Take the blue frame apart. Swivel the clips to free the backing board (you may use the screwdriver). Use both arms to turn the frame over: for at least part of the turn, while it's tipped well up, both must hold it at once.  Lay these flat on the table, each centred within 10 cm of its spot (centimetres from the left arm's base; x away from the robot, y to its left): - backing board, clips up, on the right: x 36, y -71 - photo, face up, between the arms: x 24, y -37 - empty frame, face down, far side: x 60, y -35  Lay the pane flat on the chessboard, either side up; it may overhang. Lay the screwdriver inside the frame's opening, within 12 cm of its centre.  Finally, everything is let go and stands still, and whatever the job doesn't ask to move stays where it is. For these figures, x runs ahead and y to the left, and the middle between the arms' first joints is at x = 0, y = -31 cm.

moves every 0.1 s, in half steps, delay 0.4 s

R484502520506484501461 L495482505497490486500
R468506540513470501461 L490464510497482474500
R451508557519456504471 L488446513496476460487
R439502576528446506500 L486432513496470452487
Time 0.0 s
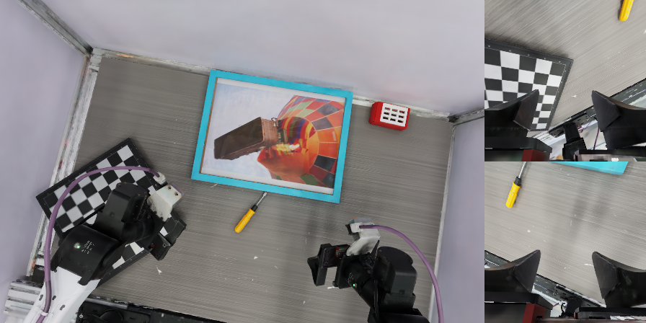C584 R553679210474589537596528502090 L447677226535593507573478436090

R435490589535442509500 L494418509497470446469
R434482596540440508500 L502414508496470444477
R433482596541438510500 L506416507494472442483
R430486593541438510500 L506416507494472442500
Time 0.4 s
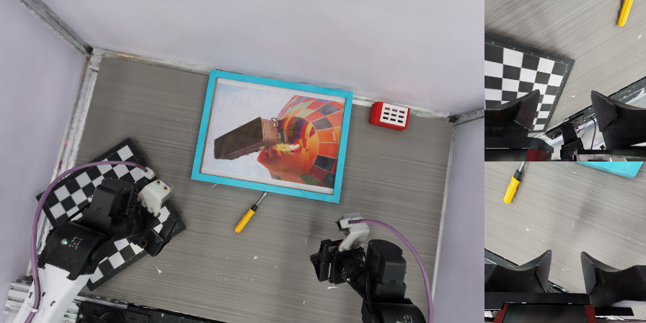C584 R549683212469589533595528514051 L443675228543590509577469444078

R429488591539438510500 L504412509496472442500
R429490589539438510500 L504408511498472441500
R428490587539436512500 L502406512500472441500
R428492585539436512500 L503408514500472441500
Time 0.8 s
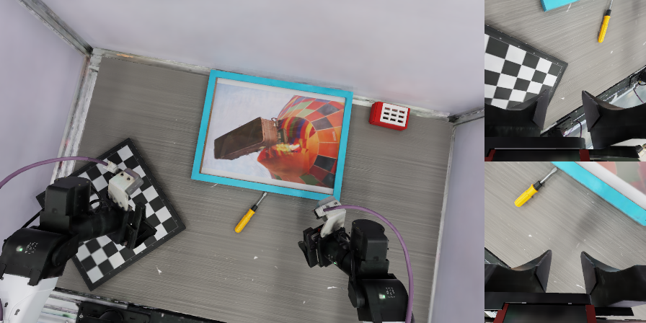C584 R541685223458584533587528540051 L440667230560579515576450458056

R430494582537436512500 L501410514500472441500
R427496579537436512500 L501410516502472440500
R428500575535436513500 L500408518502472440500
R428506564534436513500 L498404519504472440500
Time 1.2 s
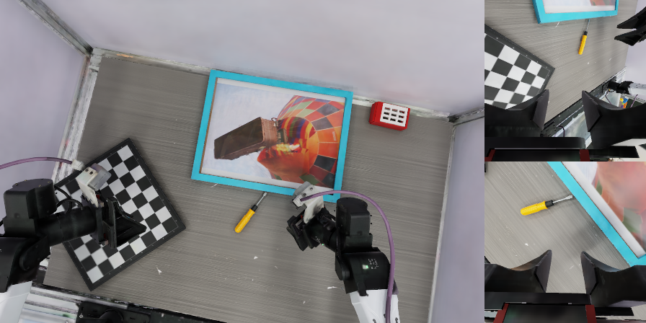C584 R532688235446579529570524567051 L438658231574562526568431475056

R430514556529436512500 L496400521504474442500
R433522549529436512500 L494400520506474441500
R442528533525442513500 L490398521506474443500
R453532518521450512500 L488398519506474443500
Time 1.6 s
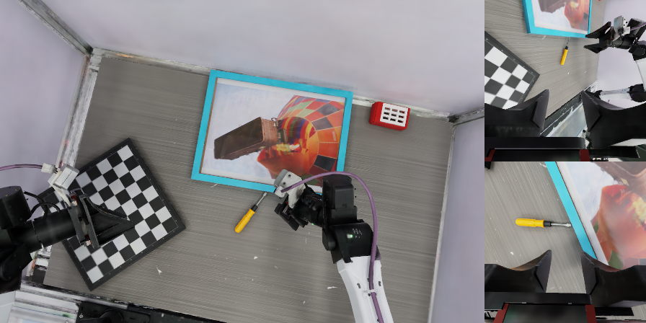C584 R525690246438574525552516584051 L436651233580548537555418487056

R464516504515464511500 L486394521507474445500
R472496502511476512500 L484394522507474445500
R474482501508484510500 L484392520509474447500
R474476503508488510500 L481392518510474449500
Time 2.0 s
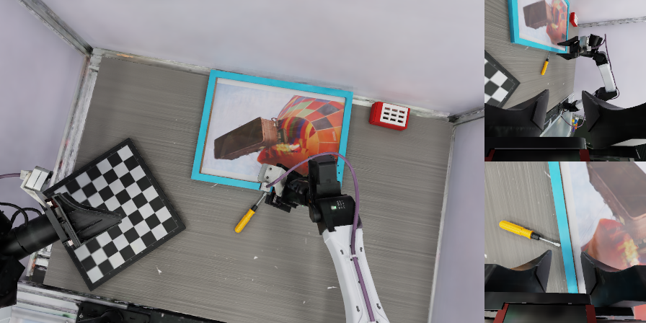C584 R518698252431571516530507595051 L435643236581529550535406498056

R476478503506490511500 L486408511511482463500
R476480501504490511500 L484412512511482467500
R478482501504492509500 L484422512510482471500
R484490499502496508500 L482432510508480472500
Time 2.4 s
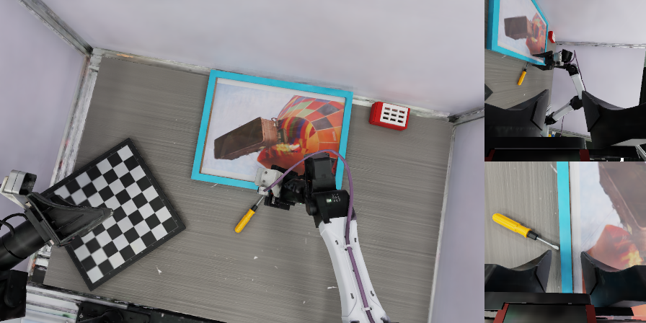C584 R518700252430570513523505597051 L433635238577512562511401505056

R491500498 L485442505510482478500
R500504498 L484444503510484481500
R504506499 L486448503511484485500
R504506499 L486450503511486485500
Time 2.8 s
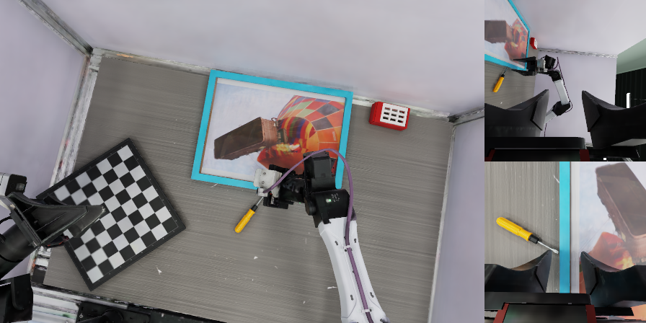C584 R515697253427567512519503598051 L432627240573501568495400506056

R504506499 L486454503509486486500
R504506499 L486456503509486486500
R504506499 L488458501510486488500
R504506499 L491464498510490492500
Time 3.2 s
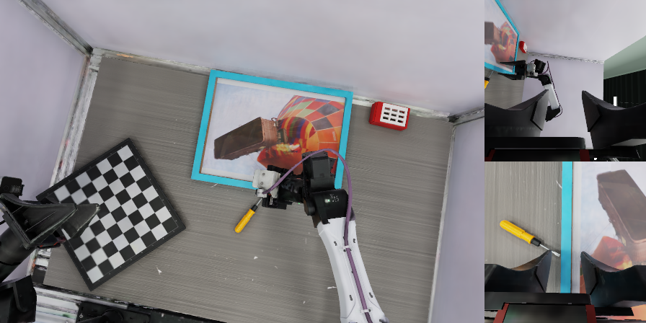C584 R514696253426566512519503598051 L431623241569495573487401506056

R504506499 L495468497511492496500
R504506501 L497472495512496498500
R505502503 L497476495512496499500
R503500503 L499476494513496501500
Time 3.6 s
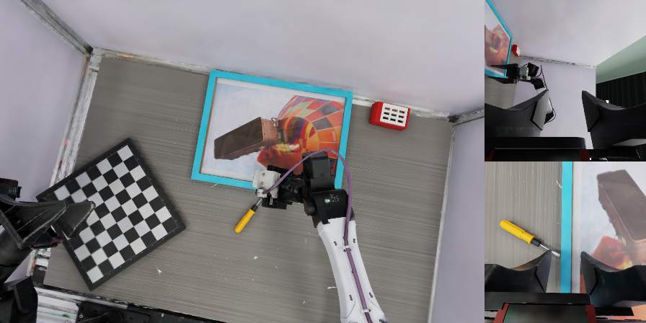C584 R514697252426566512519504598051 L430621242564492576480402507056

R503500503 L499478494513498501500
L499478494511498502500
L499484494508498500500
L500490498
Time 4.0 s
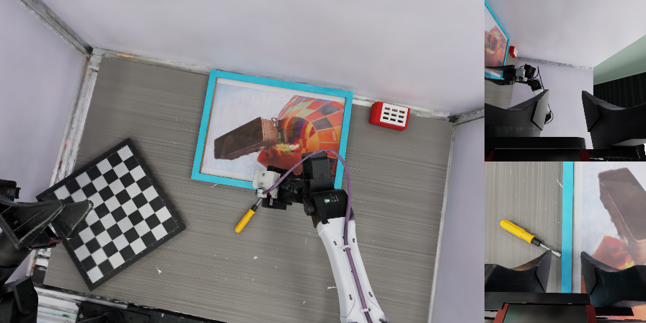C584 R514697252426566512519504598051 L430620243563491577479402506056

hold
hold
L500504502
L500506502
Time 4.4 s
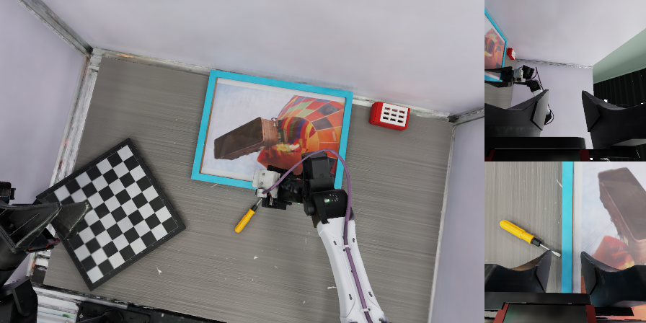C584 R514697252426566512519504598051 L430617242563487577479402501056

L500506502
L500506502
L500504502
hold
L500504502
L498504502
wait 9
R500512498
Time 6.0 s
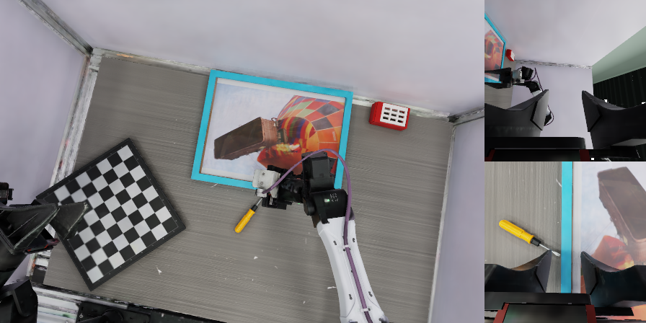C584 R514697252426566512519504598051 L430617242562487577479402500056

R502522500
R502530500
R501538496
R500540492
R500540490
R500536492
R500534492
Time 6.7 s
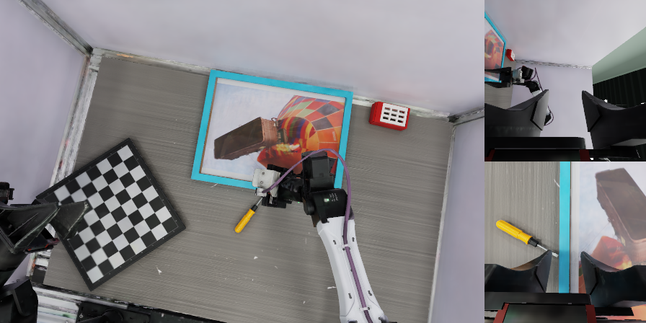C584 R514698254426566513519503598051 L430617242562487577479402501056

R502534491
R502534489
R501532487
R501532485494498499500
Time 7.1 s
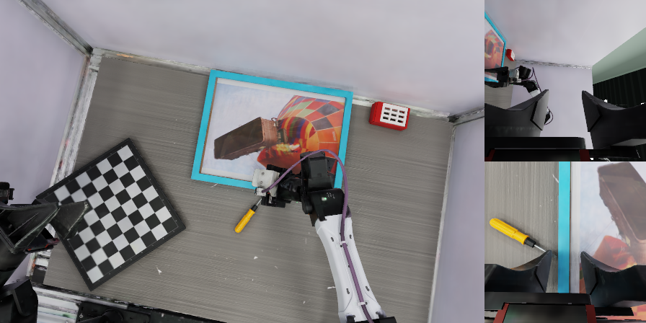C584 R514702254426566513519503598051 L430617242562487577479402501056

R503532483493498497500
R502532481491498498500
R502532481491498498500
R502532481491498498500
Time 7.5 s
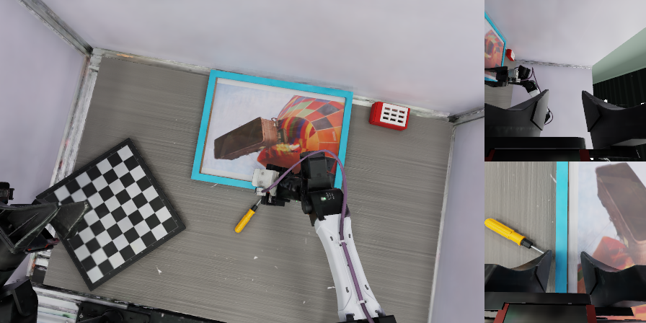C584 R514702255426565514519501598051 L430617242562487577479402501056

R505530483491498498500
R503530483491500498500
R503520483491500498490
R503512483491500498490
R504512481489500496460
R506512478487502497460
R506514482489502496467
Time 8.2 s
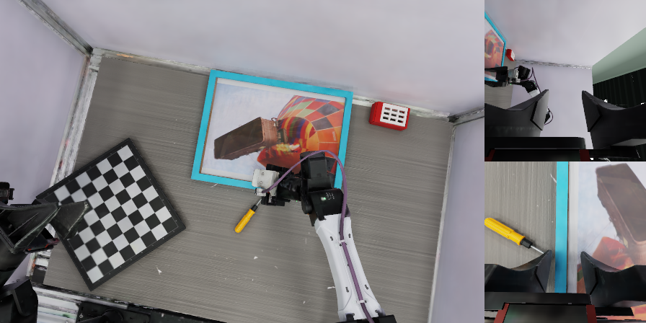C584 R514702255425565515518499598045 L430617242562487577479402501056

R508514490492502493482
R508514490492502493482
R508514490492502493482
R507498486491502494490
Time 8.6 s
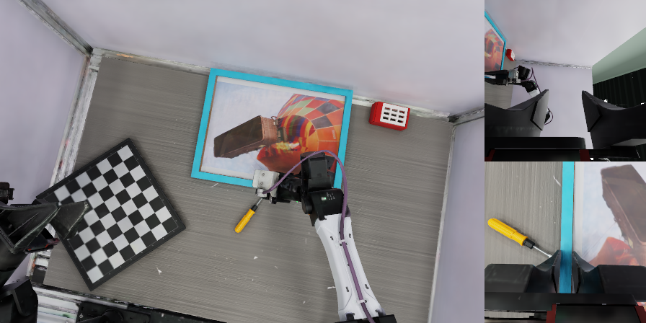C584 R513702254424564513518501598020 L430617242562487577479402501056

R508482480487504495490
R504466471481504496490
R499452465477504497490
R493438459473506500490
R486426452472506504490
R485434456477506505490
R483440461478506505490
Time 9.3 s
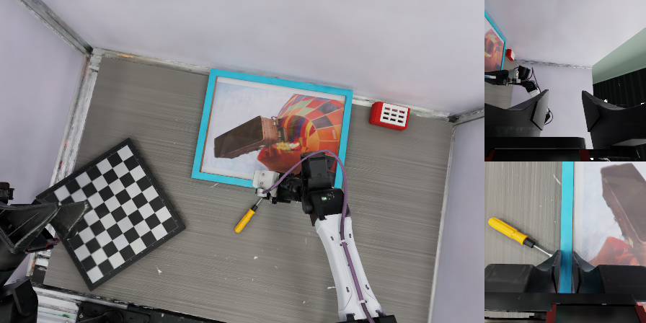C584 R514701253426566512518503598020 L430617242562487577479402501056

R484444464480506504490
R484444464481506506490
R485444466483506506490
R485446468483506506490
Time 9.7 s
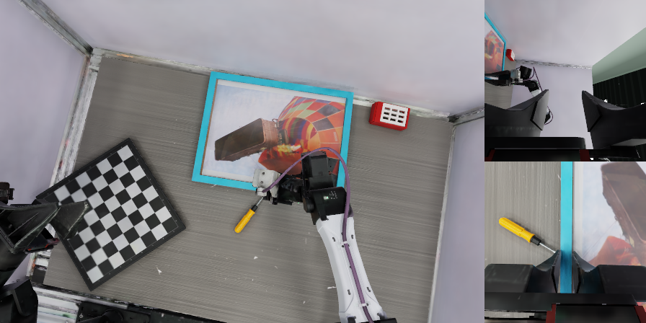C584 R514699252426567509519507598020 L430617242562487577479402501056

R478426456475508507490
R474408444469508509490
R468396435466510511490
R463394432466512511490
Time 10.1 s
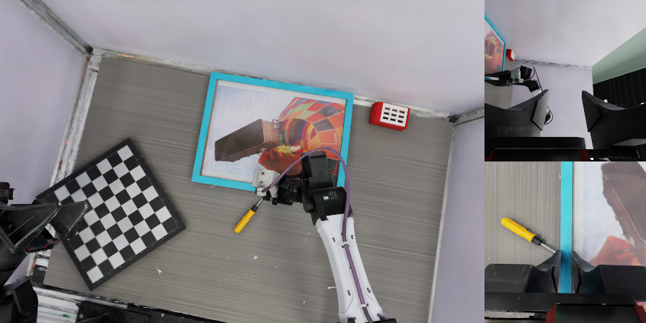C584 R514699251426567508519509598020 L430617242562487577479402501056

R464406438470510513490
R461402441472512514490
R458400446473514516490
R459406453475514518490
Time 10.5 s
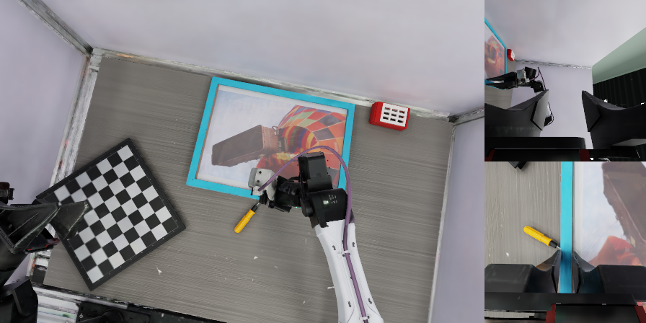C584 R510687243426568502525524594020 L430617242562487577479402501056

R454398457474514520490
R450392459472516522490
R456400466476514521490
R452394465474514524490
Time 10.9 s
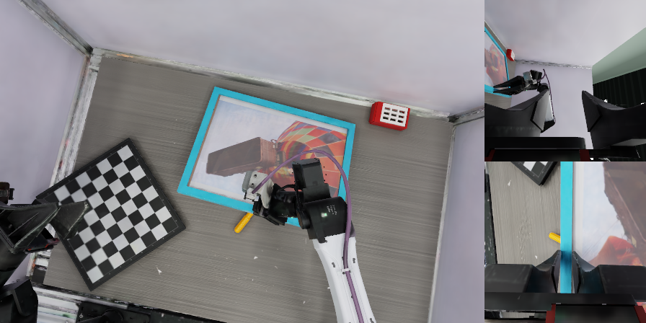C584 R506679237425567499530536588020 L430617242562487577479402501056

R450388466472516524490
R455400473478512523490
R452396475477514525490
R451394480475516528490
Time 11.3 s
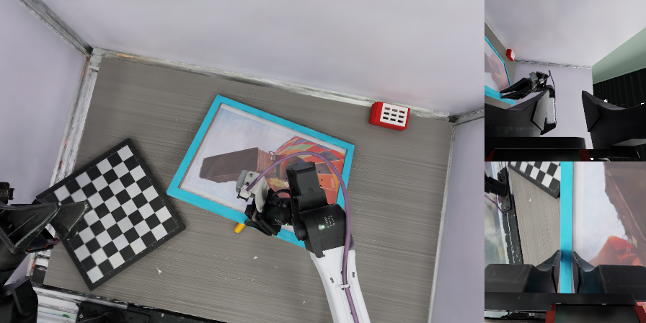C584 R500669233423563496537550578020 L430617242562487577479402501056

R450388488472520531490
R450386494470522533490
R454386506471524535490
R456388515475526536490
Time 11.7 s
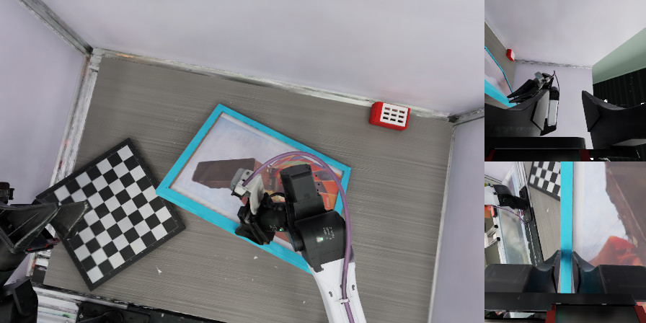C584 R495660230420559495541561568020 L430617242562487577479402501056

R461386527477528538490
R464380532481528537490
R471372535481530537490
R476364534485530536490
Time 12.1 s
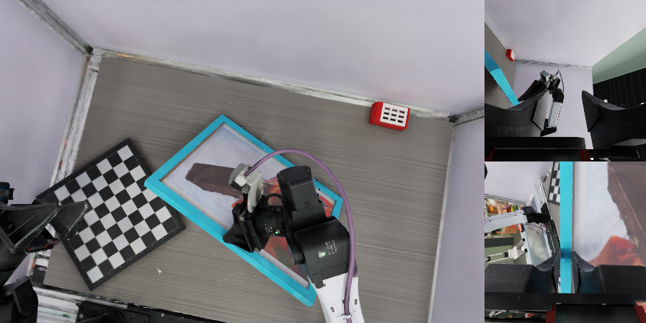C584 R489647230413550498544577547020 L430617242562487577479402501056

R488360537491532537490
R499356541497536535490
R510358549503538534490
R520364557511542532490
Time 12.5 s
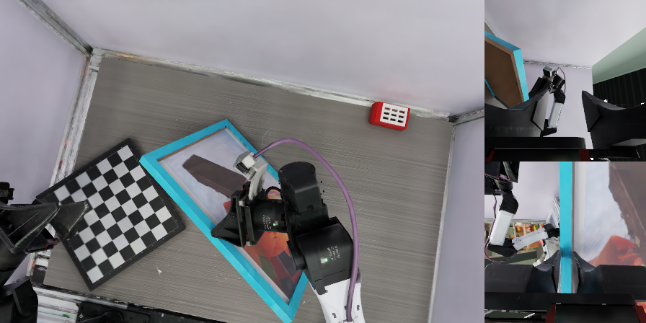C584 R485640234409542505542587528020 L430617242562487577479402501056

R531370567516544529490
R540378573522548526490
R542380573527550523490
R545382566531552522490
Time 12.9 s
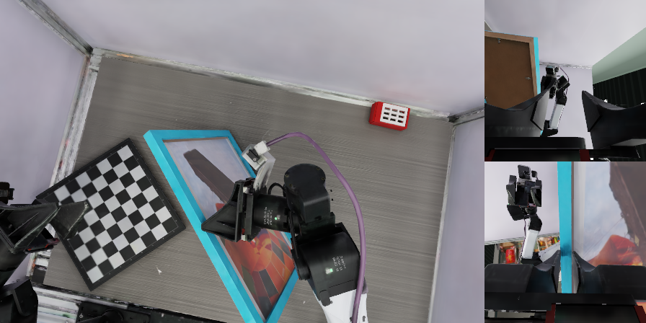C584 R484628239407534516535594504020 L430617242562487577479402501056

R540388555536550517490 L529498504
R537392547540548514490 L559496508
R533394542542544514490 L578496512
R530398537545542511490 L585494517
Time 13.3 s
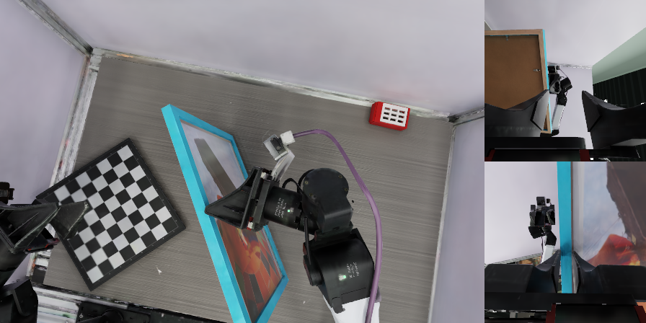C584 R487624246410531531530595491020 L430617242562487577479402501056

R527398531547542510490 L578490522503490503500
R524400528547542508490 L571486528505488503500
R519400523547542508490 L572482530505486505500
R514398517547540508490 L570478532507486505500
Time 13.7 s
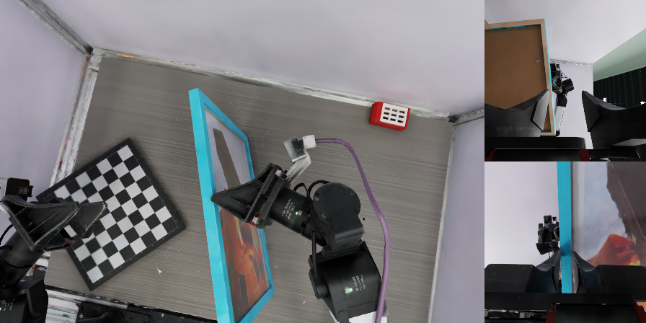C584 R491623250419532549526595482020 L443618242566488574478403505056

R513398514547538508490 L567474529509486504500
R516396517547532508490 L544474525511486504500
R518398517547532508490 L534474524511486502500
R515398515547532508490 L527470521511488502500
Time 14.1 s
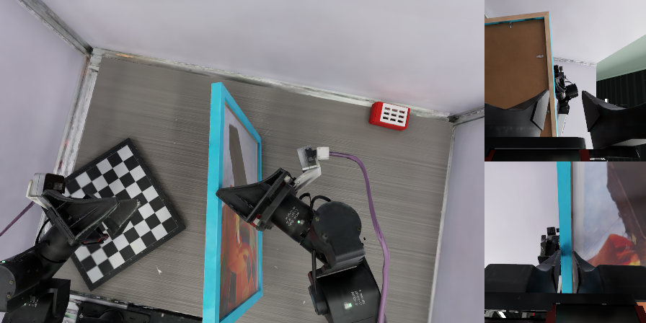C584 R492624251427533560526594479020 L455619244566491574479402507056

R515400513549532508490 L532466518511490502500
R515398511547530508490 L533464511513494501500
R515394513547528508490 L522466510513494501500
R518392519545522511490 L516470509511494502500
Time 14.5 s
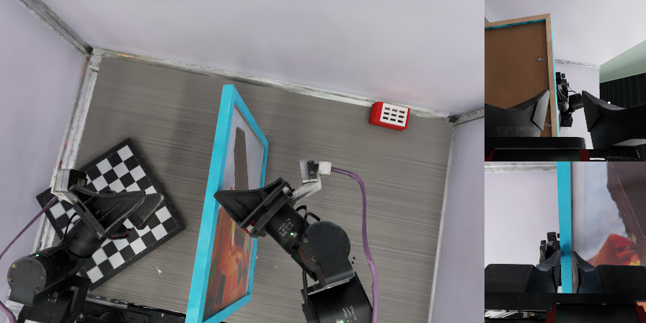C584 R492624250435534567525594476020 L463620247564492576480402507056

R519390521545518511490 L516468509511494502500
R518390519545514511490 L518466506513496501500
R518390517545512511490 L520468506513496501500
R515390515547510510490 L518470506511496502500
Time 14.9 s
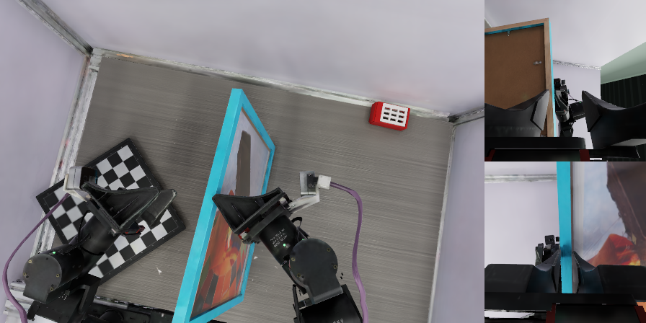C584 R491625249441536573526593475020 L468620248564492577480402507056

R513392514545508511490 L513468505511496502500
R507392513545504511490 L507464503512496499500
R503396514543502511490 L502466502512496499500
R499406516541500512490 L500470502510496500500
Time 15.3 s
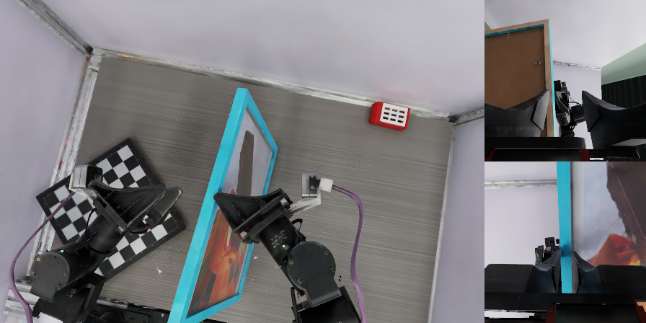C584 R493625250445536575525593474020 L471620248564493577481402507056

R497422517535498509490 L502470502510498500500
R495436517530498508490 L502470500510498500500
R495448513526498507490 L502472500510498500500
R494454511522498506490 L500480500508498500500
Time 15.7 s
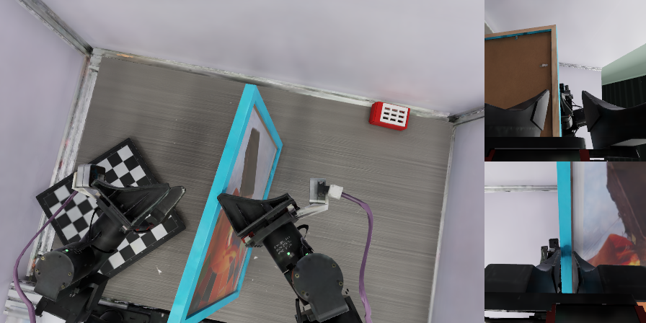C584 R494620249446530579523595480020 L471620249563492577480402506056

R494460509518498506490 L500488500
R495470507513498505490 L498492500
R495478505509498504490 L500494498
R497486505507498503490 L500496498
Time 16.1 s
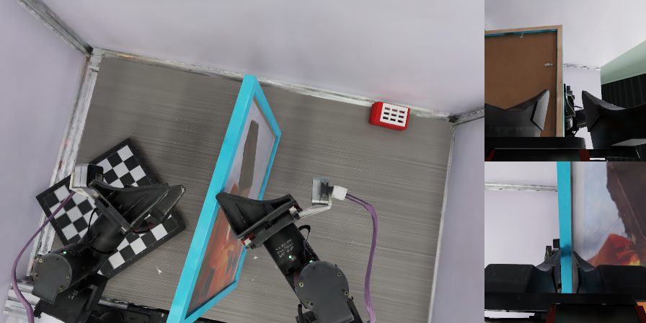C584 R494615251445523581522597487020 L472617249562490577481402503056

R497492503 L500496498
hold
hold
R498506502
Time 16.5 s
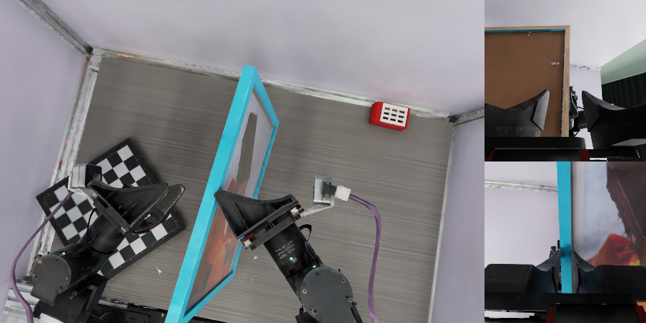C584 R493612251445518581520598492020 L472616249562489578481402502056

R499510504
R501512504
R501510504
R501510504 L522490497
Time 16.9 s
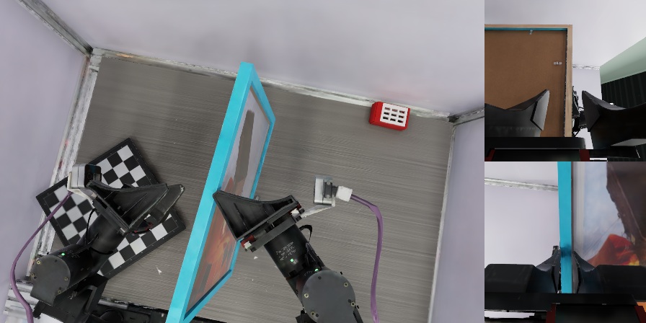C584 R493610251444516581519598494020 L472616249562488578480402501056

R501510504 L542480495
R501510504 L540480496
R501510504 L539486502
R501510504 L533502509493496506500
R500508502 L535508511491496506500
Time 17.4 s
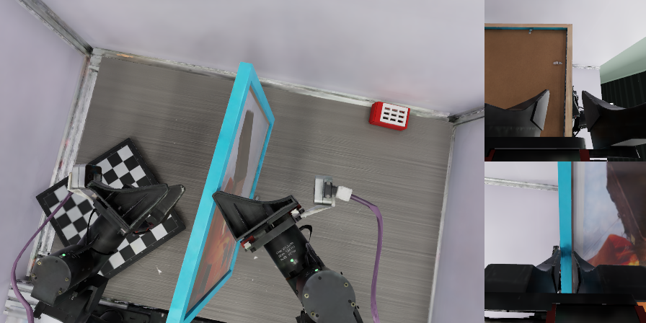C584 R493610251444516581519598494020 L474614248563487577480402500056

R500506500 L530512508491496506500
L522514510491496506500
L517516511493494506500
L519514510493496506500
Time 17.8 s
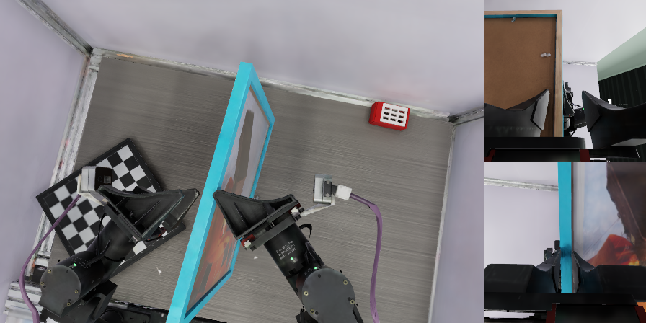C584 R493611251444517581520598493020 L481609247563484576478402498056

L520514508493498506500
L514514507493498506500
R498504498 L517512505493500506500
R498502498 L521512502495500505500
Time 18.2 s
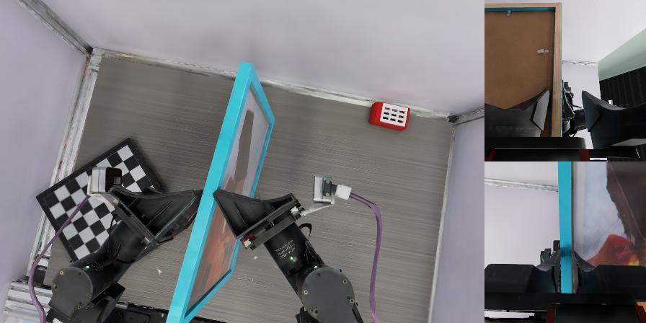C584 R493611252444517581520598493020 L485609247562485577479402498056

R498502498 L525510501495502505500
R495502497 L522510499495502505500
R493502495 L518510496495504503500
R491502494 L515510495495506503500
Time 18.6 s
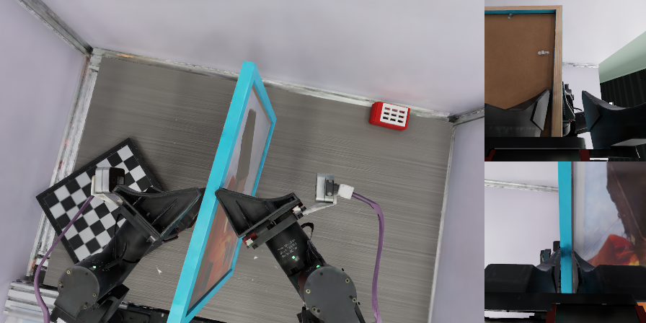C584 R494611252445517582520598493020 L486609248561486578479402498056

R491502494 L515510493497506503500
R491502494 L515510493497506503500
R491502494 L515510493495506503500
R491502494 L515510493497506503500
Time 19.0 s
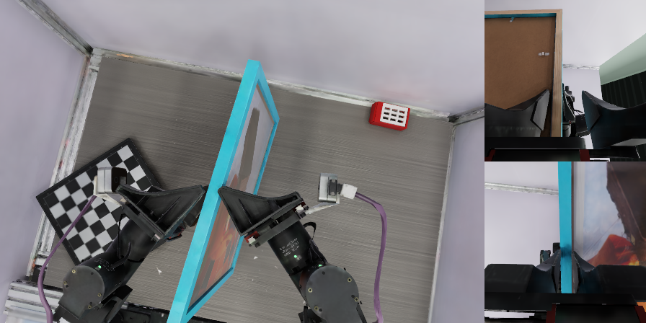C584 R495611253446517582520598493020 L486609248559486579480402498056

R492502493 L515510493497506503500
R493502495 L513510493497506503500
R493502495 L513510493497506503500
R492502493 L513508493498506502500
R492502493 L513510493498506502500
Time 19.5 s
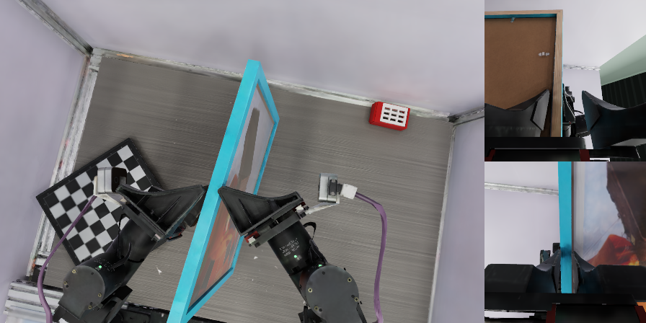C584 R495611253446517583520598493020 L487609248559487580480402499056

R492502493 L510508492498506502460
R491502494 L510508492498506502460
R491502494 L508500490500506500460
R492504493 L503484487505506495482
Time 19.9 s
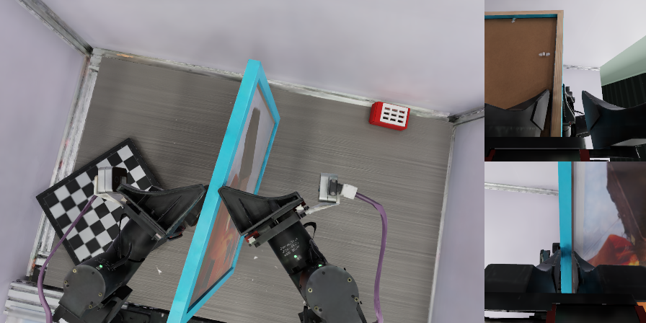C584 R495611253446517583520598493020 L487609249559488580480402499056

R492504493 L503486487505506495486
R492504493 L504486489503506495486
R492504493 L504486489503506495486
R492504493499498513490 L506484489506506507490
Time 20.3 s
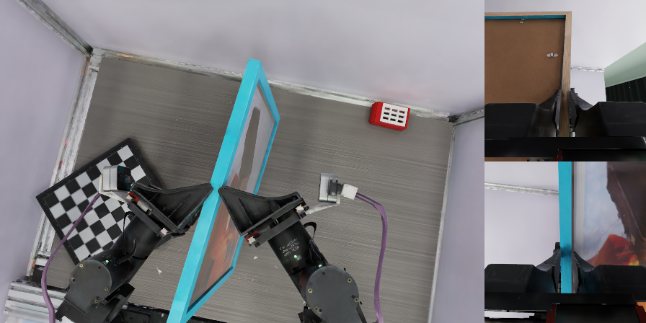C584 R495611253446517583520598494019 L487612249560491580483401502016

R494506493501496524490 L508484488506506519490
R495508495502496536490 L510482488507506531490
R494502493503496542490 L509478486510508537490
R494496493505494544490 L511474485510508537490
R494498493505494544490 L511476485512508538490
R495500495505494544490 L514480487510508539490
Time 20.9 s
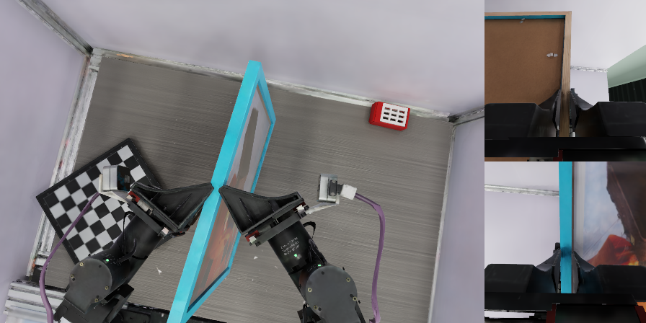C584 R496613253446513584513599493019 L488613249560497580491400503015

R496504493505494544490 L515484485508508539490
R496502493503494532490 L515486485508508527490
R495502495502494520490 L513488485505508515490
R493502497500494508490 L512490487505506505490
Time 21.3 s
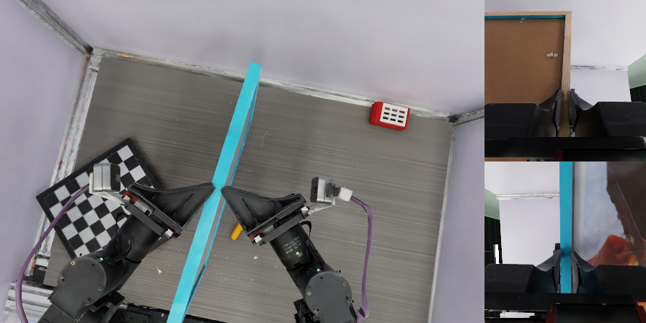C584 R495613253446499584492600497019 L487611249560507580511401500015

R494506499499496504490 L512494489502506502490
R494508499497496505490 L510496490502506502490
R494508499497496505490 L510496490502506500490
R494508499497496505490 L512498489500506502490
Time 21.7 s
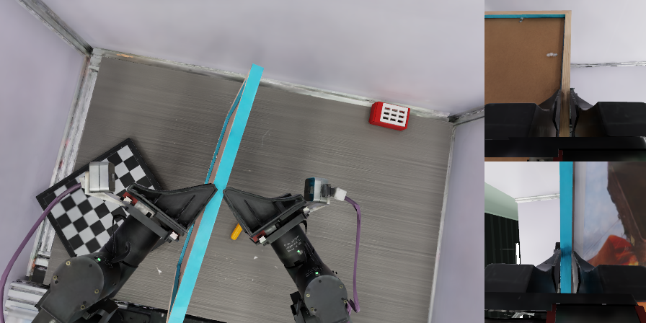C584 R495612252446490584480598499019 L488610249560512579522403498015

R494508499497496505490 L512496489500506500490
R494508499497496505532 L512496489500506500490
R494508499497496503532 L510498490500506500490
R494510499497496503529 L510498492500506500490
R492524502494496499500 L512488491503508497490
R492524502494496499500 L514484491505508495490
R492524502493496497500 L514484489505508495490
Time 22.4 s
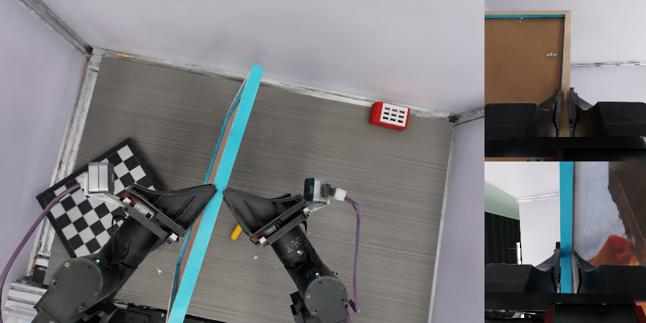C584 R495610252446487583478598501048 L487611249559514579524403499015

R492524502491496498500 L512484491505508495490
R522532497491498498500 L514484491505508495490
R550540494491498496500 L514484489505508495490
R561544491491498496500 L512484491505508495490
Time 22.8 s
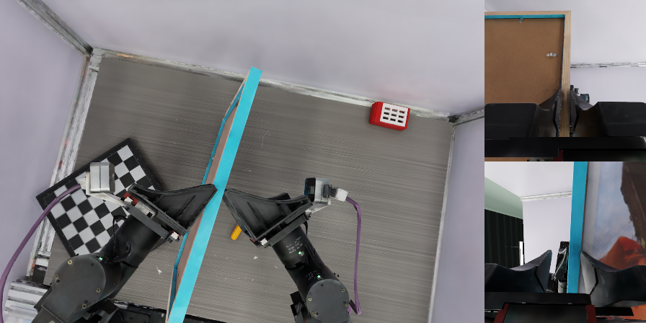C584 R495610252446487583478598501051 L487611249559515579525403499015

R580552489486502481500 L507478494507506492490
R592558493481508467500 L494468501509500492490
R586558502479514468500 L484468512509492492490
R595582502473520459500 L476470521509486494490
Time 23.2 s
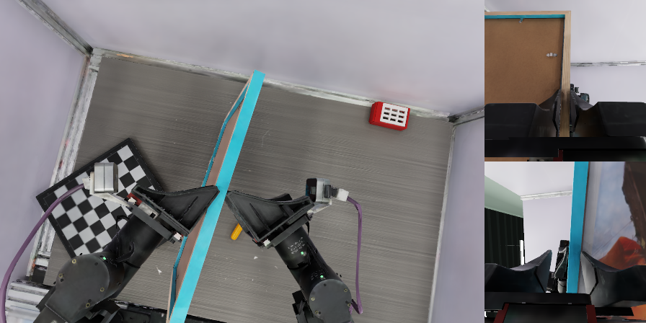C584 R498612250443486581478597501051 L490613247562517577526403500015

R601606505467526452500 L469474529509482494490
R593610513467526458500 L465478530507480496490
R576620519463524463500 L470478525507482496490
R561652516456522458500 L474478522505490497490
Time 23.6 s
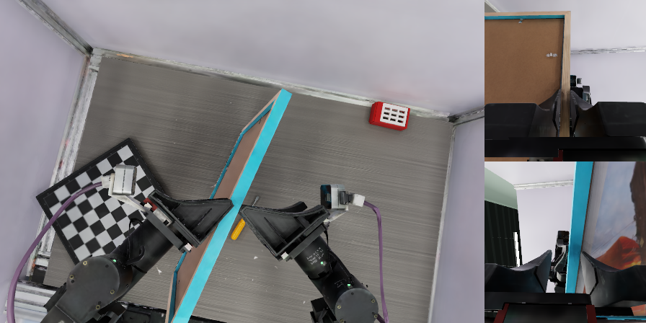C584 R503611245438490577486599501051 L494612243570515570524403497015

R554656521454522465500 L486478509505496497490
R551646520455520471500 L492478502505502495490
R559648510455524462500 L491478504505504495490
R557634510460524468500 L498478498505506495490
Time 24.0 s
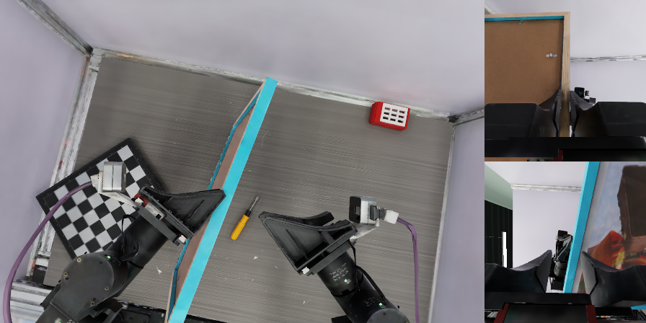C584 R510610243441495581498600505051 L490612248562515577525403499015

R559630510460524468500 L498478498505506495490
R554646503457526460500 L495478503505508497490
R553640509460526464500 L500478500505510497490
R553634511460526468500 L503478497505510497490
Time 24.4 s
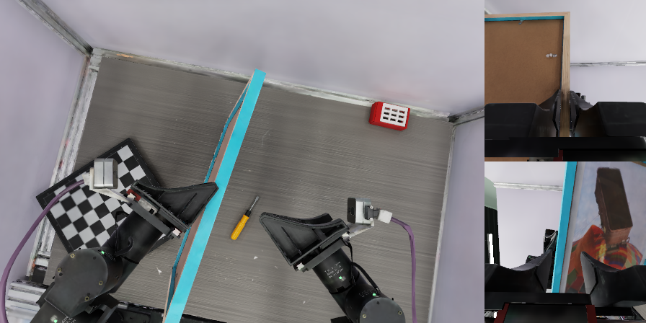C584 R510617241441505581507600499051 L487612250560515578525403500015

R549650502457528460500 L499478504505508497490
R547640502460526464500 L506478499505510497490
R545638501460526466500 L506478499505510497490
R541650493458526458500 L500478508505510497490
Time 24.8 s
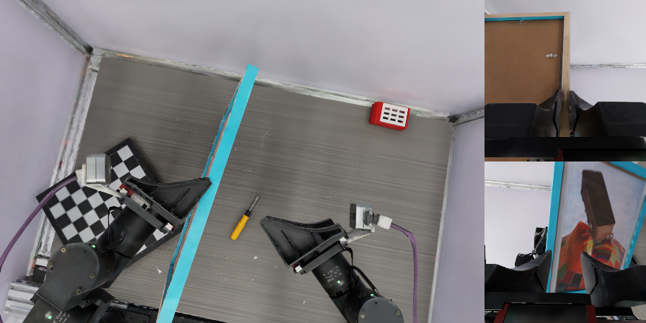C584 R512622240443511582515599497051 L484612252559515579525403500015

R545640499459526462500 L503478505505510497490
R536660488455528452500 L497478513505510497490
R545646492458526458500 L502476508507510496490
R550640494461526459500 L507472503507512496490
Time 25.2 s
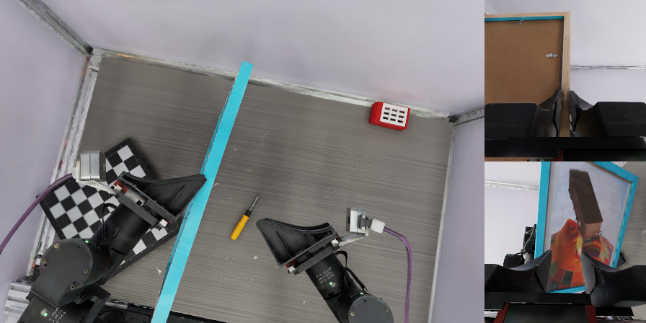C584 R511627239447518583522597493051 L483612253559515579524403500015

R548652488457528452500 L503472505507512496490
R551640491460528455500 L507470503507512496490
R541660479456528446500 L498470511507510496490
R552648485459526451500 L503472505507510496490
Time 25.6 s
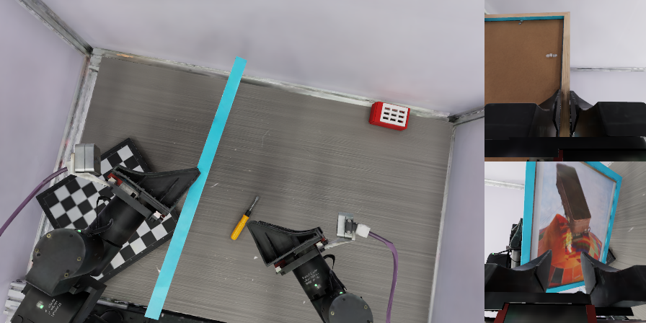C584 R508633237450526583531594489051 L480613256559516579525403501015

R559638489462526457500 L508474500507510496490
R566630492463524461500 L512476498507512496490
R559652488459526451500 L507474503507512496490
R554646486459524453500 L505474503507512496490
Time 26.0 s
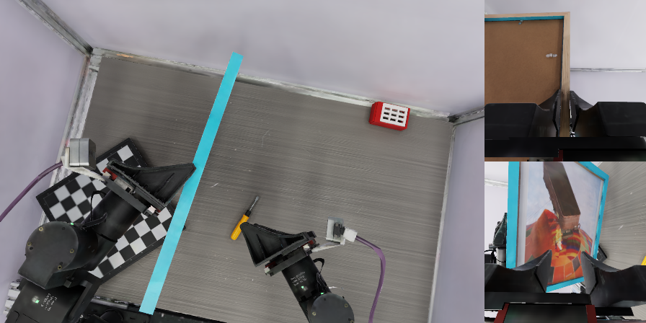C584 R505638235455533583539591485051 L478613258559516579524403501015

R554642486460522455500 L505474503507510496490
R564634493461522461500 L510472498507510496490
R571630497463522463500 L517470492509510496490
R559654488459524451500 L509470502509512496490
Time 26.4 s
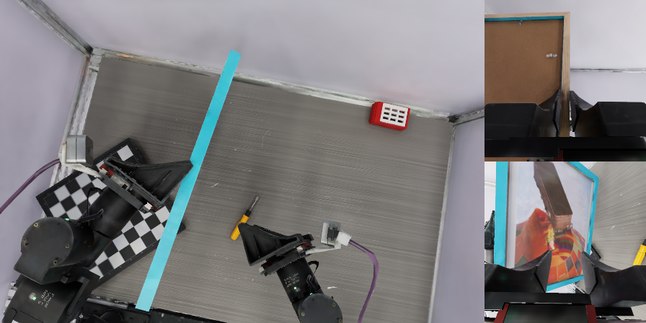C584 R503641234460537584545588482051 L477613259559516579524403502015

R557654488459522451500 L509470502509510496490
R552644485460520455500 L507472503507510496490
R551618481465516462500 L504478501508506498490
R546624476466520454500 L497482507506508499490
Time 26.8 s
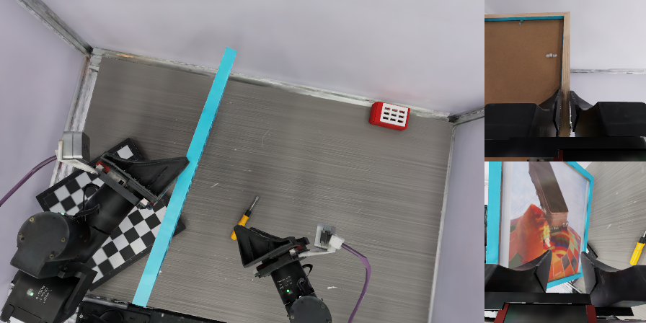C584 R504643234463539584547586481051 L476613260560516579524403501015

R535646470461520443500 L489484517504506499490
R535642470460520445500 L489484517504506499490
R546628474463518451500 L492486512504506499490
R557620478466522446500 L502488500504508499490
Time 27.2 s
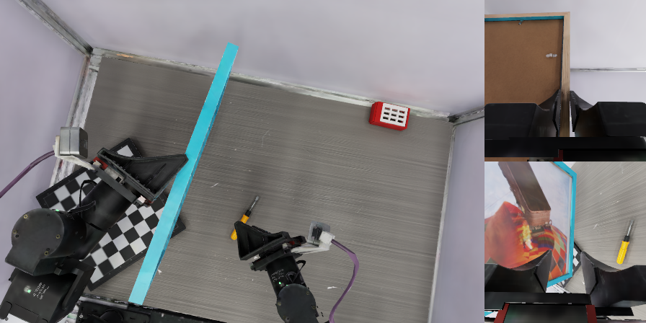C584 R504651234469547583554580474051 L476612261561514578523403499015

R552622477469524439500 L510488492504508499490
R546618478469520441500 L512488491504508499490
R546630474466520436500 L511488494504508499490
R556624476467522433500 L511488494504508499490
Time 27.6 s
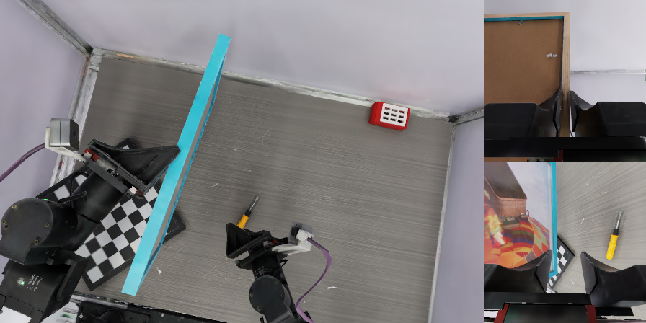C584 R501662231477557579563571467051 L473611264560514579523403499015

R559602481472522436500 L511488494504506499490
R559602479473522438500 L507490496
R567594478473522440500 L503494497
R569584479476522444500
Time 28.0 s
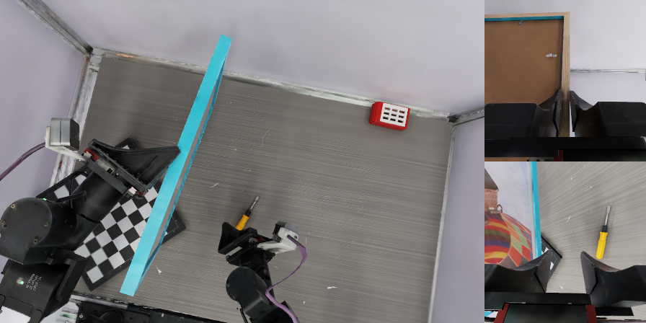C584 R497675229489566575572557461051 L473611264562513578523403499015

R571578477476520446500
R573566476477518452500
R575558478480518455500
R573552478481516457500
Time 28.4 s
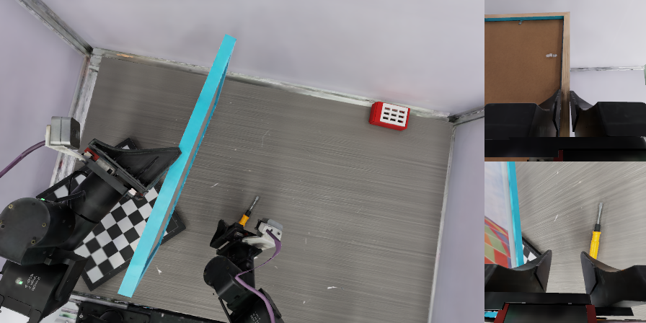C584 R495684229500570571579544456051 L474610263563512577522403497015

R573550478483516457500
R569552477481514459500
R571552477481514459500
R571550477481514459500
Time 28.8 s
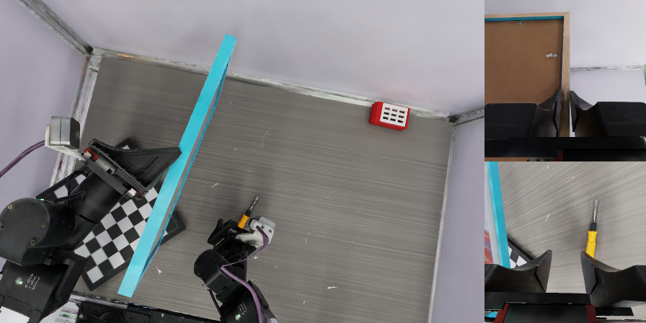C584 R495689229507572569580537454051 L474610263563512577522403497015

R573544478483514461500
R573538476484514463500
R575532476484514464500
R575532476484514464500
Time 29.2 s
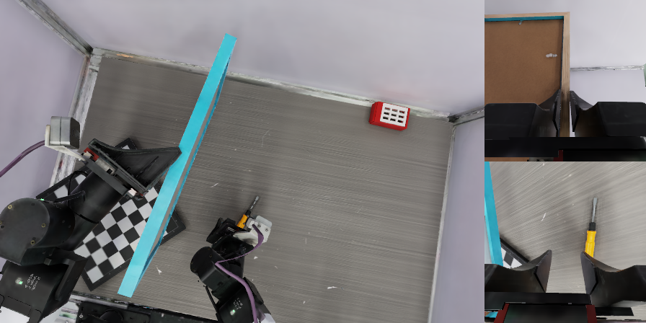C584 R494692229510573568581533453051 L474610263563512577522403497015

R575530478484514464500
R573530478484512464500
R569530477485512466500
R562526477486510470500
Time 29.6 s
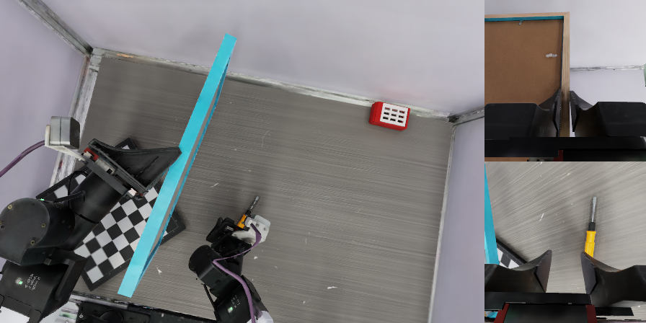C584 R494692229510573568581533452051 L474610263563512577522403497015

R552520477487508476500
R541512479490504482500
R529508484491502488500
R519506486492502491500
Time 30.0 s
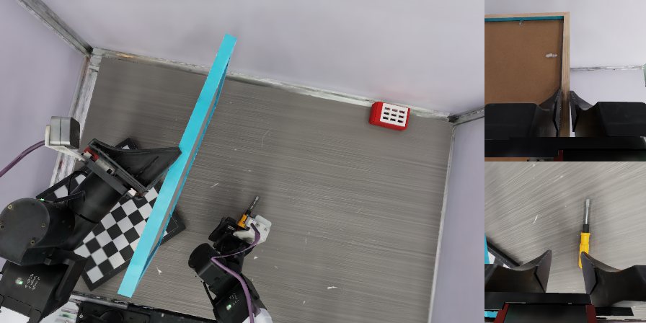C584 R498695228518573566582526449051 L474610263563512577522403497015

R512506487493500495500
R505502493
hold
hold
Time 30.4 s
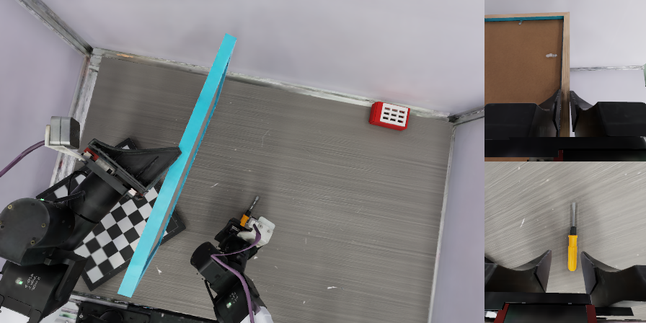C584 R502696227525573563583518447051 L474610263563512577522403497015

R494498501
R494498501
R494498501
R494498501
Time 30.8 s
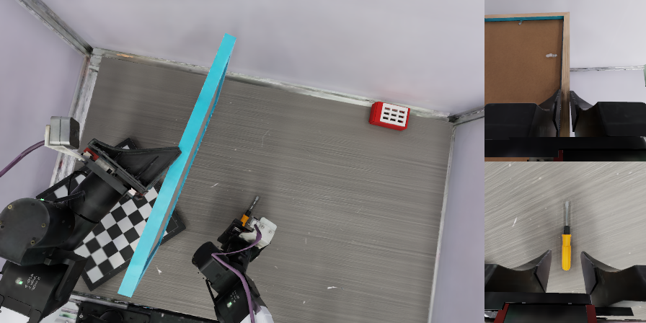C584 R504696226526574561583515446051 L474610263563512577522403497015

R494498501
R494498501
R494498501
R496500501
R496500501
R495518503
R495538507500502502500
R495548507
R500560502
R505556497
R509550492
R509544492
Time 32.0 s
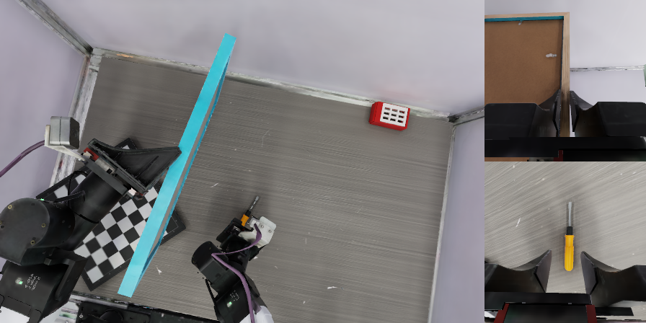C584 R502697227525574563582518446051 L474610263563512577522403497015

R509544492
R510540490
R510536490495504497500
R512530489495504497500
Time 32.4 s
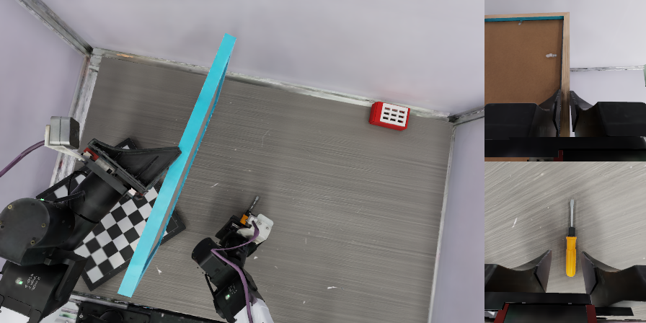C584 R501701228524574563582519446051 L474610263563512577522403497015

R512528489495502497500
R512526489495502497460
R512526489497502497460
R512524489495502495461
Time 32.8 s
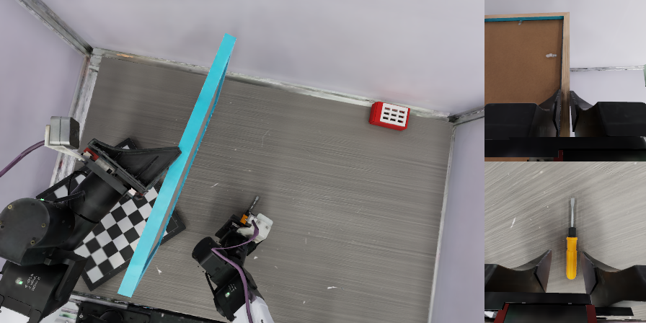C584 R501703228524574563582519446051 L474610263563512577522403497015

R508520490497500497485
R510520490495500495485
R510520490495500495485
R510490488495500495490
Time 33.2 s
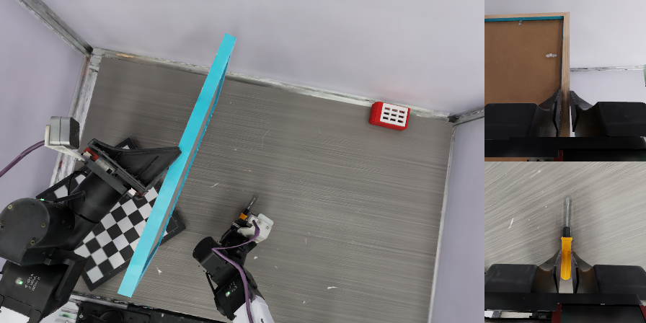C584 R502704228525574563582519446016 L474610263563512577522403497015

R510460488495500495490
R510430488495500495490
R510402488495500495490
R503404495
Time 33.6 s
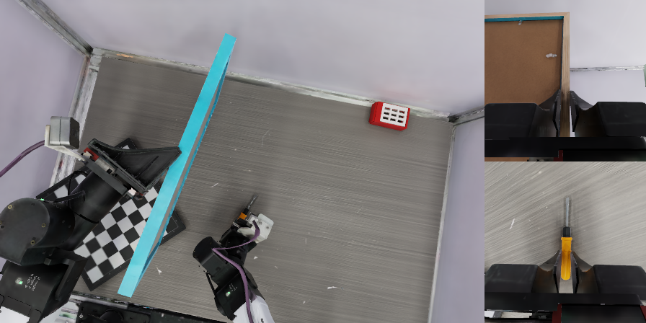C584 R502704228525573563581520446016 L474610263563512577522403497015

R498412502
R498432500505500505490
R498448500505500503490
R497450503505500505490
R493448508508500507490
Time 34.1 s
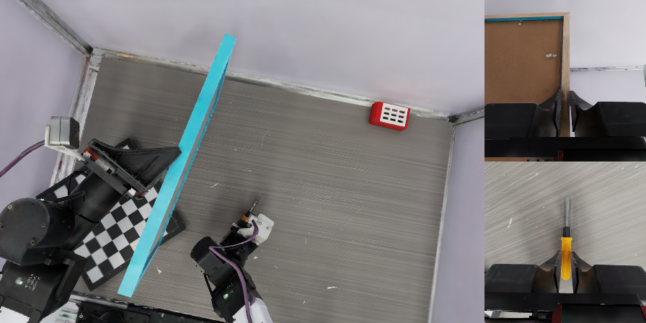C584 R503698227528575560582514445016 L474610263563512577522403497015

R491450508508500507490
R493460508508500507490
R497480503
hold
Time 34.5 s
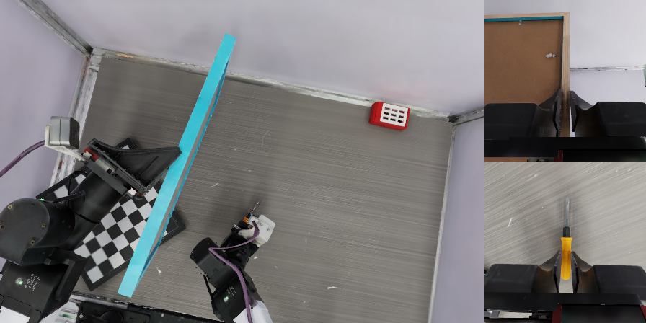C584 R503695226528575559582513445016 L474610263563512577522403497015

R502512498
R502514498
R502514498
R502514498
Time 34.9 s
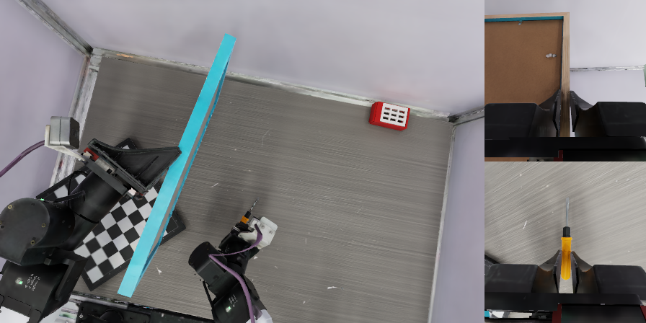C584 R502690227526574562582518445016 L474610263563512577522403497015

R502514498
R502512498
R502512498
R502512498
R502512498
R502512498
R500510498
R500508500
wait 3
R498498502
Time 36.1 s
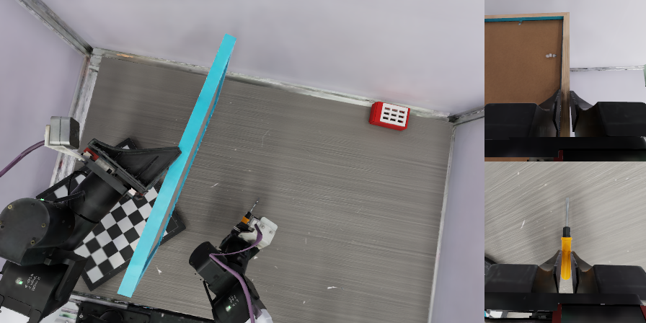C584 R503691227526574561582517445016 L474610263563512577522403497015

R498498502
hold
hold
hold
R500518500497500495490
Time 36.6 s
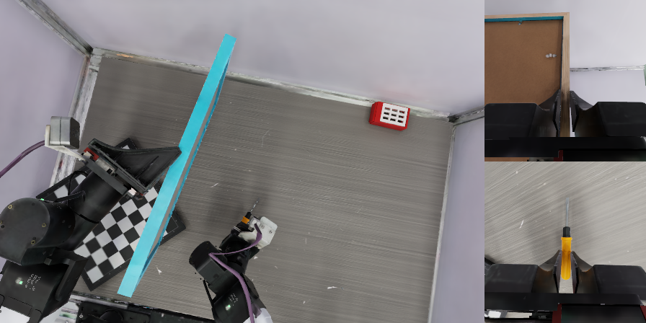C584 R503691227526574561582517445016 L474610263563512577522403497015

R498536500494500489490
R498554500490500484490
R498558502490500482490
R499532506498500488490
R498506509503500493490
R496492509505500497490
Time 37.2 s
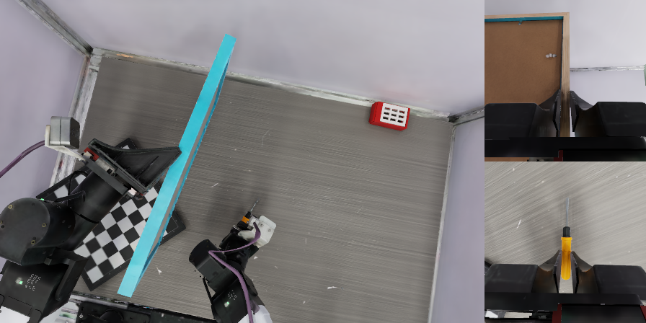C584 R503697226529576558582512444016 L474610263563512577522403497015

R496498509505500497490
R496500509505500497514
R498504509505500497513
R499508506505500495512
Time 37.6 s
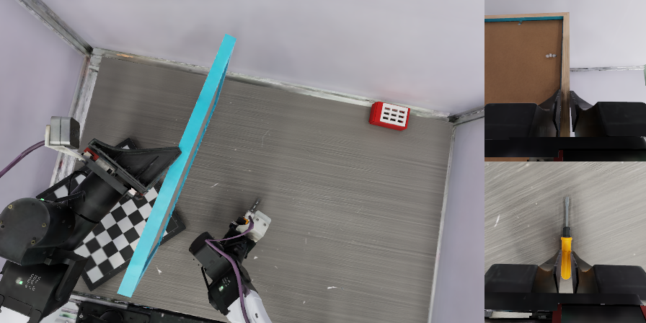C584 R504704226532577555583506444016 L474610263563512577522403497015

R501512504503500495500
R502516502503500495500
R504520499503500493500
R504514499503500493500
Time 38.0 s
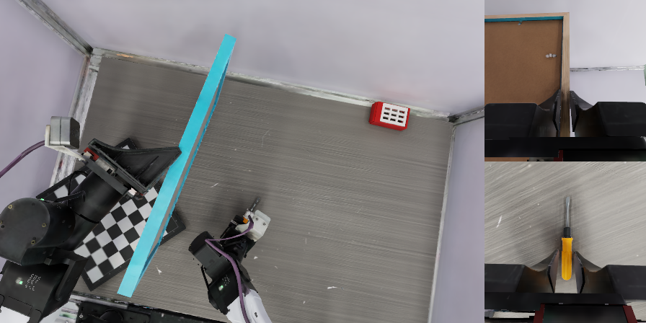C584 R503704227531577556583508444028 L474610263563512577522403497015

R504508499503500493500
R505510497501500494500
R505510497501500494500
R507510494500500492472
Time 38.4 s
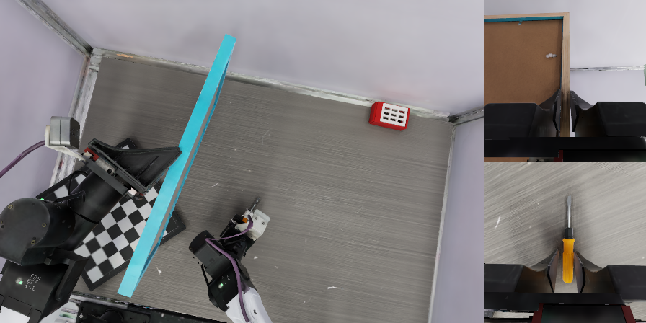C584 R502706227531576557582509444028 L474610263563512577522403497015

R507510494500500492472
R505508495499500494482
R505508495499500494483
R505508495499500494483
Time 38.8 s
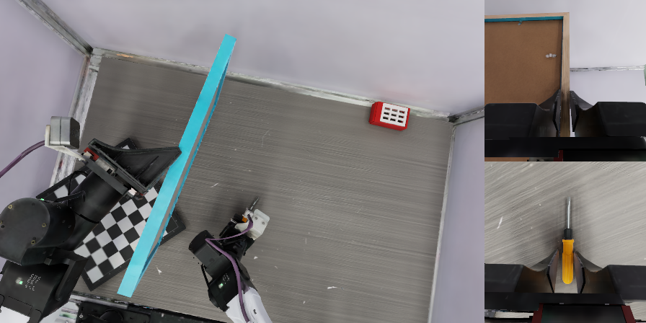C584 R503706227531576557582509444018 L474610263563512577522403497015

R505484495
R505458495
R505434495
R503410497
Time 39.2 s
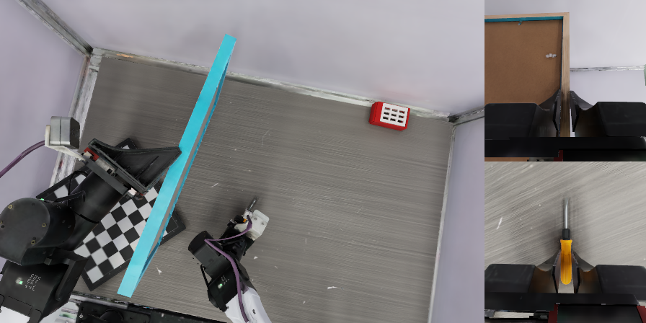C584 R502706228532575558583508444018 L474610263563512577522403497015

R497412505
R493422508505500505490
R495436505506500507490
R495440505506500507490
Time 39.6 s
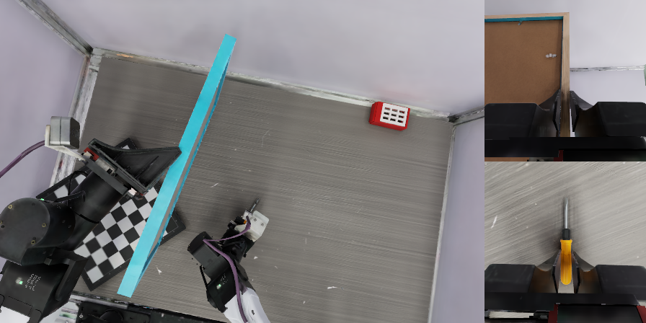C584 R504704226535575556583503444018 L474610263563512577522403497015

R492440510508500509490
R490442512510500510490
R490450510510500510490
R495470507506500507490
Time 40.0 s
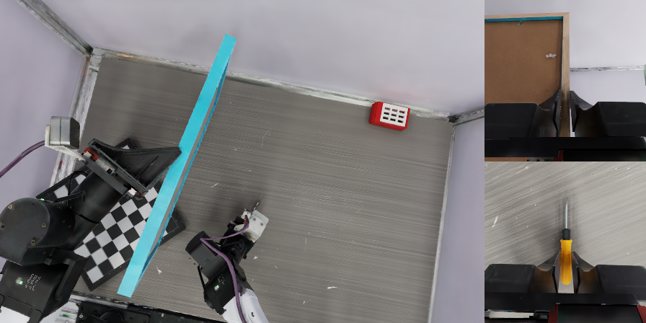C584 R504702225536576554583500444018 L474610263563512577522403497015

R497494503
R500512500
R502518498
R502516498
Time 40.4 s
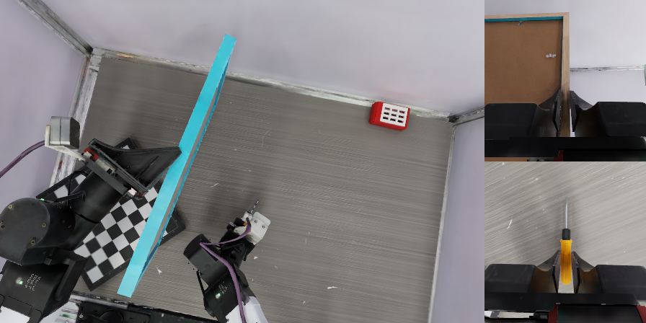C584 R503693227533574558583507444018 L474610263563512577522403497015

R502516498
R502516498
R502516498
R502516498
R500514498
R500512498
R500508498
hold
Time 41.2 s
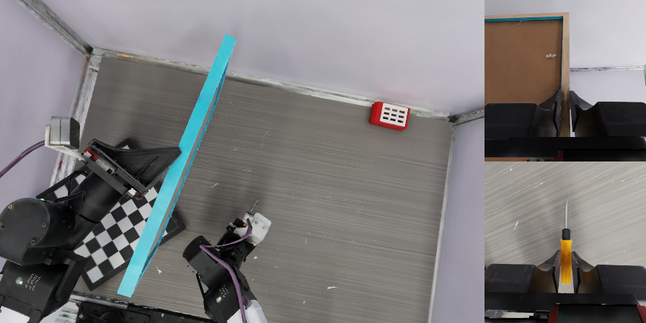C584 R503693227533574558583507444018 L474610263563512577522403497015

hold
hold
R518476496
R535452493
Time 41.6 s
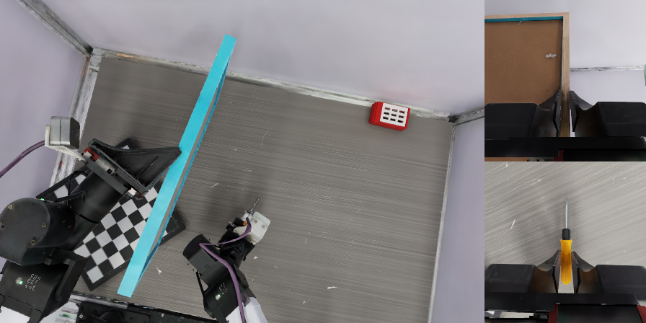C584 R503694227533575557583506444018 L474610263563512577522403497015

R543440491
R563422487500496500490 L521504492500506500490
R574414484 L541508483500510500490
R583416478500492500490 L560510475500514500490
R561436481500492498490 L555510478500512500490
R561446481498492498490 L561510481500514500490
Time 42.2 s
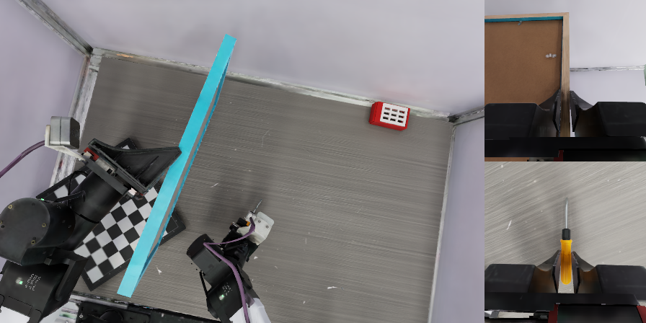C584 R507691226533576556582505444018 L474610263563512577522403497015

R563452478498490498490 L561510487498512500490
R578452473495490497490 L573512487498514500490
R563452480498492498490 L562510493498510500490
R562444485502492500490 L565500488502512500490
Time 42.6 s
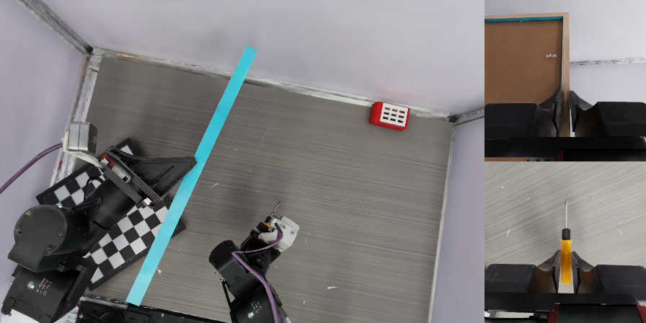C584 R518681225532575557583507444018 L482610258568512572522403495015

R563450480500490500490 L565484488504512499490
R576454474498488498490 L572474485507512496490
R561458481500492500490 L559470489507510496490
R561454481500490500490 L562476483505512497490
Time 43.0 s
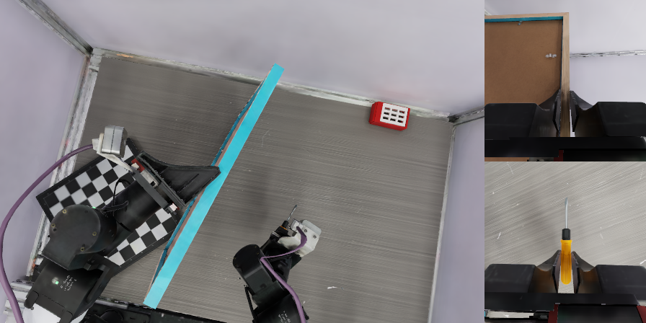C584 R528676223532576556583505445018 L491615255573515567524403497015

R561458479498488498490 L562478485506514499490
R574460474496488499490 L574480480506518499490
R563464478498490498490 L560482483506514499490
R561460477500488498490 L562488477504518499490
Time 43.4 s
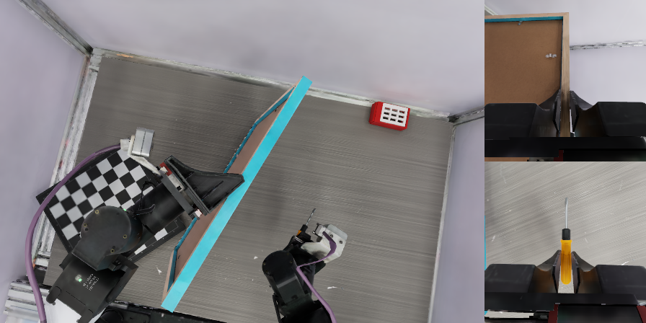C584 R539671220531577556585505447018 L500615252578515561523403494015

R559462477498486498490 L562490475504522501490
R572462474498486498490 L572486472504526501490
R559468479498490500490 L558486475504522501490
R557464478500488500490 L552494466502526502490
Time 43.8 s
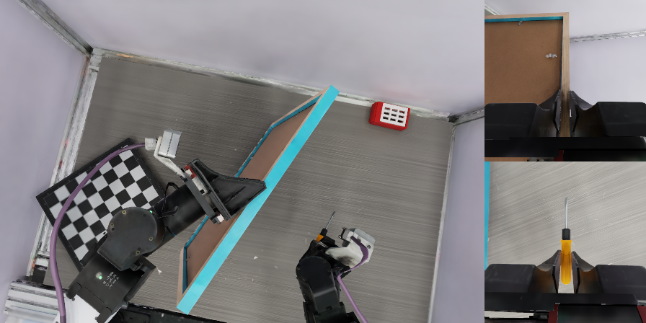C584 R549666219530578555585504447018 L508615249581515556523403492015

R557464478500486500490 L544502464501530504490
R569458477500486500490 L546504466503532503490
R555460482502488500490 L537504474503526503490
R552454485504486499490 L534510468503528505490
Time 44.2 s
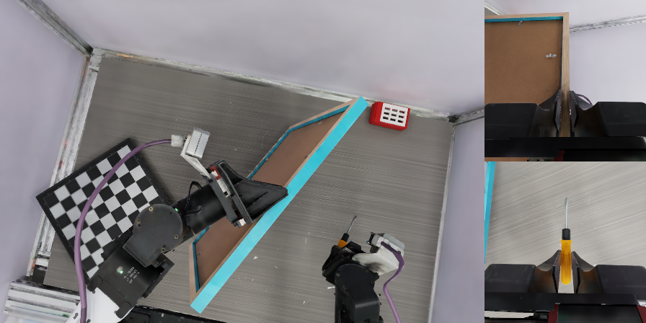C584 R560663216530579554586503449018 L516615247586513549522403488015

R551448489504484499490 L531512465503532505490
R567438488506484501490 L531514463503534505490
R556442492508488498490 L526510470503528503490
R551444491508484498490 L524516466503530505490
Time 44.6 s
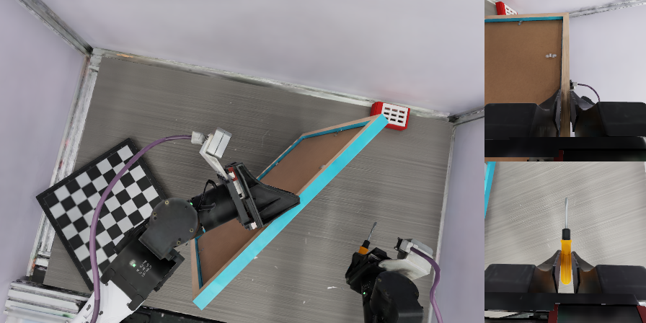C584 R570661212529581551586501450018 L521617244591514539521403485015

R551446489508482498490 L523520462503532505490
R567440488508482498490 L524522460505536505490
R556448492508488498490 L521518463503530505490
R550452495506484499490 L522520461503532505490
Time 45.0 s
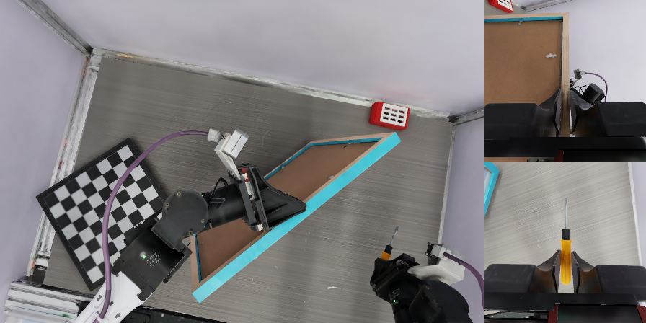C584 R581657210528582550587501451018 L523620242595515529521404482015

R550460495502482500490 L521522457506532507490
R566458494502482500490 L524524450506536507490
R556464494504486499490 L519522457504530507490
R550462495504484499490 L525524452504532509490
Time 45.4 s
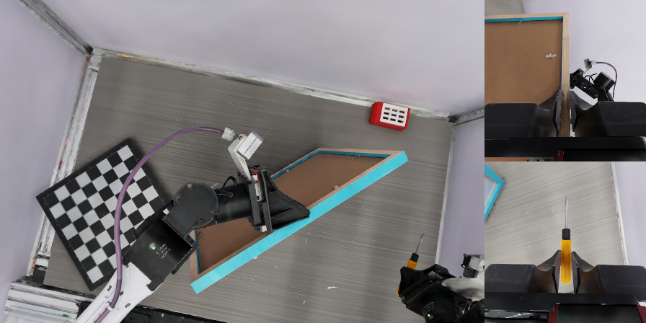C584 R591651207527581552588501452018 L526623239597516518519405477015

R550460495504482499490 L529528445504534511490
R566454494504482499490 L534534438507536513490
R572456491503486497490 L545542425509536514490
R560462491503484497490 L554546415510536516490
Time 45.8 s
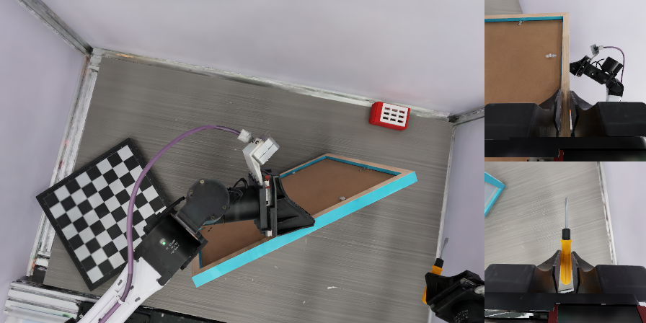C584 R602648205525582551589501454018 L528625236599516507517406471015

R538468496504482499490 L552546419508532517490
R528470498504484499490 L552550419508528519490
R525470501506486499490 L550554420510526520490
R523472501506488499490 L542554430508522521490
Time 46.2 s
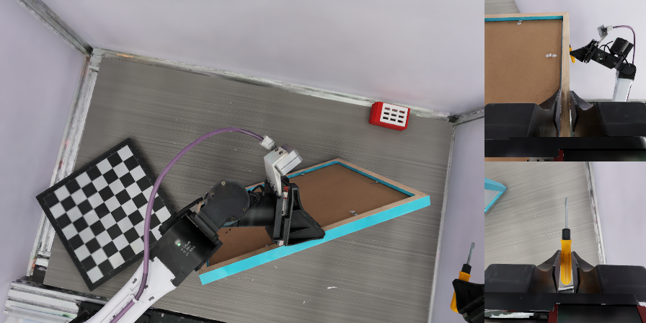C584 R615643203525582551589501455018 L535627229598518496515409461015

R513476503506490499490 L542560428510520520490
R503480505506490501490 L540568426513518522490
R495484507508492500490 L534568431513516522490
R494482509508492500490 L529574426517518523490
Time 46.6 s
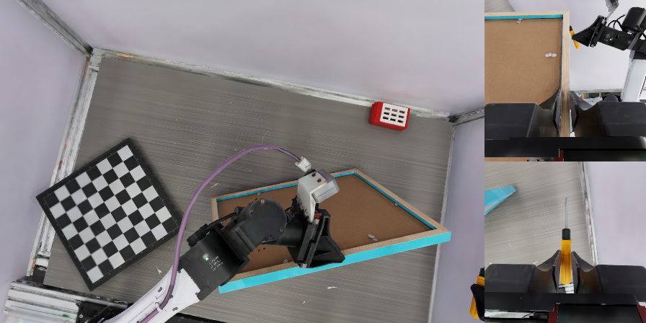C584 R620641202523583551591501458018 L544630219597521485511413452015

R496482509508494498490 L520582422520518524490
R498482509508494498490 L512582430520518524490
R498484509508494498490 L491588428521520524490
R499486506506496499490 L474596426523522524490
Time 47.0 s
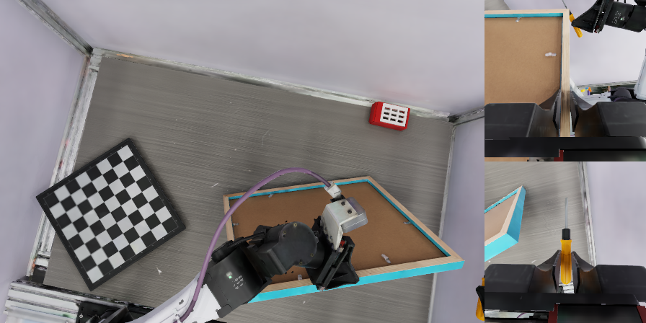C584 R620641202521583551591501459018 L551634209595524479509418443015

R501492504 L466594436521520524490
R500494502 L449582435521520522490
L441568435523518520490
L436562440522518518490
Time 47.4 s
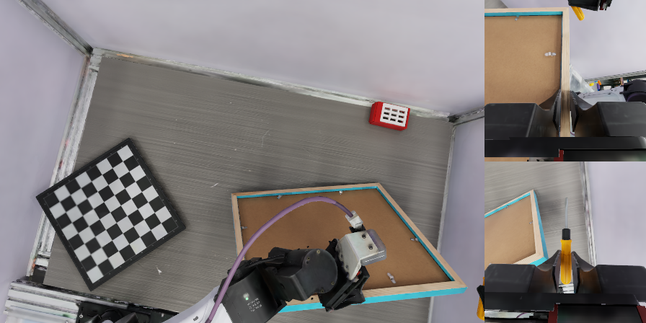C584 R620640202520582553592503462018 L554641199592530474505426433015

L434562438522518516490
L433566435524520515490
L436566438523520513490
L434570438523522513490
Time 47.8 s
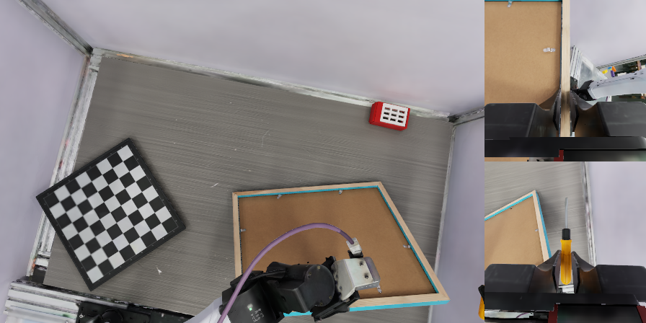C584 R620639203520581554593503462018 L549651191588537470501435424015

L432572439525522511490
L433570445523520511490
L433576447524520509490
L438580448526520509490
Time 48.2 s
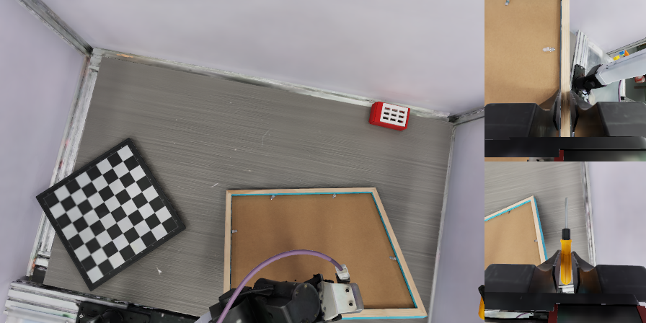C584 R620639203520581554593503462018 L542657183585542468496444417015

L441582455526518509490
L447588460528516508490
L448594466530516508490
L451594470530514506490
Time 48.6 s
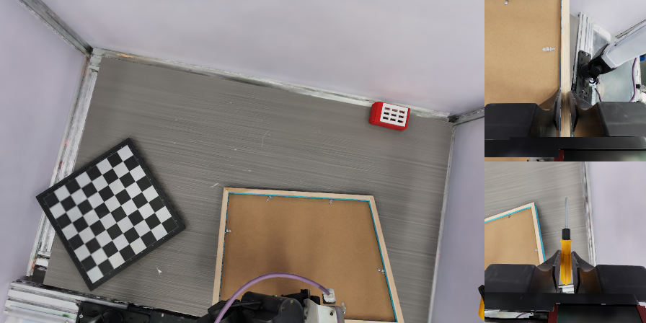C584 R620639203520581554593503462018 L534666177582546467489455411015

L456600475532512506490
L461604478532510506490
L465598481530508506490
L470596484530506506490
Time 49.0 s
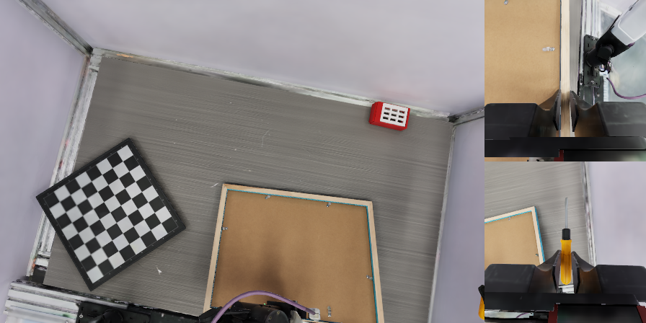C584 R620639203520581554593503462018 L529676172581550469483469406015

L477590487526504507490
L479588490524504507490
L485580495520502508490
L487578499520502508490
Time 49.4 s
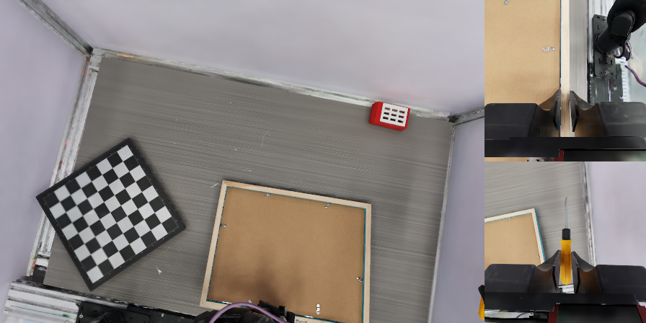C584 R620639203520581554593503462018 L525688169581552474479484403015

L488574501516502509490
L486570501514502509490
L486566501512502510490
L484560501511504512490
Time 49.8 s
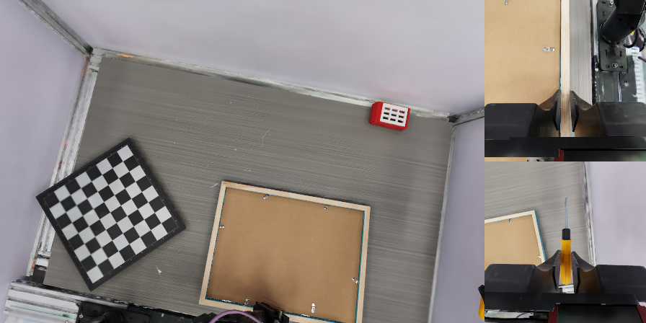C584 R620639203520581554593503462018 L524694168582552477479491403015

L484558499511504512490
L484560499511504512490
L481564498511504512490
L481564498511504512490
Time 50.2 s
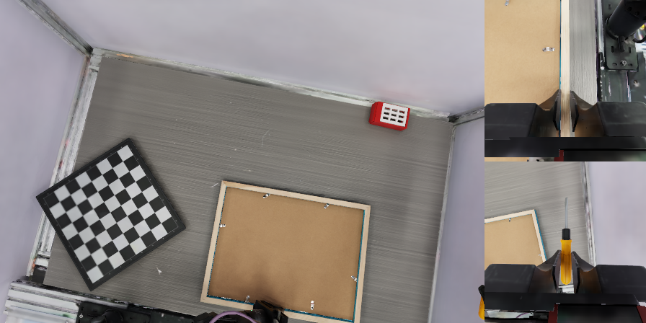C584 R620639203520581554593503462018 L525697168583552480479496402015

L481558496509504514490
L481552496507504515490
L479548496505504515490
L479548496505504515490
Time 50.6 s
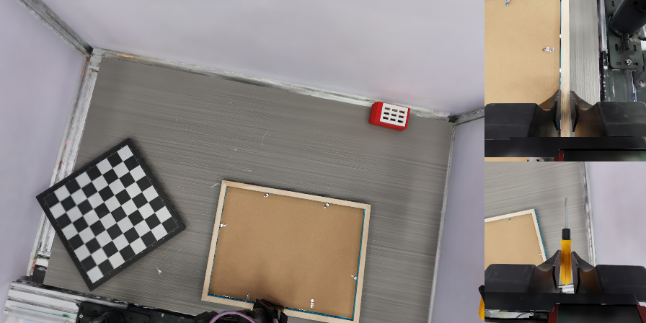C584 R620639203520582554593502462018 L525699168584552481479498402015

L479548496505504515490
L479548496505504515490
L479546496505504515490
L478540494503502514490
L478532494501502512490
L478532494501502512490
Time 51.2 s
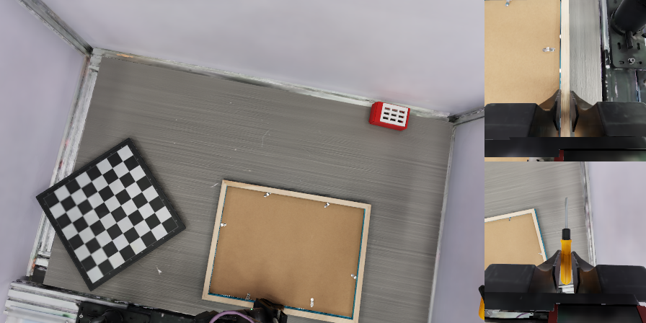C584 R620639203520582554593502462018 L525701169584552482479500402015

L480532494501502512490
L480532494499502515490
L480532494499502515490
R477510517 L480530494499502513490
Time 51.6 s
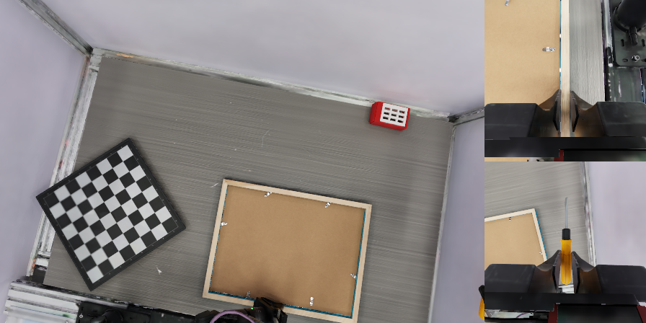C584 R620639203520582554593502462018 L525702169583552482478502402015

R454520532502498500490 L480530494499500513490
R434528545 L480530494499500513490
R440508543505498497490 L480530494499500513490
R444496545510500492490 L480530494499500513490
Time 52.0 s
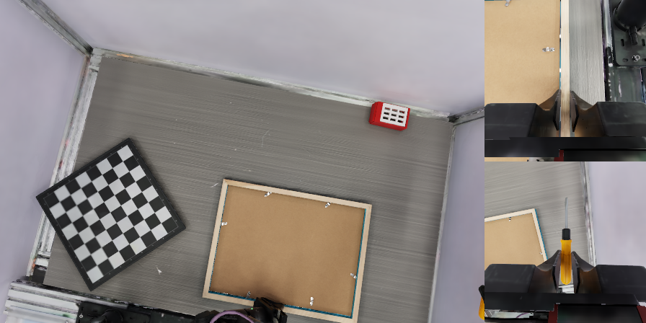C584 R620639203520582554592502462018 L525702169584552483478502402015

R448496546510504492490 L480530494499500513490
R437510550509504494490 L480530494499500513490
R446504544509502496490 L481530496497500513490
R450504545509502496490 L480530494497500513490
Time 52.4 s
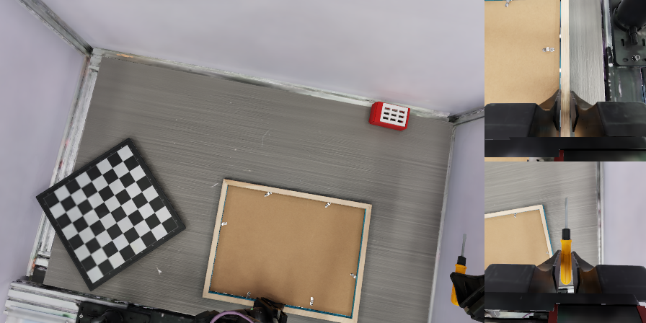C584 R610646209517583553593503465018 L525702169584552483478502402015

R450504545511504496490 L480530494497500513490
R439508552511504494490 L480530494497500513490
R444502543509502496490 L480530494497500513490
R446502544509502496490 L480530494497500513490
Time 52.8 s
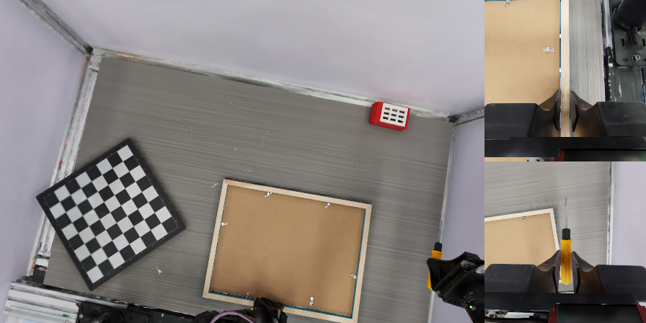C584 R601650215516583553594503466018 L525702169584552483478503402015

R450504545511504496490 L480530494497502513490
R439516552509504496490 L481530496497500513490
R446514544507502496490 L480530494497500513490
R449514548508502498490 L480530494497500513490
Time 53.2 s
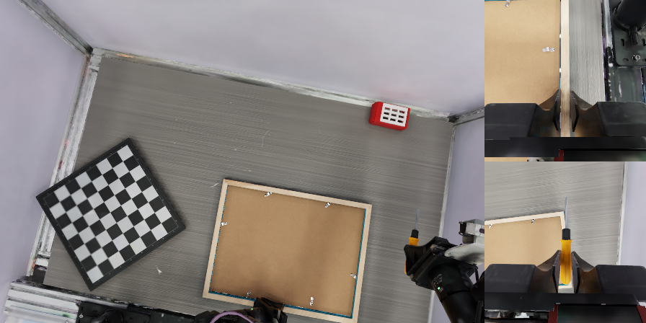C584 R592653221516582554595502468018 L525702169584552483478503402015

R452522551505504497490 L481530496497500513490
R439534558 L481530496497500513490
R447534548502502500490 L480530494497500513490
R447534548 L480530494497500513490
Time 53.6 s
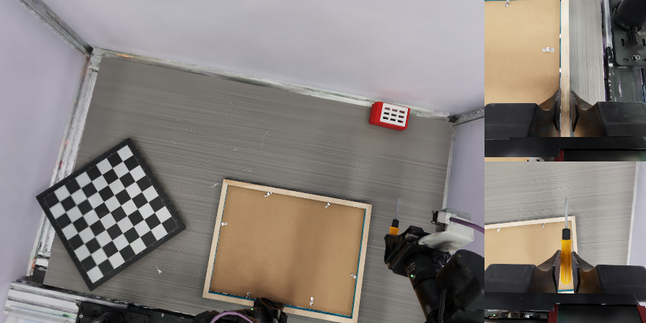C584 R583655226517581557595502469018 L525702169584552483478503402015

R451532547506504499490 L481530496497500513490
R439532558505504497490 L481530496497500513490
R445530549 L480530494497500513490
R445532549503502497490 L480530494497500513490
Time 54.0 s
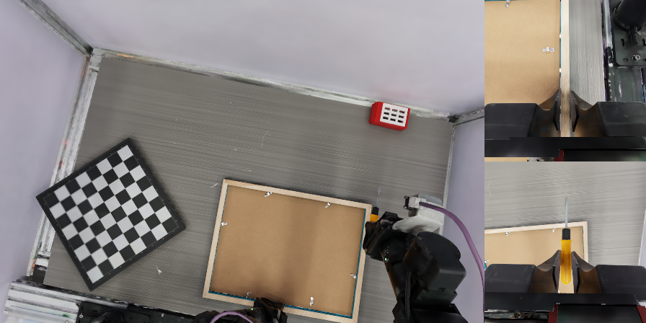C584 R574659232516581557596502471018 L525702169584552483478503402015

R448526552505504497490 L481530496497500513490
R439526560507502496490 L481530496497500513490
R446518552508500498490 L480530494497500513490
R445514557510502498490 L480530494497500513490
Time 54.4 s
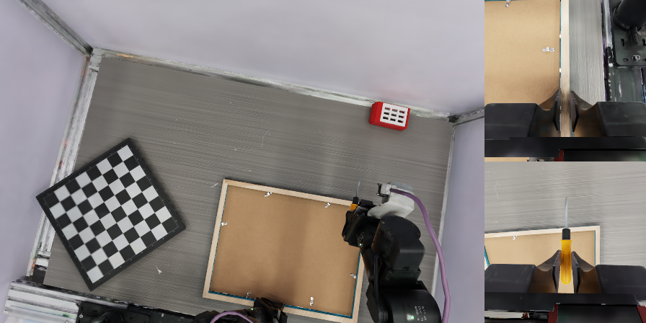C584 R565665238515581557596501472018 L525702169584552483478503402015

R445508559512504498490 L480530494497500513490
R435510569514502497490 L481530496497500513490
R443510557512502498490 L480530494497500513490
R444516555510502498490 L480530494497500513490
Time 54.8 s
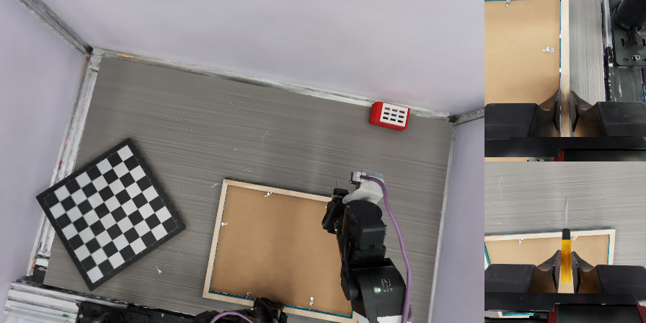C584 R557672243515582556596500474018 L525702169584552483478503402015

R446514554510504498490 L480530494497500513490
R436516567512502499490 L481530496497500513490
R444512555512502499490 L481530496497500513490
R441520551510500498490 L480530494497500513490
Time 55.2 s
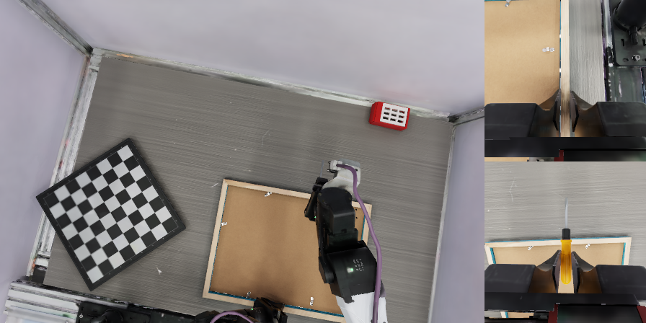C584 R548677249515581557597500475018 L525702169584552483478503402015

R441520551510502498490 L480530494497500513490
R434522563512502498490 L480530494497500513490
R442516553510502498490 L480530494497500513490
R443526547508500498490 L481530496497500513490
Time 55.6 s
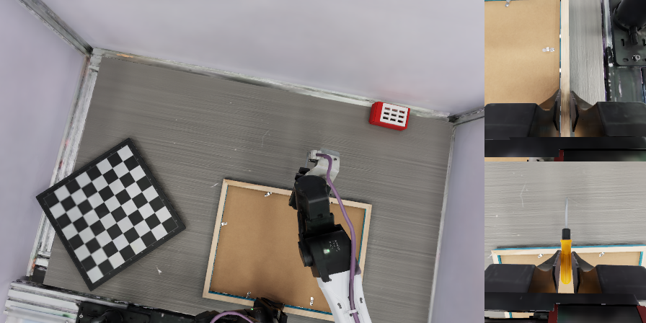C584 R540682255514580558597500476018 L525702169584552483478503402015

R444528547510502498490 L480530494497500513490
R438530556510502498490 L480530494497500513490
R446524546510502498490 L480530494497500513490
R448530542508500498490 L481530496497500513490
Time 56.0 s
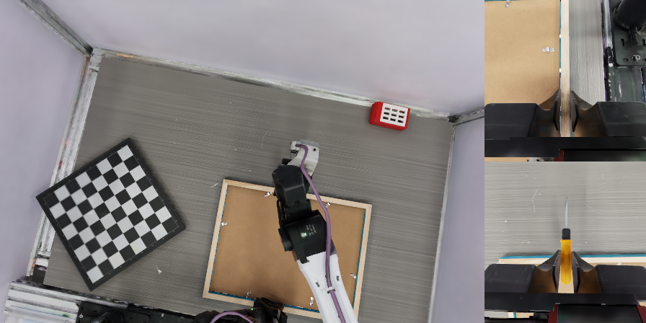C584 R532688261514580559597500478018 L525702169584552483478503402015

R456530534508502498490 L481530496497500513490
R459526539510502500490 L481530496497500513490
R461524537510502500490 L481530496497500513490
R465524528508502498490 L480530494497500513490
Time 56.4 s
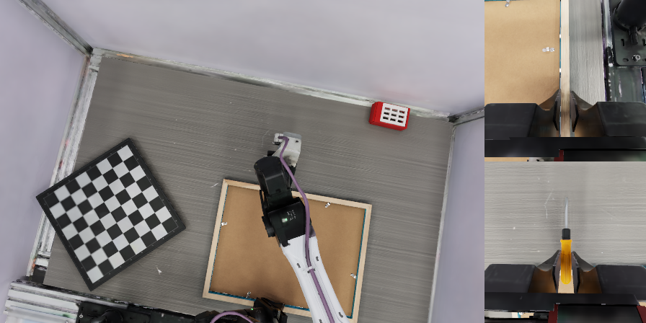C584 R524695267513579560598500479018 L525702169584552483478503402015

R470516525510502498490 L480530494497500513490
R476510523510502498490 L480530494497500513490
R480506521510502498490 L481530496497500513490
R482504520508502498490 L481530496497500513490
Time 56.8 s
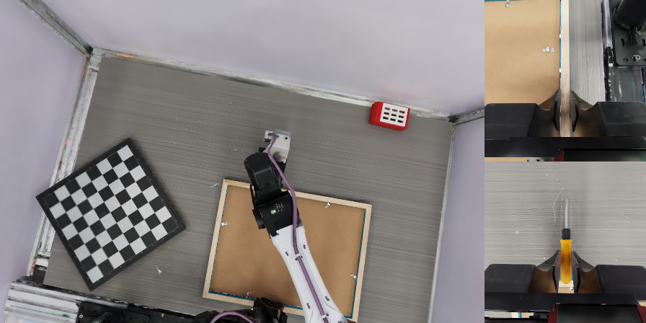C584 R520701270513579560598500479018 L525702169584552483478503402015

R483506518508502498490 L480530494497500513490
R483506516508502498490 L480530494497500513490
R483508514508502498490 L481530496497500513490
R484508512508502498490 L480530494497500513490
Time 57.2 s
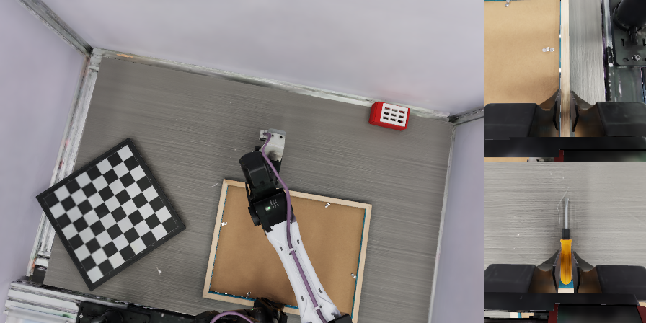C584 R519704271513578561598500480018 L525702169584552483478503402015

R486508509506502499490 L480530494497500513490
R487508507 L481530496497500513490
R489510504 L481530496497500513490
R490510502 L480530494497500513490
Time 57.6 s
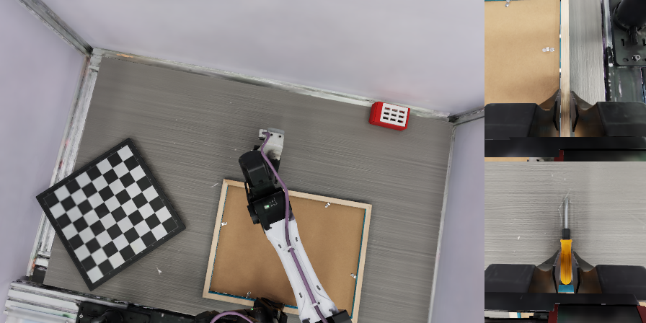C584 R518705273512577563598501480018 L525702169584552483478503402015

R490510502 L480530494497500513490
R490506502 L481530496497500513490
R492502502 L480530494497500513490
R497498503 L480530494497500513490
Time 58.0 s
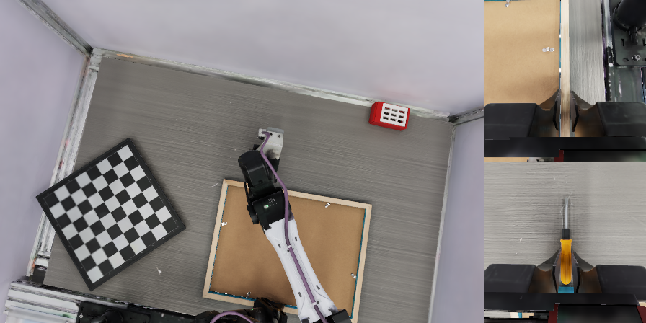C584 R518705273512577563598501479018 L525702169584552483478503402015

L480530494497500513490
L481530496497500513490
L481530496497500513490
L480530494497500513490
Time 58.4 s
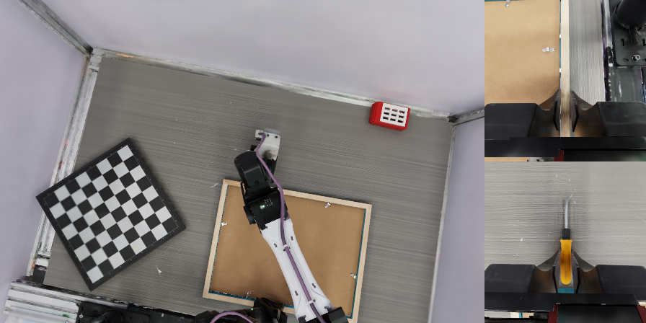C584 R516706273514576564598500479018 L525702169584552483478503402015

R502496500 L480530494497500513490
R502496500500500500516 L481530496497500513490
R502496500500500500516 L481530496497500513490
R502496500500500500515 L481530496497500513490
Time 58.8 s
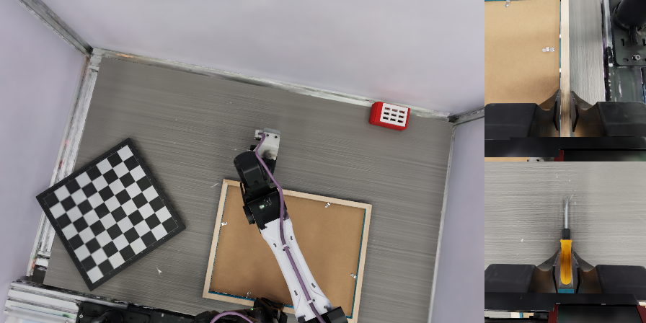C584 R516706274514576564598500479018 L525702169584552483478503402015

L481530496497500513490
L480530494497500513490
L481530496497500513490
L480530494497500513490
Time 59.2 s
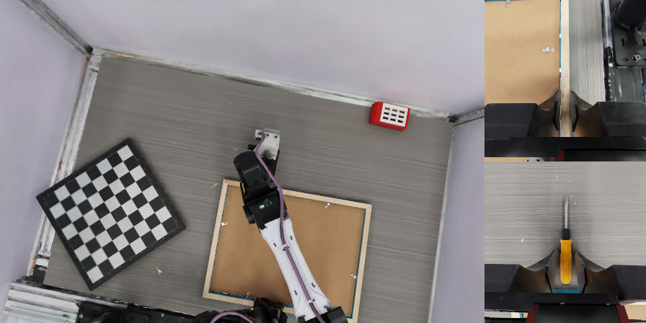C584 R516706274514576564598500479033 L525702169584552483478503402015

R500472500 L481530496497500513490
R500446500 L481530496497500513490
R502424500 L480530494497500513490
R503416495 L480530494497500513490
R505440487 L481530496497500513490
R507464484493500497500 L480530494497500513490
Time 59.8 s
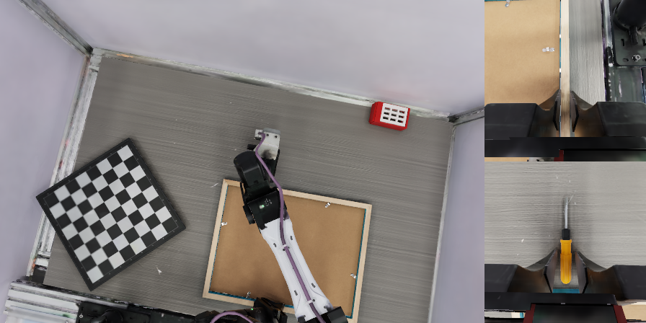C584 R516702275513575565598501479033 L525702169584552483478503402015

R508486482493500497500 L481530496497500513490
R507488484 L481530496497500513490
R526488468 L480530494497500513490
R544486448 L480530494497500513490
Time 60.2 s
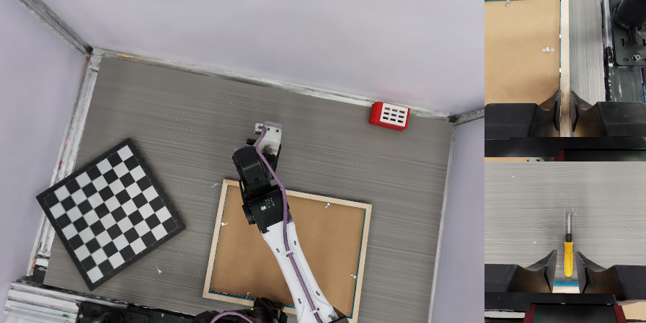C584 R515695276513575565598501479033 L525702169584552483478503402015

R563482429 L480530494497500513490
R545460460507498505500 L480530494497500513490
R546446476516498507500 L481530496497500513490
R546452474516496507500 L481530496497500513490
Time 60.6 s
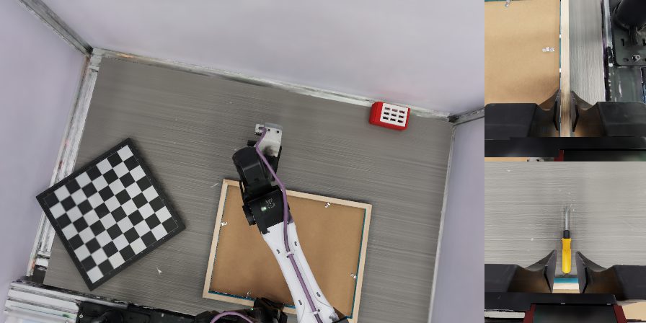C584 R518698270515578560598498479033 L525702169584552483478503402015

R554476448507494505500 L480530494497500513490
R539480461505494505500 L481530496497500513490
R540474465509494506500 L480530494497500513490
R541474463509492506500 L480530494497500513490
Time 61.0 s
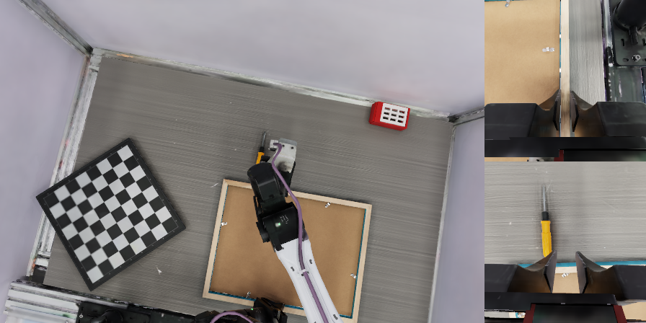C584 R526695262516578561597498477033 L525702169584552483478503402015

R553484440507492505500 L481530496497500513490
R541478461507492505500 L480530494497500513490
R539476463509492504500 L480530494497500513490
R539480461509492504500 L481530496497500513490
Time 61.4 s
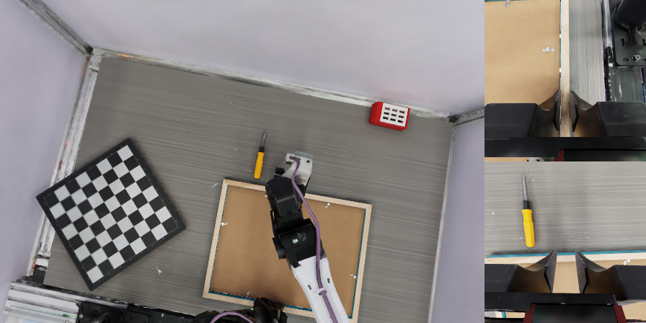C584 R534695253516578560597498476033 L525702169584552483478503402015

R551492440505492503500 L480530494497500513490
R541490454503492503500 L481530496497500513490
R543484460507492503500 L480530494497500513490
R540486459507490505500 L481530496497500513490
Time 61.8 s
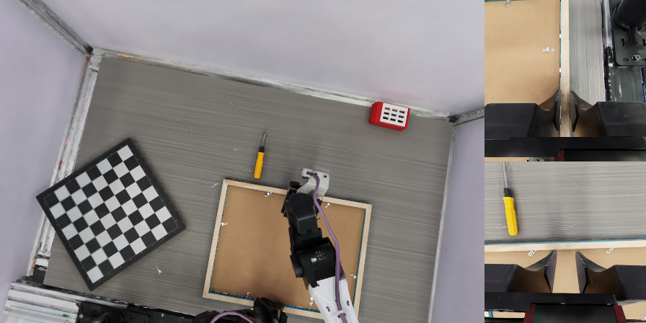C584 R543693244516578560597499477033 L525702169584552483478503402015

R550498438503490503500 L480530494497500513490
R539496453503492503500 L481530496497500513490
R540492457505492503500 L480530494497500513490
R537494453505490503500 L480530494497500513490
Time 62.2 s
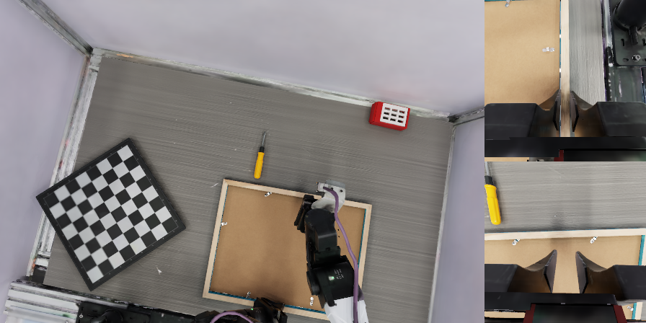C584 R550692238515578561597499477033 L525702169584552483478503402015

R547504435502490502500 L480530494497500513490
R539500451502492502500 L481530496497500513490
R539498455505490503500 L481530496497500513490
R537500453505488503500 L481530496497500513490
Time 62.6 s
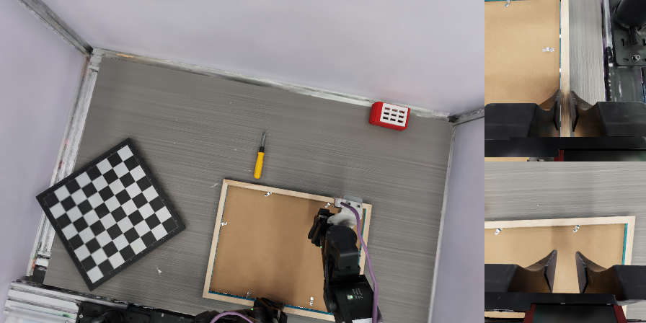C584 R559691228515578560597500476033 L525702169584552483478503402015

R547510435500488502500 L480530494497500513490
R536506449502490502500 L480530494497500513490
R533504452502488502500 L480530494497500513490
R533512446500486502500 L481530496497500513490
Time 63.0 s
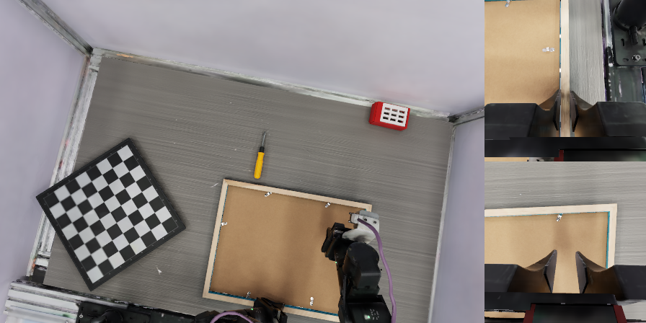C584 R566691222515578561597500476033 L525702169584552483478503402015

R541520434499486504500 L481530496497500513490
R533516446498488502500 L480530494497500513490
R521514455498486502500 L480530494497500513490
R512520459499484504500 L480530494497500513490
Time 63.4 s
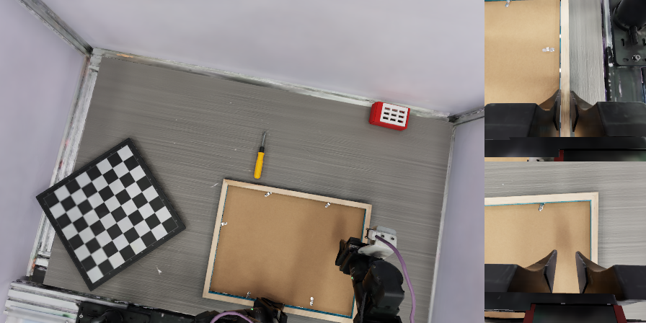C584 R574690214515577562597500476033 L525702169584552483478503402015

R511526455497486505500 L481530496497500513490
R513526456497488505500 L481530496497500513490
R505520466497488505500 L481530496497500513490
R495518477497486505500 L480530494497500513490
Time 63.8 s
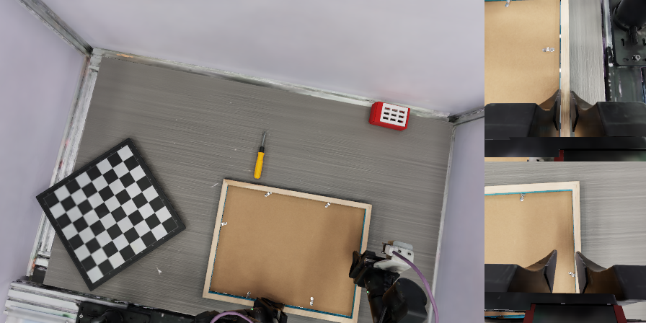C584 R582690207516576562597500476033 L525702169584552483478503402015

R492522479497488505500 L480530494497500513490
R490524480497488505500 L480530494497500513490
R493526477497490505500 L481530496497500513490
R495524478499492504500 L481530496497500513490
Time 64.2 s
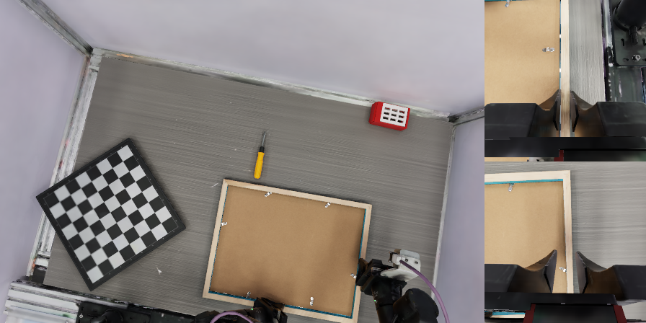C584 R586691203516577562597500475033 L525702169584552483478503402015

R496524480501492504500 L481530496497500513490
R492520483501490504500 L480530494497500513490
R492516491503490503500 L481530496497500513490
R491508498505490503500 L481530496497500513490
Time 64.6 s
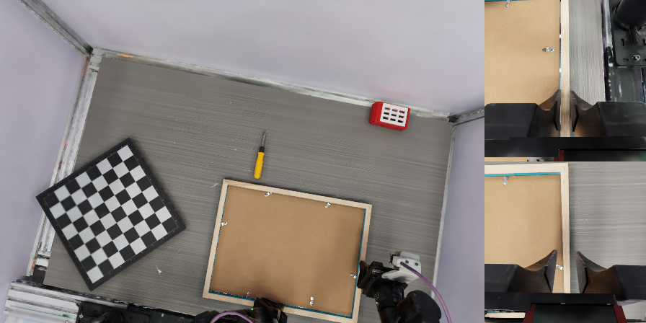C584 R587693201515578561597500476033 L525702169584552483478503402015

R490508500505490503500 L480530494497500513490
R489508498505492503500 L480530494497500513490
R487508499503492503500 L480530494497500513490
R490506500503494503500 L481530496497500513490
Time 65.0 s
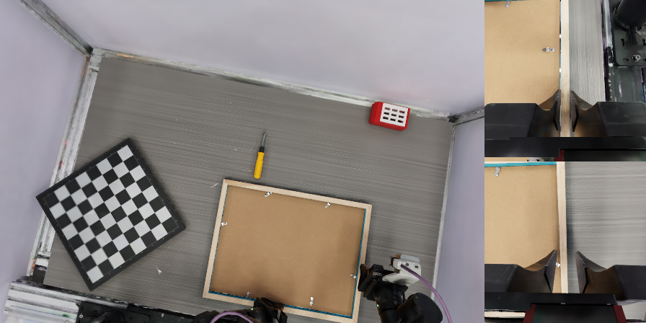C584 R588695199515579560597500477033 L525702169584552483478503402015

R495500503502496502500 L481530496497500513490
L481530496497500513490
L481530496497500513490
L481530496497500513490
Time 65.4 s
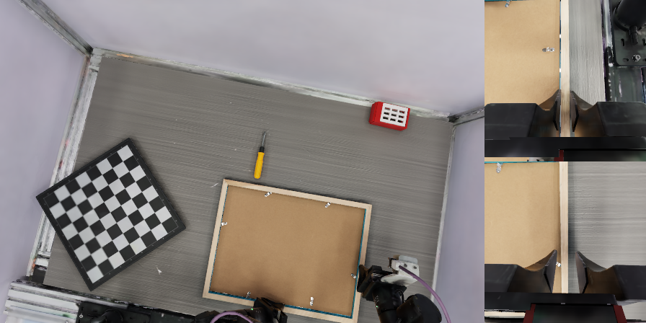C584 R587696198512578561598501479033 L525702169584552483478503402015

L480530494497500513490
L481530496497500513490
R502514498 L481530496497500513490
R503528497 L480530494497500513490
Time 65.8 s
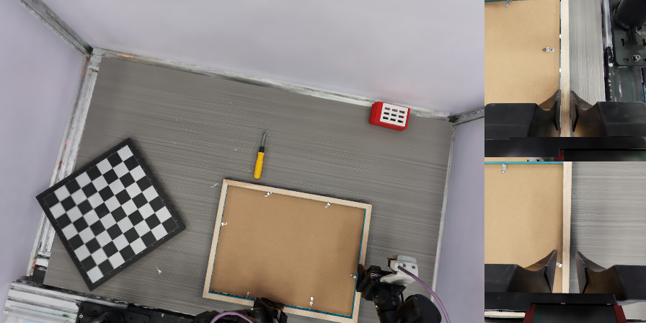C584 R586696199511578562598502480033 L525702169584552483478503402015

R503526497 L480530494497500513490
R502526502 L481530496497500513490
R503526505 L481530496497500513490
R503524503 L481530496497500513490
R500526502 L480530494497500513490
R500522502 L480530494497500513490
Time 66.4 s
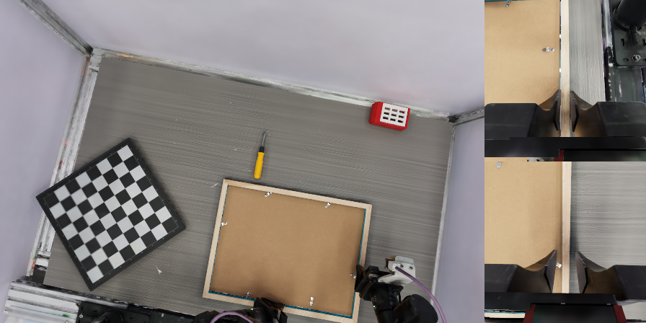C584 R586698198512578562598502480033 L525702169584552483478503402015

R501522504 L481530496497500513490
R500526502 L481530496497500513490
R500526502 L481530496497500513490
R500526502 L480530494497500513490
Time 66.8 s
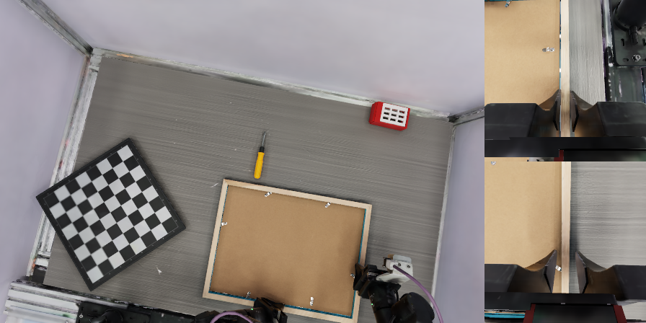C584 R586701198512577562598501480033 L525702169584552483478503402015

R500520502 L480530494497500513490
R500518498 L481530496497500513490
R496520493495500503500 L480530494497500513490
R496520491493500504500 L480530494497500513490
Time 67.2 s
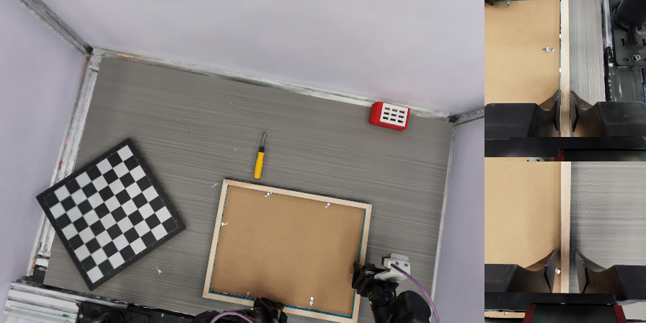C584 R587703199512577563598501480033 L525702169584552483478503402015

R496520491493500504500 L481530496497500513490
R496520491493500504500 L480530494497500513490
R496520491493500504500 L480530494497500513490
R496518489493500504500 L481530496497500513490
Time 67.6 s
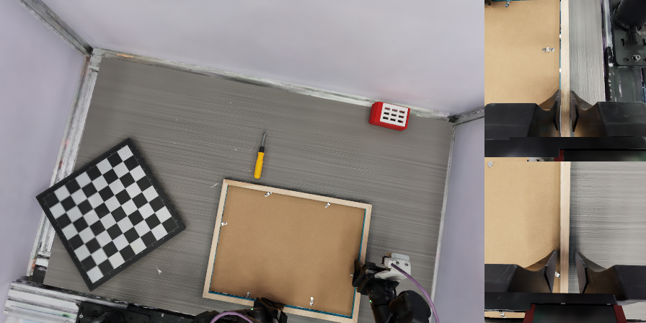C584 R587703200512576564598501480033 L525702169584552483478503402015

R495518487491500504500 L481530496497500513490
R495518485490500502500 L481530496497500513490
R495518485490500502500 L480530494497500513490
R495518485490500502487 L480530494497500513490
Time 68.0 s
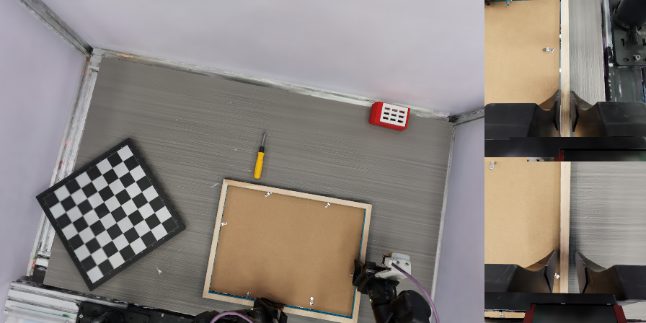C584 R587703201512575565598502481033 L525702169584552483478503402015

R495518485490500502487 L481530496497500513490
R497518484490502502490 L481530496497500513490
R501518484490504500500 L480530494497500513490
R501518484490504500500 L480530494497500513490
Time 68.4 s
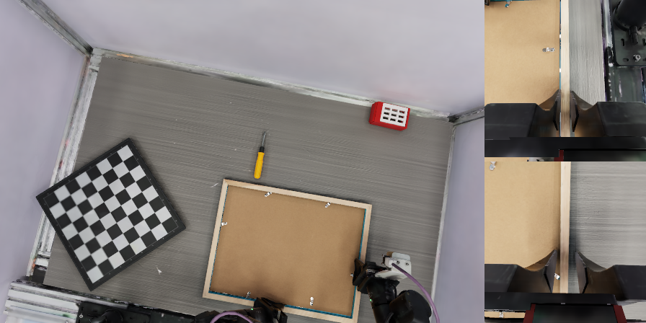C584 R587703201511575566598502481030 L525702169584552483478503402015

R501518484490504500500 L480530494497500513490
R500518469486504501500 L481530496497500513490
R497518458482504502500 L481530496497500513490
R495520446480504500500 L481530496497500513490
R493520436478504501500 L481530496497500513490
R489520429474504503500 L481530496497500513490
R488520425472502504500 L481530496497500513490
R486520425470502504500 L480530494497500513490
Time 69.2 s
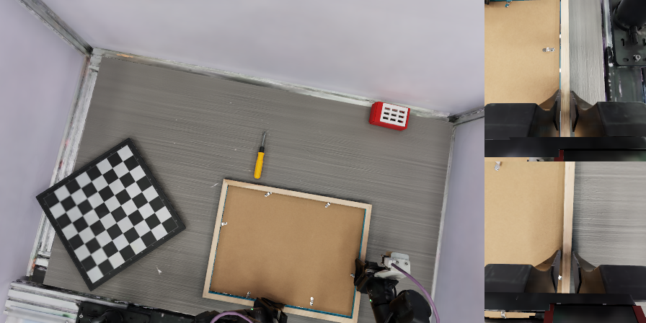C584 R586703200510575565598503482021 L525702169584552483478503402015

R484520426468502505500 L480530494497500513490
R482520426468502505500 L483524497497500515490
R480520425469502507500 L485518499497498517490
R479520423469502507500 L490514502498498519490
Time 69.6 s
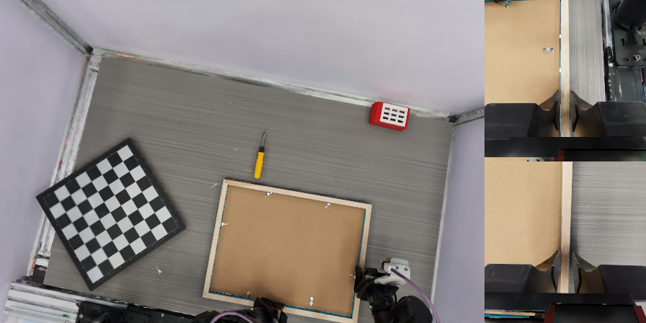C584 R586703195510578562598502481021 L525702169584552483478503402015

R477520419467502507500 L493508504498496521490
R477520431471502506500 L493508504498496521514
R480518443475502507500 L491508504497496517506
R484518452479502507500 L491508506495496513505
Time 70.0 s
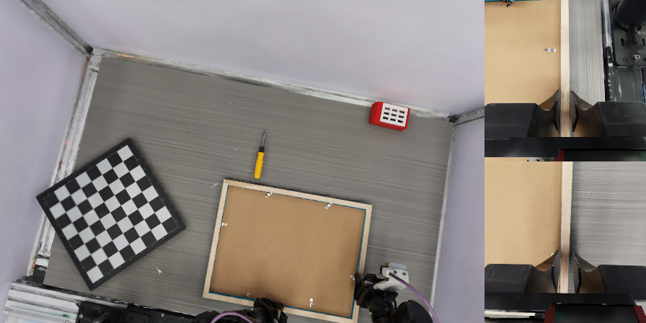C584 R585703190510582557598501481020 L526702168583553483478503403015

R485518458479502507500 L492506510494494511500
R485518458481502506500 L492506510492492510500
R485518460481502506500 L492506510490492510500
R486516462483502506500 L493506508492492510500
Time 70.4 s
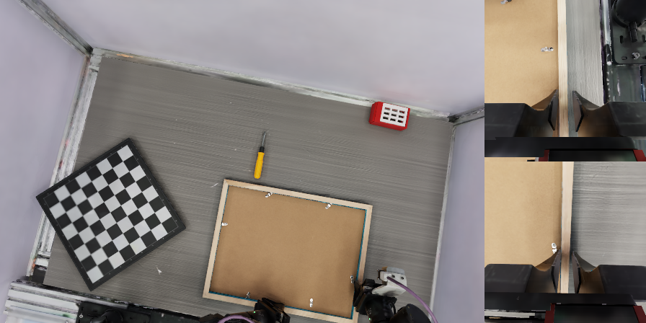C584 R584704186509584553598501481020 L525702168581557483476505403021

R487516466483502506500 L479512507492494510500
R489516468483502506500 L466518511494494509500
R489516468485502505500 L448518513496496509500
R489514470485502505500 L429520513497496513500
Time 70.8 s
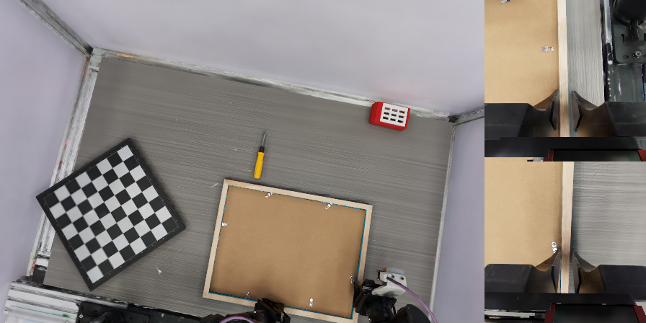C584 R584704185509584553598501481020 L525702168580558483476504403021

R489514470485502505500 L415520512497496515500
R489514470485502505500 L410520509499496516500
R490514471487502505500 L412520509499498516500
R490514473487502505500 L412520510501500516500
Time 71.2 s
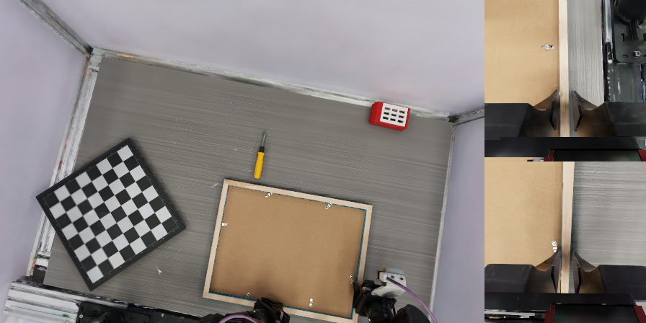C584 R584704185509585552598501481020 L523702169579559483477502403021

R491514475488502502500 L413520512501500516500
R491514477488502502500 L413520512501502514500
R493514477488502502500 L412520510501502514500
R493514479489502504500 L412520510503502514500
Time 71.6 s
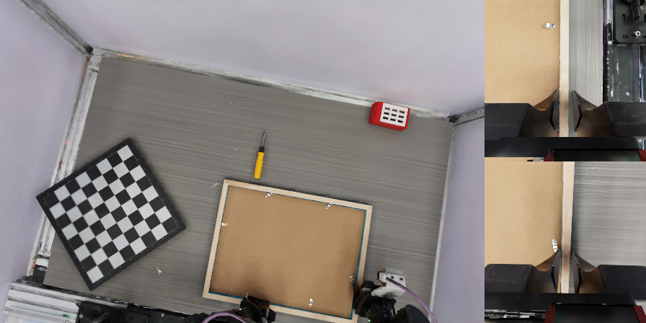C584 R584704184509585551598501481020 L513702170577562484479500402021

R493514479489502504500 L413520512503502516500
R493514479488502502500 L413520514503502516500
R494514481490502502500 L430496515503502514508
R494514481490502502500 L451470510502502512508
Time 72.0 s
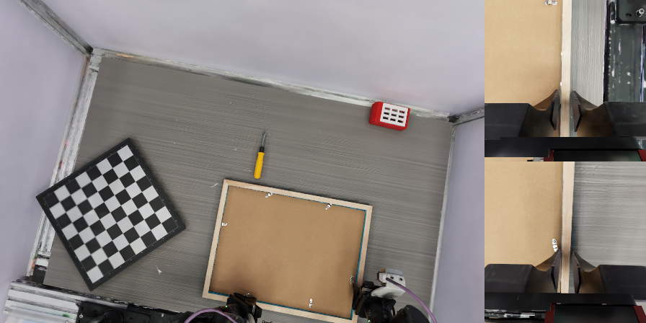C584 R583704184509586551598501481020 L504701172575564484480500402021

R494514481490502502500 L470444502504502507515
R494514481490502502500 L488420502504504499509
R494488481490502502508 L508420509506502491507
R494464481490502502508 L521432510507504484500
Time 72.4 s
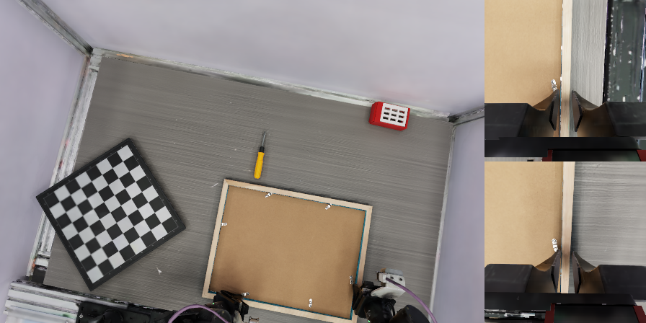C584 R583704184509586551598501481020 L495702174570570484480498402027

R494440483490502502514 L522452510507502484500
R498416500500500500509 L522462510507504484500
R509418523511500496506 L524458534508488480500
R513434534517500494500 L525454558511472477500
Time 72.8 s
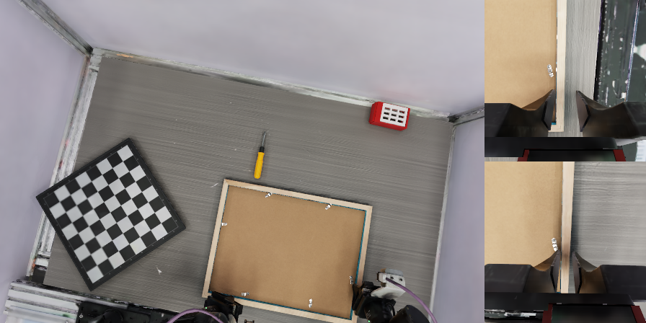C584 R582704181508588546598502480027 L491696173565574483480495402036

R513458534517498494500 L522452577511458477500
R514466538517498494500 L520454584510448478500
R498462566525486493500 L517462580508448480500
R479460592530474496500 L514466577508448482500
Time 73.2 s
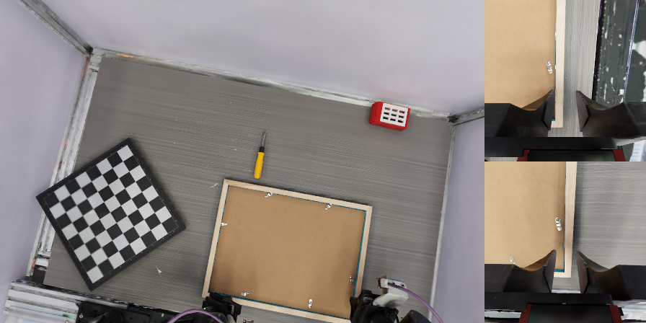C584 R581698176505592539598503479036 L489696175564576485483495402036

R472462598530470496500 L516468564508456482500
R459466607531464500500 L516468564508456482500
R452464612533462503500 L514466567508456480500
R456462610533464503500 L515466562508460480500
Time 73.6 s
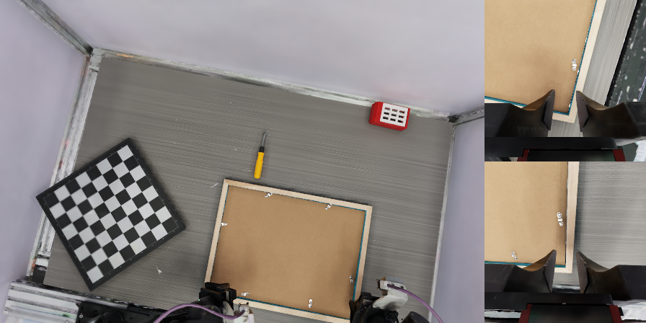C584 R579697176503593538598503483036 L488694184566575502505499400036

R449460617536462505500 L516464566508458480500
R443460618536460507500 L517464568510456479500
R448462611536462507500 L518464564510460479500
R441462615537460509500 L519464570510456479500
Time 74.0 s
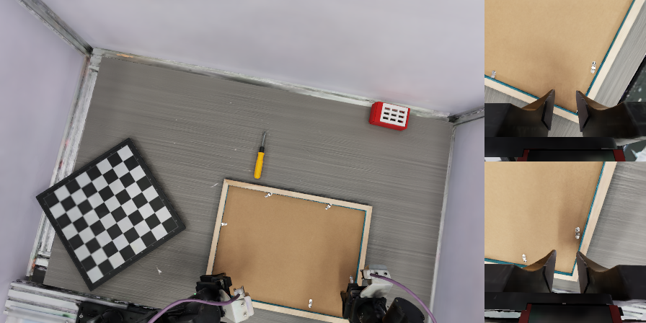C584 R571697184495592539600506500036 L486694191564575516524501403036

R437460618537458511500 L520464574510454479500
R440458613535460511500 L523464571510460479500
R435458616535458511500 L524462575510458479500
R430458615537456512500 L522462575512456479500
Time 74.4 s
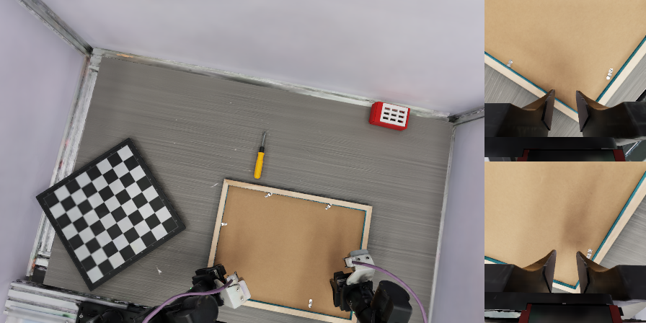C584 R563697194484590541598509518036 L484694197559575529541502409036

R433460606535460511500 L523462569512458479500
R427460610535456513500 L519464572512456479500
R423460610536456515500 L518464576512454481500
R428458605534458515500 L520462574512458481500
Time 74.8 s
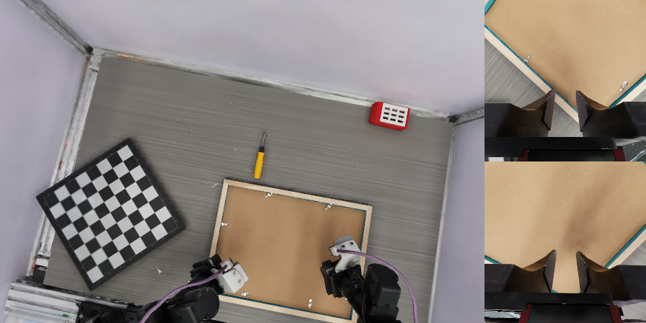C584 R556696204474588540593511535036 L483694203553575540557503418036

R422460606534456515500 L516464574512456481500
R418460605534454515500 L510468574513454483500
R423460598534458515500 L508472568511458483500
R418462597532454518500 L507474570511456485500
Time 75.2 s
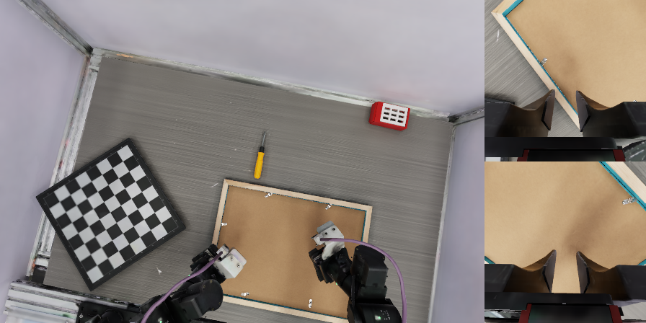C584 R548696212465585539586513549036 L483693209547574549569504428036

R416464596530452518500 L503476571511454485500
R421462592530456518500 L504478565512458487500
R414466588528454517500 L500482567512456487500
R412470578524452517500 L496484568512452487500
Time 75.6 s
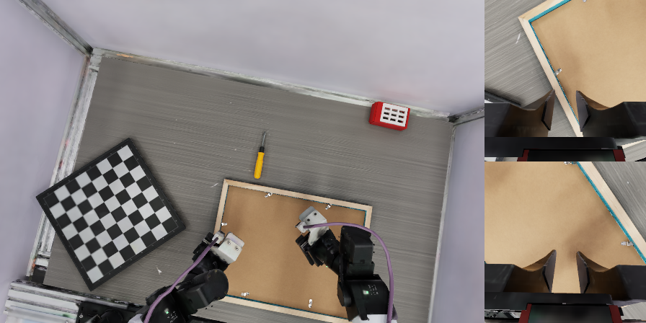C584 R540696221456582536576513564036 L483693216539572558580504441036

R417468573524456517500 L499484564510456488500
R413472574523454520500 L498490560512458489500
R414474567521454520500 L499496551510462490500
R418472566520456518500 L499498545510468490500
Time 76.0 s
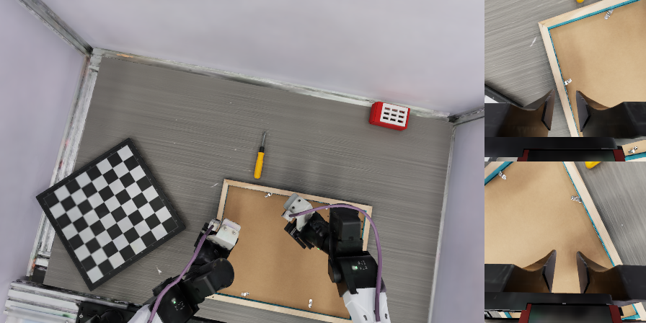C584 R532695232447578532562511577036 L483694223528571565590505456036

R421476560520458518500 L502490536510476490500
R426478546516462517500 L502482530512482489500
R431478541516464517500 L507474525512488489500
R437478538514468517500 L509474523512490489500
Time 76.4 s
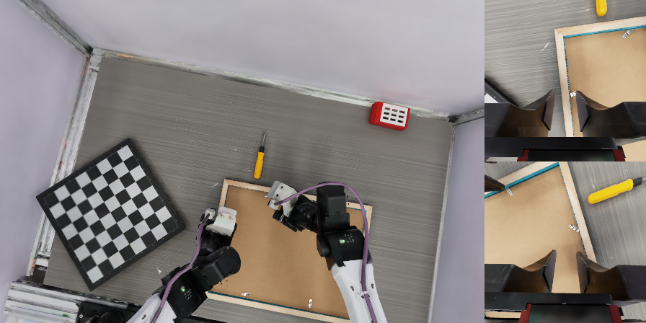C584 R523695244438575524545509589036 L482697228517571569596505471036

R445478528514474517500 L511474522512492489500
R450480523512478518500 L511474522512492489500
R453480520512480516500 L510476520510492490500
R452480525514482516500 L512478518510494490500
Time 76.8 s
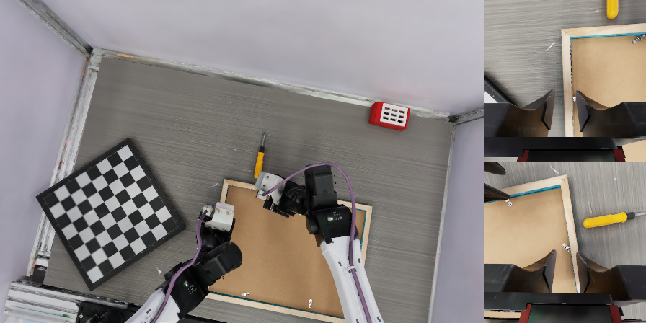C584 R517696248434573518534508594036 L481697228515570569596505474036

R452484525514482516500 L509484514507496492500
R452484523512482516500 L506490507505500495500
R454482522512484518500 L503494503
R459478521512486516500
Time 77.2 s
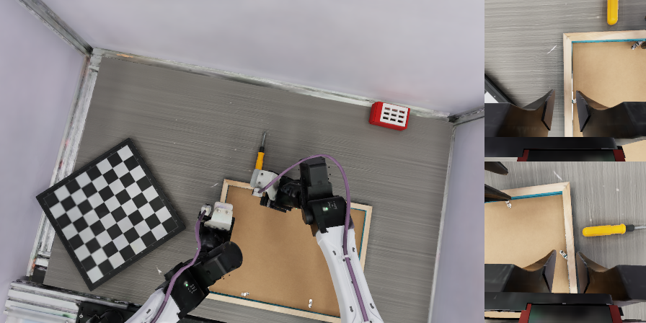C584 R515697250432572514528508596036 L482695230514568572597504477036

R462476514512488516500
R464472516512490516500 L497500495
R464472516512492516500 L497502495
R464472516512492516500 L497502495
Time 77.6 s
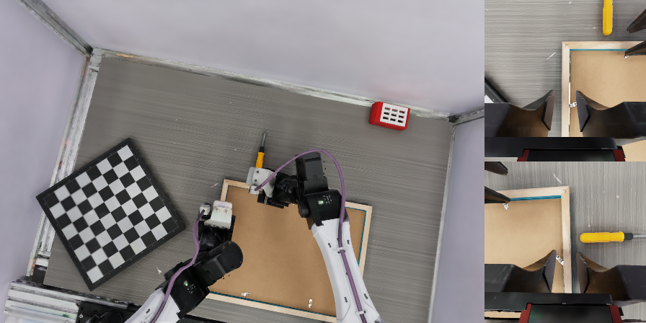C584 R513699251431572512524508597036 L483694232516566574598501478036

R464474516512492516500 L497502495
R468474515511494514500 L497502495
R475480516510494510500 L497502495
R486488513508498507500 L497504495
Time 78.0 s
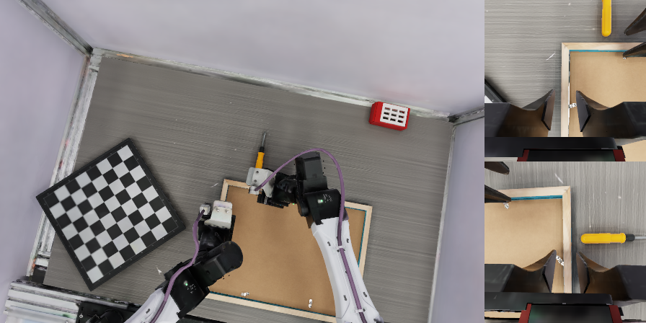C584 R513699251431571511523508597036 L483694232516565574598501478036

R496494509505500503500 L497506495
R501500504 L497508495
R504504499 L497508495
R505506497 L497508495
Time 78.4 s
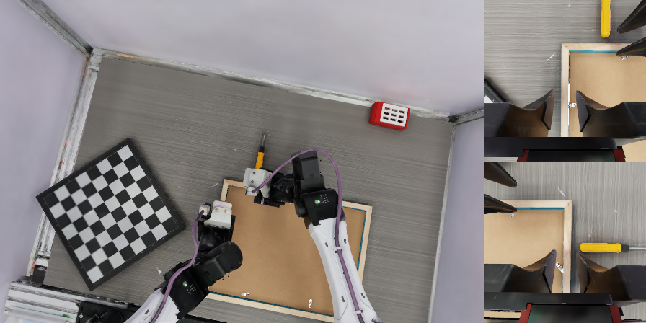C584 R509695253426567512520505598036 L483693232516565574598501478036

R505506495 L497506497
R505506495 L499504496
R505506495
R505506495
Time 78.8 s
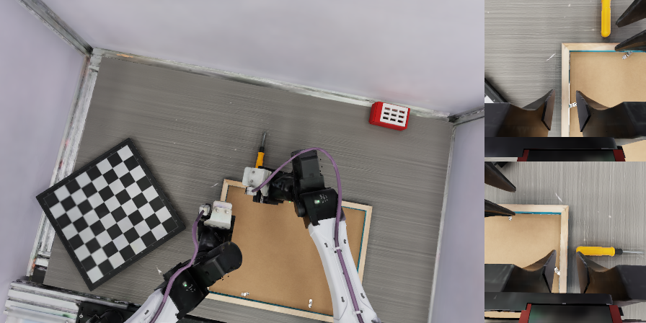C584 R508695254426566513520503598036 L483694232516565574598501478036

R505506495
R503504497
R504502499
hold
hold
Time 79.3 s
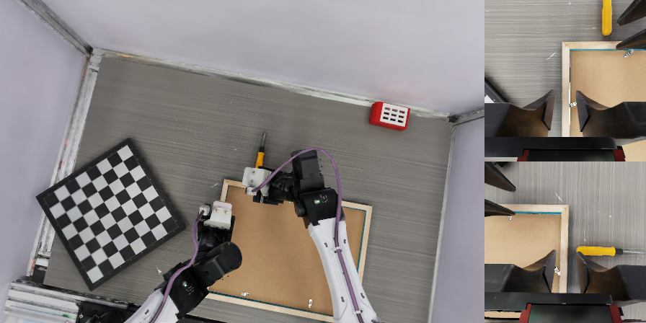C584 R508695253426566512520504598036 L483694231516566574597502478036

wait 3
R503512497500502500492 L498514500498500500495
R505526497500502500491 L498528502500500500495
R505532497500502500493 L501534504
R501524504 L504536507500502500500
R501514512508502500500 L510532510
R501516512508502500500 L510532510
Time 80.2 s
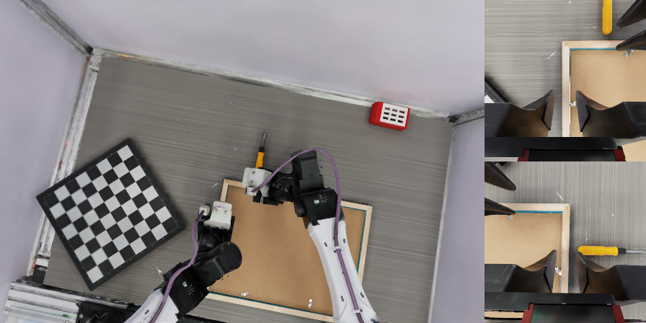C584 R508698252426566511520506598028 L482695231516566573597502477032

R500514510506502499500 L508530510
R501512512506500499500 L506530511
R501512512506500499500 L506530511
R502518510 L506530511
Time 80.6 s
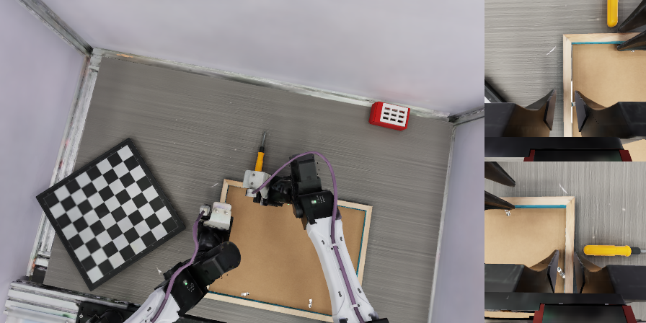C584 R509702251426566511520507598027 L482699230516567573597503477032

R501518506 L506524511
R501518506 L506518511
R501518504502500500493 L504518509502500500488
R501518504502500500493 L502518508502500500488
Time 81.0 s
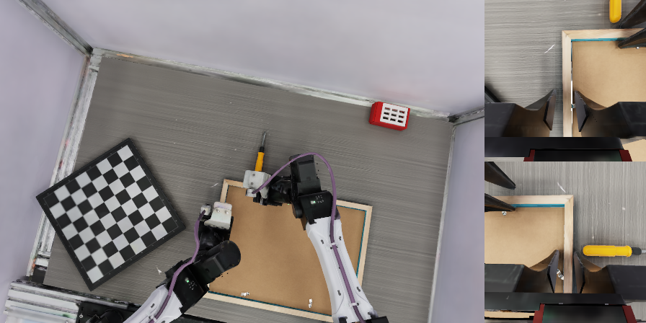C584 R508703252426566512521505598027 L482701230516567572597503476032

R501518504503500497494 L499518506500500500491
R503518505 L494518501
R505518503 L492518500
R507518505 L493516495495500505500
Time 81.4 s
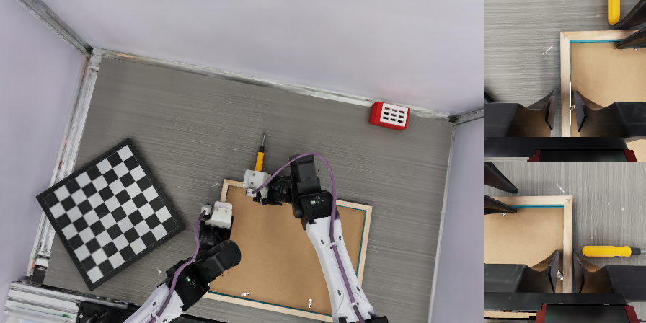C584 R508703252425565512521506598021 L483702231518565574597500476021

R507518505 L490518480493500506500
R507518503 L487518466491500506500
R507518503 L484518454491500506500
R507518503 L480518443490500508500
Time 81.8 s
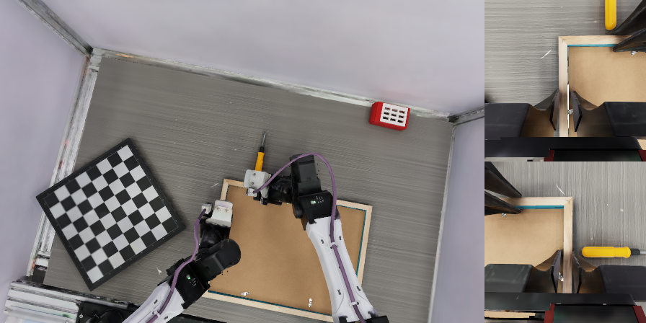C584 R508703252425564513521505598021 L484702232518564575597500476021

R507518503 L473518432486498509500
R507518503 L474520424484500512500
R507518503 L473520420482500512500
R507518503 L475520419482502512500
R507518503 L477518431482502512500
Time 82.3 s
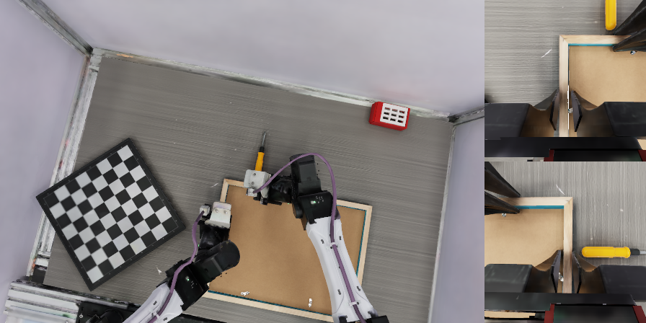C584 R508703252425564513521505598021 L483702230518563575597499478021

R509518504501500494500 L479520429482504512500
R509518504501500494500 L478522427480504512500
R509518504503500493500 L480522425480506512500
R507518505503500493500 L479524429478506513500
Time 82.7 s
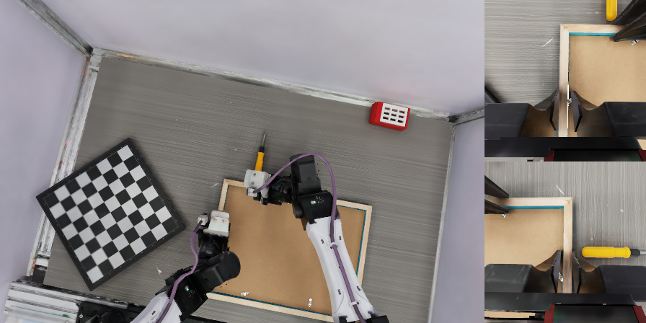C584 R508703252424564513521506598021 L482701226517563576598499480021

R507518505501500494500 L479524431478508513500
R507518503 L479524431478508513500
R507516503 L478526427478508513500
R507516503 L478526423478508513500
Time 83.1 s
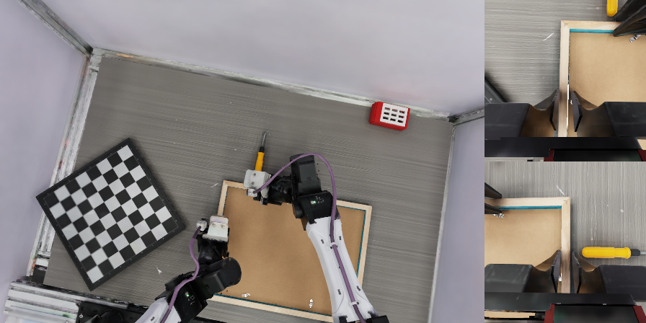C584 R508703252424564513521505598020 L482701223516563576598498481021

R507516503 L479526431478508513500
R507516503 L478522445482506510500
R507516503 L482518455484504510500
R507516503 L481518457484504510500
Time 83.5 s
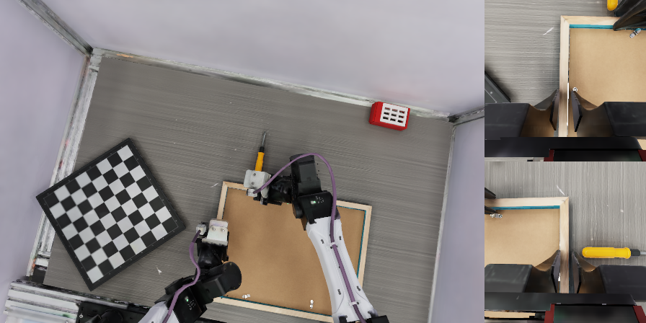C584 R508703252424564512521505598020 L482701219516565574598499480021

R507516503 L481518459486504509500
R507516503 L483516459486506509500
R507516503 L483516461486506509500
R507516503 L484516463486506509480
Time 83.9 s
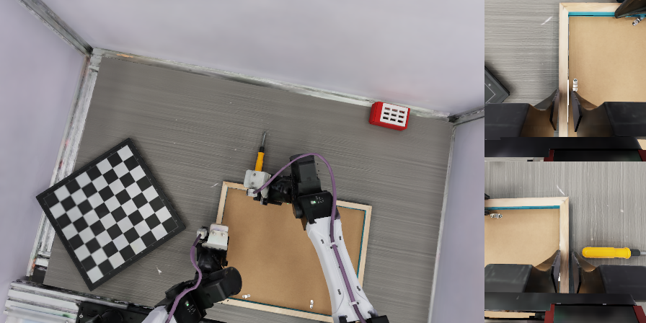C584 R508703252424564512521505598020 L481702217516566573598499480021

R507516503 L483516467488504509480
R507516503 L486518470487504507486
R507516503 L490516471487504507487
R507516503 L490516471489504506487
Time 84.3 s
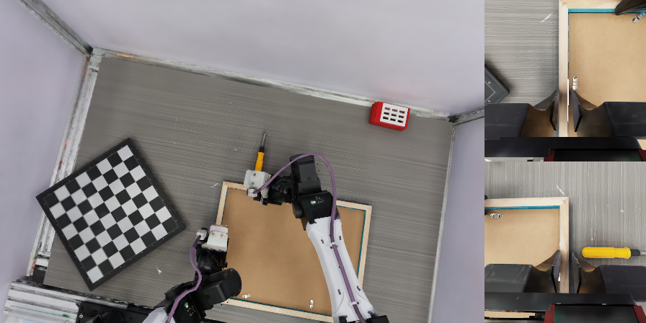C584 R508703252424564512521505598020 L480702216515567572598500479015

R507516503 L490516471489504506487
R507516503 L490516473489504506490
R507516503 L490516473489504506490
R507516503 L490516473489504506490
R507516503 L490516473489504506490
R507516503 L490516473489504506490
R507516503 L490516473489504506490
R507516503 L490516473489504506490
R505516503 L490516473489504506490
R523516495501498494500 L490516473489504506490
R540518487501496494500 L490516473489504506490
R558518484500496492500 L490516473489504506490
R575520480498498492500 L490516473489504506490
R593520474496502489500 L490516473489504506490
R606520471493506485500 L488516474489504506490
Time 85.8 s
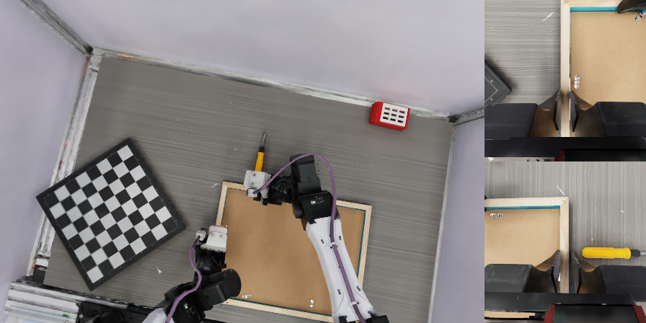C584 R508703252424564512519504598020 L480702216515567572598500479015

R619522471492508481500 L487516476489504506490
R621520474492510479500 L486516481490502508490
R621520474492508479500 L484516481490502508490
R622520476493508477500 L482516483491502508490
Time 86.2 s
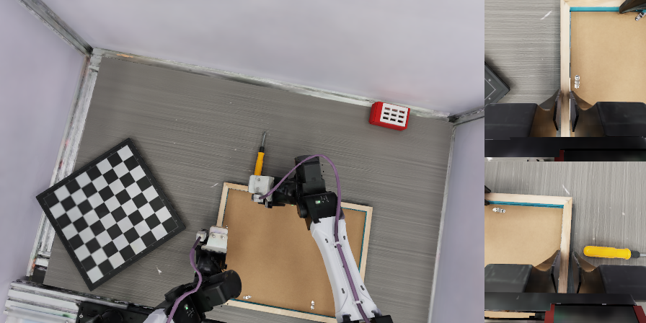C584 R511702250421560510514502599020 L481702215516567572598499479015

R628520479495510475500 L481516486492502510490
R629520481495510475500 L479516486492502510490
R627520481497508474500 L479516488492502512490
R627520483497506474500 L477516489492502512490
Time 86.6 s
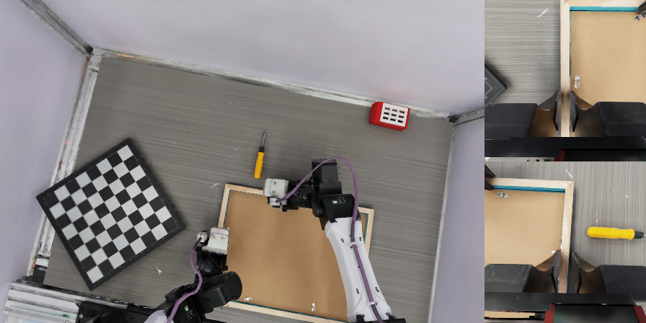C584 R520702248420559509514504599020 L482702214517568571598498478015

R626520486499506474500 L477516489492502512490
R624520488499504474500 L475516489495502513490
R619518491499504476500 L475514489495502513490
R617520494499502476500 L476516491495502513490
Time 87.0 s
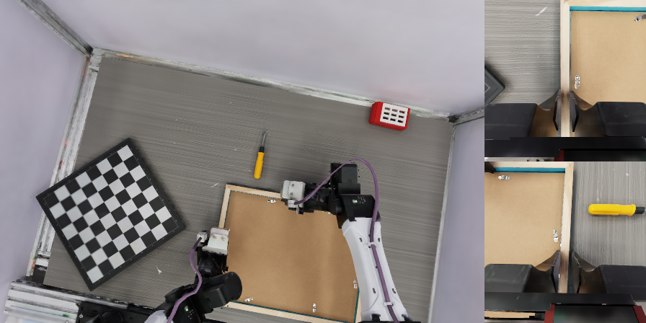C584 R530702246421560510516505599020 L482702214518568571598497478015

R611518495499502478500 L476516491495502513490
R611518495502502479500 L474516491495502513490
R613518494504502479500 L474514491495502513490
R615518494504500479500 L474514491495502515490
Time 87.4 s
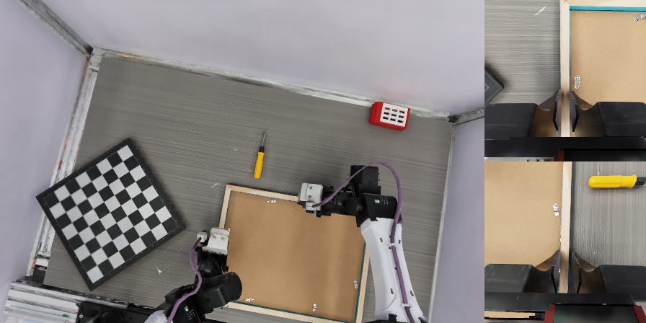C584 R542703244423563510518507598021 L482702214519569570598496478015

R612518490504500481500 L474514491495502515490
R610518489504500481500 L474514491495502515490
R608518489504498481500 L474514493495502515490
R608518489504498481500 L474514493495502515490
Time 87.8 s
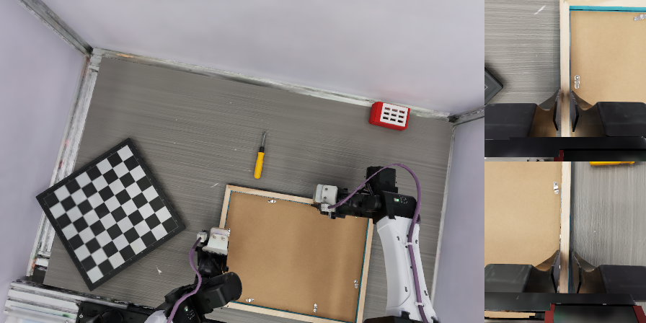C584 R552703242424565509519507598021 L483702214519569570597495478015

R582492493503498483508 L474514493497502515490
R565468496503498483508 L474514493497502515490
R553444499503500483514 L472514494497502515490
R532422497502500489509 L472514494497502515490
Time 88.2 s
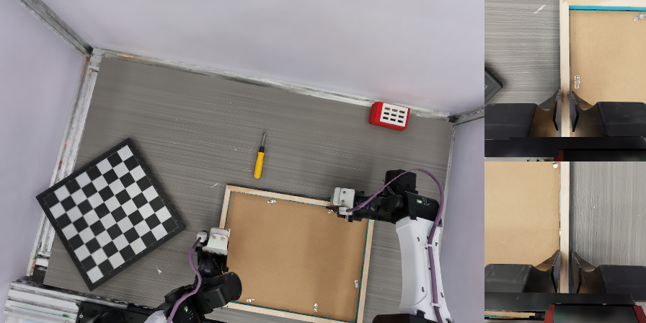C584 R562703240425566510519507598020 L483702213519569570598495478015

R508422500504500499506 L474514495497502515490
R495432497 L477514497499502515490
R490450492500502508500 L481514498499502513490
R487458488496504511500 L482514500499502513490
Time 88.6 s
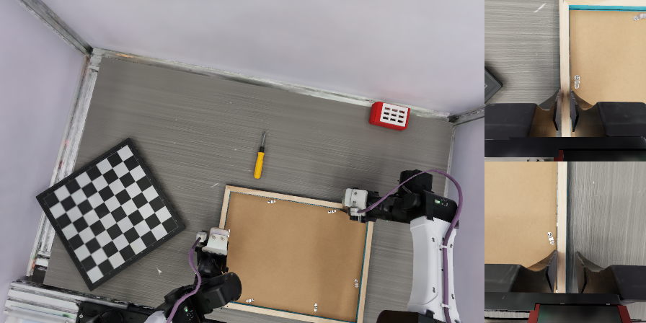C584 R572702240433573509518504598036 L482702213519570569598495479015

R491456477498520511526 L482514500499502513490
R495454466500536510526 L482514500499502513490
R499454455500550510519 L482514500499502513490
R506436470509556506500 L482514500499502513490
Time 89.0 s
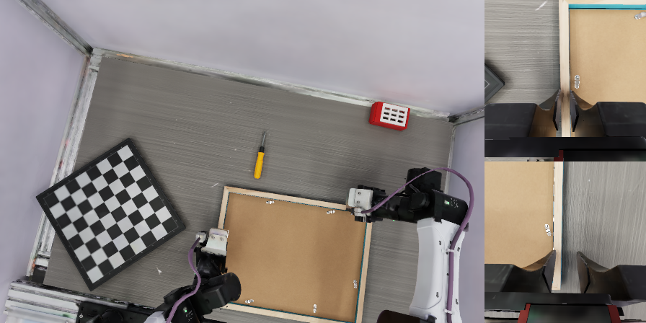C584 R573699241435575510517502599036 L482702213518570569598496478015

R510428492519560502500 L482514500499502513490
R509438492517560505500 L482514500501502512490
R506450489513562505500 L484514499501502512490
R508456488513560505500 L484514499501502512490
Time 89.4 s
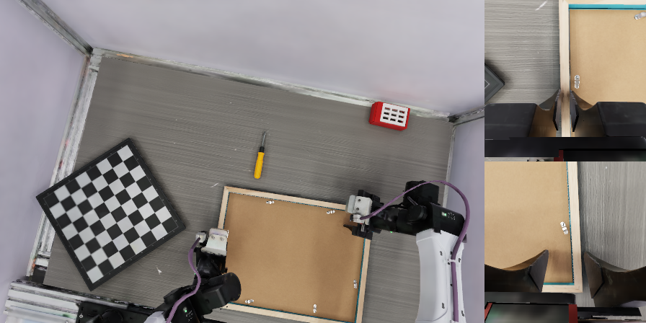C584 R574700231436576514532510594062 L481702213518570569598496478015

R512456487513560505500 L484514499501502512490
R516456486513560503500 L484514499501502512490
R517456486513562501500 L484514499501502512490
R517458484513560501500 L484514501501502512490
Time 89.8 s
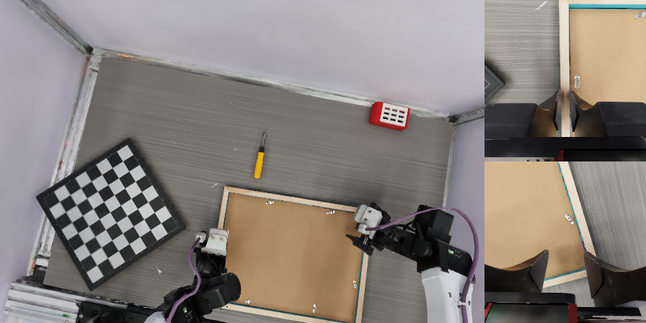C584 R575697225443576531556508583062 L481702213518570569598496478015

R517462482513560501500 L484514499501502512490
R521462481513560501500 L484514499501502512490
R522466479513560501500 L484514499501502512490
R522466479512560499500 L484514501501502512490
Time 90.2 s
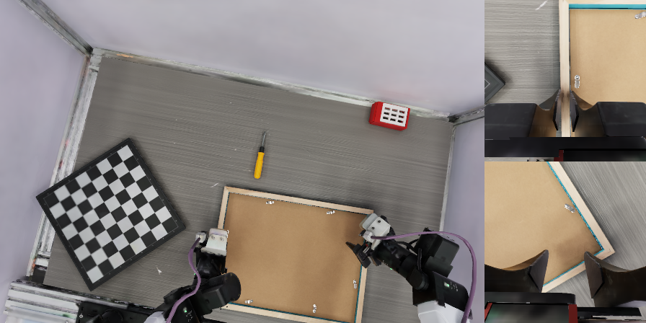C584 R577696219455577545576507565062 L481702213518570569598496478015

R522468479512560499500 L484514501501502512490
R522470479512560499500 L484514499501502512490
R522474479512560499500 L484514499501502512490
R524476477512560499500 L484514499501502512490
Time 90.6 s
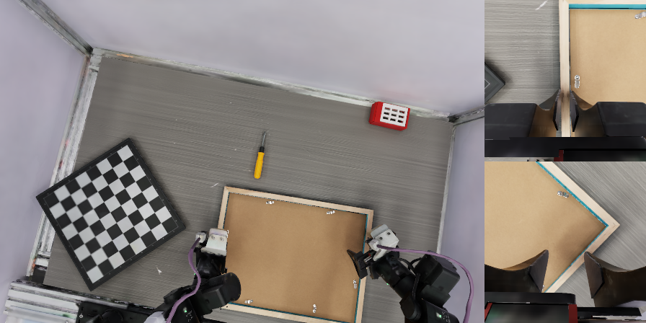C584 R580695212469578555590505543062 L481702213518570569598496478015

R518476490513546501500 L482514500501502512490
R519478492513542501500 L484514499501502512490
R518480496513538501500 L484514499501502512490
R514484491512538499500 L484514499501502512490
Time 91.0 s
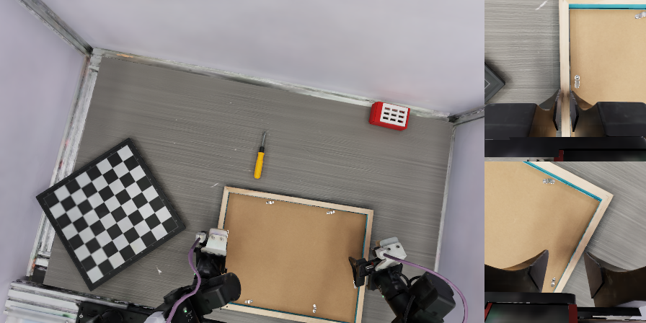C584 R582695205487579560598503518062 L481702213518570569598496478015

R509480496512530499500 L484514501501502512490
R509480504514526499500 L484514499501502512490
R508484509514522499500 L484514499501502512490
R506490507515522501500 L484514499501502512490
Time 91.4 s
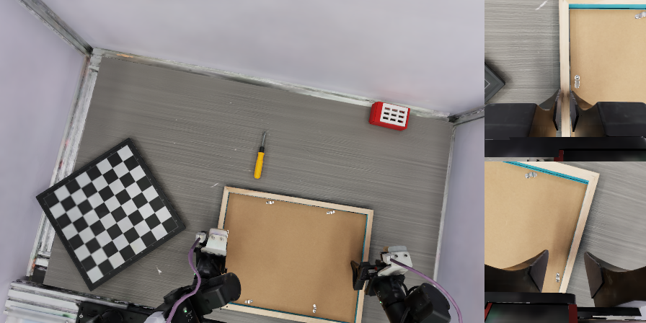C584 R585696201498580560600503500062 L481702213518570569598496478015

R503492505514522499500 L484514501501502512490
R504486509516518499500 L484514501501502512490
R501480516516514499500 L484514501501502512490
R500476520516508499500 L484514499501502512490
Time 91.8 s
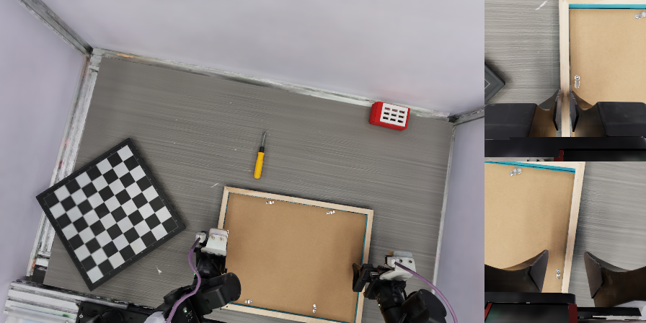C584 R587698198506580559599502487062 L481702213518570569598496478015

R499474523516504499500 L484514499501502512490
R496476521516502499500 L484514501501502512490
R496476521516502501500 L484514501501502512490
R494476520516500501500 L484514501501502512490
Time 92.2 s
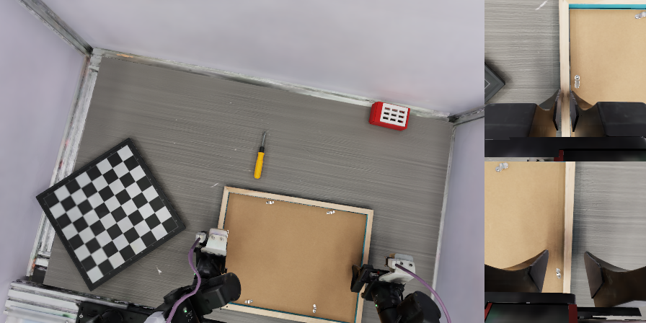C584 R587699197510580559598501481062 L481702213518570569598496478015

R495478517514500499500 L484514499501502512490
R495484513510500500500 L484514499501502512490
R496492509 L484514499501502512490
R497500503 L484514501501502512490
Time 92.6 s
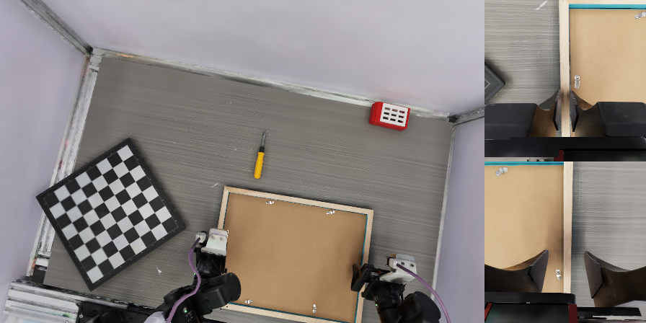C584 R588698198511579561598501480062 L481702213518570569598496478015

R498504498 L484514501501502512490
R498504498 L484514501501502512490
R498504498 L484514499501502512490
L484514499501502512490
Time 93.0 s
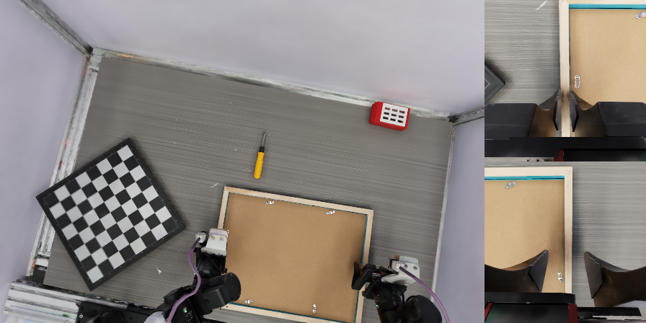C584 R587696200513575564598501480062 L481702213518570569598496478015

L484514499501502512490
L484514499501502512490
L484514501501502512490
L484514501501502512490
R504516489498498500474 L484514499501502512490
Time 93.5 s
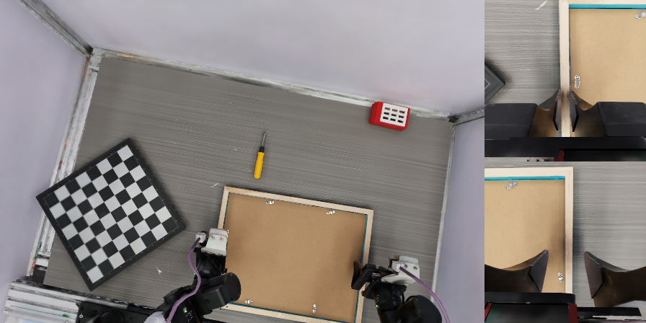C584 R587696200512575565598502480062 L481702213518570569598496478015

R506526482498498500474 L484514499501502512490
R506530478498498500481 L484514501501502512490
R509526484 L484514501501502512490
R509520496 L484514501501502512490
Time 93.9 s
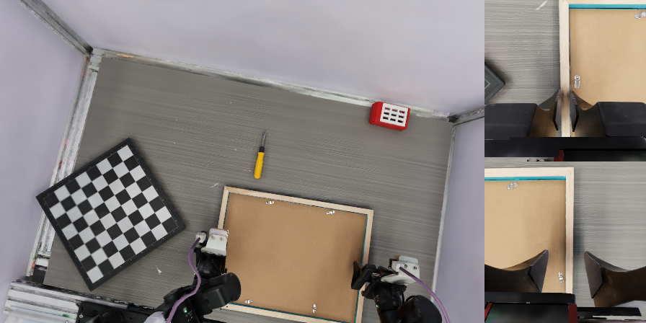C584 R587696200511576564598502480047 L481702213518570569598496478015

R508516500503496495500 L484514499501502512490
R507516503 L484514499501502512490
R507514503 L484514499501502512490
R509514504 L484514499501502512490
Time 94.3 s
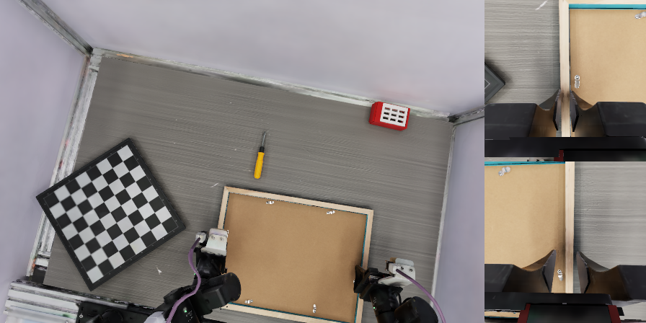C584 R587701197510577563598504480036 L481702213518570569598496478015

R509516504 L484514501501502512490
R506514501 L484514501501502512490
R505514495 L484514501501502512490
R504514491 L484514499501502512490
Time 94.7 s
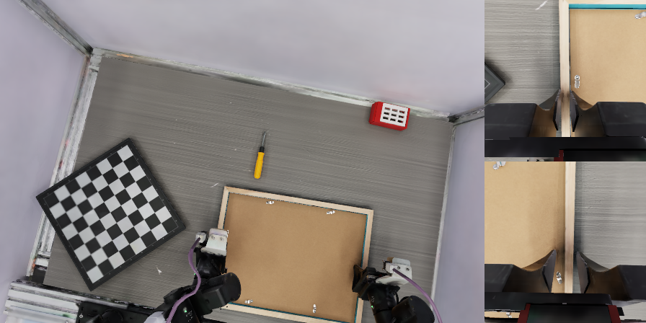C584 R587703197510576564598503481036 L481702213518570569598496478015

R504514489 L484514501501502512490
R501516487494502499464 L484514501501502512490
R501514487494502499464 L484514499501502512490
R503514487494502499476 L484514501501502512490
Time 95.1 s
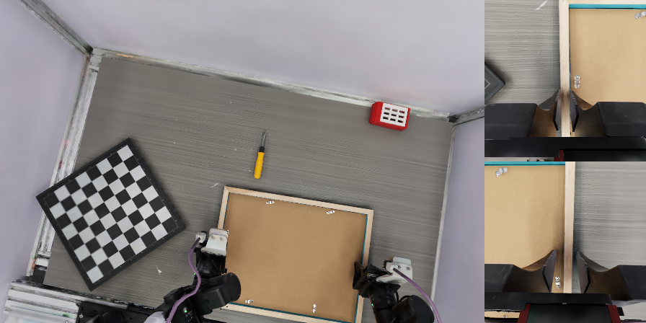C584 R587703198510574566598503482036 L481702213518570569598496478015

R499516486492500502487 L486514501500502510490
R499516486492500502487 L486514501500502510490
R497516486492500502487 L486514501500502510490
R497516486492500502490 L486514501500502510490
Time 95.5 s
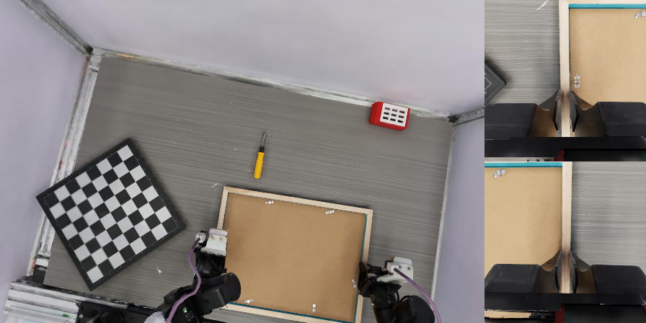C584 R588703199511574567598502482014 L481702213518570569598497478015

R497516486492500502490 L486514501500502510490
R497516486492500502490 L486514501500502510490
R497516486492500502490 L486514501500502510490
R497516486492500502490 L486514501500502510490
R497516486492500502490 L486514501500502510490
R497516486492500502490 L486514501500502510490
R497516486494500501490 L486514501500502510490
R498488488496500501490 L488488501502502508490
R498462490500500500490 L490462500505500505490
R498436492504500499490 L492438500507500505490
R502412500510500498490 L497414507512500499490
R509386514517500494490 L508390521519498494490
R517364533527500490490 L519368533526496488490
R523376540528500488490 L523380542530496487490
R523398542528500488490 L524402544530496487490
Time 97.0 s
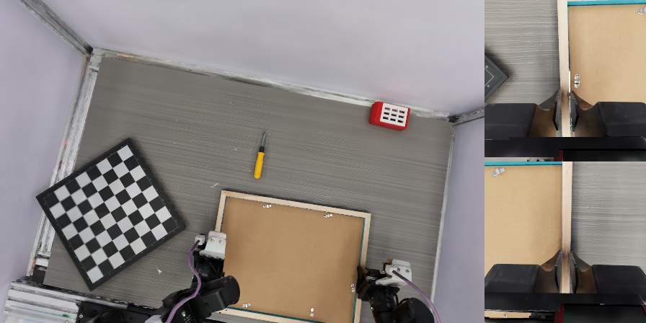C584 R585702194508577563598504482014 L478701208516574565597499477015

R523420540524500489490 L523422542526496488490
R522430538524500489490 L523430542526496488490
R525430540524502489490 L526430544526496488490
R525428540526502488490 L526428546528496488490
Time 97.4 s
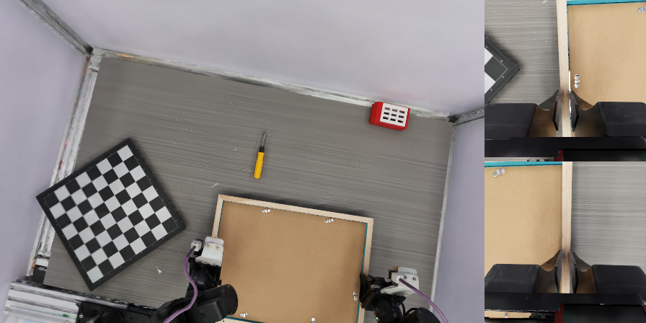C584 R585694194508577564598505482014 L478693207516574565597499477015

R519410559526502488490 L520410563529496490490
R511400571524502489490 L510398578525498491490
R500416586517502492490 L500412594519498492490
R491446592507504496490 L491436600511502496490
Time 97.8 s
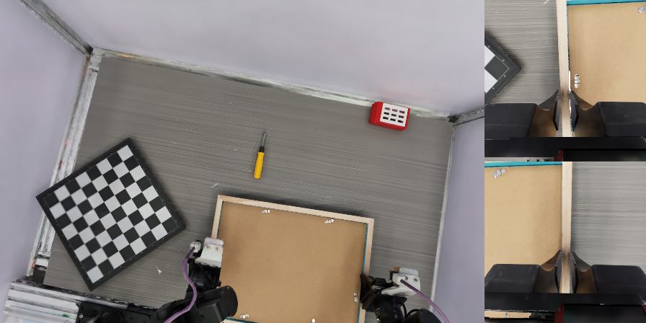C584 R585692194508576564598505482014 L478692207516574566597499477015

R486480587 L488462597505502497490
R488496586498506498490 L489476601505504497490
R492494588501508496490 L496482605507504496490
R497492591503508493490 L501484610507504494490
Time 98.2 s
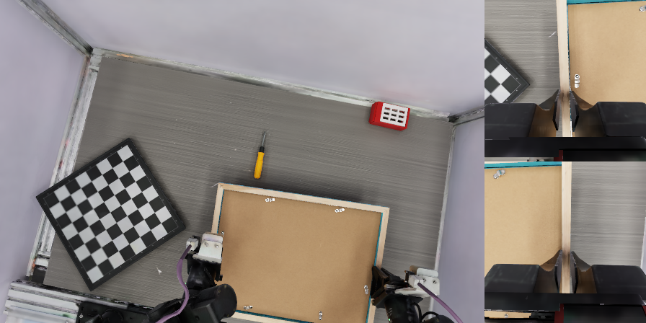C584 R585678207510569572599503483014 L478679219518567572598498478015

R498490595505508493490 L502484614509504494490
R495490599507508492490 L503484618511504494490
R495490599507508492490 L501484618511504494490
R495490599507508492490 L501486620511504494490
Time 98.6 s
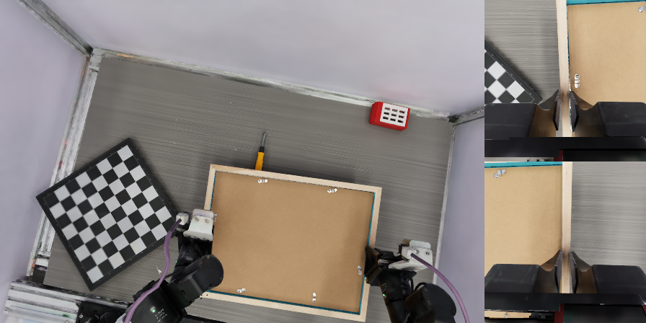C584 R582678218508571570599505484014 L474678230517569570597499478015

R495492601507508492490 L501486622511504494490
R494492597507508492490 L503486620512506491490
R493494600507508492490 L501486620512506491490
R490496598507508492490 L501488622512506491490
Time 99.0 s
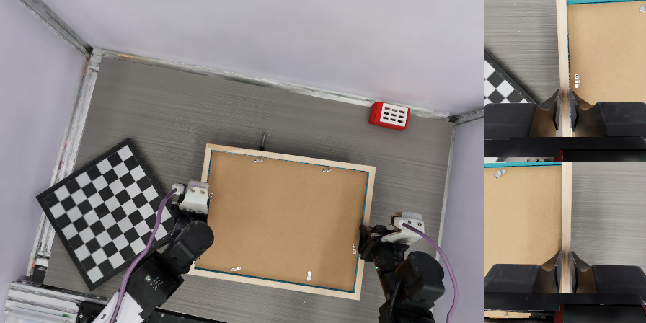C584 R579678231508572569599505483014 L472679243516570569597499478015

R492496596507510492490 L501486620512506491490
R491500594505510493490 L503490620512506491490
R491504592503510493490 L501492618510506490490
R490506590501510494490 L502494616510506490490
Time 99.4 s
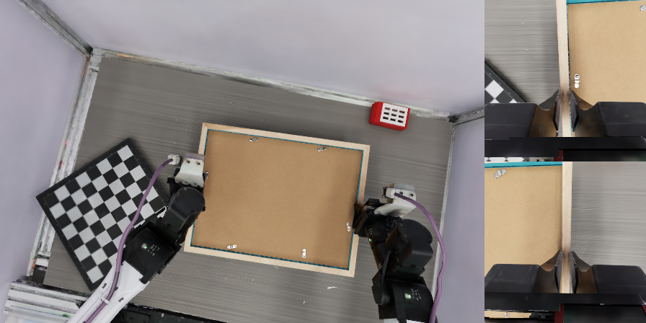C584 R576679245508571570599505484014 L469679257516571569597500478015

R490514586499510494490 L500500615508506490490
R487520583497510495490 L497504613507506492490
R488524576497510495490 L498506607507506492490
R489532572495510495490 L499514600505506493490
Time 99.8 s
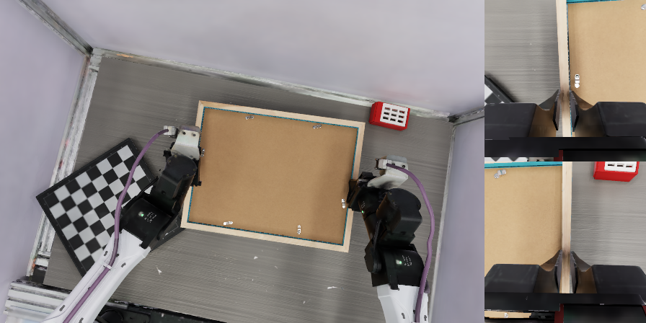C584 R574679262509570571598504483014 L466680274516570569597500477015

R487538564493510495490 L499520592505506493490
R492540547493508495490 L504524575502506491490
R496542529493510495490 L506526558502506491490
R498532509493508495490 L510514539504506491490
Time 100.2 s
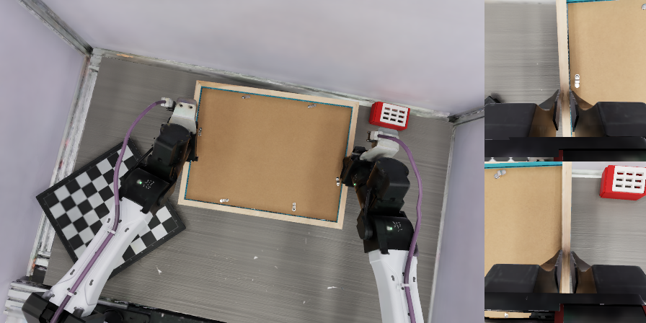C584 R571682274510571570598504483014 L464683286516571568597500477015

R501516504497508495490 L513500530506504491490
R503502503501508494490 L514486530510504490490
R503496505503508493490 L515480532512504489490
R503506505503508493490 L515492534512504489490
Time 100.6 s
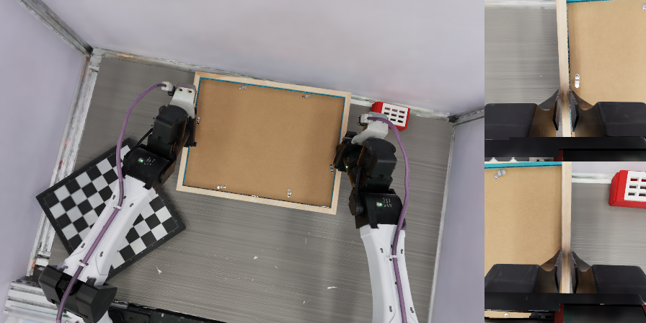C584 R570689279509574567598504482014 L463689292516574565597500477015

R503518505501508494490 L515504534512504489490
R503530505501506494490 L515516532512504489490
R503542505501506494490 L514524530510504492490
R503552505499506496490 L514532530510502492490
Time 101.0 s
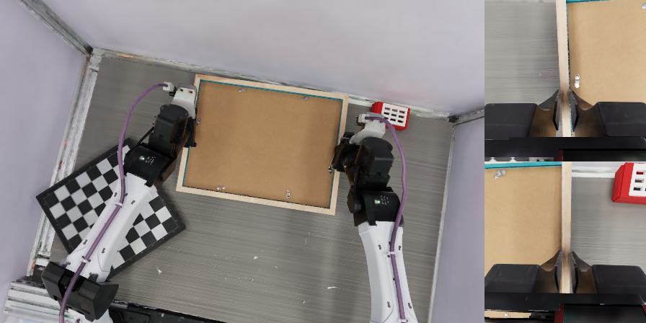C584 R570689279509575566598504482014 L463690292516575564597500476015

R503556503499506496490 L514536526509502492490
R502556502497506497490 L513536522509502492490
R502552500497506497490 L512532520509502492490
R502546500499506496490 L512528520510502492490
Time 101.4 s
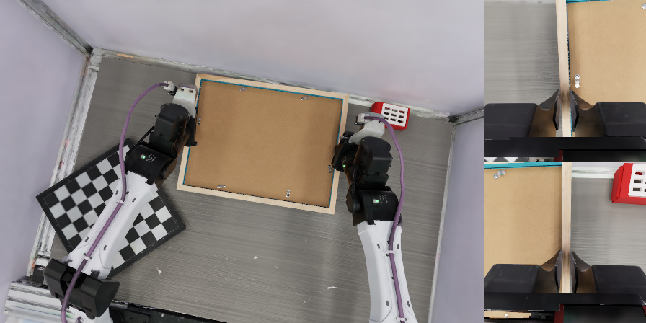C584 R570691280510574566598503481014 L463692294517575564597499476015

R502540500501506496490 L513522522510502490490
R504540499501506496490 L513522522510502492490
R502540500501506496490 L513522522510502492490
R502536500501504496490 L513520522510502490490
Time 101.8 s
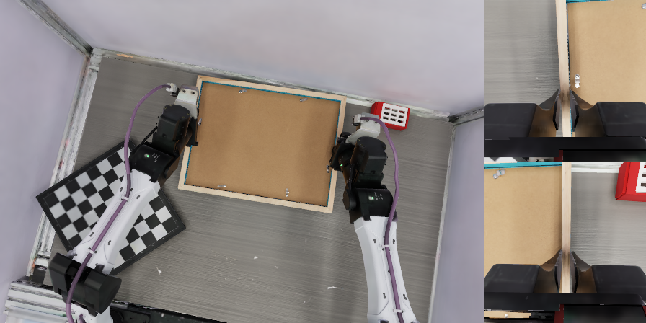C584 R570695280510575565598503481014 L463696293516575564597499476015

R502534500499504496490 L512518520510502490490
R502530500499504496490 L512514520508502490490
R502526500499504496490 L512510520508502490490
R502524500499504496490 L512508520508502490490
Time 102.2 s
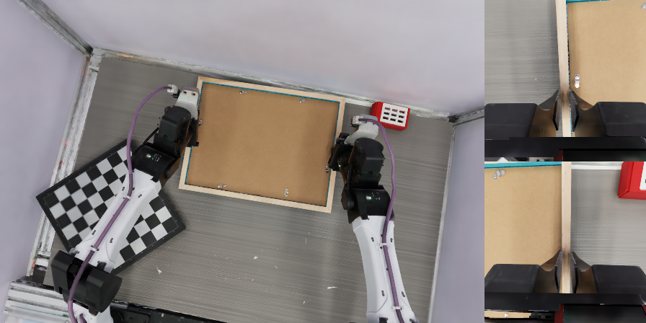C584 R570697280511575566598503481014 L463698294516575564597500476015

R502522500499504496490 L512506520508502490490
R502522498499504496490 L512504518509502492490
R501522496 L512504516507502492490
R501522494 L511504512505502493490
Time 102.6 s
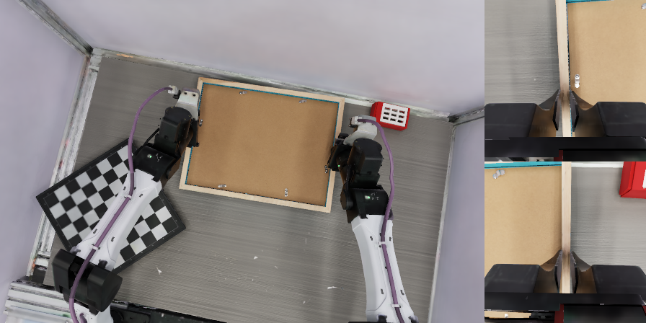C584 R570698280511575566598503481014 L463699294517575564597500476015

R500520492 L509506506503500495490
R498520490 L505506503
R496520491494500501490 L502506500
R494518491494500501490 L500504500
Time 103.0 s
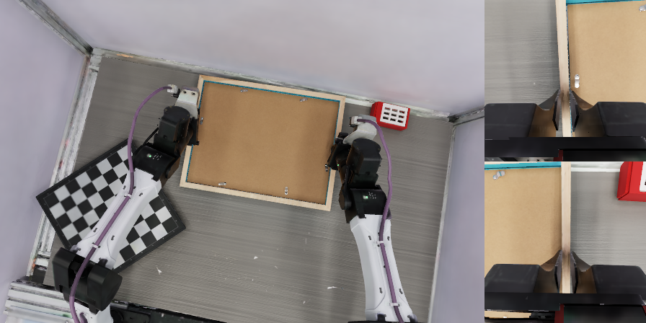C584 R571699281513573567598502479014 L464699296519573566597498475015

R494516491 L498506498
R494514493 L497506497
R494512493 L495506497
R494510493 L495508497
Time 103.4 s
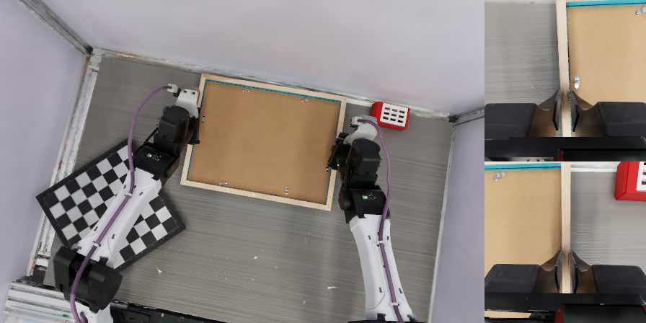C584 R571699281514573567598501478014 L464699297521571567596496474015

R494510493 L495508495
R494510493 L495508495
R494510493 L495508495
R494508493 L495508495
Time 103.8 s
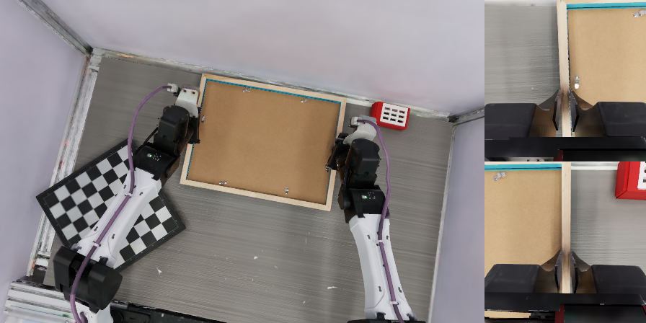C584 R571700280514573567598501478014 L464699297521571568597496474015

R494508493 L495508495
R494508493 L495508495
R495508495 L495508495
R495506495 L497508495
R497506495 L497508495
R495506495 L497506495
R495502495 L497504495
R497498495 L497500495
R497498495497498503517 L497500495498500500516
R497498495497498503517 L497500497498500500516
R495496495498498502516 L499500496498500502515
R499494496 L503496495
R503494497 L501496496
R505494497 L501496496
R503494497 L501498496
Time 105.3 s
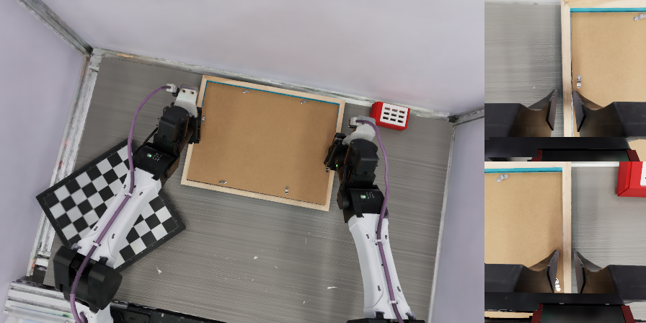C584 R571700280515574566597501477030 L463699297519571568597497476030

R503466497 L501470496
R503438497 L501442496
R505412497 L501416496
R509386502 L502390502
R511392512509502496500 L507392513509502496500
R513408514511502496500 L510404520513502493500
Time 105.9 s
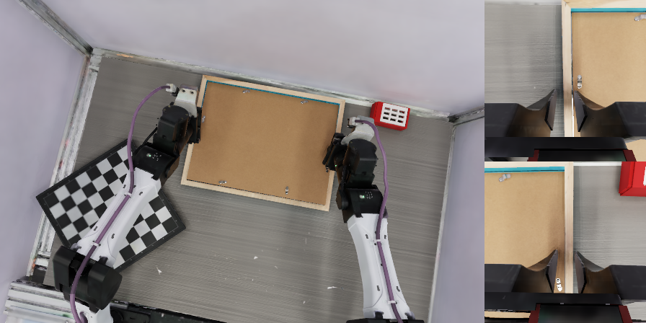C584 R570701279513575565598502478030 L463699296519572567597497476030

R513432512511502496500 L510428518515502493500
R513440512511502496500 L510434518515500493500
R496418509518488488526 L509422512519516492500
R478396503523472483526 L507412503520532490500
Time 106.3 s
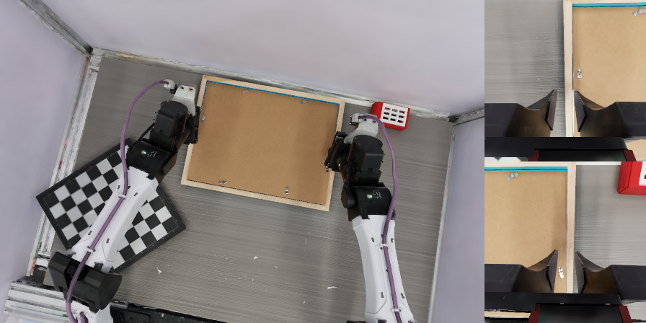C584 R569694278512578562598502479030 L462694294517576562597498476030

R453392492526458478519 L501412487522548489500
R430392480528450476500 L499412476522556489500
R420402480531446475500 L493416479527560490500
R417418483531444475500 L494424483529562490500
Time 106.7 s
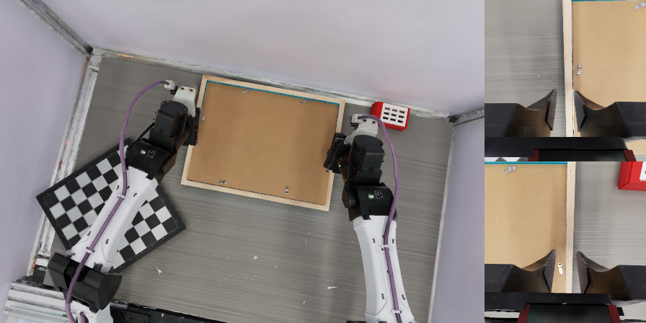C584 R569694276511580560598500482055 L463694292519578559596498472030

R421434484530444475500 L499434478527564490500
R425440485530446475500 L501440475527564490500
R425442485532446477500 L500440473526566488500
R421440482532446477500 L500442471526566488500
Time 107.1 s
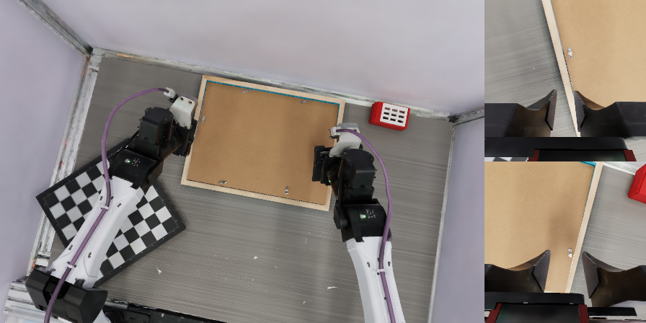C584 R556686269502577564599491507056 L459690285535578552586495449030

R419438483532444479500 L498442470524566489500
R417438485532444479500 L496448462523566491500
R419446483532444479500 L496454452519566492500
R420454478530446479500 L494460444517568492500
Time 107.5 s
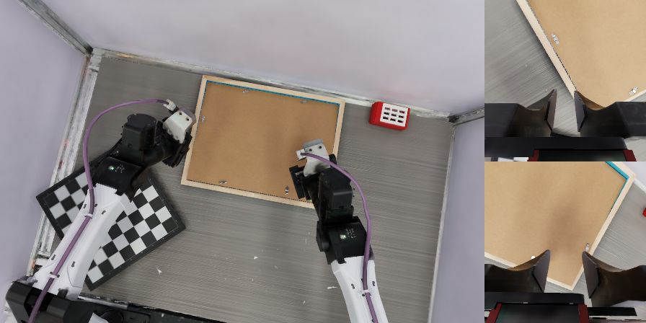C584 R544686262492575566593482533056 L457690279550576541569494428030

R419464476531446481500 L492462442514568491500
R418468479531446481500 L491464440514568491500
R420476480531446481500 L489464441514566491500
R421482482531444481500 L492460442514566491500
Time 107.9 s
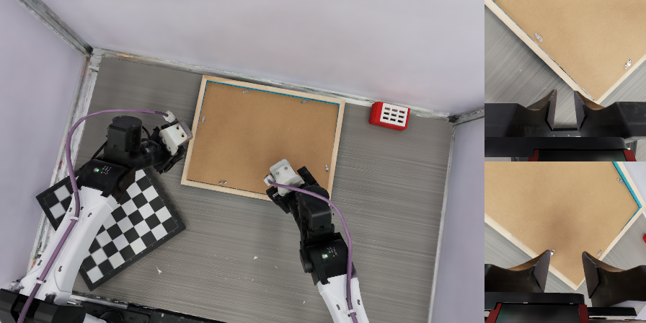C584 R531685256480573566578471555056 L455688275562574528546495411030

R427496485529444484500 L495458446516566488500
R437502491530448486500 L496458452516564488500
R455492501527460490500 L498464464514550487500
R465496509527466492500 L497476466508542488500
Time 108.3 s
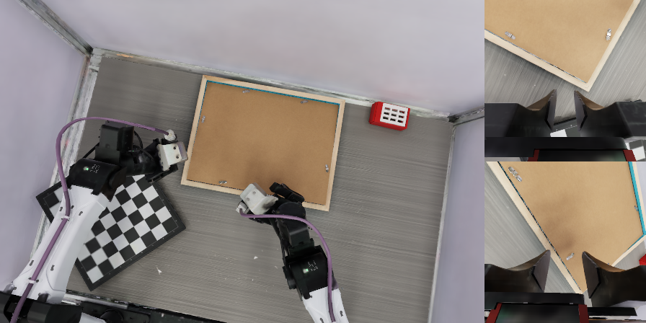C584 R518689248470573562558462572056 L452689267567574509519495402030

R470498514525468495500 L498484470506536489500
R474508514521470493500 L499486474504534489500
R476514511517472494500 L499484478504530489500
R478510513516480497500 L503482485504522489500
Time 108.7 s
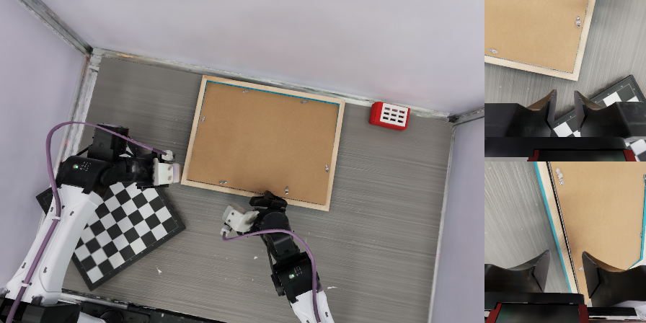C584 R511693244462573558538455581056 L451686261569572495494499400030

R484514510512484498500 L504482491504514489500
R486514509512486499500 L505482497504508489500
R486512511512486499500 L507480503504504489500
R488516511510488500500 L507480505502502489500
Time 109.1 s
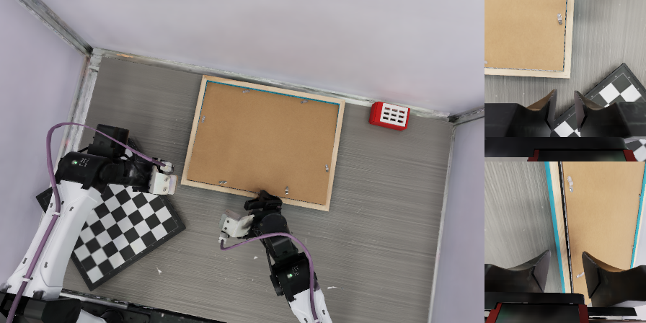C584 R509696244458571556526450583056 L450686258568572486480500402030

R488516511510488500500 L507480505502502489500
R490512512510490500500 L505482505502500491500
R492506510509492502500 L505490503501500494500
R492500512509494502500 L504496501
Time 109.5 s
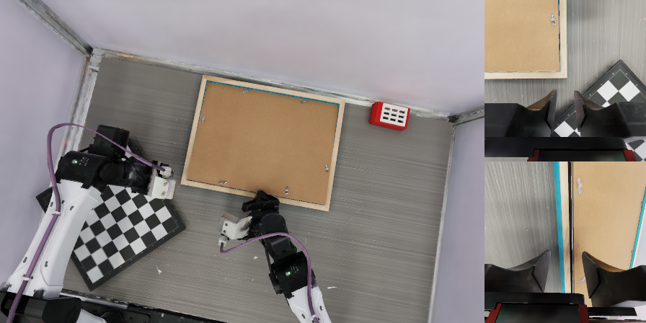C584 R508699244456571555521449583056 L450686258568572484476501403030

R492496512509496502500
R494496511509496502500
R494496511509498502500
R494496511507498503500
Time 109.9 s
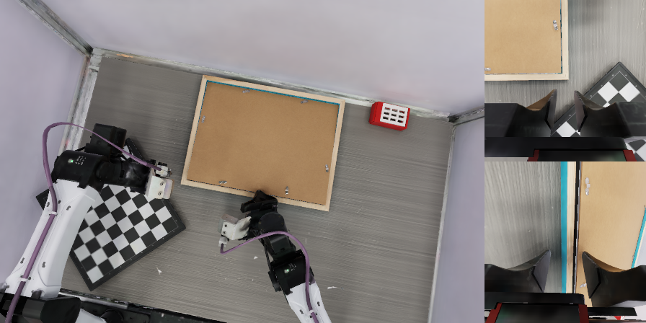C584 R508701243455571554518448584056 L450684258570569484476502403030

R496498509507498503500
R497500507
R499498504
hold
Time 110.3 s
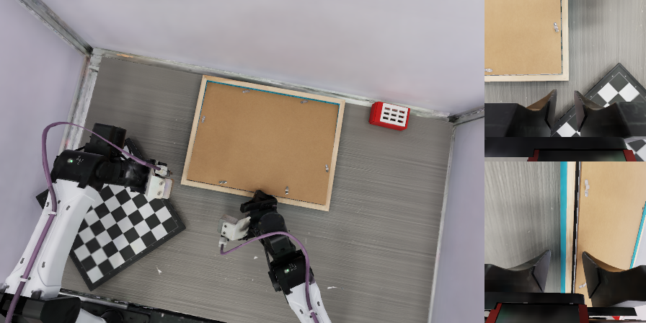C584 R507700244455570555518447583056 L451684258571569484476502403030

hold
hold
hold
R505504513
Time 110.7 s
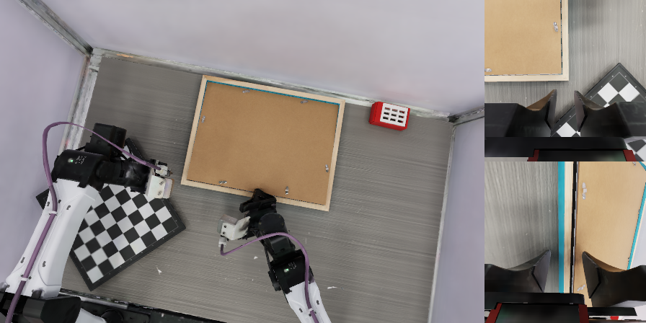C584 R507700245454569556517445582056 L451684258571569484476502403030

R508506527
R508506539
R509496551
R513494552
R514496548
R513496544
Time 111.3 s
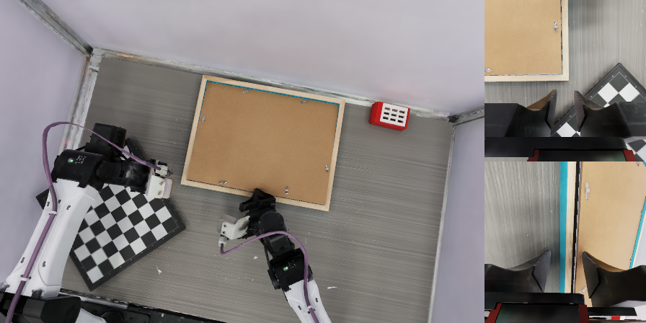C584 R506702246453569555517445582055 L451684258571569484476502403030

R515496542
R514496528
R512498516
R510498508 L529504500498496500500
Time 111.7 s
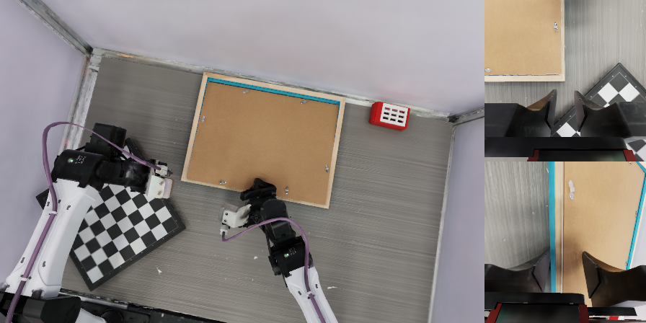C584 R507702254452568556517445582055 L451684258571569484476502403030

R509496506 L557508498498494500500
R509498506 L582512499496490501500
R509498506 L575512498496492501500
R509498506 L575518496494488501500
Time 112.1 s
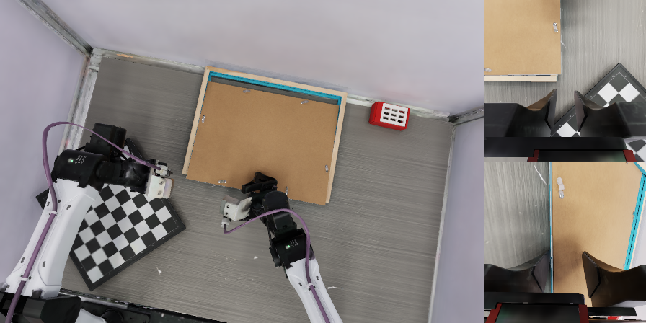C584 R508702256452568556517445581056 L451684258571569484477502403030

R509496506 L571522499493484504500
R507496505 L582528501493482504500
R505496503 L566526502495484503500
R500494490510500498500 L573532499492486502500
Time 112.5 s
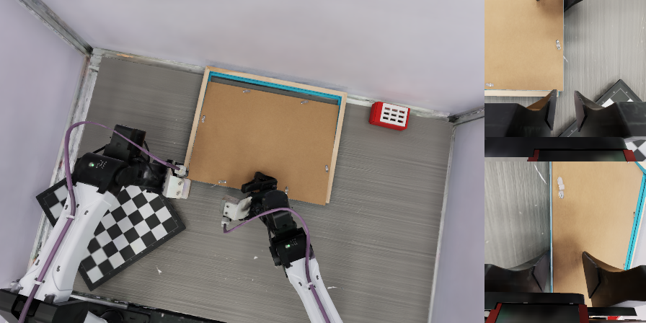C584 R508702257452568555517446582056 L463684257571569484477501403030

R495490477520500496500 L572536503492484502500
R496488470523500495500 L568538504494484501500
R494482464533502493500 L560542506496484501500
R492476461539502492500 L556538504498486500500
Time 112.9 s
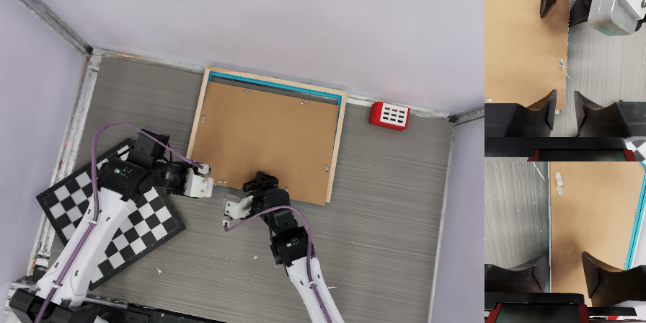C584 R509702257453569555517446582056 L474685256571569486482499402030

R487470460547502490500 L534532507500488500500
R485464460551500491500 L516528509498490500500
R487456466553500491500 L505522505500494500500
R487448468556500492500 L501516504
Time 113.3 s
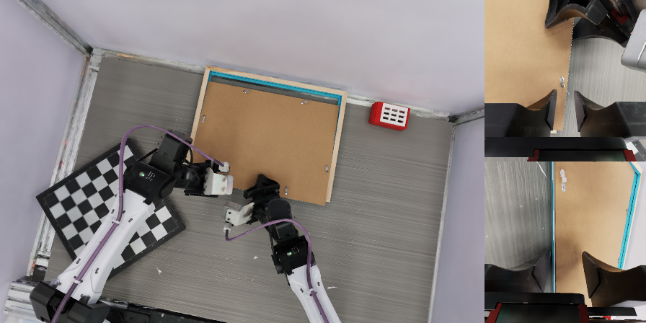C584 R510701254455562564516435574055 L483690256571569488488495401030

R488442472554502495500 L501514504
R487438476551502497500 L500514502
R488434482547502498500 L500512500
R490436492539502502500 L500506502
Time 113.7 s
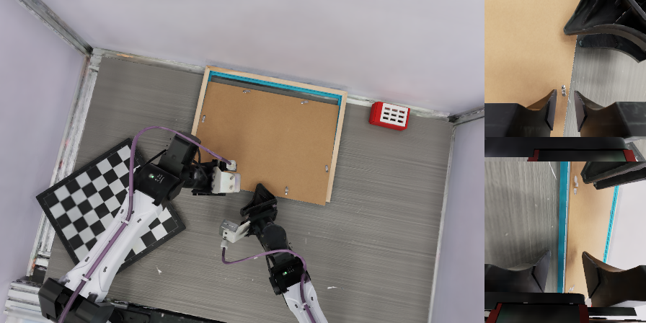C584 R508700248458551575510420559055 L485691257571569489490495401030

R492440493537502502500
R492446490535500503500
R490454482535500501500
R489462478535500499500
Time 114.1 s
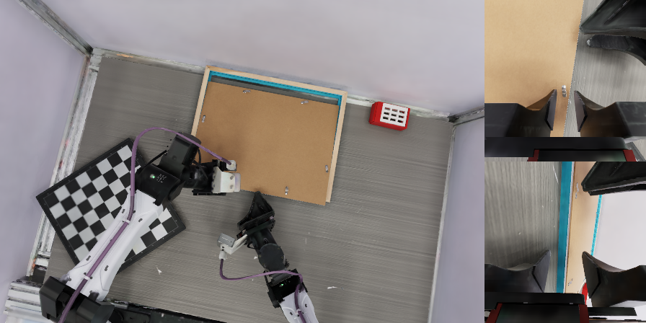C584 R507697245459539582506411545055 L485693257571569490491495401030

R490472480527500500500
R492476483519500502500
R496476489513500503500
R496478489511500504500
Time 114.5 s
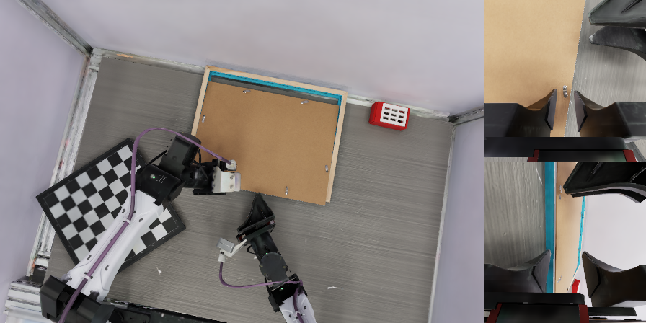C584 R507692245459528587505406533055 L485693257571569491492495400030

R495484487509500502500
R497486486507500505500
R496488489505500503500
R496488493
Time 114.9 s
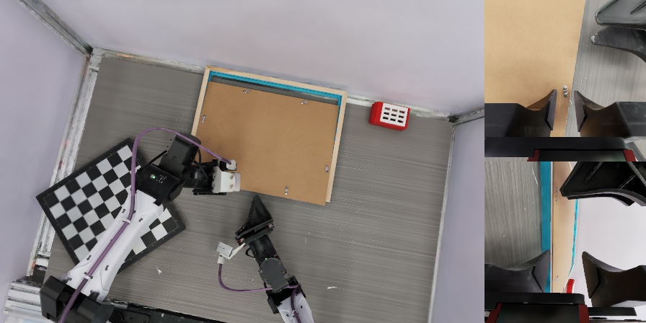C584 R507691244459524588504404528055 L485693257571569491492495400030

R498488498
R500490498
R500492500
R500494500
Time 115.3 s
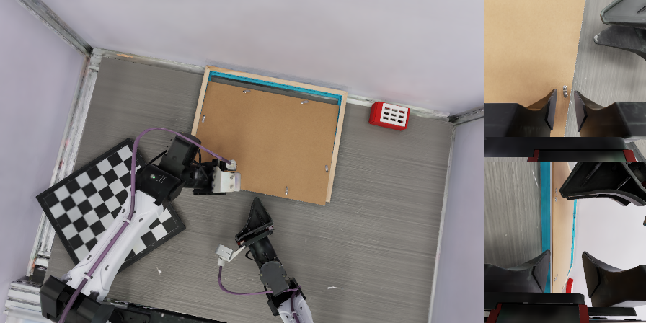C584 R506690243459522588504404526055 L485693257571569491492495400030

R500494500
R500494500
R500494500
R500494500
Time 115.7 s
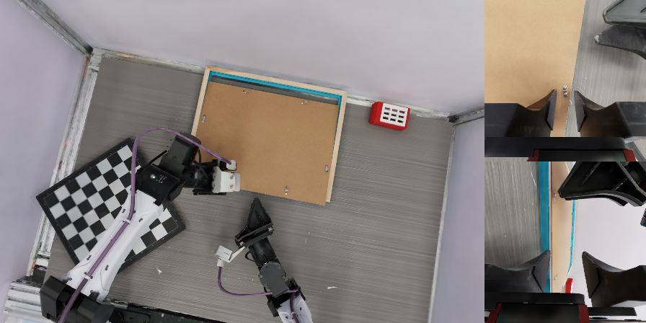C584 R506690243459522589505403526055 L485693257571569491492495400030

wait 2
R500506500
R500506500
R500506500
R500506500 L502504502500496500500
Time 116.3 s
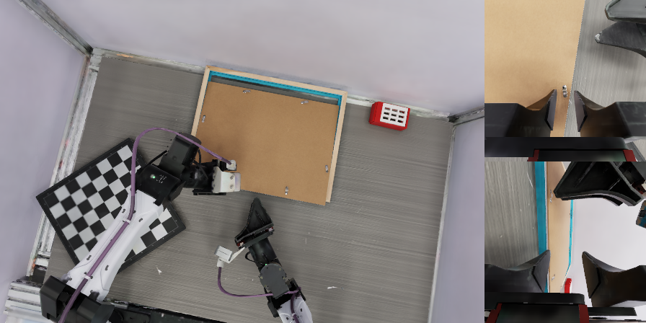C584 R506688243459520589505403524055 L485693257571569490492495400030

R500506500 L505510503500494500500
R500506500 L507516503500490500500
R500506500 L509522504500488500500
R500506500 L507522505502490500500
R500504500 L506516511504492499500
L504514511506494499500
L502514510504496499500
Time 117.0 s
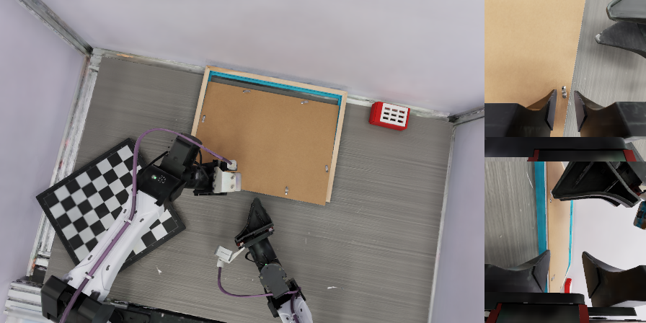C584 R506688243459520589505403525055 L485696256571570491494493400030

L502520508
L501522506
L501522506
L499522504
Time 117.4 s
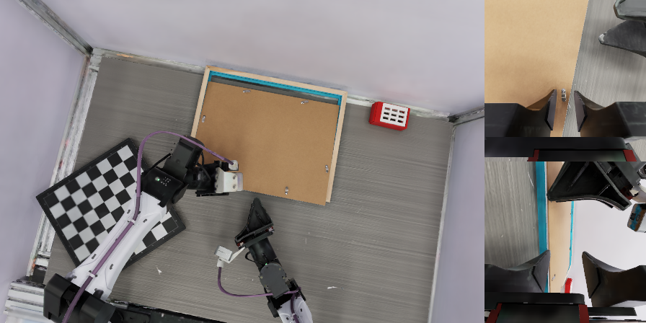C584 R506689243459521589505403525055 L486697256571570493495494400030

L498520502500496500488
L498520502500496500488
L498520500498496500490
L498518500
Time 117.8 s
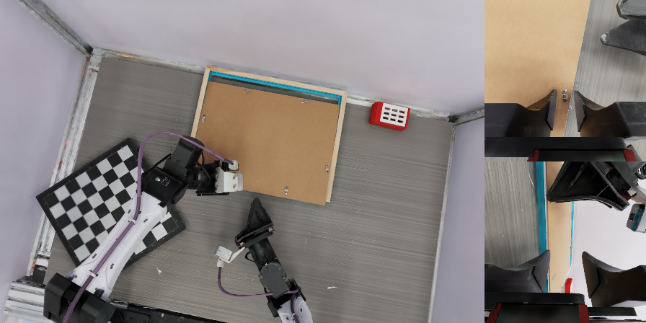C584 R506689243459521589505403525055 L486697257572569493495495400030

L496518499
L495516497
L495516497
L493518497497500505492
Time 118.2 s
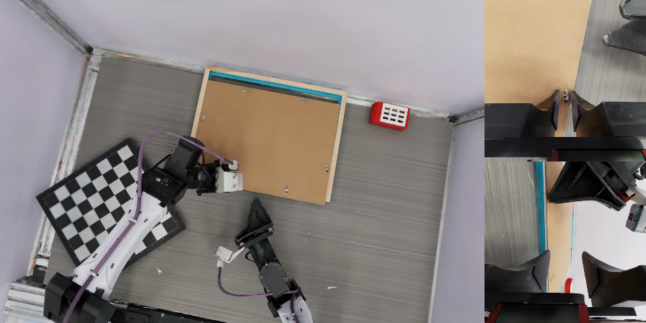C584 R506689243459521589505403525055 L487698257572569494496496400018

L493516497497500505492
L495516495497500505494
L495516495
L493516495
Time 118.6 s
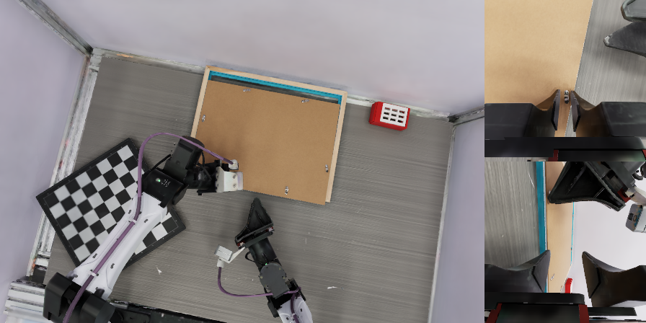C584 R506689243459521589505403525055 L487698258573568495497497400016

L495516495
L495516495497500505489
L495516495497500505489
L493514497497500505493
L493516497497500505494
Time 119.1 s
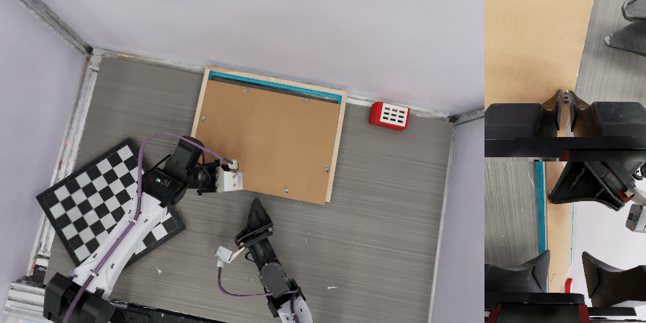C584 R506689243459521589505403525055 L487698258573568495497497400012

L493514497497500505494
L493516497497500505494
L494496499491500504494
L494478501482500504494
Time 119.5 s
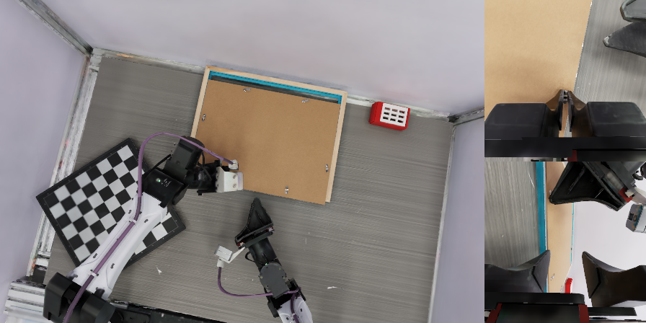C584 R506689243459521589505403525055 L487698257573568495496496400007

L493460506476500503494
L495444505472500502494
L497430503471500498494
L496418499471500496494
L494424493476500493494
L495434487481500490494
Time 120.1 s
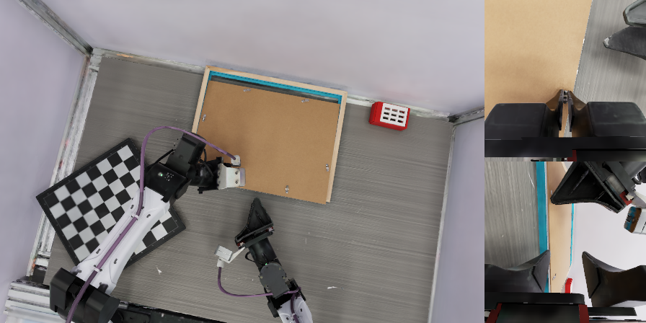C584 R506689243459521589505403525055 L487697259570571490496489401007

L497446484487500488494
L499450488491500488494
L502450489491500488494
L502450489491500488494
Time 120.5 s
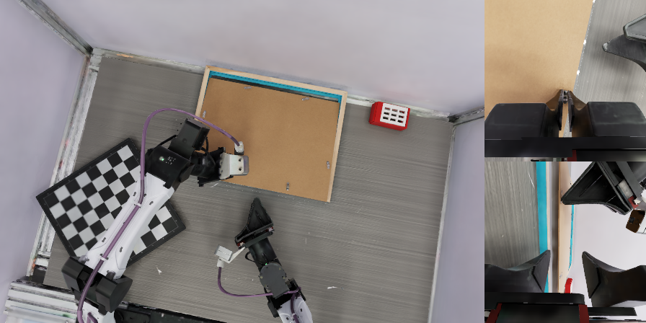C584 R506689243459521589505403525055 L487692261568572484497481402007

L504454491493500487494
L507464494496500489494
L510474498500500490494
L512478499502500491494
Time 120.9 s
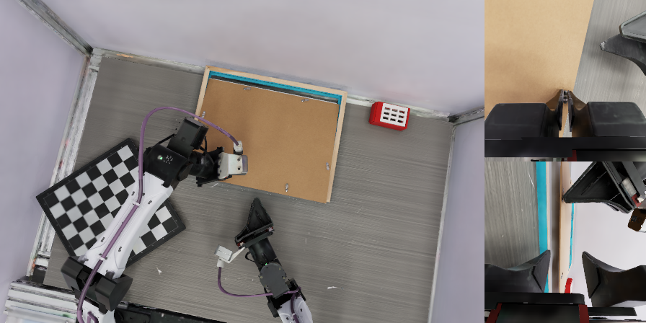C584 R506689243459521589505403525055 L486691260568571482497478402007

L510482500503500493494
L508482500503500495494
L506484501
L506486501
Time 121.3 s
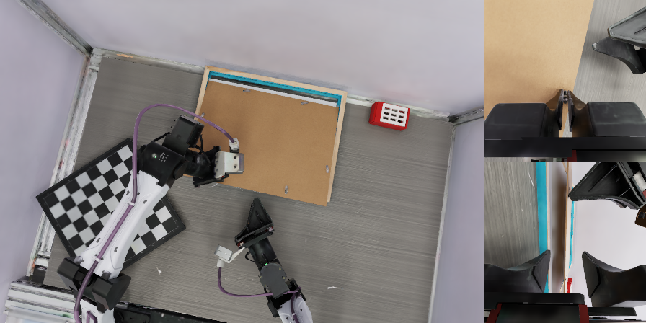C584 R506689243459521589505403525055 L486689259570569480497475403007

L505486503
L503488503
L501492506506500499494
L499494506506502499494
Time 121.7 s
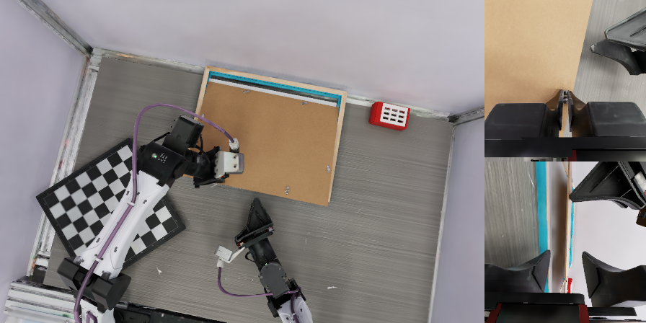C584 R506689243459521589505403525055 L486688258571568480497474404007

L499498506506502499494
L499500506506502501494
L501502506506502501494
L501502506506502501494
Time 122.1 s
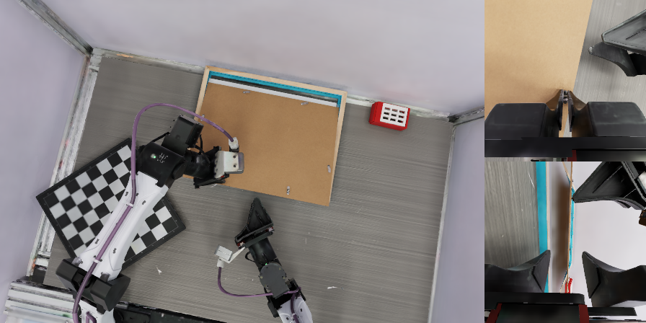C584 R506689243459521589505403525055 L487687258571567480498473404007

L497502507506502501494
L497502507
L499504506
L499506506
L499506504
L499506504
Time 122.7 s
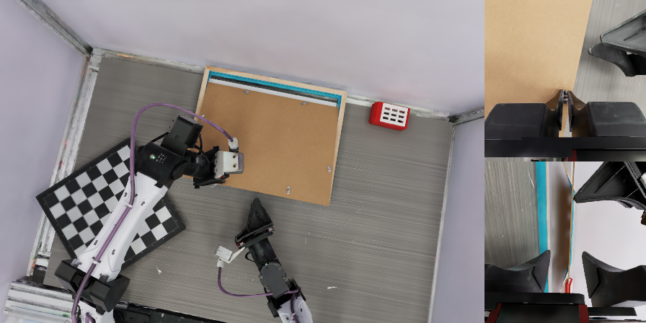C584 R506689243459521589505403525055 L487686258572567480497474403007

L499506504
L498506502
L497506503
L498506500
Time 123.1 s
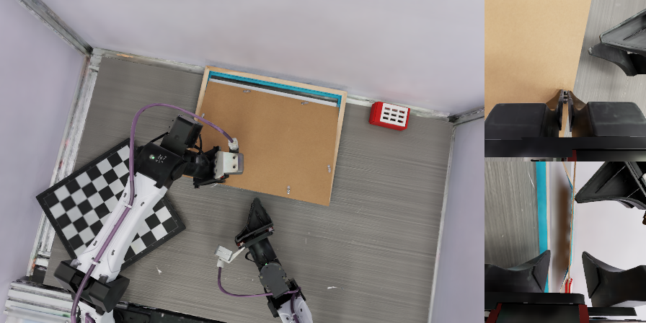C584 R506689243459521589505403525055 L487686259572567481496476403007

L498506500
L500504498
L500504498
L500504498
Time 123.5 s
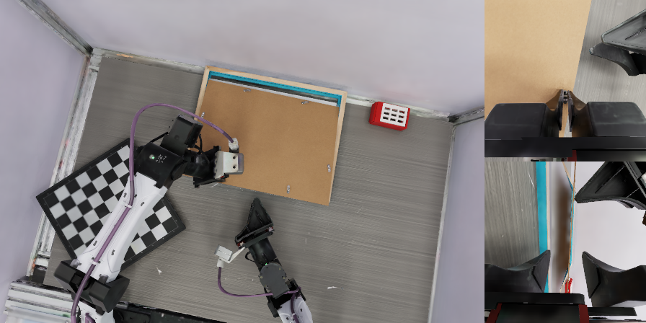C584 R506689243459521589505403525055 L487686259572567481496477403007

R501500516 L500504498
R505500534500502500500 L498504498
R506500548 L498504498
R509506553498504498500 L500504498
R509512551 L500504498
R506516550 L500504498
R503516532 L498504498
R501516516 L500504498
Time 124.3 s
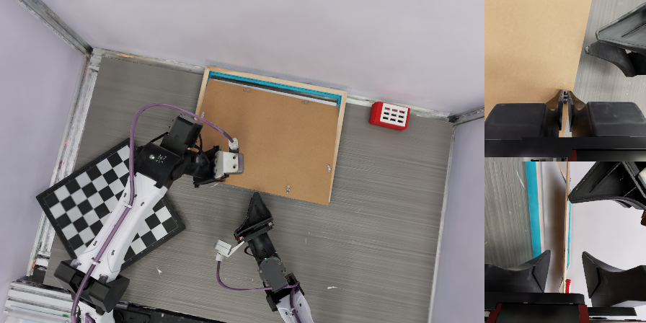C584 R507687249461518590507403523055 L487686259571567481496477403007

R498516502495498497500
R496512499
R496510499498498498460
R498508498498498498460
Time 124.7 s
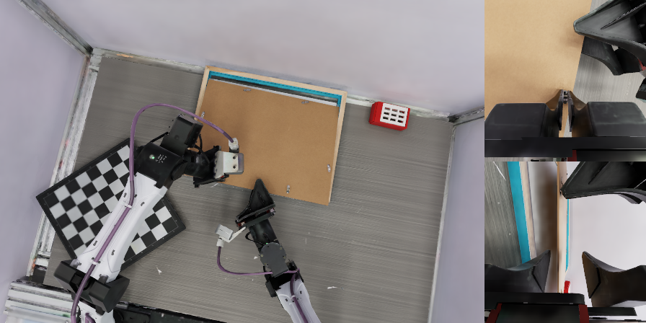C584 R508687255462519591507403524055 L487686259571567481496477403007

R498508500498498498460
R498506500500498498483
R498500500500498498489
R498494500
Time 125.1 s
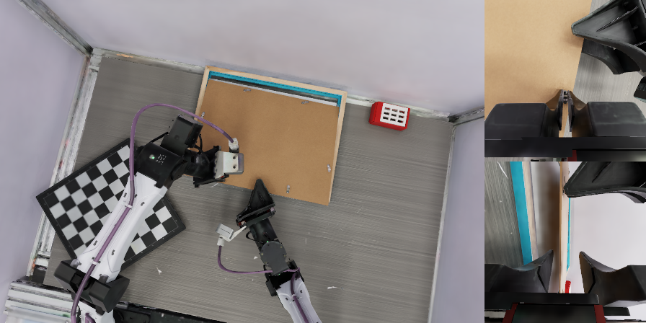C584 R508688255462520590507403524018 L487686259571567481496477403007

R498494500
R498494500
R498494500 L500502498498500500516
R498494500 L500502498498500500516
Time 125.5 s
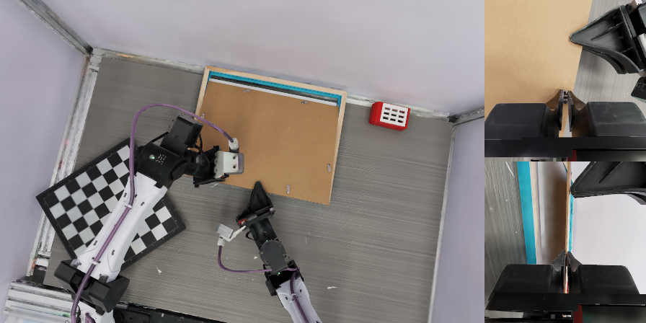C584 R508690255462522590505403526003 L486686259571568481497477403007

R498494500 L500502498498500500515
R498494500
R498496500
R498496500
R498496500
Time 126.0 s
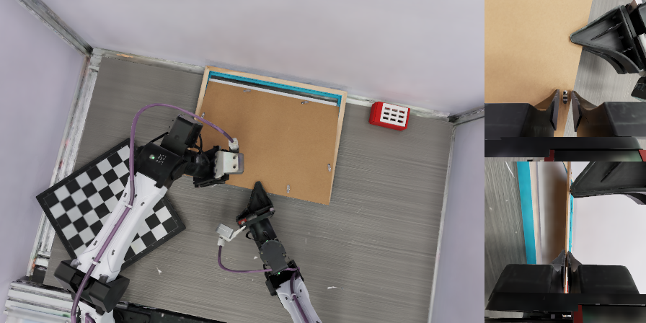C584 R508690255462522590505403526003 L487686259571568481497477403022

R498496500 L480482500510504498500
R498496500 L458462503522506497500
R498496500 L435450502534512497518
R498496500 L417436505544514495518
L434442516544512495514
L432448518548514494500
L432458517552516495500
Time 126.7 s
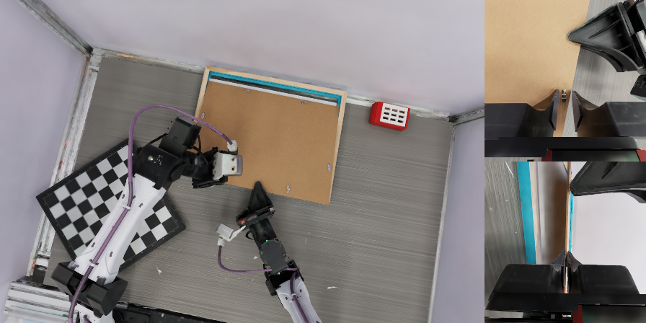C584 R508689255462522590505403526003 L483685257571568481495479402026

L443476512542514497500
R499488494508500500498 L433470514547514498500
R498480492514500499498 L435466520550514495500
R500476492516500497498 L439474513545514499500
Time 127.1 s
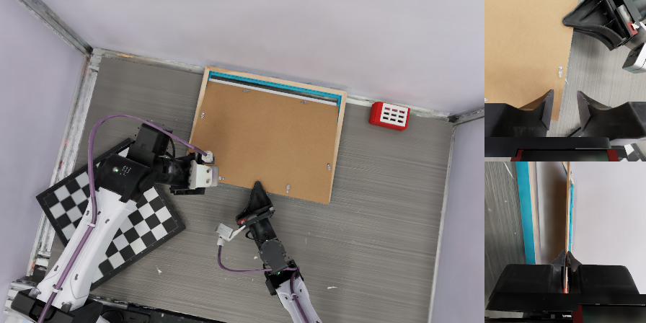C584 R508689255462522590506403526003 L473678257573568489490495401040

R502470489520500496498 L441474512542514497500
R501470487520500496499 L452476516540514498500
R503468485521502493499 L459484509535512499500
R501464487523502495499 L467484507530510498500
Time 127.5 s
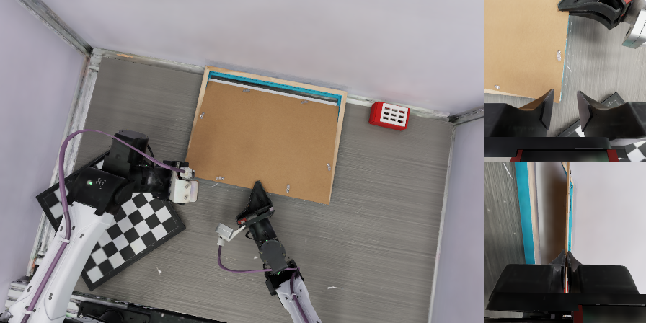C584 R508688256462520590506403524002 L463675257573568496486509401040

R502462489523502495499 L475484507526510497500
R500456490526502497499 L481482508524508497500
R500452492528502496499 L481484508522508495500
R500446490530504496499 L482486504520508496500
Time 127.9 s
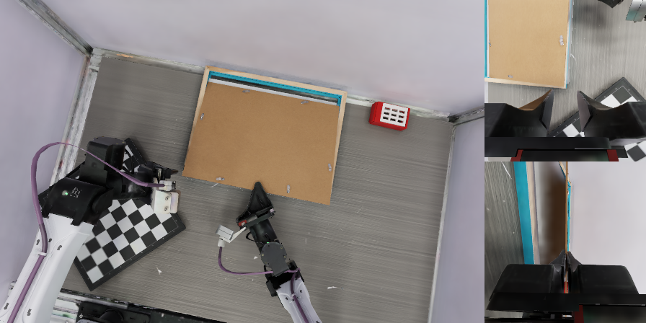C584 R508688254461519590505403523002 L456673257573568501482521404040

R498442492532504497499 L482484504520508496500
R500438492532504497499 L482482504520508496500
R501438494533504499499 L490484502517506494500
R501440494531504500499 L497486503513506495500
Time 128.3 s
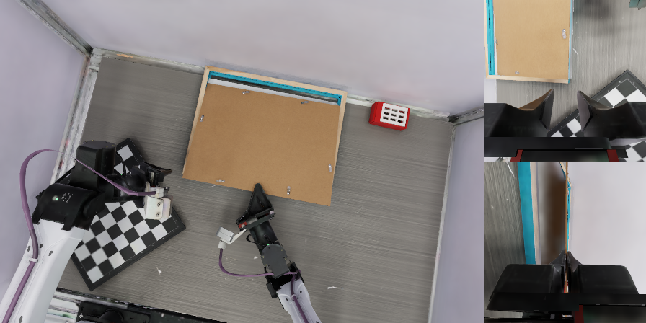C584 R508689253461519590503402521002 L453673258573568504480527406040

R501442496529504502499 L500486502511506496500
R501444496527504502499 L503486503509504496500
R501446496527504500499 L503486503509504496500
R501450496525506501499 L503486503509504494500
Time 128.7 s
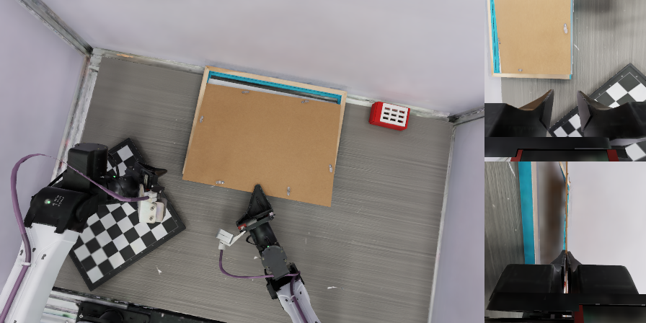C584 R508688253460517590501402519002 L450672257573568506479531407040

R502452498523506501499 L501488504507504496500
R504454501521506504499 L500492502505502497500
R509460504517506505499
R511468504513506505499
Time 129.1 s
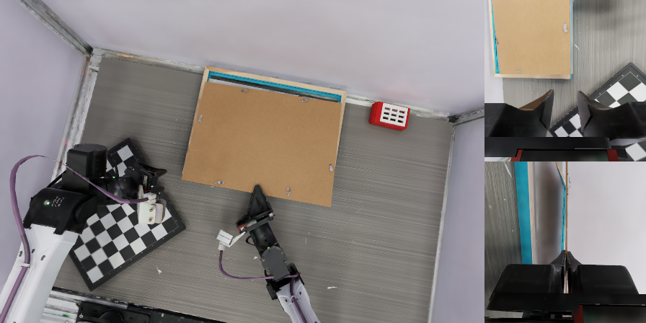C584 R507686252460515590500401516002 L450671258574567506478533408040

R509478502509504504499
R507488503505502503499
R502494502
hold
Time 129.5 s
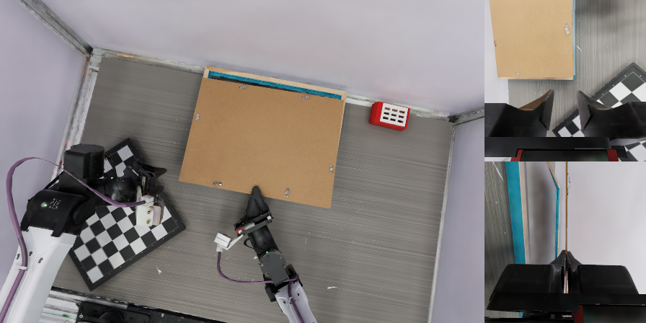C584 R507682252461508592500400509002 L451670258575566507477536409040

hold
hold
R512486479498512500499
R523470456498526500499
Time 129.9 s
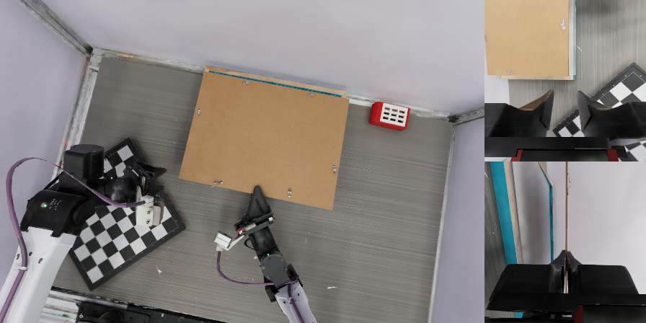C584 R507680252462505592502400506002 L451670258575566507478536409040

R542454438498540500499
R547430431501548504499
R556428435503554503499
R567444439499558504499
R576474443490560502499
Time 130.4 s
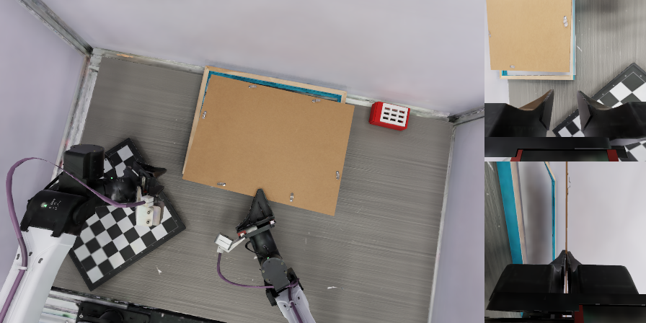C584 R510678246471507595501400508002 L451670258575566507478536409040

R580498444486560501499
R581512446484560499499
R581516448484560499499
R582522452484558499499
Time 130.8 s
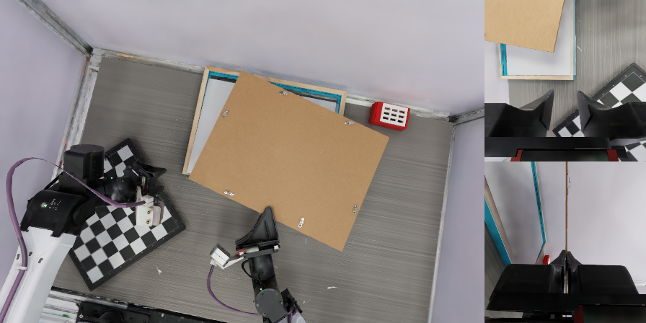C584 R516665239491500600505400501002 L451670258575566507478536409040

R583524456484558499499
R585528457484558499499
R585530459482556500499
R588530461482556502499
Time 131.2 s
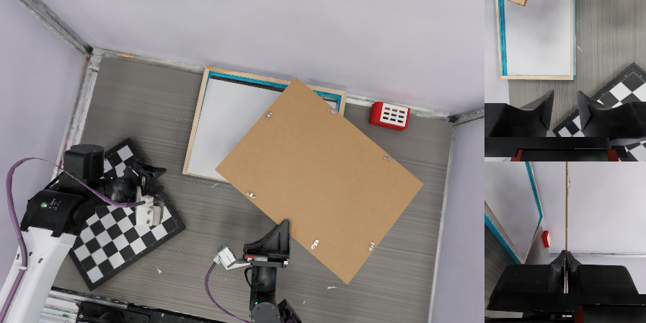C584 R528663232521502598509400500002 L451670258575566507478536409040

R589526465484556503499
R593524466486558503499
R593524466486558503499
R593528464484558501499
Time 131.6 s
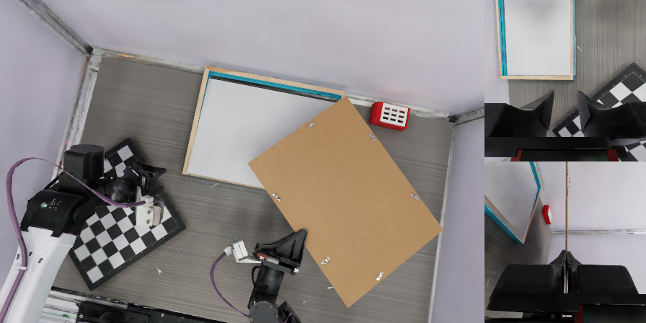C584 R538666227541506591512401501002 L451670258575566507478536409040

R592530462484558501499
R592534460484558501499
R593540458482560502499
R595554455480560500499
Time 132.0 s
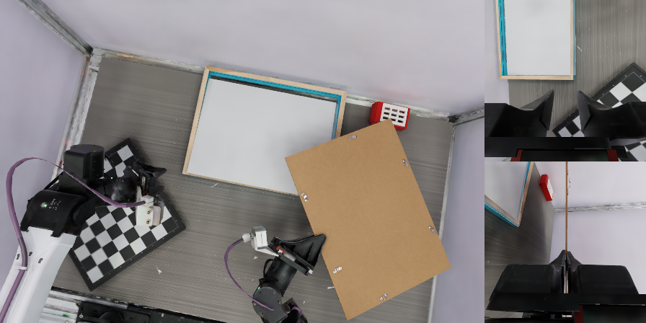C584 R551668225562510578518402498002 L451670258575566507478536409040

R594568453477560497499
R573566450473546489499
R560576444470536486499
R550576444474530485499
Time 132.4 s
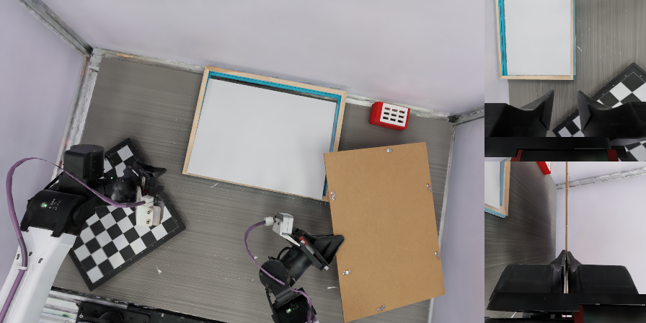C584 R563669224577517562529405490002 L451670258575566507478536409040

R543570454479528486499
R532572460482522492499
R525568466492518502499
R514564470496512509499
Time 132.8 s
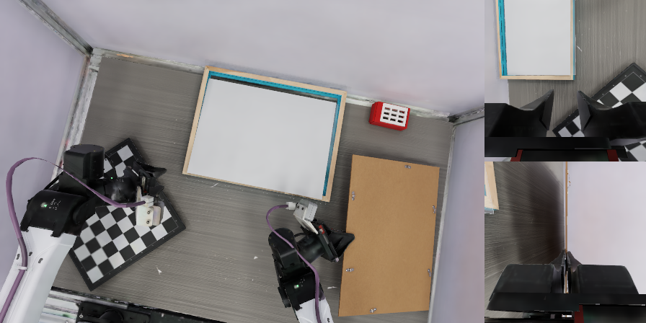C584 R571681222585524547533406489002 L451670258575566507478536409040

R509570476501510524499
R508576478504508536498
R506574478504508538498
R502578479503506544498
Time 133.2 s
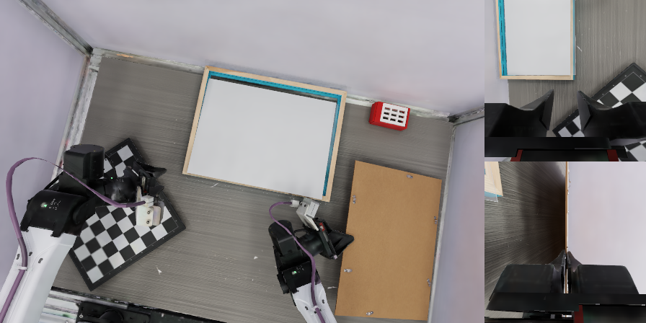C584 R574688220588523541529404492003 L451670258575566507478536409040

R498580480506506548497
R496580480506506550496
R492574481506504546496
R488568482505504544495
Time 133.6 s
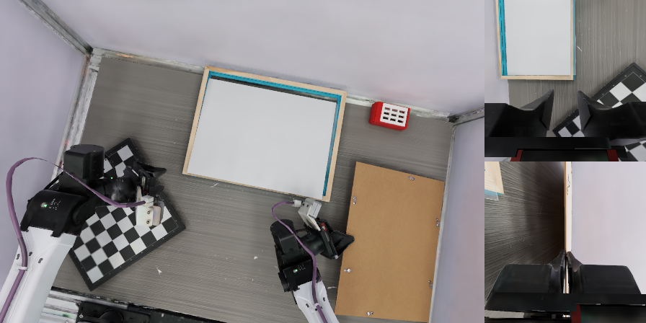C584 R575690220588526540533406491005 L451670258575566507478536409040

R486566483504504540494
R486568484506504540494
R486572483506504540493
R486568483506504540493
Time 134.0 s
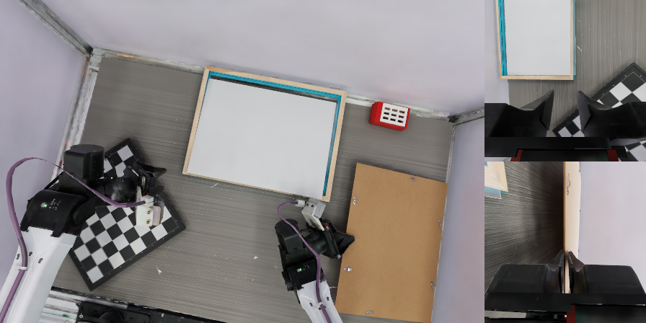C584 R576694219586533539539409490008 L451670258575566507478536409040

R486564484506504538492
R487558486506506536492
R487556486507506533492
R485554487507506533492
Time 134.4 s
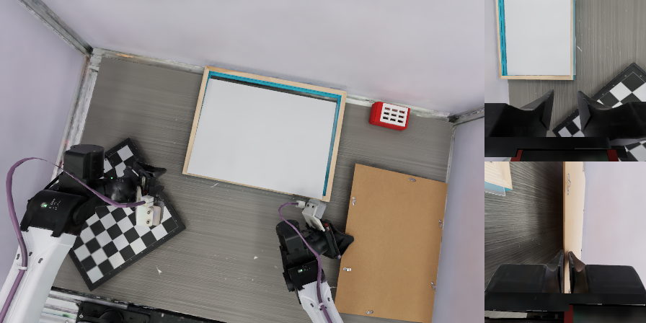C584 R576696219585535539542410490009 L451670258575566507478536409040

R485554487507506533492
R485552487505506532491
R487546488504504528491
R488540490505504523490
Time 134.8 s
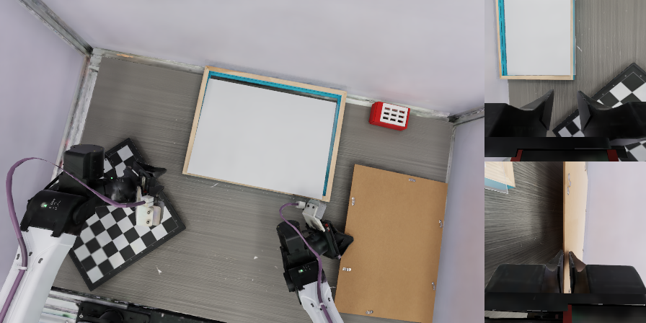C584 R576696219584536539543410490010 L451670258575566507478536409040

R488532492506504519490
R489522496507504515490
R492514500506504511490
R495508503506502507490
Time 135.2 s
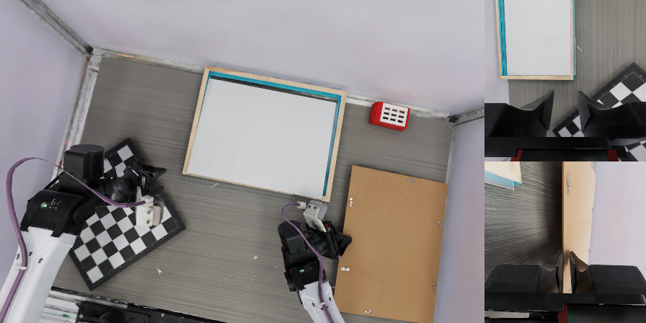C584 R576700217582543539550414490013 L451670258575566507478536409040

R497502505505502503490
R499500504
R499498504
R499498504
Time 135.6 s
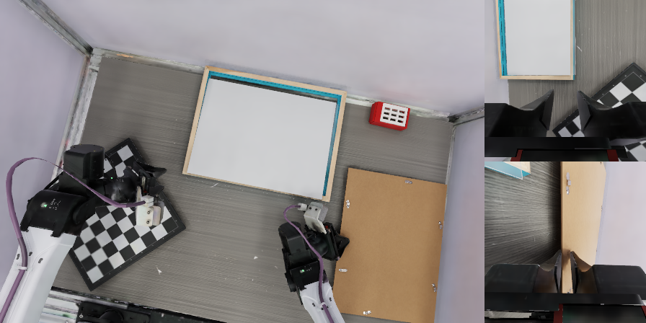C584 R575703216580547538555417488015 L451670258575566507478536409040

R499496504
R499496504
R499496504
R499496504
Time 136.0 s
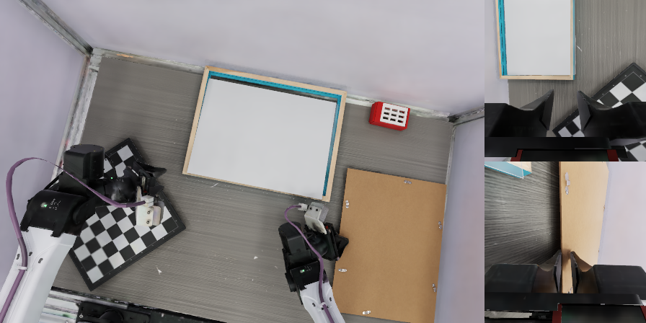C584 R575703216579548538556418487016 L451670258575566507478536409040

R501498504
R501498504
R501496504
R501496504
R501498504502500498515
R501498504502500498515
R501496504502500498514
R500502500493496497500
R501504496487494497500
R503504493483492495500
R502504491481492496500
R489504494481492496500
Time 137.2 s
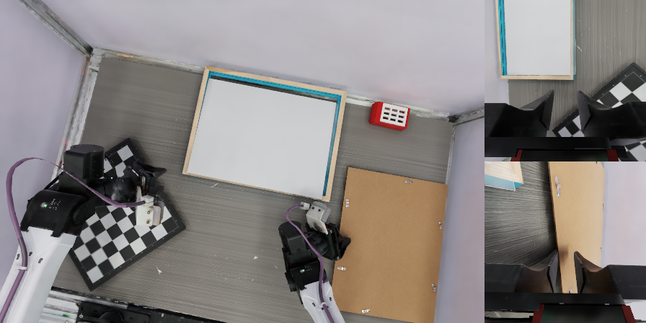C584 R575702218580545539556420478028 L451670258575566507478536409040

R473504498480492494500
R461506498478492494500
R455506491471490488500
R477480478464484483500 L529506494499502496500
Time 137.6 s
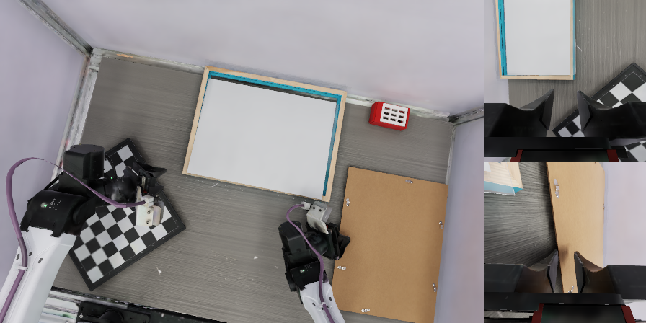C584 R574702219580546540557422474028 L451670258575566507478536409040

R504452471459478478500 L557512488499504494500
R524430468456474477500 L580516483500504492500
R546416474455464473500 L599510485505506487500
R571404479458458464500 L605504492508506482500
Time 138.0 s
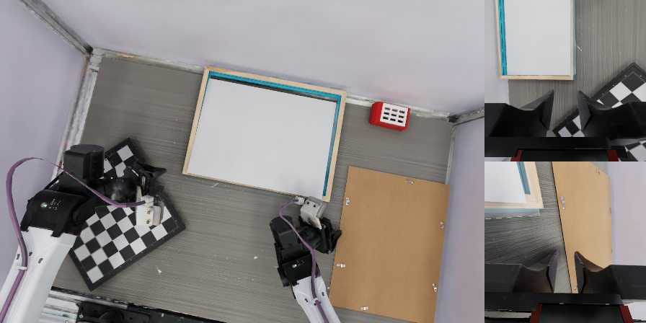C584 R567702224577547543561427470029 L450671258575566507478535409040

R586410482459456460500 L598496500512506479500
R592418491458454458500 L599490505513506475500
R590428499460450457500 L605492502513506473500
R585436498461450459500 L606494500510508471500
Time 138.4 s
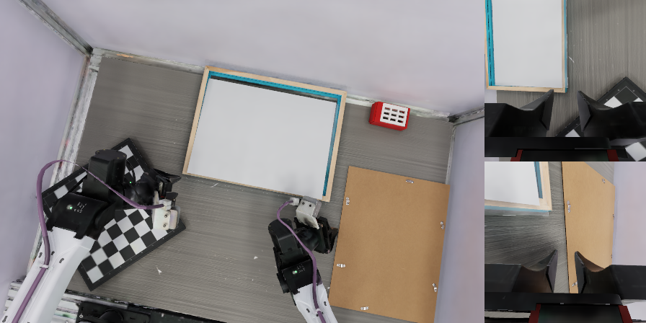C584 R567696224570552549567428481030 L461678253576565501476530408040

R590442499461450459500 L612500499508510470500
R588446502463450459500 L613504501508510470500
R584452501465450460500 L608512499506510470500
R584460499463448461500 L608518498506510470500
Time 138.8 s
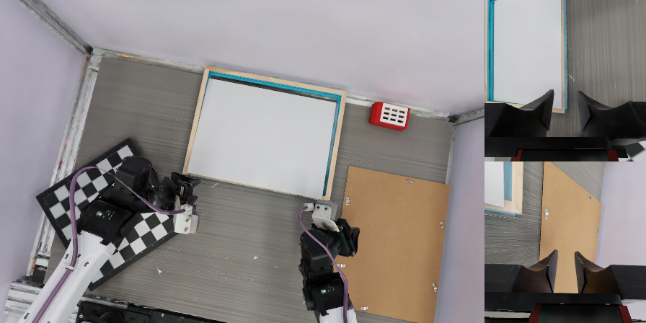C584 R580688227562552559566425498030 L475680251581558501477534409040

R582462499463446463500 L610516499506512470500
R580464499465448462500 L606514500508512470500
R582466501467446462500 L599516504508512472500
R581464507469442462500 L589518506508510472500
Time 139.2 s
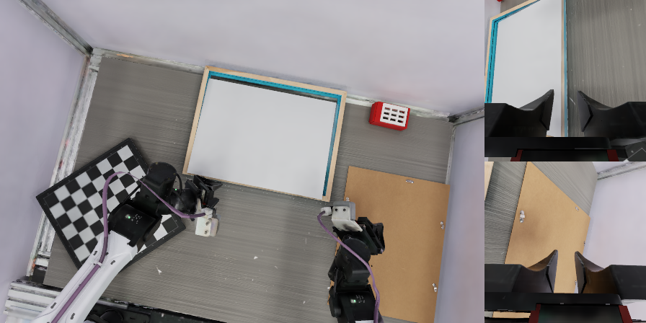C584 R590683230554552566562422510030 L487685249586552499477535409040

R573460509472446463500 L575512507509510474500
R566456513476448464500 L559508508510508478500
R551470510473452467500 L545500509508508482500
R542490503469458470500 L537494509509508486500
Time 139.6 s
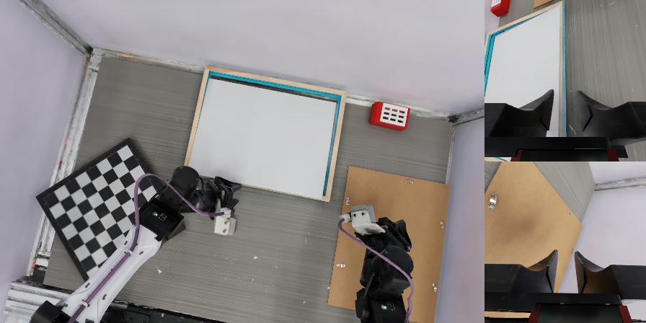C584 R602682231543555571556422527030 L499692249590544496478536410040

R536504496468464472500 L532494506510508488500
R530514489468470474500 L532490506510508488500
R526514486470476476500 L530482506510506488500
R524512487472482475500 L529478504510506488500
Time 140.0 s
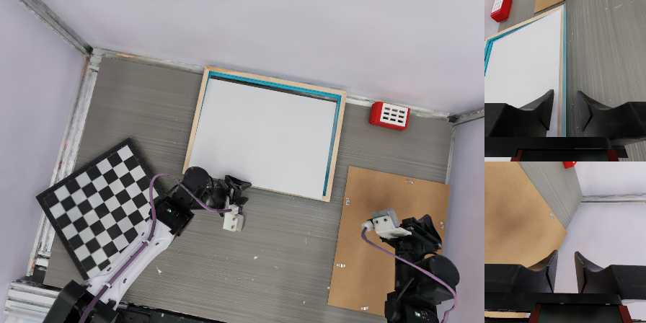C584 R612674235534551579546418534030 L503697250591540495479537410040

R524510489474484475500 L529476502510508490500
R526510486477488476500 L527478502510508490500
R530510486477490476500 L525480501510508490500
R527508484477490476500 L525480503510508490500
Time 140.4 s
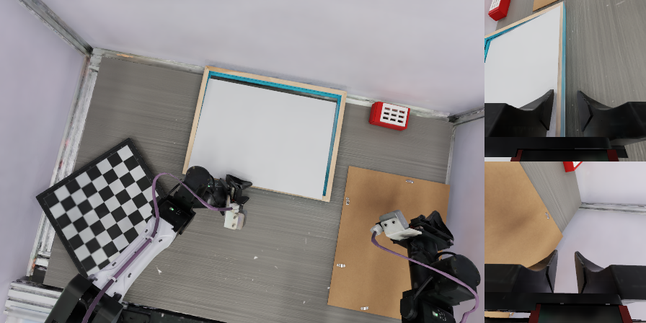C584 R615674236527553580542419540030 L504698250592540495479537409040

R523508483477490476500 L523480503509506492500
R517510482477492476500 L519482504507504492500
R512512481477492476500 L512482508507502494500
R512512479477492478500 L503488505
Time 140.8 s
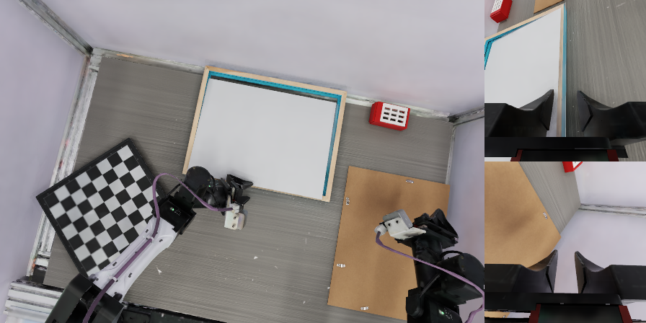C584 R617674237526554580541419541030 L505698250592538495479538410040

R512512479477492478500 L499496504
R512512481477494478500
R513508483481494479500
R510506488486494483500
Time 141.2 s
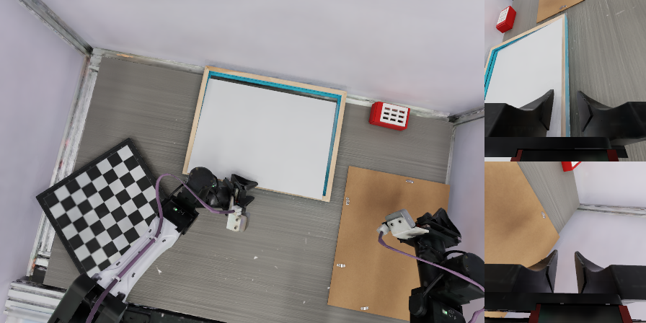C584 R618674237526554580540419542030 L508696250593535494478542412040

R507502492491494486500
R505500497494496489500
R502498500496496493500
hold
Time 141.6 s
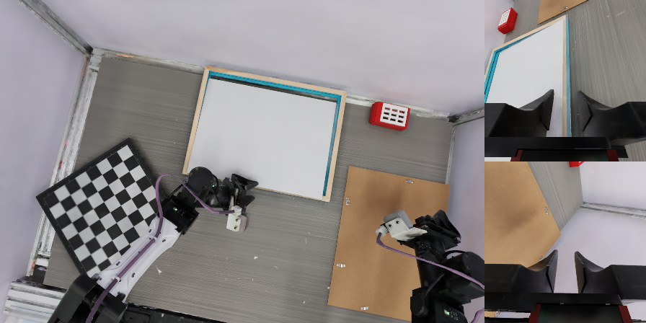C584 R619675235527558577536420548030 L508696250593535494478542412040

R498496502
R499496504
R498496502
R498496502
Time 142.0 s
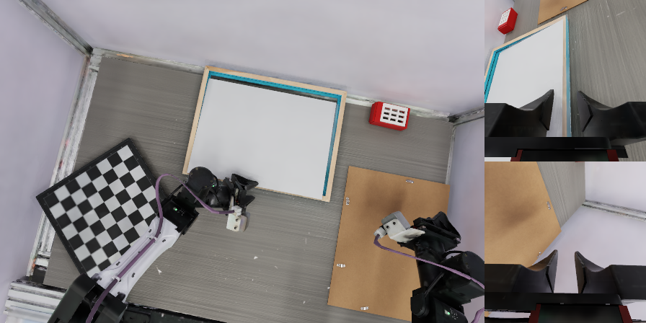C584 R619676235528560575531420551030 L508696250593535494478542412040

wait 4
L501514506
L503524514
L505528525
L507534531
L505532523
L499528515
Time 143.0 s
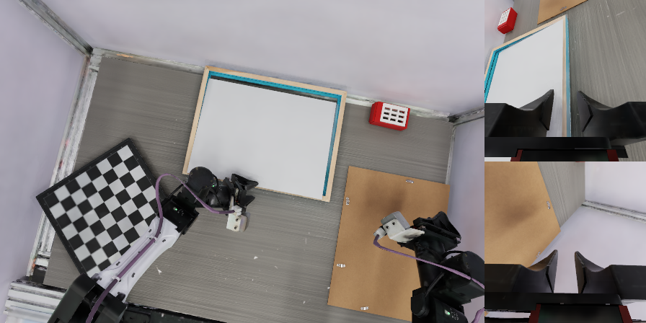C584 R619676235528559575531420552030 L508696251593535494478542412040

L494530501
L493532497
L493528497
L493528495
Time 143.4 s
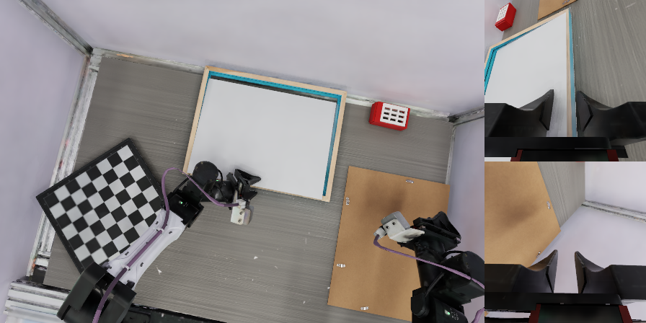C584 R619676235528559575531420551030 L510700254593536494478542412040

L488528482
L486528470
L483528461
L481526451495500503500
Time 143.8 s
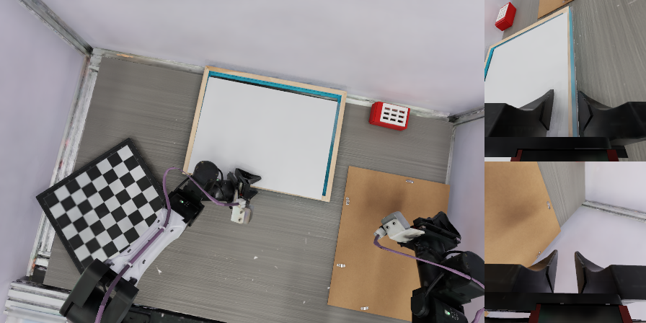C584 R619676235528559575531420551030 L510701254593535494478543412040

L476526446491500506500
L475526442489498506500
L479526439487498507500
L481526439487498507500
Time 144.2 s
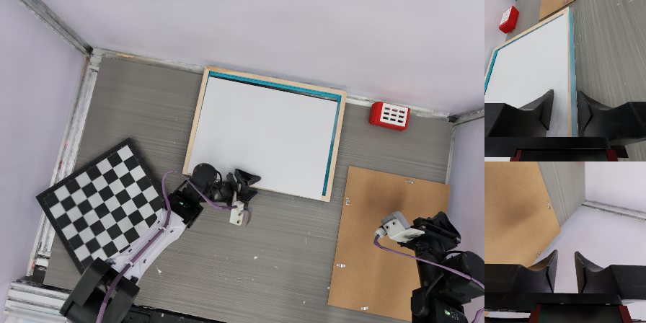C584 R619676235528559575531420551030 L510701254594533495479547414040

L485526448488498509500
L487526460488498509500
L489512468486498509500
L489500470485498507500
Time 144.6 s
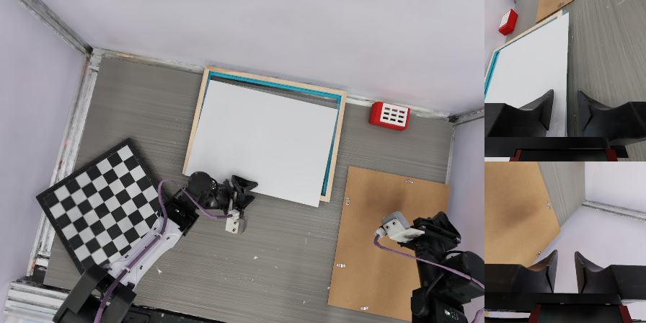C584 R619676235528559575531420551030 L507701249594532495479548415040

L487488470485498507500
L490476473487498507500
L491480477491498506500
L492488479493498504500
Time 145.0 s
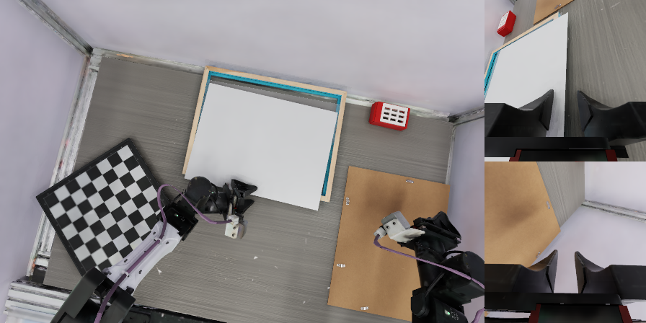C584 R619675235528559575531420551030 L507701247594533495479547414040

L494496483495498503500
L495498485495498503500
L494496483508498500500
L494496483523498495500
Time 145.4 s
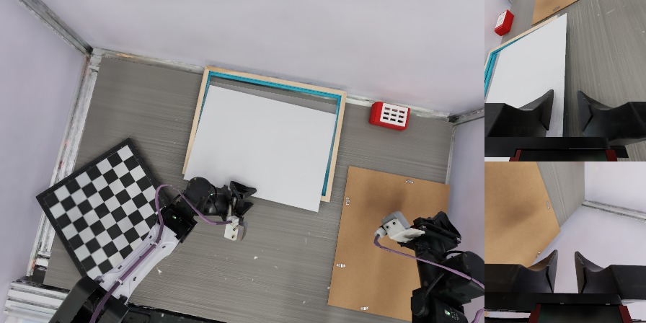C584 R619675235528559575531420551030 L507698245594535494478544413040

L496494482537498492500
L500488490550498487500
L501482496558498486500
L502476500562500485500
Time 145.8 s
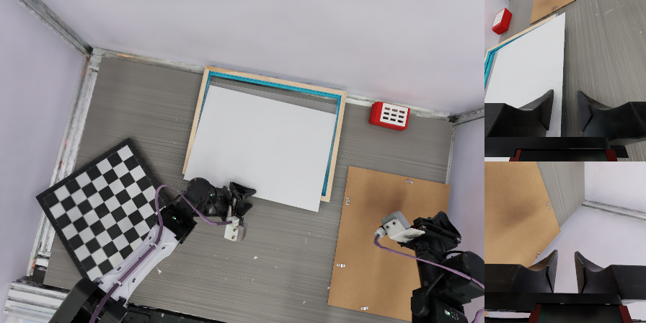C584 R619675235528559575531420551030 L506699244593536494478544413040

L503470503564500482500
L503470503564498482500
L502474502564498482500
L500480498564498484500
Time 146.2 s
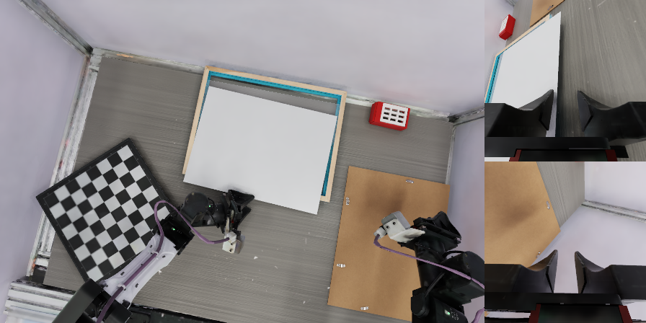C584 R619675235528559575531420551030 L505701241594534500479560423040

L500486502548498488500
L498494502533498493500
L497496505520498496500
L496500501514498497500
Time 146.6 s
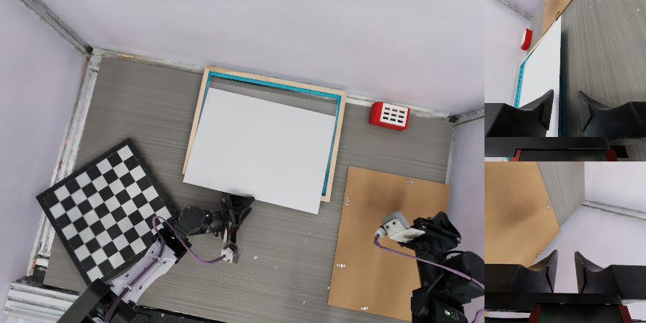C584 R619675235528559575531420551030 L506697240596525508483581443040

L496504499508498498500
L495508497506498499500
L495510497
L497510497
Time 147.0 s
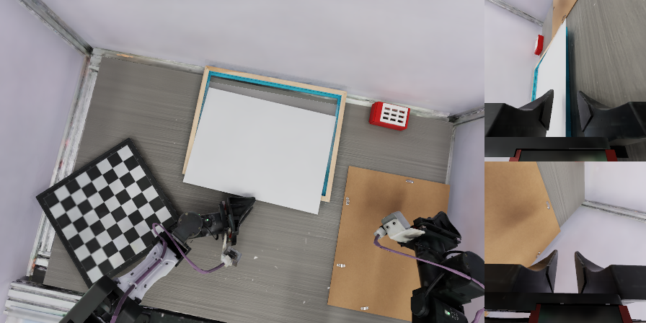C584 R619675235528559575531420551030 L506695241597523510485586451040

L500506498
hold
hold
hold
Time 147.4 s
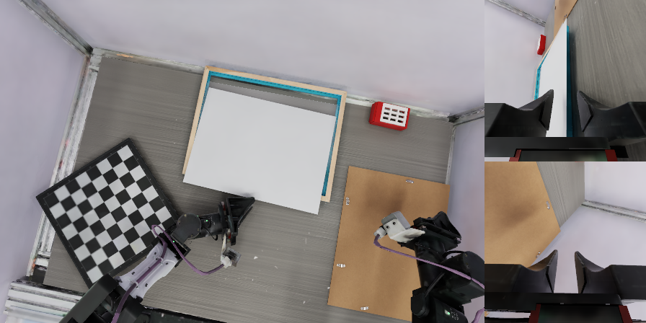C584 R619675235528559575531420551030 L505696240597522511486587453040

hold
hold
L499506513502502500500
L497508525504504499500
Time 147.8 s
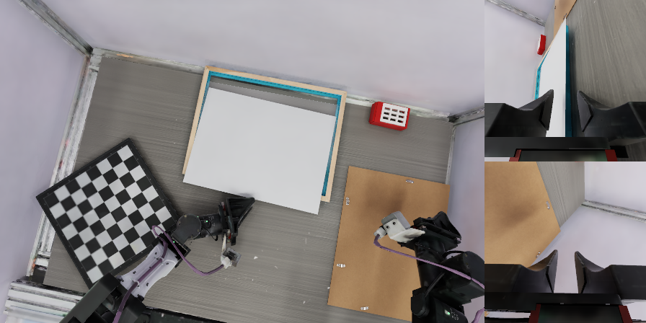C584 R619675235528559575531420551030 L505696240597521511486587453040

L500508539506506499500
L506494548507510496500
L508490558505506497500
L509492553503506497500
L507494535
L504496520
L500492508510504498500
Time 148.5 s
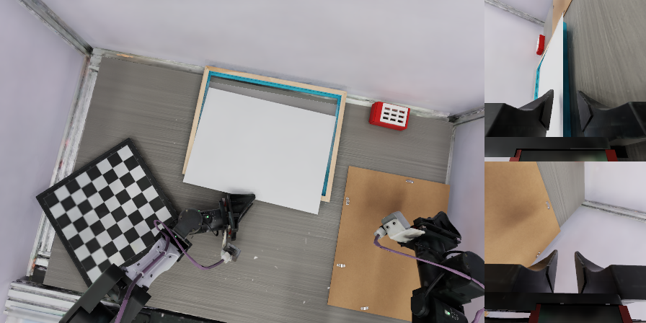C584 R619675235528559575531420551030 L506698245597521510486589456040

L499488504522504495500
L498484502531504493500
L498480500539502490500
L495476497543502489500
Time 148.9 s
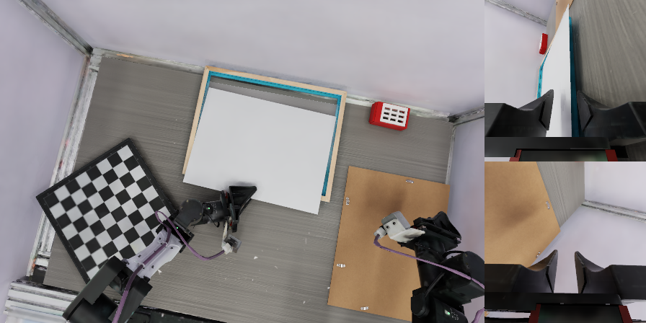C584 R619675235528559575531420551030 L507698248598520509486590458040

L496472499545500488500
L495474503533500491500
L497476505523498493500
L497480505513498495495
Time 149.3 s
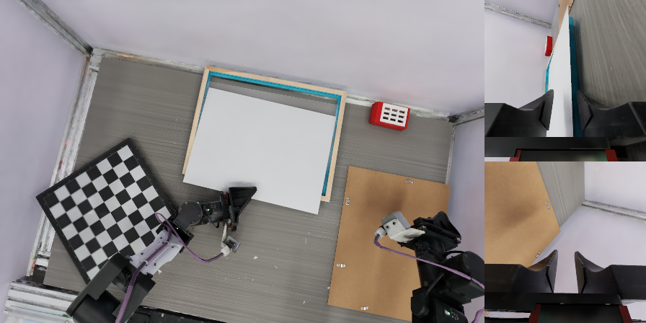C584 R619675235528559575531420551030 L507697248598515510488595471040

L497488505507498496495
L497494503504498499494
L498494502504500499494
L499492504504500499495
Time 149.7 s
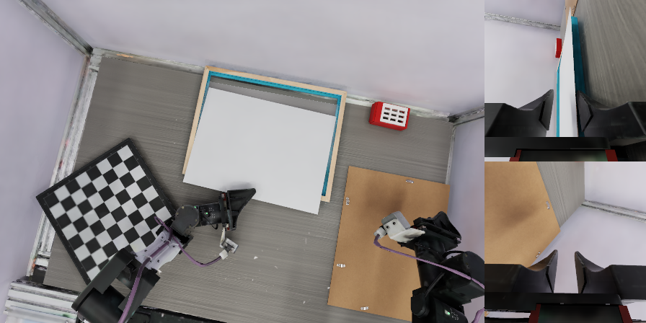C584 R619675235528559575531420551030 L506694248599511512491598484040

L499492504503500497494
L499492504502500498494
L500492502502500498495
L500494502502500500494
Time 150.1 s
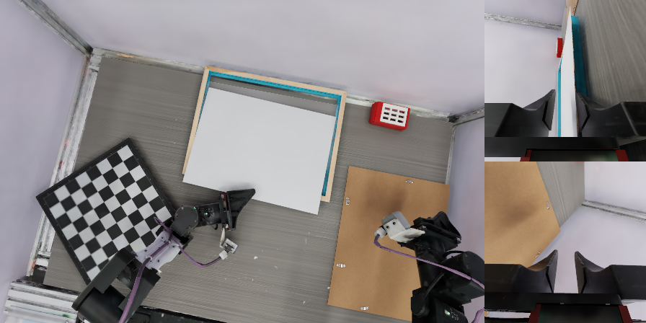C584 R619675235528559575531420551030 L506695248599511512491598484032

L500496502502500500494
L500496502500500500495
L500496502500500500494
L502496500500500500494
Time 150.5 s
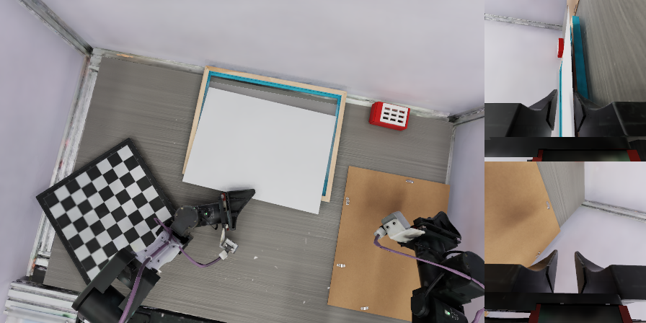C584 R619675235528559575531420551030 L506694248599510512492599485025

L502496500500500500494
L502496500500500500494
L500496502500500500494
L500496502500500500494
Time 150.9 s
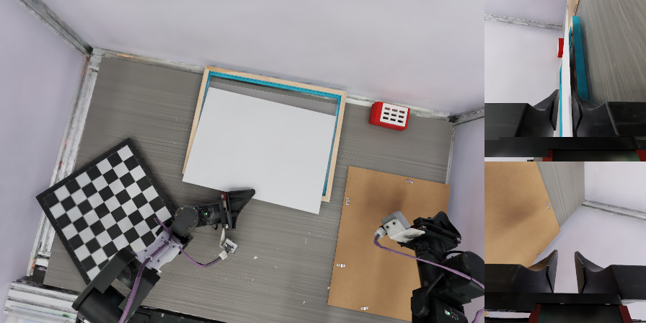C584 R619675235528559575531420551030 L506694248599510512492599485018

L500496502500500500495
L500496500500500500495
L500496502500500500495
L500498502500500500495
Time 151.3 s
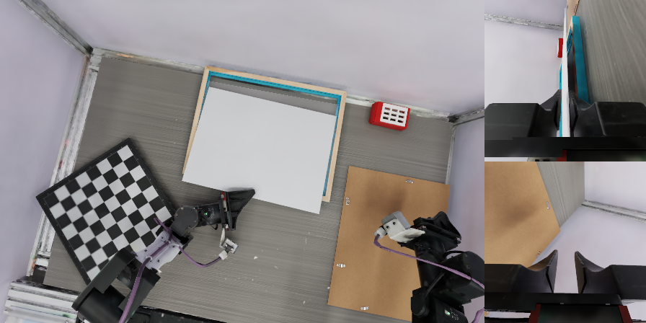C584 R619675235528559575531420551030 L506694248599510512492599485012

L500498500
L502496500
L502496500
L500478498504500499507
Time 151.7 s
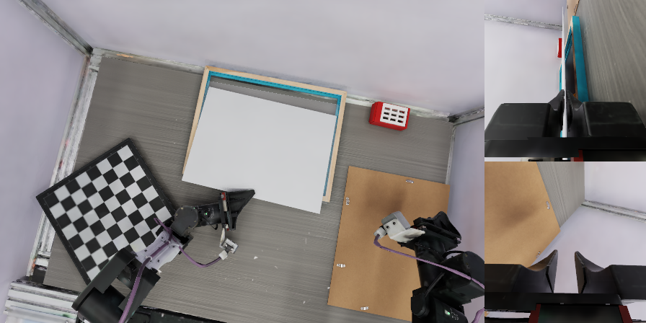C584 R619675235528559575531420551030 L506694248599510512492599485003

L499460494509500496500
L496442491513500495500
L495432487517500494500
L495434485520500496500
L494436483520500496500
L497456486516500499500
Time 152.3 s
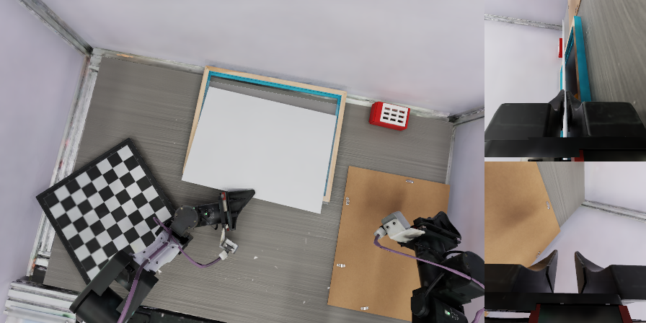C584 R619675235528559575531420551030 L506690248599509513493599487003

L499476488510500500500
L500492490506500501500
L500500490
L500500492
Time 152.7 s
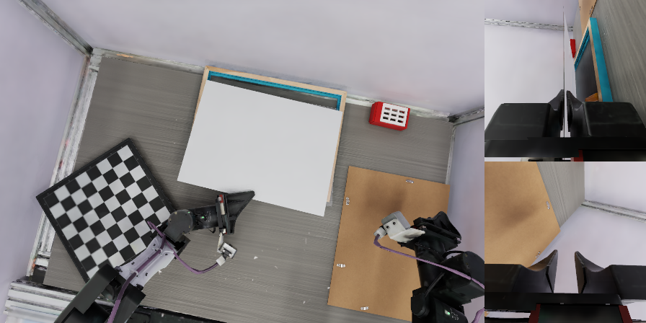C584 R619675235528559575531420551030 L505681247599506513495600494004

L500500490
L500500492
L501498494
hold
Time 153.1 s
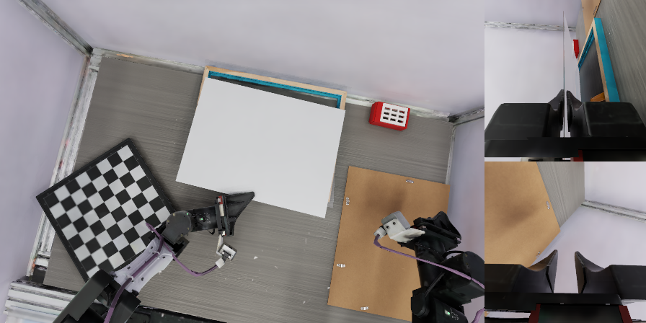C584 R619675235528559575531420551030 L505680246599506513495600495004

L500496500
L500496500
L500496500
L500496500
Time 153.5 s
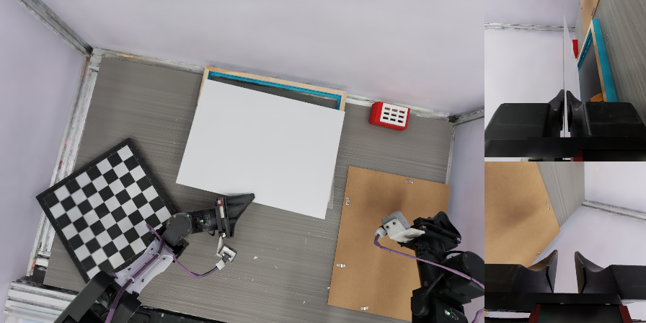C584 R619675235528559575531420551030 L505680245599507513494600496004

L500496500
L500496500
L500496500
L500496502
L500496502
L500496502
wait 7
L500510500
L500522502496500501500
L500534502492500502500
L500550502488500502500
L500562502485500505500
L500572502483500506500
L500574502479500507500
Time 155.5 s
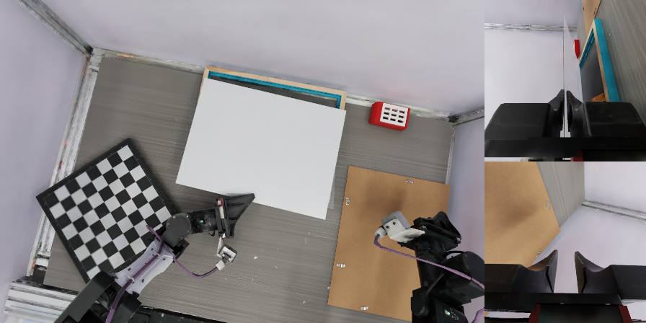C584 R619675235528559575531420551030 L505679245599505513495600498004

L500574502479500507500
L500572502477500507500
L500566502479500507500
L501558504480500504500
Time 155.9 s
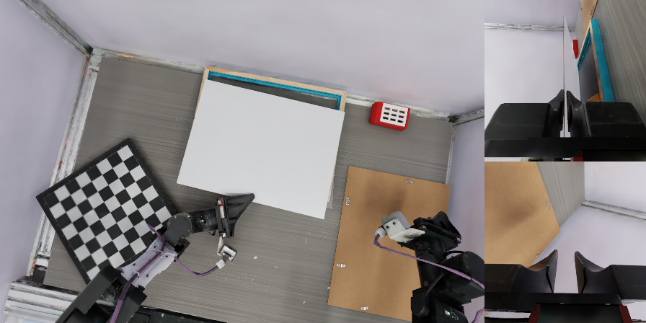C584 R619675235528559575531420551030 L505683245599505513495600496004

L501546504484500503500
L501538504486500503500
L503530505488500502514
L503528505488500502511
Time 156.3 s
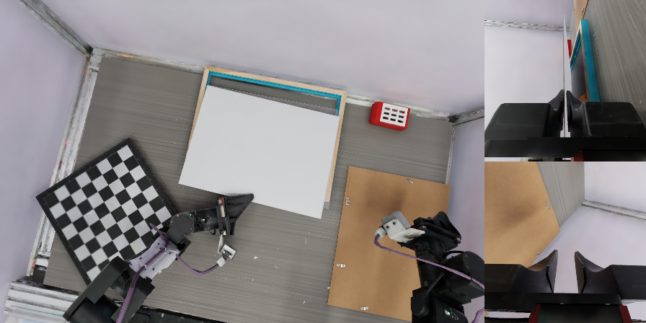C584 R619675235528559575531420551030 L505689245599508513494599491004

L503530505489500504509
L501532506489500504500
L501530504489500504500
L500528500489500504500
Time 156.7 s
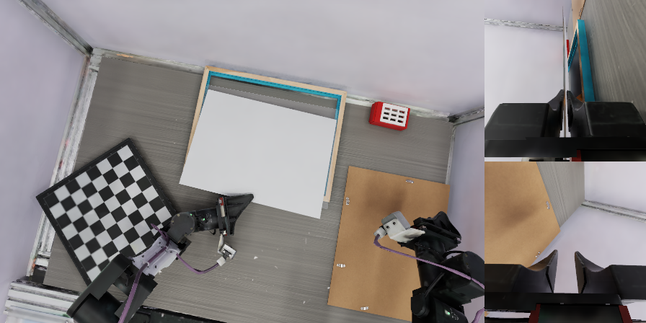C584 R619675235528559575531420551030 L505690245599507513494599490015

L500518498493500504512
L500510500495500503512
L500506500497500503510
L500504500
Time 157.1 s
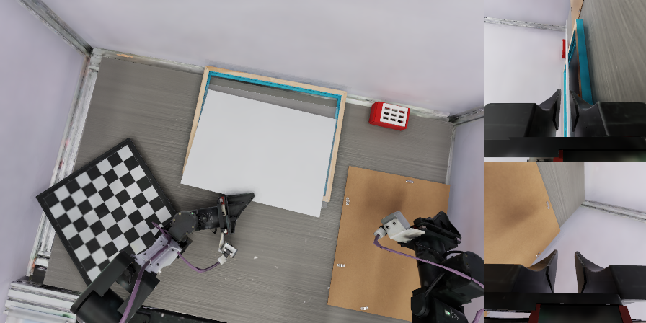C584 R619675235528559575531420551030 L506693245599508513493599488015

hold
hold
hold
L500496500502500500514
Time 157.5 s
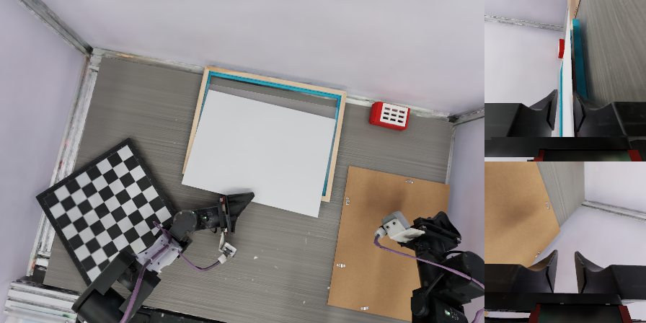C584 R619675235528559575531420551030 L506694245599510513492599485027

L500496500502500500514
L500496500502500500510
L500496500
L500496500
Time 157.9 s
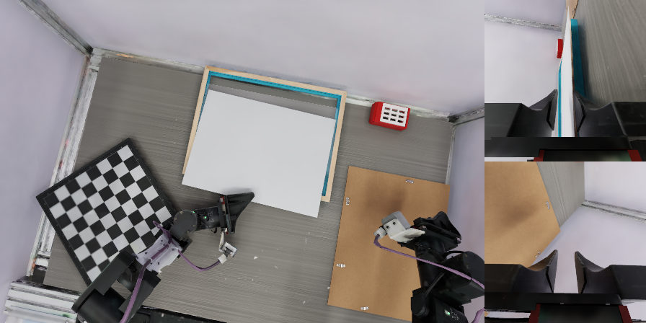C584 R619675235528559575531420551030 L505695245599511513491598484030

L500496500
L500496500
L500500502490500502500
L501506506477500505500
L502510508465500507500
L501510506457500509500
L501508496461502508500
L496510489465502507500
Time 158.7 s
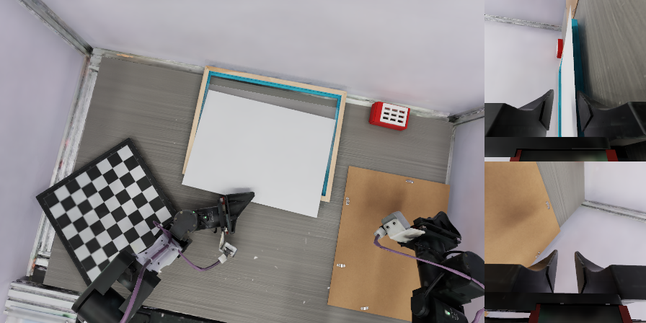C584 R619675235528559575531420551030 L506695246599512512491598483040

L493512487475502505500
L494510491482500504500
L494506493486500503500
L494504493490500502500
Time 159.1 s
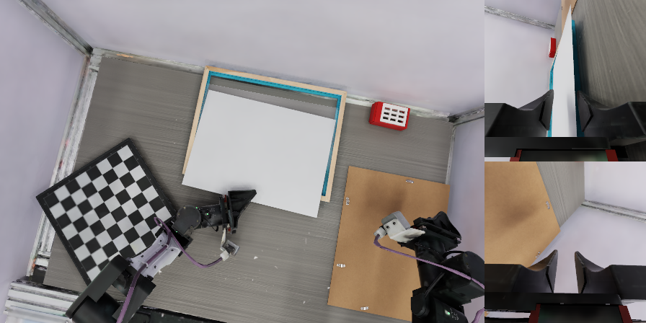C584 R619675235528559575531420551030 L507696246598516510488594469040

L494502493492500502500
L495500495492500502500
L495500495494500501500
L495504495
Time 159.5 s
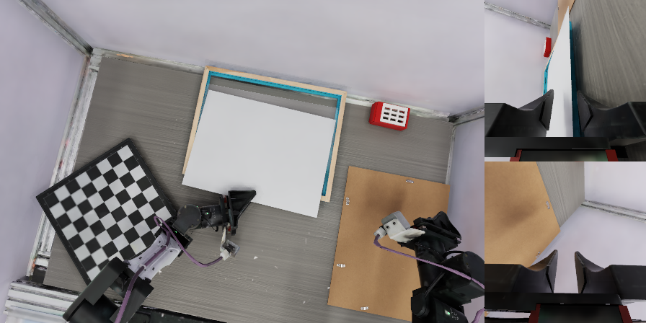C584 R619675235528559575531420551030 L506697246598518510487592464040

L495508495
L495512495
L495510495
L498506498
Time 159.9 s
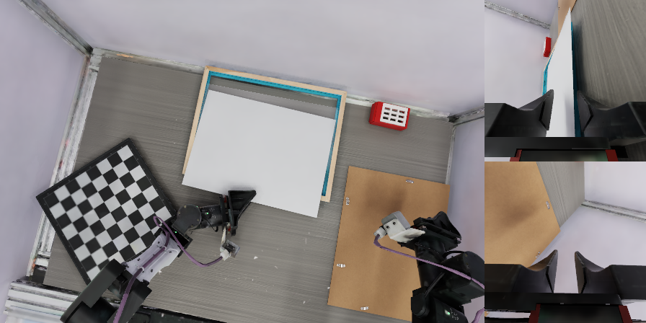C584 R619675235528559575531420551030 L506696246598518509487592463040

hold
hold
hold
L500496498516500497500
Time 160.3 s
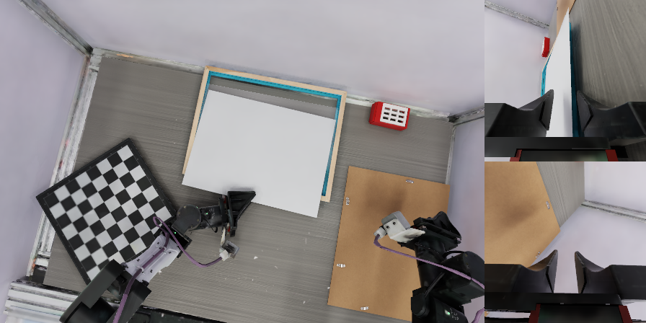C584 R619675235528559575531420551030 L506697245598519509486591461040

L499490496529500492500
L499482494545500488500
L501476494554500486500
L503484495545500490500
L502492500531498493500
L503494503522498495500
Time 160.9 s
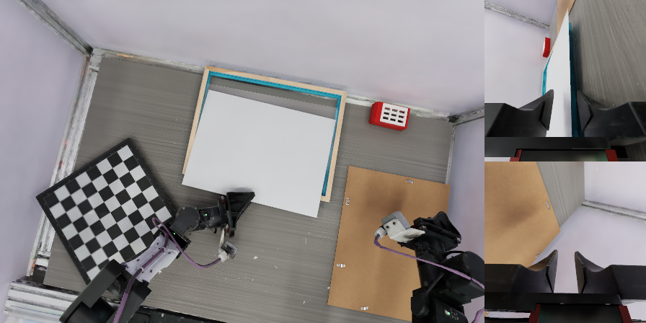C584 R619675235528559575531420551030 L505695244598516510488594467040

L503500503514496497500
L502506502512498499495
L502510500510498500495
L500510502506498501495
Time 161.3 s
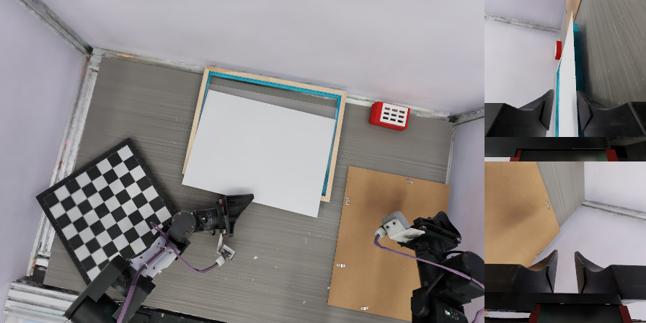C584 R619675235528559575531420551030 L505693244599511511492598481040

L500506502504498501494
L502500500504498499495
L502496500502500500494
L503498497500500500494
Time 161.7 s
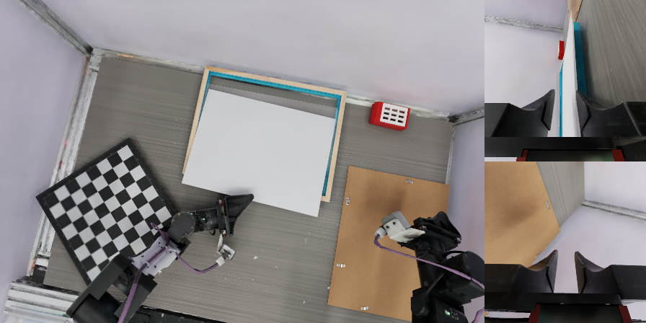C584 R619675235528559575531420551030 L505693244599510512492598484036

L503502497498500500495
L503502497498500500494
L502502498498500500494
L500502500498500500495
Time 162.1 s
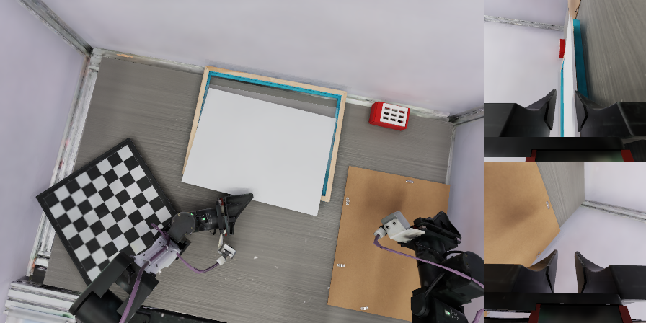C584 R619675235528559575531420551030 L505693245599510513492599486029

L498502500498500500494
L498502500498500500494
L498502500498500500494
L498502500498500500494
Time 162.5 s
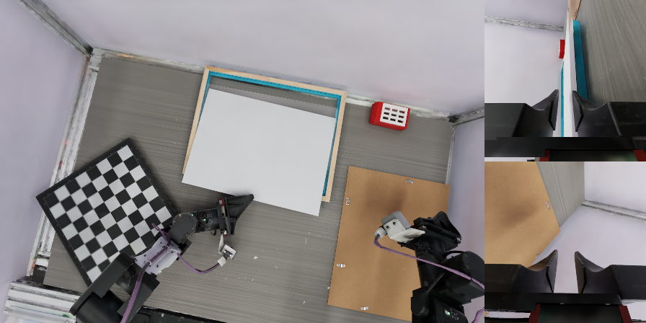C584 R619675235528559575531420551030 L505693244599510513492599486021

L500502500498500500494
L500502500498500500495
L500502500498500500495
L500502500498500500495
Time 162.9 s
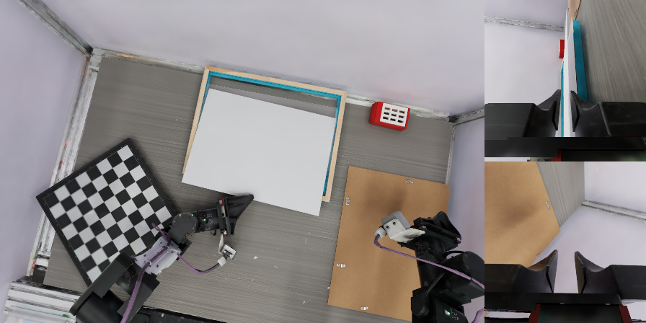C584 R619675235528559575531420551030 L505693244599510513492599486015

L500502500498500500495
hold
hold
hold
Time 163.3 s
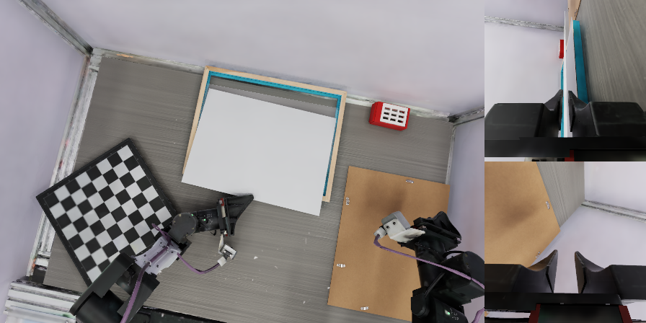C584 R619675235528559575531420551030 L505693244599510513492599486004

hold
L499482496504500499500
L497464495508500498500
L496446491512500498500
L498428488516500497500
L500418490521500493500
L502414491525500495500
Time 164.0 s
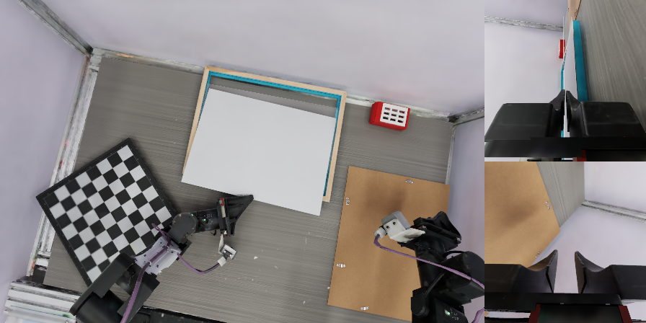C584 R619675235528559575531420551030 L505693244599510513492599486002

L503434493522500495500
L501454496518500496500
L502468498514500497500
L502478498512500499500
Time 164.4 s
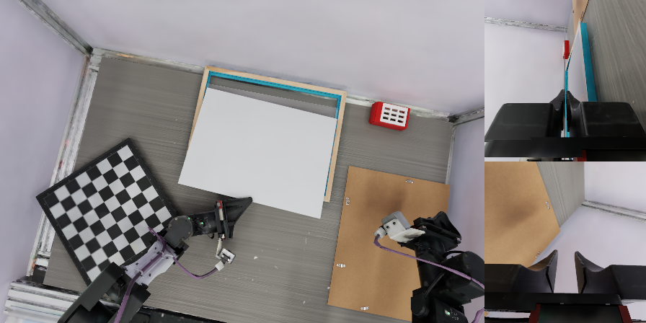C584 R619675235528559575531420551030 L504685243599508513494599489002

L502478498512500499500
L502476498512500499500
L502476498512500498500
L502476498509500496500
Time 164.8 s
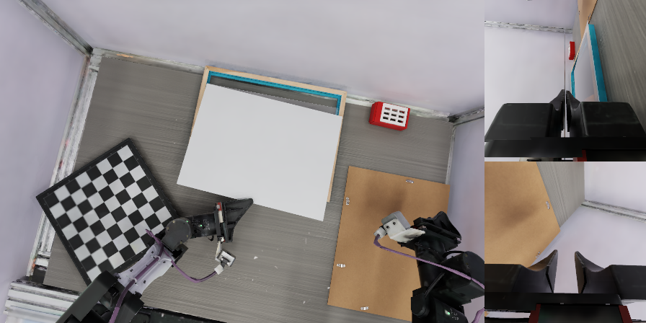C584 R619675235528559575531420551030 L504683242599507513494599492002

L502484500505500497500
L500492500
L500494500
L500494500
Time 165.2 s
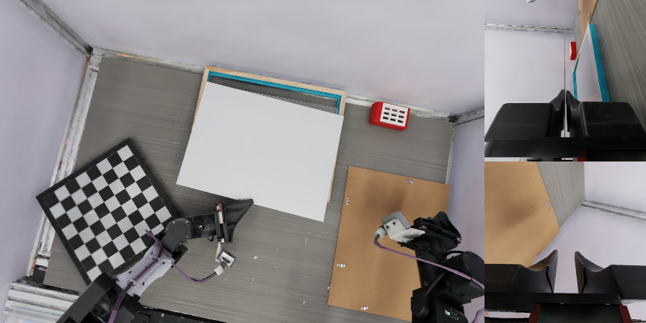C584 R619675235528559575531420551030 L505680242599506513494600496002

L500494500
L500494500
L500496500
hold
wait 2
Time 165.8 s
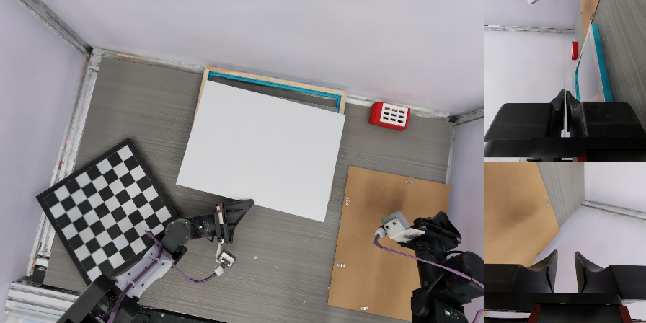C584 R619675235528559575531420551030 L505680242599506513495600497002

hold
hold
hold
L501470487491500504500
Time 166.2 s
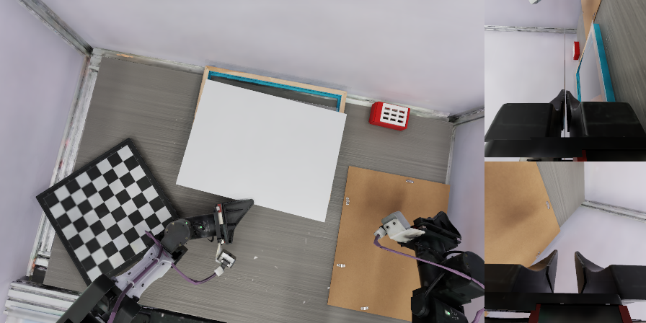C584 R619675235528559575531420551030 L505679242599505513495600498002

L502438473485500505500
L504402452473500508500
L505384438461498510500
L502404430446496518500
L499432429434496524500
L501450436427496530500
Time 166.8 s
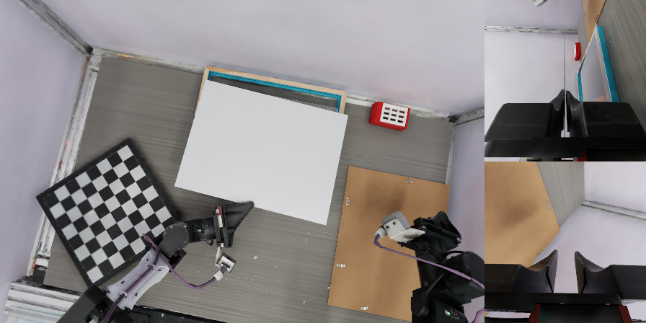C584 R619675235528559575531420551030 L505669238599504512497600497002

L502446444425494532500
L501448445423494533500
L498454441423494533500
L496470442421494533500
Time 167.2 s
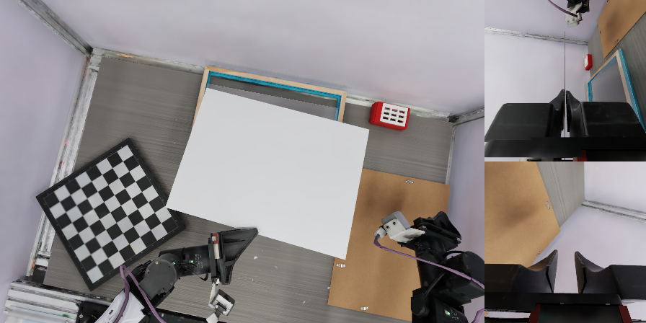C584 R619675235528559575531420551030 L506645225599506509496598481002

L496482444421494533500
L495490446423496533500
L493488448425496530500
L494492454427496530500
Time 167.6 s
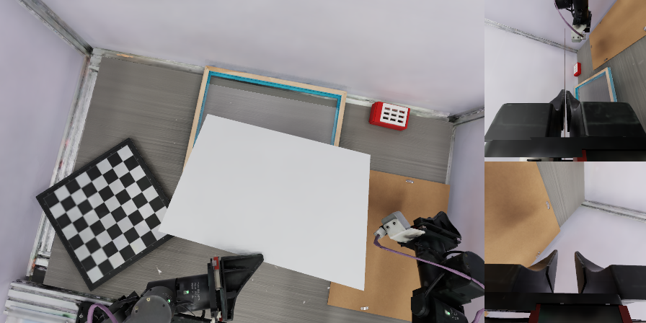C584 R619675235528559575531420551030 L507629216599515507489589456002

L499500457427498530500
L505512464427498530500
L507518466425500530500
L507516468426502528500
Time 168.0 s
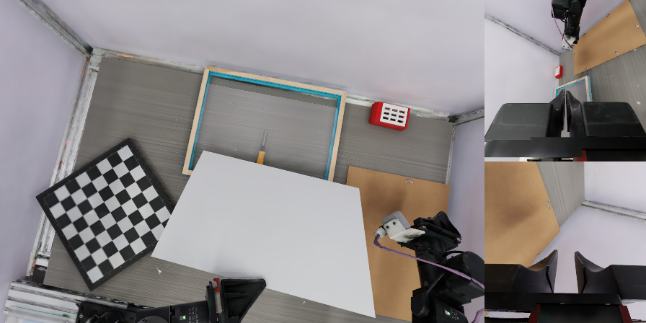C584 R619675235528559575531420551030 L507620209597524502483572433002

L508510470425504524500
L507510474427504524500
L506512478427504522500
L497518484427504522500
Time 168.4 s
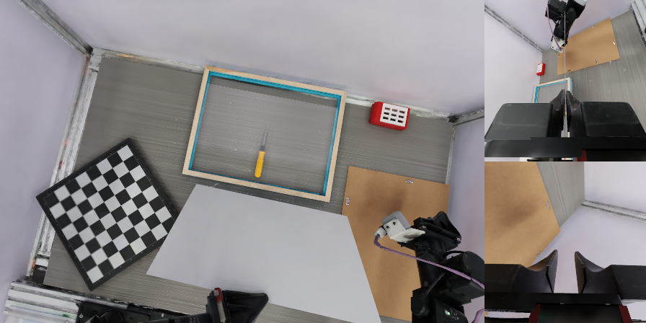C584 R619675235528559575531420551030 L508618205595532496480549415002

L487524488427504522500
L490530490427504522500
L496532489429506521500
L504542491428506519500
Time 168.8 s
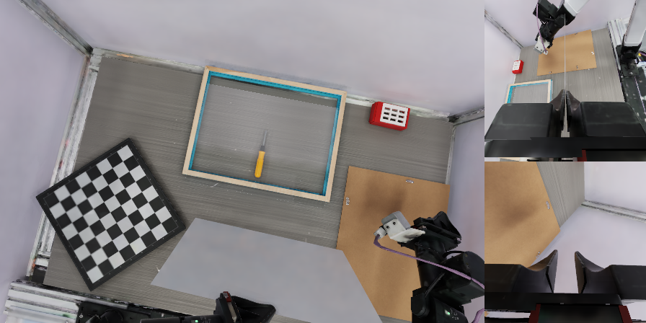C584 R619675235528559575531420551030 L510617203592535485476522405002

L505550497428506519500
L506564511426506520500
L507574523426506518500
L508588527430506517500
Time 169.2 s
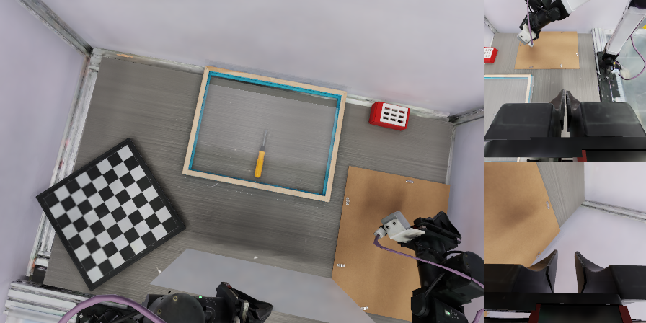C584 R619675235528559575531420551030 L510621203590537475476493403002

L508594527434506516500
L506582519445506512500
L508578521449506509500
L507580525452506506500
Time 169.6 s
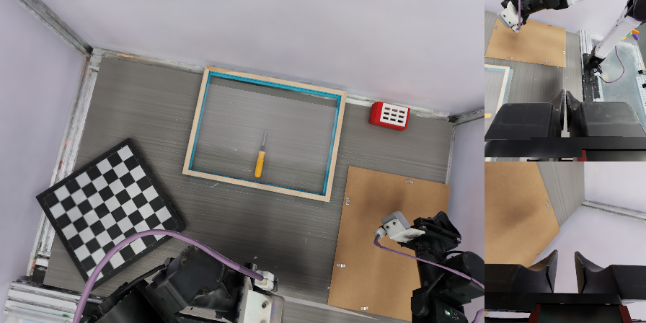C584 R619675235528559575531420551030 L511630206587535466479465409002

L507588531450506506500
L503570524460506504500
L504570528460506506500
L505566532460506504500
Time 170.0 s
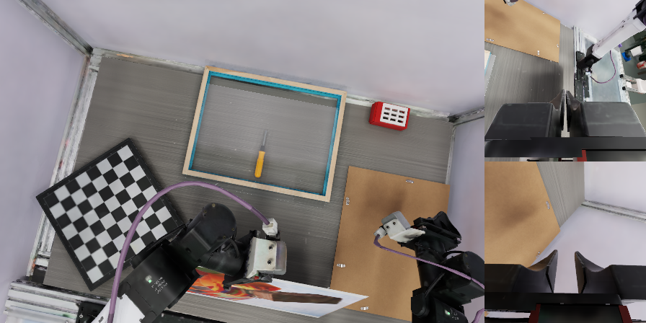C584 R619675235528559575531420551030 L513644210585532458481444419002

L506576540458506505500
L504564538462504506500
L504562540468502505500
L506558540472504502500
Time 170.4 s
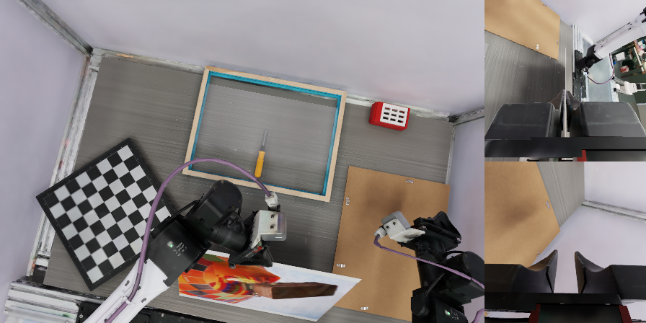C584 R619675235528559575531420551030 L514655214584528454483433428002

L508568545471504500500
L506560540474504501500
L500570539482502502500
L502570538491502498500
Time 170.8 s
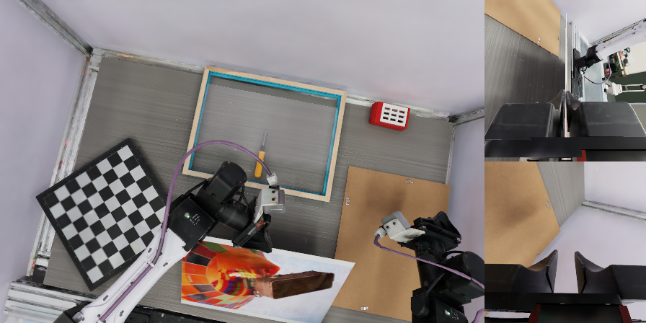C584 R619675235528559575531420551030 L515664219583525450485424437002

L505578542
L502570538
L502578538507502494500
L499576533515502493507
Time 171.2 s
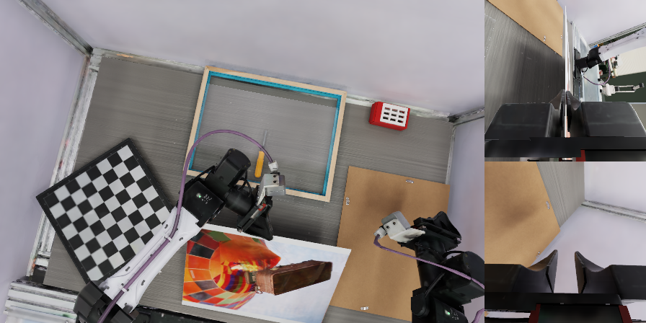C584 R619675235528559575531420551030 L516673224583521448486418444002

L503572532521502492500
L503570532521502492500
L502568530525502491500
L500562529529500490507
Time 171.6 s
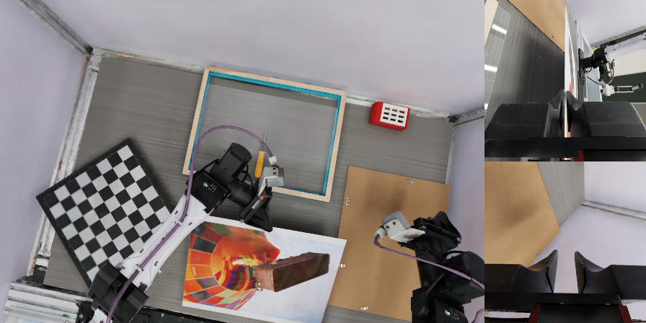C584 R619675235528559575531420551030 L517682227583521448487417446004

L500556527530500489500
L497556525531500491500
L496546519525500493507
L495542517525500493500
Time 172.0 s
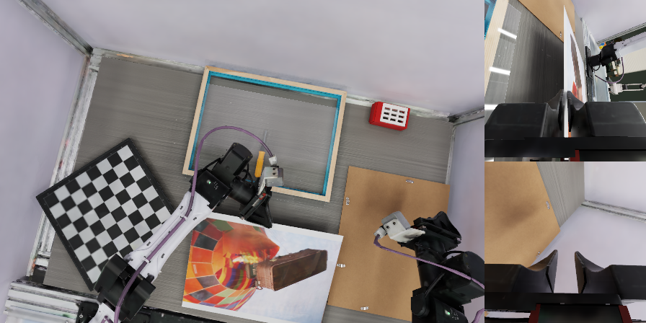C584 R619675235528559575531420551030 L518688229582522448484421441006

L495542515527500492500
L495538515529502492500
L497526513527502492507
L497514515523502491500
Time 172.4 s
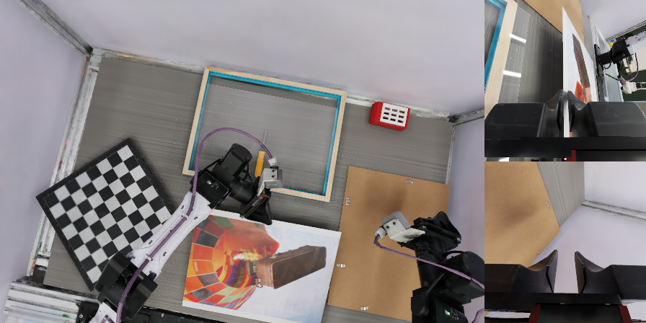C584 R619675235528559575531420551030 L518693230583525451482427434008

L497508513519502492500
L497500513515502493500
L496496511513502493500
L496496511511502494500
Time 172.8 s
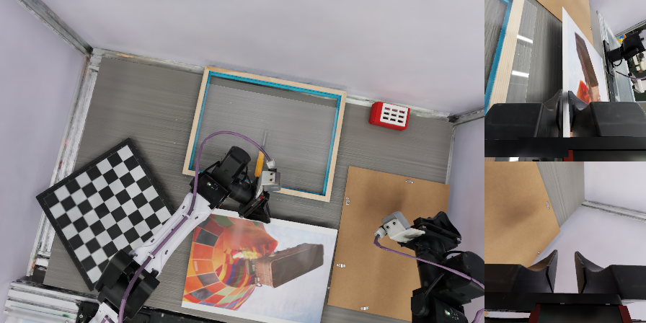C584 R619675235528559575531420551030 L517698231584528453482432428010

L498496509509502494500
L497494507507500496500
L497494505
L497494505
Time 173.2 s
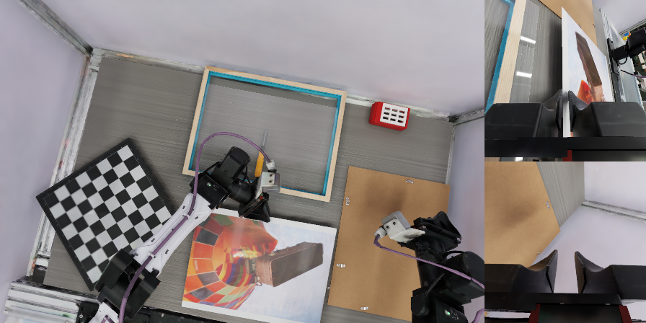C584 R619675235528559575531420551030 L517699231584529453481435426010

L499496504
hold
hold
L500502500496500501507
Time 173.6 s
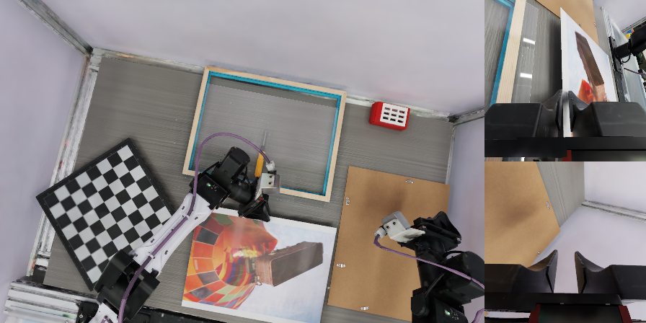C584 R619675235528559575531420551030 L517698232584529454479438424010

hold
hold
L500508498508500498514
L500512500518500496500
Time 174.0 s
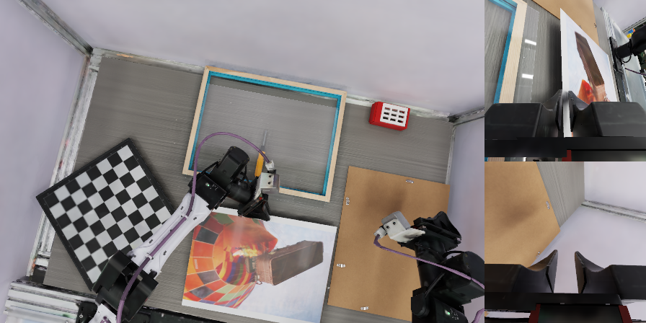C584 R619675235528559575531420551030 L517698232584529454479439423010

L500518498526500497508
L499514496530500496500
L503500505523500495500
L507492515514502497500
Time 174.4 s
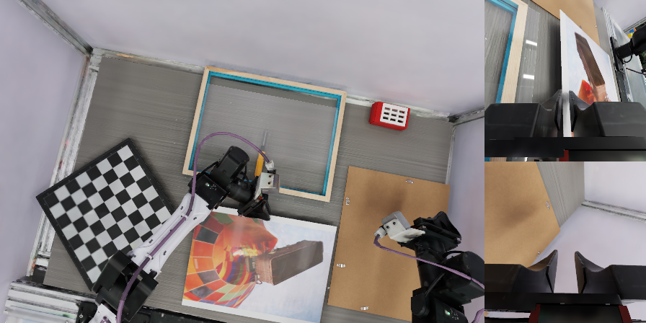C584 R619675235528559575531420551030 L517699233584529455478443421023

L511486522
L511486522
L497472513495496505500
L479470498486492513500
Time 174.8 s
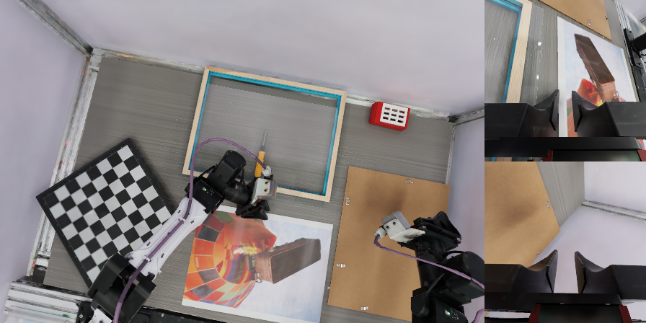C584 R619675235528559575531420551030 L517701235585533460477454414021

L454464487482480520539
L441440484484470522539
L441434482486470519530
L441432492490464519500
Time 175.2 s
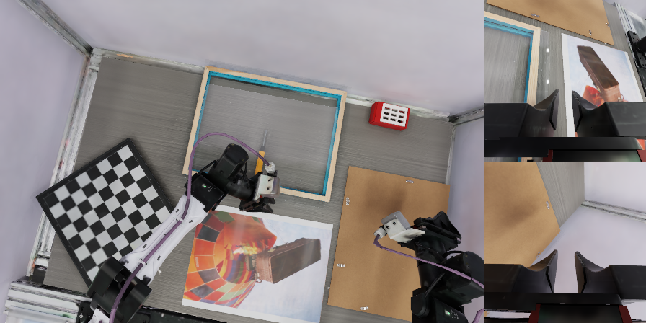C584 R619675235528559575531420551030 L519695240587532462476462411021

L438446499492462518500
L439476492486464521500
R471502500502498500510 L440480494486464519500
R440504498502498500510 L442480498488464519500
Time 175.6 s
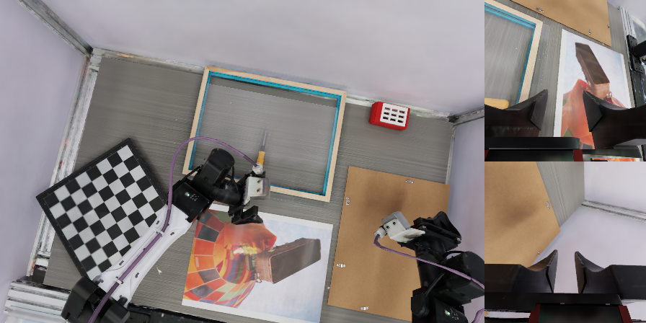C584 R619675235528559575531420551030 L511683239589537473488462408060

R416508497504496499508 L435482493486464519500
R426502499 L450486496487470515500
R431498500506500499500 L447486493485470515500
R436500497507502496500 L443494490483468516500
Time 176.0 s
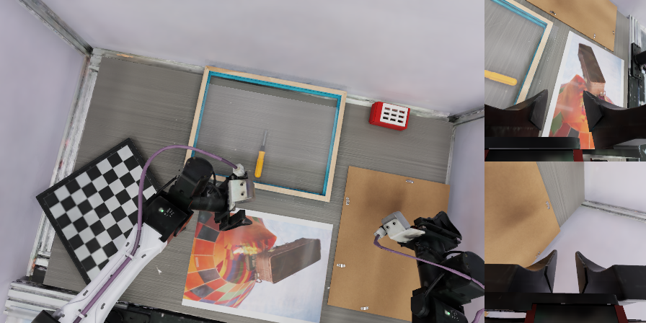C584 R615676234527560575531420552039 L500676238589544489508462408060

R422506496507502496500 L431498484481466518500
R432504498506500499500 L444500485481470516500
R436500499508502498500 L442496488483470516500
R438498499510504498500 L440500486481468516500
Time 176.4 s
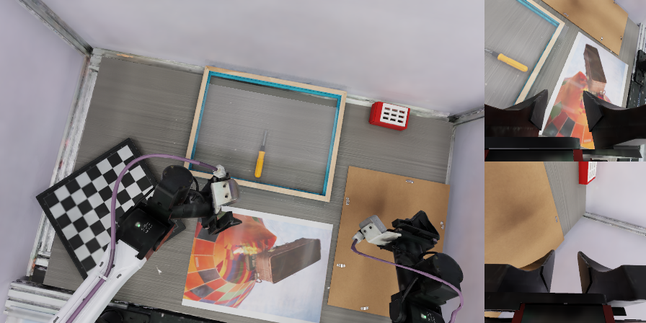C584 R605677234525559577528419552040 L494671239588547501519466408060

R423506496508502498500 L429506482479464519500
R434504500506500499500 L441508484479470517500
R440502498508502498500 L439504484481470514500
R440502498510504498500 L437508485481468516500
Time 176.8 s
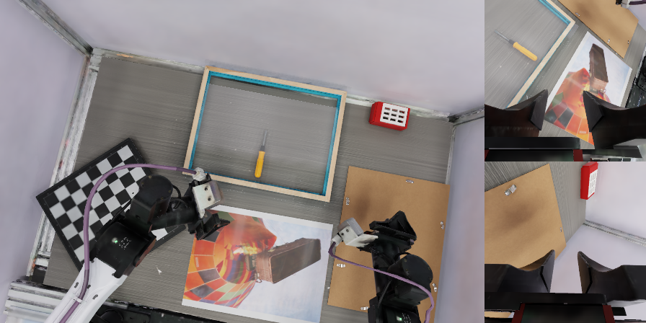C584 R592678234523557579525418552040 L485666239585550512532468411060

R423508496510502498500 L427508483481464516500
R436504497508502498500 L441510484481470514500
R440502498508504500500 L441508484483470514500
R442502498510506500500 L437512485481468514500
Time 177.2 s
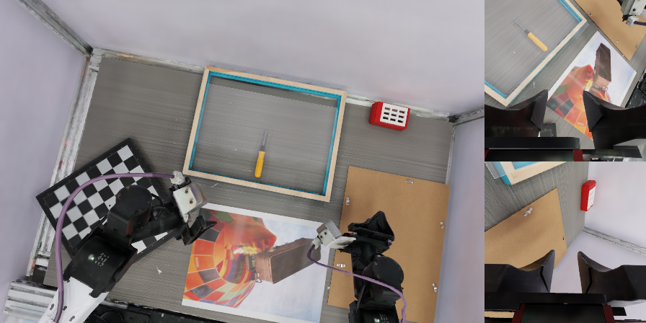C584 R580679234520556581523417551040 L477663238581554523544471415060

R426506497510504498500 L427512485479464517500
R438510497506502499500 L439512484480468512500
R442514498506504499500 L439512484482468512500
R443520500506506499500 L437514485482468512500
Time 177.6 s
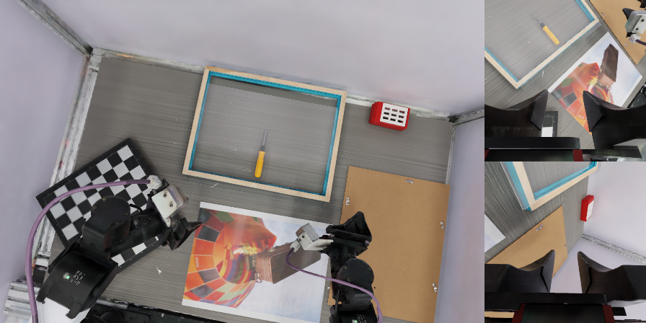C584 R568679234517553583520416550040 L468659238575557534556474421060

R429528501503504497500 L427514485481464514500
R438528499 L439516484480468512500
R443526500504506499500 L439514484482468512500
R444518504508506498500 L439512484482468512500
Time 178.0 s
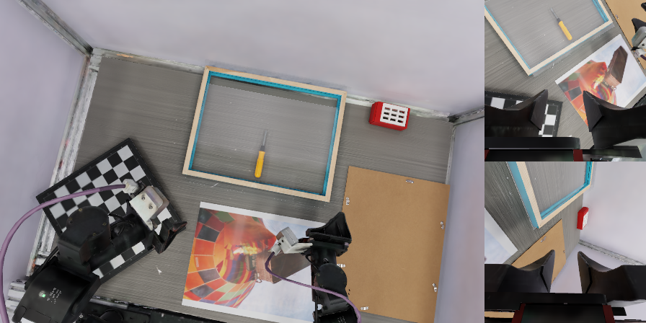C584 R557679235515550585518414547040 L459655237567560544567478429060

R424518508508504498500 L428506487484462512500
R437514509508502500500 L442506488484468510500
R438508515510504500500 L440502488486468509500
R436502518513506501500 L439500491486468509500
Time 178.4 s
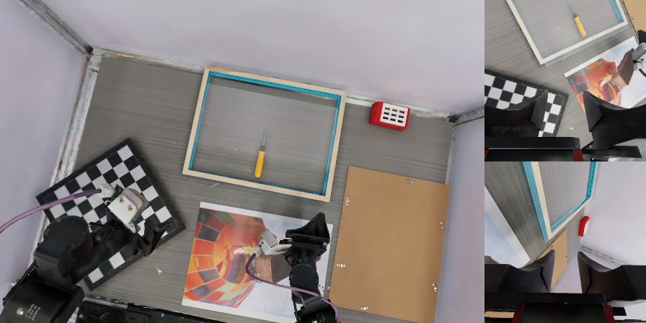C584 R545683234513550586515414548040 L450653236557564551576481438060

R419506521513504501500 L429494493488462509500
R432506517511504502500 L443490494491468506500
R436510518511504502500 L445484493493468506500
R439514519510506500500 L441484494493468508500
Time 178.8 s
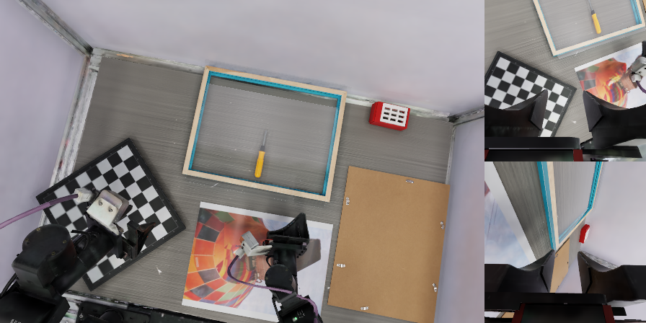C584 R534686234511549586512413548040 L441653235547567557584485448060

R423518522510502500500 L429482495493462508500
R434518518508502500500 L444486496493468506500
R441524521509502502500 L435484493493464508500
R449526527511504502500 L431482494493464508500
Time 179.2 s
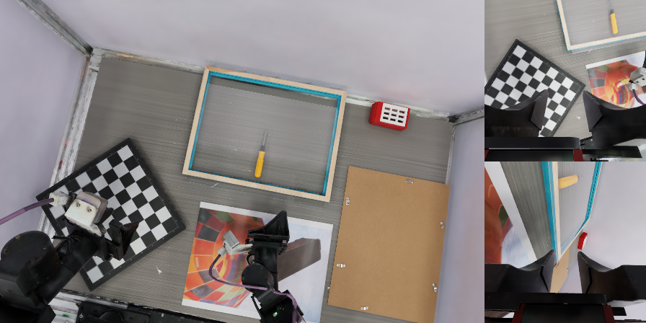C584 R523688236508547588510412546040 L433650235536569563591490459060

R447530532511504502500 L427482495493462508500
R457532528508504500500 L431484494493464508500
R474526524508504500500 L445486493493470506500
R487516523509506502500 L454490493493474504500
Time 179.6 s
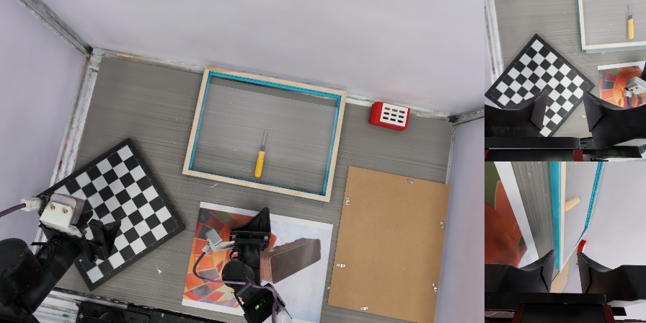C584 R512692238506545589508411545040 L424647234524569568596495471060

R492512522507506503500 L460492494495476503500
R495510517506506501500 L470496494494480501500
R499506513506506501500 L478496494494484499500
R500504510504506499500 L481496496493488497500
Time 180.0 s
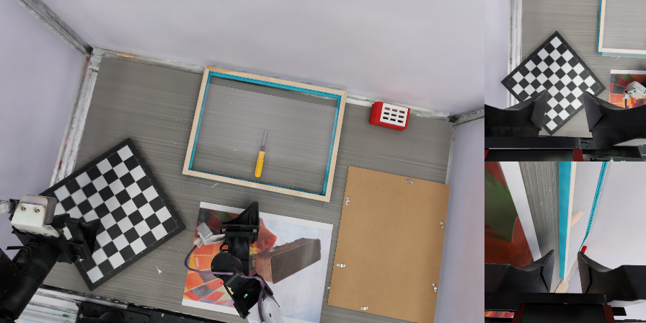C584 R507698241504544589507411544040 L415644234512570571599500484060

R502504510504506499500 L479494496495490497500
R504504507504506499500 L479494498495490497500
R504506507503506497500 L481496498495492497500
R505508505 L489496496495496497500
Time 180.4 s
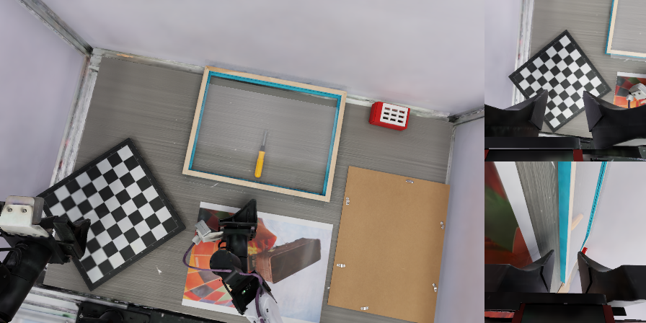C584 R506698242504543590508410543040 L411644233507570571599502489060

R503504503 L497496497495498497500
L503496497495500497500
R500494502 L506496499495500497500
R498494502 L506496499495500495500
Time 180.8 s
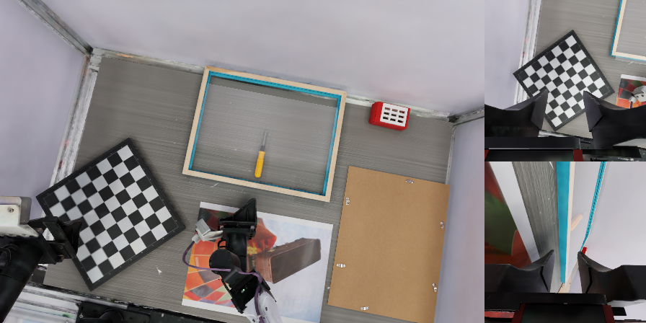C584 R506699243506543590508410542040 L407643233503570572600502494060

R498498500 L506498499495498495500
L506500499495498495500
L504508499493498497500
L504512501493498497500
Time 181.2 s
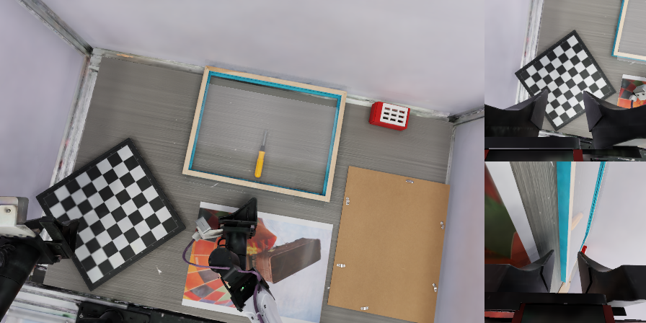C584 R506699244507542591509409541040 L406643233503570572600502493060

L502508502
hold
hold
L502496502
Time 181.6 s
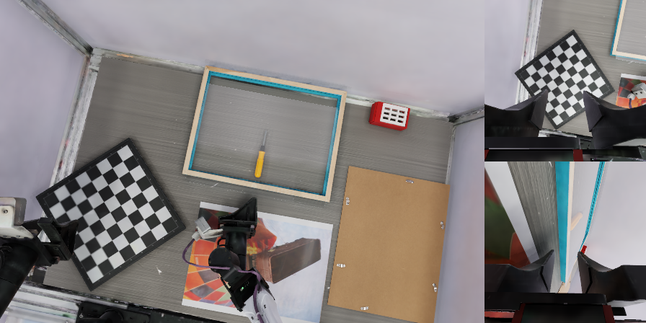C584 R506699244507542591509409541040 L407642233504571570600502493060

hold
hold
hold
hold
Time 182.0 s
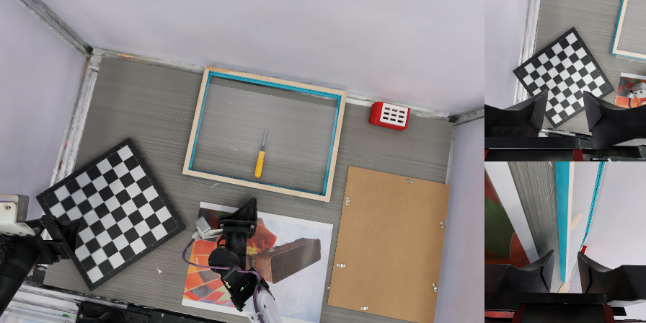C584 R506699244507542591509409541040 L407643233504572569600501494060

R502502510
R502504520
R504506530
R503512534
R509516535
R509516535
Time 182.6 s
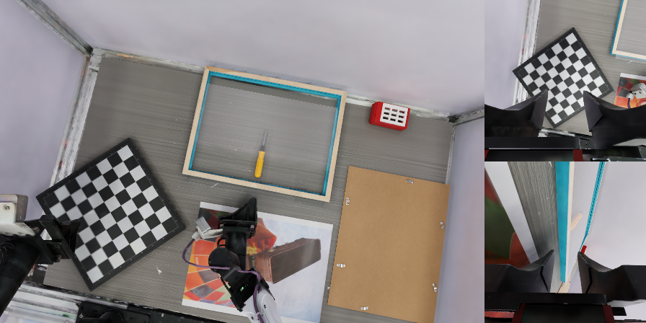C584 R506698244507541591509409540040 L407643233504572569600500494060

R506514536
R504512538
R501512526496496501500
R501514514494496501500
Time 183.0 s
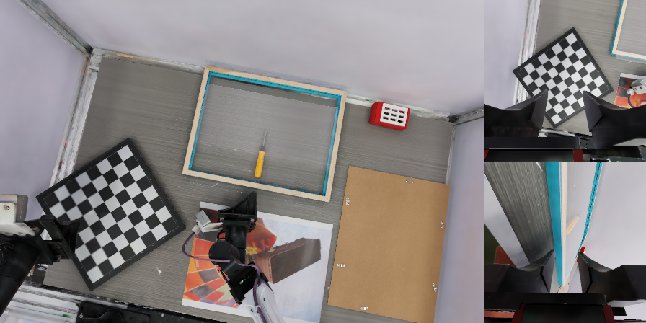C584 R507698249508540591509409540040 L407643233504572569600500494060

R500500500509496496500
R499482496523496493500
R499466494535496491500
R506458489543500489500
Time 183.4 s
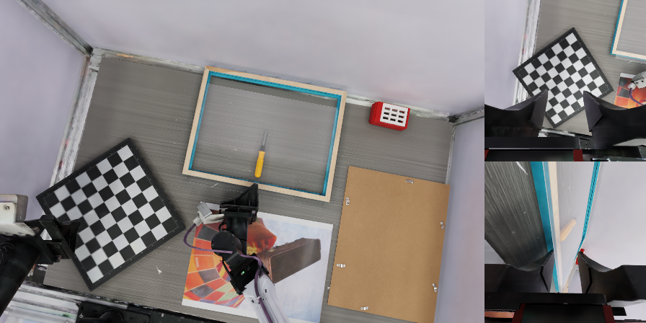C584 R507698254508540591510408539040 L407643233504572569600500494060

R502464489533500493500
R500470492524502497500
R503480493514502499460
R503490495508502500460
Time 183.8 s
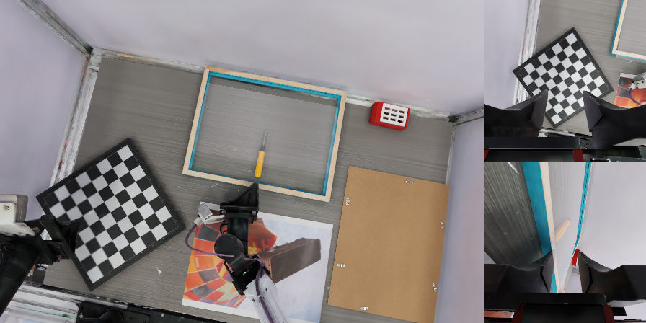C584 R508695254507529595506404529040 L407643233504572569600500494060

R503498493504500499473
R502504491
R502504491
R501504494
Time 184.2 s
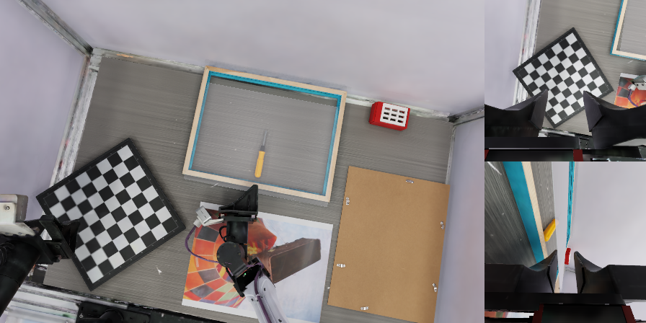C584 R507691254507520598505402520001 L407643233504572569600500494060

R501486494506500499499
R498472492512502498499
R500456490516502497499
R498442490520502498499
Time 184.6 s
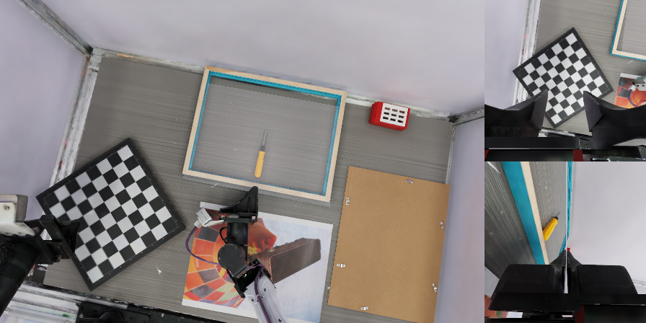C584 R507691253507519598504402519002 L407643233504572570600500494060

R500434490522502499499
R500426490525502501499
R499432494521500504499
R498440498517500505499
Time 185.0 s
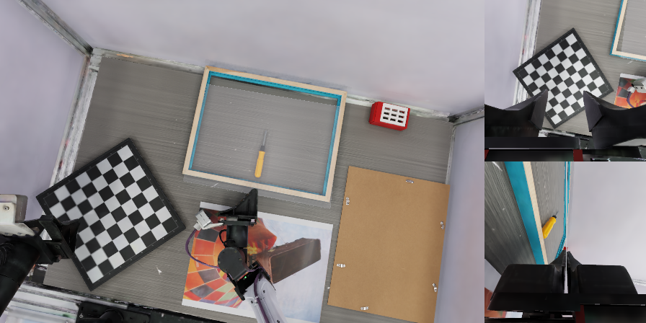C584 R507690251507516598501401516002 L407643233504572570600500494060

R498448502513500505499
R500454502509500506499
R498458502510500508499
R498460502508500509499
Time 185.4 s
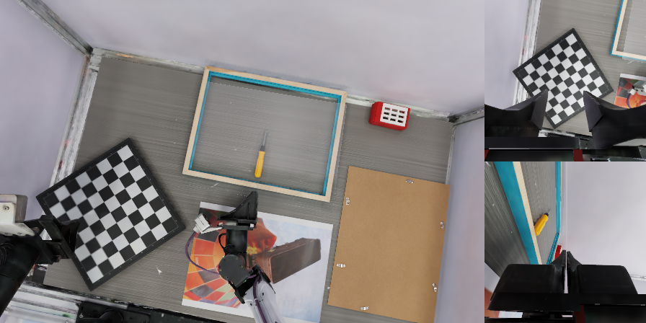C584 R507686250508510599498400510002 L407643233504572570600500494060

R498460502508500509499
R498464502508500507499
R498476502505500505499
R498492502
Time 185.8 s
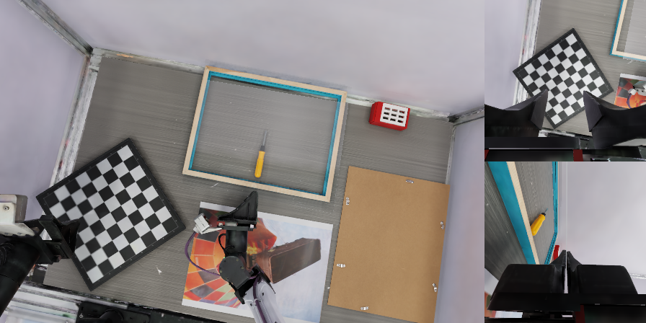C584 R507685250508508599498400509002 L407643233504572570600500494060

R498506502
R498508502
R498508502
R476504493498484498499
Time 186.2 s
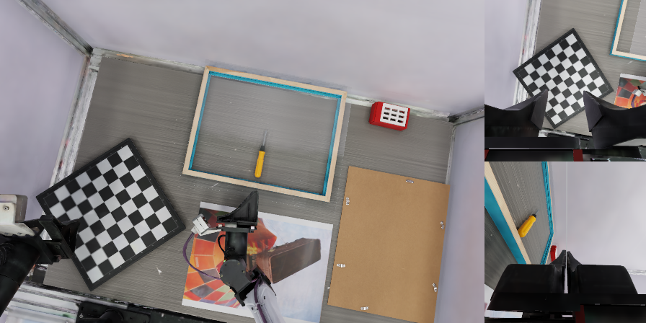C584 R507679250508505600501400505002 L407643233504572570600500494060

R454502485498470498499
R431500476498456498499
R416494471500448500499
R410486470502444502499
R408482471503442503499
R410482470502442502499
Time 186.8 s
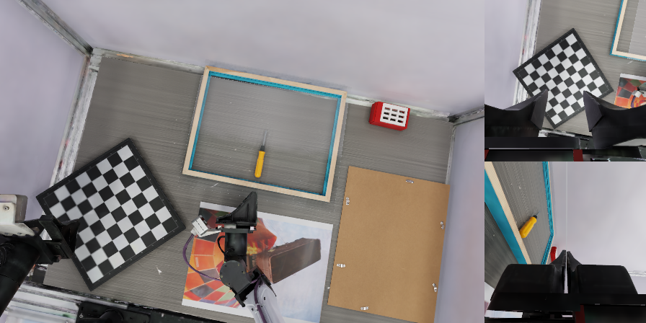C584 R504681248502506600500400506002 L407643233504572570600500494060

R412482470502442502499
R409482468502440502499
R409486464502440502499
R408488462502440502499
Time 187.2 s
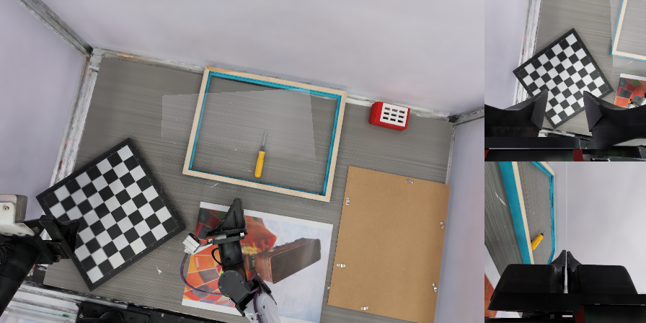C584 R493680244479507597500400508002 L407643233504572570600500494060

R408490460502440500499
R408490460504438499499
R410488460504438499499
R410488460504438499499
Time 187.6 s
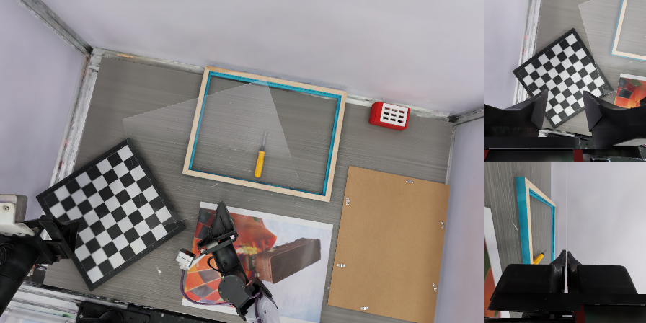C584 R481679241456507589500400508002 L407643233504572570600500494060

R408486462504438501499
R409486466502440502499
R409488468502440502499
R414502469502440498499
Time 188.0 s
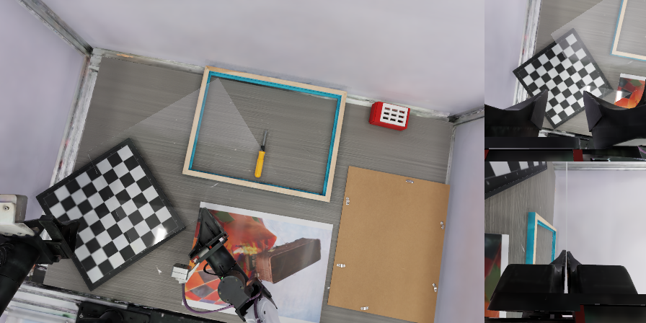C584 R470679236435507576498400508002 L407643233504572570600500494060

R416518469499440494499
R418544470496440491499
R422564470493440487499
R431590472490442484499
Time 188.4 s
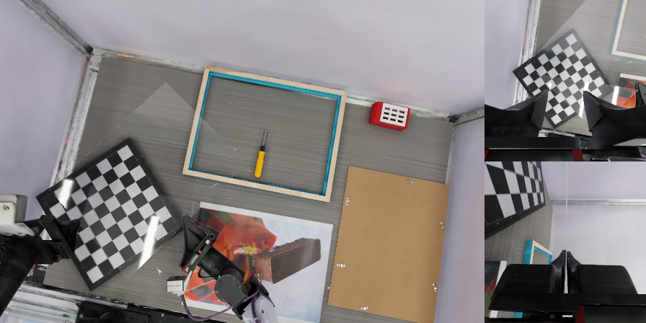C584 R458673231418503557500400505002 L407643233504572570600500494060

R439600474490448482499
R457590479490458484499
R474588483490470482499
R489580486492480483499
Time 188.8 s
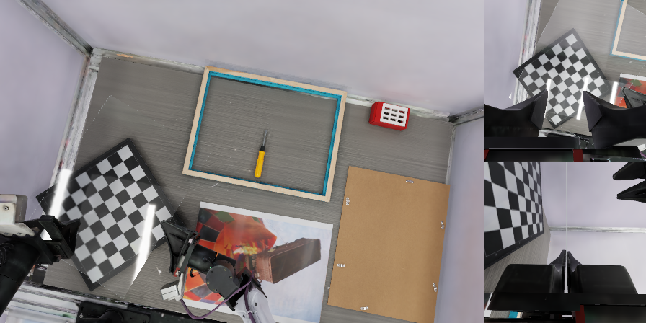C584 R446675227406504534498400504002 L407643233504572570600500494060

R496574493492486483499
R500570498493490485499
R502568498492492479499
R502562500489492478499
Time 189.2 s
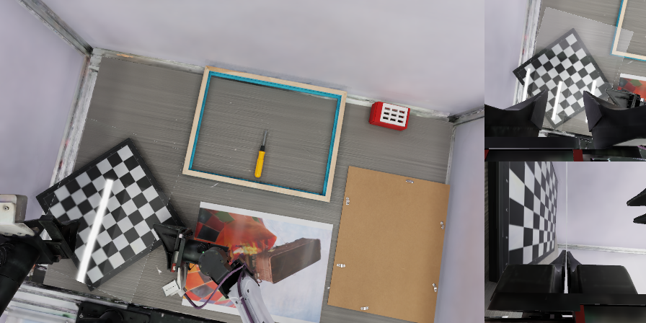C584 R441685225403511520490401506002 L407643233504572570600500494060

R502560500488494474499
R504554499489494476499
R507564496485494466499
R513574493478496456499
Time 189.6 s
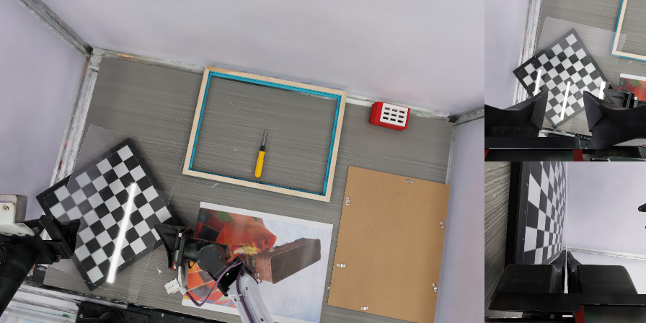C584 R440689225403517518484402507002 L407643233504572570600500494060

R514576491476496454499
R520578488475498460499
R525586484474500467499
R527594482475500470499
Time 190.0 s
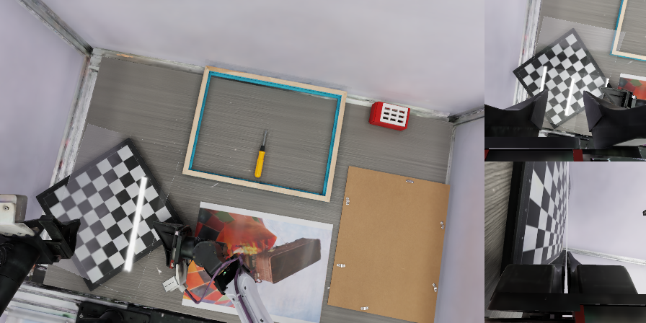C584 R439688226404521517480402505002 L407643233504572570600500494060

R527596482475502470499
R527592482476502472499
R525590484474502473499
R525584484477502476498
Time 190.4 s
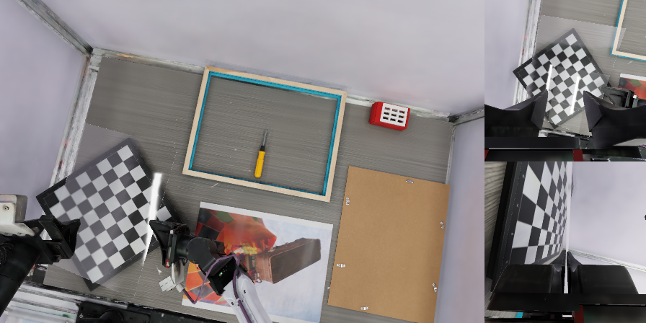C584 R438686227405526516475403504002 L407643233504572570600500494060

R521578485477502478498
R517568484480500482498
R515562485482500483497
R514552487485500487497
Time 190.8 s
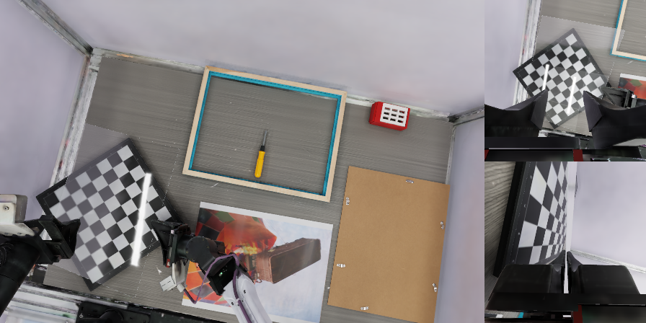C584 R439689226406529516472404506003 L407643233504572570600500494060

R510542490488500490496
R507530492491500494496
R503522495493500495495
R503518497493500497495
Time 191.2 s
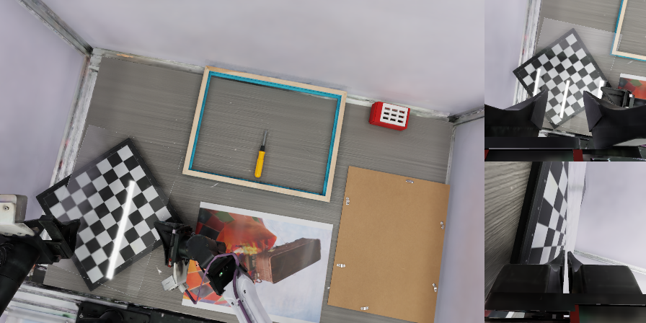C584 R440693225407535515467406510005 L407643233504572570600500494060

R502512498
R500506500
hold
hold
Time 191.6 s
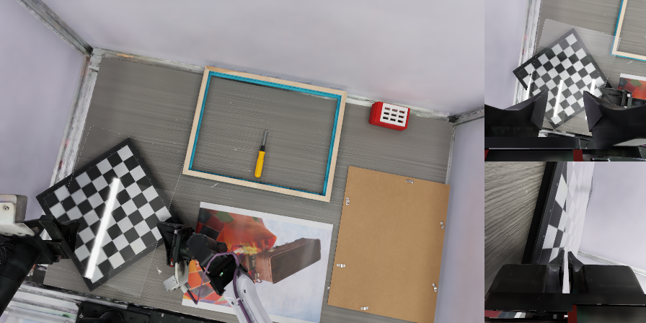C584 R441696224408537514464407512007 L407643233504572570600500494060

hold
hold
R500498500498500500514
R500498502498502500510
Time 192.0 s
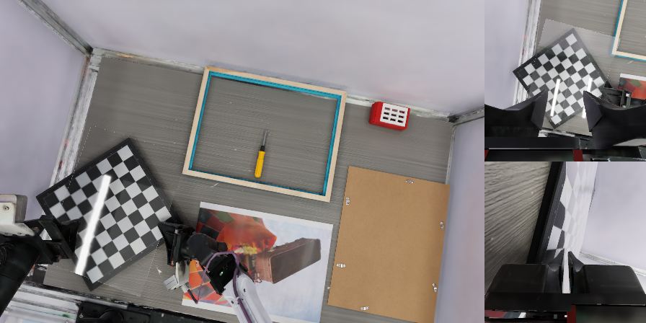C584 R441697224408538513463408512007 L407643233504572570600500494060

R498494502500502502509
R497486505
R495486505
R497486505
R500488502499500488500
R504488501494500473500
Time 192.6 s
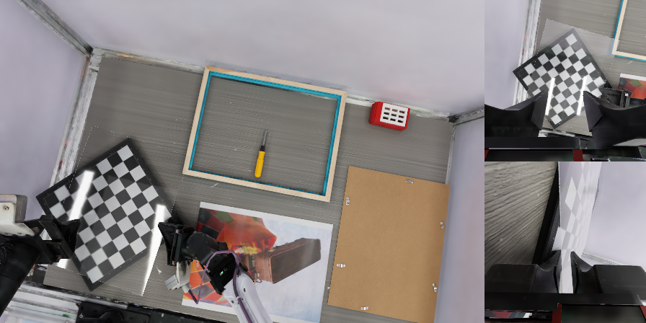C584 R441699223409540512462409515016 L407643233504572570600500494060

R512486499493500469500
R523486495496500470500
R533488491499500474500
R534484487501498477500
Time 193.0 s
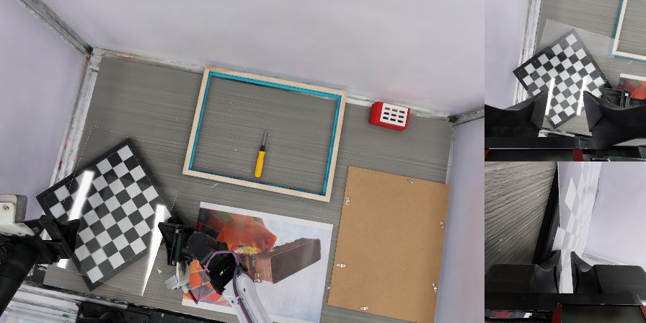C584 R441699224410542511460410516016 L407643233504572570600500494060

R545466482505498495500
R559452479510498510500
R575422478514498530540
R576390482520496545540
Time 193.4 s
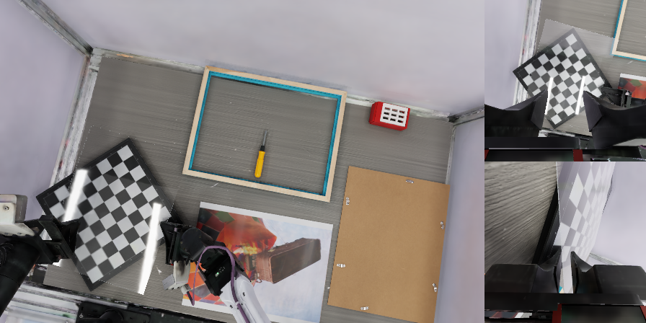C584 R445699223417555510448417521016 L407643233504572570600500494060

R562372485520494547534
R554370482519492543507
R505350497532488544500
R479340507540486543500
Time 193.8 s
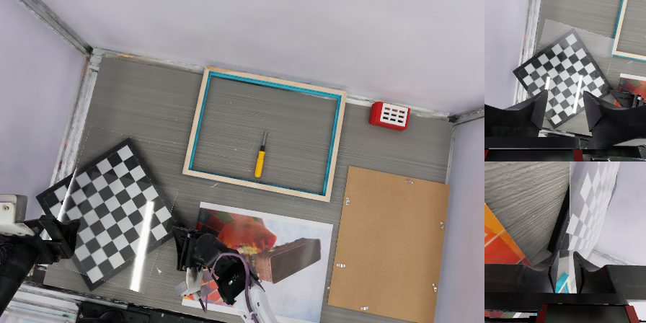C584 R456695220415551513453415521053 L407643233504572570600500494060

R465358507538484537500
R477368505535484531500
R487364499532486528500
R487366499534486525500
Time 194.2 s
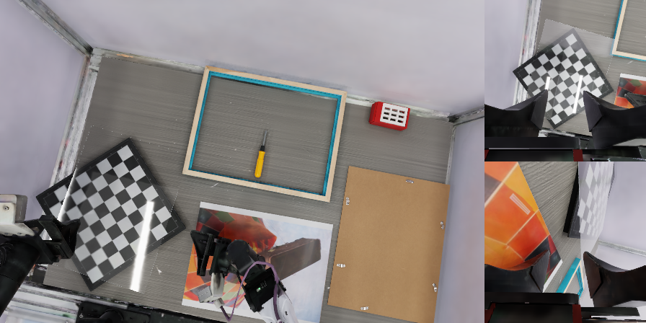C584 R467694217413547514459414529060 L407643233504572570600500494060

R486374501534486525500
R482390500532486524500
R480406500529486522500
R480408500529486520500
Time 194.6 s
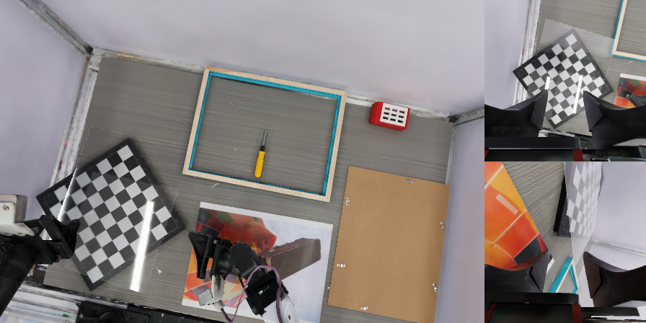C584 R467689217411544515461412527060 L407643233504572570600500494060

R480408500529486520500
R482412502529488520500
R485422505526490517500
R488444509521494514500
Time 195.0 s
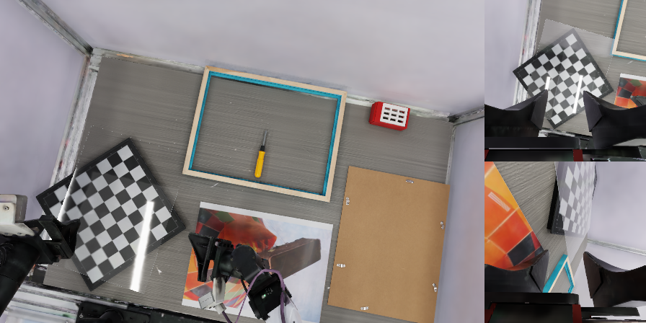C584 R467687217410542514462411526060 L407643233504572570600500494060

R492470510514498507500
R494486509509500504500
R496494509
R497500507
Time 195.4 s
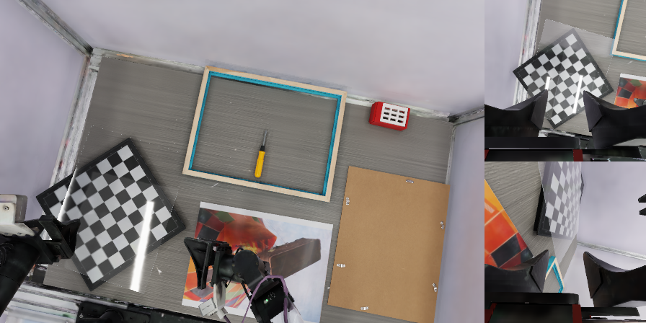C584 R466677216407534513468407517060 L407643233504572570600500494060

R499504506
R499506504
R499506504
R499506504
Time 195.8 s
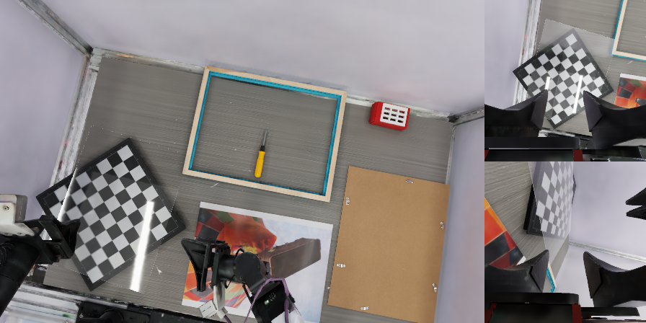C584 R465675217406531513470405512060 L407643233504572570600500494060

R500510502
R500512502
R502512502
R502512500
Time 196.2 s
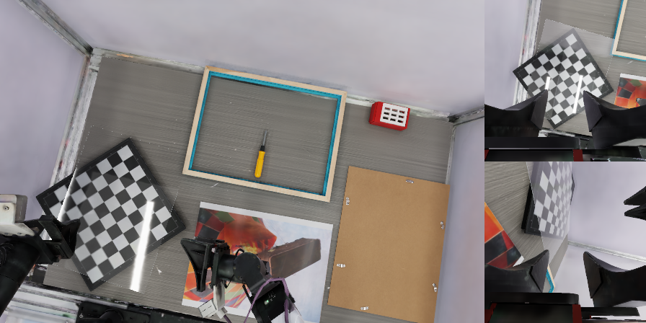C584 R465674217406531514471405511060 L407643233504572570600500494060

R502512500
R502508500
R502508500
R502506500
R502506500
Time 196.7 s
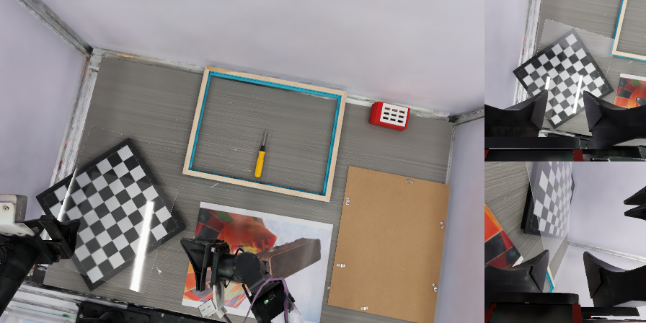C584 R465675217406531514470405512060 L407643233504572570600500494060

R502506500
R502504498
R500504498
hold
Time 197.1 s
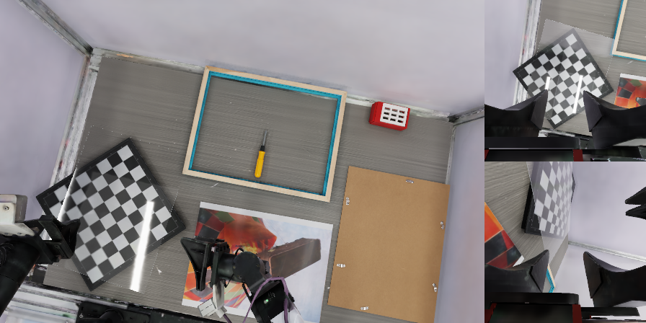C584 R465675217406531514470405512060 L407643233504572570600500494060

hold
hold
hold
hold
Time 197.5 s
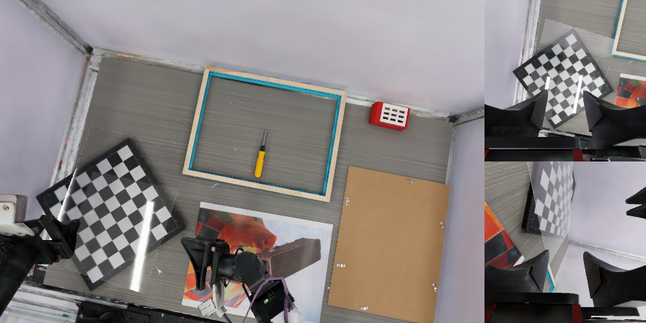C584 R465675218406531514470405512060 L407643233504572570600500494060

hold
hold
hold
hold
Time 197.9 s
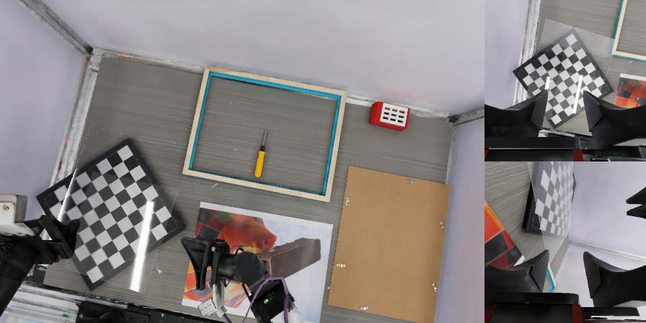C584 R465675218406532514470405512060 L407643233504572570600500494060

hold
hold
hold
hold
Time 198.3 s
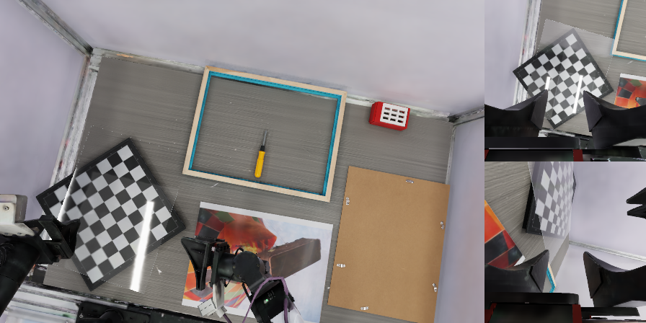C584 R465675217406532514470405512060 L407643233504572570600500494060

done
